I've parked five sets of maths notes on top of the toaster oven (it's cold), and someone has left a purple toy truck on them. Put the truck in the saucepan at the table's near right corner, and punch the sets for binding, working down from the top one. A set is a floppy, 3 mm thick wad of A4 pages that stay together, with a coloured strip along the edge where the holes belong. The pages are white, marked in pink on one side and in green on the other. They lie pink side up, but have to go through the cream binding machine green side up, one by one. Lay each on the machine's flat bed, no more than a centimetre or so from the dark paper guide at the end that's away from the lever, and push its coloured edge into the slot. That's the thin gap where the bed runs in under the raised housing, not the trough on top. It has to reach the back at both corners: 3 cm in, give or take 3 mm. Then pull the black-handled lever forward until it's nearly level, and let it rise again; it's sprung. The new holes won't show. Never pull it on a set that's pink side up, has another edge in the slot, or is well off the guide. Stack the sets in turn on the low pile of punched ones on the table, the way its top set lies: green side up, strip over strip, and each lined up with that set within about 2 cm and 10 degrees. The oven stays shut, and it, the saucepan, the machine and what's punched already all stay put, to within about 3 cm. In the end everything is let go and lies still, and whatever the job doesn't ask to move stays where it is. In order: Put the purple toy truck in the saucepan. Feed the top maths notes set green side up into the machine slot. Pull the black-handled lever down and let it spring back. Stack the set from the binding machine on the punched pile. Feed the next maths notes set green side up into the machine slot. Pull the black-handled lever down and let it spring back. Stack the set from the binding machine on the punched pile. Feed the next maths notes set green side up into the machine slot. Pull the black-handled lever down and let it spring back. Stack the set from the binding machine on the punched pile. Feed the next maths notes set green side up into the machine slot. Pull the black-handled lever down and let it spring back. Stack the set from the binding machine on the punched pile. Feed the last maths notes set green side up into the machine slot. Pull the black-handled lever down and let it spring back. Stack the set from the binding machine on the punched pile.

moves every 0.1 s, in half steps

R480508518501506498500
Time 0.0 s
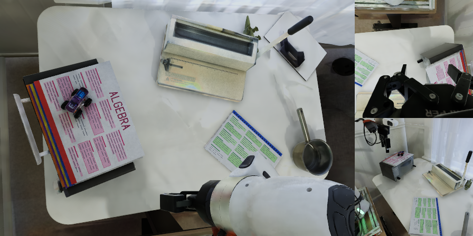C575 R536630220483598486402483504088e554559111

R461516536501512496500
R440524556502518494493
R424528567502520494493
R418526572502522494495
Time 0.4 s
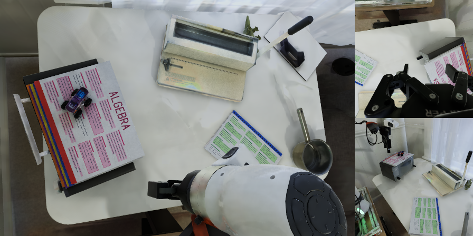C575 R529634226486598489401487511081e553557115

R437516559502516497500
R439514560501518498500
R437514563501520498500
R427518571502522497500
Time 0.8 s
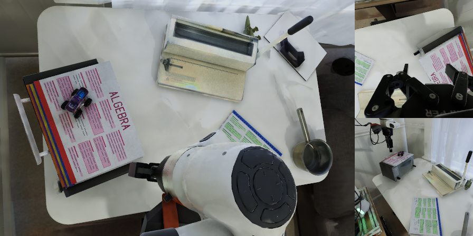C575 R521637234488599491402490519081e551555123

R439514557501518498500
R436516558501518498492
R435518562502518497492
R428520569503522495494
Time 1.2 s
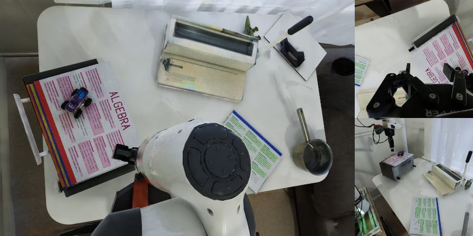C575 R512640241489599493404491527073e549554131

R441514557502516497500
R443518561502516494500
R444518566503518492500
R439522574504520491500
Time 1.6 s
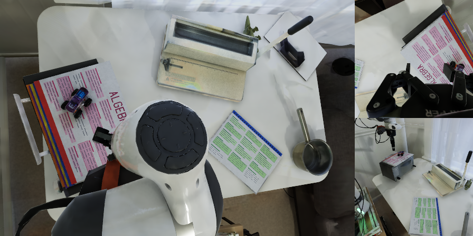C575 R503643249490599494407492535073e548554140

R450516562503516492500
R447518563503516492491
R443520568503518492491
R434522574504520491494
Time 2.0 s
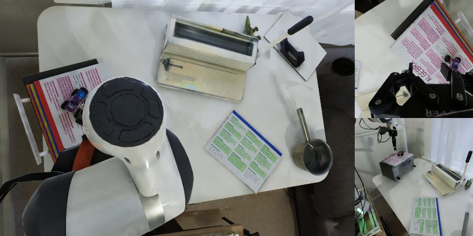C575 R495646256493600496409495542064e546555150

R445518562505516493500
R441520564503516495500
R441520568503518495500
R437520570505520493500
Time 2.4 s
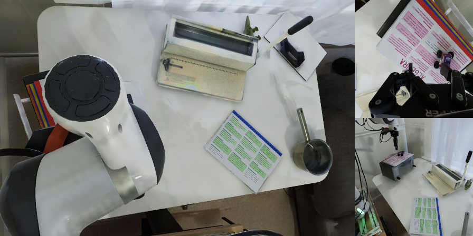C575 R487650264495600497413497549064e545557160

R443518561503516495500
R449516557502514494493
R456514550503512495493
R464510545503512495493
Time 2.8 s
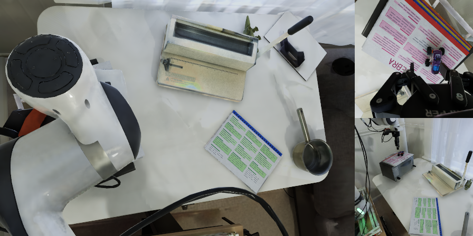C575 R480653270497600499416498555058e543561170

R469506537501510496500
R474504531501508496500
R480502525501508496500
R484502520501506496500
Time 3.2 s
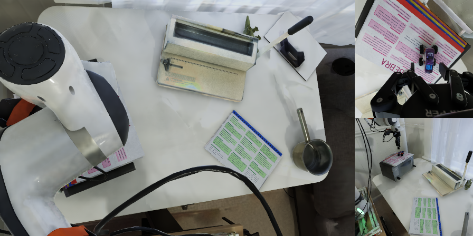C575 R477654274497600500418498558057e541563174

R486500517499506494500
R487500515499506494500
R489500516500506493500
R492500512499504494500
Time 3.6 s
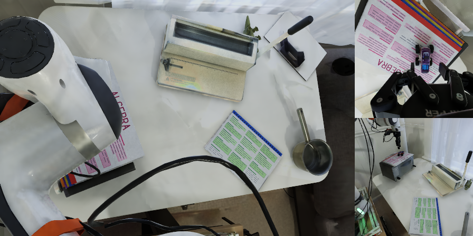C575 R474655276498600500420498559057e540564177

R497498508499504494500
R501498506
R505496503
R503496502
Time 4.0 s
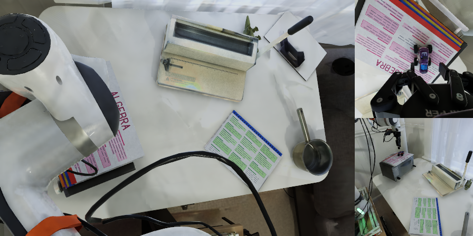C575 R474655277498600500420498560057e540565178

R504496501
R502496501
hold
hold
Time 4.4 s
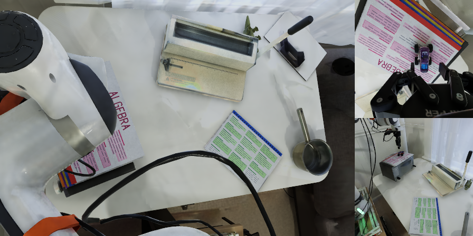C575 R474654277500600500420500561057e540565178

hold
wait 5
R497522501500496500500
R496542499500492500500
R493556500500490500500
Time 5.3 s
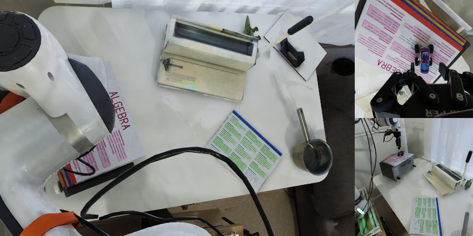C575 R474657277501600499420502560057e539566179

R493548503502490501500
R495544504503492502500
R498536503505492503500
R501532503505492503500
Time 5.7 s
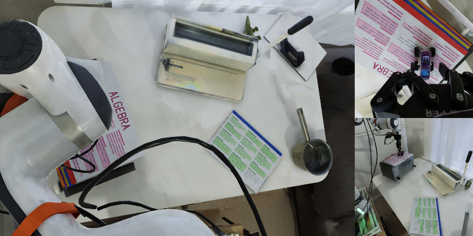C575 R473663277502600498419503559057e538568182

R501530503505494503500
R501526503505494503500
R501526503505494503500
R499526502505494503500
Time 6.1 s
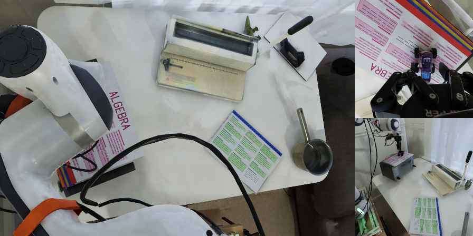C575 R473666277502600498419502558057e538568183

R500526500505494503500
R500522500505494503500
R502516501505494503500
R501510503503496502500
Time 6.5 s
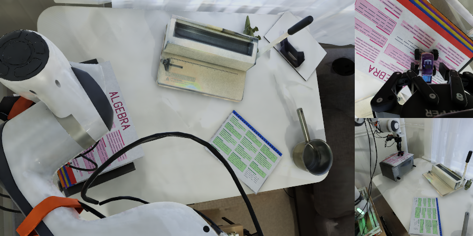C575 R473669277501600498419502558057e538569183

R501506503503496502492
R499506502505496503492
R499504502505496503494
R500504500503496502500
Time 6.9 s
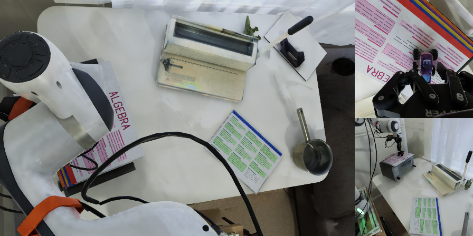C575 R473669277501600499418501558049e538569183

R504502498
R504500498
R504496498
R504496498
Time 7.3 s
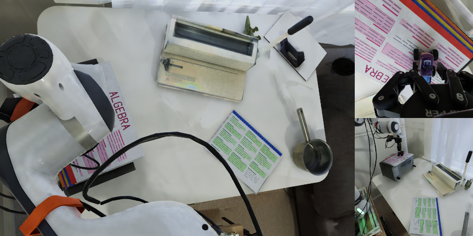C575 R473670278500600500418500557049e538568183

R502494497
R502496497
R501498498500500500460
R501500498499500502460
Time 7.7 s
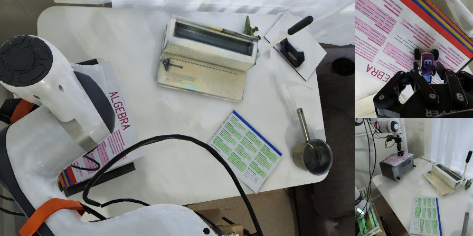C575 R473669277501600500417500556041e538568182

R500500500499500502460
R500500500499500502464
R500500500499500502474
R498500499499500502476
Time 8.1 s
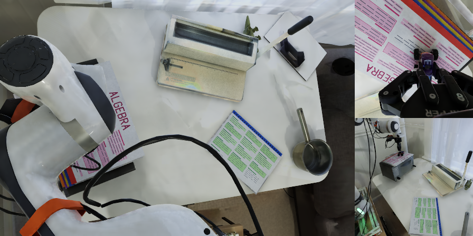C575 R473669277501600500417500556025e538568182

R498500499499500502476
R498500499499500502476
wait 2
R497500498
R497500498
R497500498
hold
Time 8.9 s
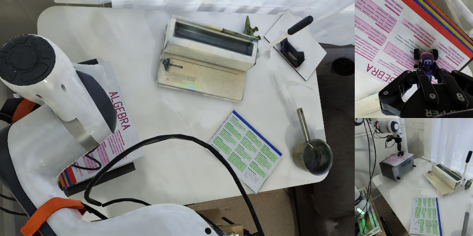C575 R473669277500600500417500556025e539568182

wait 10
R500478500
R500454500
R510424500500502500490
R522398496499504497490
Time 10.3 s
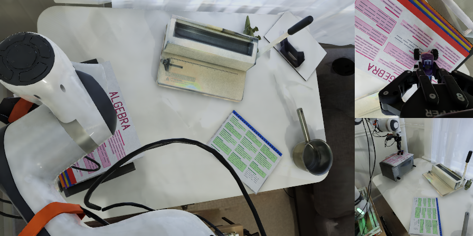C575 R473665277499600501418499557025e539567180

R551410489498510496490
R575432484497514498490
R584458480497514498490
R595482476497516498490
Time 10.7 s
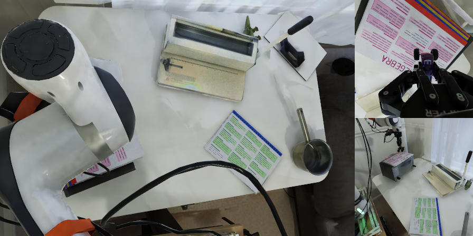C575 R481655277498600501421498562025e542563174

R603492471498516496490
R604494470498518496490
R581494474499514497490
R579492477501514498490
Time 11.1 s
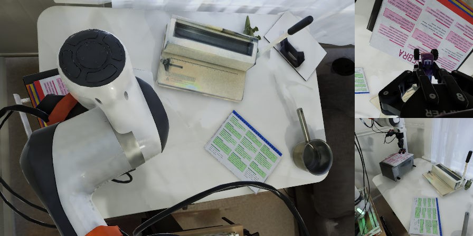C575 R495655273500600499427501568025e545560168

R581492478503516499490
R591492478503516499490
R577492483503514499490
R580490483503514499490
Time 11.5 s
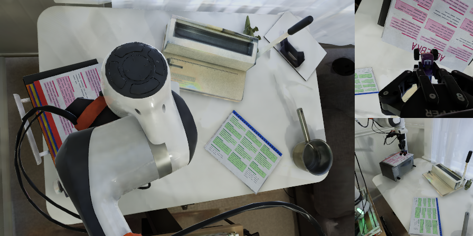C575 R507655271500600499433501574025e547557162

R580490483503514499490
R589490481503516499490
R572490484502514501490
R575490484502514501490
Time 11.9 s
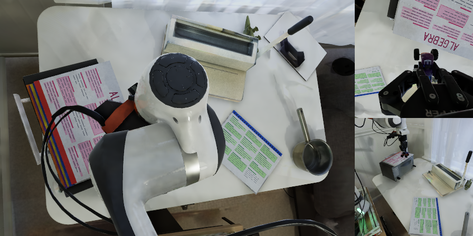C575 R520655268500600499439501579025e549556157

R577492483503514499490
R587492483503516499490
R571492486504514501490
R573490485503514502490
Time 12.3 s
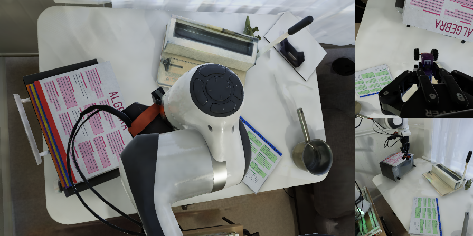C575 R532655266500600499445501584025e550555152

R576490485503514502490
R587492483503516499490
R572492487503512499490
R572494487503514499490
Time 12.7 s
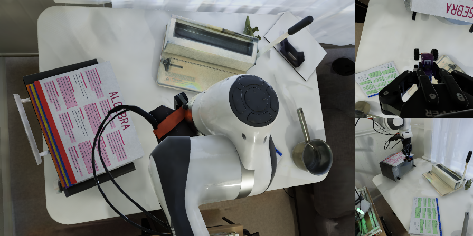C575 R544655263500600499452501588025e551554148

R575494486503514499490
R585494486503516499490
R571494488503512499490
R576494489503512499490
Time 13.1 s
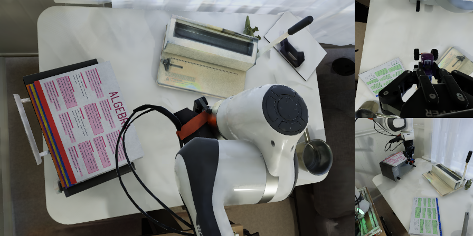C575 R555656260500600499459501591025e552554146

R578496489503514499490
R590496487503516499490
R573496490501512498490
R577496490501512498490
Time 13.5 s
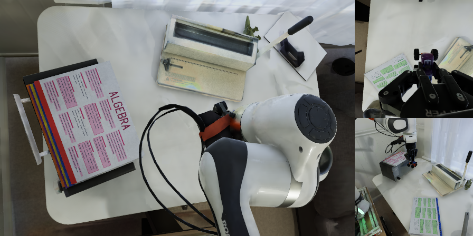C575 R567657258499600499467501594025e553554144

R580498490501514498490
R591500488502516497490
R577498490502512497490
R580498490502512497490
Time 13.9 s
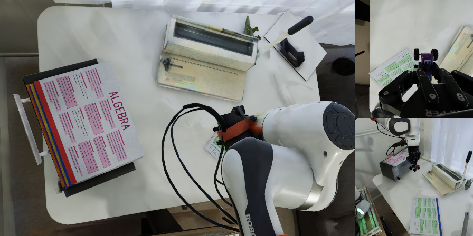C575 R578658256498600499475500597025e555554144

R583498489501512496490
R594500487501514496490
R580498490501512496490
R584500490499512494490
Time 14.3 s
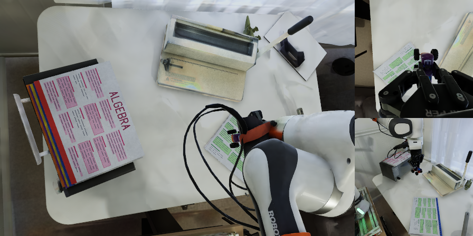C575 R589658253497600500482499598025e556554144

R588502493499512494490
R599506493499514494490
R587506497499510494490
R593506496497510493490
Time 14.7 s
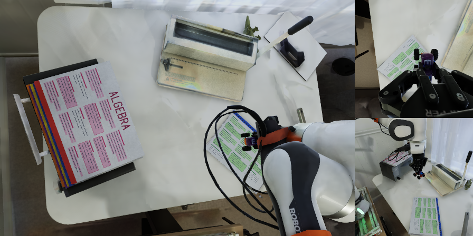C575 R599659250497600501489498599025e557554144

R596506498497512493490
R606506498497514493490
R594504502496512492490
R597504501496512492490
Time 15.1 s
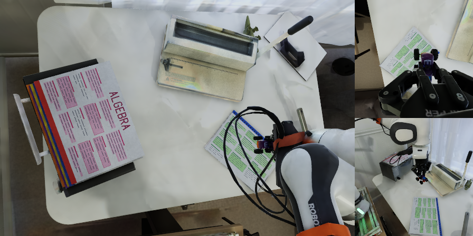C575 R611661247497600502498498600025e559554146

R601506502495512494490
R609508500495514494490
R595506503495510494490
R598510502495510494490
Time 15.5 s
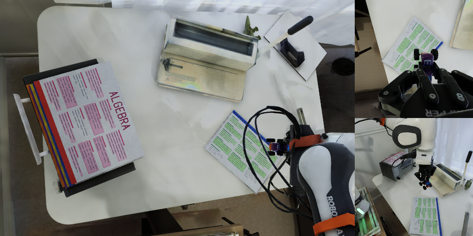C575 R623662245498600502506498600025e562555149

R601510502496512495490
R608512499496514495490
R594510502496512495490
R594512502496512495490
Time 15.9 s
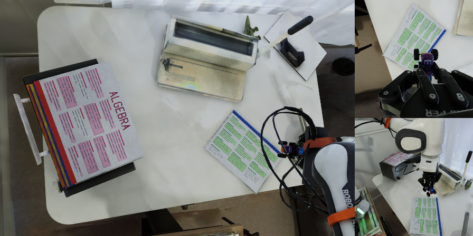C575 R635664242499600501513499599025e566556153

R597514504497512498490
R605516502497514498490
R590514507497512498490
R593516506497512498490
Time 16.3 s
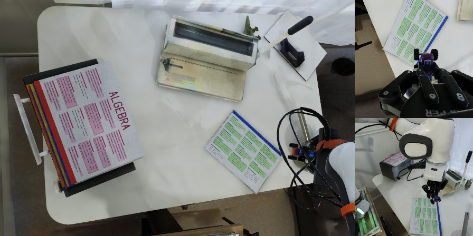C575 R647667239499600501520499598025e570558158

R595518507497514498490
R604520504498514499490
R590516507498512499490
R594518504497512498490
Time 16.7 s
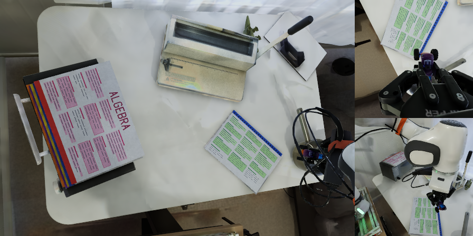C575 R658669237499600501528499596025e575560162

R597518504497514498490
R605518502497514498490
R590516504497512498490
R593518503497512498490
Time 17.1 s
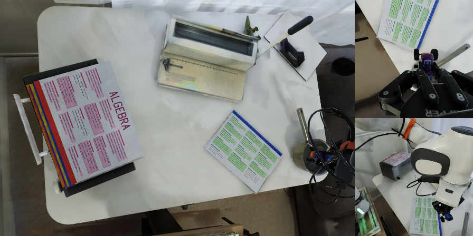C575 R670672235500600502536499593025e580564167

R595518503496512499490
R604520501496514499490
R588516503496510499490
R589520501494510501490
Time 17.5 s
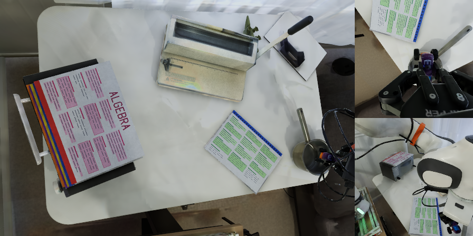C575 R682675233501600503543497590025e586568171

R589522501493512503490
R596524498493514503490
R578518500493510503490
R574534502493510503490
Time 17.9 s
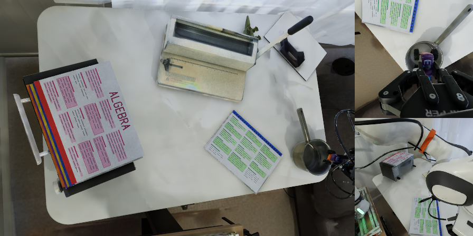C575 R694678231501600503549497587025e593574175

R568548503493508503490
R561552506493508503490
R549570507493506503490
R538582509494502501490
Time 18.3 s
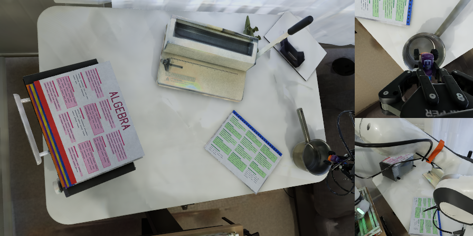C575 R701686229500600502554498584025e598581178

R530590513
R523596516
R519600518
R516594519
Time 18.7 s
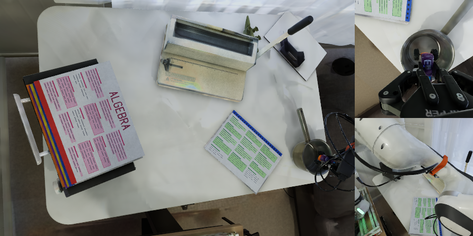C575 R702700229500600501554500584025e602587182

R515588520
R514578519
R512566521
R512550521
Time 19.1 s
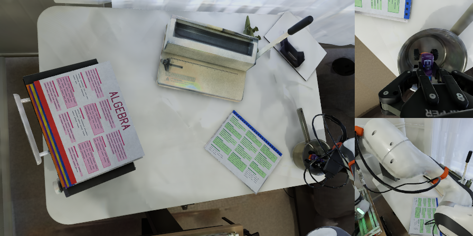C575 R702712229500600500555500584025e605592184

R512542521
R512534521
R512530521
R512528521
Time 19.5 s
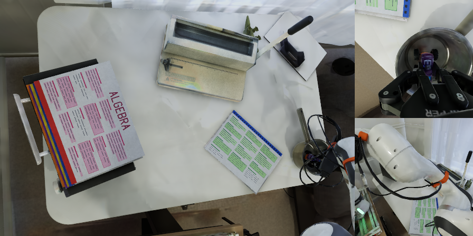C575 R703716229500600500555500584025e606595185

R511528520
R511522520
R511522520
R510522521
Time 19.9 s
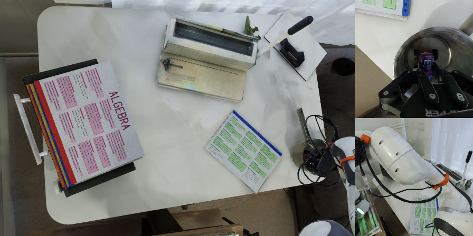C575 R703719229500600500555500584025e607596186

R510520521
R508516520
R508512520
R509510518
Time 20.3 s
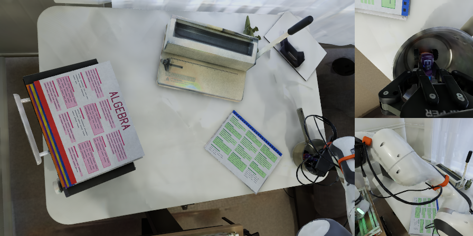C575 R703720229500600500555500584025e607597186

R509508518
R509508518
R507508517
R505506511
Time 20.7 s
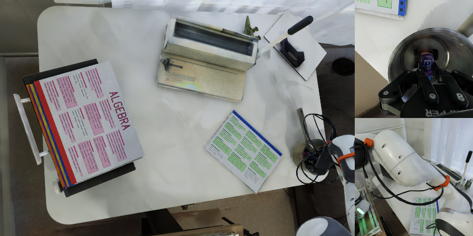C575 R704721231501600501553499585025e608598186

R502504504
R500500500
R498498499
R498496496
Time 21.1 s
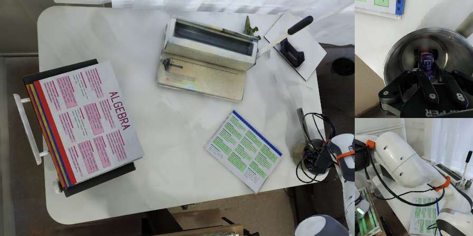C575 R704722232501600501553499585025e608600187

R496496495
R496496495
R495496497
R495496497
R497496498
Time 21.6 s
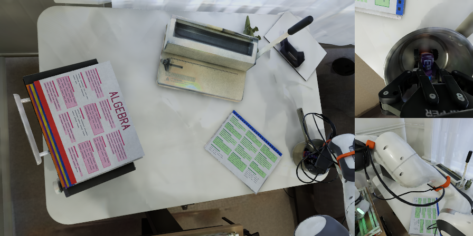C575 R704722231500600500553499585025e608600187

R497496498
R497496498
R498496499
R498496499
R498496499
R498496499
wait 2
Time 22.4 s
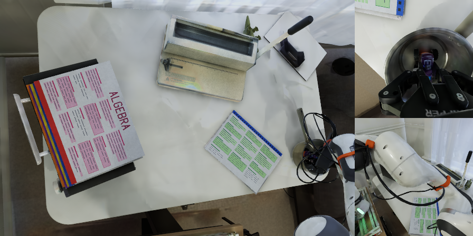C575 R704721232500600500553500585025e608599187

hold
hold
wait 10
R500500500500502500514
R500500500500502500512
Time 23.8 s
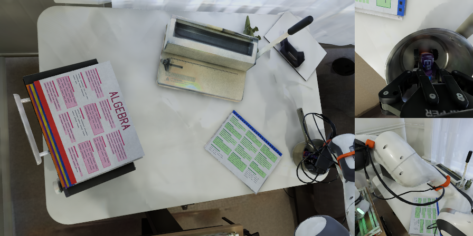C575 R704721231500600500553500585029e608599187

R500500500500502500512
hold
hold
hold
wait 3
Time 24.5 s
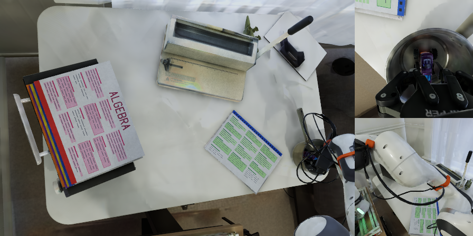C575 R704721231500600500553500585037e608599187

hold
hold
R500480500500500500510
R500460500500500500510
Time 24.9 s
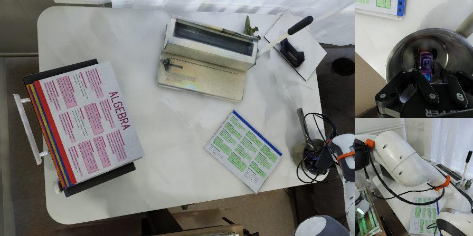C575 R704721231500600500554500584044e608598187

R500422500500500500507
R497392501
R484372501
R472366502
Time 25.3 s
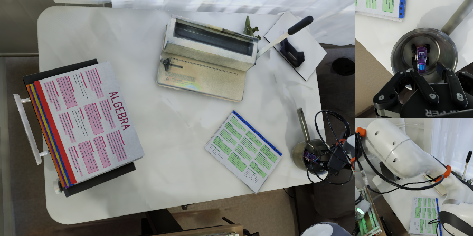C575 R704706232501600500554499584047e604592185

R447368507
R430374510
R410388518499500504500
R395400525499502504500
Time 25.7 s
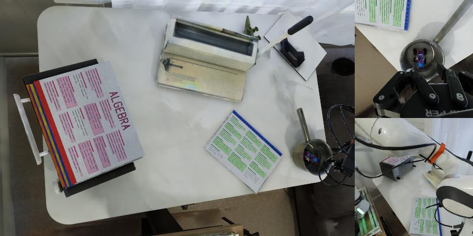C575 R696687235500600500554500584047e596581181

R395432532500506510490
R399460537501508513490
R413482535501508513493
R422500539500510514489
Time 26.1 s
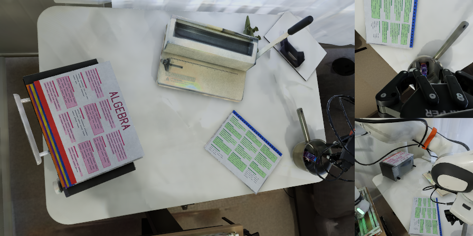C575 R682680240494600500557503582037e589574179

R422512546501512516489
R421516555505512518491
R439512550506510516500
R436508550506510516500
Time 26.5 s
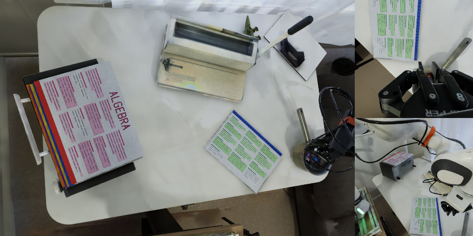C575 R669682246486599499561509579026e587574180

R434508554505512518500
R425510560505514521500
R439508553506510516500
R436508553503510517500
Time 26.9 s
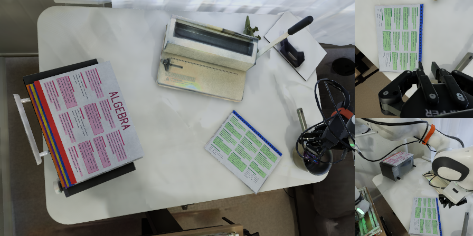C575 R659683252479598500564514576026e586574182

R432510553502512518500
R423512559502514521500
R440510551503510517500
R440510551503510517500
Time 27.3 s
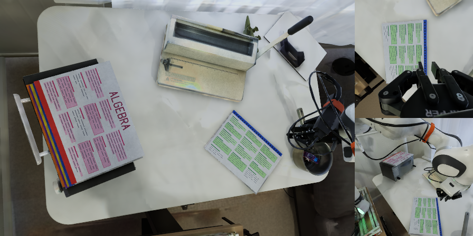C575 R648684257471596500566520572026e584574183

R433510551502512518500
R422510556501512520500
R439510550500510517500
R436508550500510517500
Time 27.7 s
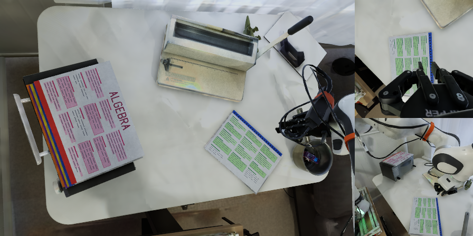C575 R637684262463593499568527568026e583575184

R431506550499510519500
R422504553500512522500
R440504548500510517500
R437502549499510519500
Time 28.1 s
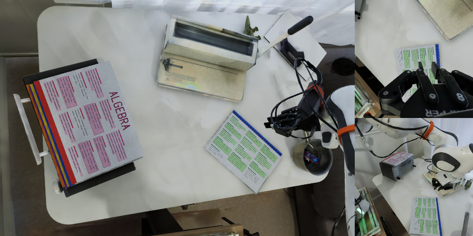C575 R626685266456590499568535565026e582575186

R431502547498510520500
R420500552497510522500
R438500547497508518500
R435498548497508518500
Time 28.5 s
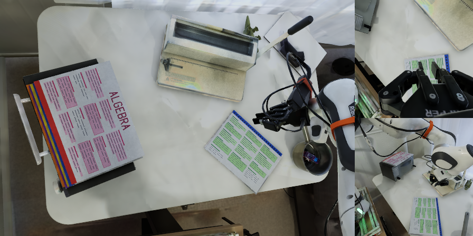C575 R614684269448586497567543561026e580575187

R430496549496510519500
R421494550497510522500
R439496546497508518500
R436494546496508519500
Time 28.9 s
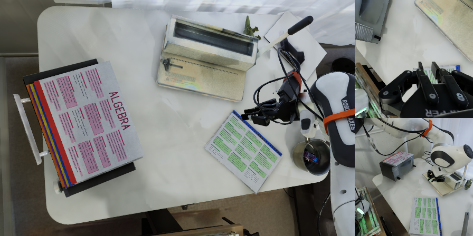C575 R603683272441581495565550557026e579576188

R430492544494508520500
R419488546494510523500
R438490544495508518500
R435488545495508518500
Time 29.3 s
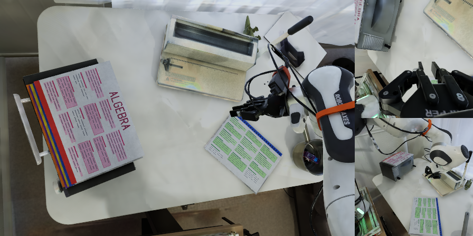C575 R591682275435575493562559552026e577576189

R432486543494508520500
R420482545491508523500
R437486542495506518500
R435486540494506520500
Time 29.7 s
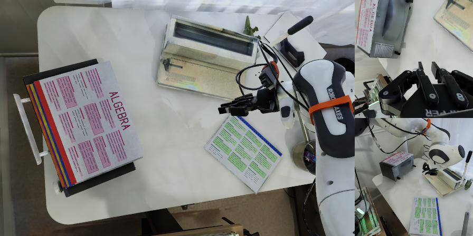C575 R580679276429569490558566547026e576577190

R429482539491506520500
R419478539488506524500
R438482540492506519500
R435480538492506519500
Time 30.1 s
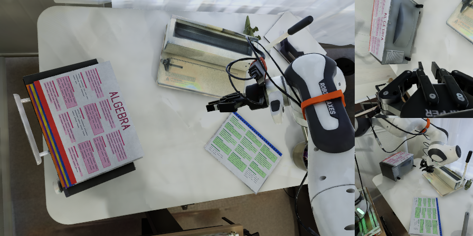C575 R568676277423563486553574542026e575577192

R431476537491506520500
R420472535488506524500
R437478534492504519500
R436476533490504518500
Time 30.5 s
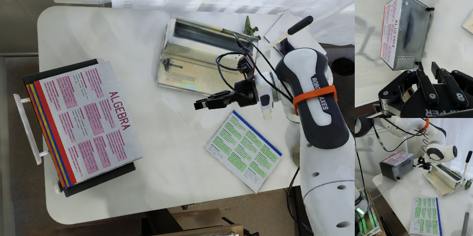C575 R557673278419555483547581536026e573578193

R431472533488504521500
R421466533487504523500
R438472533491504520500
R438470530489502519500
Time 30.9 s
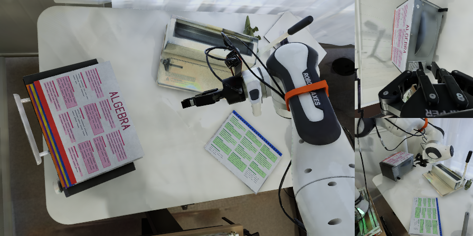C575 R546669278415547478541587529026e571578194

R433466527486502520500
R423460527484502523500
R439468528489502519500
R437466527489500519500
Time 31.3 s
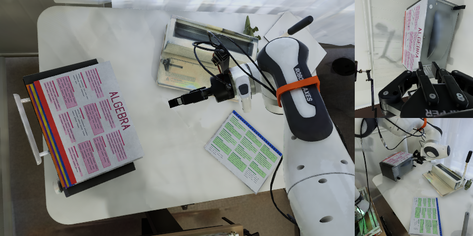C575 R535664277412539473534592522026e570579195

R435462523486500520500
R432456524485500521500
R443464526487502518500
R450468526489502516500
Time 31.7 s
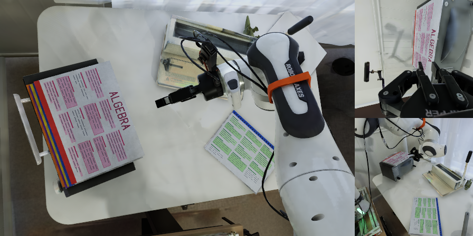C575 R525659276410530469527595514026e568579196

R460470526491502516500
R466472525491502516500
R472476527493502514500
R477478530495502514500
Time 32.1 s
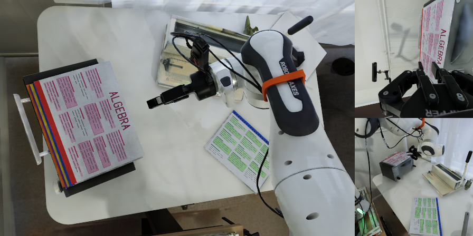C575 R519655275409524466523597509026e567579196

R481482531496502512500
R484484530498504510500
R486484531498504510500
R484484530499504512500
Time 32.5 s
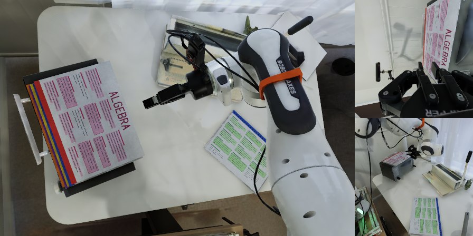C575 R517654274409522465521598507026e567580197

R484484530499504512500
R488486531500504510500
R493490531502504508500
R497492532502504508500
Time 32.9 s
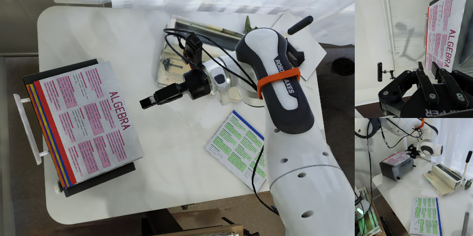C575 R515653274409520464519598505026e567580197

R500492532503504507500
R502492533503504507500
R502492533503504507500
R501494527503504507500
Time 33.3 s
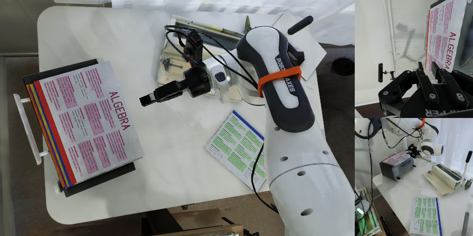C575 R515652276408519465518598506026e567581198

R502498518
R502500511
R502498504
hold
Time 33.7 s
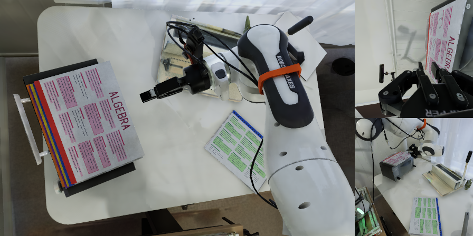C575 R515652278408517466516598506026e567583199

R501496498
R499498497
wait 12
R498522496
R495546497
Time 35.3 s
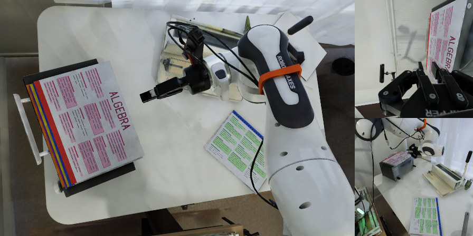C575 R515652278408517466516599505026e568583199

R492574497
R488598499
R488602504
R485602504
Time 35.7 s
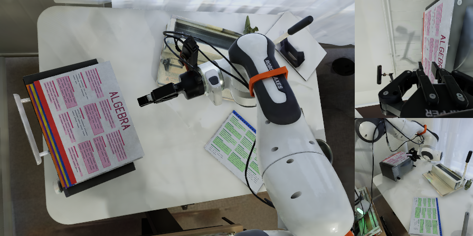C575 R513662277407516467515599504026e568585201

R485592504
R487582505505498496500
R489566505505498496500
R488554504505496496500
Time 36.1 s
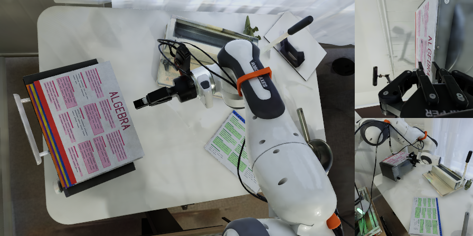C575 R512671276407515467515599503026e568589204

R484544501507496497500
R484540501508496496500
R482534502508498496500
R481530499507498497500
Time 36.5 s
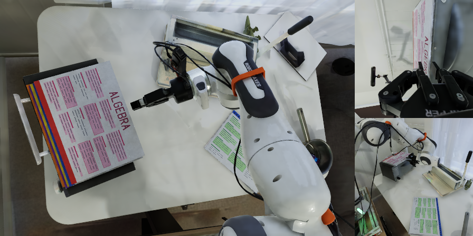C575 R510674276407515466515599503026e567590205

R483526500507498497500
R481522499507498497500
R481522499507498497500
R483520500507500497500
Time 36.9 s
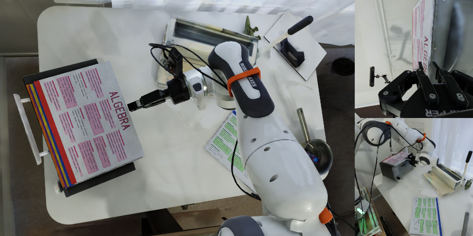C575 R507675275407516466515599503026e566590205

R487518501507500497500
R491516503507500497500
R494514505506500499500
R495512507506500499500
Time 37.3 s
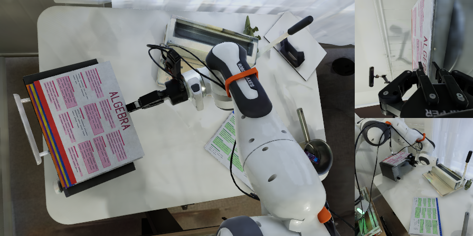C575 R507676274407516466515599504026e566590205

R495512507506500499500
R495512504
R495510504
R496506502
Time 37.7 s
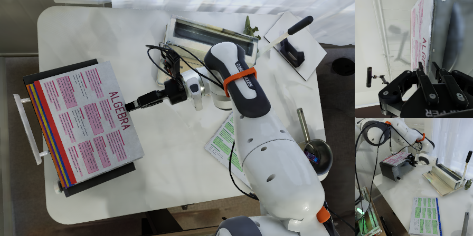C575 R506677275408517466516599506026e565590205

R499504502
R502504501
R503504502
R503502502
hold
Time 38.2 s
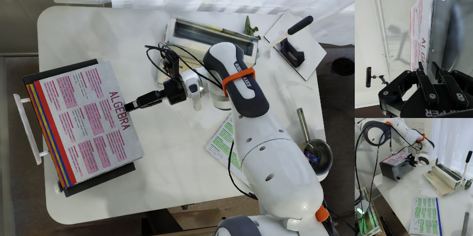C575 R506677275408517466516599506026e565590206

R503500502
R503498502
R503498502
R503498502
R503498502
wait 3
R500498500500500500475
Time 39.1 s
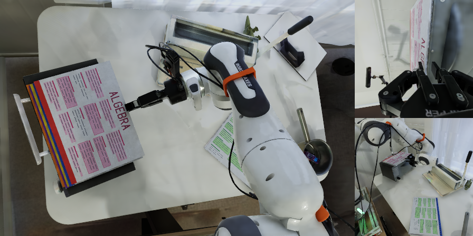C575 R506677275408517466516598506024e565590206

R500500500500500500475
R500500500500500500478
R500500500500500500488
hold
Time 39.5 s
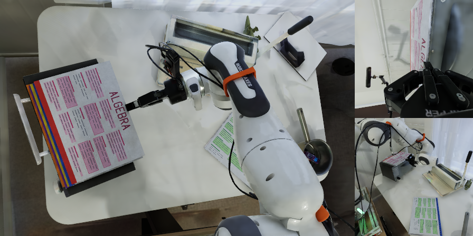C575 R506677275407517466516599506004e565590206

hold
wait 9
R500500500500500500514
hold
hold
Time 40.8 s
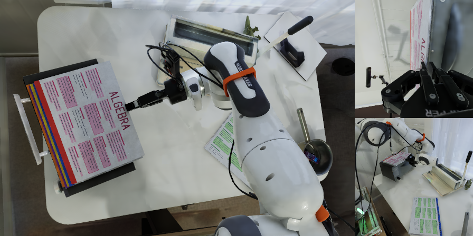C575 R506677275407517466516599506016e565590206

R500500500500500500490
R498500499500500500487
R498498499500500500490
hold
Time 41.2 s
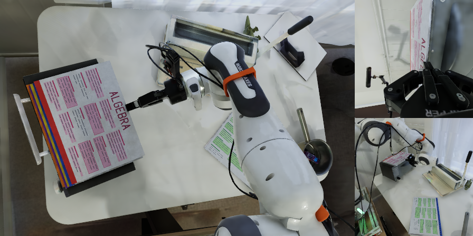C575 R506677275407517466516599506004e565590206

hold
hold
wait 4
R500500500500500500514
R500500500500500500507
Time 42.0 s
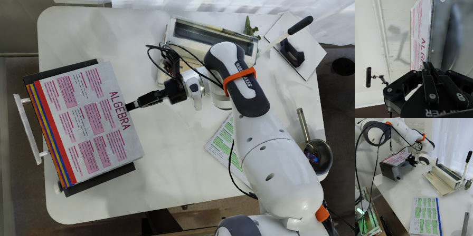C575 R506677275407517466516599506011e565590206

hold
hold
hold
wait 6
R498500499500500500506
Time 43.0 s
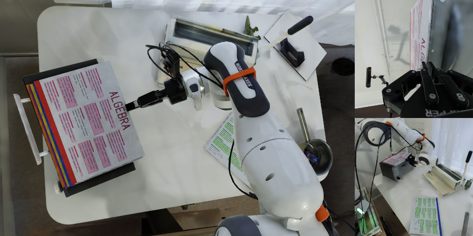C575 R506677275407517466516599506012e565590206

R498500499500500500506
R497500498
R494502498
R494502498
R494502498
R494502498
R495502497
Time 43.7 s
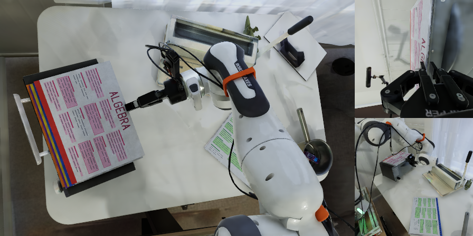C575 R506677275408517466516599506017e565590206

R495502497
hold
hold
hold
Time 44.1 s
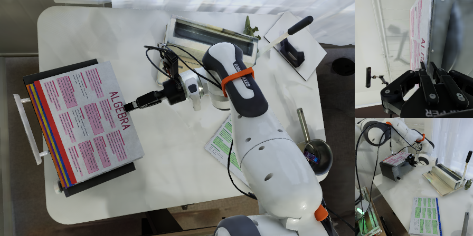C575 R505678275408517466516599506017e565590206

R502498501500500500483
R502498501500500500483
R502498501500500500486
R502500501500500500495
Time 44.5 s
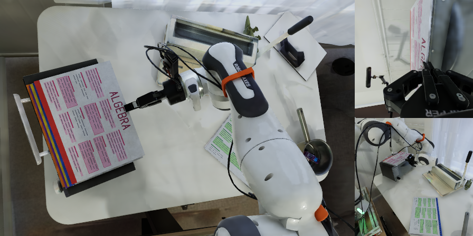C575 R505677275408517466516599506006e565590206

R502500501500500500495
R502500501500500500495
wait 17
R502500501500500500514
R502500501500500500506
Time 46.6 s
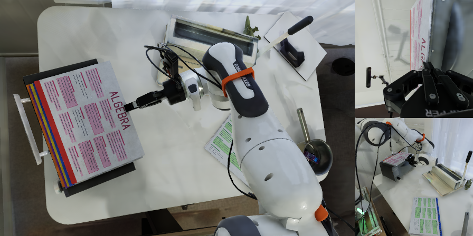C575 R505677275407517466516599506011e565590206

R502500501500500500505
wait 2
R497500498
R497500498
R497500498
R497500498
R497500498
R497500498
R497500498500500500505
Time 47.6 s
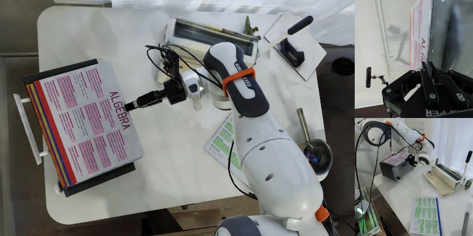C575 R506677275407517466516599506012e565590206

R498500499500500500505
R503500499500500500505
R506500502
R506500502
R506500502
R506500502
R506500502
R506500502
R506500502
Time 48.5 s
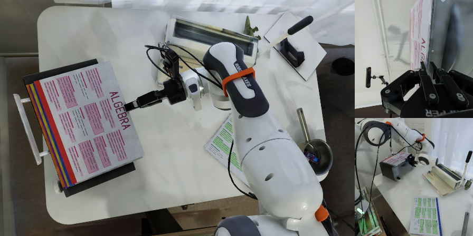C575 R506677275407517466516599506017e565590206

R504500501
hold
hold
R501498498500498500484
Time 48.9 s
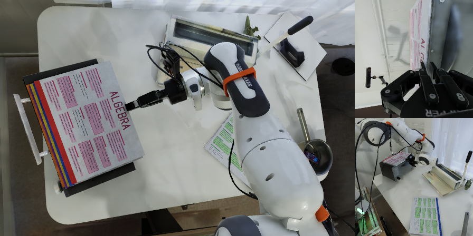C575 R506677275407517466516598506015e565590206

R501498498500498500484
R501498498500498500487
hold
hold
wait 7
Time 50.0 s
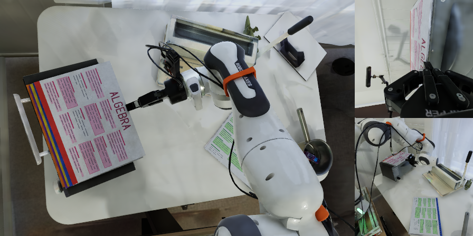C575 R506677275408517466516598506004e565591206

hold
hold
R500502500498500499514
R500502500498500499510
R500500500498502499509
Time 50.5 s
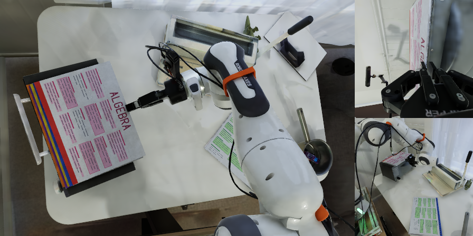C575 R506677275408518465516598506015e565591206

hold
R498496503
R498496503
R498496503
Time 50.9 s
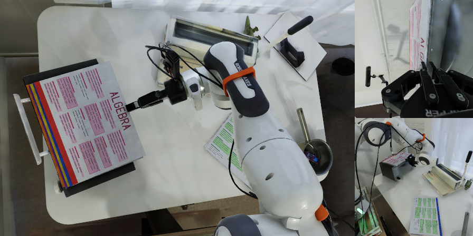C575 R506678275408518465517598506014e565591206

R498496503
R498496503
R498496503
R498496503
R498496503
R496498502
R496498502
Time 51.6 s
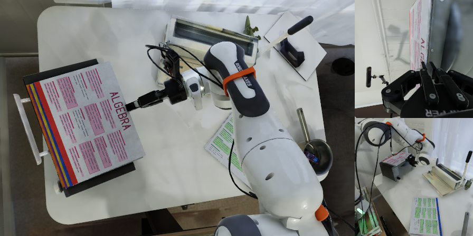C575 R506677275408517466516599505014e565591206

hold
hold
hold
R497502498
R498502496500500500487
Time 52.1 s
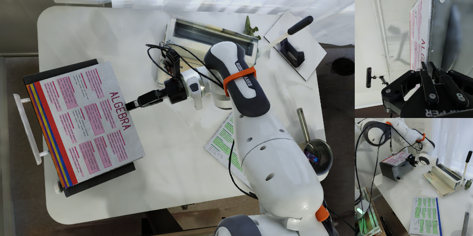C575 R506677276407517466517598505012e565591206

R498502496500500500487
R497502498500500500490
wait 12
R503488499502498497497
R506474502505498493497
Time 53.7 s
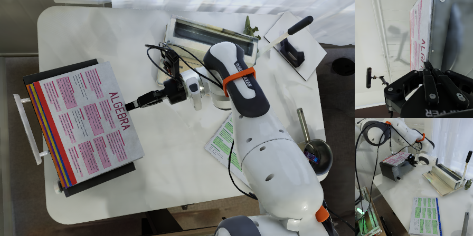C575 R506677275407518466517598505004e565589205

R510442502507498483497
R513412502511498474497
R518384498513498460497
R519368494517498451497
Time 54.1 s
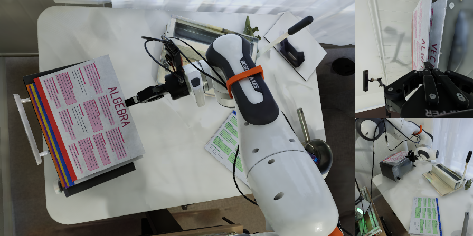C575 R506667278410529468527596510004e562582199

R520362489519498445497
R520364485520500443497
R523372484517500444497
R525382485516500445497
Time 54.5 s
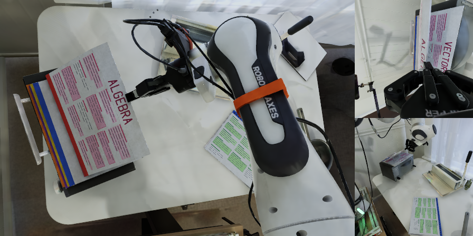C575 R506647277422555472551583520004e557568185

R530392492516502445497
R536400498516502445497
R544406506518500446497
R550410515518500446497
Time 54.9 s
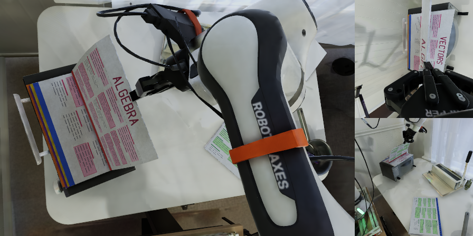C575 R509632276439576478571565528004e554562173

R561424525517496451497
R570436532516490453497
R585458539515482457497
R595474542514474459497
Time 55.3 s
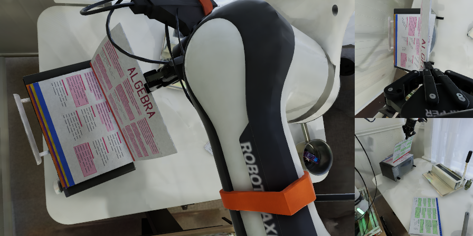C575 R517623279459590485582543539004e552560170

R605488546512468462497
R610496549512462465497
R585500539505470475497
R583504538507470476497
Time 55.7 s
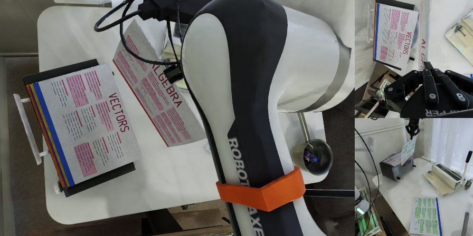C575 R529623285476596489580527554004e552561173

R589506540511468474497
R575502532508474478497
R580504539513472477497
R589510544517468475497
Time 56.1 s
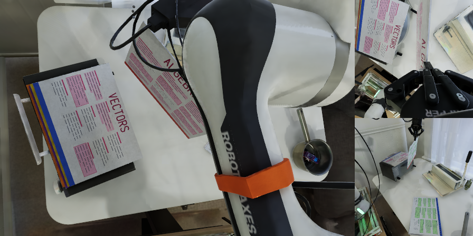C575 R538625288487599492574515566004e553562174

R576508538515474479497
R581520537515474479497
R587528536518470478497
R578526527514474480497
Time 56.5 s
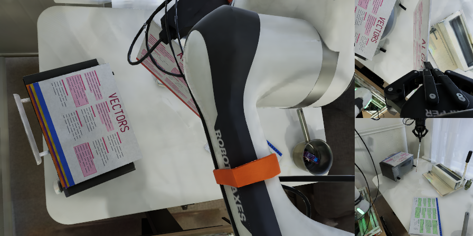C575 R547628295496600501565502576004e553562174

R583532524515474481497
R589534523518472481497
R583528516517474483497
R587536514517474483497
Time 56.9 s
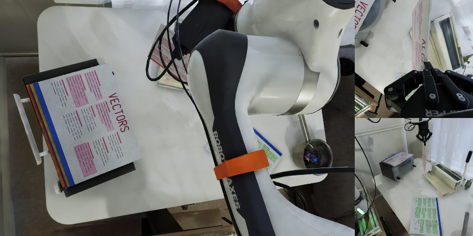C575 R556634300503599510554490583003e554561173

R587542514520472482497
R581540513519474484497
R581548513519474484497
R581554513519474484497
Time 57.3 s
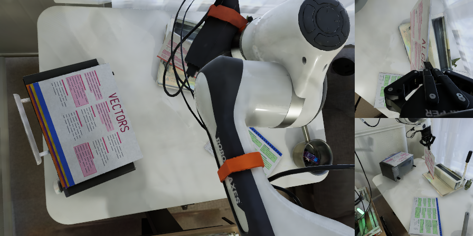C575 R565642304506597522542478588003e555560171

R580556514519474484497
R579562513517476485497
R576564514516476487498
R572562516516478487497
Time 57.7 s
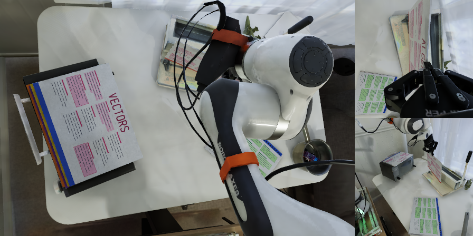C575 R574653306508594533531466589003e557560171

R560550515512482489497
R552544516510484492498
R545536519509486494497
R540532520508486496498
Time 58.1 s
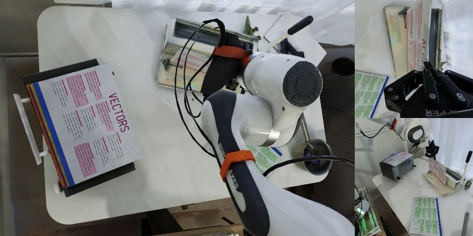C575 R579660307509592539522460589003e558561172

R538528519507488497498
R534524518505490496498
R530518516504494498498
R526516515502494497498
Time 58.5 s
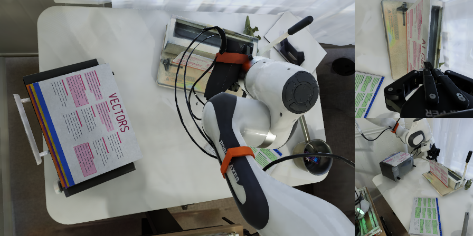C575 R582664308508590543518457588003e559562174

R523514516503494499498
R525514517503494499498
R525514517503494499497
R521512515
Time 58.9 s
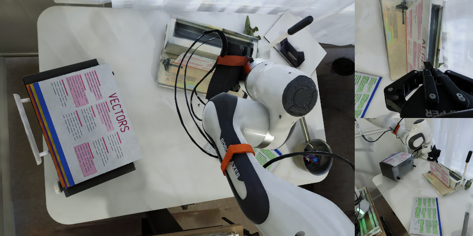C575 R584665309508589544517455588003e559563175

R517508514
R514504512
R513500514
R513500514
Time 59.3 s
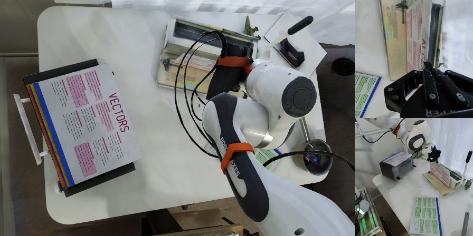C575 R584666309508589545516455588003e560563176

R514500512
R514500512
R508500513
R504500512
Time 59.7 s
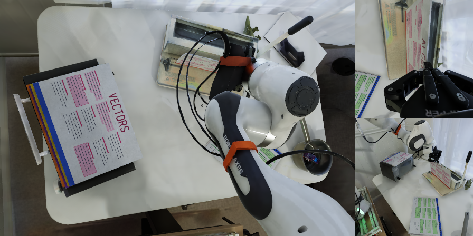C575 R586666310507589545515454588003e560563176

R500500507
hold
hold
hold
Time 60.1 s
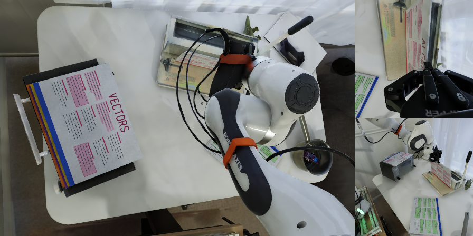C575 R586666311507589545515454588003e561564177

R499500494
R499500494
R501498496
R499498497
hold
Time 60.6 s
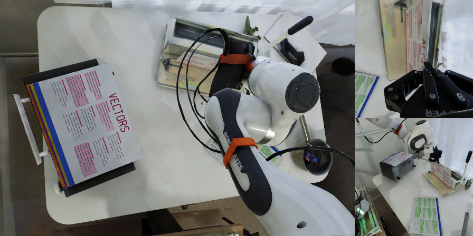C575 R586666311507589545515455588003e561564177

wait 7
R496506495
R492512494
R488522482496502499498
R484530467493502500498
R482534449487502501498
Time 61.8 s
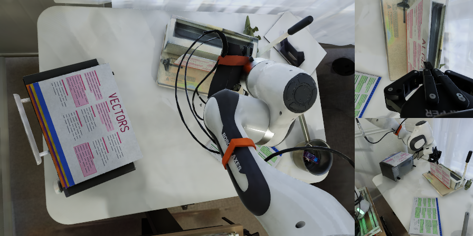C575 R585669309507590543515457589003e560564177

R482532434484502501498
R483530415482502502498
R481534401480502501497
R484530418486502500497
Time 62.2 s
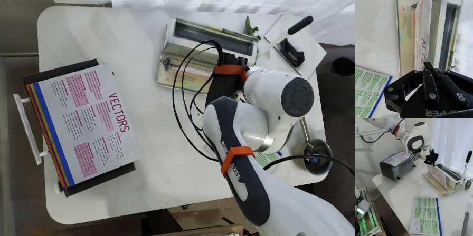C575 R583673300505594535515465592004e560562174

R486544422487502501497
R487556423488502499497
R489562424488502499497
R490576430488502499497
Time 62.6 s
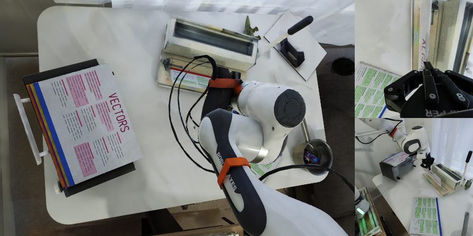C575 R581680290503596528516472595004e559561172

R492582438491502499497
R492586448494502498497
R496596463
R498604474499502497497
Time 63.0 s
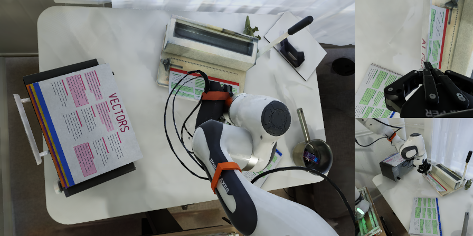C575 R579691282503597523516477596004e560562173

R502584504
R506560531
R508534555
R510520573
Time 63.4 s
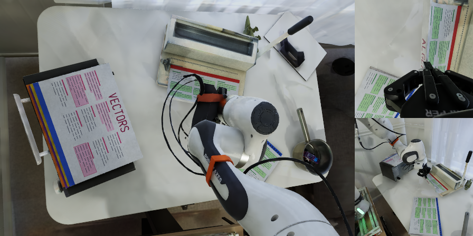C575 R580698284503597523516477596004e560565179

R512516584
R513520587
R514526582
R513532577
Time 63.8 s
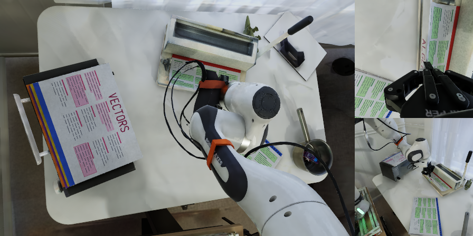C575 R581698294503597525516475596004e561569185

R508544552
R503556527
R500556507
R498552499
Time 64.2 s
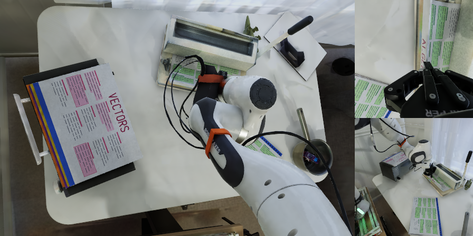C575 R582702297503597523516477596004e562572189

R500542500501502498514
R501538503502502497508
R499538502504502498521
R501540503504502498512
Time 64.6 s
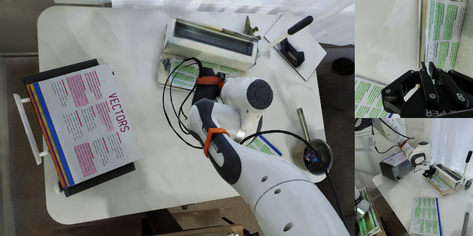C575 R582706296503598521516478596019e562573191

R499542502505502496523
R500546500505502496514
R499550502507502497522
R501552503507502497516
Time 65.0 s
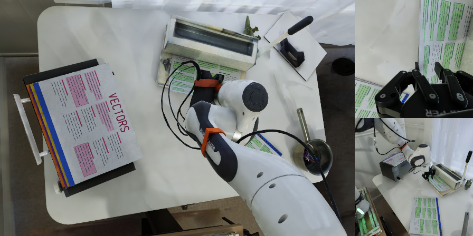C575 R581710295503598521516478596045e562575193

R501552506507502497520
R501552506505502496511
R499542497502502497528
R499532484498500499519
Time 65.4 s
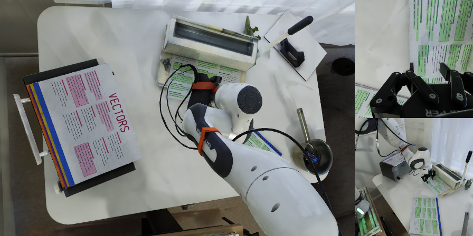C575 R581715294503598521517479596064e562577195

R513484482498502499525
R528438478498502499517
R544396482501500498511
R556366485
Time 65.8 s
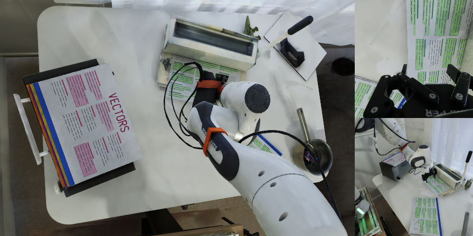C575 R585708294504598521517478596087e563574191

R566358500506500499500
R572362511507500497500
R577372526508500498500
R578380535508498498500
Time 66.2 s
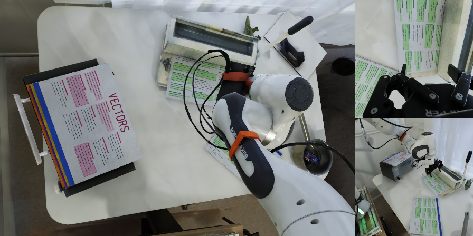C575 R595687297505597525517474595088e564567182

R580386543509498497500
R580388546509498497500
R581388549509500497500
R581388549511500498500
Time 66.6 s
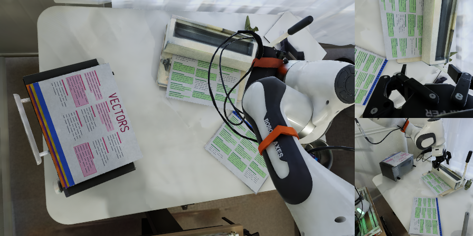C575 R608665304506595532517467593088e566565178

R583388553511500498500
R583388553511500498500
R584388554508500498500
R587392558508500498500
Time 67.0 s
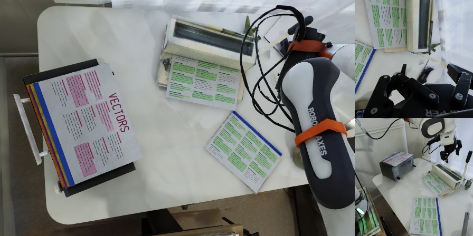C575 R619645310506592538517461591088e568566178

R578422571507500497500
R567456583507500497500
R556488585
R541516584
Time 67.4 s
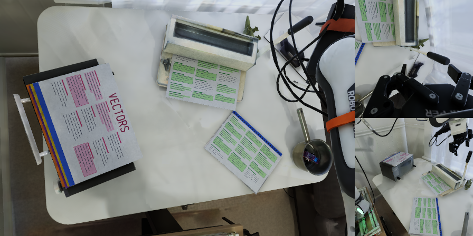C575 R627633318507590542516457589088e571569183

R534530577
R528534568
R525532559
R522528549
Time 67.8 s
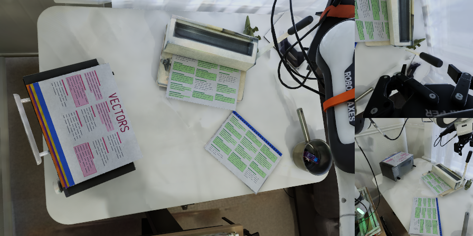C575 R629635326507591542515457589088e573575190

R520524541
R519522535
R517522531
R517524531
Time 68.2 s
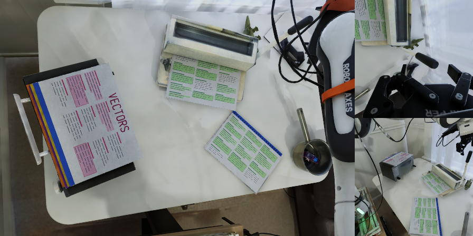C575 R630635330507590542515457589088e575578193

R517526531
R516526526
R515524520
R513524514
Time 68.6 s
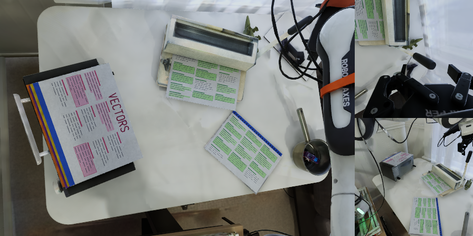C575 R631636332507590542514457589088e575581195

R512522511
R510522510
R510522510
R509520508
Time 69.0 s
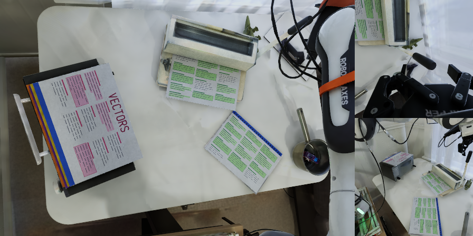C575 R631637333507591542515458589088e576582196

R508514506
R505506503
hold
R500496500
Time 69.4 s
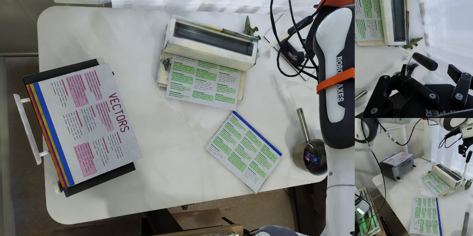C575 R632639334507591542516458589088e576584197

R498496499
hold
hold
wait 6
R501500496
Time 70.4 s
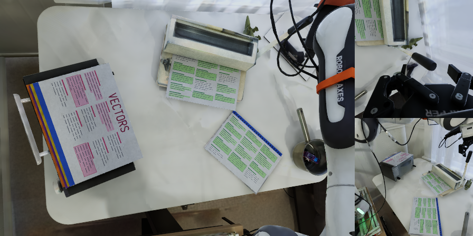C575 R632638334507591542516458589088e576584198

R501500496
R501500496
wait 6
R499516502
R499532504
R501552503
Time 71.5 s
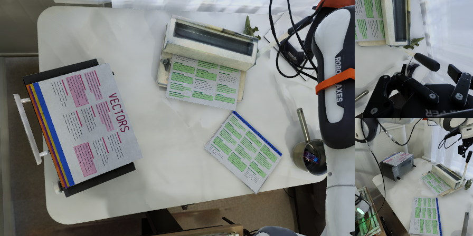C575 R632641333507591540517459590088e576583197

R501562503
R499550480
R495532455501498498500
R488514429
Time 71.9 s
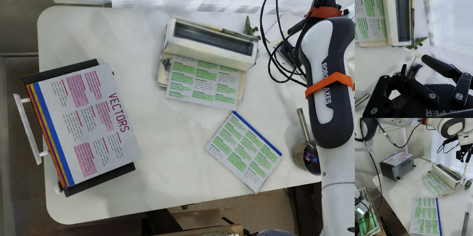C575 R632648330508591540518459589088e575581195

R482506403
R482510395497496501500
R480516389496496499500
R481522387496496499500
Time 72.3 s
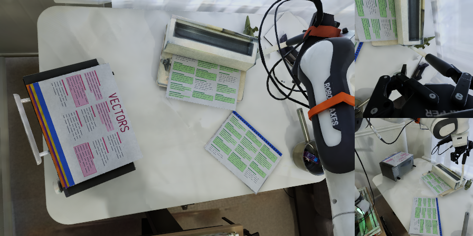C575 R630648318507592539518461590088e572572187

R481526387496494499500
R486522415
R486528418496494499500
R485530419496496499500
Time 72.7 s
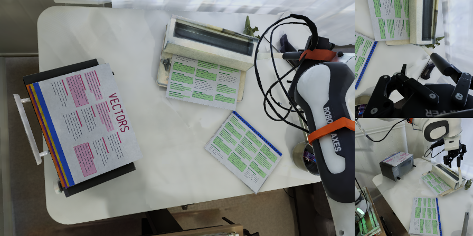C575 R628651305506593536518464591088e570566178

R485536412493496500500
R488528433496496499500
R489534432494494498500
R488538429492494497500
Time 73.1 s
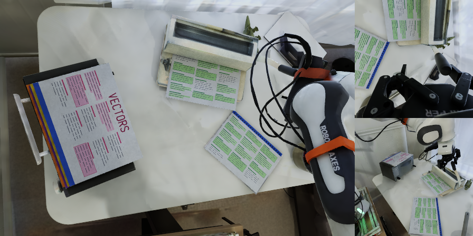C575 R626656293504595532520468593088e568562172

R487544420488494496500
R491534440491494496500
R489538442490494498500
R491544440488494496500
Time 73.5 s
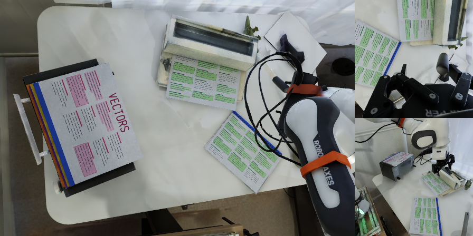C575 R624662283503596526520473594088e567560168

R488552433485492497500
R491540450488494496500
R493546451490494498500
R491550453490494498500
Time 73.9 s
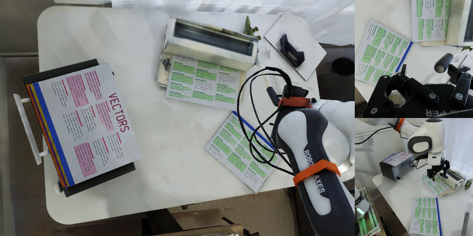C575 R622670274502598520520480596088e566560166

R492560445487494498500
R493546461490494498500
R495552465491494496500
R498558467491494496500
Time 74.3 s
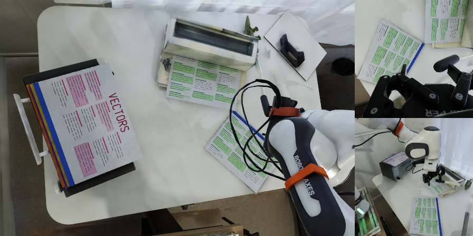C575 R620678266500599513520487597088e567560166

R499572463488494496500
R503558475491494496500
R507566483493494495500
R510570490496496495500
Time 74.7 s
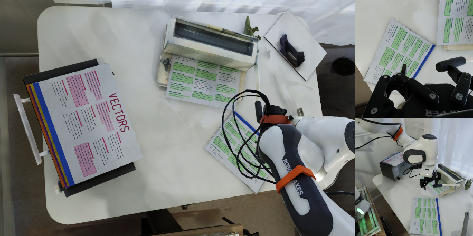C575 R618687259499600508520492598088e567560167

R508572491496494495500
R511564495496494495500
R512556501499494494500
R513548506501494496500
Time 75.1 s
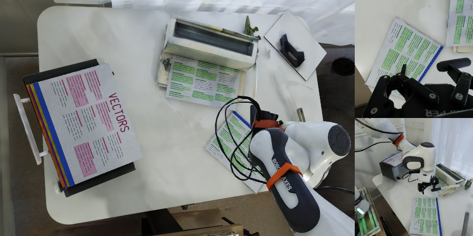C575 R618695256499600506520494598088e568561170

R513542509502494494500
R513536514503494495500
R514532515502494497500
R515526517502494497500
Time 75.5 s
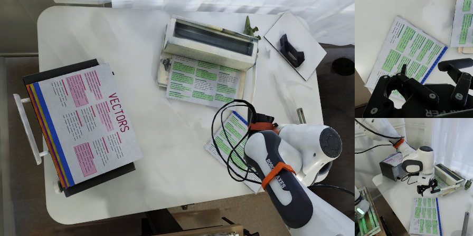C575 R617700254500600505520495598088e569562171

R514526519502494497500
R514526519502494497500
R514528519505494496500
R514524519505494496500
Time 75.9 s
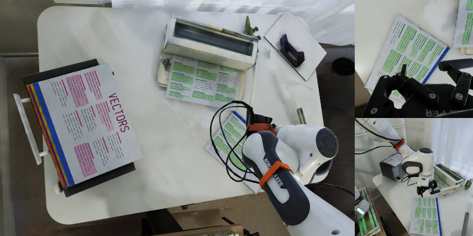C575 R617702254500600505520495598088e569563173

R512520521504494498500
R511514522504494498500
R513510524504496498500
R512510525504496498500
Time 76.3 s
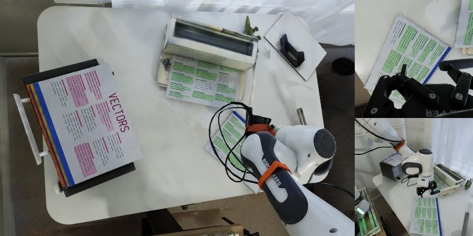C575 R617703253501600505519495598088e569563173

R512510525504496498500
R513508524
R510506521
R507506517
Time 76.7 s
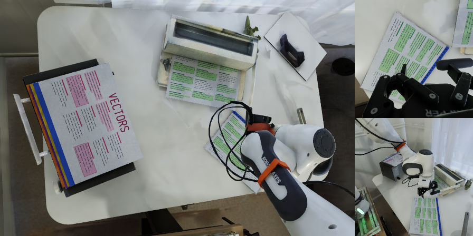C575 R619703255501600506518493598088e570564174

R504506512
R503504509
R501504506
hold
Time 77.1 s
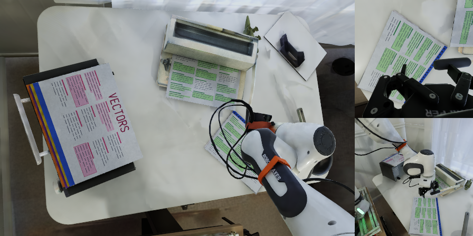C575 R619704256502600507518493598088e570564175

hold
R497502498
R498502496
R498480503
R497458508
R498420520
R498386528502500501500
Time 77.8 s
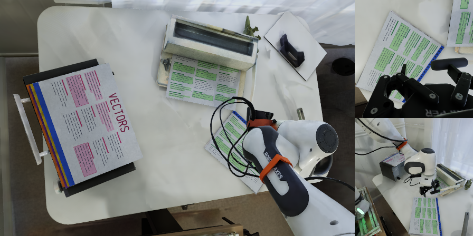C575 R620701259501600508517492598088e570564174

R500354542507500500500
R502338550512502496500
R505338559517502497500
R507346568518502495500
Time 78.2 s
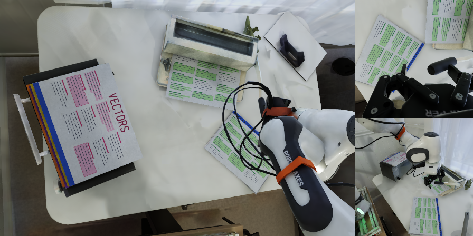C575 R621680270503599516515484597088e567561169

R507362581519504496500
R509374589521504498500
R510390602520506499500
R513400611520504499500
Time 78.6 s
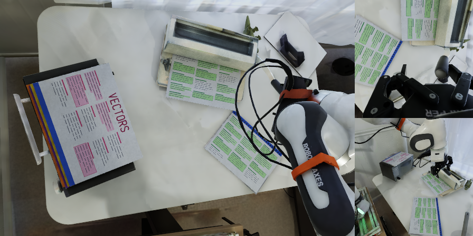C575 R624663285506596529515471594088e567561168

R515422608517504500500
R517440602512504501500
R517450595510504500500
R512466564504504501500
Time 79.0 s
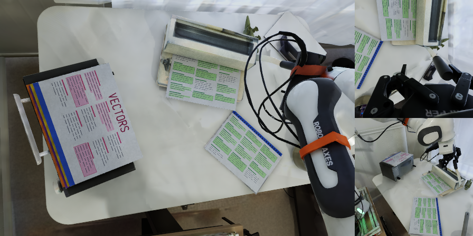C575 R626654301507592537514462591088e568564175

R513470562503504502500
R512470567
R513468572501504503500
R516470582
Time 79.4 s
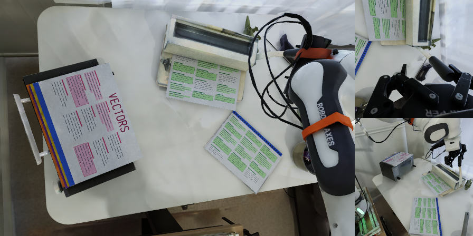C575 R628651311507591540514459590088e570568181

R518472590501504503500
R515476576
R513464565
R512452552499506502500
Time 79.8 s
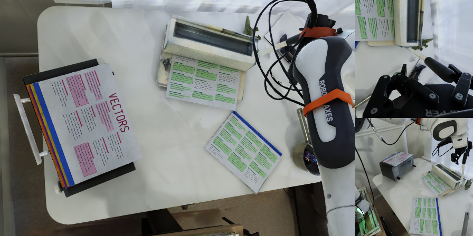C575 R629649323507591541513458590088e572574189

R496436519
R482420490
R459434457
R440450432496504502500
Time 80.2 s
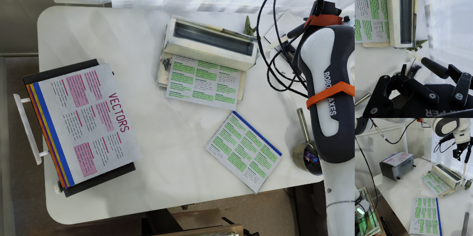C575 R627644327507590543514456589088e572575190

R430468415494504501500
R428496404492506502500
R432514402491506499500
R440524407492506497500
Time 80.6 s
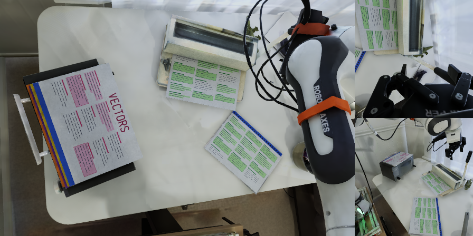C575 R617646319504592540514460590088e568569184

R447536412493506495490
R452542418493506495490
R453548421492506497492
R468530434493506495500
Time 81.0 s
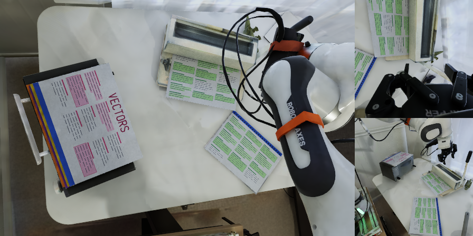C575 R610655312503593537514463592078e565567181

R468528437493506495493
R466530437493506495493
R460538435493506495495
R468524444496506495500
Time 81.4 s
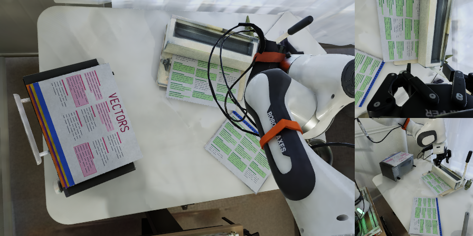C575 R604666306503595532515468593071e564566179

R465526444496506495494
R464530443495504497494
R460538438495504497500
R470524448495504497500
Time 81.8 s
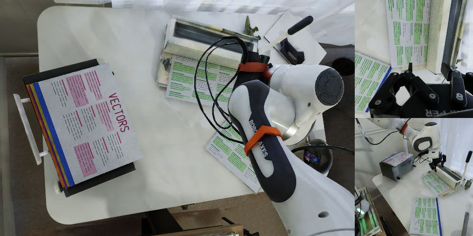C575 R598675300503596529515471595065e563565179

R468526448495504497494
R465528449495504497494
R460538445495504497500
R467526453498504496500
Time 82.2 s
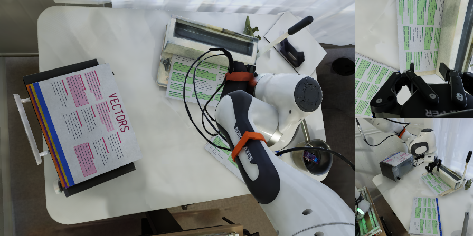C575 R593684295502597525516475596059e562565180

R466530454498504496494
R466536454495504497494
R461544451495504497495
R469532461496504495500
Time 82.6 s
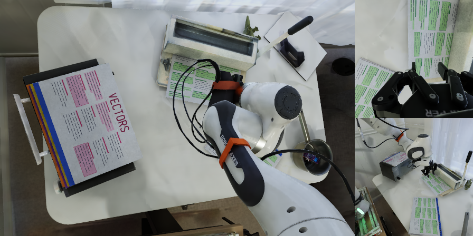C575 R587692289502598522516478596053e560566180

R477542477503504495500
R486552493510504492500
R490564498513504492500
R489576505518504491500
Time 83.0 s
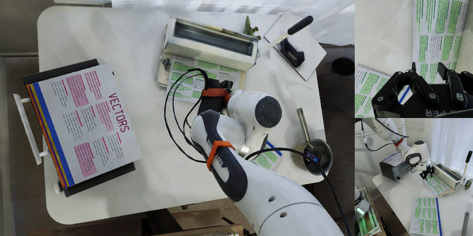C575 R584702288504597525516475595053e560569185

R490578510525502493500
R490572515526502494500
R492554512522504496500
R494540508521502498500
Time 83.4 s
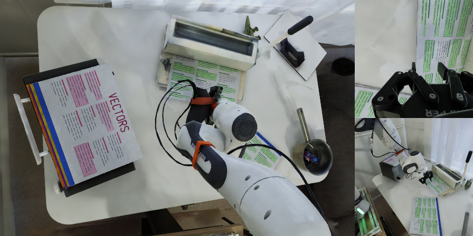C575 R583716289508593535515464592053e561575193

R494526505520502499500
R493516503518500498500
R496510499516500499500
R496504499513500499500
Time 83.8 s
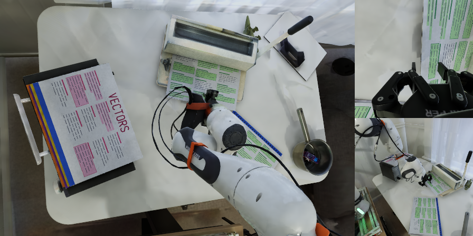C575 R582722289509590542516457589053e563580198

R494498501510500500500
R494496501510498500500
R494494501511498498500
R494496498511498498500
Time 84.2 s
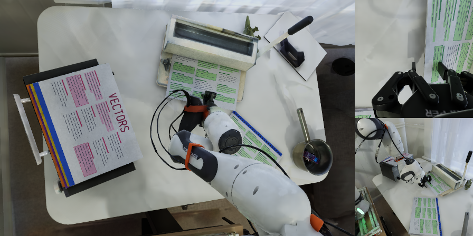C575 R581725290509588546516453587053e565583200

R495494497510498500500
R494490498507498500500
R495488497
R495486497
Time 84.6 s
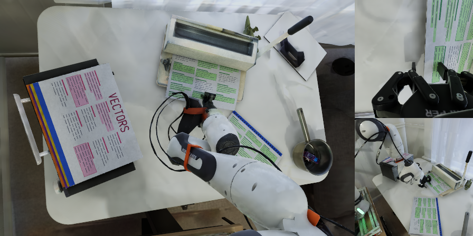C575 R581726290509587548516451586053e566585201

R495484497
R495484497
R495484497
R495486497
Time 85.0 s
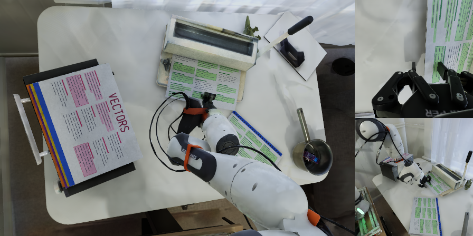C575 R581726290509587549516450585053e566585201

R497486498
R497486498
R499486497
R501488498
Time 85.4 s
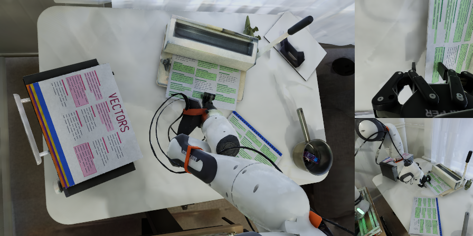C575 R580725289509587549515450585053e566584201

R501492498
hold
hold
hold
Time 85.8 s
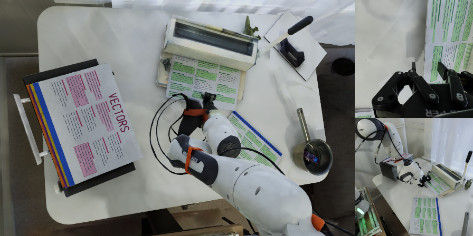C575 R581724289509586549514450585053e566583200

R499504502
R499504502
R499504502
R499504502
R499504502
R499504502
R499504502
hold
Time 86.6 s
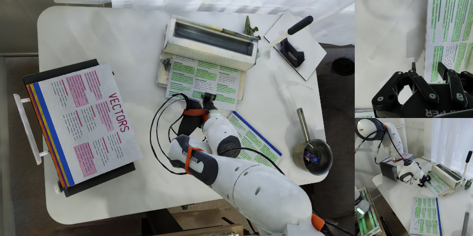C575 R581724289509587549515450585053e566583200

hold
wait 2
R504504519
R506506533
R506496541
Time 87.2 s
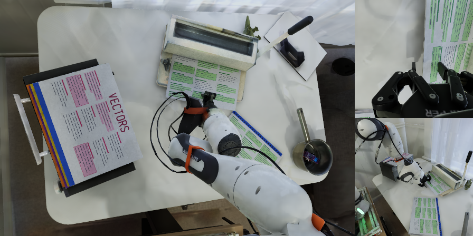C575 R581724291508587549515451586053e566583200

R507488539
R507470532
R506456523
R505438521
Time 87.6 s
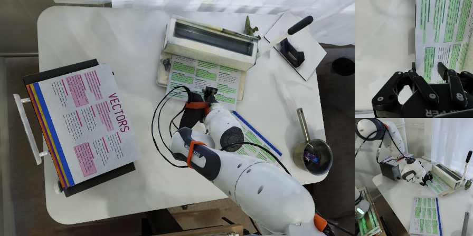C575 R581722294508587548515451586053e566583200

R506420526
R507412532
R508408537508502496500
R509416536508502496493
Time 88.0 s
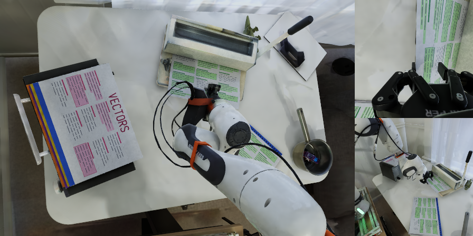C575 R581715295507589546515454587052e564578195

R507428532509502497493
R507446522509502497476
R505462513508504498481
R503474502507504497464
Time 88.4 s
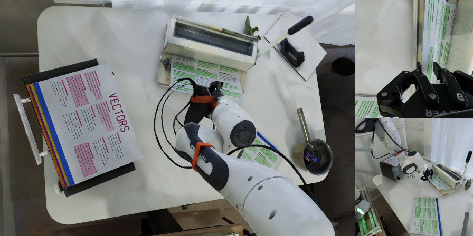C575 R581709296507588547514452587028e563575193

R502480497506504499475
R501484491506502499477
R502484487506502499487
R499480473504502498495
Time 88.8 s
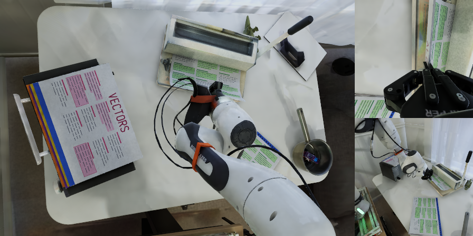C575 R581708296508588548514452586004e563574192

R497476459501502498500
R493460444497502501500
R489444432493502500500
R491406457484502501497
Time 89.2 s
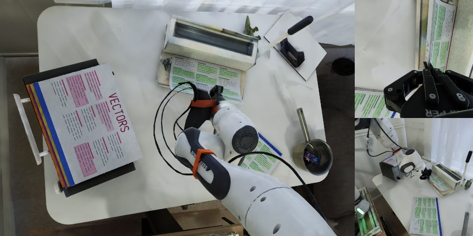C575 R581706292507588546514453587004e562572189

R492372487476500503497
R494340505474500506497
R495324514474502506497
R510332500477504506497
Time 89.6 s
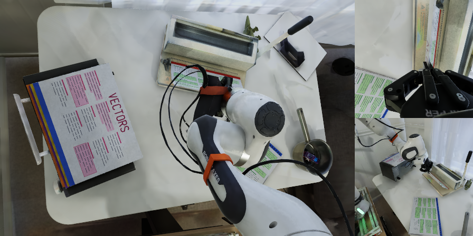C575 R580685291505595532515468593005e557563175

R521348483478506504497
R544398465488512504497
R560438456497516501497
R571470450503518499497
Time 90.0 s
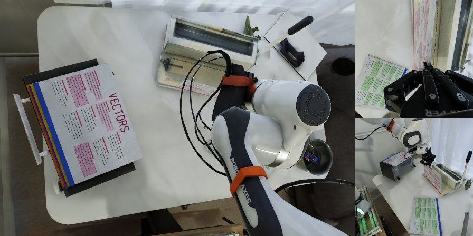C575 R587668287506597525522474594005e558558165

R553490459503514499497
R551494455504514501497
R555492453506516499497
R564490450508518498497
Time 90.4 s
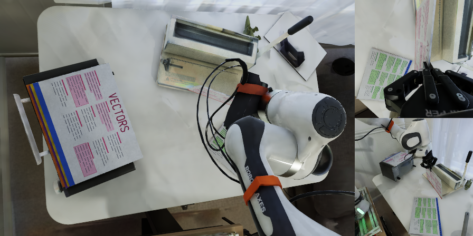C575 R597669280509597523530475592004e560558162

R553488459511514498497
R555490460513514499497
R558494458513516499497
R566496453514518497497
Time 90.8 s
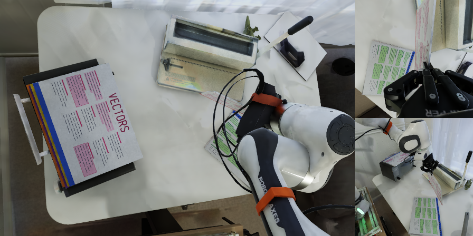C575 R607669273511596524538474589004e562557158

R554494464512514496497
R555498463512514496497
R556500461512514496497
R567502456512516496497
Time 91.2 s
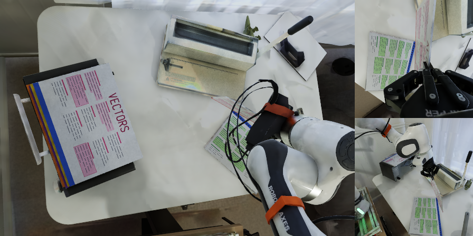C575 R617671266515596524545471585004e563556155

R554500464512514496497
R557502464512514496497
R557504464512516496497
R563506461512516496497
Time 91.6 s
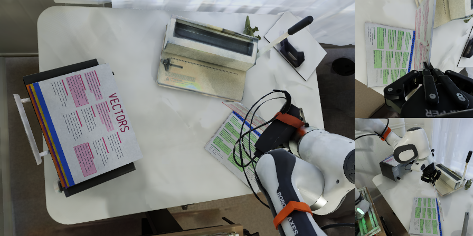C575 R626673260518595525552469580004e564556154

R554504467512512496497
R551504472512512496497
R542504478511510495497
R539504483511508495497
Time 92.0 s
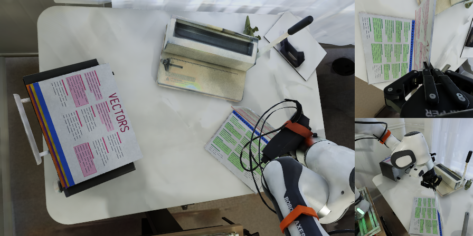C575 R634675254520595525557467576004e565556153

R535502488511508495497
R531502490508506496497
R528502495508504496497
R526502498508504496497
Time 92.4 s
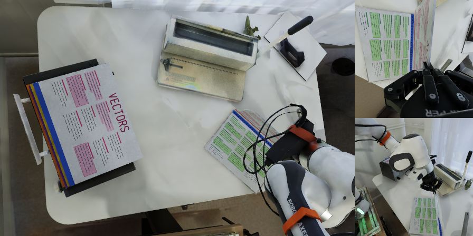C575 R638676251522594525559467573004e566556153

R524502500508504496497
R524502500508504496497
R524500500508504496497
R520498502508504496497
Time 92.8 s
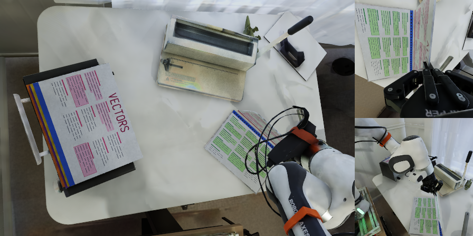C575 R640677249523594525560466572004e566556154

R514498505508502496497
R510496507508500496497
R509496508508500496497
R509496508508500496497
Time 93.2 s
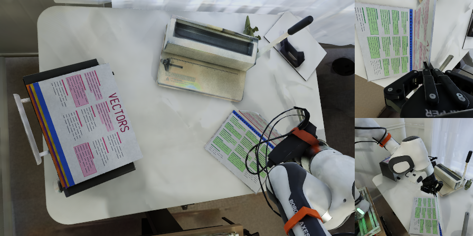C575 R641677249523594526561465572004e567556154

R509496508507500497497
R507496507506500499497
R504498505
R502498504
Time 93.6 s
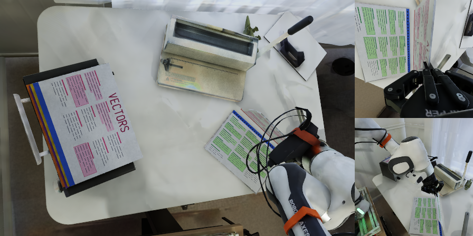C575 R642677250525593528561463570004e567556154

hold
hold
hold
hold
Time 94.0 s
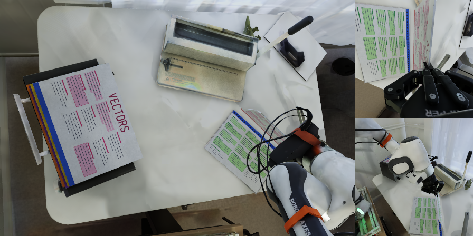C575 R642677250524593528561463570004e567557154

hold
hold
R491512499
R486522495
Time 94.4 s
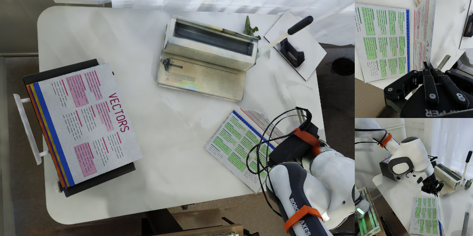C575 R642677250524593528560463571004e567557154

R475536483
R468544473
R456542458495502504497
R449536448494502505497
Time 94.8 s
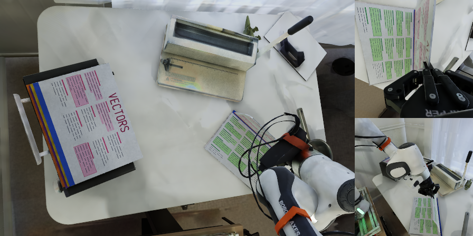C575 R638683247523593528560464571004e567557155

R444534440490502508497
R437532430488502511497
R442532436486502513497
R442542433483502515497
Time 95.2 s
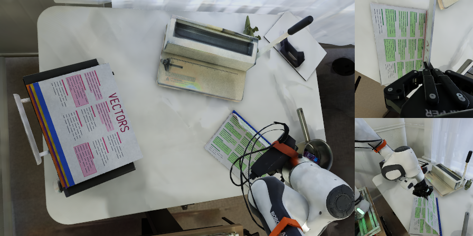C575 R631689239519595523561470573004e566556152

R443550431480502515497
R446554434479502517497
R450562439479502517497
R453570445479502517497
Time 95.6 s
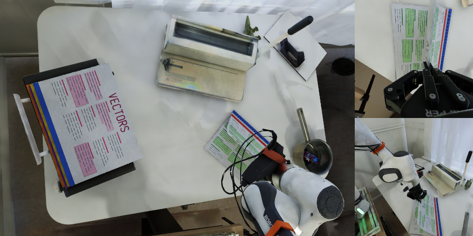C575 R623697230512598515563481575004e566556152

R455578449479502517497
R461586454479502517497
R465592459479500517497
R472586466481500514497
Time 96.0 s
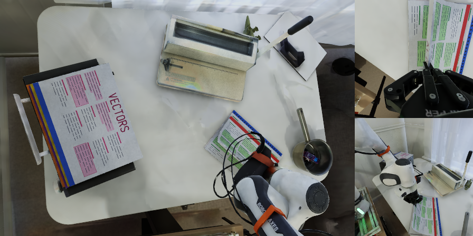C575 R618708224505600507565492576004e567558160

R479582478483500510514
R488576489485500507500
R499556502489500505516
R511540512493500503507
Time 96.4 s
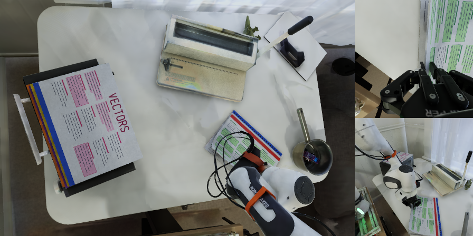C575 R615718221501600501565499576020e567562170

R517526517496500502519
R520520521499500502516
R516524519499500502530
R513532516499500502520
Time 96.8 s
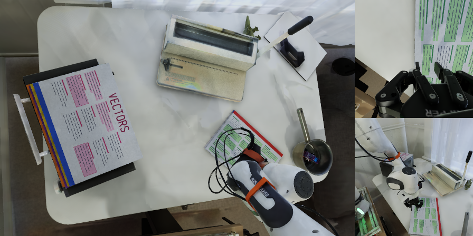C575 R617721223501600501565499576041e569564175

R508536513499500502527
R508540510499500502521
R503532507499500502521
R499526502499500502512
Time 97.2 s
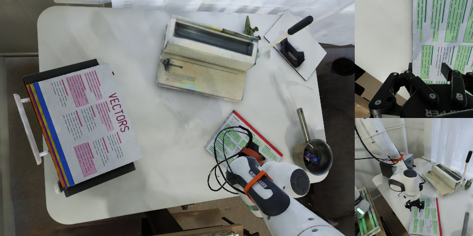C575 R618725224501600500565499576069e570566179

R485498494499500502516
R474474489499500502509
R466434513501500503507
R458400536
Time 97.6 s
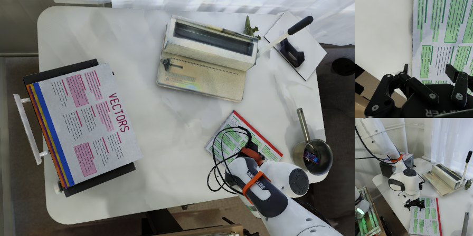C575 R618722225503600500564498577081e568565177

R452372559499502504500
R451356571498504506500
R455358571497506508500
R461366568494510508500
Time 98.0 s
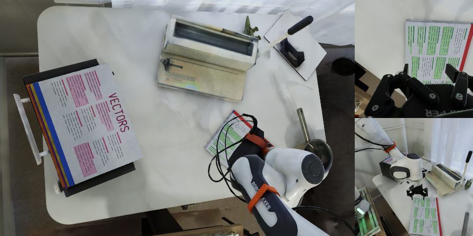C575 R611704237500600502564498577081e564559165

R456404552486520513460
R450438541479528517460
R437472534472534522460
R423492537472538527460
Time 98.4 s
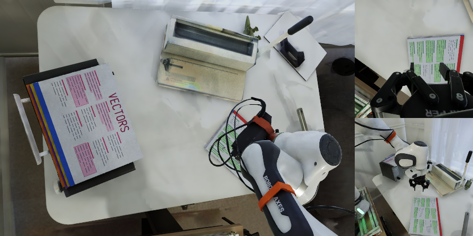C575 R603693245490599497572509569054e563558162

R442502528476528520466
R439506528476526520476
R432504528474526523486
R433500527475526522495
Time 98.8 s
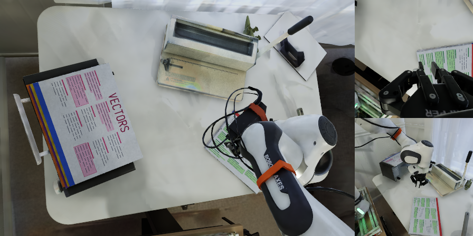C575 R593694249478597491577523559025e562560169

R426496534474524523500
R420494535476522525500
R417492535475522526500
R416490534475520526500
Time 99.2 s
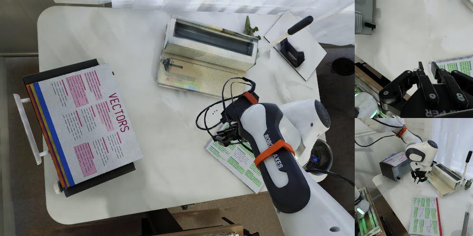C575 R581693255464592486578538550025e561563175

R414486533475520526500
R411484533473518528500
R435488523478514521500
R435484523478514521500
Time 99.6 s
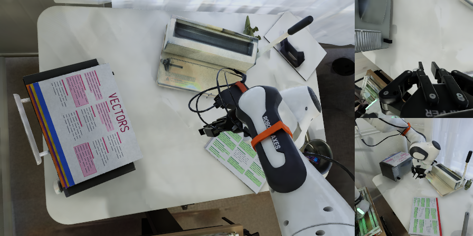C575 R568691260452586483575551542025e560566180

R431480523477514523500
R420474525476514527500
R436478519478510521500
R436474519477510523500
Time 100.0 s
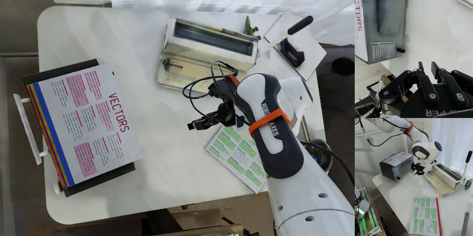C575 R557688264441579480571562535025e559568184

R433468519476510525500
R424462523475510529500
R441470518477508523500
R441466518477506523500
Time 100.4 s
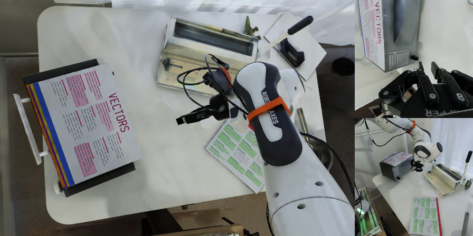C575 R548684267432570478564571530025e559570187

R436460519477506526500
R428450520475506529500
R445460516478504524500
R433444519474502531500
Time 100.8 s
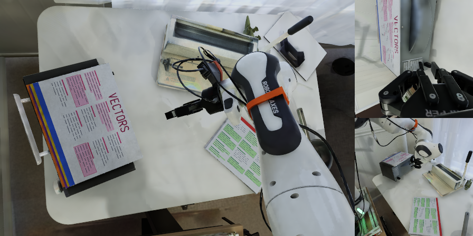C575 R536678271423559476554581524025e559573191

R420428525471502538500
R407408528468500546500
R407396533469498549500
R423402527471494546500
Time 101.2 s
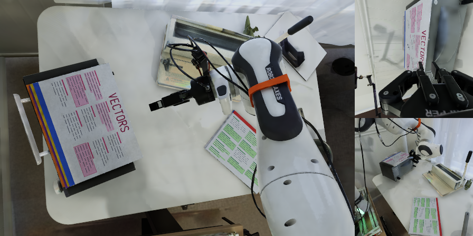C575 R521665275411537472534593516025e560577195

R438408523474494541500
R461430514477494530500
R477446508480494522500
R494466501482494512500
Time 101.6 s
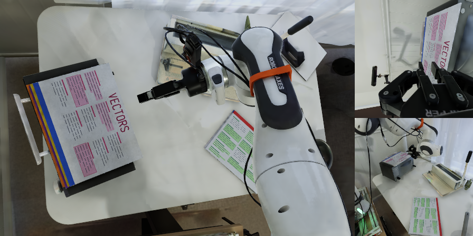C575 R513655279407522469519597512025e560580198

R502478497485494507500
R506484495485496504500
R507486493486496503500
R507488493486496503500
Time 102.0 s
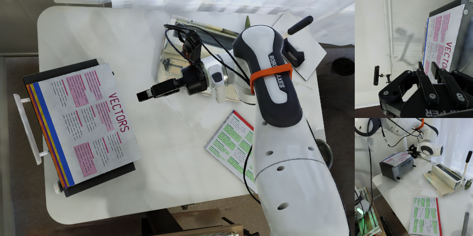C575 R513654279407520469517598511025e561581199

R506488492486496503500
R506492495489496502500
R505498496493496500500
R503500495
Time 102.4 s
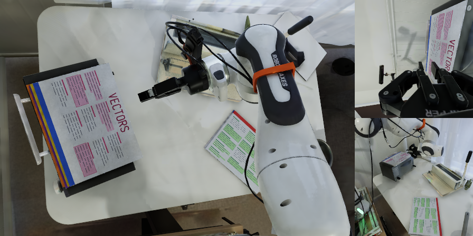C575 R514652279407517467515599506025e562582200

R501502496
R501502496
R501502496
R502504494
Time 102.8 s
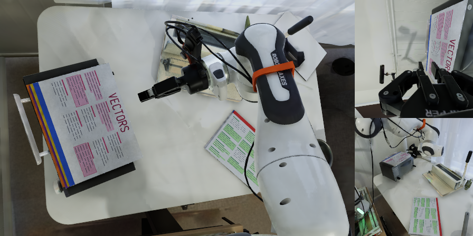C575 R514652279407517466516599506025e562583200

R502504497
R502502497
hold
hold
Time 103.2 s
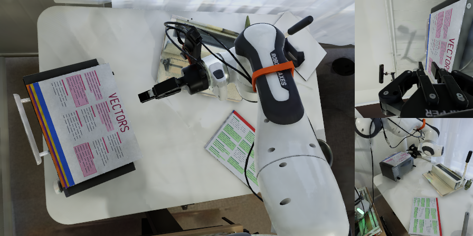C575 R514653278408517465516598506025e562583201

hold
R497522498
R493546495
R490574493
R486598493
R483602493503504499500
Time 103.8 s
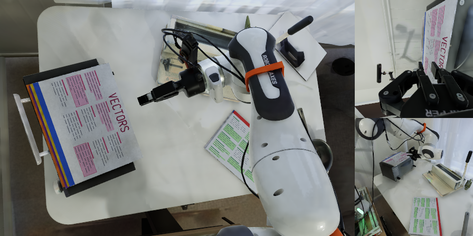C575 R514661277408517465516599505025e562586203

R480598494
R480584494
R480570494
R483554496506504499500
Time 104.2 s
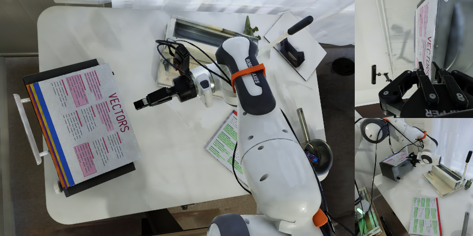C575 R512672276408516465516599504025e562590206

R479542495506504499500
R476534496506504499500
R476528496504504498500
R473522496504504498500
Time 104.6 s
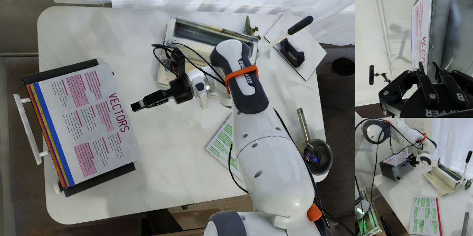C575 R510676275408516464516599504025e561591207

R473518496506504499500
R476516496506504499500
R476514496506506499500
R476512496506506499500
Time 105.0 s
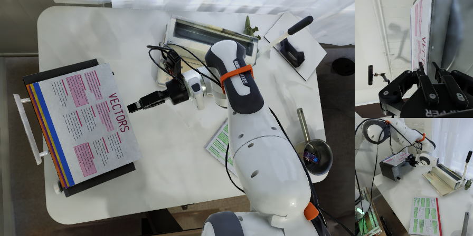C575 R507677274408516464516599504025e560591207

R478510497506506499500
R481508499506506499500
R486506500504506498500
R487506501504508498500
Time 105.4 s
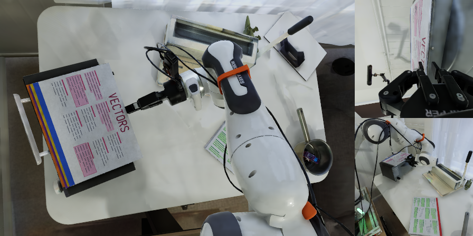C575 R506677274408516463516599504025e560591207

R490504500503508499500
R490504500503508499500
R490500500504506501500
R493498500504506501500
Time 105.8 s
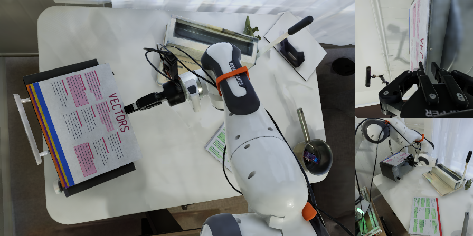C575 R505679274408517465517598505025e559590207

R494496501
R499496502
hold
hold
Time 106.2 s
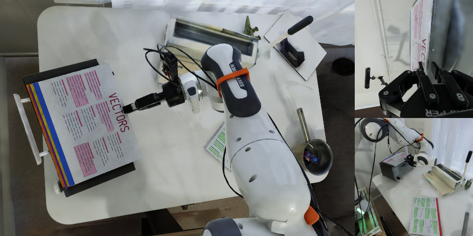C575 R505678273407518467516598506025e559589206

hold
R502504501
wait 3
R500502500500498500476
R500502500500498500476
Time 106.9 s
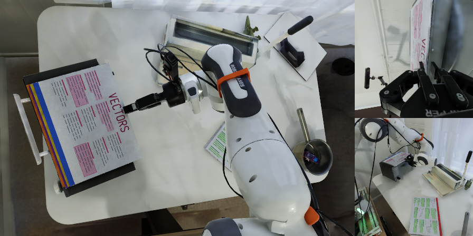C575 R505678273407518467517598506017e559589205

R500502500500498500479
R502502501499498502489
hold
hold
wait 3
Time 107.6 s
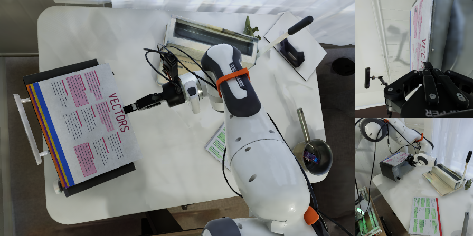C575 R505678273407518467516598506004e559589206

hold
hold
hold
hold
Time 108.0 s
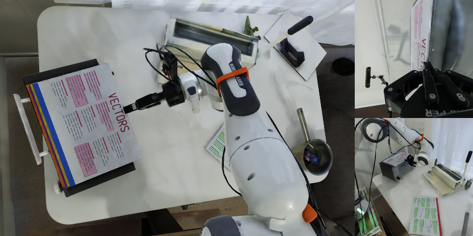C575 R505678274407517466515599506004e559590206

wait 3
R506486502502502494497
R508472503501502491497
R512442504506502480497
R510412502509500470497
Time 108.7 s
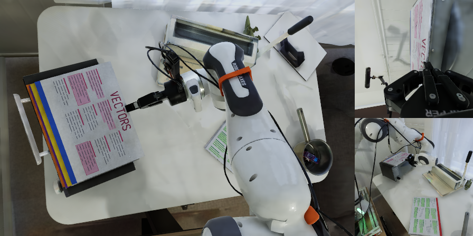C575 R506676275408519467518598507004e559588205

R507380497514500456497
R498358492516500448497
R493352485519502445497
R493354478520502443497
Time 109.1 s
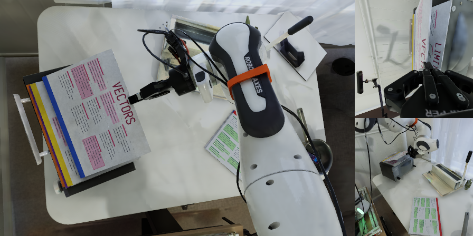C575 R508658278415543468540590515004e556576194

R497366473519504445497
R502376472518504446497
R510386475519506448497
R514394480519506448497
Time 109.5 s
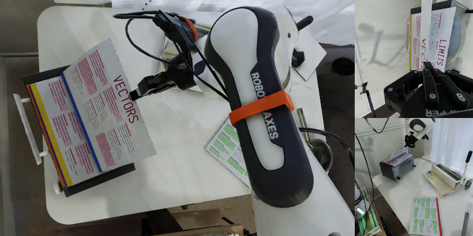C575 R509642278428564472560577523004e553566181

R522402489519504448497
R528406495518504449497
R537420506520498453497
R546432515521492456497
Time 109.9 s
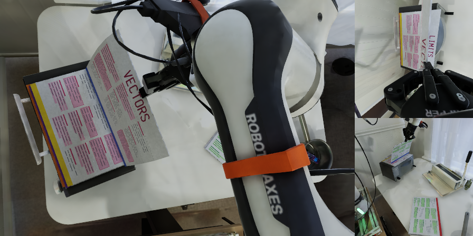C575 R514628278450584480578553532004e551561172

R559452524521482459497
R568468528519476462497
R577482529517468465497
R581490534517462468497
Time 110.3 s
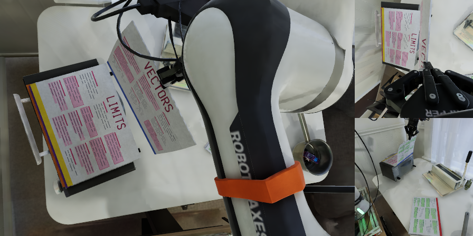C575 R526624282470594485583533545004e551561173

R558494525512470479497
R559498527512470479497
R566498528515466479497
R553496522513472482497
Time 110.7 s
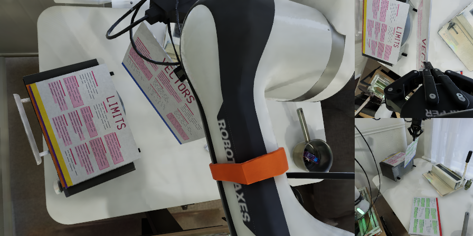C575 R536626287484598487578521559004e551563176

R557498527517470483497
R564504534521468480497
R553502529520472485497
R557512527520472485497
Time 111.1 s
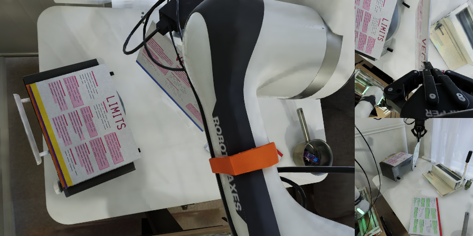C575 R545627292494600493571509570004e551563176

R562522526523468484497
R552520519520472485497
R555526516522470486497
R559528514525468485497
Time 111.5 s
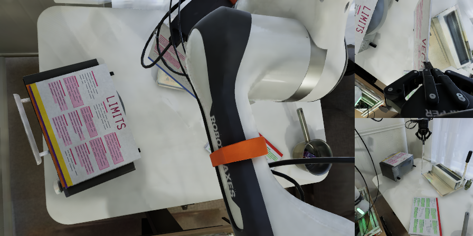C575 R555632298502600502562497579004e552563176

R550524508522470489497
R554530503522470489497
R554536503525468488497
R549534503524470490497
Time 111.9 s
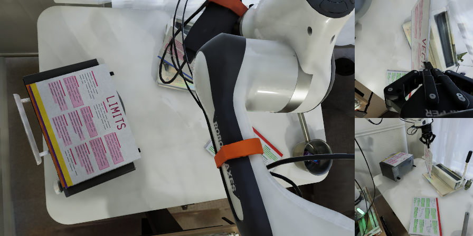C575 R563638303507599512551486585004e553562175

R548542501524470490497
R546548500524470490497
R545548502524470490497
R543554501523472492497
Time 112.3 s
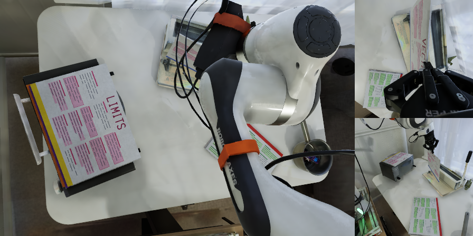C575 R573649307510596524538474589004e555562174

R542556502525472493497
R537554503523474494497
R525542503519478496497
R515536503516480499497
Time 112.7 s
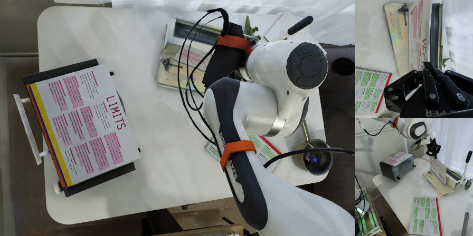C575 R581658309511594534527465590004e556562175

R508526506516484499497
R505520506514486500497
R502516504513488502497
R501512503512488501497
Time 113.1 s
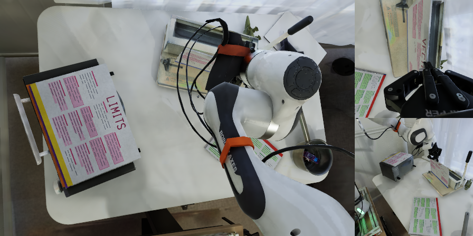C575 R585664310511592538521460589004e557563177

R496506502510490502497
R494502501510490502497
R492502502510492502497
R492502502510492502497
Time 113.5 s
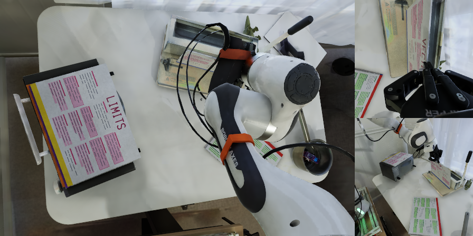C575 R587666311510591541518458589004e557564178

R490502500510492502497
R488498499509494501497
R485494497508494503497
R482488497506496502497
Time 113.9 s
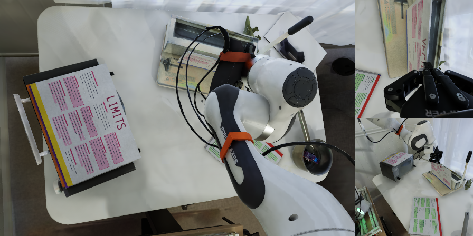C575 R588668311510590542516457589004e558565179

R481486496506496502497
R481486496506496502497
R481486496506496502497
R485486494505496503497
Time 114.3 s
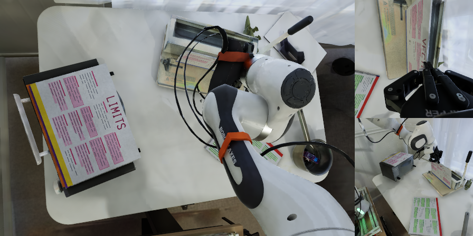C575 R586668312509590544515455588004e558565179

R490488490
R495488489
R498492492
R499496494
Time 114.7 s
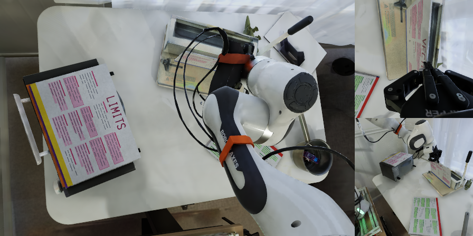C575 R586666311508589545515455588004e558564178

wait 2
R501504503
R501502503
R501502503
R501502503
R501502503
R501502503
R501502503
R501502503
R501502503
R501502503
R501502503
R501502503
R501510503
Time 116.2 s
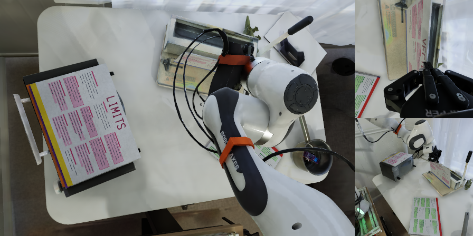C575 R585666310508589545515455588004e558564177

R500516500
R497524486497500501497
R495528472494500501497
R491528453489500502497
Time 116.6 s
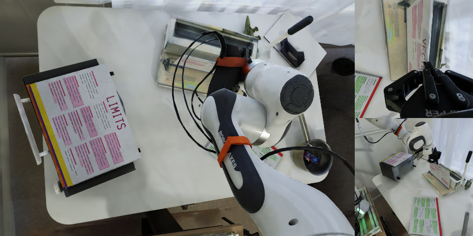C575 R585670309507590543515457589004e558564178

R487524438486500503497
R484526418481500504497
R480532399476500503497
R482530410479500502497
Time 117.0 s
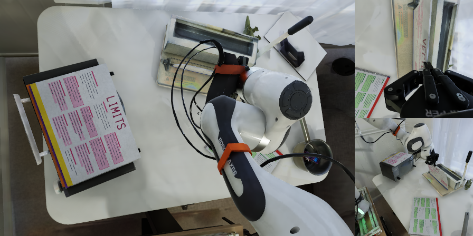C575 R584673302506592538516462591004e558563175

R483544408479500502497
R483560408480500501497
R484566411480500501497
R486580418481500499497
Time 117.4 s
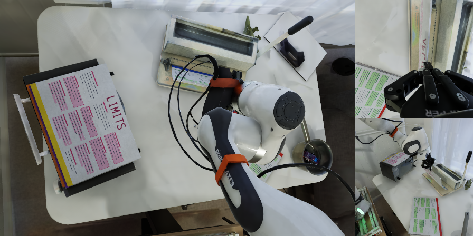C575 R582680291504595531517469594004e558561173

R488582429486500500497
R491582440488500499497
R494590457492500497497
R494596467494500498497
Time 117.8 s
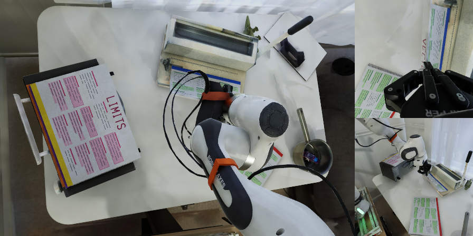C575 R581692283504597525517475595004e558562175

R496572481
R500546507
R504522529
R506508551
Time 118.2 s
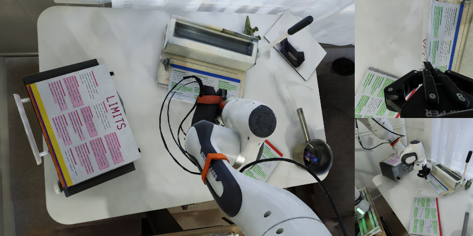C575 R580699283504597524517476596004e558565180

R508506566
R510508573
R513512577
R513518572
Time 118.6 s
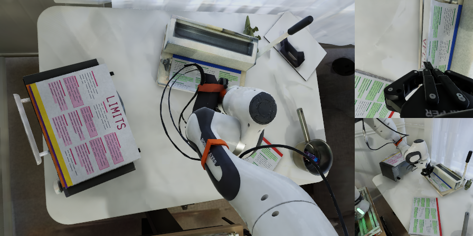C575 R582699293505596526517474595004e558568185

R514522568
R509534543
R505544521
R500544500494500501497
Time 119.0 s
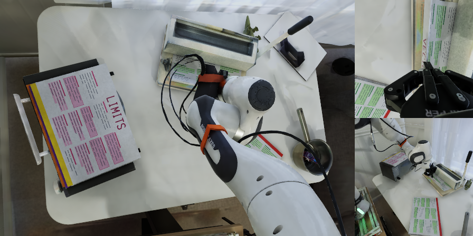C575 R583703298505597525517474595004e558573191

R498540492
R499530494497500501514
R498524496499500502507
R499524494500500500521
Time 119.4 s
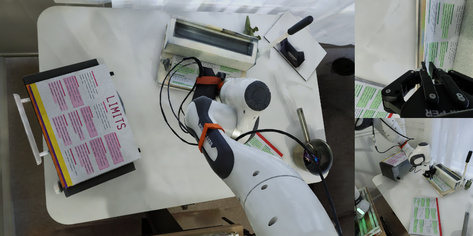C575 R582707297504597523517476596014e558574192

R499524494500500500512
R499530494501500498524
R499534494503500499514
R499536494503500499523
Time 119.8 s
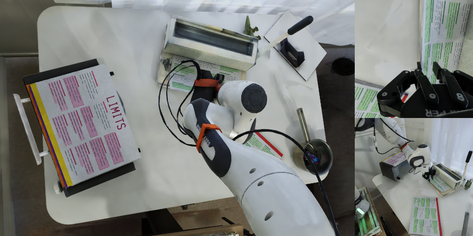C575 R582710296504597523517476596036e558575194

R501540496502500501517
R501540498500498500520
R502540501500498500511
R500530493498498499528
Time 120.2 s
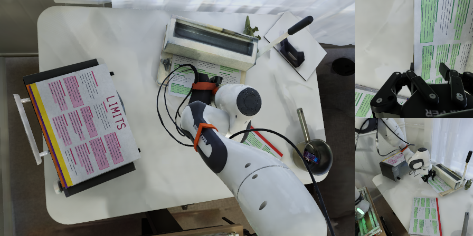C575 R582716295504597523517477596059e559578196

R499520484494500501519
R511472481494500501526
R523426477496500502517
R543384481497500501512
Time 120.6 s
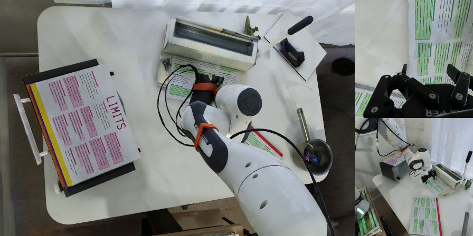C575 R584714295504597523517477596086e559577195

R556356483
R565346494500498500500
R571348506503498499500
R575358518504498498500
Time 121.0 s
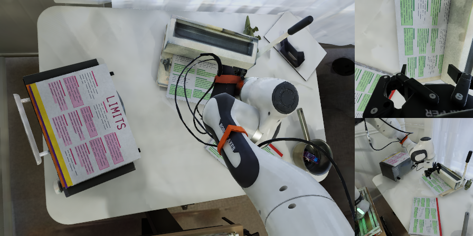C575 R594692297504596527518473595088e561569186

R578368525504498498500
R579372530504498498500
R578374535504498498500
R579374537504498498500
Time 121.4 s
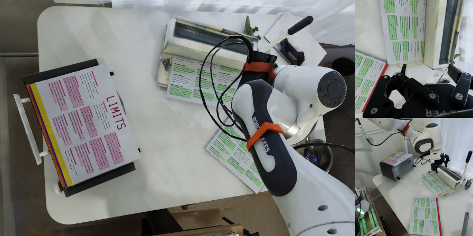C575 R606672304506594533517467593088e563566181

R578374539506498499500
R578374539506500499500
R578374542506500499500
R578376542504500501500
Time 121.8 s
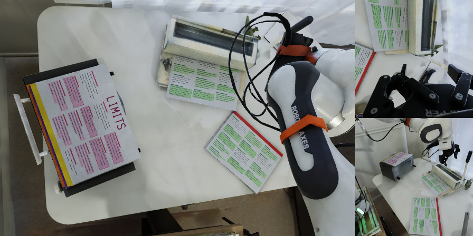C575 R618652311508592538516461591088e566566180

R577376546504498501500
R569408558504498501500
R560442568
R546474571
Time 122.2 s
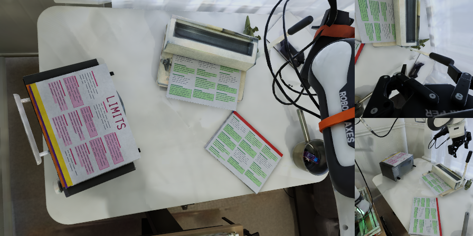C575 R627635318507590543516456589088e569569183

R533502572
R525514566
R519518557
R517516546
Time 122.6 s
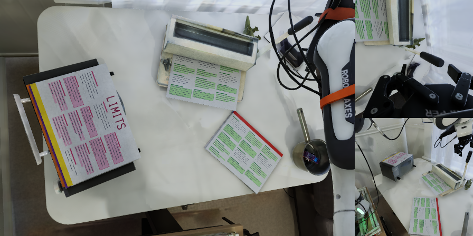C575 R630636327507590543515456589088e571575191

R514512536
R511508527
R507508522
R506508519
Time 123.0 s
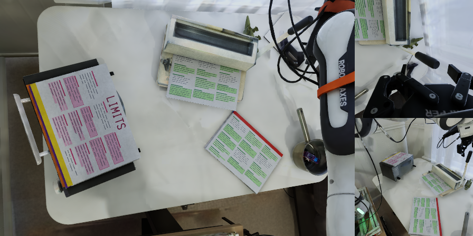C575 R631637331507590543514456589088e573580195

R505508518
R505510518
R504508512
R503508507
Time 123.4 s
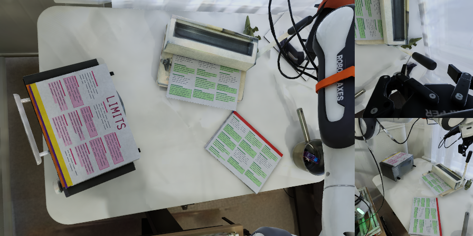C575 R632638333508590543513456589088e574582197

R502506501496504502500
R501504498496504502500
R499504497496504502500
R499504497496504502500
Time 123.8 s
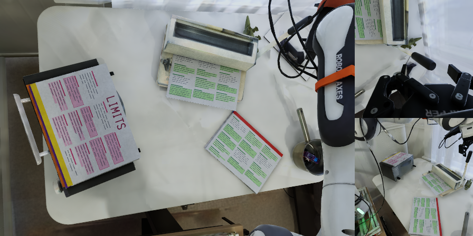C575 R632638334507590543514457589088e574583198

R499504497496504502500
R501504498
hold
hold
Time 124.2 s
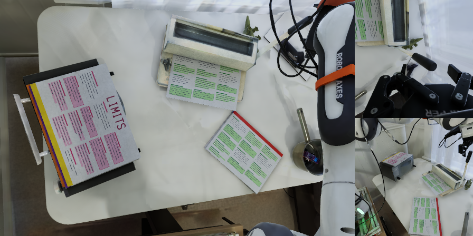C575 R632638334507591542515458589088e574584198

hold
hold
hold
hold
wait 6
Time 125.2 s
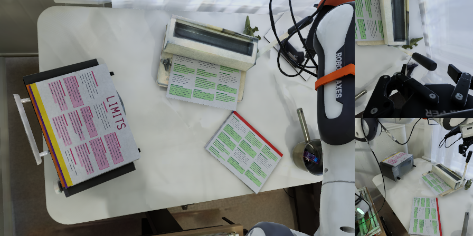C575 R632638334507591541515458589088e574584199

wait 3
R499516502
R499532504
R500552500
R499566497
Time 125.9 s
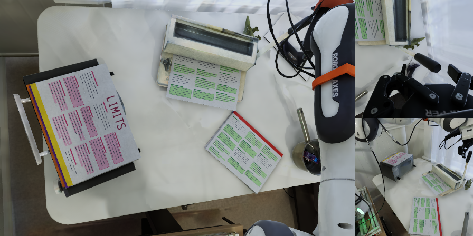C575 R632642333507591540516459590088e574584199

R495554472
R489536449
R481518421502498501500
R476504398
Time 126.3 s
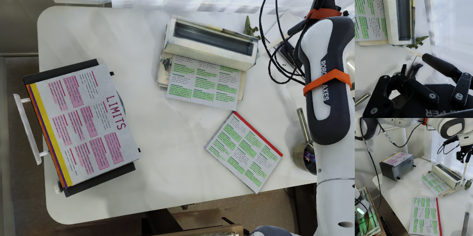C575 R633649330508591540517459590088e573582196

R472502386497496501500
R472510376
R470516372496496499500
R469522369496494499500
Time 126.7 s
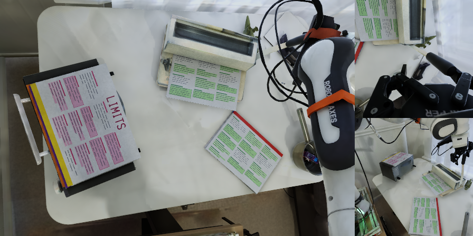C575 R631649317507592538518461590088e571573188

R474520397497494501500
R474526397496494499500
R474530397496494499500
R473536389493494500500
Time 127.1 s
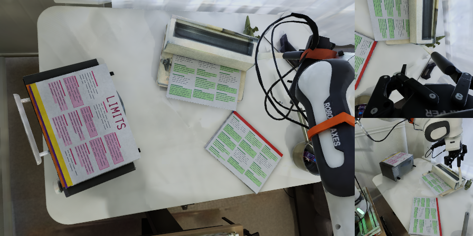C575 R629651306506593536519464591088e569567180

R476532408494494498500
R474538407493494500500
R474542407491494499500
R473550399488494499500
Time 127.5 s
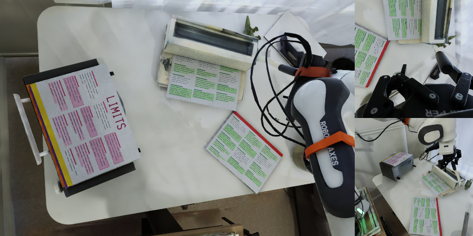C575 R627656293506595530519469593088e567563174

R475540417491494499500
R474546419490496500500
R474552419489496502500
R471560412489496502500
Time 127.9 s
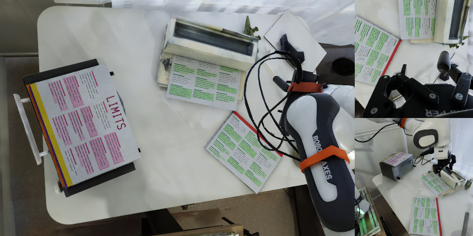C575 R626663283505597524518475595088e566561170

R474550429492496502500
R473556430490496500500
R473562430489496502500
R474570426489496502500
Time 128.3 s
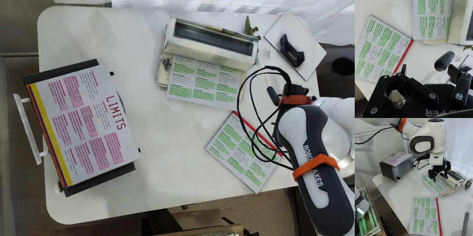C575 R624671274503598517518483597088e566560168

R475556441492498502500
R474562446492498502500
R476568447492498502500
R475580444490498500500
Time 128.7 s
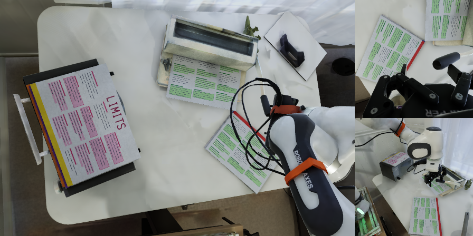C575 R623679266502599511519489598088e567561168

R479566456493496500500
R480574462494496501500
R481576467
R482578470497496501500
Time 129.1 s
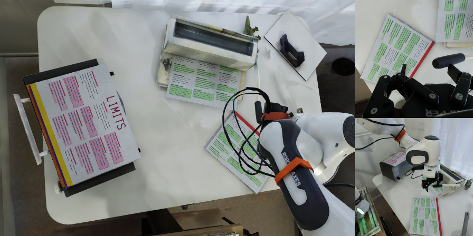C575 R622689261501600507519493598088e567562170

R484568474
R484560481
R485550487
R485544490
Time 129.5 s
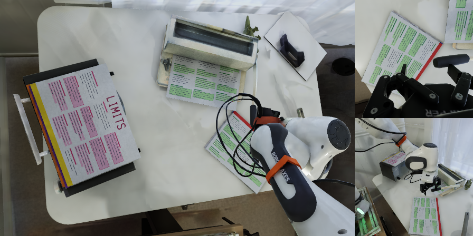C575 R621696258502600505519495598088e568563173

R486540493504496501500
R485536494506496502500
R485530497506496502500
R484528499506496502500
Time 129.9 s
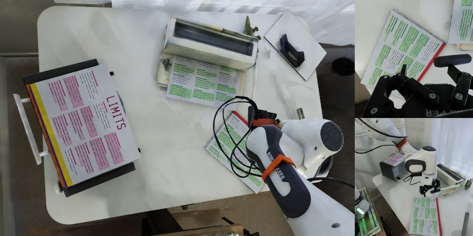C575 R621700257502600504519495598088e568564175

R482528497506496502500
R482530497506496502500
R482526497505496503500
R484522499505496503500
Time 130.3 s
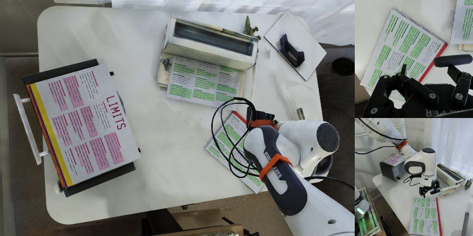C575 R621702256503600504519495598088e568564176

R484516501505496503500
R484512501506496502500
R486512503506496502500
R486512503506496502500
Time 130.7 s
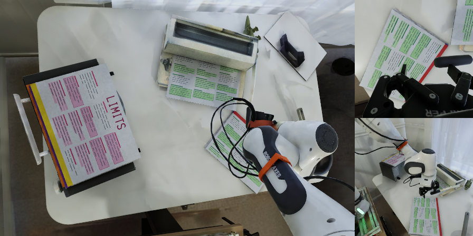C575 R620703256502600505519495598088e568565176

R487510501506496502500
R490506500
R494504498
R498502496
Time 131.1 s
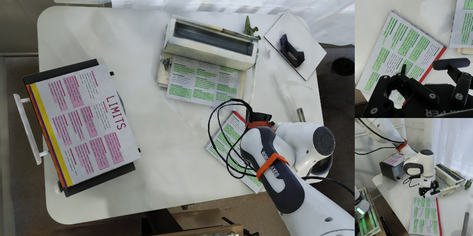C575 R619704257502600508517492598088e568565176

R499502494
R499502494
R497480501
R498456506
R499418519
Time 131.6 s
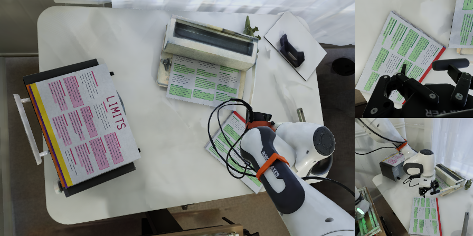C575 R619703258502600508517492598088e568564175

R499384529
R505354545506502499500
R513342555509504497500
R518344566515504496500
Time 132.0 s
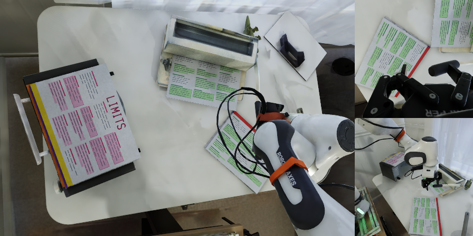C575 R619685266501599514515486598088e566561169

R521352575516504494500
R525368588516506494500
R525380598518506495500
R526394610517506497500
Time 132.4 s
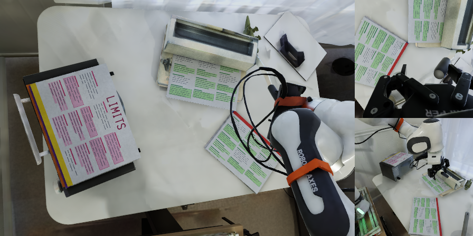C575 R621668278504597525514474596088e565559166

R526404620518506498500
R528426617514506500500
R527446611510506500500
R528458604507504500500
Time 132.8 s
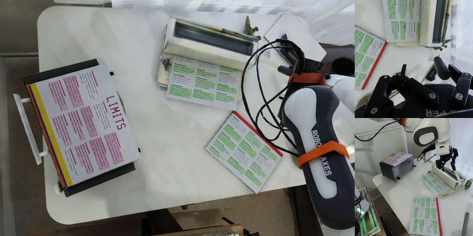C575 R624655296506593537514463592088e566562172

R522474574
R523478572502504501500
R523478576
R524476582
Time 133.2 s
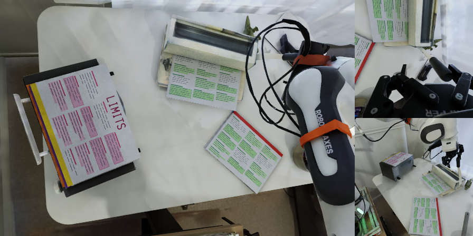C575 R626651307507591540514459590088e567566179

R527478591499504502500
R527480599
R525484583
R523474572498506503500
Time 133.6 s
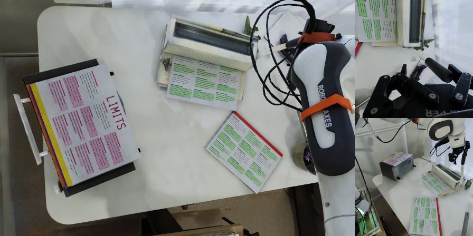C575 R628649320507590542513457590088e569572187

R521460561498506503500
R506444526498506503500
R492430497498506503500
R468444466496506502500
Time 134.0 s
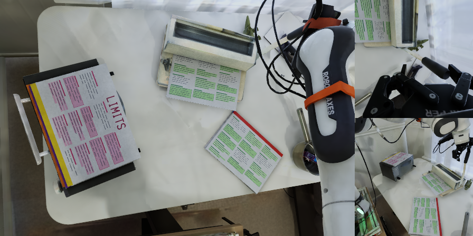C575 R628644325507590543513456589088e570575190

R446462441493506503500
R435480426493506503500
R433506414490506500500
R438522413491506499500
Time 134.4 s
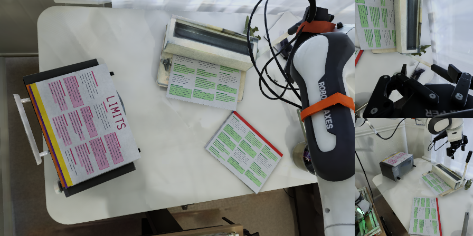C575 R619643320504591541514458590088e567570185

R445532418492506497500
R453544424492506497490
R457550429491506496490
R459556433491506496492
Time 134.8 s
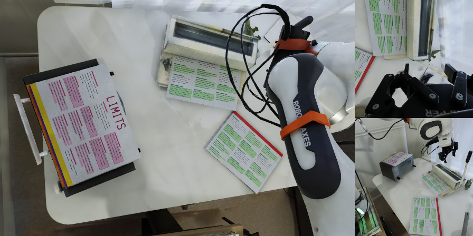C575 R610653311504593538514462592078e564566180

R473536447493506495500
R474536450493506495493
R474538450492508497493
R468544448492508497495
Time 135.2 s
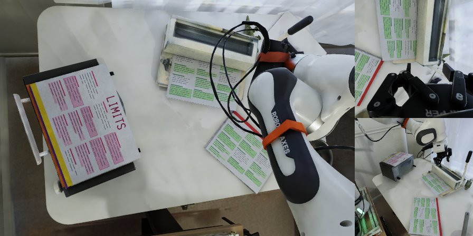C575 R605663306503594534515466593071e562565178

R475530456495506497500
R472534456495506497494
R470538455495506497494
R465546452492506497495
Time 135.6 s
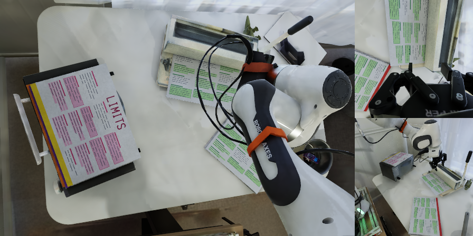C575 R599672300503595530515470594065e561564178

R474530460495504497500
R473532462495504497494
R471536461495506497494
R467546456492506497494
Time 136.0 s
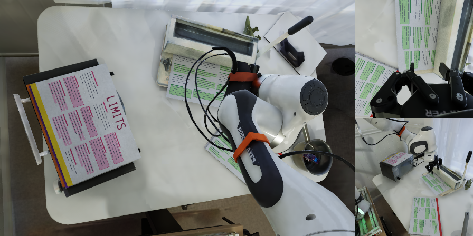C575 R594681295502596527515473595059e560564178

R475534466495506497500
R474536467495504497494
R474542467495504497494
R469552464493504495500
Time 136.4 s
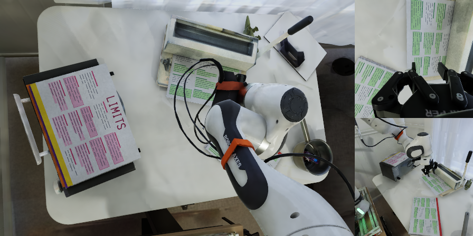C575 R588689289501597523515477596053e559565179

R477542474493504495500
R487552491503506492500
R498560506510506490500
R505572511512506489500
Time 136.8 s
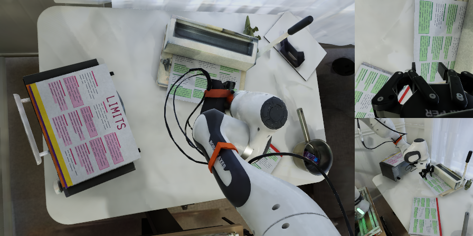C575 R584698286503597524515476596053e558566182

R504584515517504490500
R501586523521504490500
R502580526525504493500
R503564524521504495500
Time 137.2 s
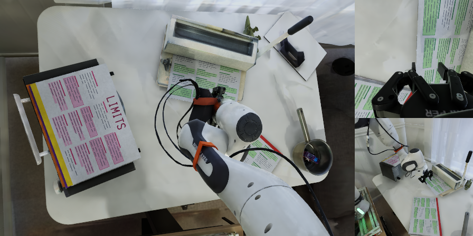C575 R583712287508594533515466593053e558572190

R504552519519502496500
R500538517518500498500
R499528516517500500500
R498522513514500500500
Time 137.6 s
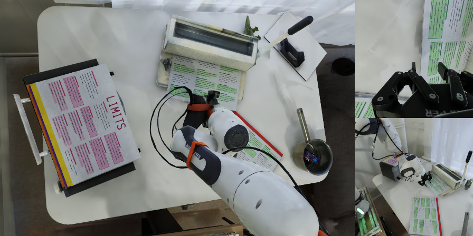C575 R582719288509591541515458590053e561578196

R499516512512500501500
R499510512510500500500
R499508512510500500500
R496506512510500500500
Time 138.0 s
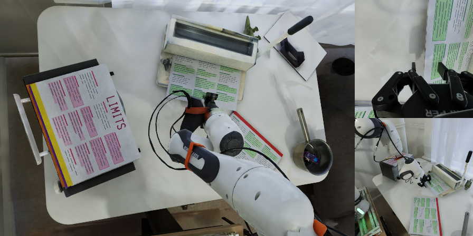C575 R582723288510589545515454587053e564581199

R495508511509500501500
R496508509509498501500
R500502510506498502500
R502498511
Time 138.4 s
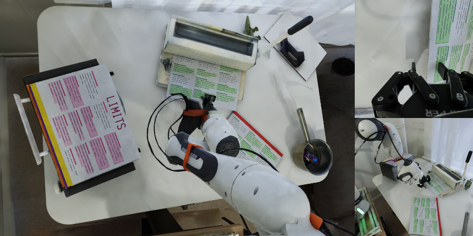C575 R581725287509587548516451586053e566583200

R504494512
R503490514
R501490513
R501492513
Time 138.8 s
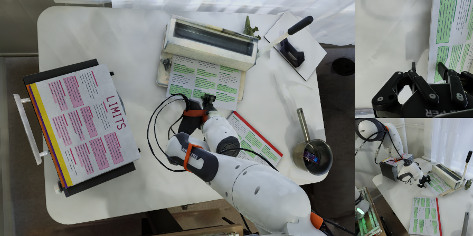C575 R581725288509587548515451586053e567583200

R501492513
R502494511
R500494510
R498496506
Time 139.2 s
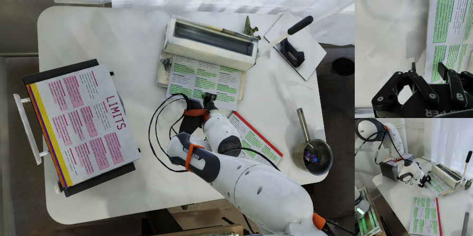C575 R581724289509587549514450585053e567583200

hold
hold
hold
hold
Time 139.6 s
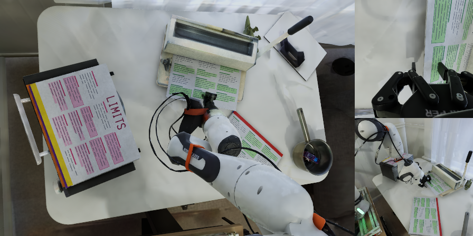C575 R581724289509586550515450585053e567583200

hold
hold
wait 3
R501504513
R505504528
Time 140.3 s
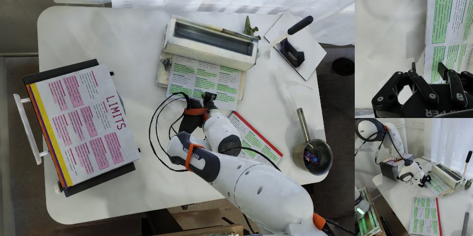C575 R581724290508587549515450585053e567583200

R507494536
R507488539
R507472532
R508458523
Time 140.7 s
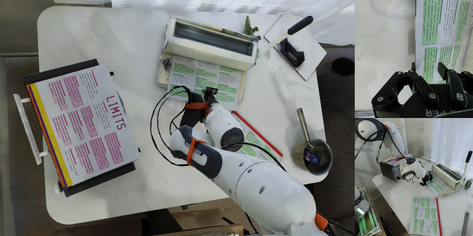C575 R581722294507587548515451586053e567583200

R510442521
R511422527
R512414532505502496500
R511410537508504496500
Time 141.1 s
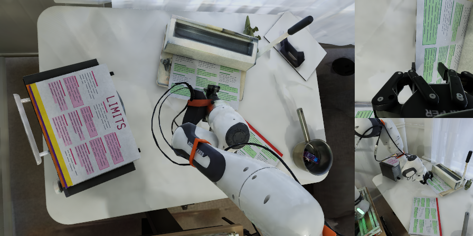C575 R581717294507589546514454587053e565579196

R512420535509504497493
R512432532509504497493
R510450521507504497476
R508466513507504497481
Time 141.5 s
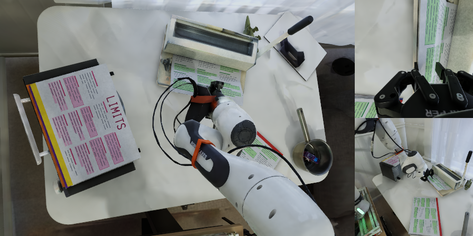C575 R582709296507588547514452587038e563575193

R505478503507504497465
R505486493504504498475
R504490488504504498477
R503490485504502498486
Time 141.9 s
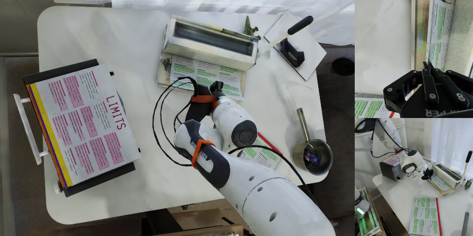C575 R582708296507588548514452586005e563574192

R501484474504502498495
R498480460501502498500
R493466444497502501500
R487452430494502501500
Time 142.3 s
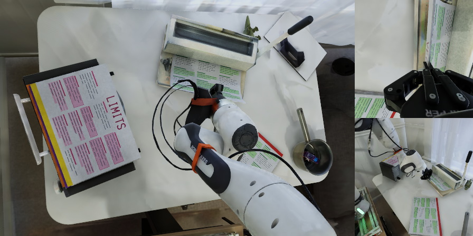C575 R581706293507588547514452587004e562572189

R482416456487500505497
R477384487479498510497
R484350506476500510497
R491330516474500509497
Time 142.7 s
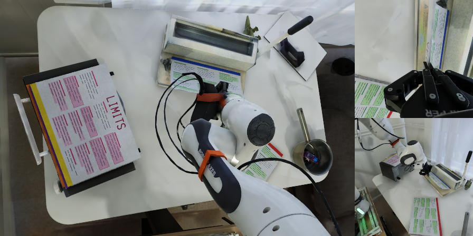C575 R579695290504592538515461591005e558565180

R509334501473502503497
R524346487474506499497
R548394470485512497497
R565436460495518497497
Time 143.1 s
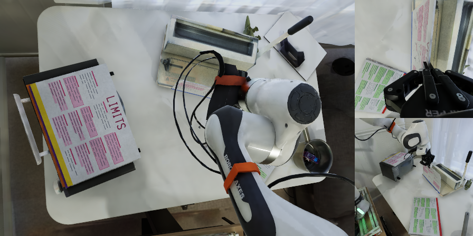C575 R584670289504597525519474595005e558559167

R575470452499520497497
R552490463501514498497
R550496459504514498497
R555496455506514499497
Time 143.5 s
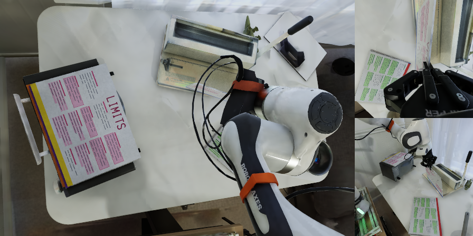C575 R594669283508597524527475593005e560558163

R566494451508518498497
R555490460510514500497
R559492461511514498497
R560494459512516496497
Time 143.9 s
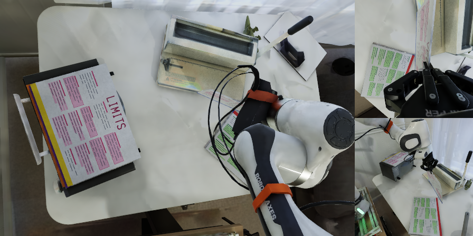C575 R602669276510597523534475591005e561557159

R570496456512518496497
R554496464512514496497
R557498464512514496497
R561500462512516496497
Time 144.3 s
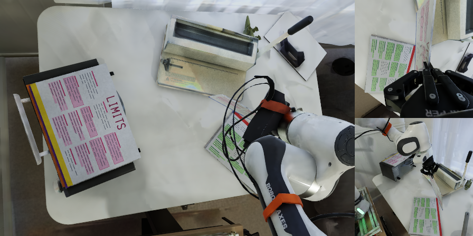C575 R613670269513596524543472586004e562556156

R568504457513518495497
R557502467512514496497
R558504465512514496497
R561506464512514496497
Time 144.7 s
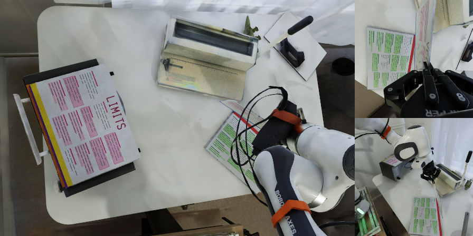C575 R623672262516595525550470582004e564556154

R566506461513516495497
R557504467512514494497
R551504472511512495497
R544502479511510495497
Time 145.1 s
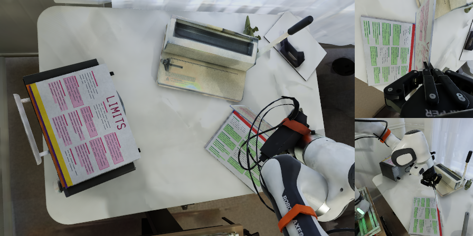C575 R632674256520595525555468577004e565556153

R540502484511510495497
R536502486511508495497
R531502490508508496497
R528502495508506496497
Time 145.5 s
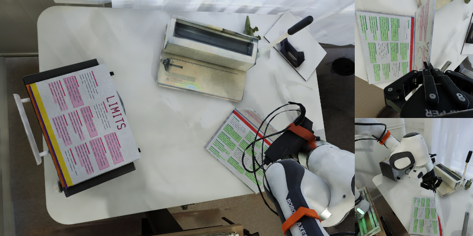C575 R636675252521594526559467574004e566556153

R526500498508504496497
R526500498509504494497
R527502499508504496497
R527502499506504495497
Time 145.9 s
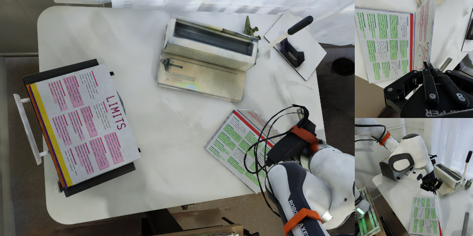C575 R638676250522594526560466572004e566556153

R523502502506502495497
R518500505506502495497
R513498509506500495497
R512498511506500495497
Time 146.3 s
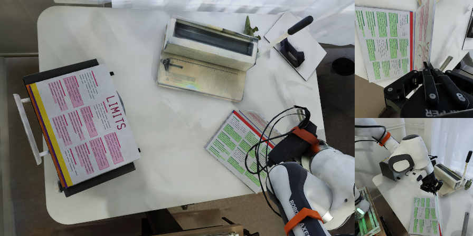C575 R639676250522594526561466572004e566556153

R512498511506500495497
R512498511506500495497
R510498507505500496497
R508500503
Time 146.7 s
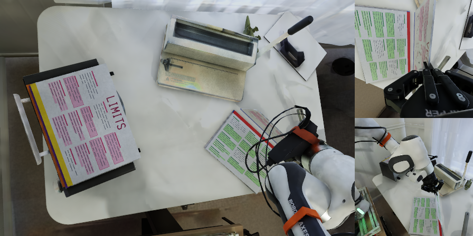C575 R641676251524593528560463571004e566556154

hold
hold
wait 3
R492510497
R487520494
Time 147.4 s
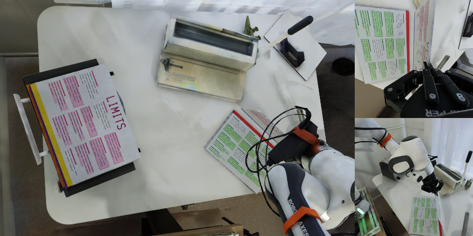C575 R641676251525593528560462570004e566556154

R476534481
R466542472499500502497
R455542459495500504497
R449536448493500507497
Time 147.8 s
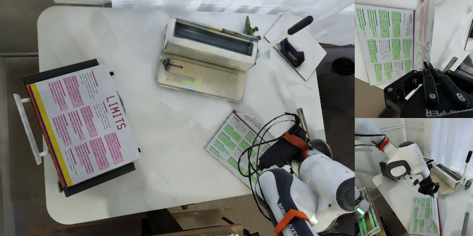C575 R637683246524593527560464571004e566556154

R443534439490500510497
R436534431486500513497
R443530439486500513497
R444538437484502516497
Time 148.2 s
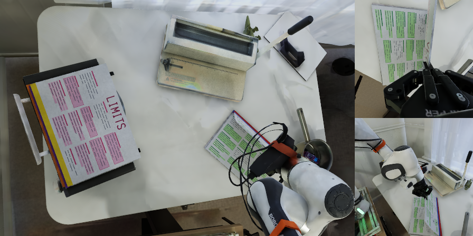C575 R630688239519595522561470573004e566556151

R446546438481502516497
R447548439480502518497
R448558442480502518497
R449568448479502520497
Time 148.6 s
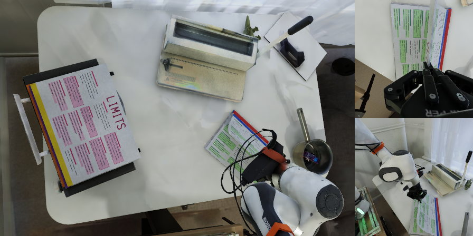C575 R624695231514598515563479574004e566556151

R451576451479500520497
R455586459479498520497
R459594464480498518497
R466586472481498516497
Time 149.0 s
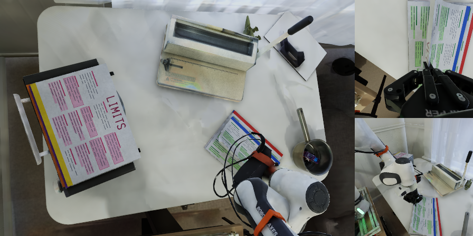C575 R618707224506600506566492575004e567558159

R474582482484498513514
R485578494488496511500
R495558507493496507516
R507542517495498504507
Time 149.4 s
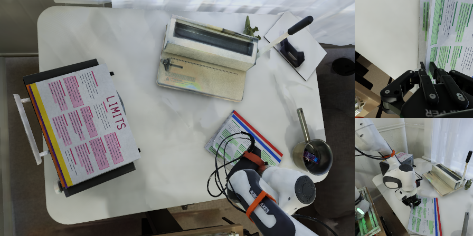C575 R615717221501600500565499576020e568561168

R514528522498498503519
R515522525501498503516
R513526524501498503530
R511532520501500503520
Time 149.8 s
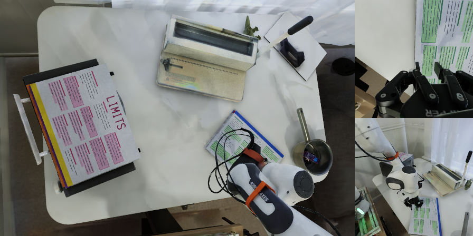C575 R617720223501600500565499576041e569563173

R507536517501500503527
R504540515501498503521
R500534510499498504521
R495526504499498504512
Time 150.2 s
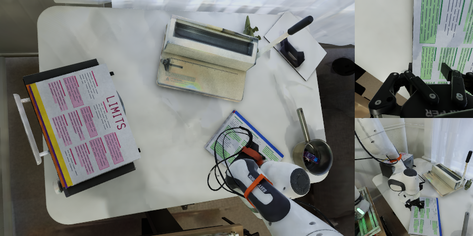C575 R618724224501600500565499576069e571566177

R482500497499500504516
R471474492501500503509
R463436515501500503507
R457400538
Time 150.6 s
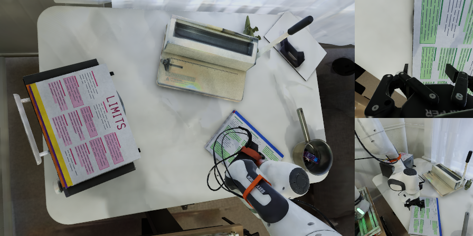C575 R617722225503600500565498576081e569565176

R449372560
R448358571500502507500
R452358573499504509500
R455366571496506509500
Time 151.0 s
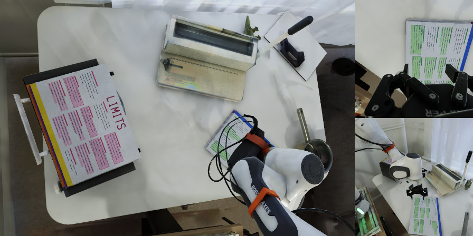C575 R611703237501600502565498576081e565559164

R449404557488516514460
R439440546481524521460
R422474539476530527460
R408494541473534532460
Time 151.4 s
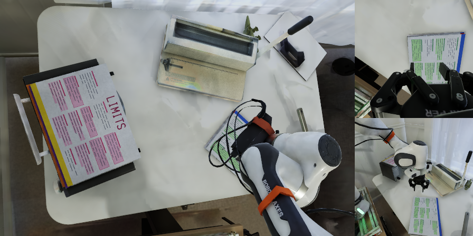C575 R604693243493600496572508569054e564558161

R427504535479526527466
R423508537479524527476
R415506538478524528486
R417502535481522528495
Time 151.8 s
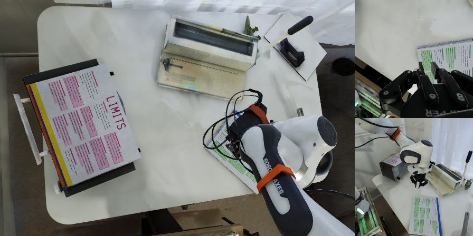C575 R595694247482598490578521559025e563559167

R408496541480520530500
R400492543480520532500
R398490541480520532500
R394486544480518532500
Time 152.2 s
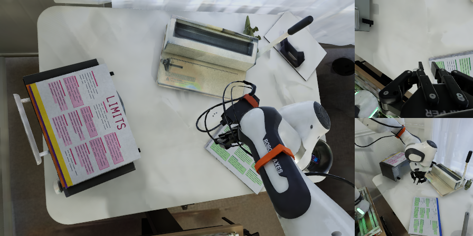C575 R582693252467593484579537548025e562562173

R392484544479518534500
R389480545481516535500
R388476546479514537500
R389472545479514537500
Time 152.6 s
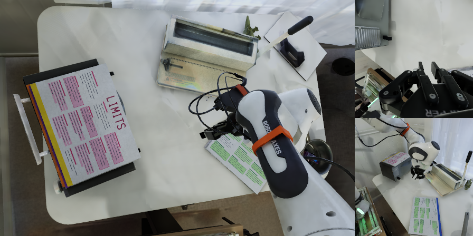C575 R569691257452586480576552539025e561565179

R389470545479512537500
R414474536485510529500
R414470536485508529500
R408464534484508533500
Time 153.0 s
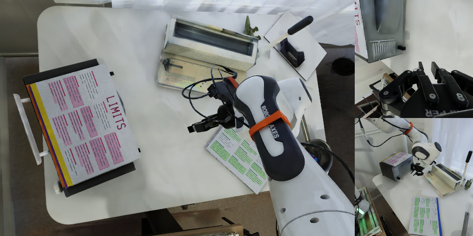C575 R557688261441578477571563531025e561568183

R397454536484508537500
R417462532486506531500
R417458532486506531500
R414452533483506535500
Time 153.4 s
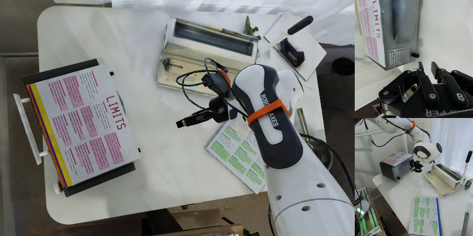C575 R546684265432569475564573525025e560570187

R404442536483506539500
R422452531486504531500
R412436536484502537500
R395418539481502545500
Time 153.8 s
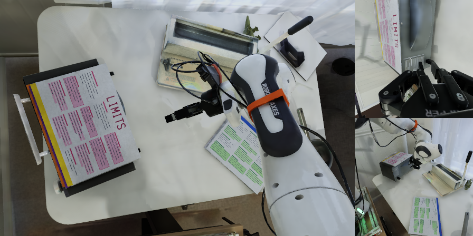C575 R535677268422557473553582519025e561573190

R384396544478502556500
R383386546479500558500
R400390543480498554500
R416398537483496549500
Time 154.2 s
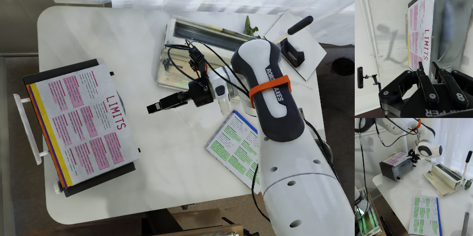C575 R520664273411534470533594511025e561577195

R441418529487496540500
R455432523489496534500
R471452517491496523500
R482462512493496517500
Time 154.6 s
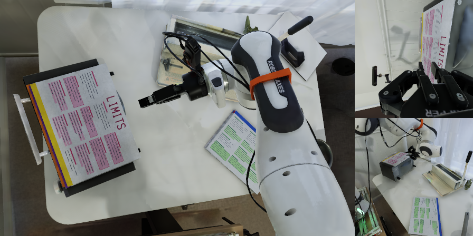C575 R514657276408523468522597507025e562579197

R486470510495498514500
R487470508495498514500
R487472505496498512500
R487472505496498512500
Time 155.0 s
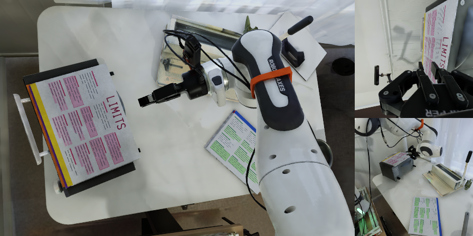C575 R514656276408521467520598507025e562580198

R489480505496498509500
R494488505498498506500
R498494503
hold
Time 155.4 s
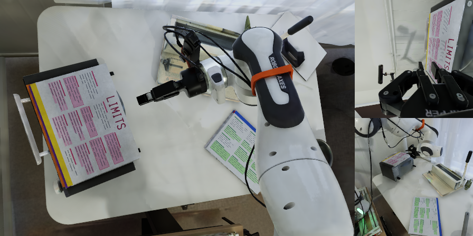C575 R513654277407517466516598506025e563581199

hold
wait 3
R495524497
R492546497
R488574496
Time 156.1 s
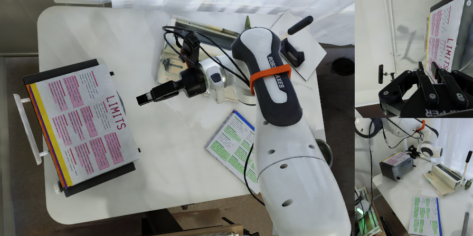C575 R513656277407516466516599505025e563583200

R483598496
R482598497
R482596497507500497500
R482586497507500497500
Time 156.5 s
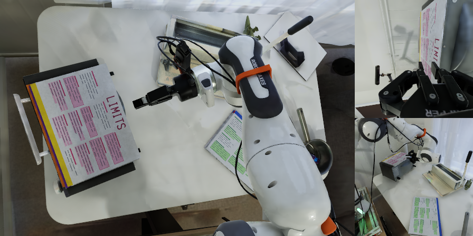C575 R511668276407514466515599502025e563588204

R484574499508500496500
R486560500508500496500
R481548499508500496500
R480538498509500494500
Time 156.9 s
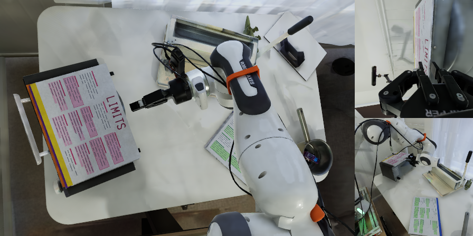C575 R509675275407514465514599502025e562591207

R478532500509500494500
R478526497509500494500
R477522494508500496500
R480520494508500496500
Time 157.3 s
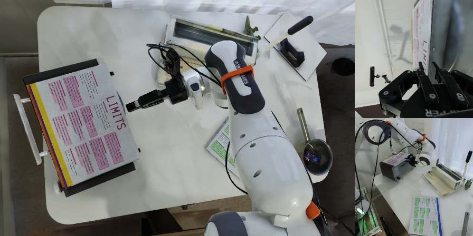C575 R506676275408515465515599502025e561591207

R480520494508502496500
R478520492508502496500
R481520492508502496500
R486518493508502496500
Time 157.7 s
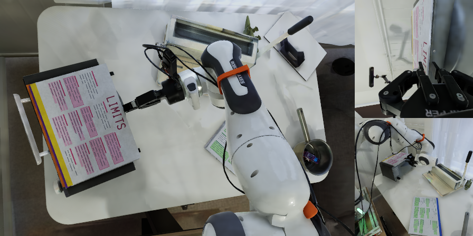C575 R504677274408515464515599503025e561591207

R490516493507502497500
R495516494508504498500
R495516494508504498500
R495512494507502497500
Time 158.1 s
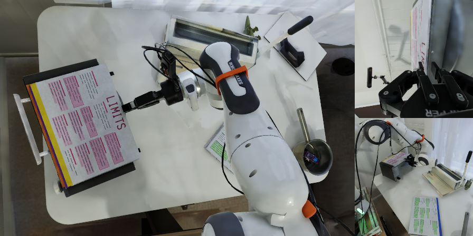C575 R504679274407516465515599504025e560591207

R496504495
R498498496
R501494498
R504494498
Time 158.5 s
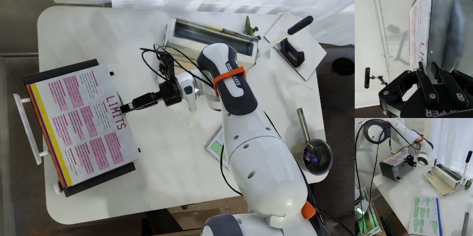C575 R503679274408517466516599506025e560591207

R504496498
R504500498
hold
hold
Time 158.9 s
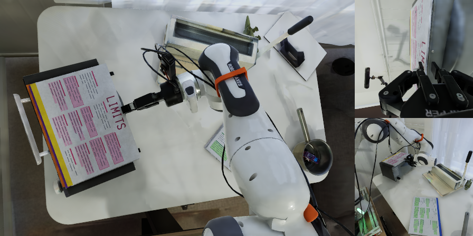C575 R503678274408517466516598506025e560590206

hold
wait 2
R501502503500500500476
R501502503500500500476
R501502503500500500479
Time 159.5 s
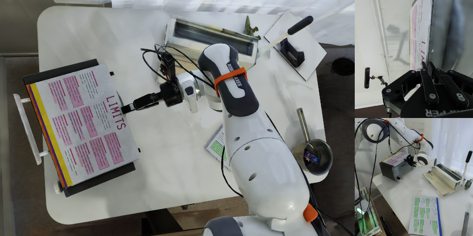C575 R503679273408517466516598506008e560590206

R501502503500500500489
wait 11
R503488502501500496497
R505474503502500494497
R509442504507500483497
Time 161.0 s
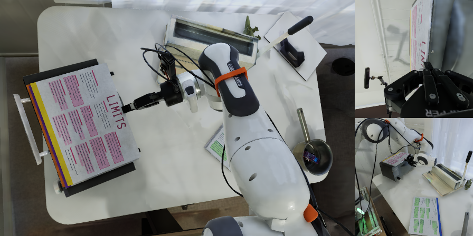C575 R504678274408518467517598507004e559589205

R510412502509500472497
R508380496511498459497
R507360486514498451497
R506352477516500445497
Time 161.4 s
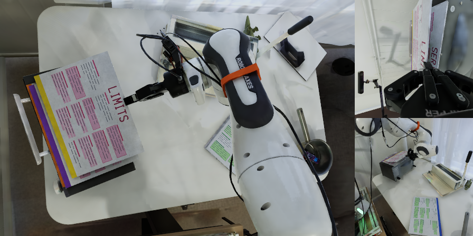C575 R505665279412536468533593514004e557579198

R506356470516500445497
R509366465514502444497
R512376465513502446497
R517388468515504447497
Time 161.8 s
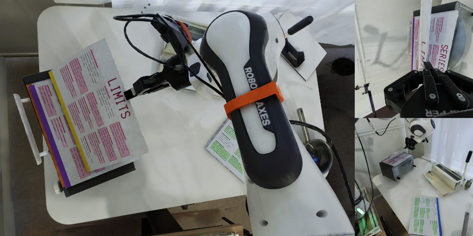C575 R505644278426562473557579524004e553567183

R523396474515504447497
R531406483515502447497
R537412489514502449497
R549426500514498451497
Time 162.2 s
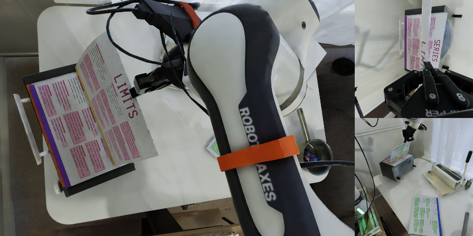C575 R509630278444581480575559531004e551561173

R559438509516492453497
R575458518515484457497
R584472522514476459497
R593486523513470463497
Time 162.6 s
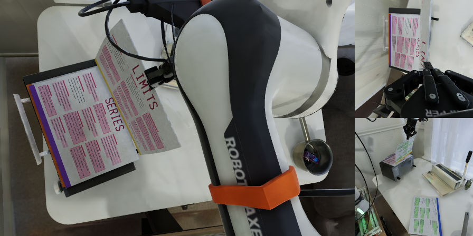C575 R519624282464592486582538542004e551561172

R597496528511464466497
R574500520505472475497
R574504520507470476497
R580506521510468475497
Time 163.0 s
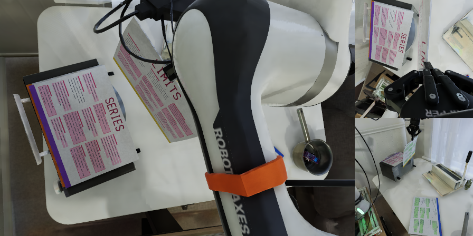C575 R530625287479597489579523557004e551562174

R567502515508474478497
R573506521512472479497
R580510529516470477497
R569508523514474480497
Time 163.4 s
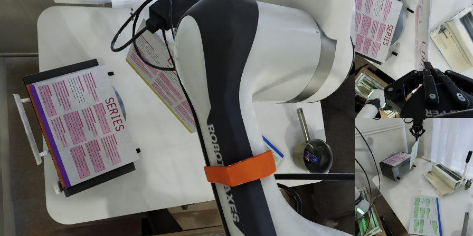C575 R540626291491599494572511568004e551563175

R573518521515474481497
R578528520518470481497
R571526513514474483497
R575532508516474484497
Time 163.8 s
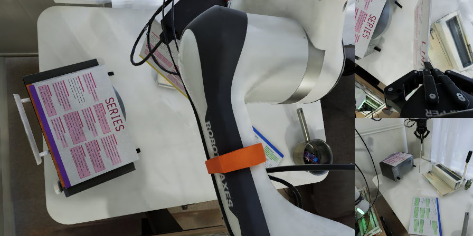C575 R549631298499600502563499578004e551563175

R578534507519472484497
R569530502517474485497
R572538498517474485497
R573542497519472484497
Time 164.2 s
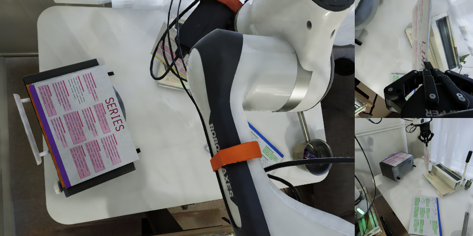C575 R559637303505599512552487584004e553562174

R567542495517474485497
R566550492519474486497
R565554494518472488497
R564556496518472488497
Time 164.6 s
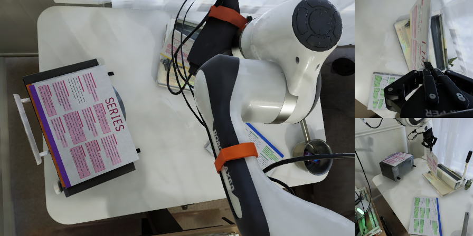C575 R568645307508597524540475588004e554562173

R564562496518474488497
R561564496520474489497
R556564497518476491497
R542552495513480495497
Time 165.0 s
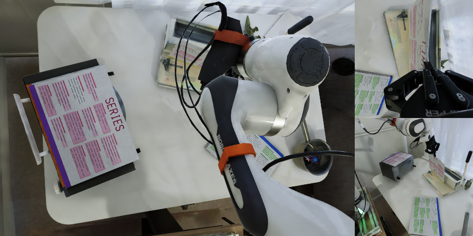C575 R578655309510593535528464589004e556562174

R532546496511484495497
R524536497509486497497
R520530499508488498497
R517526497507488500497
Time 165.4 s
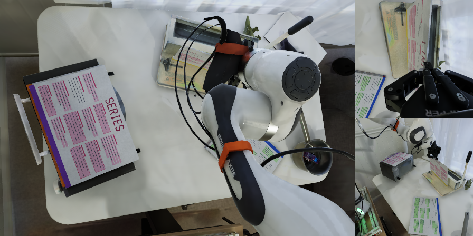C575 R582661310510591540521459589004e557563176

R514522497506490502497
R511518495504492501497
R508516496504494501497
R505514496504494501497
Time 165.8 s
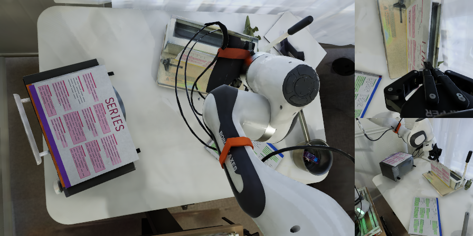C575 R585664311510590543518456588004e557564177

R503514495504494501497
R503514495503494502497
R500510493503494502497
R498506492
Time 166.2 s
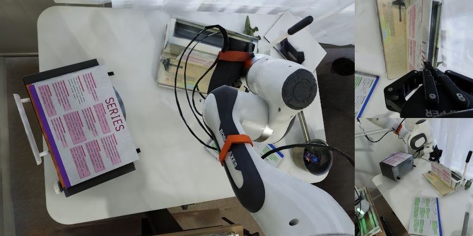C575 R586666312509589544516455588004e558564178

R496502492
R494500491
R492500490
R492500490
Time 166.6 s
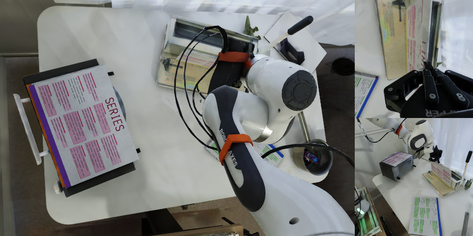C575 R586666312509589545516454588004e558564178

R495498489
R497496491
R498494492
R498494492
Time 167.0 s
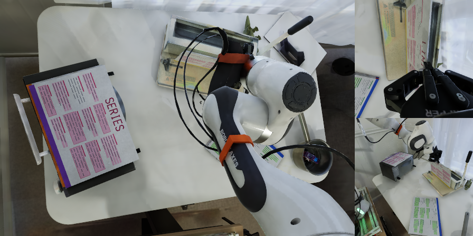C575 R586667311508589545515454588004e558564178

R497494493
R498496496
hold
hold
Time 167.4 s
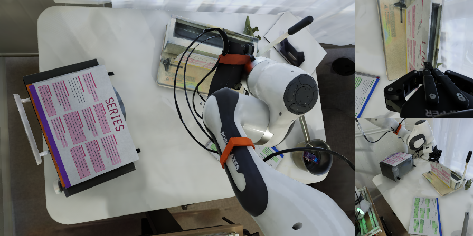C575 R585666311508589545515454588004e558564177

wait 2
R501510498
R501518496
R498526482494500501497
R496530471492500502497
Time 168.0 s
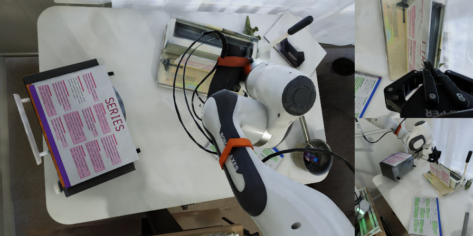C575 R585668309507590544516456588004e558563177

R493528454487500501497
R491526440484500501497
R486526422481500504497
R484534407476500503497
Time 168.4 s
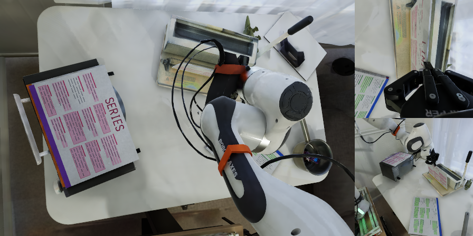C575 R584672302506592539516461590004e558562175

R487532420480500501497
R489546424480500501497
R490558427481500499497
R490564430483500500497
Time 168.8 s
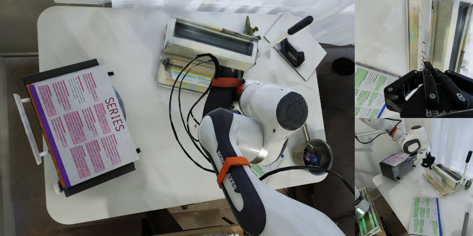C575 R582678292504595532517468593004e558561171

R493576437484500499497
R494582445487500498497
R497584454490500498497
R499592470492500497497
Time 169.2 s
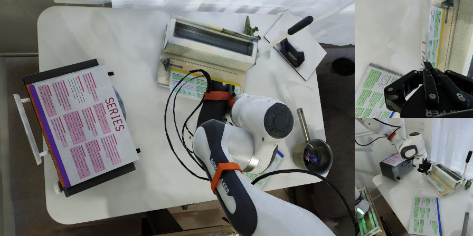C575 R580688282503597525517475595004e558561172

R501598484
R505576513
R507554539
R510530563
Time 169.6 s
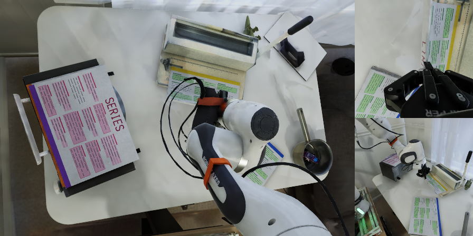C575 R580698281504597523517476596004e558564178

R512518581
R515514591
R516518593
R516526586
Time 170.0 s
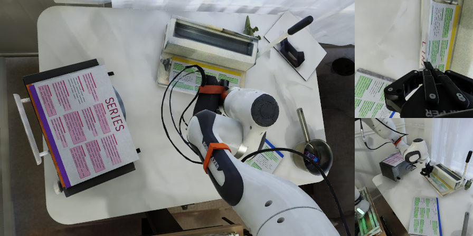C575 R581698290504597526517474595004e558567182

R515530581
R511544554
R507554532
R505554513
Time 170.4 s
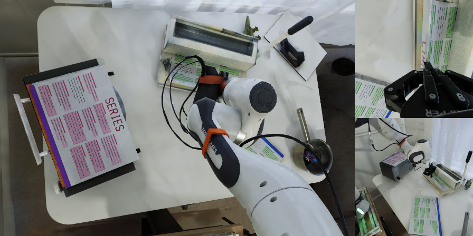C575 R582701297504597525517475595004e559571189

R504550505
R505540506498500499514
R504536508500500500508
R504536508500500500521
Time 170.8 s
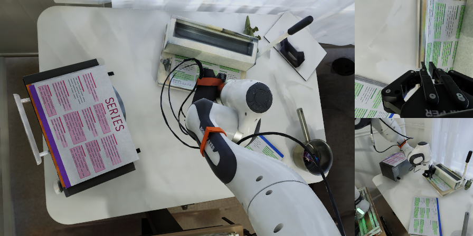C575 R582705296504597523517477596014e559573191

R504538505501500498512
R505540506501500498523
R504544505501500498514
R504546505501500498523
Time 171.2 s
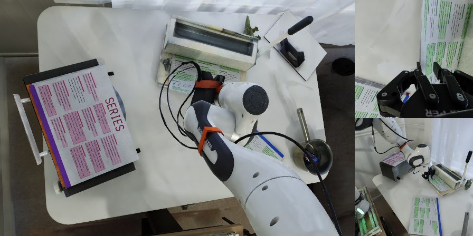C575 R582709294504597523517477596037e559574192

R504548508503500499516
R503550509503500499520
R505552511501500498511
R503542499498498499528
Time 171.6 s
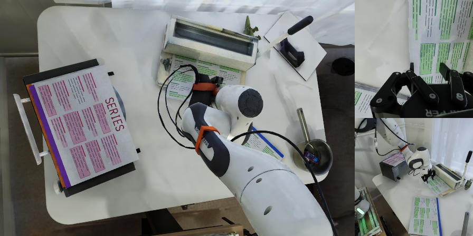C575 R582714294504597523517476596060e559576195

R501534488494498501519
R515484486494500501525
R529438483494500501516
R545396487497500501511
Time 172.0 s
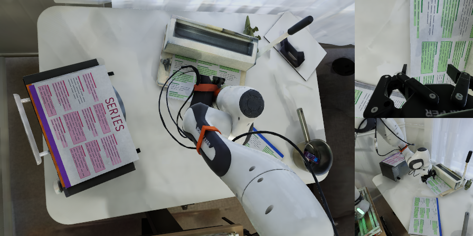C575 R584712293504597523517477596086e560575193

R557366491
R568356503500500500500
R573358517501500498500
R579368530504498498500
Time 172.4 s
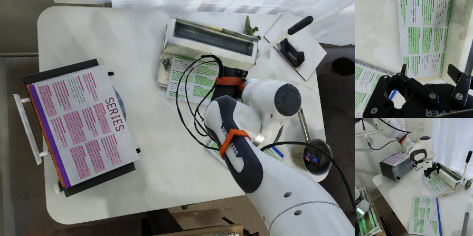C575 R593691296504596526517473595088e562568184

R582376540505498496500
R583382545505498496500
R583384548505500496500
R581384551506500499500
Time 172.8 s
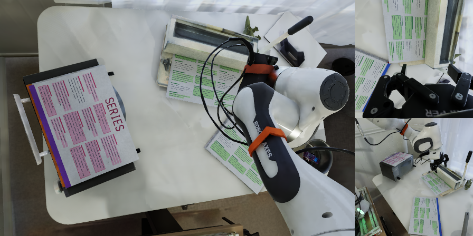C575 R605671302506594532516467593088e564565179

R581382551506500499500
R582382554506500499500
R583382555506500499500
R582384557506500499500
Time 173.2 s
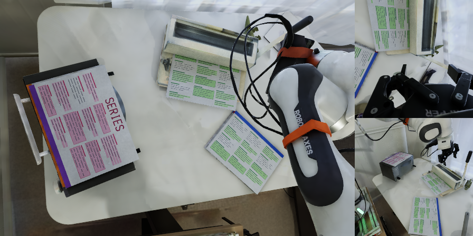C575 R617651309507592538516461591088e566565178

R584386561506500499500
R575418574
R565452582501500498500
R551482584
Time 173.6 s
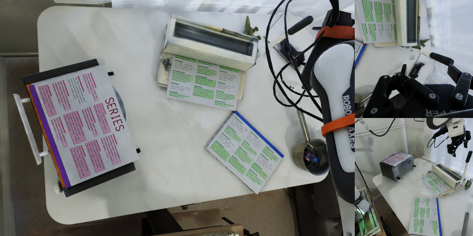C575 R626634316507590543516456589088e569568181

R540512583
R530526577
R524530568
R521528558
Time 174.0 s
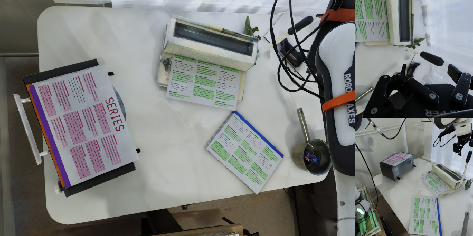C575 R629635325507590543515456589088e571574189

R517524549
R515520537
R512520532
R511520530
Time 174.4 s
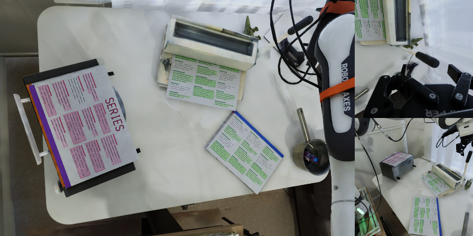C575 R631636330507590543514456589088e573578193

R509520528
R509522528
R507522525
R506520519
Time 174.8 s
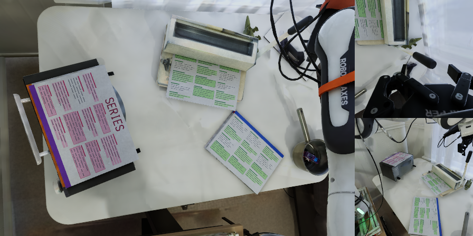C575 R631636332507590543514456589088e574581195

R505518513
R505518511496504502500
R504518508496504502500
R503518507496504502500
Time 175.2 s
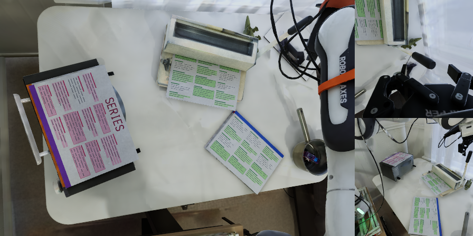C575 R632637333507590543514456589088e574582196

R503516507
R503510507
R502504504
hold
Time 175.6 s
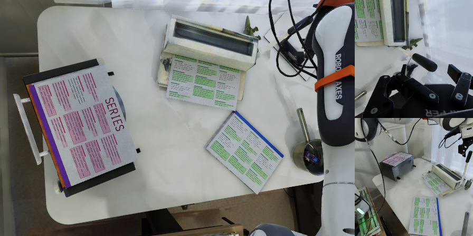C575 R632639334507590542516457589088e575584198

R504496498
R503496495
R503498495
R501500496
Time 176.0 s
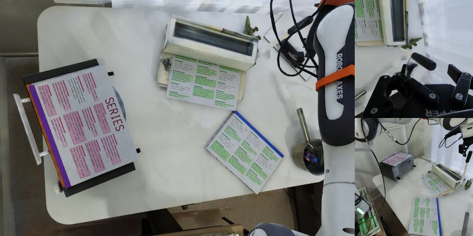C575 R632638334507590542516457589088e575584198

R498500496
R498502496
R498502496
R498502496
R498502496
R498502496
R498502496
R498500496
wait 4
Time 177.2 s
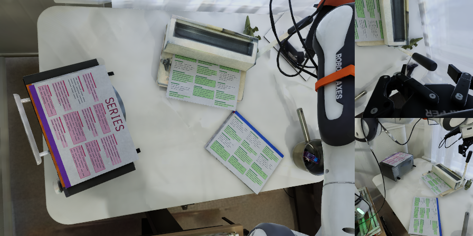C575 R632639334507591542516458589088e575584198

hold
hold
hold
hold
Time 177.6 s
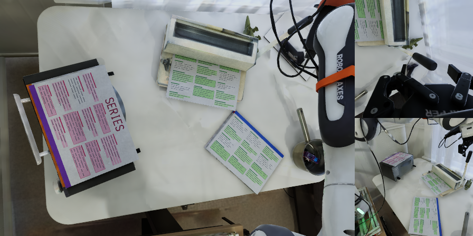C575 R632638333507591542516458589088e575583198

hold
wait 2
R501518506
R503534507
R504552505
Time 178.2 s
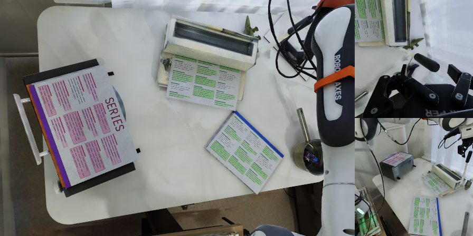C575 R631640333507591541516458589088e574583198

R505564503
R500552478501498498500
R496534453
R490516427500498500500
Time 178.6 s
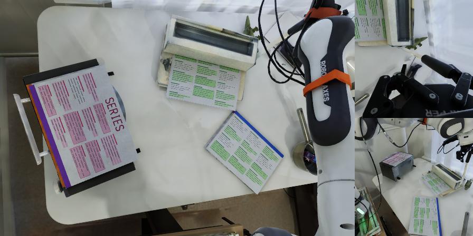C575 R632648331508591541516458589088e574581196

R482506403496498502500
R480508391493498503500
R479516386493498503500
R480522384494498501500
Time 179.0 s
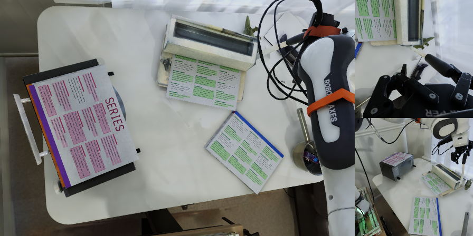C575 R630648319507592540517460590088e571573188

R482526383
R487524410
R485528412493498500500
R485532412490498500500
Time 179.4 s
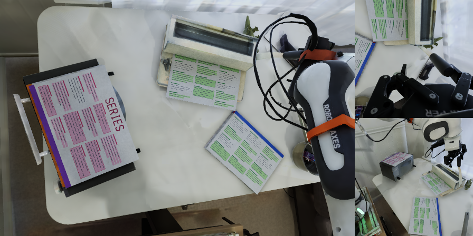C575 R628651305506593537517462591088e568566179

R484536407490498500500
R488530426493498500500
R488534426491498499500
R487538423488498499500
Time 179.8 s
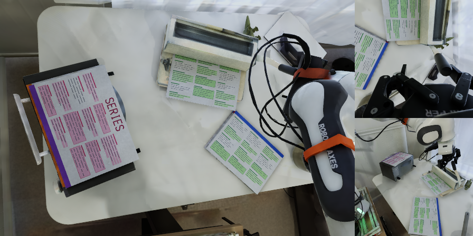C575 R626656294505594533517467593088e567562172

R485544417486498500500
R488534436490498500500
R488540436489498502500
R488544436487498501500
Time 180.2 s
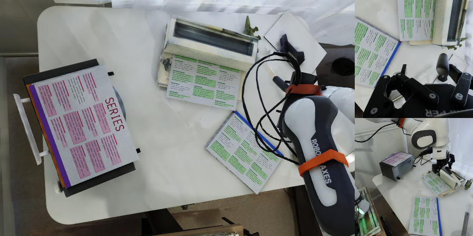C575 R624662283504596527517473595088e566560168

R487552430486498500500
R490540447490498500500
R491546450489500502500
R491550450489500502500
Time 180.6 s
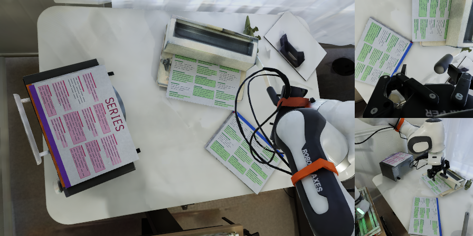C575 R622670274503598520517480596088e566560166

R491560443486500500500
R495546458490500500500
R495552462490500500500
R498558464490500500500
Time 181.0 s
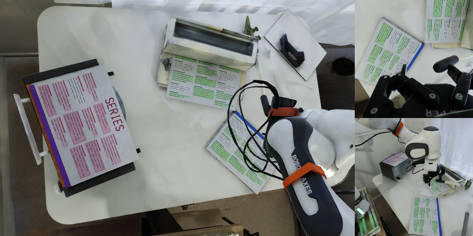C575 R620678266501599514517486598088e566560166

R497570462488500499500
R503556475491500499500
R505566479492500497500
R507568486494500498500
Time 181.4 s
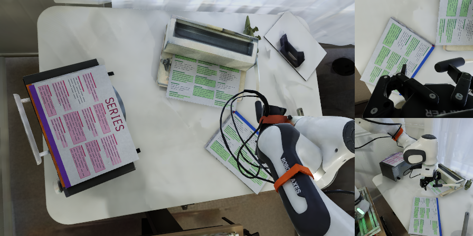C575 R619687260500600509517491598088e566560167

R507572486
R508562491
R509556497
R509546504
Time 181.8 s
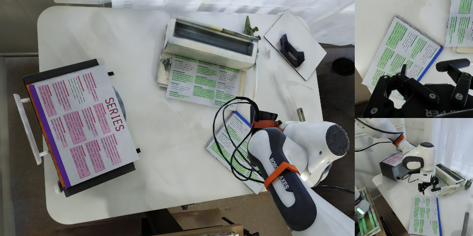C575 R618695256501600506517494598088e567562170

R512540508
R512536511
R510532514
R510526514
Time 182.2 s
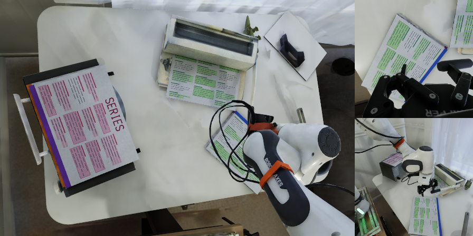C575 R618700255502600506517494598088e568562172

R510524517
R510524517
R509526516
R509524518
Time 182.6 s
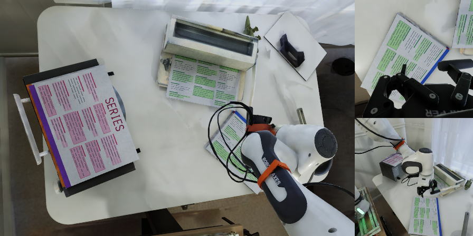C575 R618702254502600506517494598088e568563173

R509520518
R510514521
R510510521
R510508521
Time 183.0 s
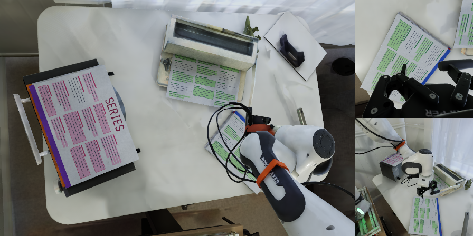C575 R618703254502600506517494598088e568563174

R510508521
R510508521
R509506518
R507504515
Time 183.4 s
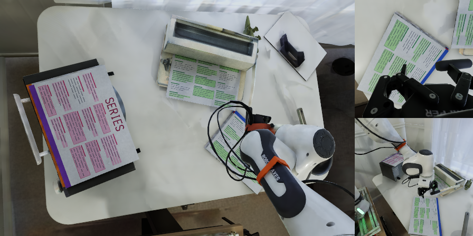C575 R618704256501600507517493598088e568564175

R506504509
R504504505
R503502502
hold
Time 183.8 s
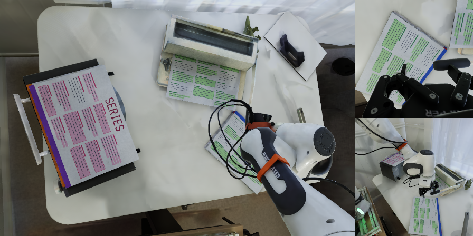C575 R619704257501600508517492598088e569565176

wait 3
R499480502
R499456509
R498420520
R499384529
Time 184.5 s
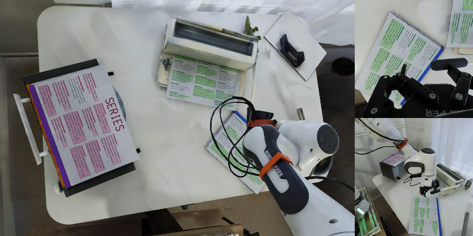C575 R620700259501600508516492598088e569564175

R500356542507502497500
R502340550512502496500
R504340561516504494500
R505348569518504495500
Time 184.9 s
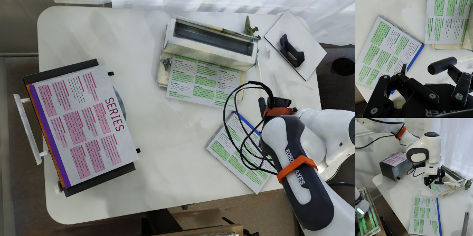C575 R622680270502599517516483597088e567561169

R506364582519504494500
R508376591521504495500
R509392603519504496500
R511402614520504499500
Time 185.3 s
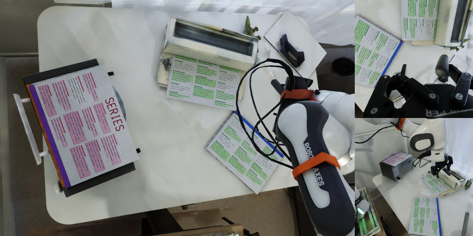C575 R624662285506596529515471594088e566561169

R510424612517504500500
R512442606514504500500
R512454598510502500500
R507468568
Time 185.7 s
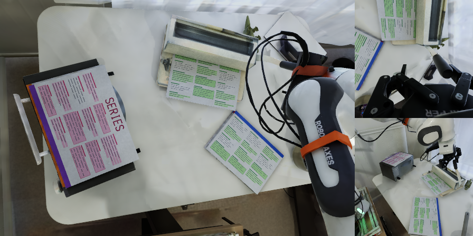C575 R627654300507593537515462591088e567564175

R507472568
R507472571502502501500
R507470578
R510472587503502502500
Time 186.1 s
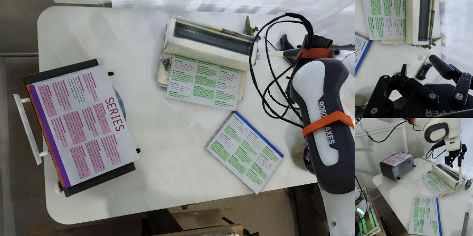C575 R628651311508591540514460590088e569568182

R510474594
R507478581
R507466568
R505454557501504503500
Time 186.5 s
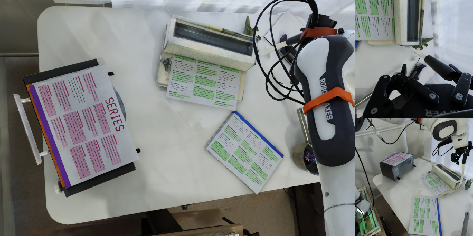C575 R630649323508591541513458590088e571574190

R488438524
R475422495
R450436463498504503500
R430452437496504502500
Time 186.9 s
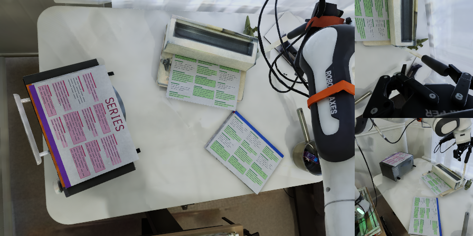C575 R629643326507590543514457589088e571575191

R420470423495504504500
R413500411492504502500
R418520407493506500500
R429528412494506498500
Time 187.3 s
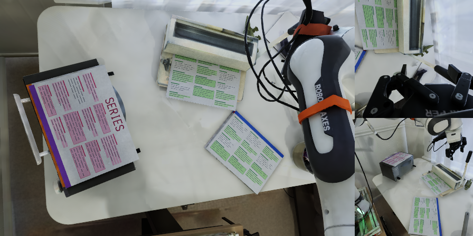C575 R618646318505592540514460590088e567569185

R436538417494506498490
R441544423492506497490
R446548426492504497492
R458530442495504497500
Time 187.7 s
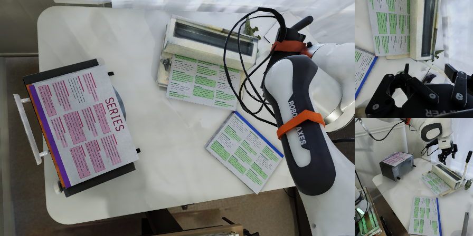C575 R611655311504593536515464592078e564567181

R458530444495504497493
R457532443495504497493
R452540440495504497495
R458528449498504496500
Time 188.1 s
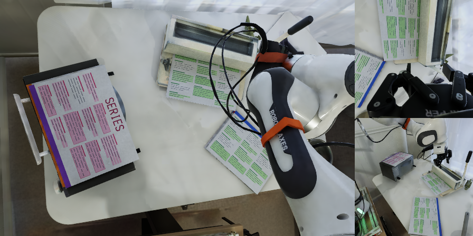C575 R606664306503595532515468593071e563566180

R456530448498504496494
R454532446495504497494
R449540443495504497500
R458526452498504496500
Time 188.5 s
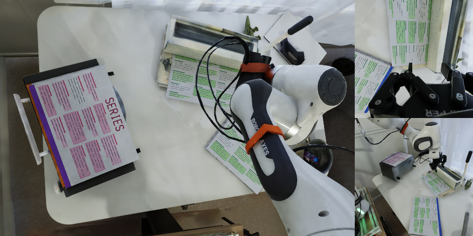C575 R599675300503596528515472595065e562565180

R457528453498504496494
R456532450497504498494
R452540447495504497495
R460526455
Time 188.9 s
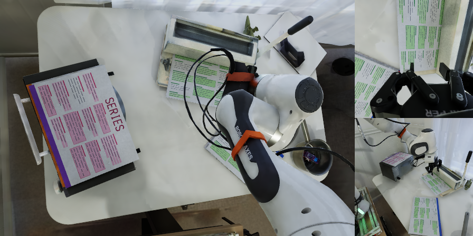C575 R594684294503597525516475596059e561565180

R459530457497504498494
R456536458497502498494
R454546454497502498494
R462534464
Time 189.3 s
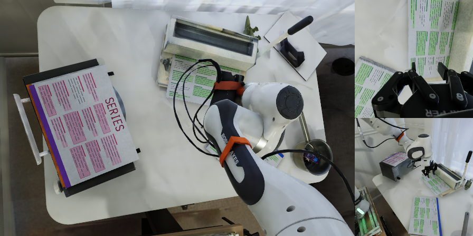C575 R588692289502598521516479596053e560566181

R473546479505504493500
R482556495511504491500
R487566501514504490500
R485576507518502491500
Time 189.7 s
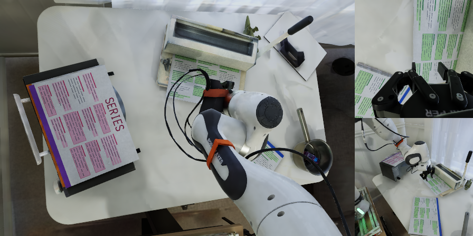C575 R586703287505597525515475596053e559569185

R486578513525502493500
R487572515526502494500
R491556513523502494500
R492542509522500496500
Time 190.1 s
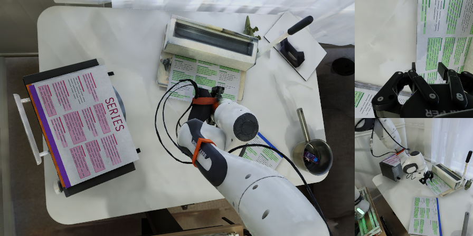C575 R584716289508593535515464592053e560575194

R488528506521500498500
R488516504518500498500
R487510501516498499500
R487504501513498499500
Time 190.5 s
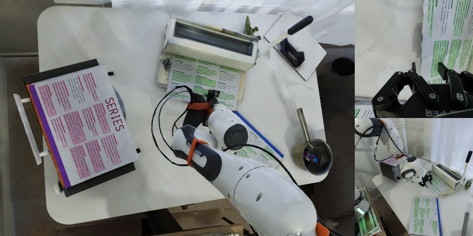C575 R583722289509591541516458589053e563580198

R489498502513498499500
R489496502513498499500
R487494501511498498500
R486496500511496498500
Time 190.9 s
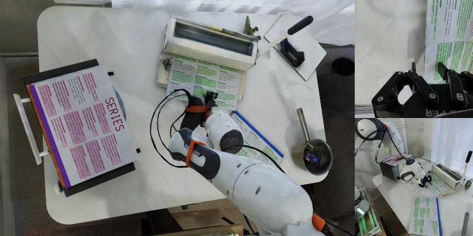C575 R582725289509589546516453587053e566583200

R486494500510496500500
R488490499507496500500
R488488499506496499500
R488486499
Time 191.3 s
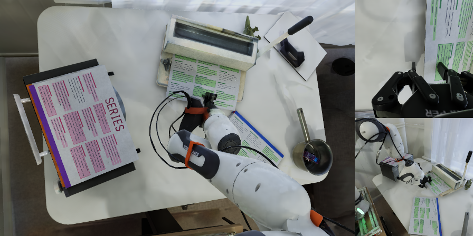C575 R582726289509587548517451586053e567585201

R488486499
R488486499
R488484499
R488486499
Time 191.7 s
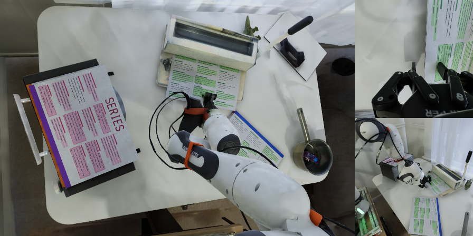C575 R582726289509587549516450585053e567585201

R491486499
R494488498
R498488499
R498488499
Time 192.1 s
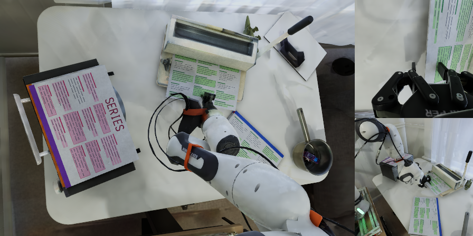C575 R581725289509586549514450585053e567584201

R501490498
R501494498
hold
hold
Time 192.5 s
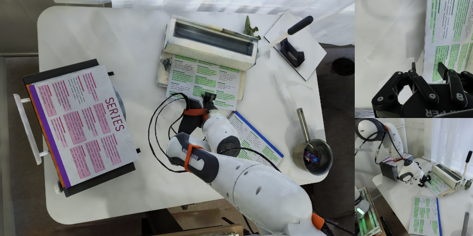C575 R581724289509586550515449585053e567583200

hold
hold
hold
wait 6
R501504516
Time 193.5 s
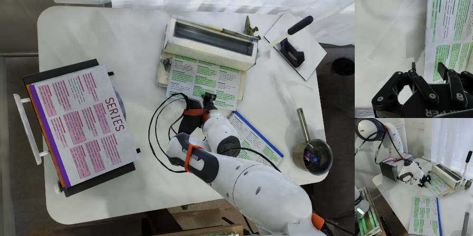C575 R581724289509586549515450585053e567583200

R504506532
R506496541
R506486543
R507472536
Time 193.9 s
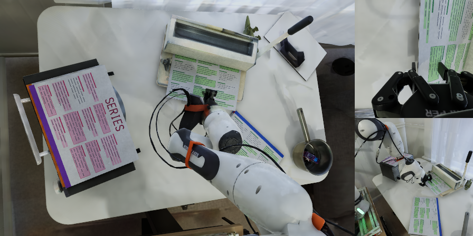C575 R581723293509587549514450585053e566583200

R505458528
R506442523
R507424529
R508416535
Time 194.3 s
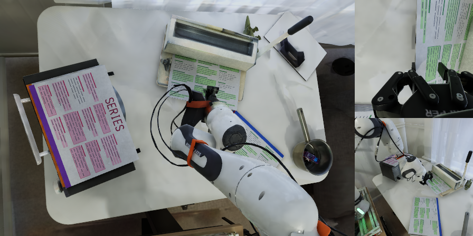C575 R581719294508588546514453587053e564580198

R507412539507502500500
R508422537507502500493
R508434535508504498493
R506452523508504498476
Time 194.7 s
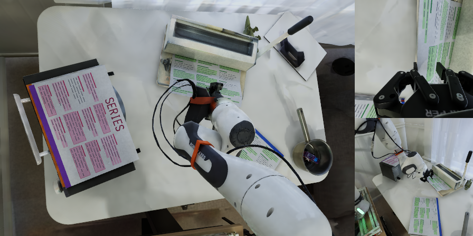C575 R582710295508588546514453587045e563575193

R505466518508504498481
R502478508507502500465
R503486499506502499474
R502490494506502499477
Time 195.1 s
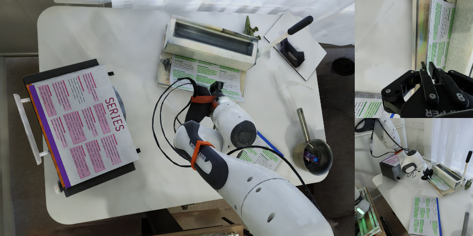C575 R582708296508588547514452587010e562574192

R500490490506502499486
R499484480504502501495
R496480468
R491466450499502502500
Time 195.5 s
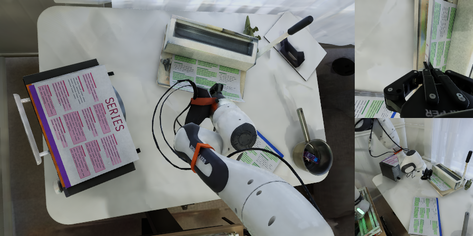C575 R581707294508588547514452587004e562573190

R484452438495502504500
R481416465487500508497
R476382496479498512497
R483350515475498512497
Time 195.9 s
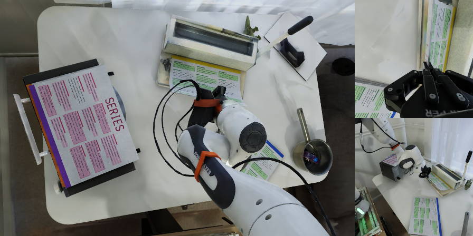C575 R580698289506592540515460590004e559566182

R487330523474498509497
R504334508475502505497
R522346493477506498497
R547394474485512497497
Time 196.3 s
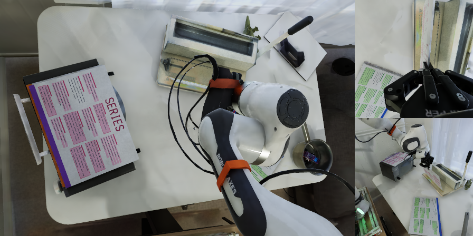C575 R581674289504596527518473595004e558560169

R564436464495514497497
R572470460501516498497
R575488455504518498497
R576494450506518499497
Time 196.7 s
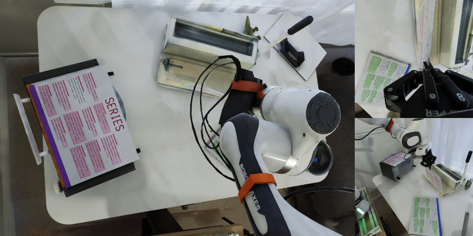C575 R593669282507597524527475593004e559558163

R574492449508518498497
R554488464509514497497
R554490467512514496497
R556492468512514496497
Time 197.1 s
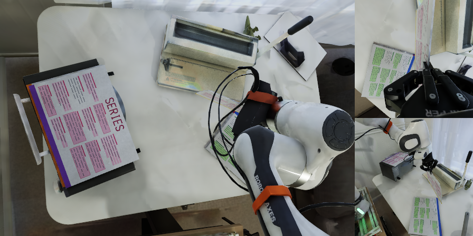C575 R603669275510597523536475590004e561557158

R567494463514516497497
R555492473512512496497
R559494471512512496497
R562496467513514495497
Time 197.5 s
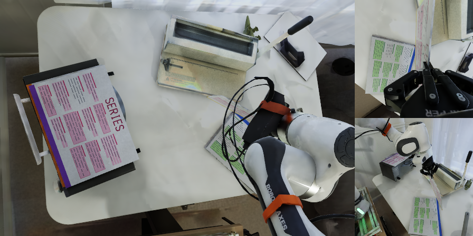C575 R613670268513596524543473586004e562556155

R571498464513516495497
R558496472512512494497
R559498471512512494497
R562500470512514494497
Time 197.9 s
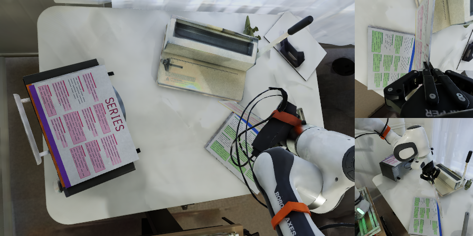C575 R623672261517595525550470581004e564556154

R569502467513516495497
R559500475512512494497
R554498479512510494497
R546498486511508495497
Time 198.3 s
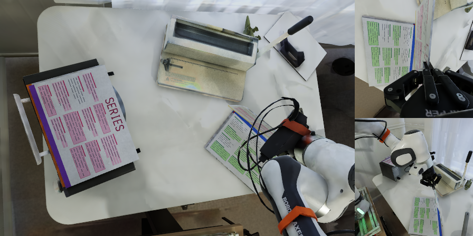C575 R631674255520595525556468577004e565556153

R541496490511508495497
R539496493509508494497
R536496498509506494497
R530496502509504494497
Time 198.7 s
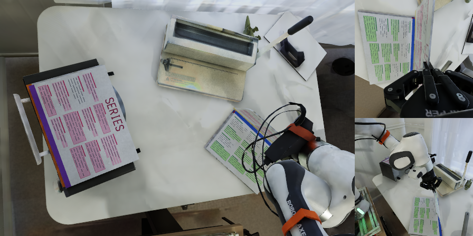C575 R635675252521594525559467574004e565556152

R529496503509502494497
R528496505509502494497
R528496505507502493497
R528498505507502493497
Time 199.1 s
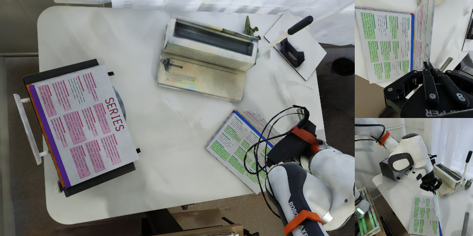C575 R638675250522594526561466572004e566556152

R524496507506502495497
R522496510506500495497
R517494514506500495497
R516494516506498495497
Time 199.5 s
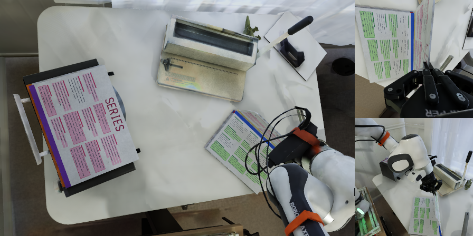C575 R639676249522594525562466571004e566556152

R515494517506498495497
R515494517506498495497
R513496514506498495497
R508498510
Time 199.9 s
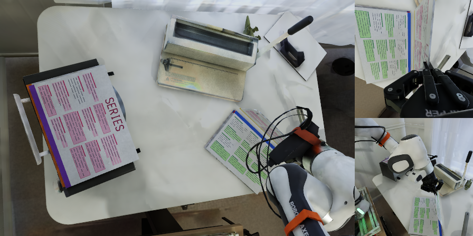C575 R641675250524593528561463570004e566556153

R503498507
R499500504
hold
hold
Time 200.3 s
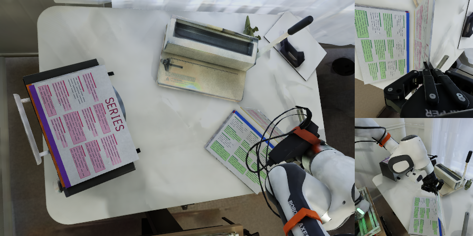C575 R641675251525593529560462570004e566556153

hold
hold
hold
hold
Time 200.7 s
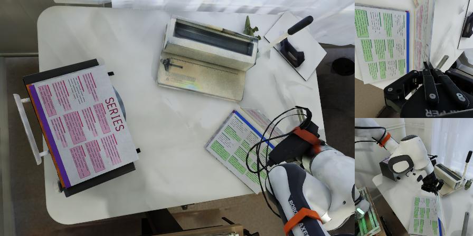C575 R641675251525593529560462570004e566556153

R492508497
R487518491
R474530477499500502497
R462540464498500503497
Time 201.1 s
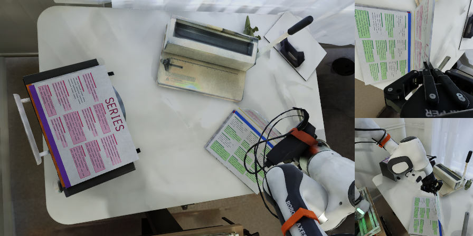C575 R639677250524593529560463571004e566556153

R452540450494500505497
R444536440493502507497
R439534431489502509497
R431536423486502513497
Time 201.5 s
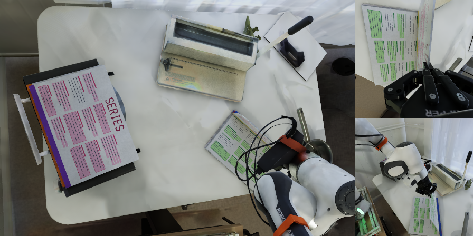C575 R634683243521594526561467572004e566556151

R437536430485502511497
R437548430481502514497
R439558431479502517497
R440564432477502516497
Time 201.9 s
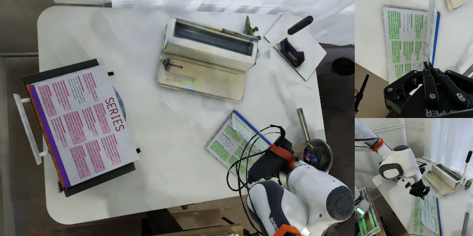C575 R626690235515597519562476574004e565555149

R446572438477502518497
R448578445477502518497
R452584450477502518497
R458592456479500517497
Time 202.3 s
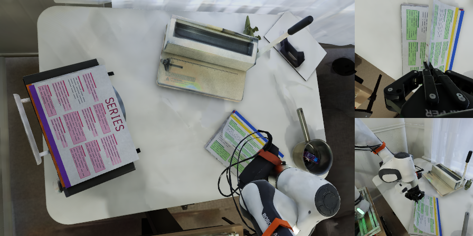C575 R620700227508599510564487575004e566556153

R462598459480500515497
R468586468482500512497
R480578479484500509514
R490572490488500506500
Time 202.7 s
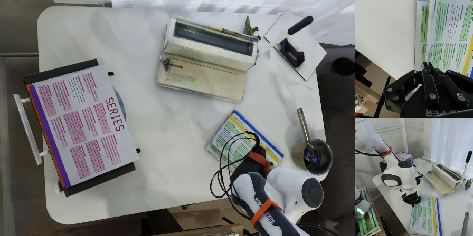C575 R615712222501600503565497576010e568559163

R501554503492500504517
R511540512494500501508
R516530516496500499520
R519526518498500499516
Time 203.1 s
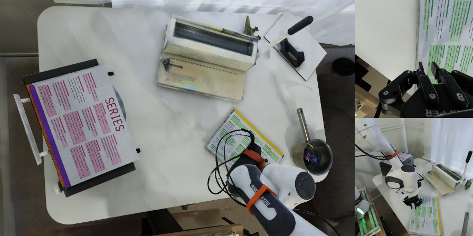C575 R616718223500600501565499576030e569562171

R517528514498500499530
R515534510497500501521
R512536508497500501524
R510536507497500501515
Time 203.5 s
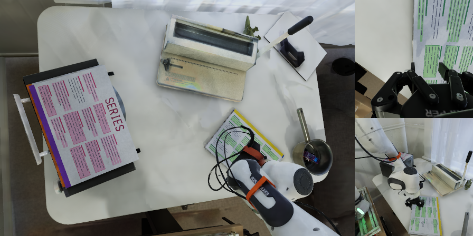C575 R617722225500600501565499576059e570564175

R504528501497498501519
R499520494497498501513
R485494490499500502512
R474468485500500500506
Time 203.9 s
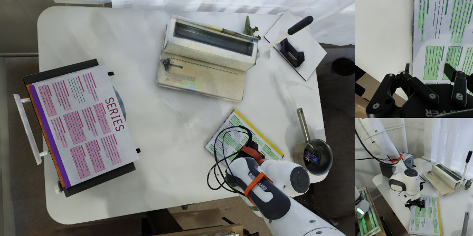C575 R617724225500600500565500576079e571566177

R467430509500500500505
R461396531
R454370553
R454356563
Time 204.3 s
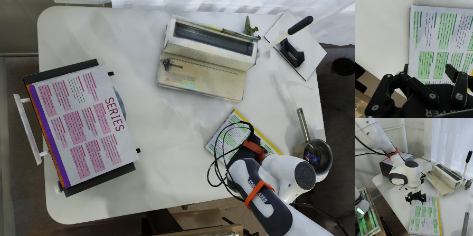C575 R614712232501600502563498577081e567561170

R457360565497506505500
R462368559494510505500
R454408546485518511460
R444446535479526517460
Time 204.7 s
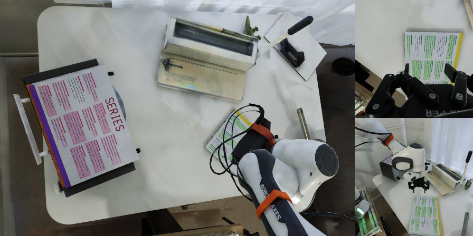C575 R607694243497600502567501575073e564557160

R429478529472532522460
R416500530471536528460
R435508523475528522467
R436510526475526522476
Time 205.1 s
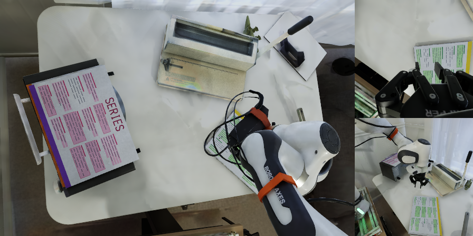C575 R596692248483598494575516565034e563559164

R430508524474526523486
R431504523475524522500
R423498527474522523500
R417496528474522523500
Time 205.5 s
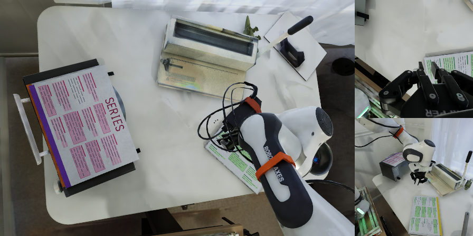C575 R585693252470595488577531555024e562561171

R416494530475522526500
R413492530475520526500
R412488529475518526500
R410486528473518525500
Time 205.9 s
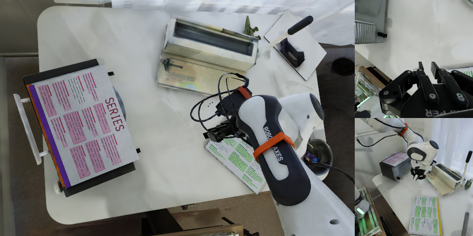C575 R572691257456588484576546546024e562564176

R436490519477514518500
R437486517477512518500
R430480517475512522500
R418474521475512526500
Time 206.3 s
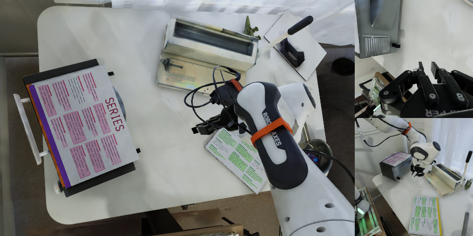C575 R561689261445581481572558539024e562566181

R435480516477510518500
R435478516477508518500
R431474515475508522500
R421466519475510526500
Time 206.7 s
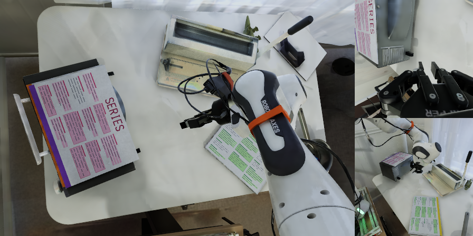C575 R550685264435573478565568533024e561569185

R441474515477508518500
R442470513476506520500
R438462513476506525500
R428454516473506528500
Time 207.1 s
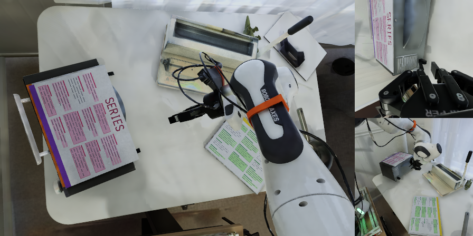C575 R539681268426563476557578527024e561571188

R446464511478504521500
R434452518475502526500
R418436521472502534500
R404414526469500542500
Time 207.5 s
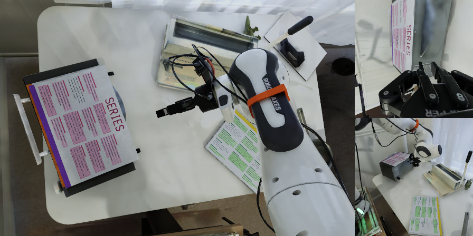C575 R527672272416548474544588521024e561574192

R403406528468496546500
R418410524470494540500
R436420519472494537500
R458440512475494526500
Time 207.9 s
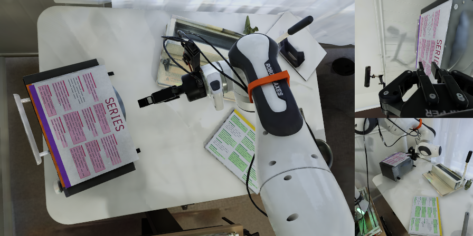C575 R513659276408526470523596514024e562578196

R472456505479494520500
R488476499482494509500
R497488493483494503500
R501494491486494500500
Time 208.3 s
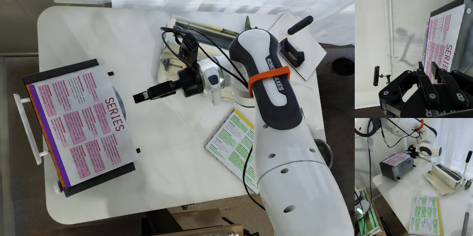C575 R511655278407519469516598512024e562580198

R502496490486494500500
R501496488486494500500
R501496488487494498500
R502500490488496496500
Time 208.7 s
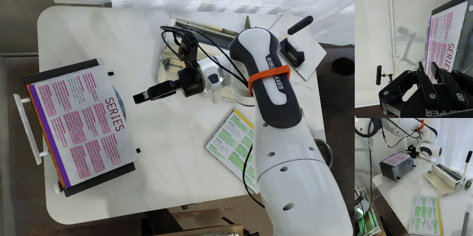C575 R511654277407517468515598508024e563581199

R503502492492498497500
R502502494
R503502495
R503502495
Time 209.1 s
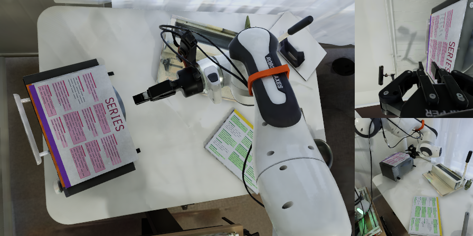C575 R511654277407516467516599505024e563582199

R502502497
R503504495
R502504497
R502502497
hold
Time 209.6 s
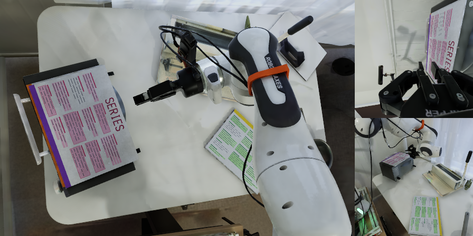C575 R511654277407517466516599505024e563582199

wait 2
R497522498
R492546497
R488574496
R483598496
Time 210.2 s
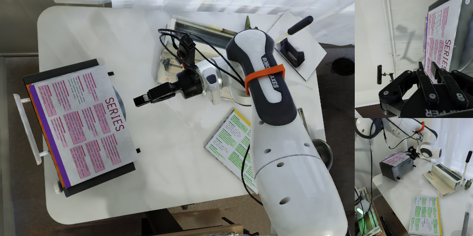C575 R511659276408517466516599505024e563583201

R482602497
R478598497
R478586497
R478572500
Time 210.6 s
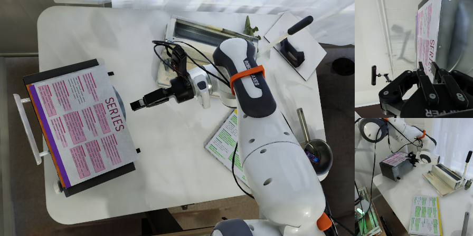C575 R509672275408516465516599504024e562588205

R480556501
R477544501
R474534499
R474528499
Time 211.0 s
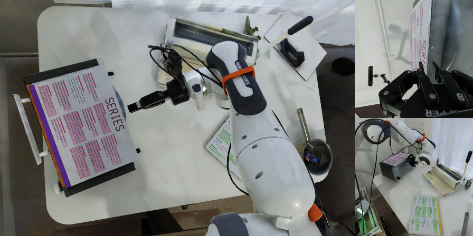C575 R508677274408516465516599504024e562591206

R472522498
R471518497
R472514498504504501500
R471514497504504501500
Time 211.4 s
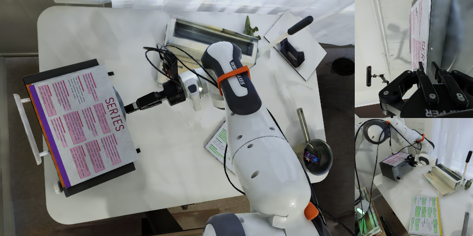C575 R505678274408517464516599504024e561591207

R471512497504506501500
R473510496504506501500
R477508498504506501500
R481506499504506501500
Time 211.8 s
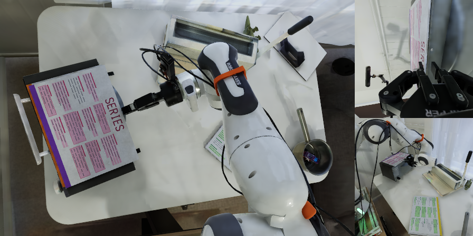C575 R504679273408517464517598504024e560591207

R484504501504506501500
R484504501504508501500
R484504501504508501500
R486500500503506502500
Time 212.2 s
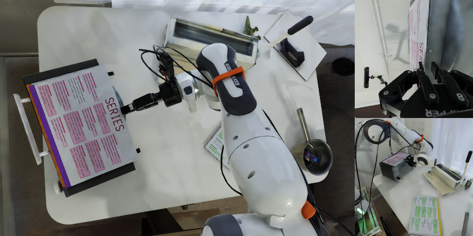C575 R503680273408518465517598505024e560591207

R490496500
R494494501
R499496502
hold
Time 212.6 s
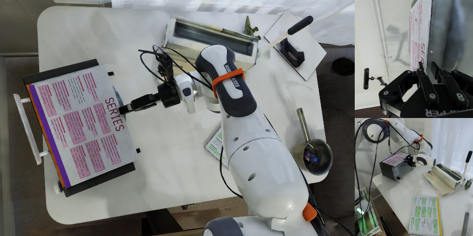C575 R502680273407517467516598506024e560590206

hold
hold
hold
hold
R501502503500500500476
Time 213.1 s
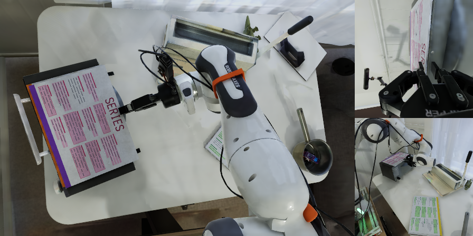C575 R502679273407517467516598506023e560589206

R501502503500500500476
R501502503500500500479
R501502503500500500489
hold
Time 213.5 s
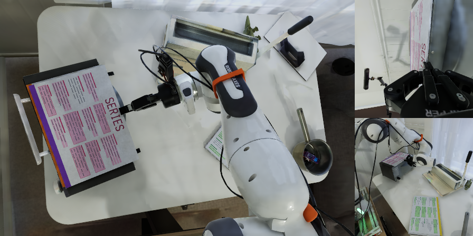C575 R502679273407517467516599506004e560589206

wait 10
R503488502501500496497
R508474503502500494497
R511442505505500482497
R513414502509500472497
R512382496511498459497
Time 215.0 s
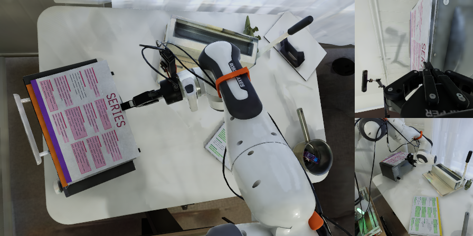C575 R503675276408524469522597509004e559585203

R510362485514498449497
R507356476514498444497
R507358469515500443497
R509368465514500444497
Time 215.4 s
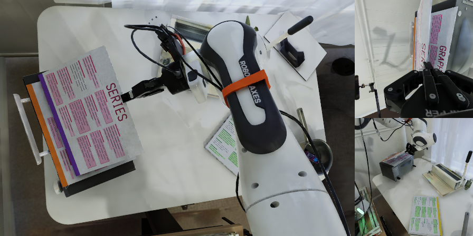C575 R503654279418549471545587519004e555572189

R514380466514502444497
R522392469514502444497
R527400475514502444497
R534408482513502446497
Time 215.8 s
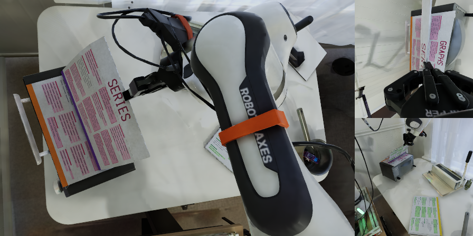C575 R505637277434571477566570526004e552563176

R540412491515502447497
R554426503516496448497
R562438512517492451497
R578458520516484455497
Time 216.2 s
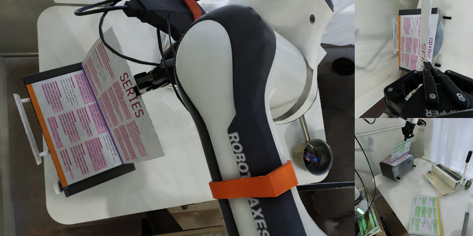C575 R512627279454587484580549535004e551560171

R588474524514476459497
R598488527512470462497
R600496531511464464497
R579500523507472473497
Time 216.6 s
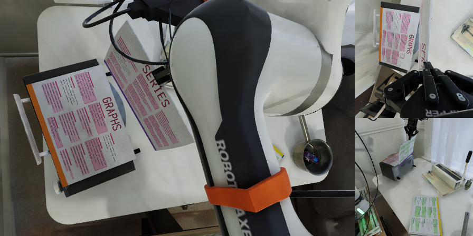C575 R524625284472595488581530550004e551561172

R578504525508470474497
R585504525509468472497
R572502518509474477497
R578504525512472476497
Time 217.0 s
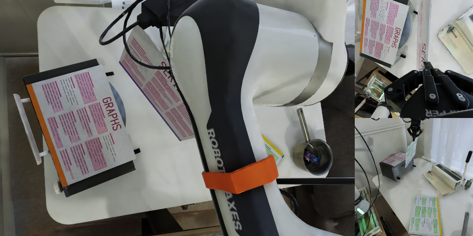C575 R534627287484598490576519562004e551562175

R585508532516470477497
R574508527514474480497
R579516526516472480497
R585526525518470478497
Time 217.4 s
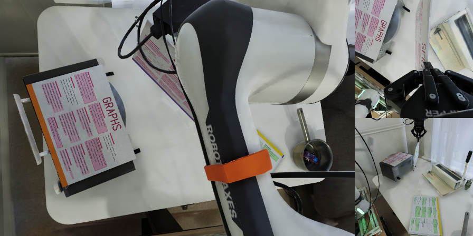C575 R543628294494600497568506573004e551562175

R573524517515474481497
R577530512516474480497
R581534513518472481497
R574530505517474483497
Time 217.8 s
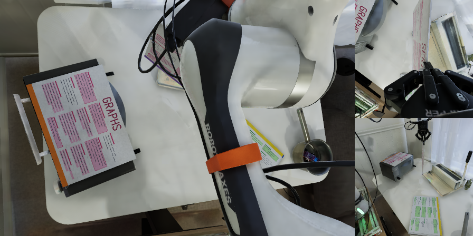C575 R553634300502600507558494581004e552562175

R577536502519472484497
R578540503521470483497
R573538500519472484497
R571546496517474485497
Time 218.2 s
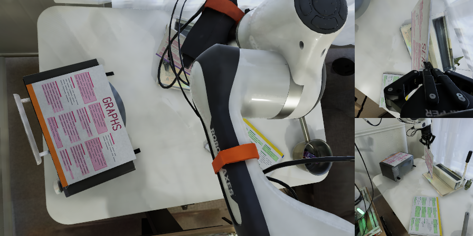C575 R563641305507598518547481586004e554562173

R570552497519472486497
R567554498519472486497
R567560498519474486497
R564562498519474486497
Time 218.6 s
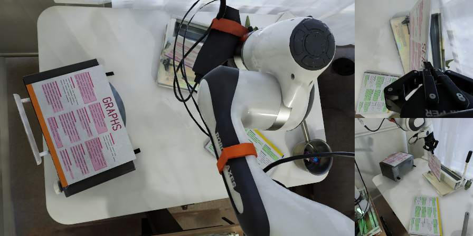C575 R573651308508595529535470589004e555562173

R559560499518474488497
R546548497514480490497
R537542499512482494497
R528534502509484497497
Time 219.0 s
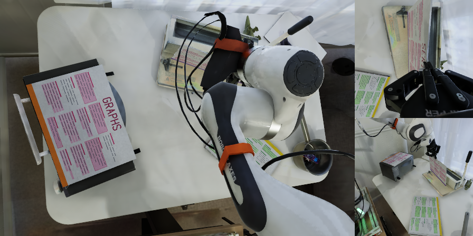C575 R580659309510592537525461589004e557562174

R523530502509486497497
R520526502508488498497
R516522501506490499497
R511516498506492499497
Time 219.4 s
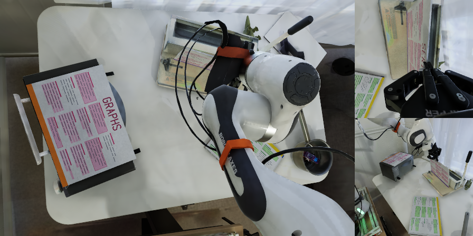C575 R583663311509591541520458588004e558563176

R508512498504492498497
R507512497503492499497
R507512497504492501497
R506512499504492501497
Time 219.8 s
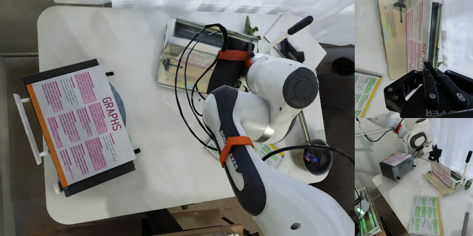C575 R585665311509590543517456588004e558564178

R502508497503494499497
R499506494
R496500495
R495498494
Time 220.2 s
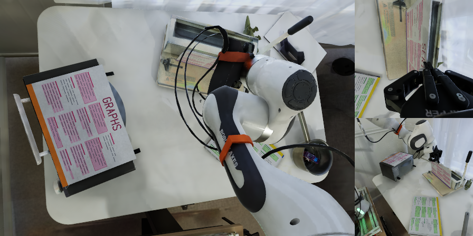C575 R586666312509589544516455588004e558564178

R495498494
R496498492
R497498493
R497498493
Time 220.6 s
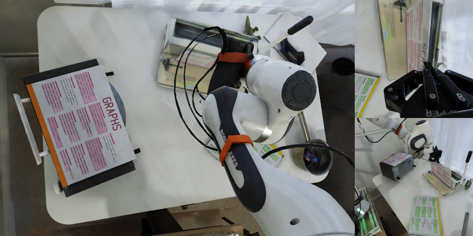C575 R586667312508589544515455588004e558564178

R497496493
R497494493
R499494494
R499494494
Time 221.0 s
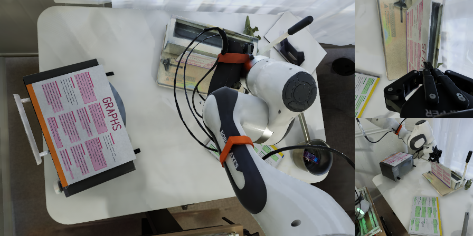C575 R585666311508589545515455588004e559564178

R499498497
hold
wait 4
R498508499
R495516497
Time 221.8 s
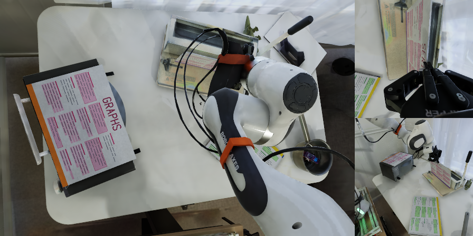C575 R585666311508589544515455588004e559564177

R491524484497500501497
R488530475494500501497
R486528456489500502497
R485524444486500503497
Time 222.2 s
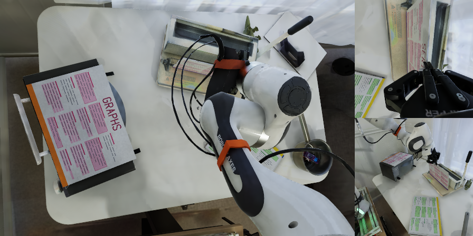C575 R584671307507591542515458589004e558563177

R484526425483500503497
R481532409478500504497
R483528423482500502497
R485542424482500502497
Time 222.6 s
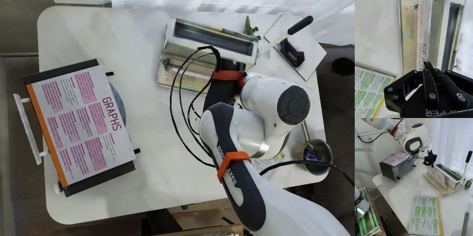C575 R582674297505593536516464592004e558561173

R485554427483500500497
R486558429483500500497
R488572436483500500497
R491578443486500500497
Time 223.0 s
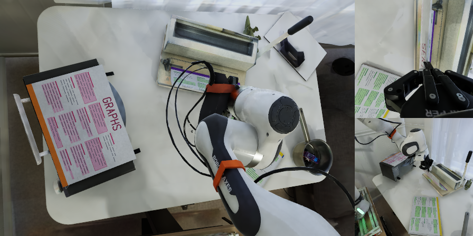C575 R580683288504596528517471594004e558561172

R493582451488500499497
R495592465492500497497
R496600478
R498580492
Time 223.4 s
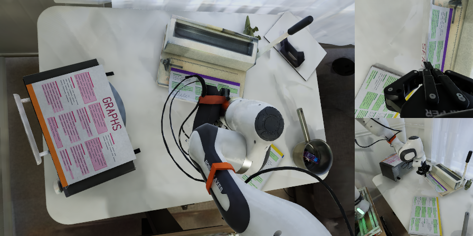C575 R579694281504597524517475595004e558562174

R502556518
R505532542
R507518563
R510514577
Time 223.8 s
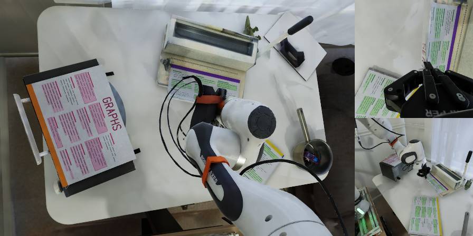C575 R579698283504597525517475595004e558565179

R513516587
R513520590
R514526585
R515530581494500501497
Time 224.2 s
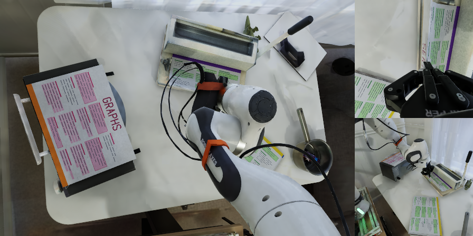C575 R581698294505596527517473595004e559568185

R510542556494500501497
R506552533493500500497
R504554512493500500497
R502550504
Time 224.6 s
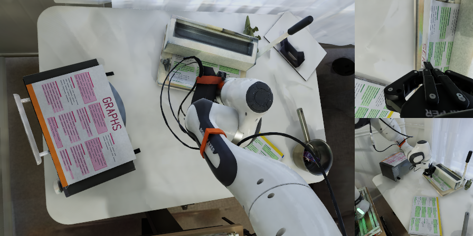C575 R581703297504597525517475595004e559572190

R502540504497500501514
R504534505497500501507
R504534505500500500521
R504534505500500500512
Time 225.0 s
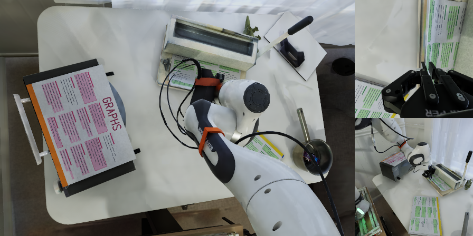C575 R581706296504597523517476596018e559573191

R502538504501500498524
R502542504501500498515
R502546504501500498522
R504548505501500498517
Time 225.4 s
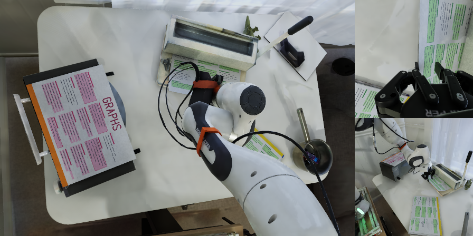C575 R581710295504597523517477596045e559575193

R504550508501500498519
R503552509501500498511
R503542499498500499528
R501532488494500501519
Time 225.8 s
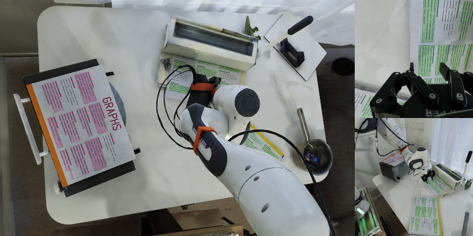C575 R581715294504597523517477596064e559577195

R515484486494500501525
R529438483494498501517
R545394487497498501511
R557364491
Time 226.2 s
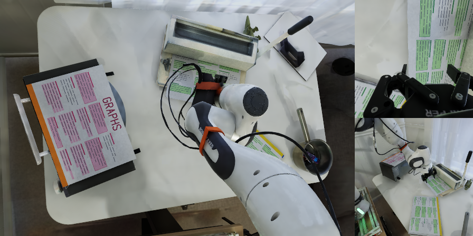C575 R585708294504597523517477596087e560574192

R568354503500500500500
R575358515503500499500
R580368529504500498500
R583376538505500496500
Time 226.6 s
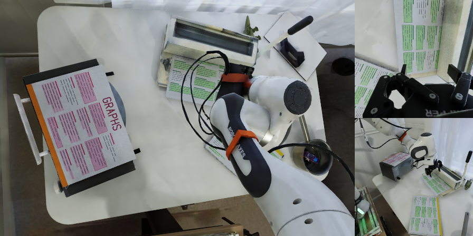C575 R596685297505596528517472594088e562567182

R583382545507500497500
R583384548506500499500
R582384550506500499500
R584382551506500499500
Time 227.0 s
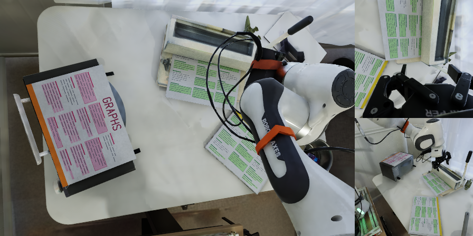C575 R608666304506594534517466592088e564565178

R583382553506500499500
R584382554506500499500
R583384555506498499500
R587386558506498499500
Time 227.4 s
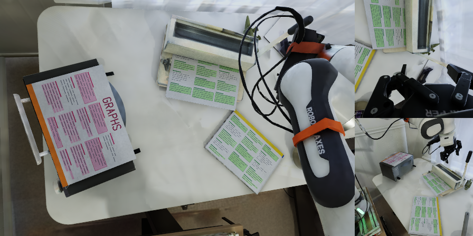C575 R619645311506591540516459590088e567565178

R578418571504500498500
R566450580
R552482582
R540510583
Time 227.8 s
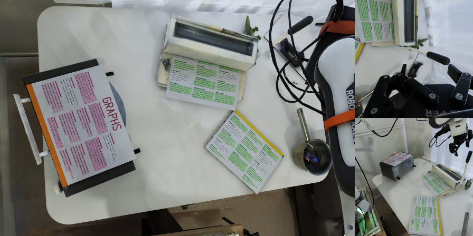C575 R627633319507590543516456589088e570569183

R531524578
R525530569
R521528558
R519524547
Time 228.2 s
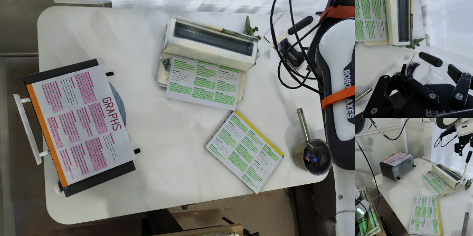C575 R630635326507590543515456589088e572575190

R515520537
R513518531
R512518528
R511520527
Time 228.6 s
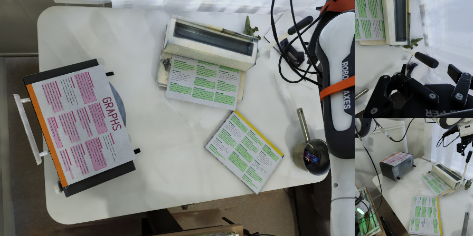C575 R631636330507590543514456589088e574579194

R509520528
R508520523
R507520517
R506520512
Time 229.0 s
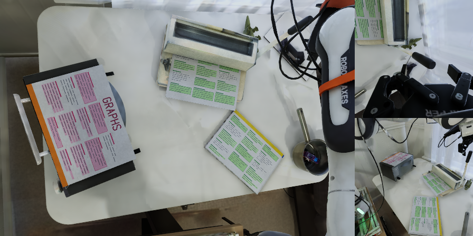C575 R631636333507590543514456589088e574582196

R504518508
R504518505
R504516505496504502500
R504514505
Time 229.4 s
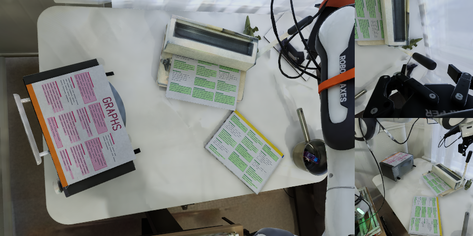C575 R631637333507590542515457589088e575583197

R504510505
R503504502
hold
hold
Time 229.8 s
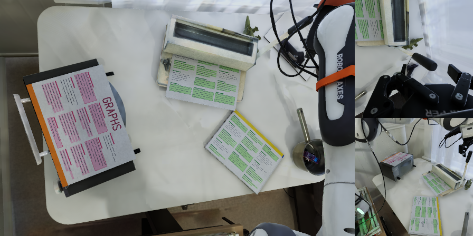C575 R632639334507591542516458589088e575584198

hold
hold
hold
hold
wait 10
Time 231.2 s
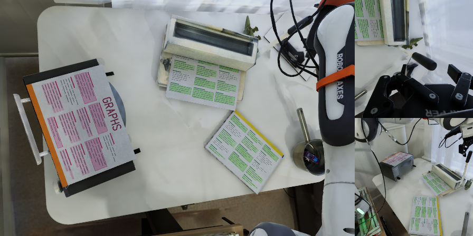C575 R632638334507591541516458589088e575584198

hold
hold
hold
hold
hold
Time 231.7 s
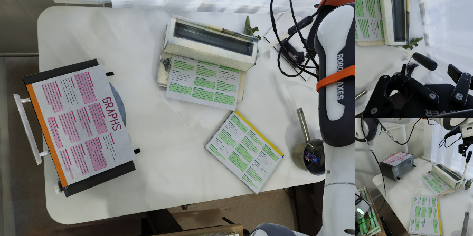C575 R632638333507591541516458589088e575584198

hold
hold
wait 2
R501518506
R502534508
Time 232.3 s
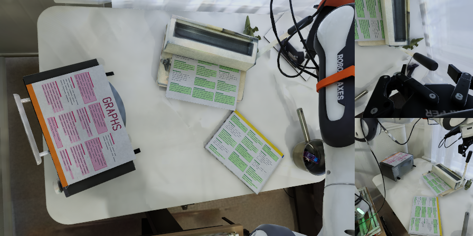C575 R632639333507591541516459590088e575584198

R501552506
R504564505
R500552478
R496534453
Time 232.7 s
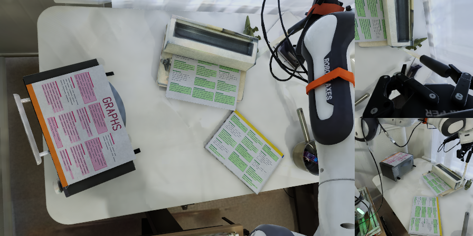C575 R632647332507591540517459590088e574583197

R490516427500498500500
R482506403
R482508393494496501500
R481516387494496501500
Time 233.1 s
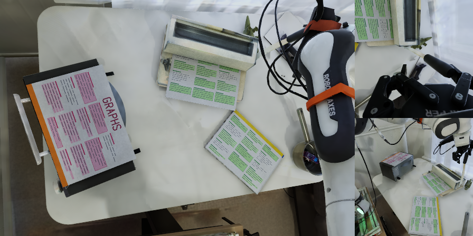C575 R631648322507591540518459590088e572575190

R480522384494496501500
R480526384496496499500
R485522412496496499500
R487526413494496498500
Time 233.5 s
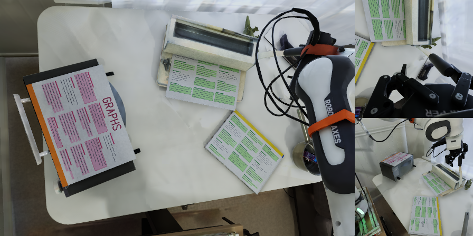C575 R628650308506592538518462591088e569567180

R487530413492496497500
R486536408490496498500
R490528427492494497500
R489534424491494496500
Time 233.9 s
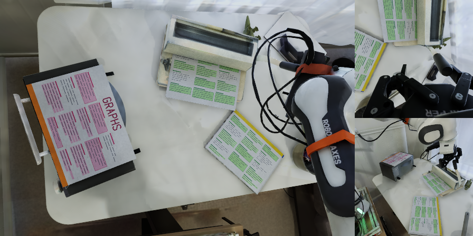C575 R626655297504594534520465592088e567563174

R489538424488494496500
R488544416483494496500
R491534435488494496500
R491540435486494495500
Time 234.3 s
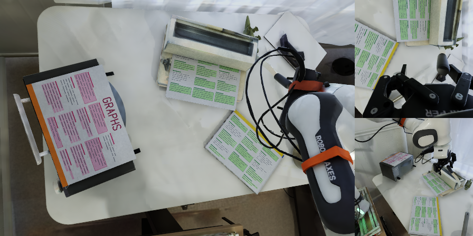C575 R624660286503596529519471594088e566561169

R490546434485494497500
R490554427483494496500
R493540444488496496500
R493546447488496496500
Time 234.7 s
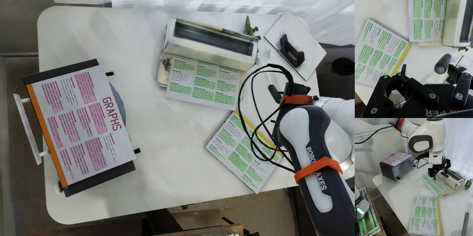C575 R623668276502598522519478596088e566560166

R494550449487496498500
R493560444485496497500
R497546459488496496500
R497552462488496496500
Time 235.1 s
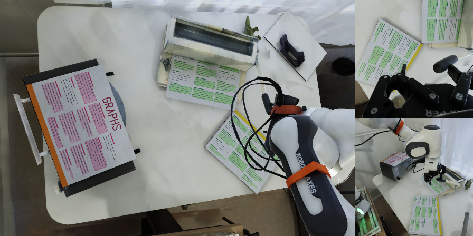C575 R621676268500599515519485597088e566560166

R499558463488496496500
R501570460486496495500
R505558472489496495500
R508566478492496494500
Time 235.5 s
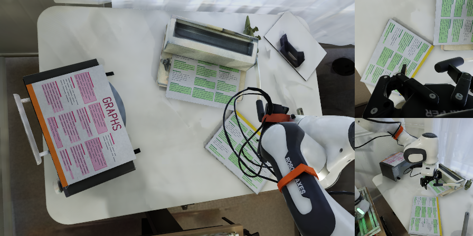C575 R619685261499600510519490598088e566560167

R510570485495496494500
R509572487495496494500
R510562492495496494500
R511554498496496495500
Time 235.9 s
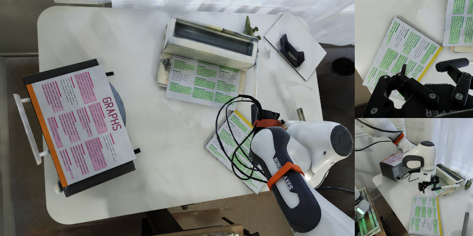C575 R618694257499600507519493598088e567561170

R512546504498496496500
R512540508501496496500
R512536511501496496500
R513532514502496497500
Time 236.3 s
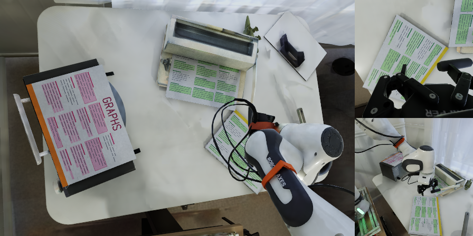C575 R618699255500600506519494598088e568562172

R511526515502496497500
R512524518502494497500
R510524517502494497500
R510526517
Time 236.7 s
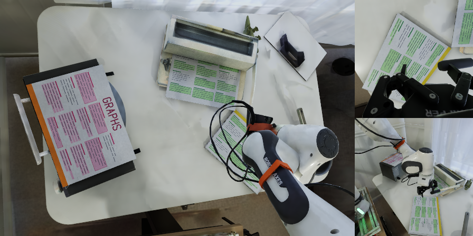C575 R618701254501600506519494598088e568563173

R509524518
R511518520
R510514521
R508510523
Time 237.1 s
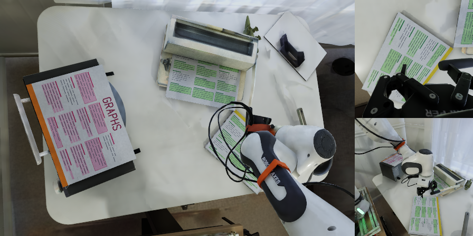C575 R618703254501600505519494598088e568563174

R508510523
R508508523
R508508523
R508506520
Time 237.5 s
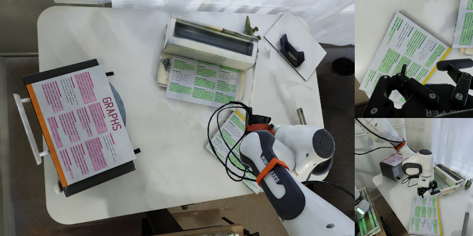C575 R618703255502600507518493598088e568564174

R507504515
R506504509
R506504502
R504502498
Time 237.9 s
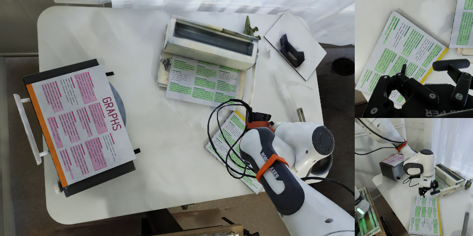C575 R619704257502600507517492598088e569565176

R503502495
R502502494
R502502494
R500480500
R501456506
R500420517
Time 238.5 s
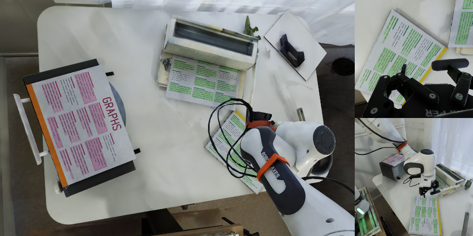C575 R619703258502600508516492598088e569564175

R499384526502502501500
R502356540506502499500
R503340548511502498500
R505340559515502496500
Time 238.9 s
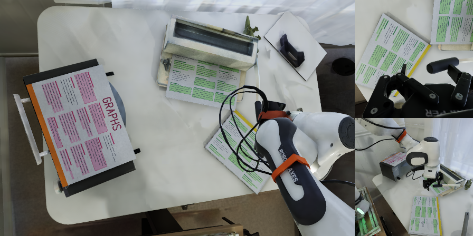C575 R621686267502599514516486598088e567562171

R504348568518504495500
R506364579518504495500
R506378589519504496500
R507392602520504499500
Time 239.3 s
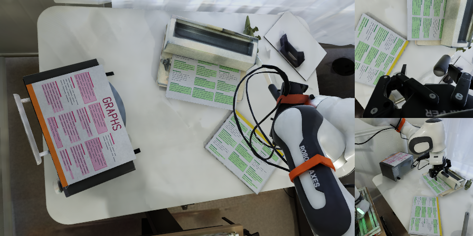C575 R624666281505596526515474595088e566561168

R509402613520504499500
R510424609517504500500
R512442603512502501500
R510454597509502501500
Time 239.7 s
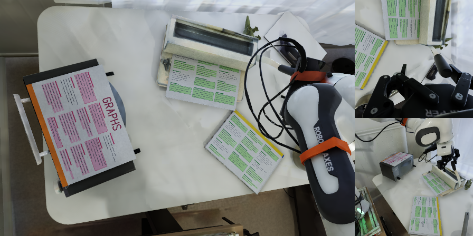C575 R626655297507593536515463592088e567563173

R507470568
R505474567502502501500
R505474569
R506472575501502503500
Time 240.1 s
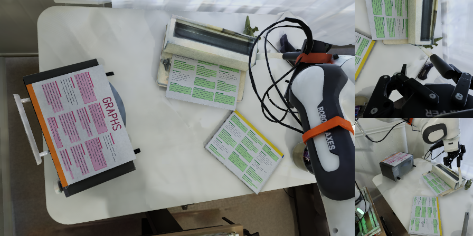C575 R628652308507592539514460591088e569567180

R508472586
R509474592501504503500
R507478578
R505468567501504503500
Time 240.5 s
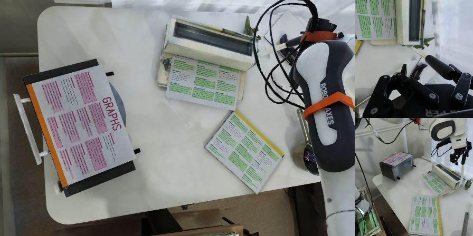C575 R630649321508591541514458590088e571573188

R503454556
R488438521
R473422493
R450436460
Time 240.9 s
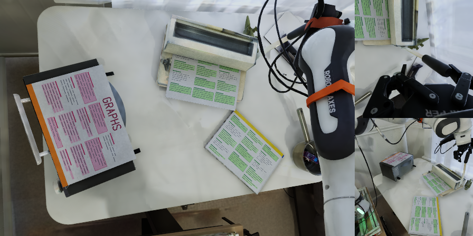C575 R630645326507590543514457589088e571576191

R430454437496504502500
R418472421493504503500
R413502408492504502500
R417522406491504499500
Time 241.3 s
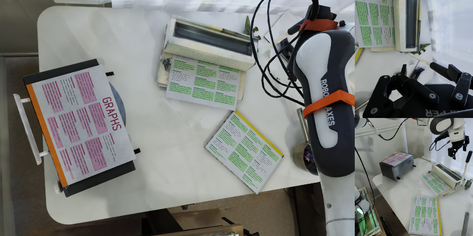C575 R621644321505591541514459590088e568571186

R428530411492506497500
R435540414492506497490
R441546420492506497490
R446550424492504497492
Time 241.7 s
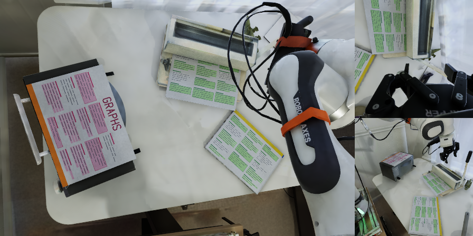C575 R612653313504593537515463592078e565567181

R458530437494504498500
R459530440495504497493
R456532440495506497493
R450540439494506498495
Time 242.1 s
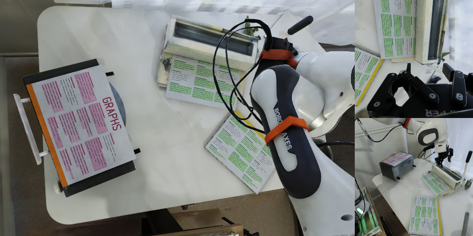C575 R607663307504594533515467593071e563566180

R456528448497504498500
R456530448495504497494
R455534445495504497494
R451542441494504498500
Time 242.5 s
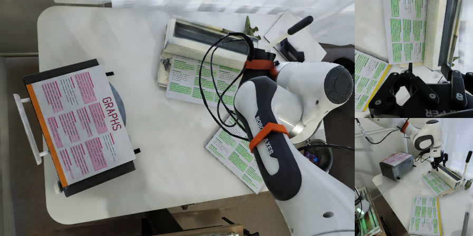C575 R601672302503595530515470594065e562565180

R458526449
R456528450497504498494
R455532449495504497494
R450540446495504497495
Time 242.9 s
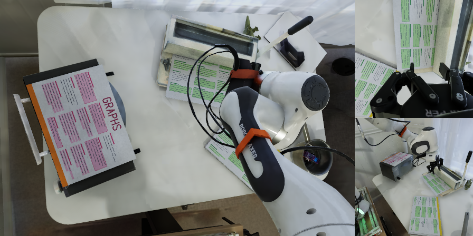C575 R595681296503596526516474595059e561565180

R459528454
R459532454497502498494
R459536454495502497494
R454546451494502498494
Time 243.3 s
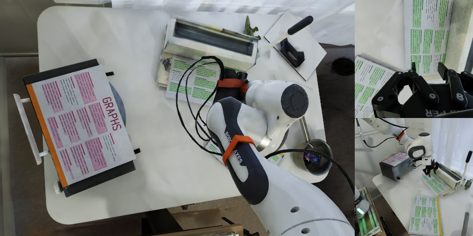C575 R589690291502597523516477596053e560566180

R461534461495504497500
R472546478503504495500
R481556492511504491500
R486568500514504490500
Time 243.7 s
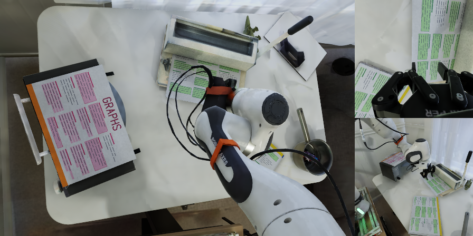C575 R586699288504597524516476596053e559567183

R485578504518502491500
R485580511523502492500
R485574514526502494500
R489556512522502496500
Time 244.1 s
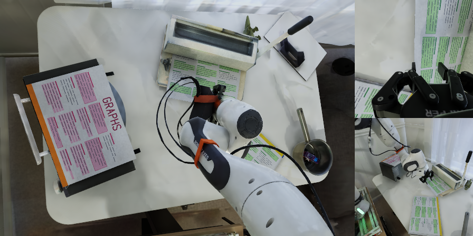C575 R584713289508594533515466593053e559574192

R491542506519502496500
R489528505518500498500
R486518503518500498500
R486510500516498499500
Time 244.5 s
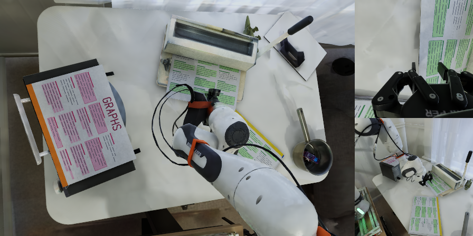C575 R583721290509591541516458589053e562579197

R488506499513498499500
R488500499510498500500
R488496499510498500500
R487496501510498500500
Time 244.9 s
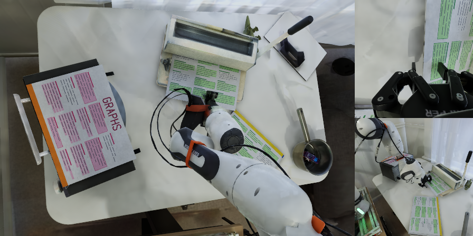C575 R582724289509589544516455588053e564582200

R486496500510496500500
R487496498510496500500
R488492499507496500500
R490488498506496499500
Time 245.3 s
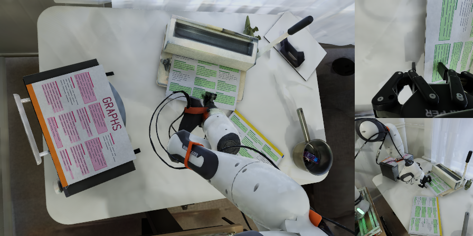C575 R582726290509587548517451586053e566584201

R490486498
R490486498
R490486498
R490486498
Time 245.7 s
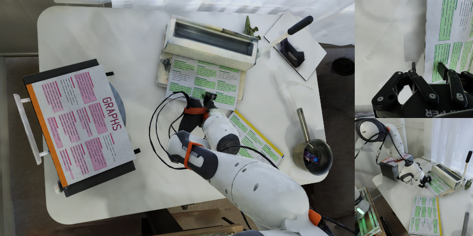C575 R582726290510587549516450585053e566585201

R490486498
R492488497
R495488497
R497488498
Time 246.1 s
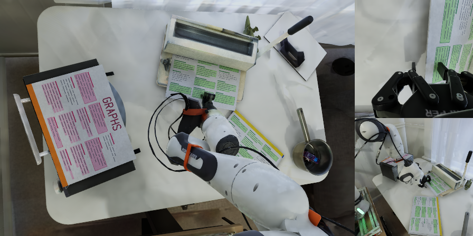C575 R581726289509587549514450585053e566584201

R498488499
R500490500
R500496500
hold
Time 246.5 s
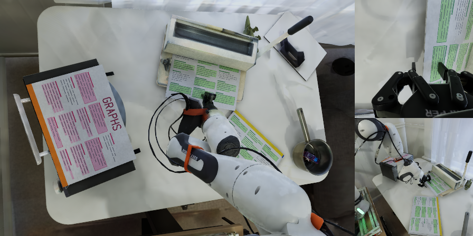C575 R581724289509586550514449585053e566583200

hold
R500504500
hold
hold
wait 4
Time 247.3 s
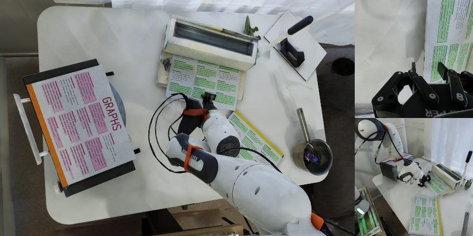C575 R580724289509586550515450585053e566583200

hold
hold
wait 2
R505502518
R506504533
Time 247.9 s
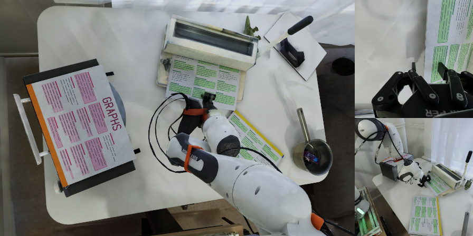C575 R580724290509587549515450585053e566583200

R507496539
R509488540
R507472532
R506458523
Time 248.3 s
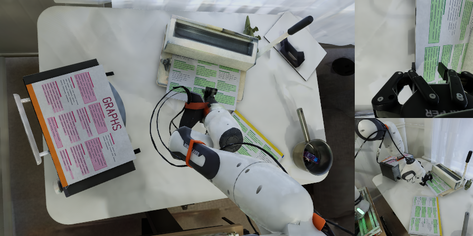C575 R581722294508587549515451586053e566583200

R507440522
R507422529
R509414533
R508410537507502497500
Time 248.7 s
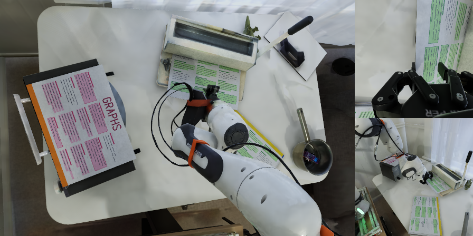C575 R581717294507589546514454587053e564579197

R509420536508502498493
R509430533508504498493
R506450523508504498476
R504464515508504498481
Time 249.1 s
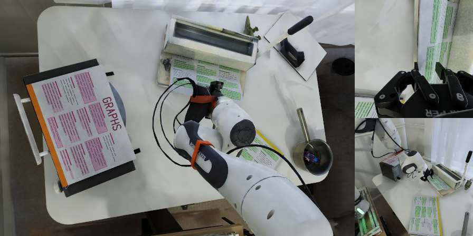C575 R581709296508588547514453587038e563575193

R504478505508504498465
R502486497506504499474
R501490491506502499477
R499488487506502499486
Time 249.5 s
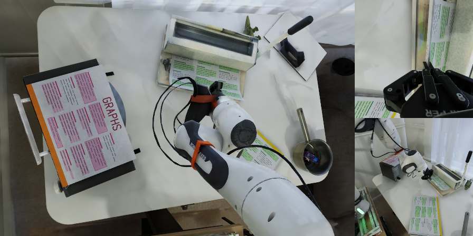C575 R581708296508588547514452587005e562574192

R498484474506502499495
R496478463503502499500
R489464446499502502500
R485450434495502504500
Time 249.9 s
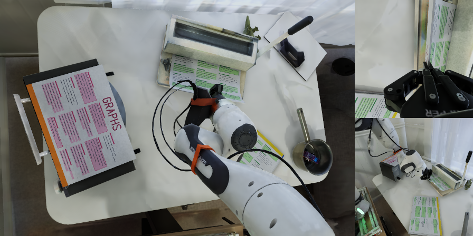C575 R581706293508588547514453587005e562572189

R480414459485500507497
R475382490478498511497
R482348509476498510497
R486330517474500509497
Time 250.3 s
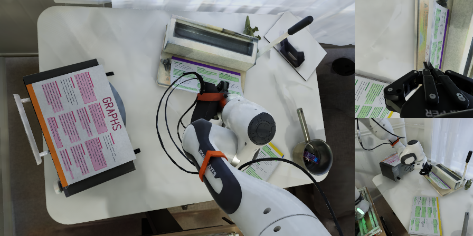C575 R580692291504593536516464592005e558564178

R502336501475502505497
R516348487476506500497
R542396471487512498497
R562438460495516497497
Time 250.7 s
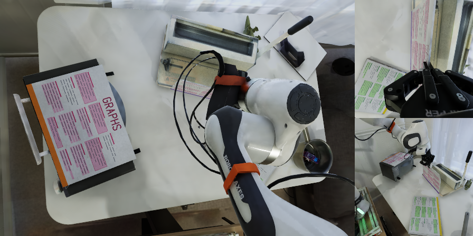C575 R583670289505597525519474595005e558559167

R573472454501518498497
R549492464501512498497
R549496461504512498497
R551494458506514499497
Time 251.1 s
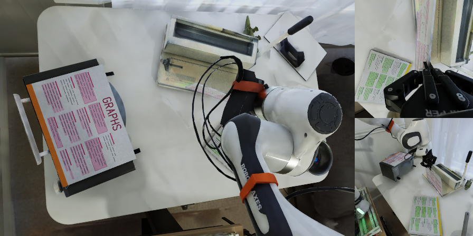C575 R594669282508597523527475593005e560558163

R562492453508518498497
R552490463510514500497
R555490463511514498497
R558492462514514497497
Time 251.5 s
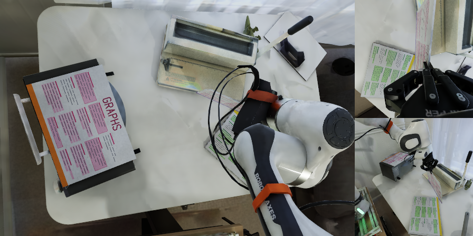C575 R603669275510597523535475590005e561557159

R567496456515516496497
R553496466512514496497
R555498463512514496497
R557498464512516496497
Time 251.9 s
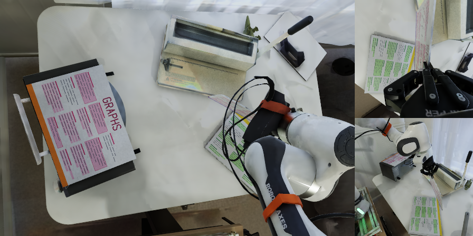C575 R613670268513596524543472586005e562556156

R566498461513516495497
R553496469512512496497
R557498467512514496497
R560500466512514496497
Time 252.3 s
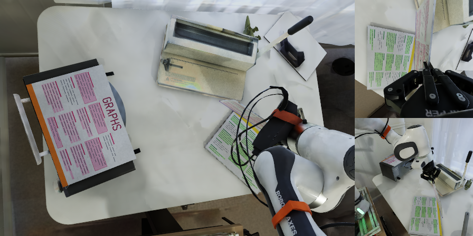C575 R623672262516595525550470581004e564556154

R567502463513516495497
R555502470512514494497
R550500474512512494497
R541500480511510495497
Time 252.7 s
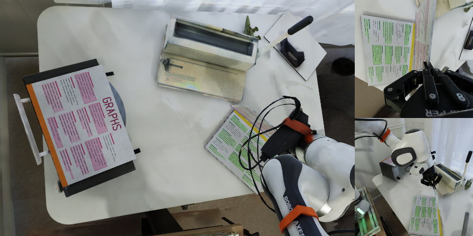C575 R632673256520595525556468577004e565556153

R537498485511508495497
R535496488511508495497
R530496492509506494497
R525496495508504496497
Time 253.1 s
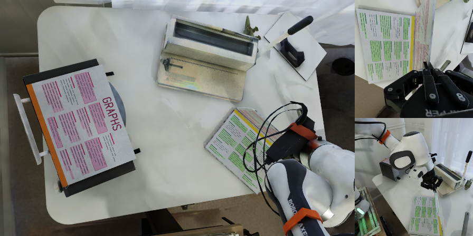C575 R636674252521594525559467574004e565556152

R523496499508504496497
R522496500508502496497
R522496500509502494497
R522498500509502494497
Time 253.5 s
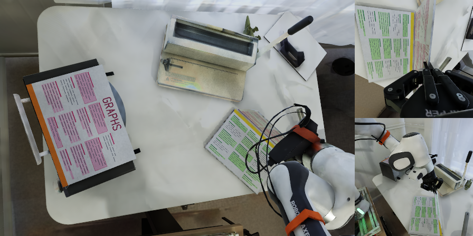C575 R639674250522594525560466572004e566556152

R519498504508502496497
R515498506508500496497
R510496510508500496497
R509496511508500496497
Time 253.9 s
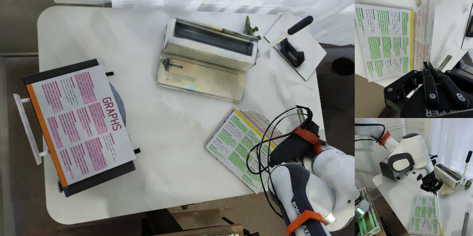C575 R640675249523594526561466571004e566556152

R508496513508500496497
R508496513506500495497
R506498509505500496497
R504498505
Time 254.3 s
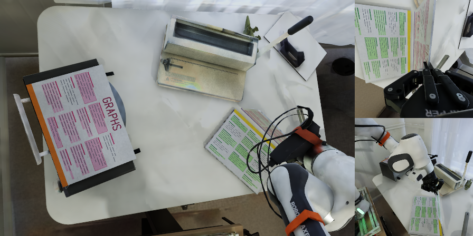C575 R641674250524593528561463570004e566556152

R502500504
hold
hold
hold
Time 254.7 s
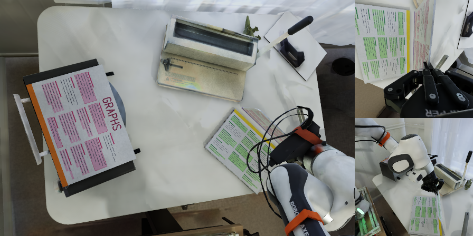C575 R641674251525593528560462570004e566556153

hold
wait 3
R494510498
R487520494
R475532483
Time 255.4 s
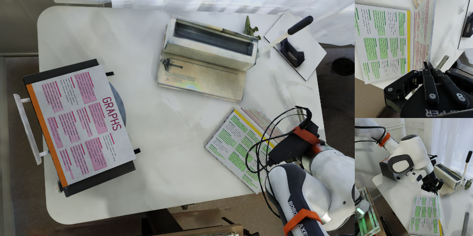C575 R640676251525593528561462570004e566556153

R464542471499500502497
R456542455495498504497
R449536443494498505497
R443532434489498509497
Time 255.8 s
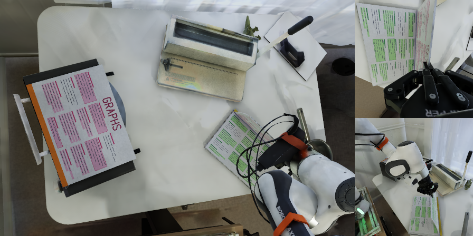C575 R635682245523594526561465571004e566556152

R435534428486498513497
R440530436486498513497
R438544435483500515497
R439554433480500518497
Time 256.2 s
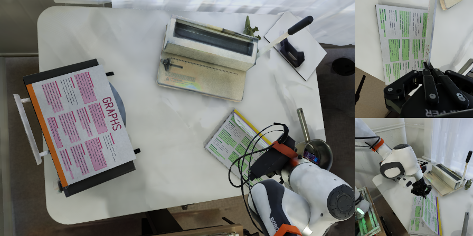C575 R628688237518596521563472573004e565555149

R442556436479500517497
R447564439480500518497
R450572446479500520497
R452580450479498520497
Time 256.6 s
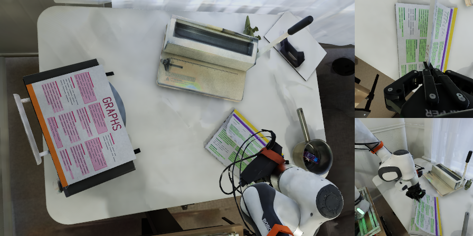C575 R621697229511599512565483574004e565556151

R456588458479496520497
R460594463480496518497
R467586470483496515497
R476580478485496511514
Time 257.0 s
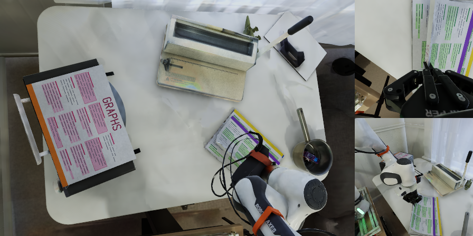C575 R616709223504600504567495574005e567558160

R487576491489494509500
R498556503493494507516
R510540514495496504507
R518526520499496502519
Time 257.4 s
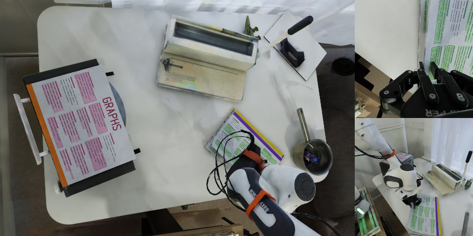C575 R614717222501600500566500575024e568561169

R520520521500496500516
R519524518500496500530
R516530516499496502520
R514534512501496503527
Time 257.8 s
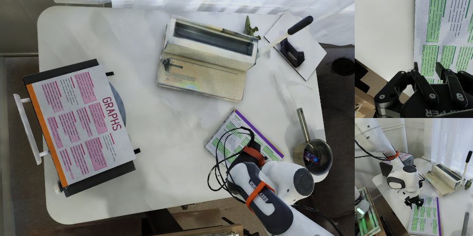C575 R616719224501600500566499575044e569563172

R512536511501496503522
R507530505499496502521
R503522499499496502512
R487496494500496500515
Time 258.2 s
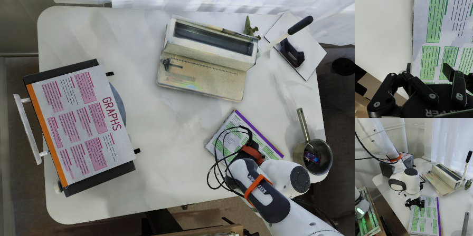C575 R617723225501600499566500575073e571565176

R476472488502498501509
R469432510502498501507
R462398530
R456370552
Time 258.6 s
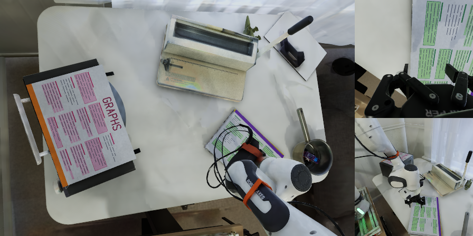C575 R615717228502600500565498576081e568563172

R453356565
R456356567498502506500
R460364565495504507500
R452404552488512514460
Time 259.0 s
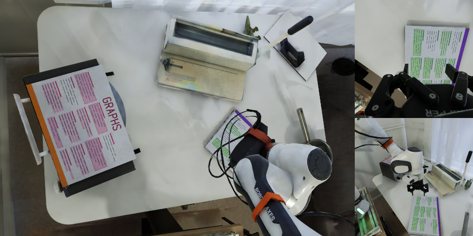C575 R609697240500600501566499575080e564558161

R440440541482522522460
R424476535476528527460
R409496537474532533460
R427506532479524527467
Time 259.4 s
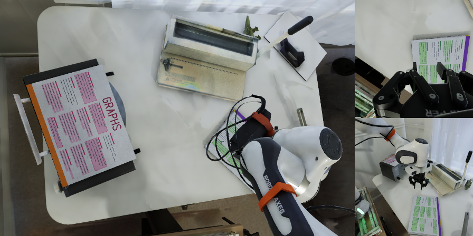C575 R600691245489599494575513565044e563558161

R424510533479520527476
R418508534479520527486
R420502532481520528495
R412496536481518528500
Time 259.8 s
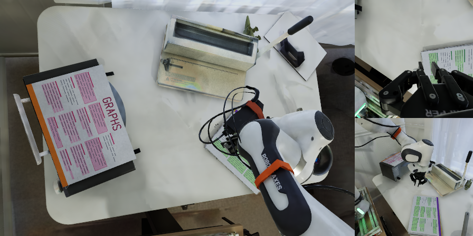C575 R589693249476596488579526556025e562560168

R406492537481518531500
R403490538481518531500
R399488540480516532500
R398484539482516534500
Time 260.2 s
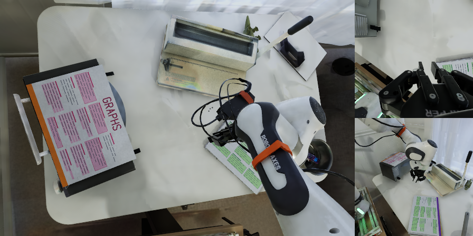C575 R576692253462591483579541546025e562562174

R395482539482514534500
R422484531485510526500
R422480531485508526500
R415476531485508529500
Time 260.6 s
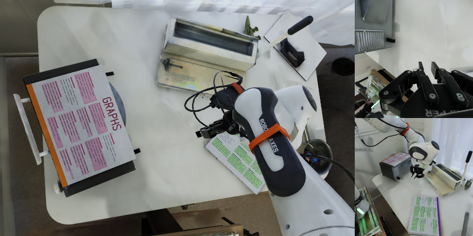C575 R565690257451585479576553538025e561565179

R403470535484510533500
R421474530486508527500
R421470530486506527500
R416466530486506531500
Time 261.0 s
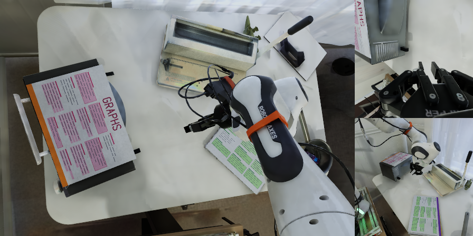C575 R554688261440577477570564531025e561567183

R406458534483506535500
R425466528488506528500
R423462530488504528500
R422454529486504531500
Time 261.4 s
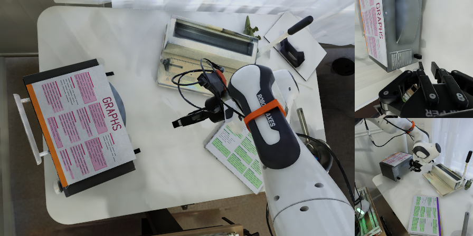C575 R543684264431568475563574525025e561570187

R412444532485504536500
R430454527487504530500
R420442532485502536500
R403426535482502544500
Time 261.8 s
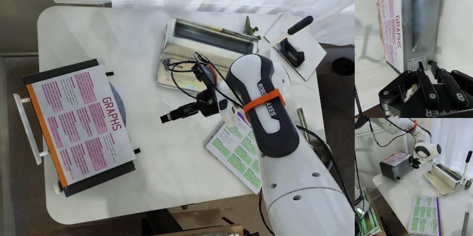C575 R532677268421555472552583519025e561573190

R388404542481502552500
R386394545480500554500
R404398540482498551500
R422406536484496547500
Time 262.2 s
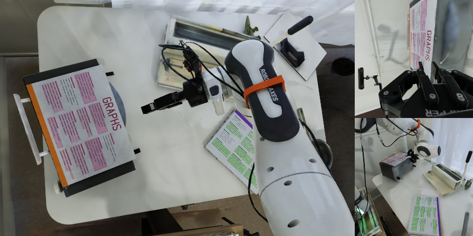C575 R516664273411533469531594510025e561577195

R445424527487496537500
R461440521489496529500
R477458516494496520500
R486470510497498515500
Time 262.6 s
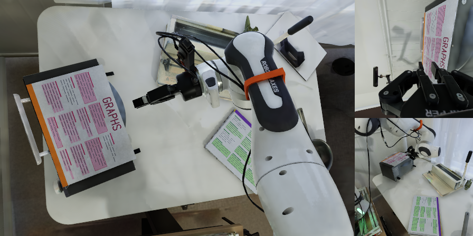C575 R511658275408522468521598506025e562580198

R490476508498498510500
R492478504499498509500
R492480504499498509500
R492480504499498509500
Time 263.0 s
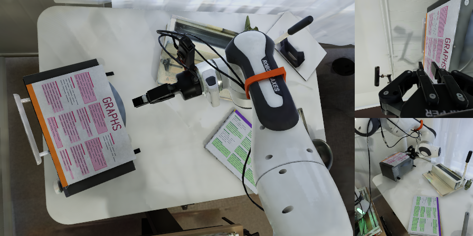C575 R510656276408520467519598506025e562580198

R493484503498498506500
R496492502
hold
hold
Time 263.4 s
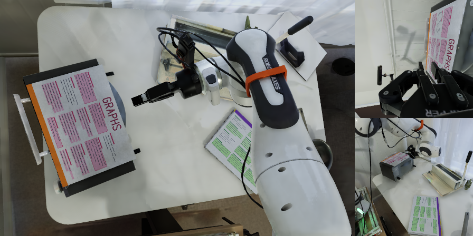C575 R510655276407517466516598506025e562581199

hold
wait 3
R497520498
R494540498
R490570498
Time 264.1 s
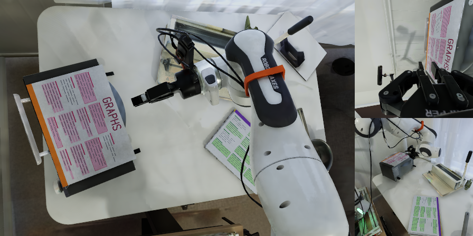C575 R510657276407517466516599505025e562582200

R485592497
R487588498
R484590499506502499500
R486584500507502497500
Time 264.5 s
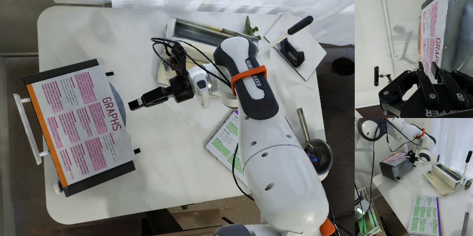C575 R508668275407515466516599502025e562587204

R486574503508502498500
R483564500508502498500
R480552501508502498500
R480540501508502498500
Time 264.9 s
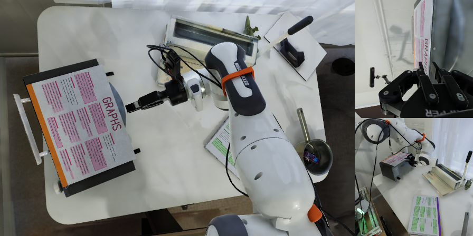C575 R506677274407515466515599502025e561590206

R478530500509500497500
R478524500509500497500
R481518499509502497500
R481516499508502498500
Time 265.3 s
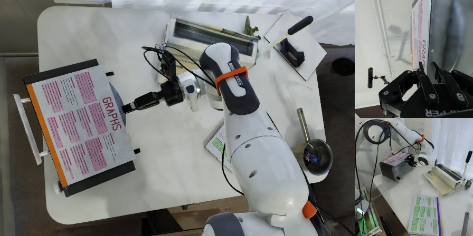C575 R504678274407515465515599503025e560591207

R481514496507502497500
R480514494507502497500
R477516491507502497500
R481516492507504497500
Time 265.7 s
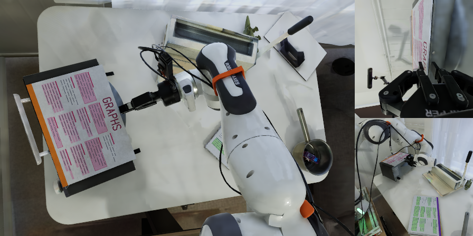C575 R501679274408515465515599503025e559591207

R487514494507504497500
R492512494507504497500
R496512495507504497500
R496510495507504497500
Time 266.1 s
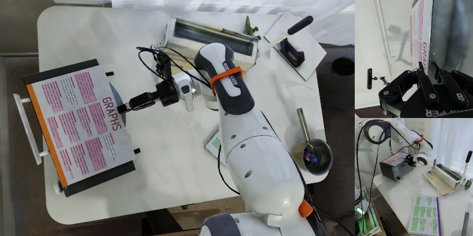C575 R501679273408515465515599503025e559591207

R496510495507504497500
R495508494507502497500
R497502493
R496496495
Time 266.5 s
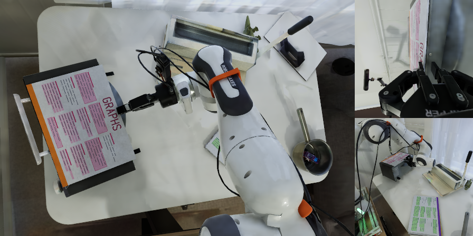C575 R500681273407517467516599505025e559591207

R499494497
R501494498
hold
hold
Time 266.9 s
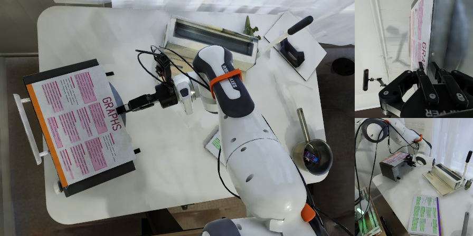C575 R500680273407517467516598506025e559589206

R501504498
R501504498
R502504501
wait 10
R502502501500500500476
R502502501500500500476
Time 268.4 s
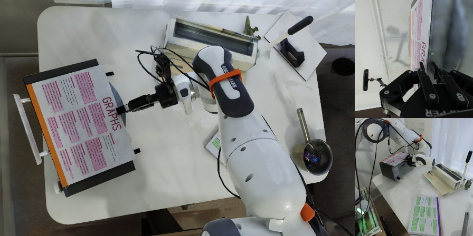C575 R500680273407517467516598506017e559589206

R502502501500500500479
R502500501500500500489
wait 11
R504488501501500496497
R509472501502500494497
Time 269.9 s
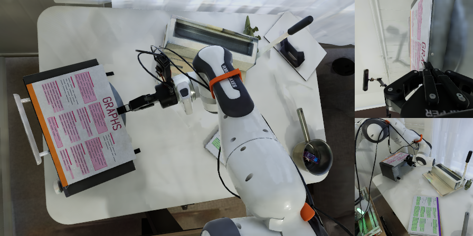C575 R500680273407518467517598506004e559589205

R510442502505500482497
R512412501509500472497
R506380499513500460497
R498358492516500453497
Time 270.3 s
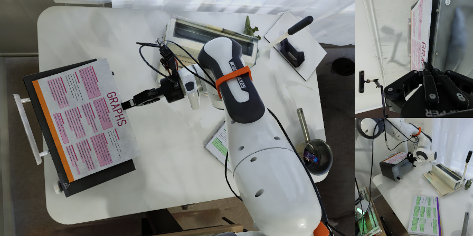C575 R503672276411531468529595511004e558582200

R493350483516500448497
R491354474516502448497
R495364472516504448497
R499374473515504450497
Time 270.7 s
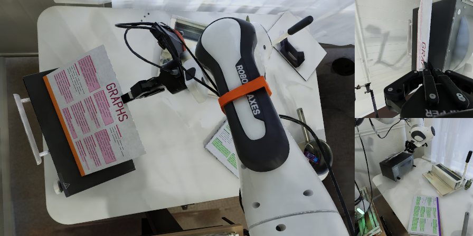C575 R504651277423557471553582521004e553569186

R505386475515506450497
R509392480517506451497
R516402487517504451497
R522406493516502453497
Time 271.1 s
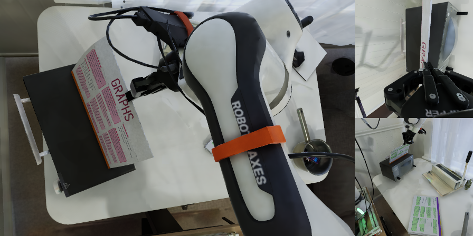C575 R507636276441578478573563528004e552562174

R534420504516498455497
R542434512517492458497
R557456520516482463497
R569472523514476466497
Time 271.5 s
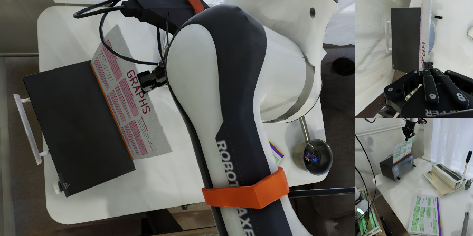C575 R516627280462591485583541538004e551560170

R550482513506480477497
R552492516506474480497
R560498522506468480497
R549500517506472485497
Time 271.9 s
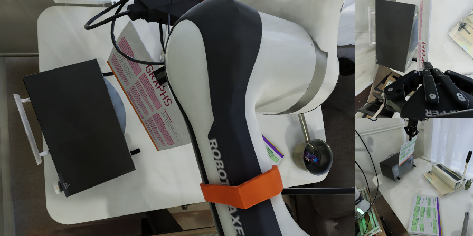C575 R526626284475596488583527549004e551561173

R554502520507470483497
R562502523511466481497
R551500518509472484497
R555504523513470485497
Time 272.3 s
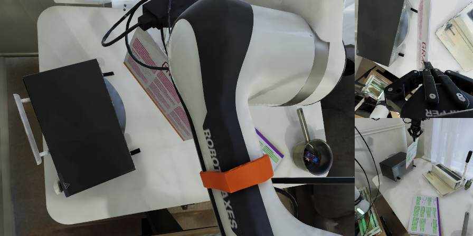C575 R535627287487599490577516561004e551562175

R562510530516468484497
R551510525515472486497
R556520524516472487497
R561528525517468485497
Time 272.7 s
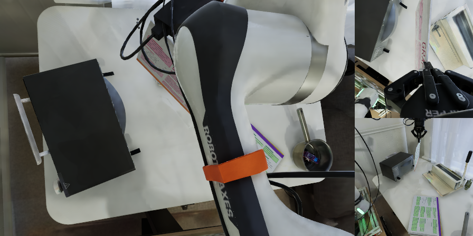C575 R545629293497600497569504572004e551562175

R552526516515472489497
R554532513518470488497
R559536514520470489497
R551532506517472490497
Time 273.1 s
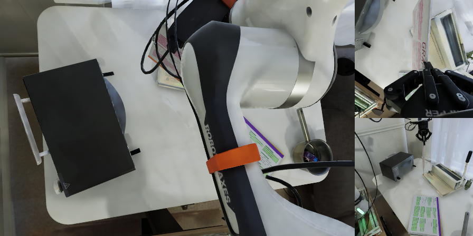C575 R555634300505600506559492581004e552562175

R554538503518472491497
R554544503520470489497
R550542501518470491497
R550550498520470492497
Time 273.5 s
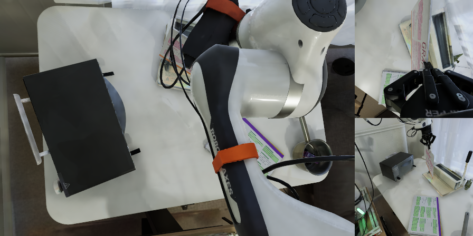C575 R565641304509598517547481586004e554562174

R550554498520472492497
R549556500520472492497
R547562499520472492497
R546564500521472495497
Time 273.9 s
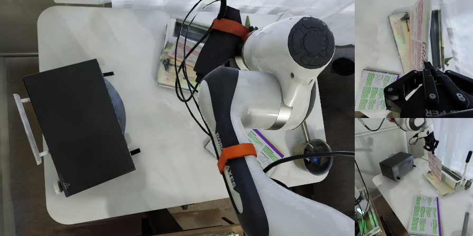C575 R573649308511596527536471589004e555562173

R543564501519474496497
R530552499514480497497
R522546500513484499497
R510536502512486501497
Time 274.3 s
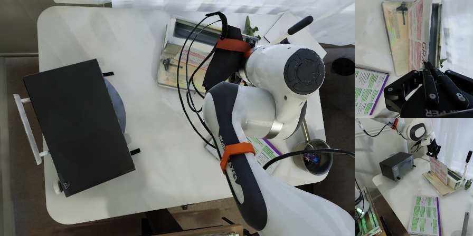C575 R582659309512592537523462589004e557562175

R508532503510488502497
R506528502509490504497
R504522501509492504497
R501518498507492505497
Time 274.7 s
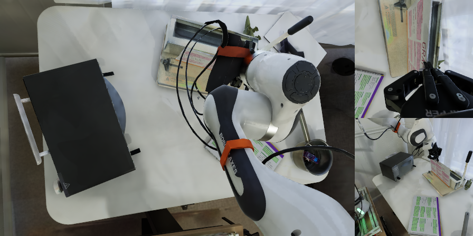C575 R585663311511591541519458589004e558563177

R498514496507494505497
R495514497505494503497
R494514498507494505497
R494514498507494505497
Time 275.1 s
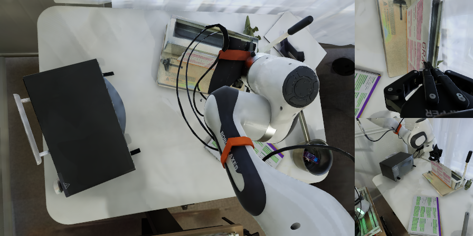C575 R587665311511590543516456588004e558564178

R492512497504496505497
R489508495504496505497
R487502494503498507497
R485500494503498507497
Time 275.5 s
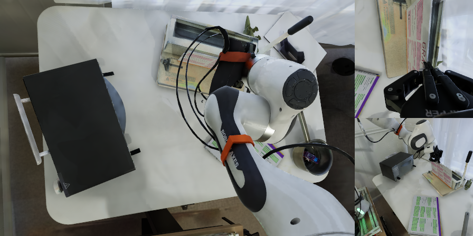C575 R587666312510589544515455588004e558564179

R483498493
R483498493
R486498493
R491498492
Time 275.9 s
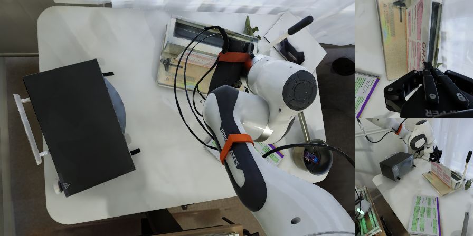C575 R586667312508589545515455588004e559564178

R497496491
R498494492
R499494494
R498496496
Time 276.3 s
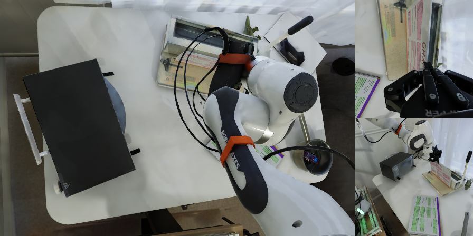C575 R586666311508589545516454588004e559564178

hold
hold
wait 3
R500508500
R501516498
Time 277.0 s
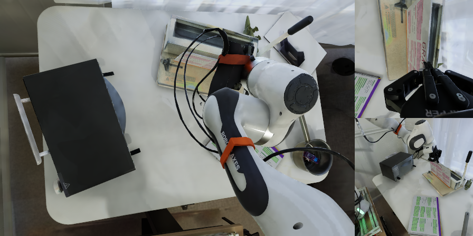C575 R585666310507589545516455588004e559564177

R500526483496500499497
R498530472493500500497
R495530455489500502497
R492528441484500501497
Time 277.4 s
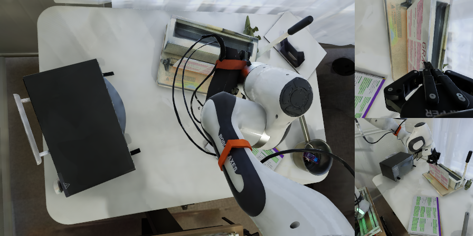C575 R585671307507591542516458589004e559563177

R487528423482500502497
R486532408477500501497
R489528422480500501497
R489544422480500501497
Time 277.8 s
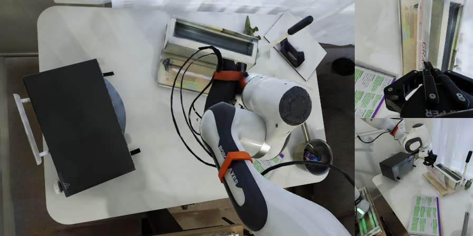C575 R583674297505593536516464592004e558561173

R489558424481500499497
R491562428483500500497
R492576434484500499497
R495582443487500498497
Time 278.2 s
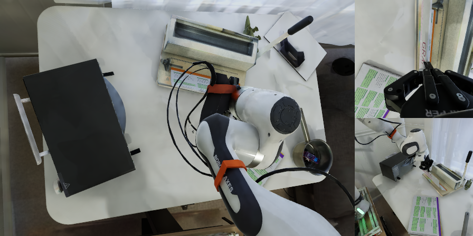C575 R581683287503596528517472594004e558561172

R496584453490500498497
R498592467492500497497
R502600480495500497497
R505580511
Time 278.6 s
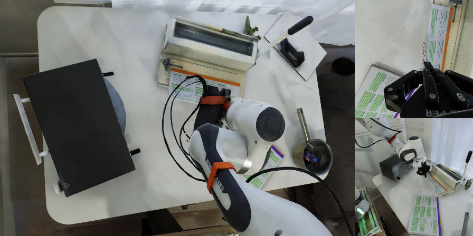C575 R580695281504597524517475595004e558562175

R507556536
R509532560
R511518578
R513514590
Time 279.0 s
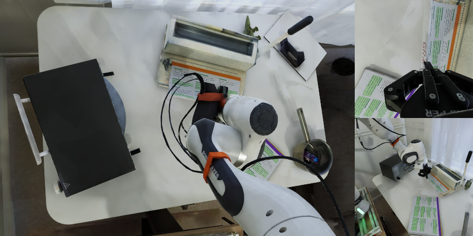C575 R581698286504597525517474595004e559566180

R515516591
R514524585
R513528580494500501497
R510542556494500501497
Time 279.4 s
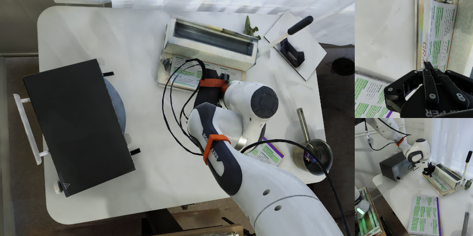C575 R582699296505596527517473595004e559569186

R507552532494500501497
R504554512493500500497
R503550502
R502540504497500501514
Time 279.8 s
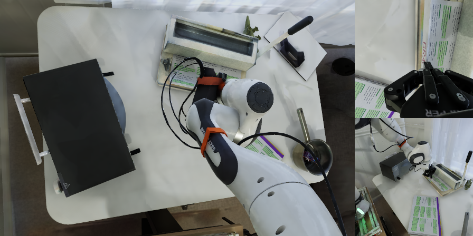C575 R582704296504597524517475595004e559572190

R504534505497500501507
R504534505500500500521
R504534505500500500512
R504538505501500498524
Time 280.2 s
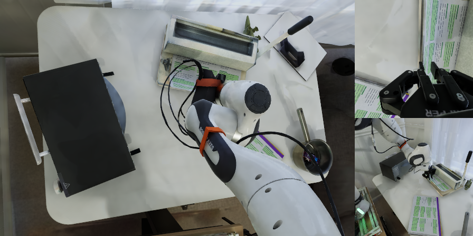C575 R582707295504597523517477596025e559573191

R502542504501500498515
R502546504501500498522
R504550505501500498516
R504552508501500498520
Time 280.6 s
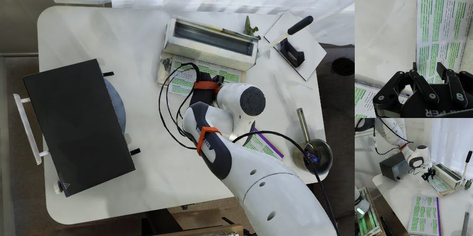C575 R582712294504597523517477596049e559575193

R503552509500500500511
R503542499499500502528
R502532490494498501519
R516484487494498501525
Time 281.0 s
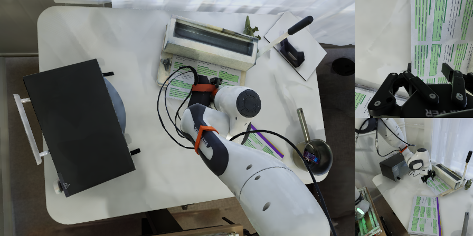C575 R582716293504597522517477596073e560577195

R529440483494500501517
R545396487497500501511
R556366490
R567354502500500500500
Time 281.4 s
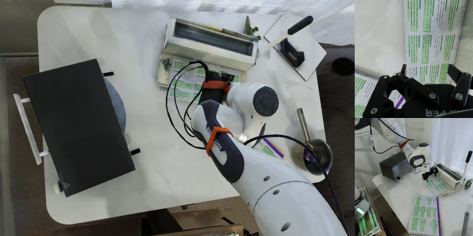C575 R588703294504597524517476595089e561572189

R572358516503498499500
R577366529504498498500
R580376539504500498500
R581382544504500498500
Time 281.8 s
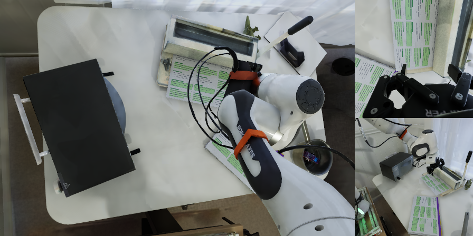C575 R599680299505595529517470594089e563566181

R582384547506500499500
R582384550506500499500
R581382551506500499500
R583382553506500499500
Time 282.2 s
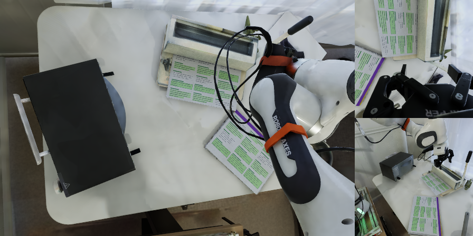C575 R611661306506593535517464592089e565565178

R582382554506500499500
R582382557506498499500
R583386560506498499500
R575416571504500498500
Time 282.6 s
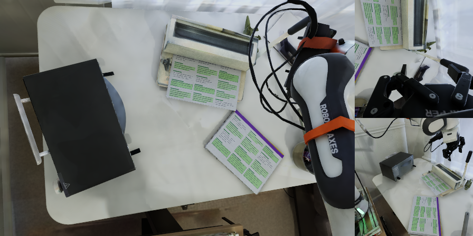C575 R622640312507591541516458589089e567566179

R563450580
R551482581498500499500
R538510582
R530526577
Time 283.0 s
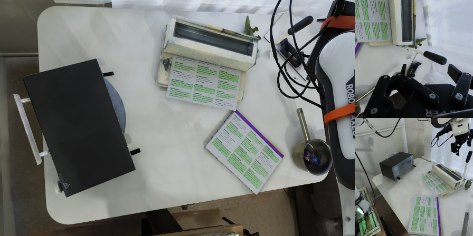C575 R628633321507590544516456588089e570571185

R525530566
R519528557
R517524546
R514520536
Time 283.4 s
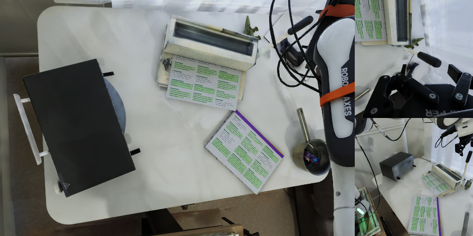C575 R630635328508590544515456588089e572576191

R513518531
R511518530
R509520528
R509522528494502501500
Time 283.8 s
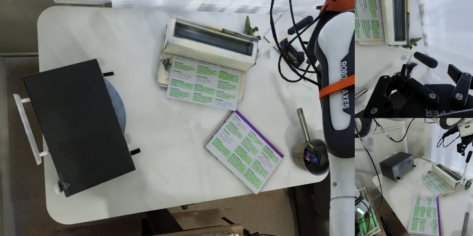C575 R631636331508590544514456589089e574579194

R508522523494502501500
R507520517494502501500
R505518513496504502500
R503516509495504504500
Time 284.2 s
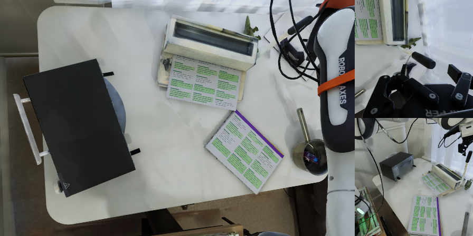C575 R632636333508590544514456589089e574581196

R503516507495504504500
R503516507493504503500
R503514507
R503510507
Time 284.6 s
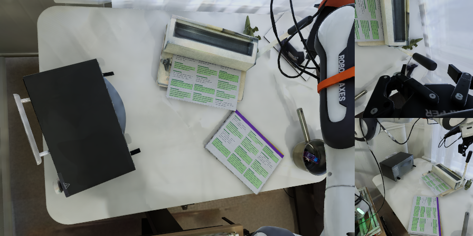C575 R631638333506591542515458589089e575583197

R505504503
R504500501
R505498496
R503496495
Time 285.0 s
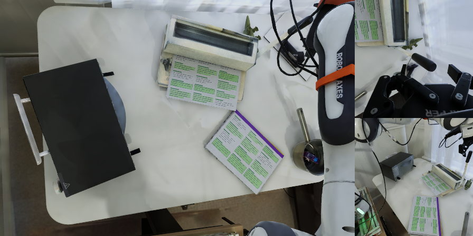C575 R632639334507591541516458589089e575585199

R502498494
R499500494
R498500496
R498500496
R498500496
R498500496
R498500496
R498500496
R498500496
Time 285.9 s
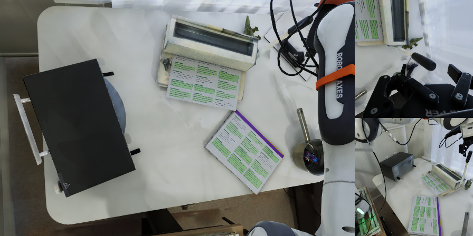C575 R632638334507591541516458589089e575585199

R499500494
R499500494
R499500494
R498500496
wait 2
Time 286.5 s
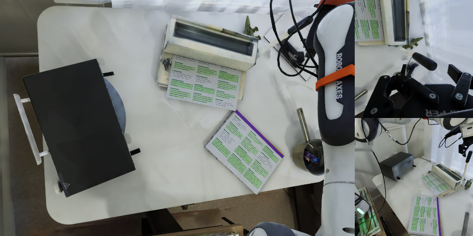C575 R632638334507591541516458590089e575584198

hold
hold
hold
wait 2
R502516504
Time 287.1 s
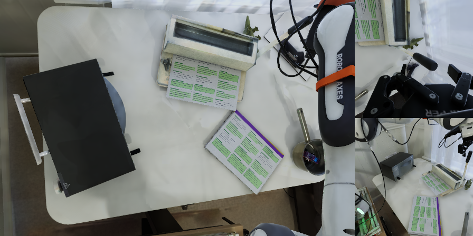C575 R632638333507591541516459590089e575584198

R503534507
R504552505
R504562505
R499550480
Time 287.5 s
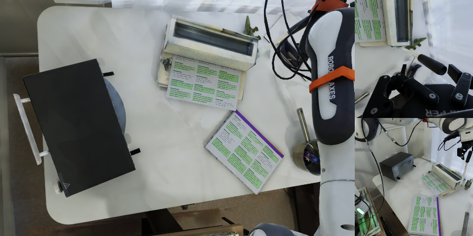C575 R632645332507592540517460590089e574583198

R495534455
R490516427501496498500
R482506403
R482508393496494502500
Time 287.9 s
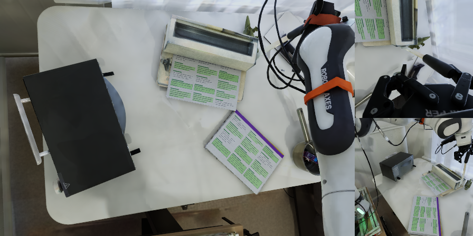C575 R631648326508591540517459589089e573577193

R479514386494496501500
R480520384494496501500
R480526384496496499500
R485522412496494499500
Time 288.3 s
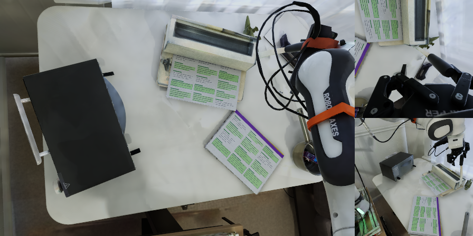C575 R629650311507592538518461590089e570569183

R487526413494494498500
R487530413493494500500
R486536408491494499500
R490528427494494498500
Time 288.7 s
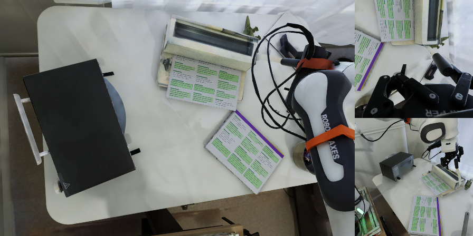C575 R627653299506594534519465592089e568564175

R490534427491494499500
R488538426491494499500
R486544418488496499500
R490534437491496499500
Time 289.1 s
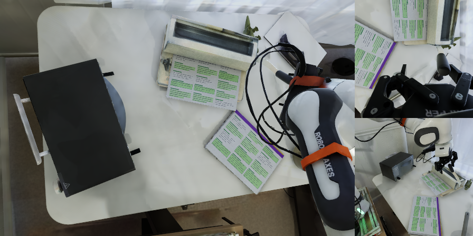C575 R625659288505596529518471594089e567561170

R490540437490496500500
R490544437490496500500
R489552432487496501500
R492540448490496500500
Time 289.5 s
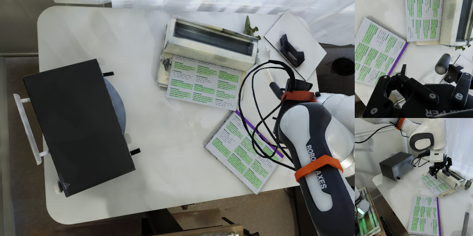C575 R623666278504597522518477596089e566560167

R493544451490496500500
R493550451490496500500
R492560445487496501500
R496546461491498499500
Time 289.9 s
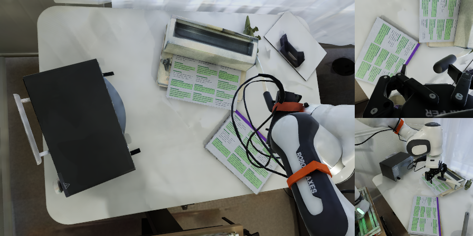C575 R622673271502599516518483597089e566560166

R496552463491498499500
R499558466491498499500
R498570460490498500500
R503556475493498500500
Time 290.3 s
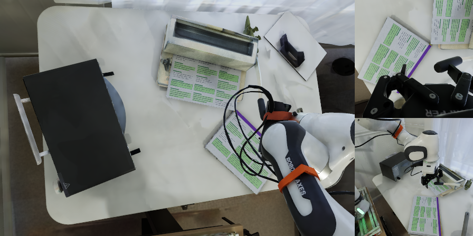C575 R619683262501599510518490598089e566560166

R506566480494498498500
R509568487
R508572488497498498500
R510564492
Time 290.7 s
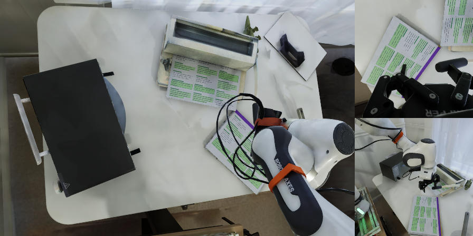C575 R618690258501600508518492598089e567561168

R511556498
R512546504
R512540508
R512536511
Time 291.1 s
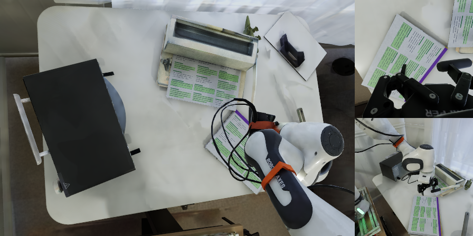C575 R618698255501600506519494598089e567562171

R513532514
R513526516
R512526518
R512526518
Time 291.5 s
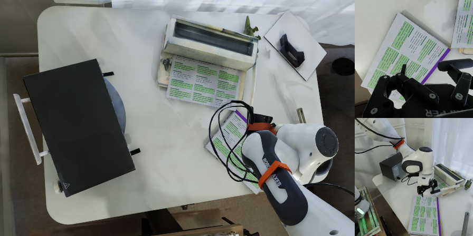C575 R618701254502600505518495598089e568563173

R510528517
R512524518
R511518520
R511512522
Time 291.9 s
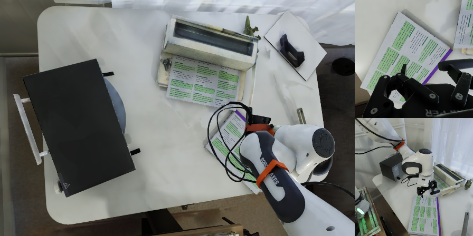C575 R618703254502600505518495598089e568563174

R511510522
R511508522
R511508522
R511508520
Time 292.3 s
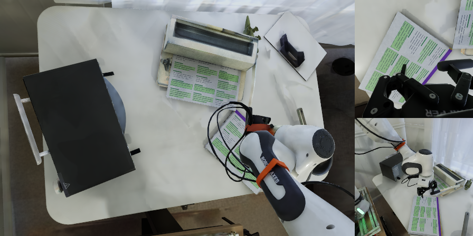C575 R618703254501600506518493598089e568564174

R509506518
R510504514
R506504509
R504502505
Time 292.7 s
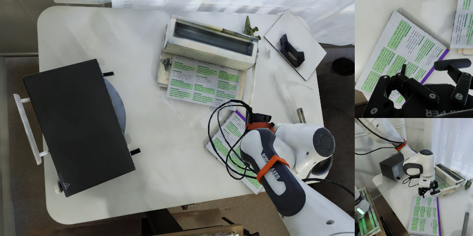C575 R619704256501600507517492598089e569564175

R503502502
hold
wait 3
R498480503
R499456509
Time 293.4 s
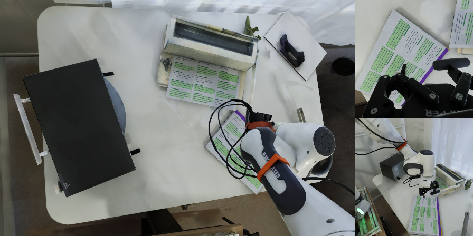C575 R619703257502600508517492598089e569564176

R498420520
R496386527
R497358539506500499500
R499342548509502497500
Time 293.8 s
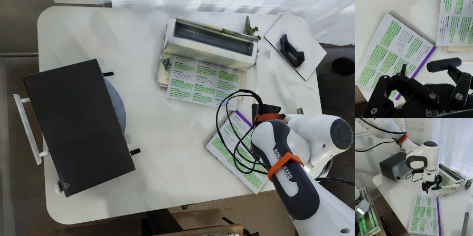C575 R621691264501599511516489598089e568563173

R503344558515502496500
R505352567516504494500
R507368578518504495500
R507380588519504496500
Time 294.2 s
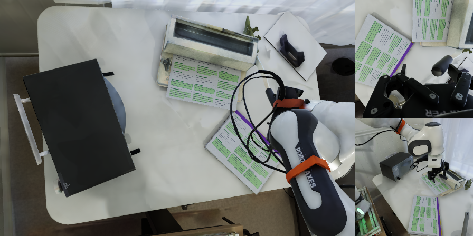C575 R623670278504597523515476596089e566560168

R509394599518504498500
R510404609520504499500
R511426607514504500500
R510446602512504501500
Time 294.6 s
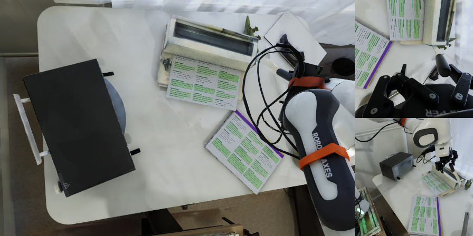C575 R625656294507594535515465592089e567562171

R512458596509502501500
R506472565
R506476565
R507476568499502502500
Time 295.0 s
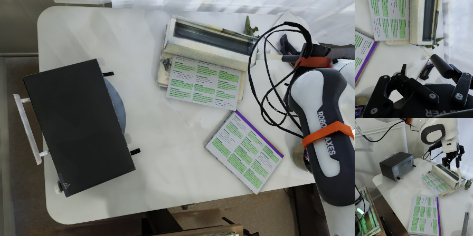C575 R628652306507592539515460591089e568566178

R506474575499502502500
R510476584501502503500
R509478592
R507482578501504503500
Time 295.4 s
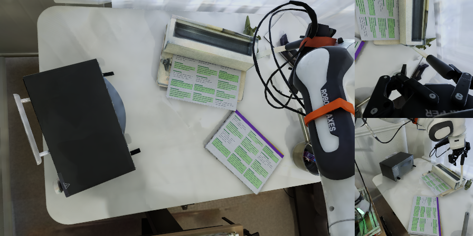C575 R630649318507591541514458590089e570571186

R505470567
R504458554
R488440521498504503500
R474426492
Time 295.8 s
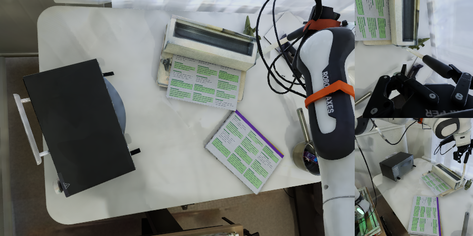C575 R631646326508590542513457589089e571576192

R451440459498504503500
R431458435495504504500
R419476420493504503500
R415504409491504503500
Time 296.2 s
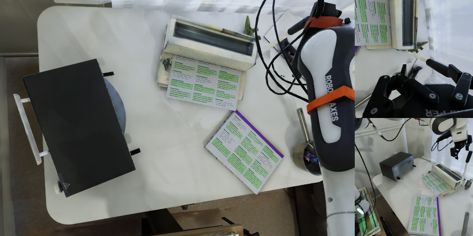C575 R624642323505590542514457589089e569572188

R420522405490506500500
R429530409492506497500
R437542415492506497490
R442550419492506497490
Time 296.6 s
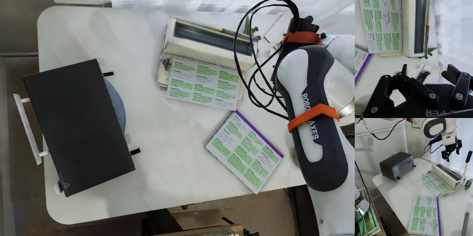C575 R614650315504592538515461591082e565567182

R446554424492506497492
R458536437492504497500
R459534440492504497493
R457536439494504498493
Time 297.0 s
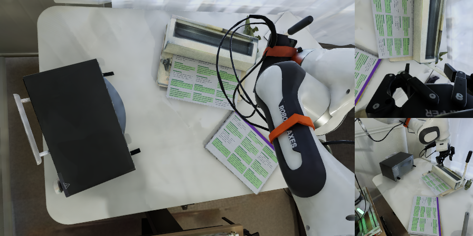C575 R608660309504594534515466593074e564566180

R454544436495504497495
R460530445495504497500
R457534443495504497494
R454536444495504497494
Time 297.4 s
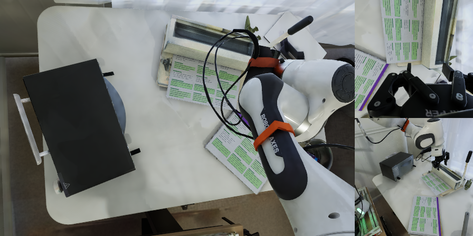C575 R603670303503595531515469594068e563565180

R451544441494504498500
R458530449495504497500
R458532449495504497494
R458534449495504497494
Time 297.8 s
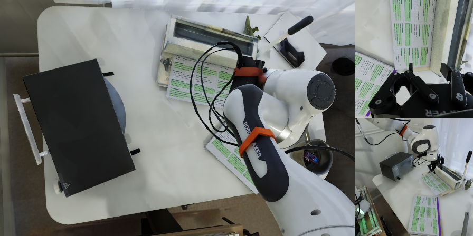C575 R597679298503596527515473595061e561565180

R452544443494504498495
R461530451495504497500
R460534453495504497494
R459540454495504497494
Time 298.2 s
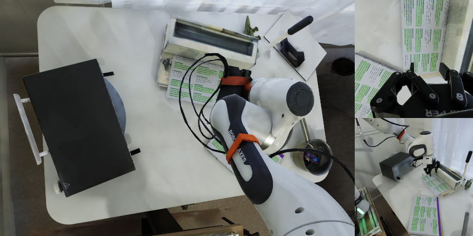C575 R591687292502597524516476596056e560565180

R454550451495502497494
R464538461
R474548475502502494500
R484558491508504491500
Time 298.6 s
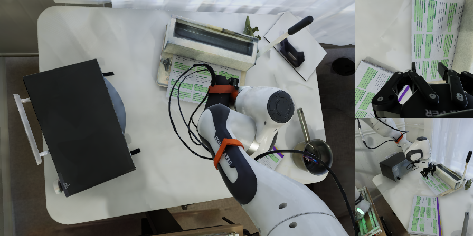C575 R586696288503597522516478596053e559567182

R488568496512504489500
R488580504518504491500
R487584508523502492500
R486578510525502493500
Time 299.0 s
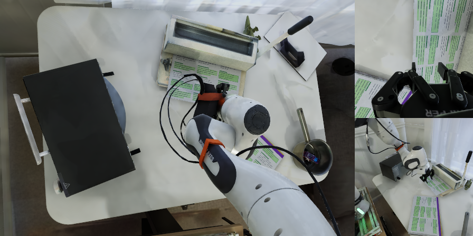C575 R585709289507595531515469594053e559572189

R490560510522502496500
R489544505519500496500
R491530503518500498500
R489520502517500500500
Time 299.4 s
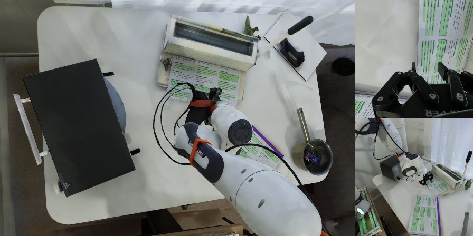C575 R584720290509591539515460590053e562578196

R487512498514500500500
R487508498513498499500
R490502498511498498500
R487500498510498500500
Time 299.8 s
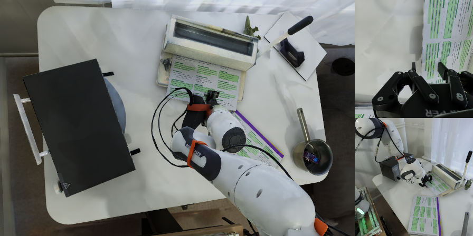C575 R583724290509589544516455588053e565582199

R487500498510498500500
R486500495510498500500
R488498496508496498500
R489494495506496499500
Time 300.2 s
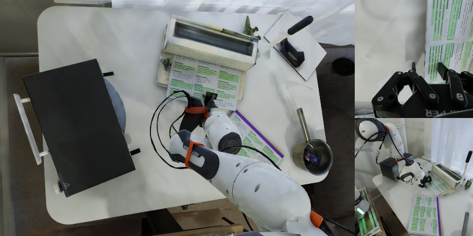C575 R582726290509588547517452586053e566584201

R490488498504496501500
R490488498
R490486498
R491486496
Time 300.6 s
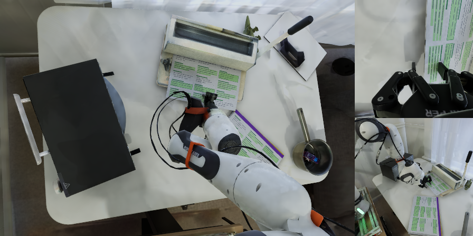C575 R582726290509587549517451585053e567585201

R491488496
R493488495
R498488496
R499488497
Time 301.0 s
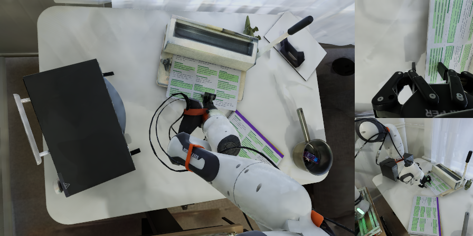C575 R581726289508587549514450585053e567584201

R499490497
R498492499
hold
hold
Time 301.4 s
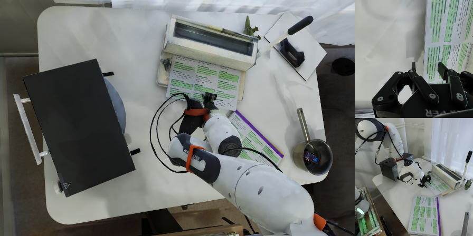C575 R581724289509586550515450585053e567583200

hold
R500504500
hold
hold
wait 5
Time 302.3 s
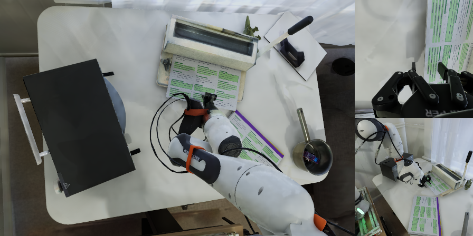C575 R581724289508587549515450585053e567583200

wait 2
R505502518
R506504533
R507496539
R509488540
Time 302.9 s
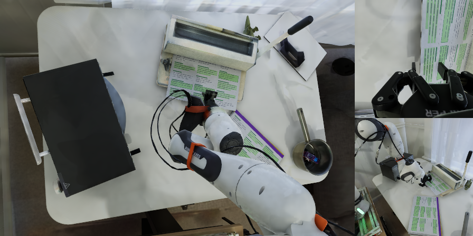C575 R581723292508587549516450585053e567583200

R509474533
R506460526
R507442522
R507424529
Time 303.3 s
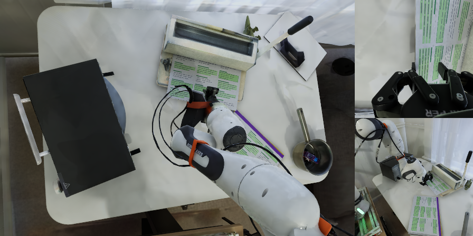C575 R581721294507588547515452587053e567581198

R509416533505500496500
R510412538506502495500
R510420538508502496493
R509430536508504496493
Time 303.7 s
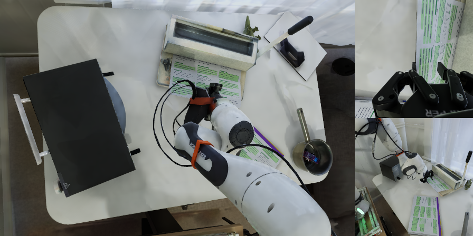C575 R582712295507589546514454588049e564577194

R507448525509504497477
R507464517509504497481
R504476508508502498465
R503484499507502497475
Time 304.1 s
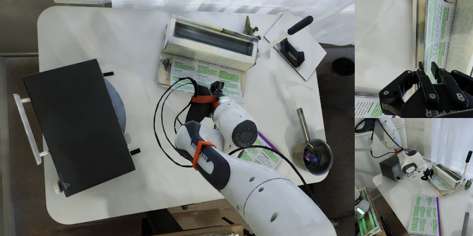C575 R582708296507588547514453587019e563574192

R502488494507502497477
R501488491507502497486
R499484480504502498494
R496480468
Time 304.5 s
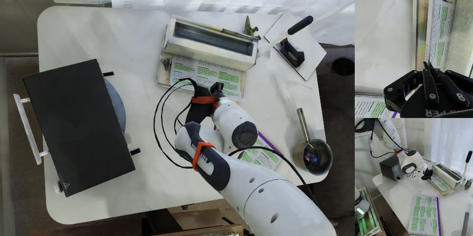C575 R582708295508588547514452587004e563574191

R492466448500502500500
R488454433494502501500
R482416459487500505497
R478384490479498510497
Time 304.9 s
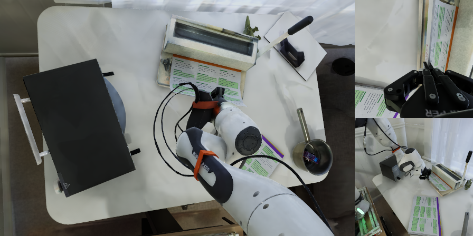C575 R581703289507590543514457589004e561569185

R482350512476498510497
R488330521474500509497
R503334507475504505497
R520344492477506498497
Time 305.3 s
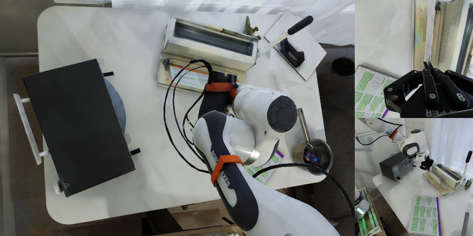C575 R580680291503596529516470594004e558561172

R543394474485512497497
R559436463494516498497
R568468457501518498497
R572488452504520498497
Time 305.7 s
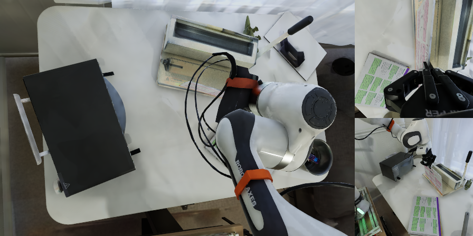C575 R590669285507597524523475594004e559558164

R572494448506520499497
R571494447508520498497
R551490462510514500497
R551490465511514498497
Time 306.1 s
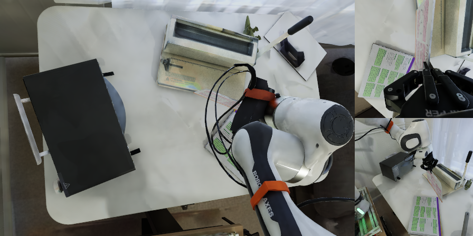C575 R602669277509597523533475591004e561557160

R554492464514516497497
R565494460515518496497
R550494469512514496497
R554494467512514496497
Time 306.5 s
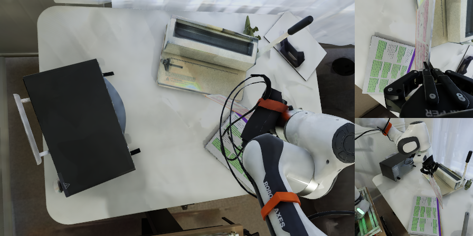C575 R611670270513596524540473587004e562556156

R557496467512516496497
R568498462515518496497
R555496470512514496497
R556498468512514496497
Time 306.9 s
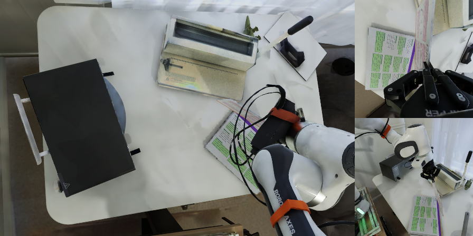C575 R621671263516596525548471583004e563556154

R559498468512516496497
R564500467513516495497
R555498473512514494497
R550498476512512494497
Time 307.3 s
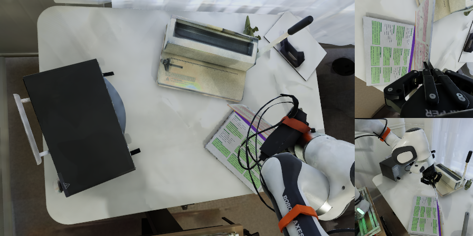C575 R630673257519595525554469578004e565556153

R541496482511510495497
R536494486511510495497
R534494490511508495497
R529494493511506495497
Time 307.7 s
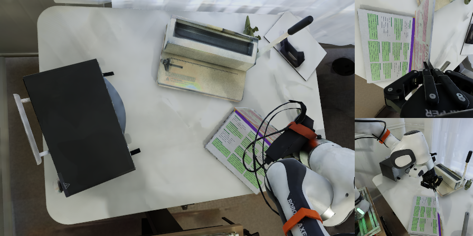C575 R636674253521594525558467574004e565556152

R524494497511504495497
R522494500509504497497
R520494502509504497497
R520494502509504497497
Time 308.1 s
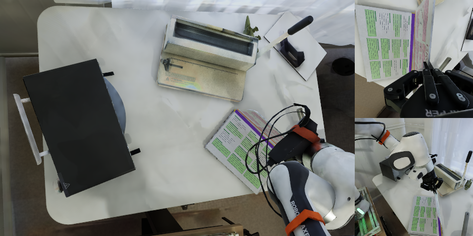C575 R639674250522594525560467573004e566556152

R520494502511504495497
R515494506508502496497
R512494508508502496497
R508492513508500496497
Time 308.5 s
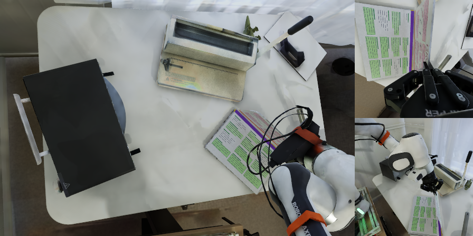C575 R640674249523594525561466572004e566556152

R508492513508500496497
R508492513508500496497
R508492513508500496497
R505494511507500497497
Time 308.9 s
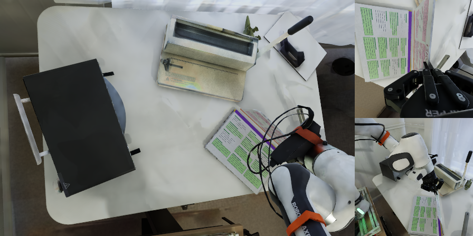C575 R641674250524593527561464571004e566556152

R503498507
R502500504
hold
hold
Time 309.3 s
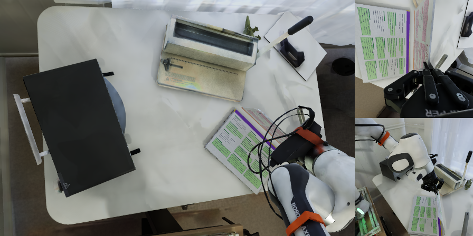C575 R641673251525593528560462570004e566556152

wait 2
R491512499
R485522494
R472534481
R462540471
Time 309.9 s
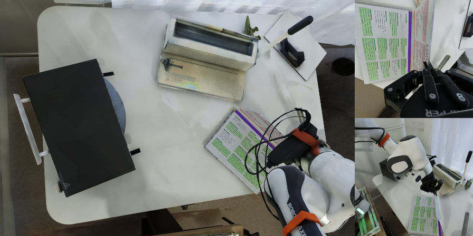C575 R639676249524593529561462570004e566556152

R450540456497498501497
R443534446496498502497
R438532435495500504497
R434534427494500505497
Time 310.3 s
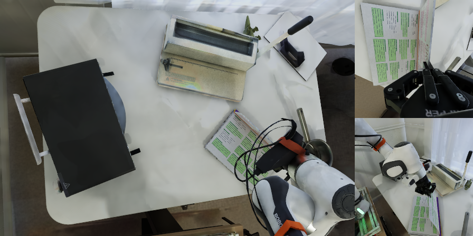C575 R633683243523593527561464571004e565556150

R439534433494500505497
R442546436494500505497
R444556440492500504497
R449560443493500503497
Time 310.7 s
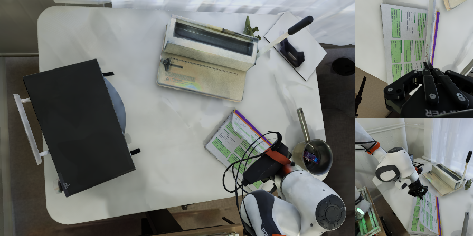C575 R625690234520595524562469572004e565555147

R454568446493500503497
R461576451492500504497
R465584456492500504497
R472592463492500504497
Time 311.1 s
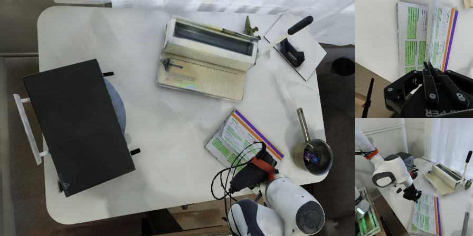C575 R619700227518596522563472573004e566556151

R476598469493500503497
R483586476493500503497
R490572486493500503514
R499560494495500504507
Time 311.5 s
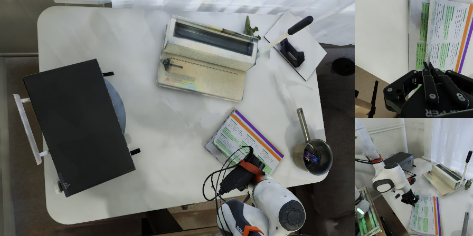C575 R616712223516597519563475573010e569559162

R507542505496498502521
R515526513497498501512
R519522515498498499529
R516520519498498499521
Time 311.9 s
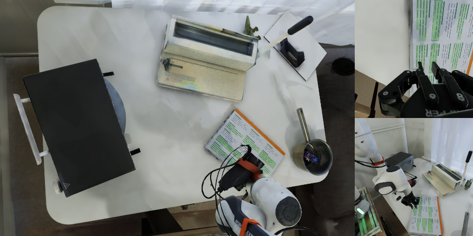C575 R617716224516597519564475573030e572561167

R513526516498496499533
R508532513497496501527
R508534510497496501528
R507534507497496501518
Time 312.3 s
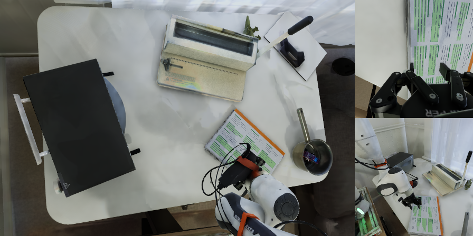C575 R618718225516597519564475573064e574563170

R499520497499498502517
R489506488499498502509
R482466480499498502511
R477430474
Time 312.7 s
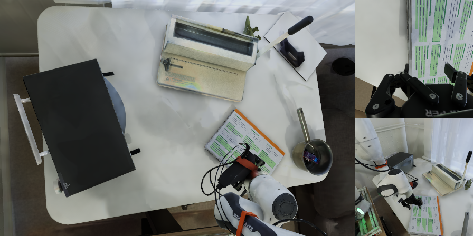C575 R618719225517597519564475573079e574563170

R484386484496496502500
R490352493494496505500
R502332511490496508505
R514326522488496511505
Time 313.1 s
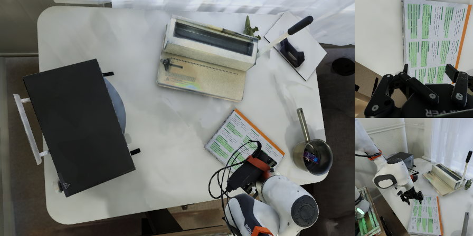C575 R619701226515597517564477573084e566556153

R519342525488496511506
R519366525489496512500
R513406516490496510500
R508436510489496509500
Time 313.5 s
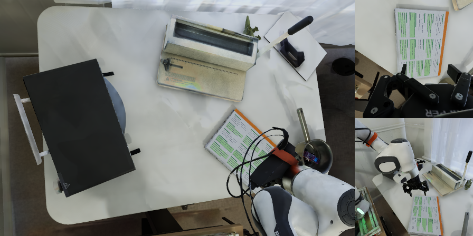C575 R622683231512598515565481574088e561554140

R502466501491496506500
R497484498492498504500
R495494494494498505500
R494496491494498505500
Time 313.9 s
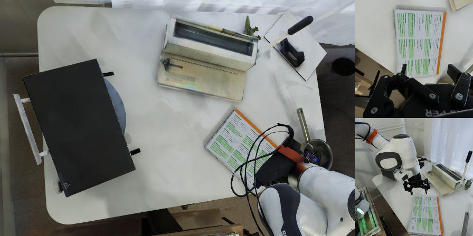C575 R623679232511599513565483574088e560554139

R493496493494498505500
R495496494495496504500
R496494495496498502500
R499496497
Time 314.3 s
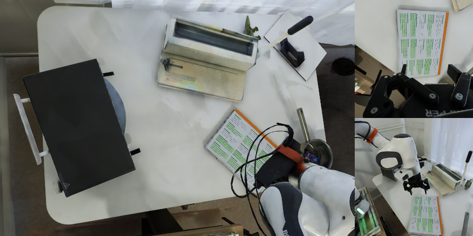C575 R623679231510599511565485575088e560554139

R499496497
hold
hold
hold
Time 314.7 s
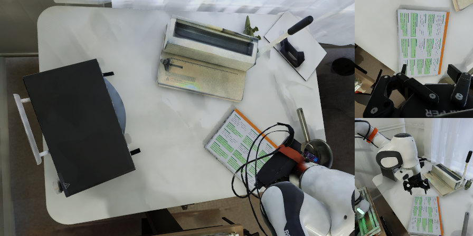C575 R623679231509599511565486575088e560554139

hold
hold
hold
hold
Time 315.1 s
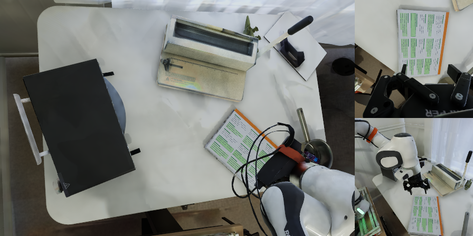C575 R623678231509599511565486575088e560554139

hold
hold
hold
hold
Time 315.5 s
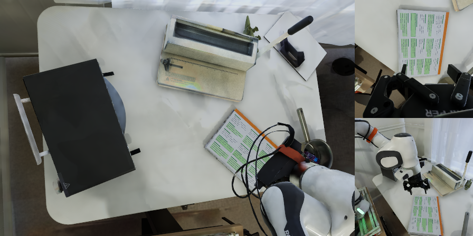C575 R623678231509599511565486575088e560554139

hold
hold
hold
hold
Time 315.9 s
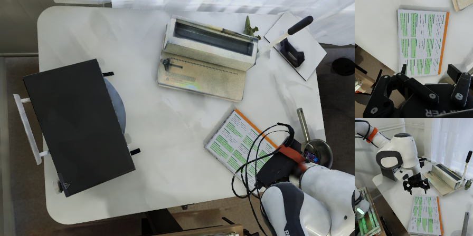C575 R623679231509599511565486575088e560554139

done
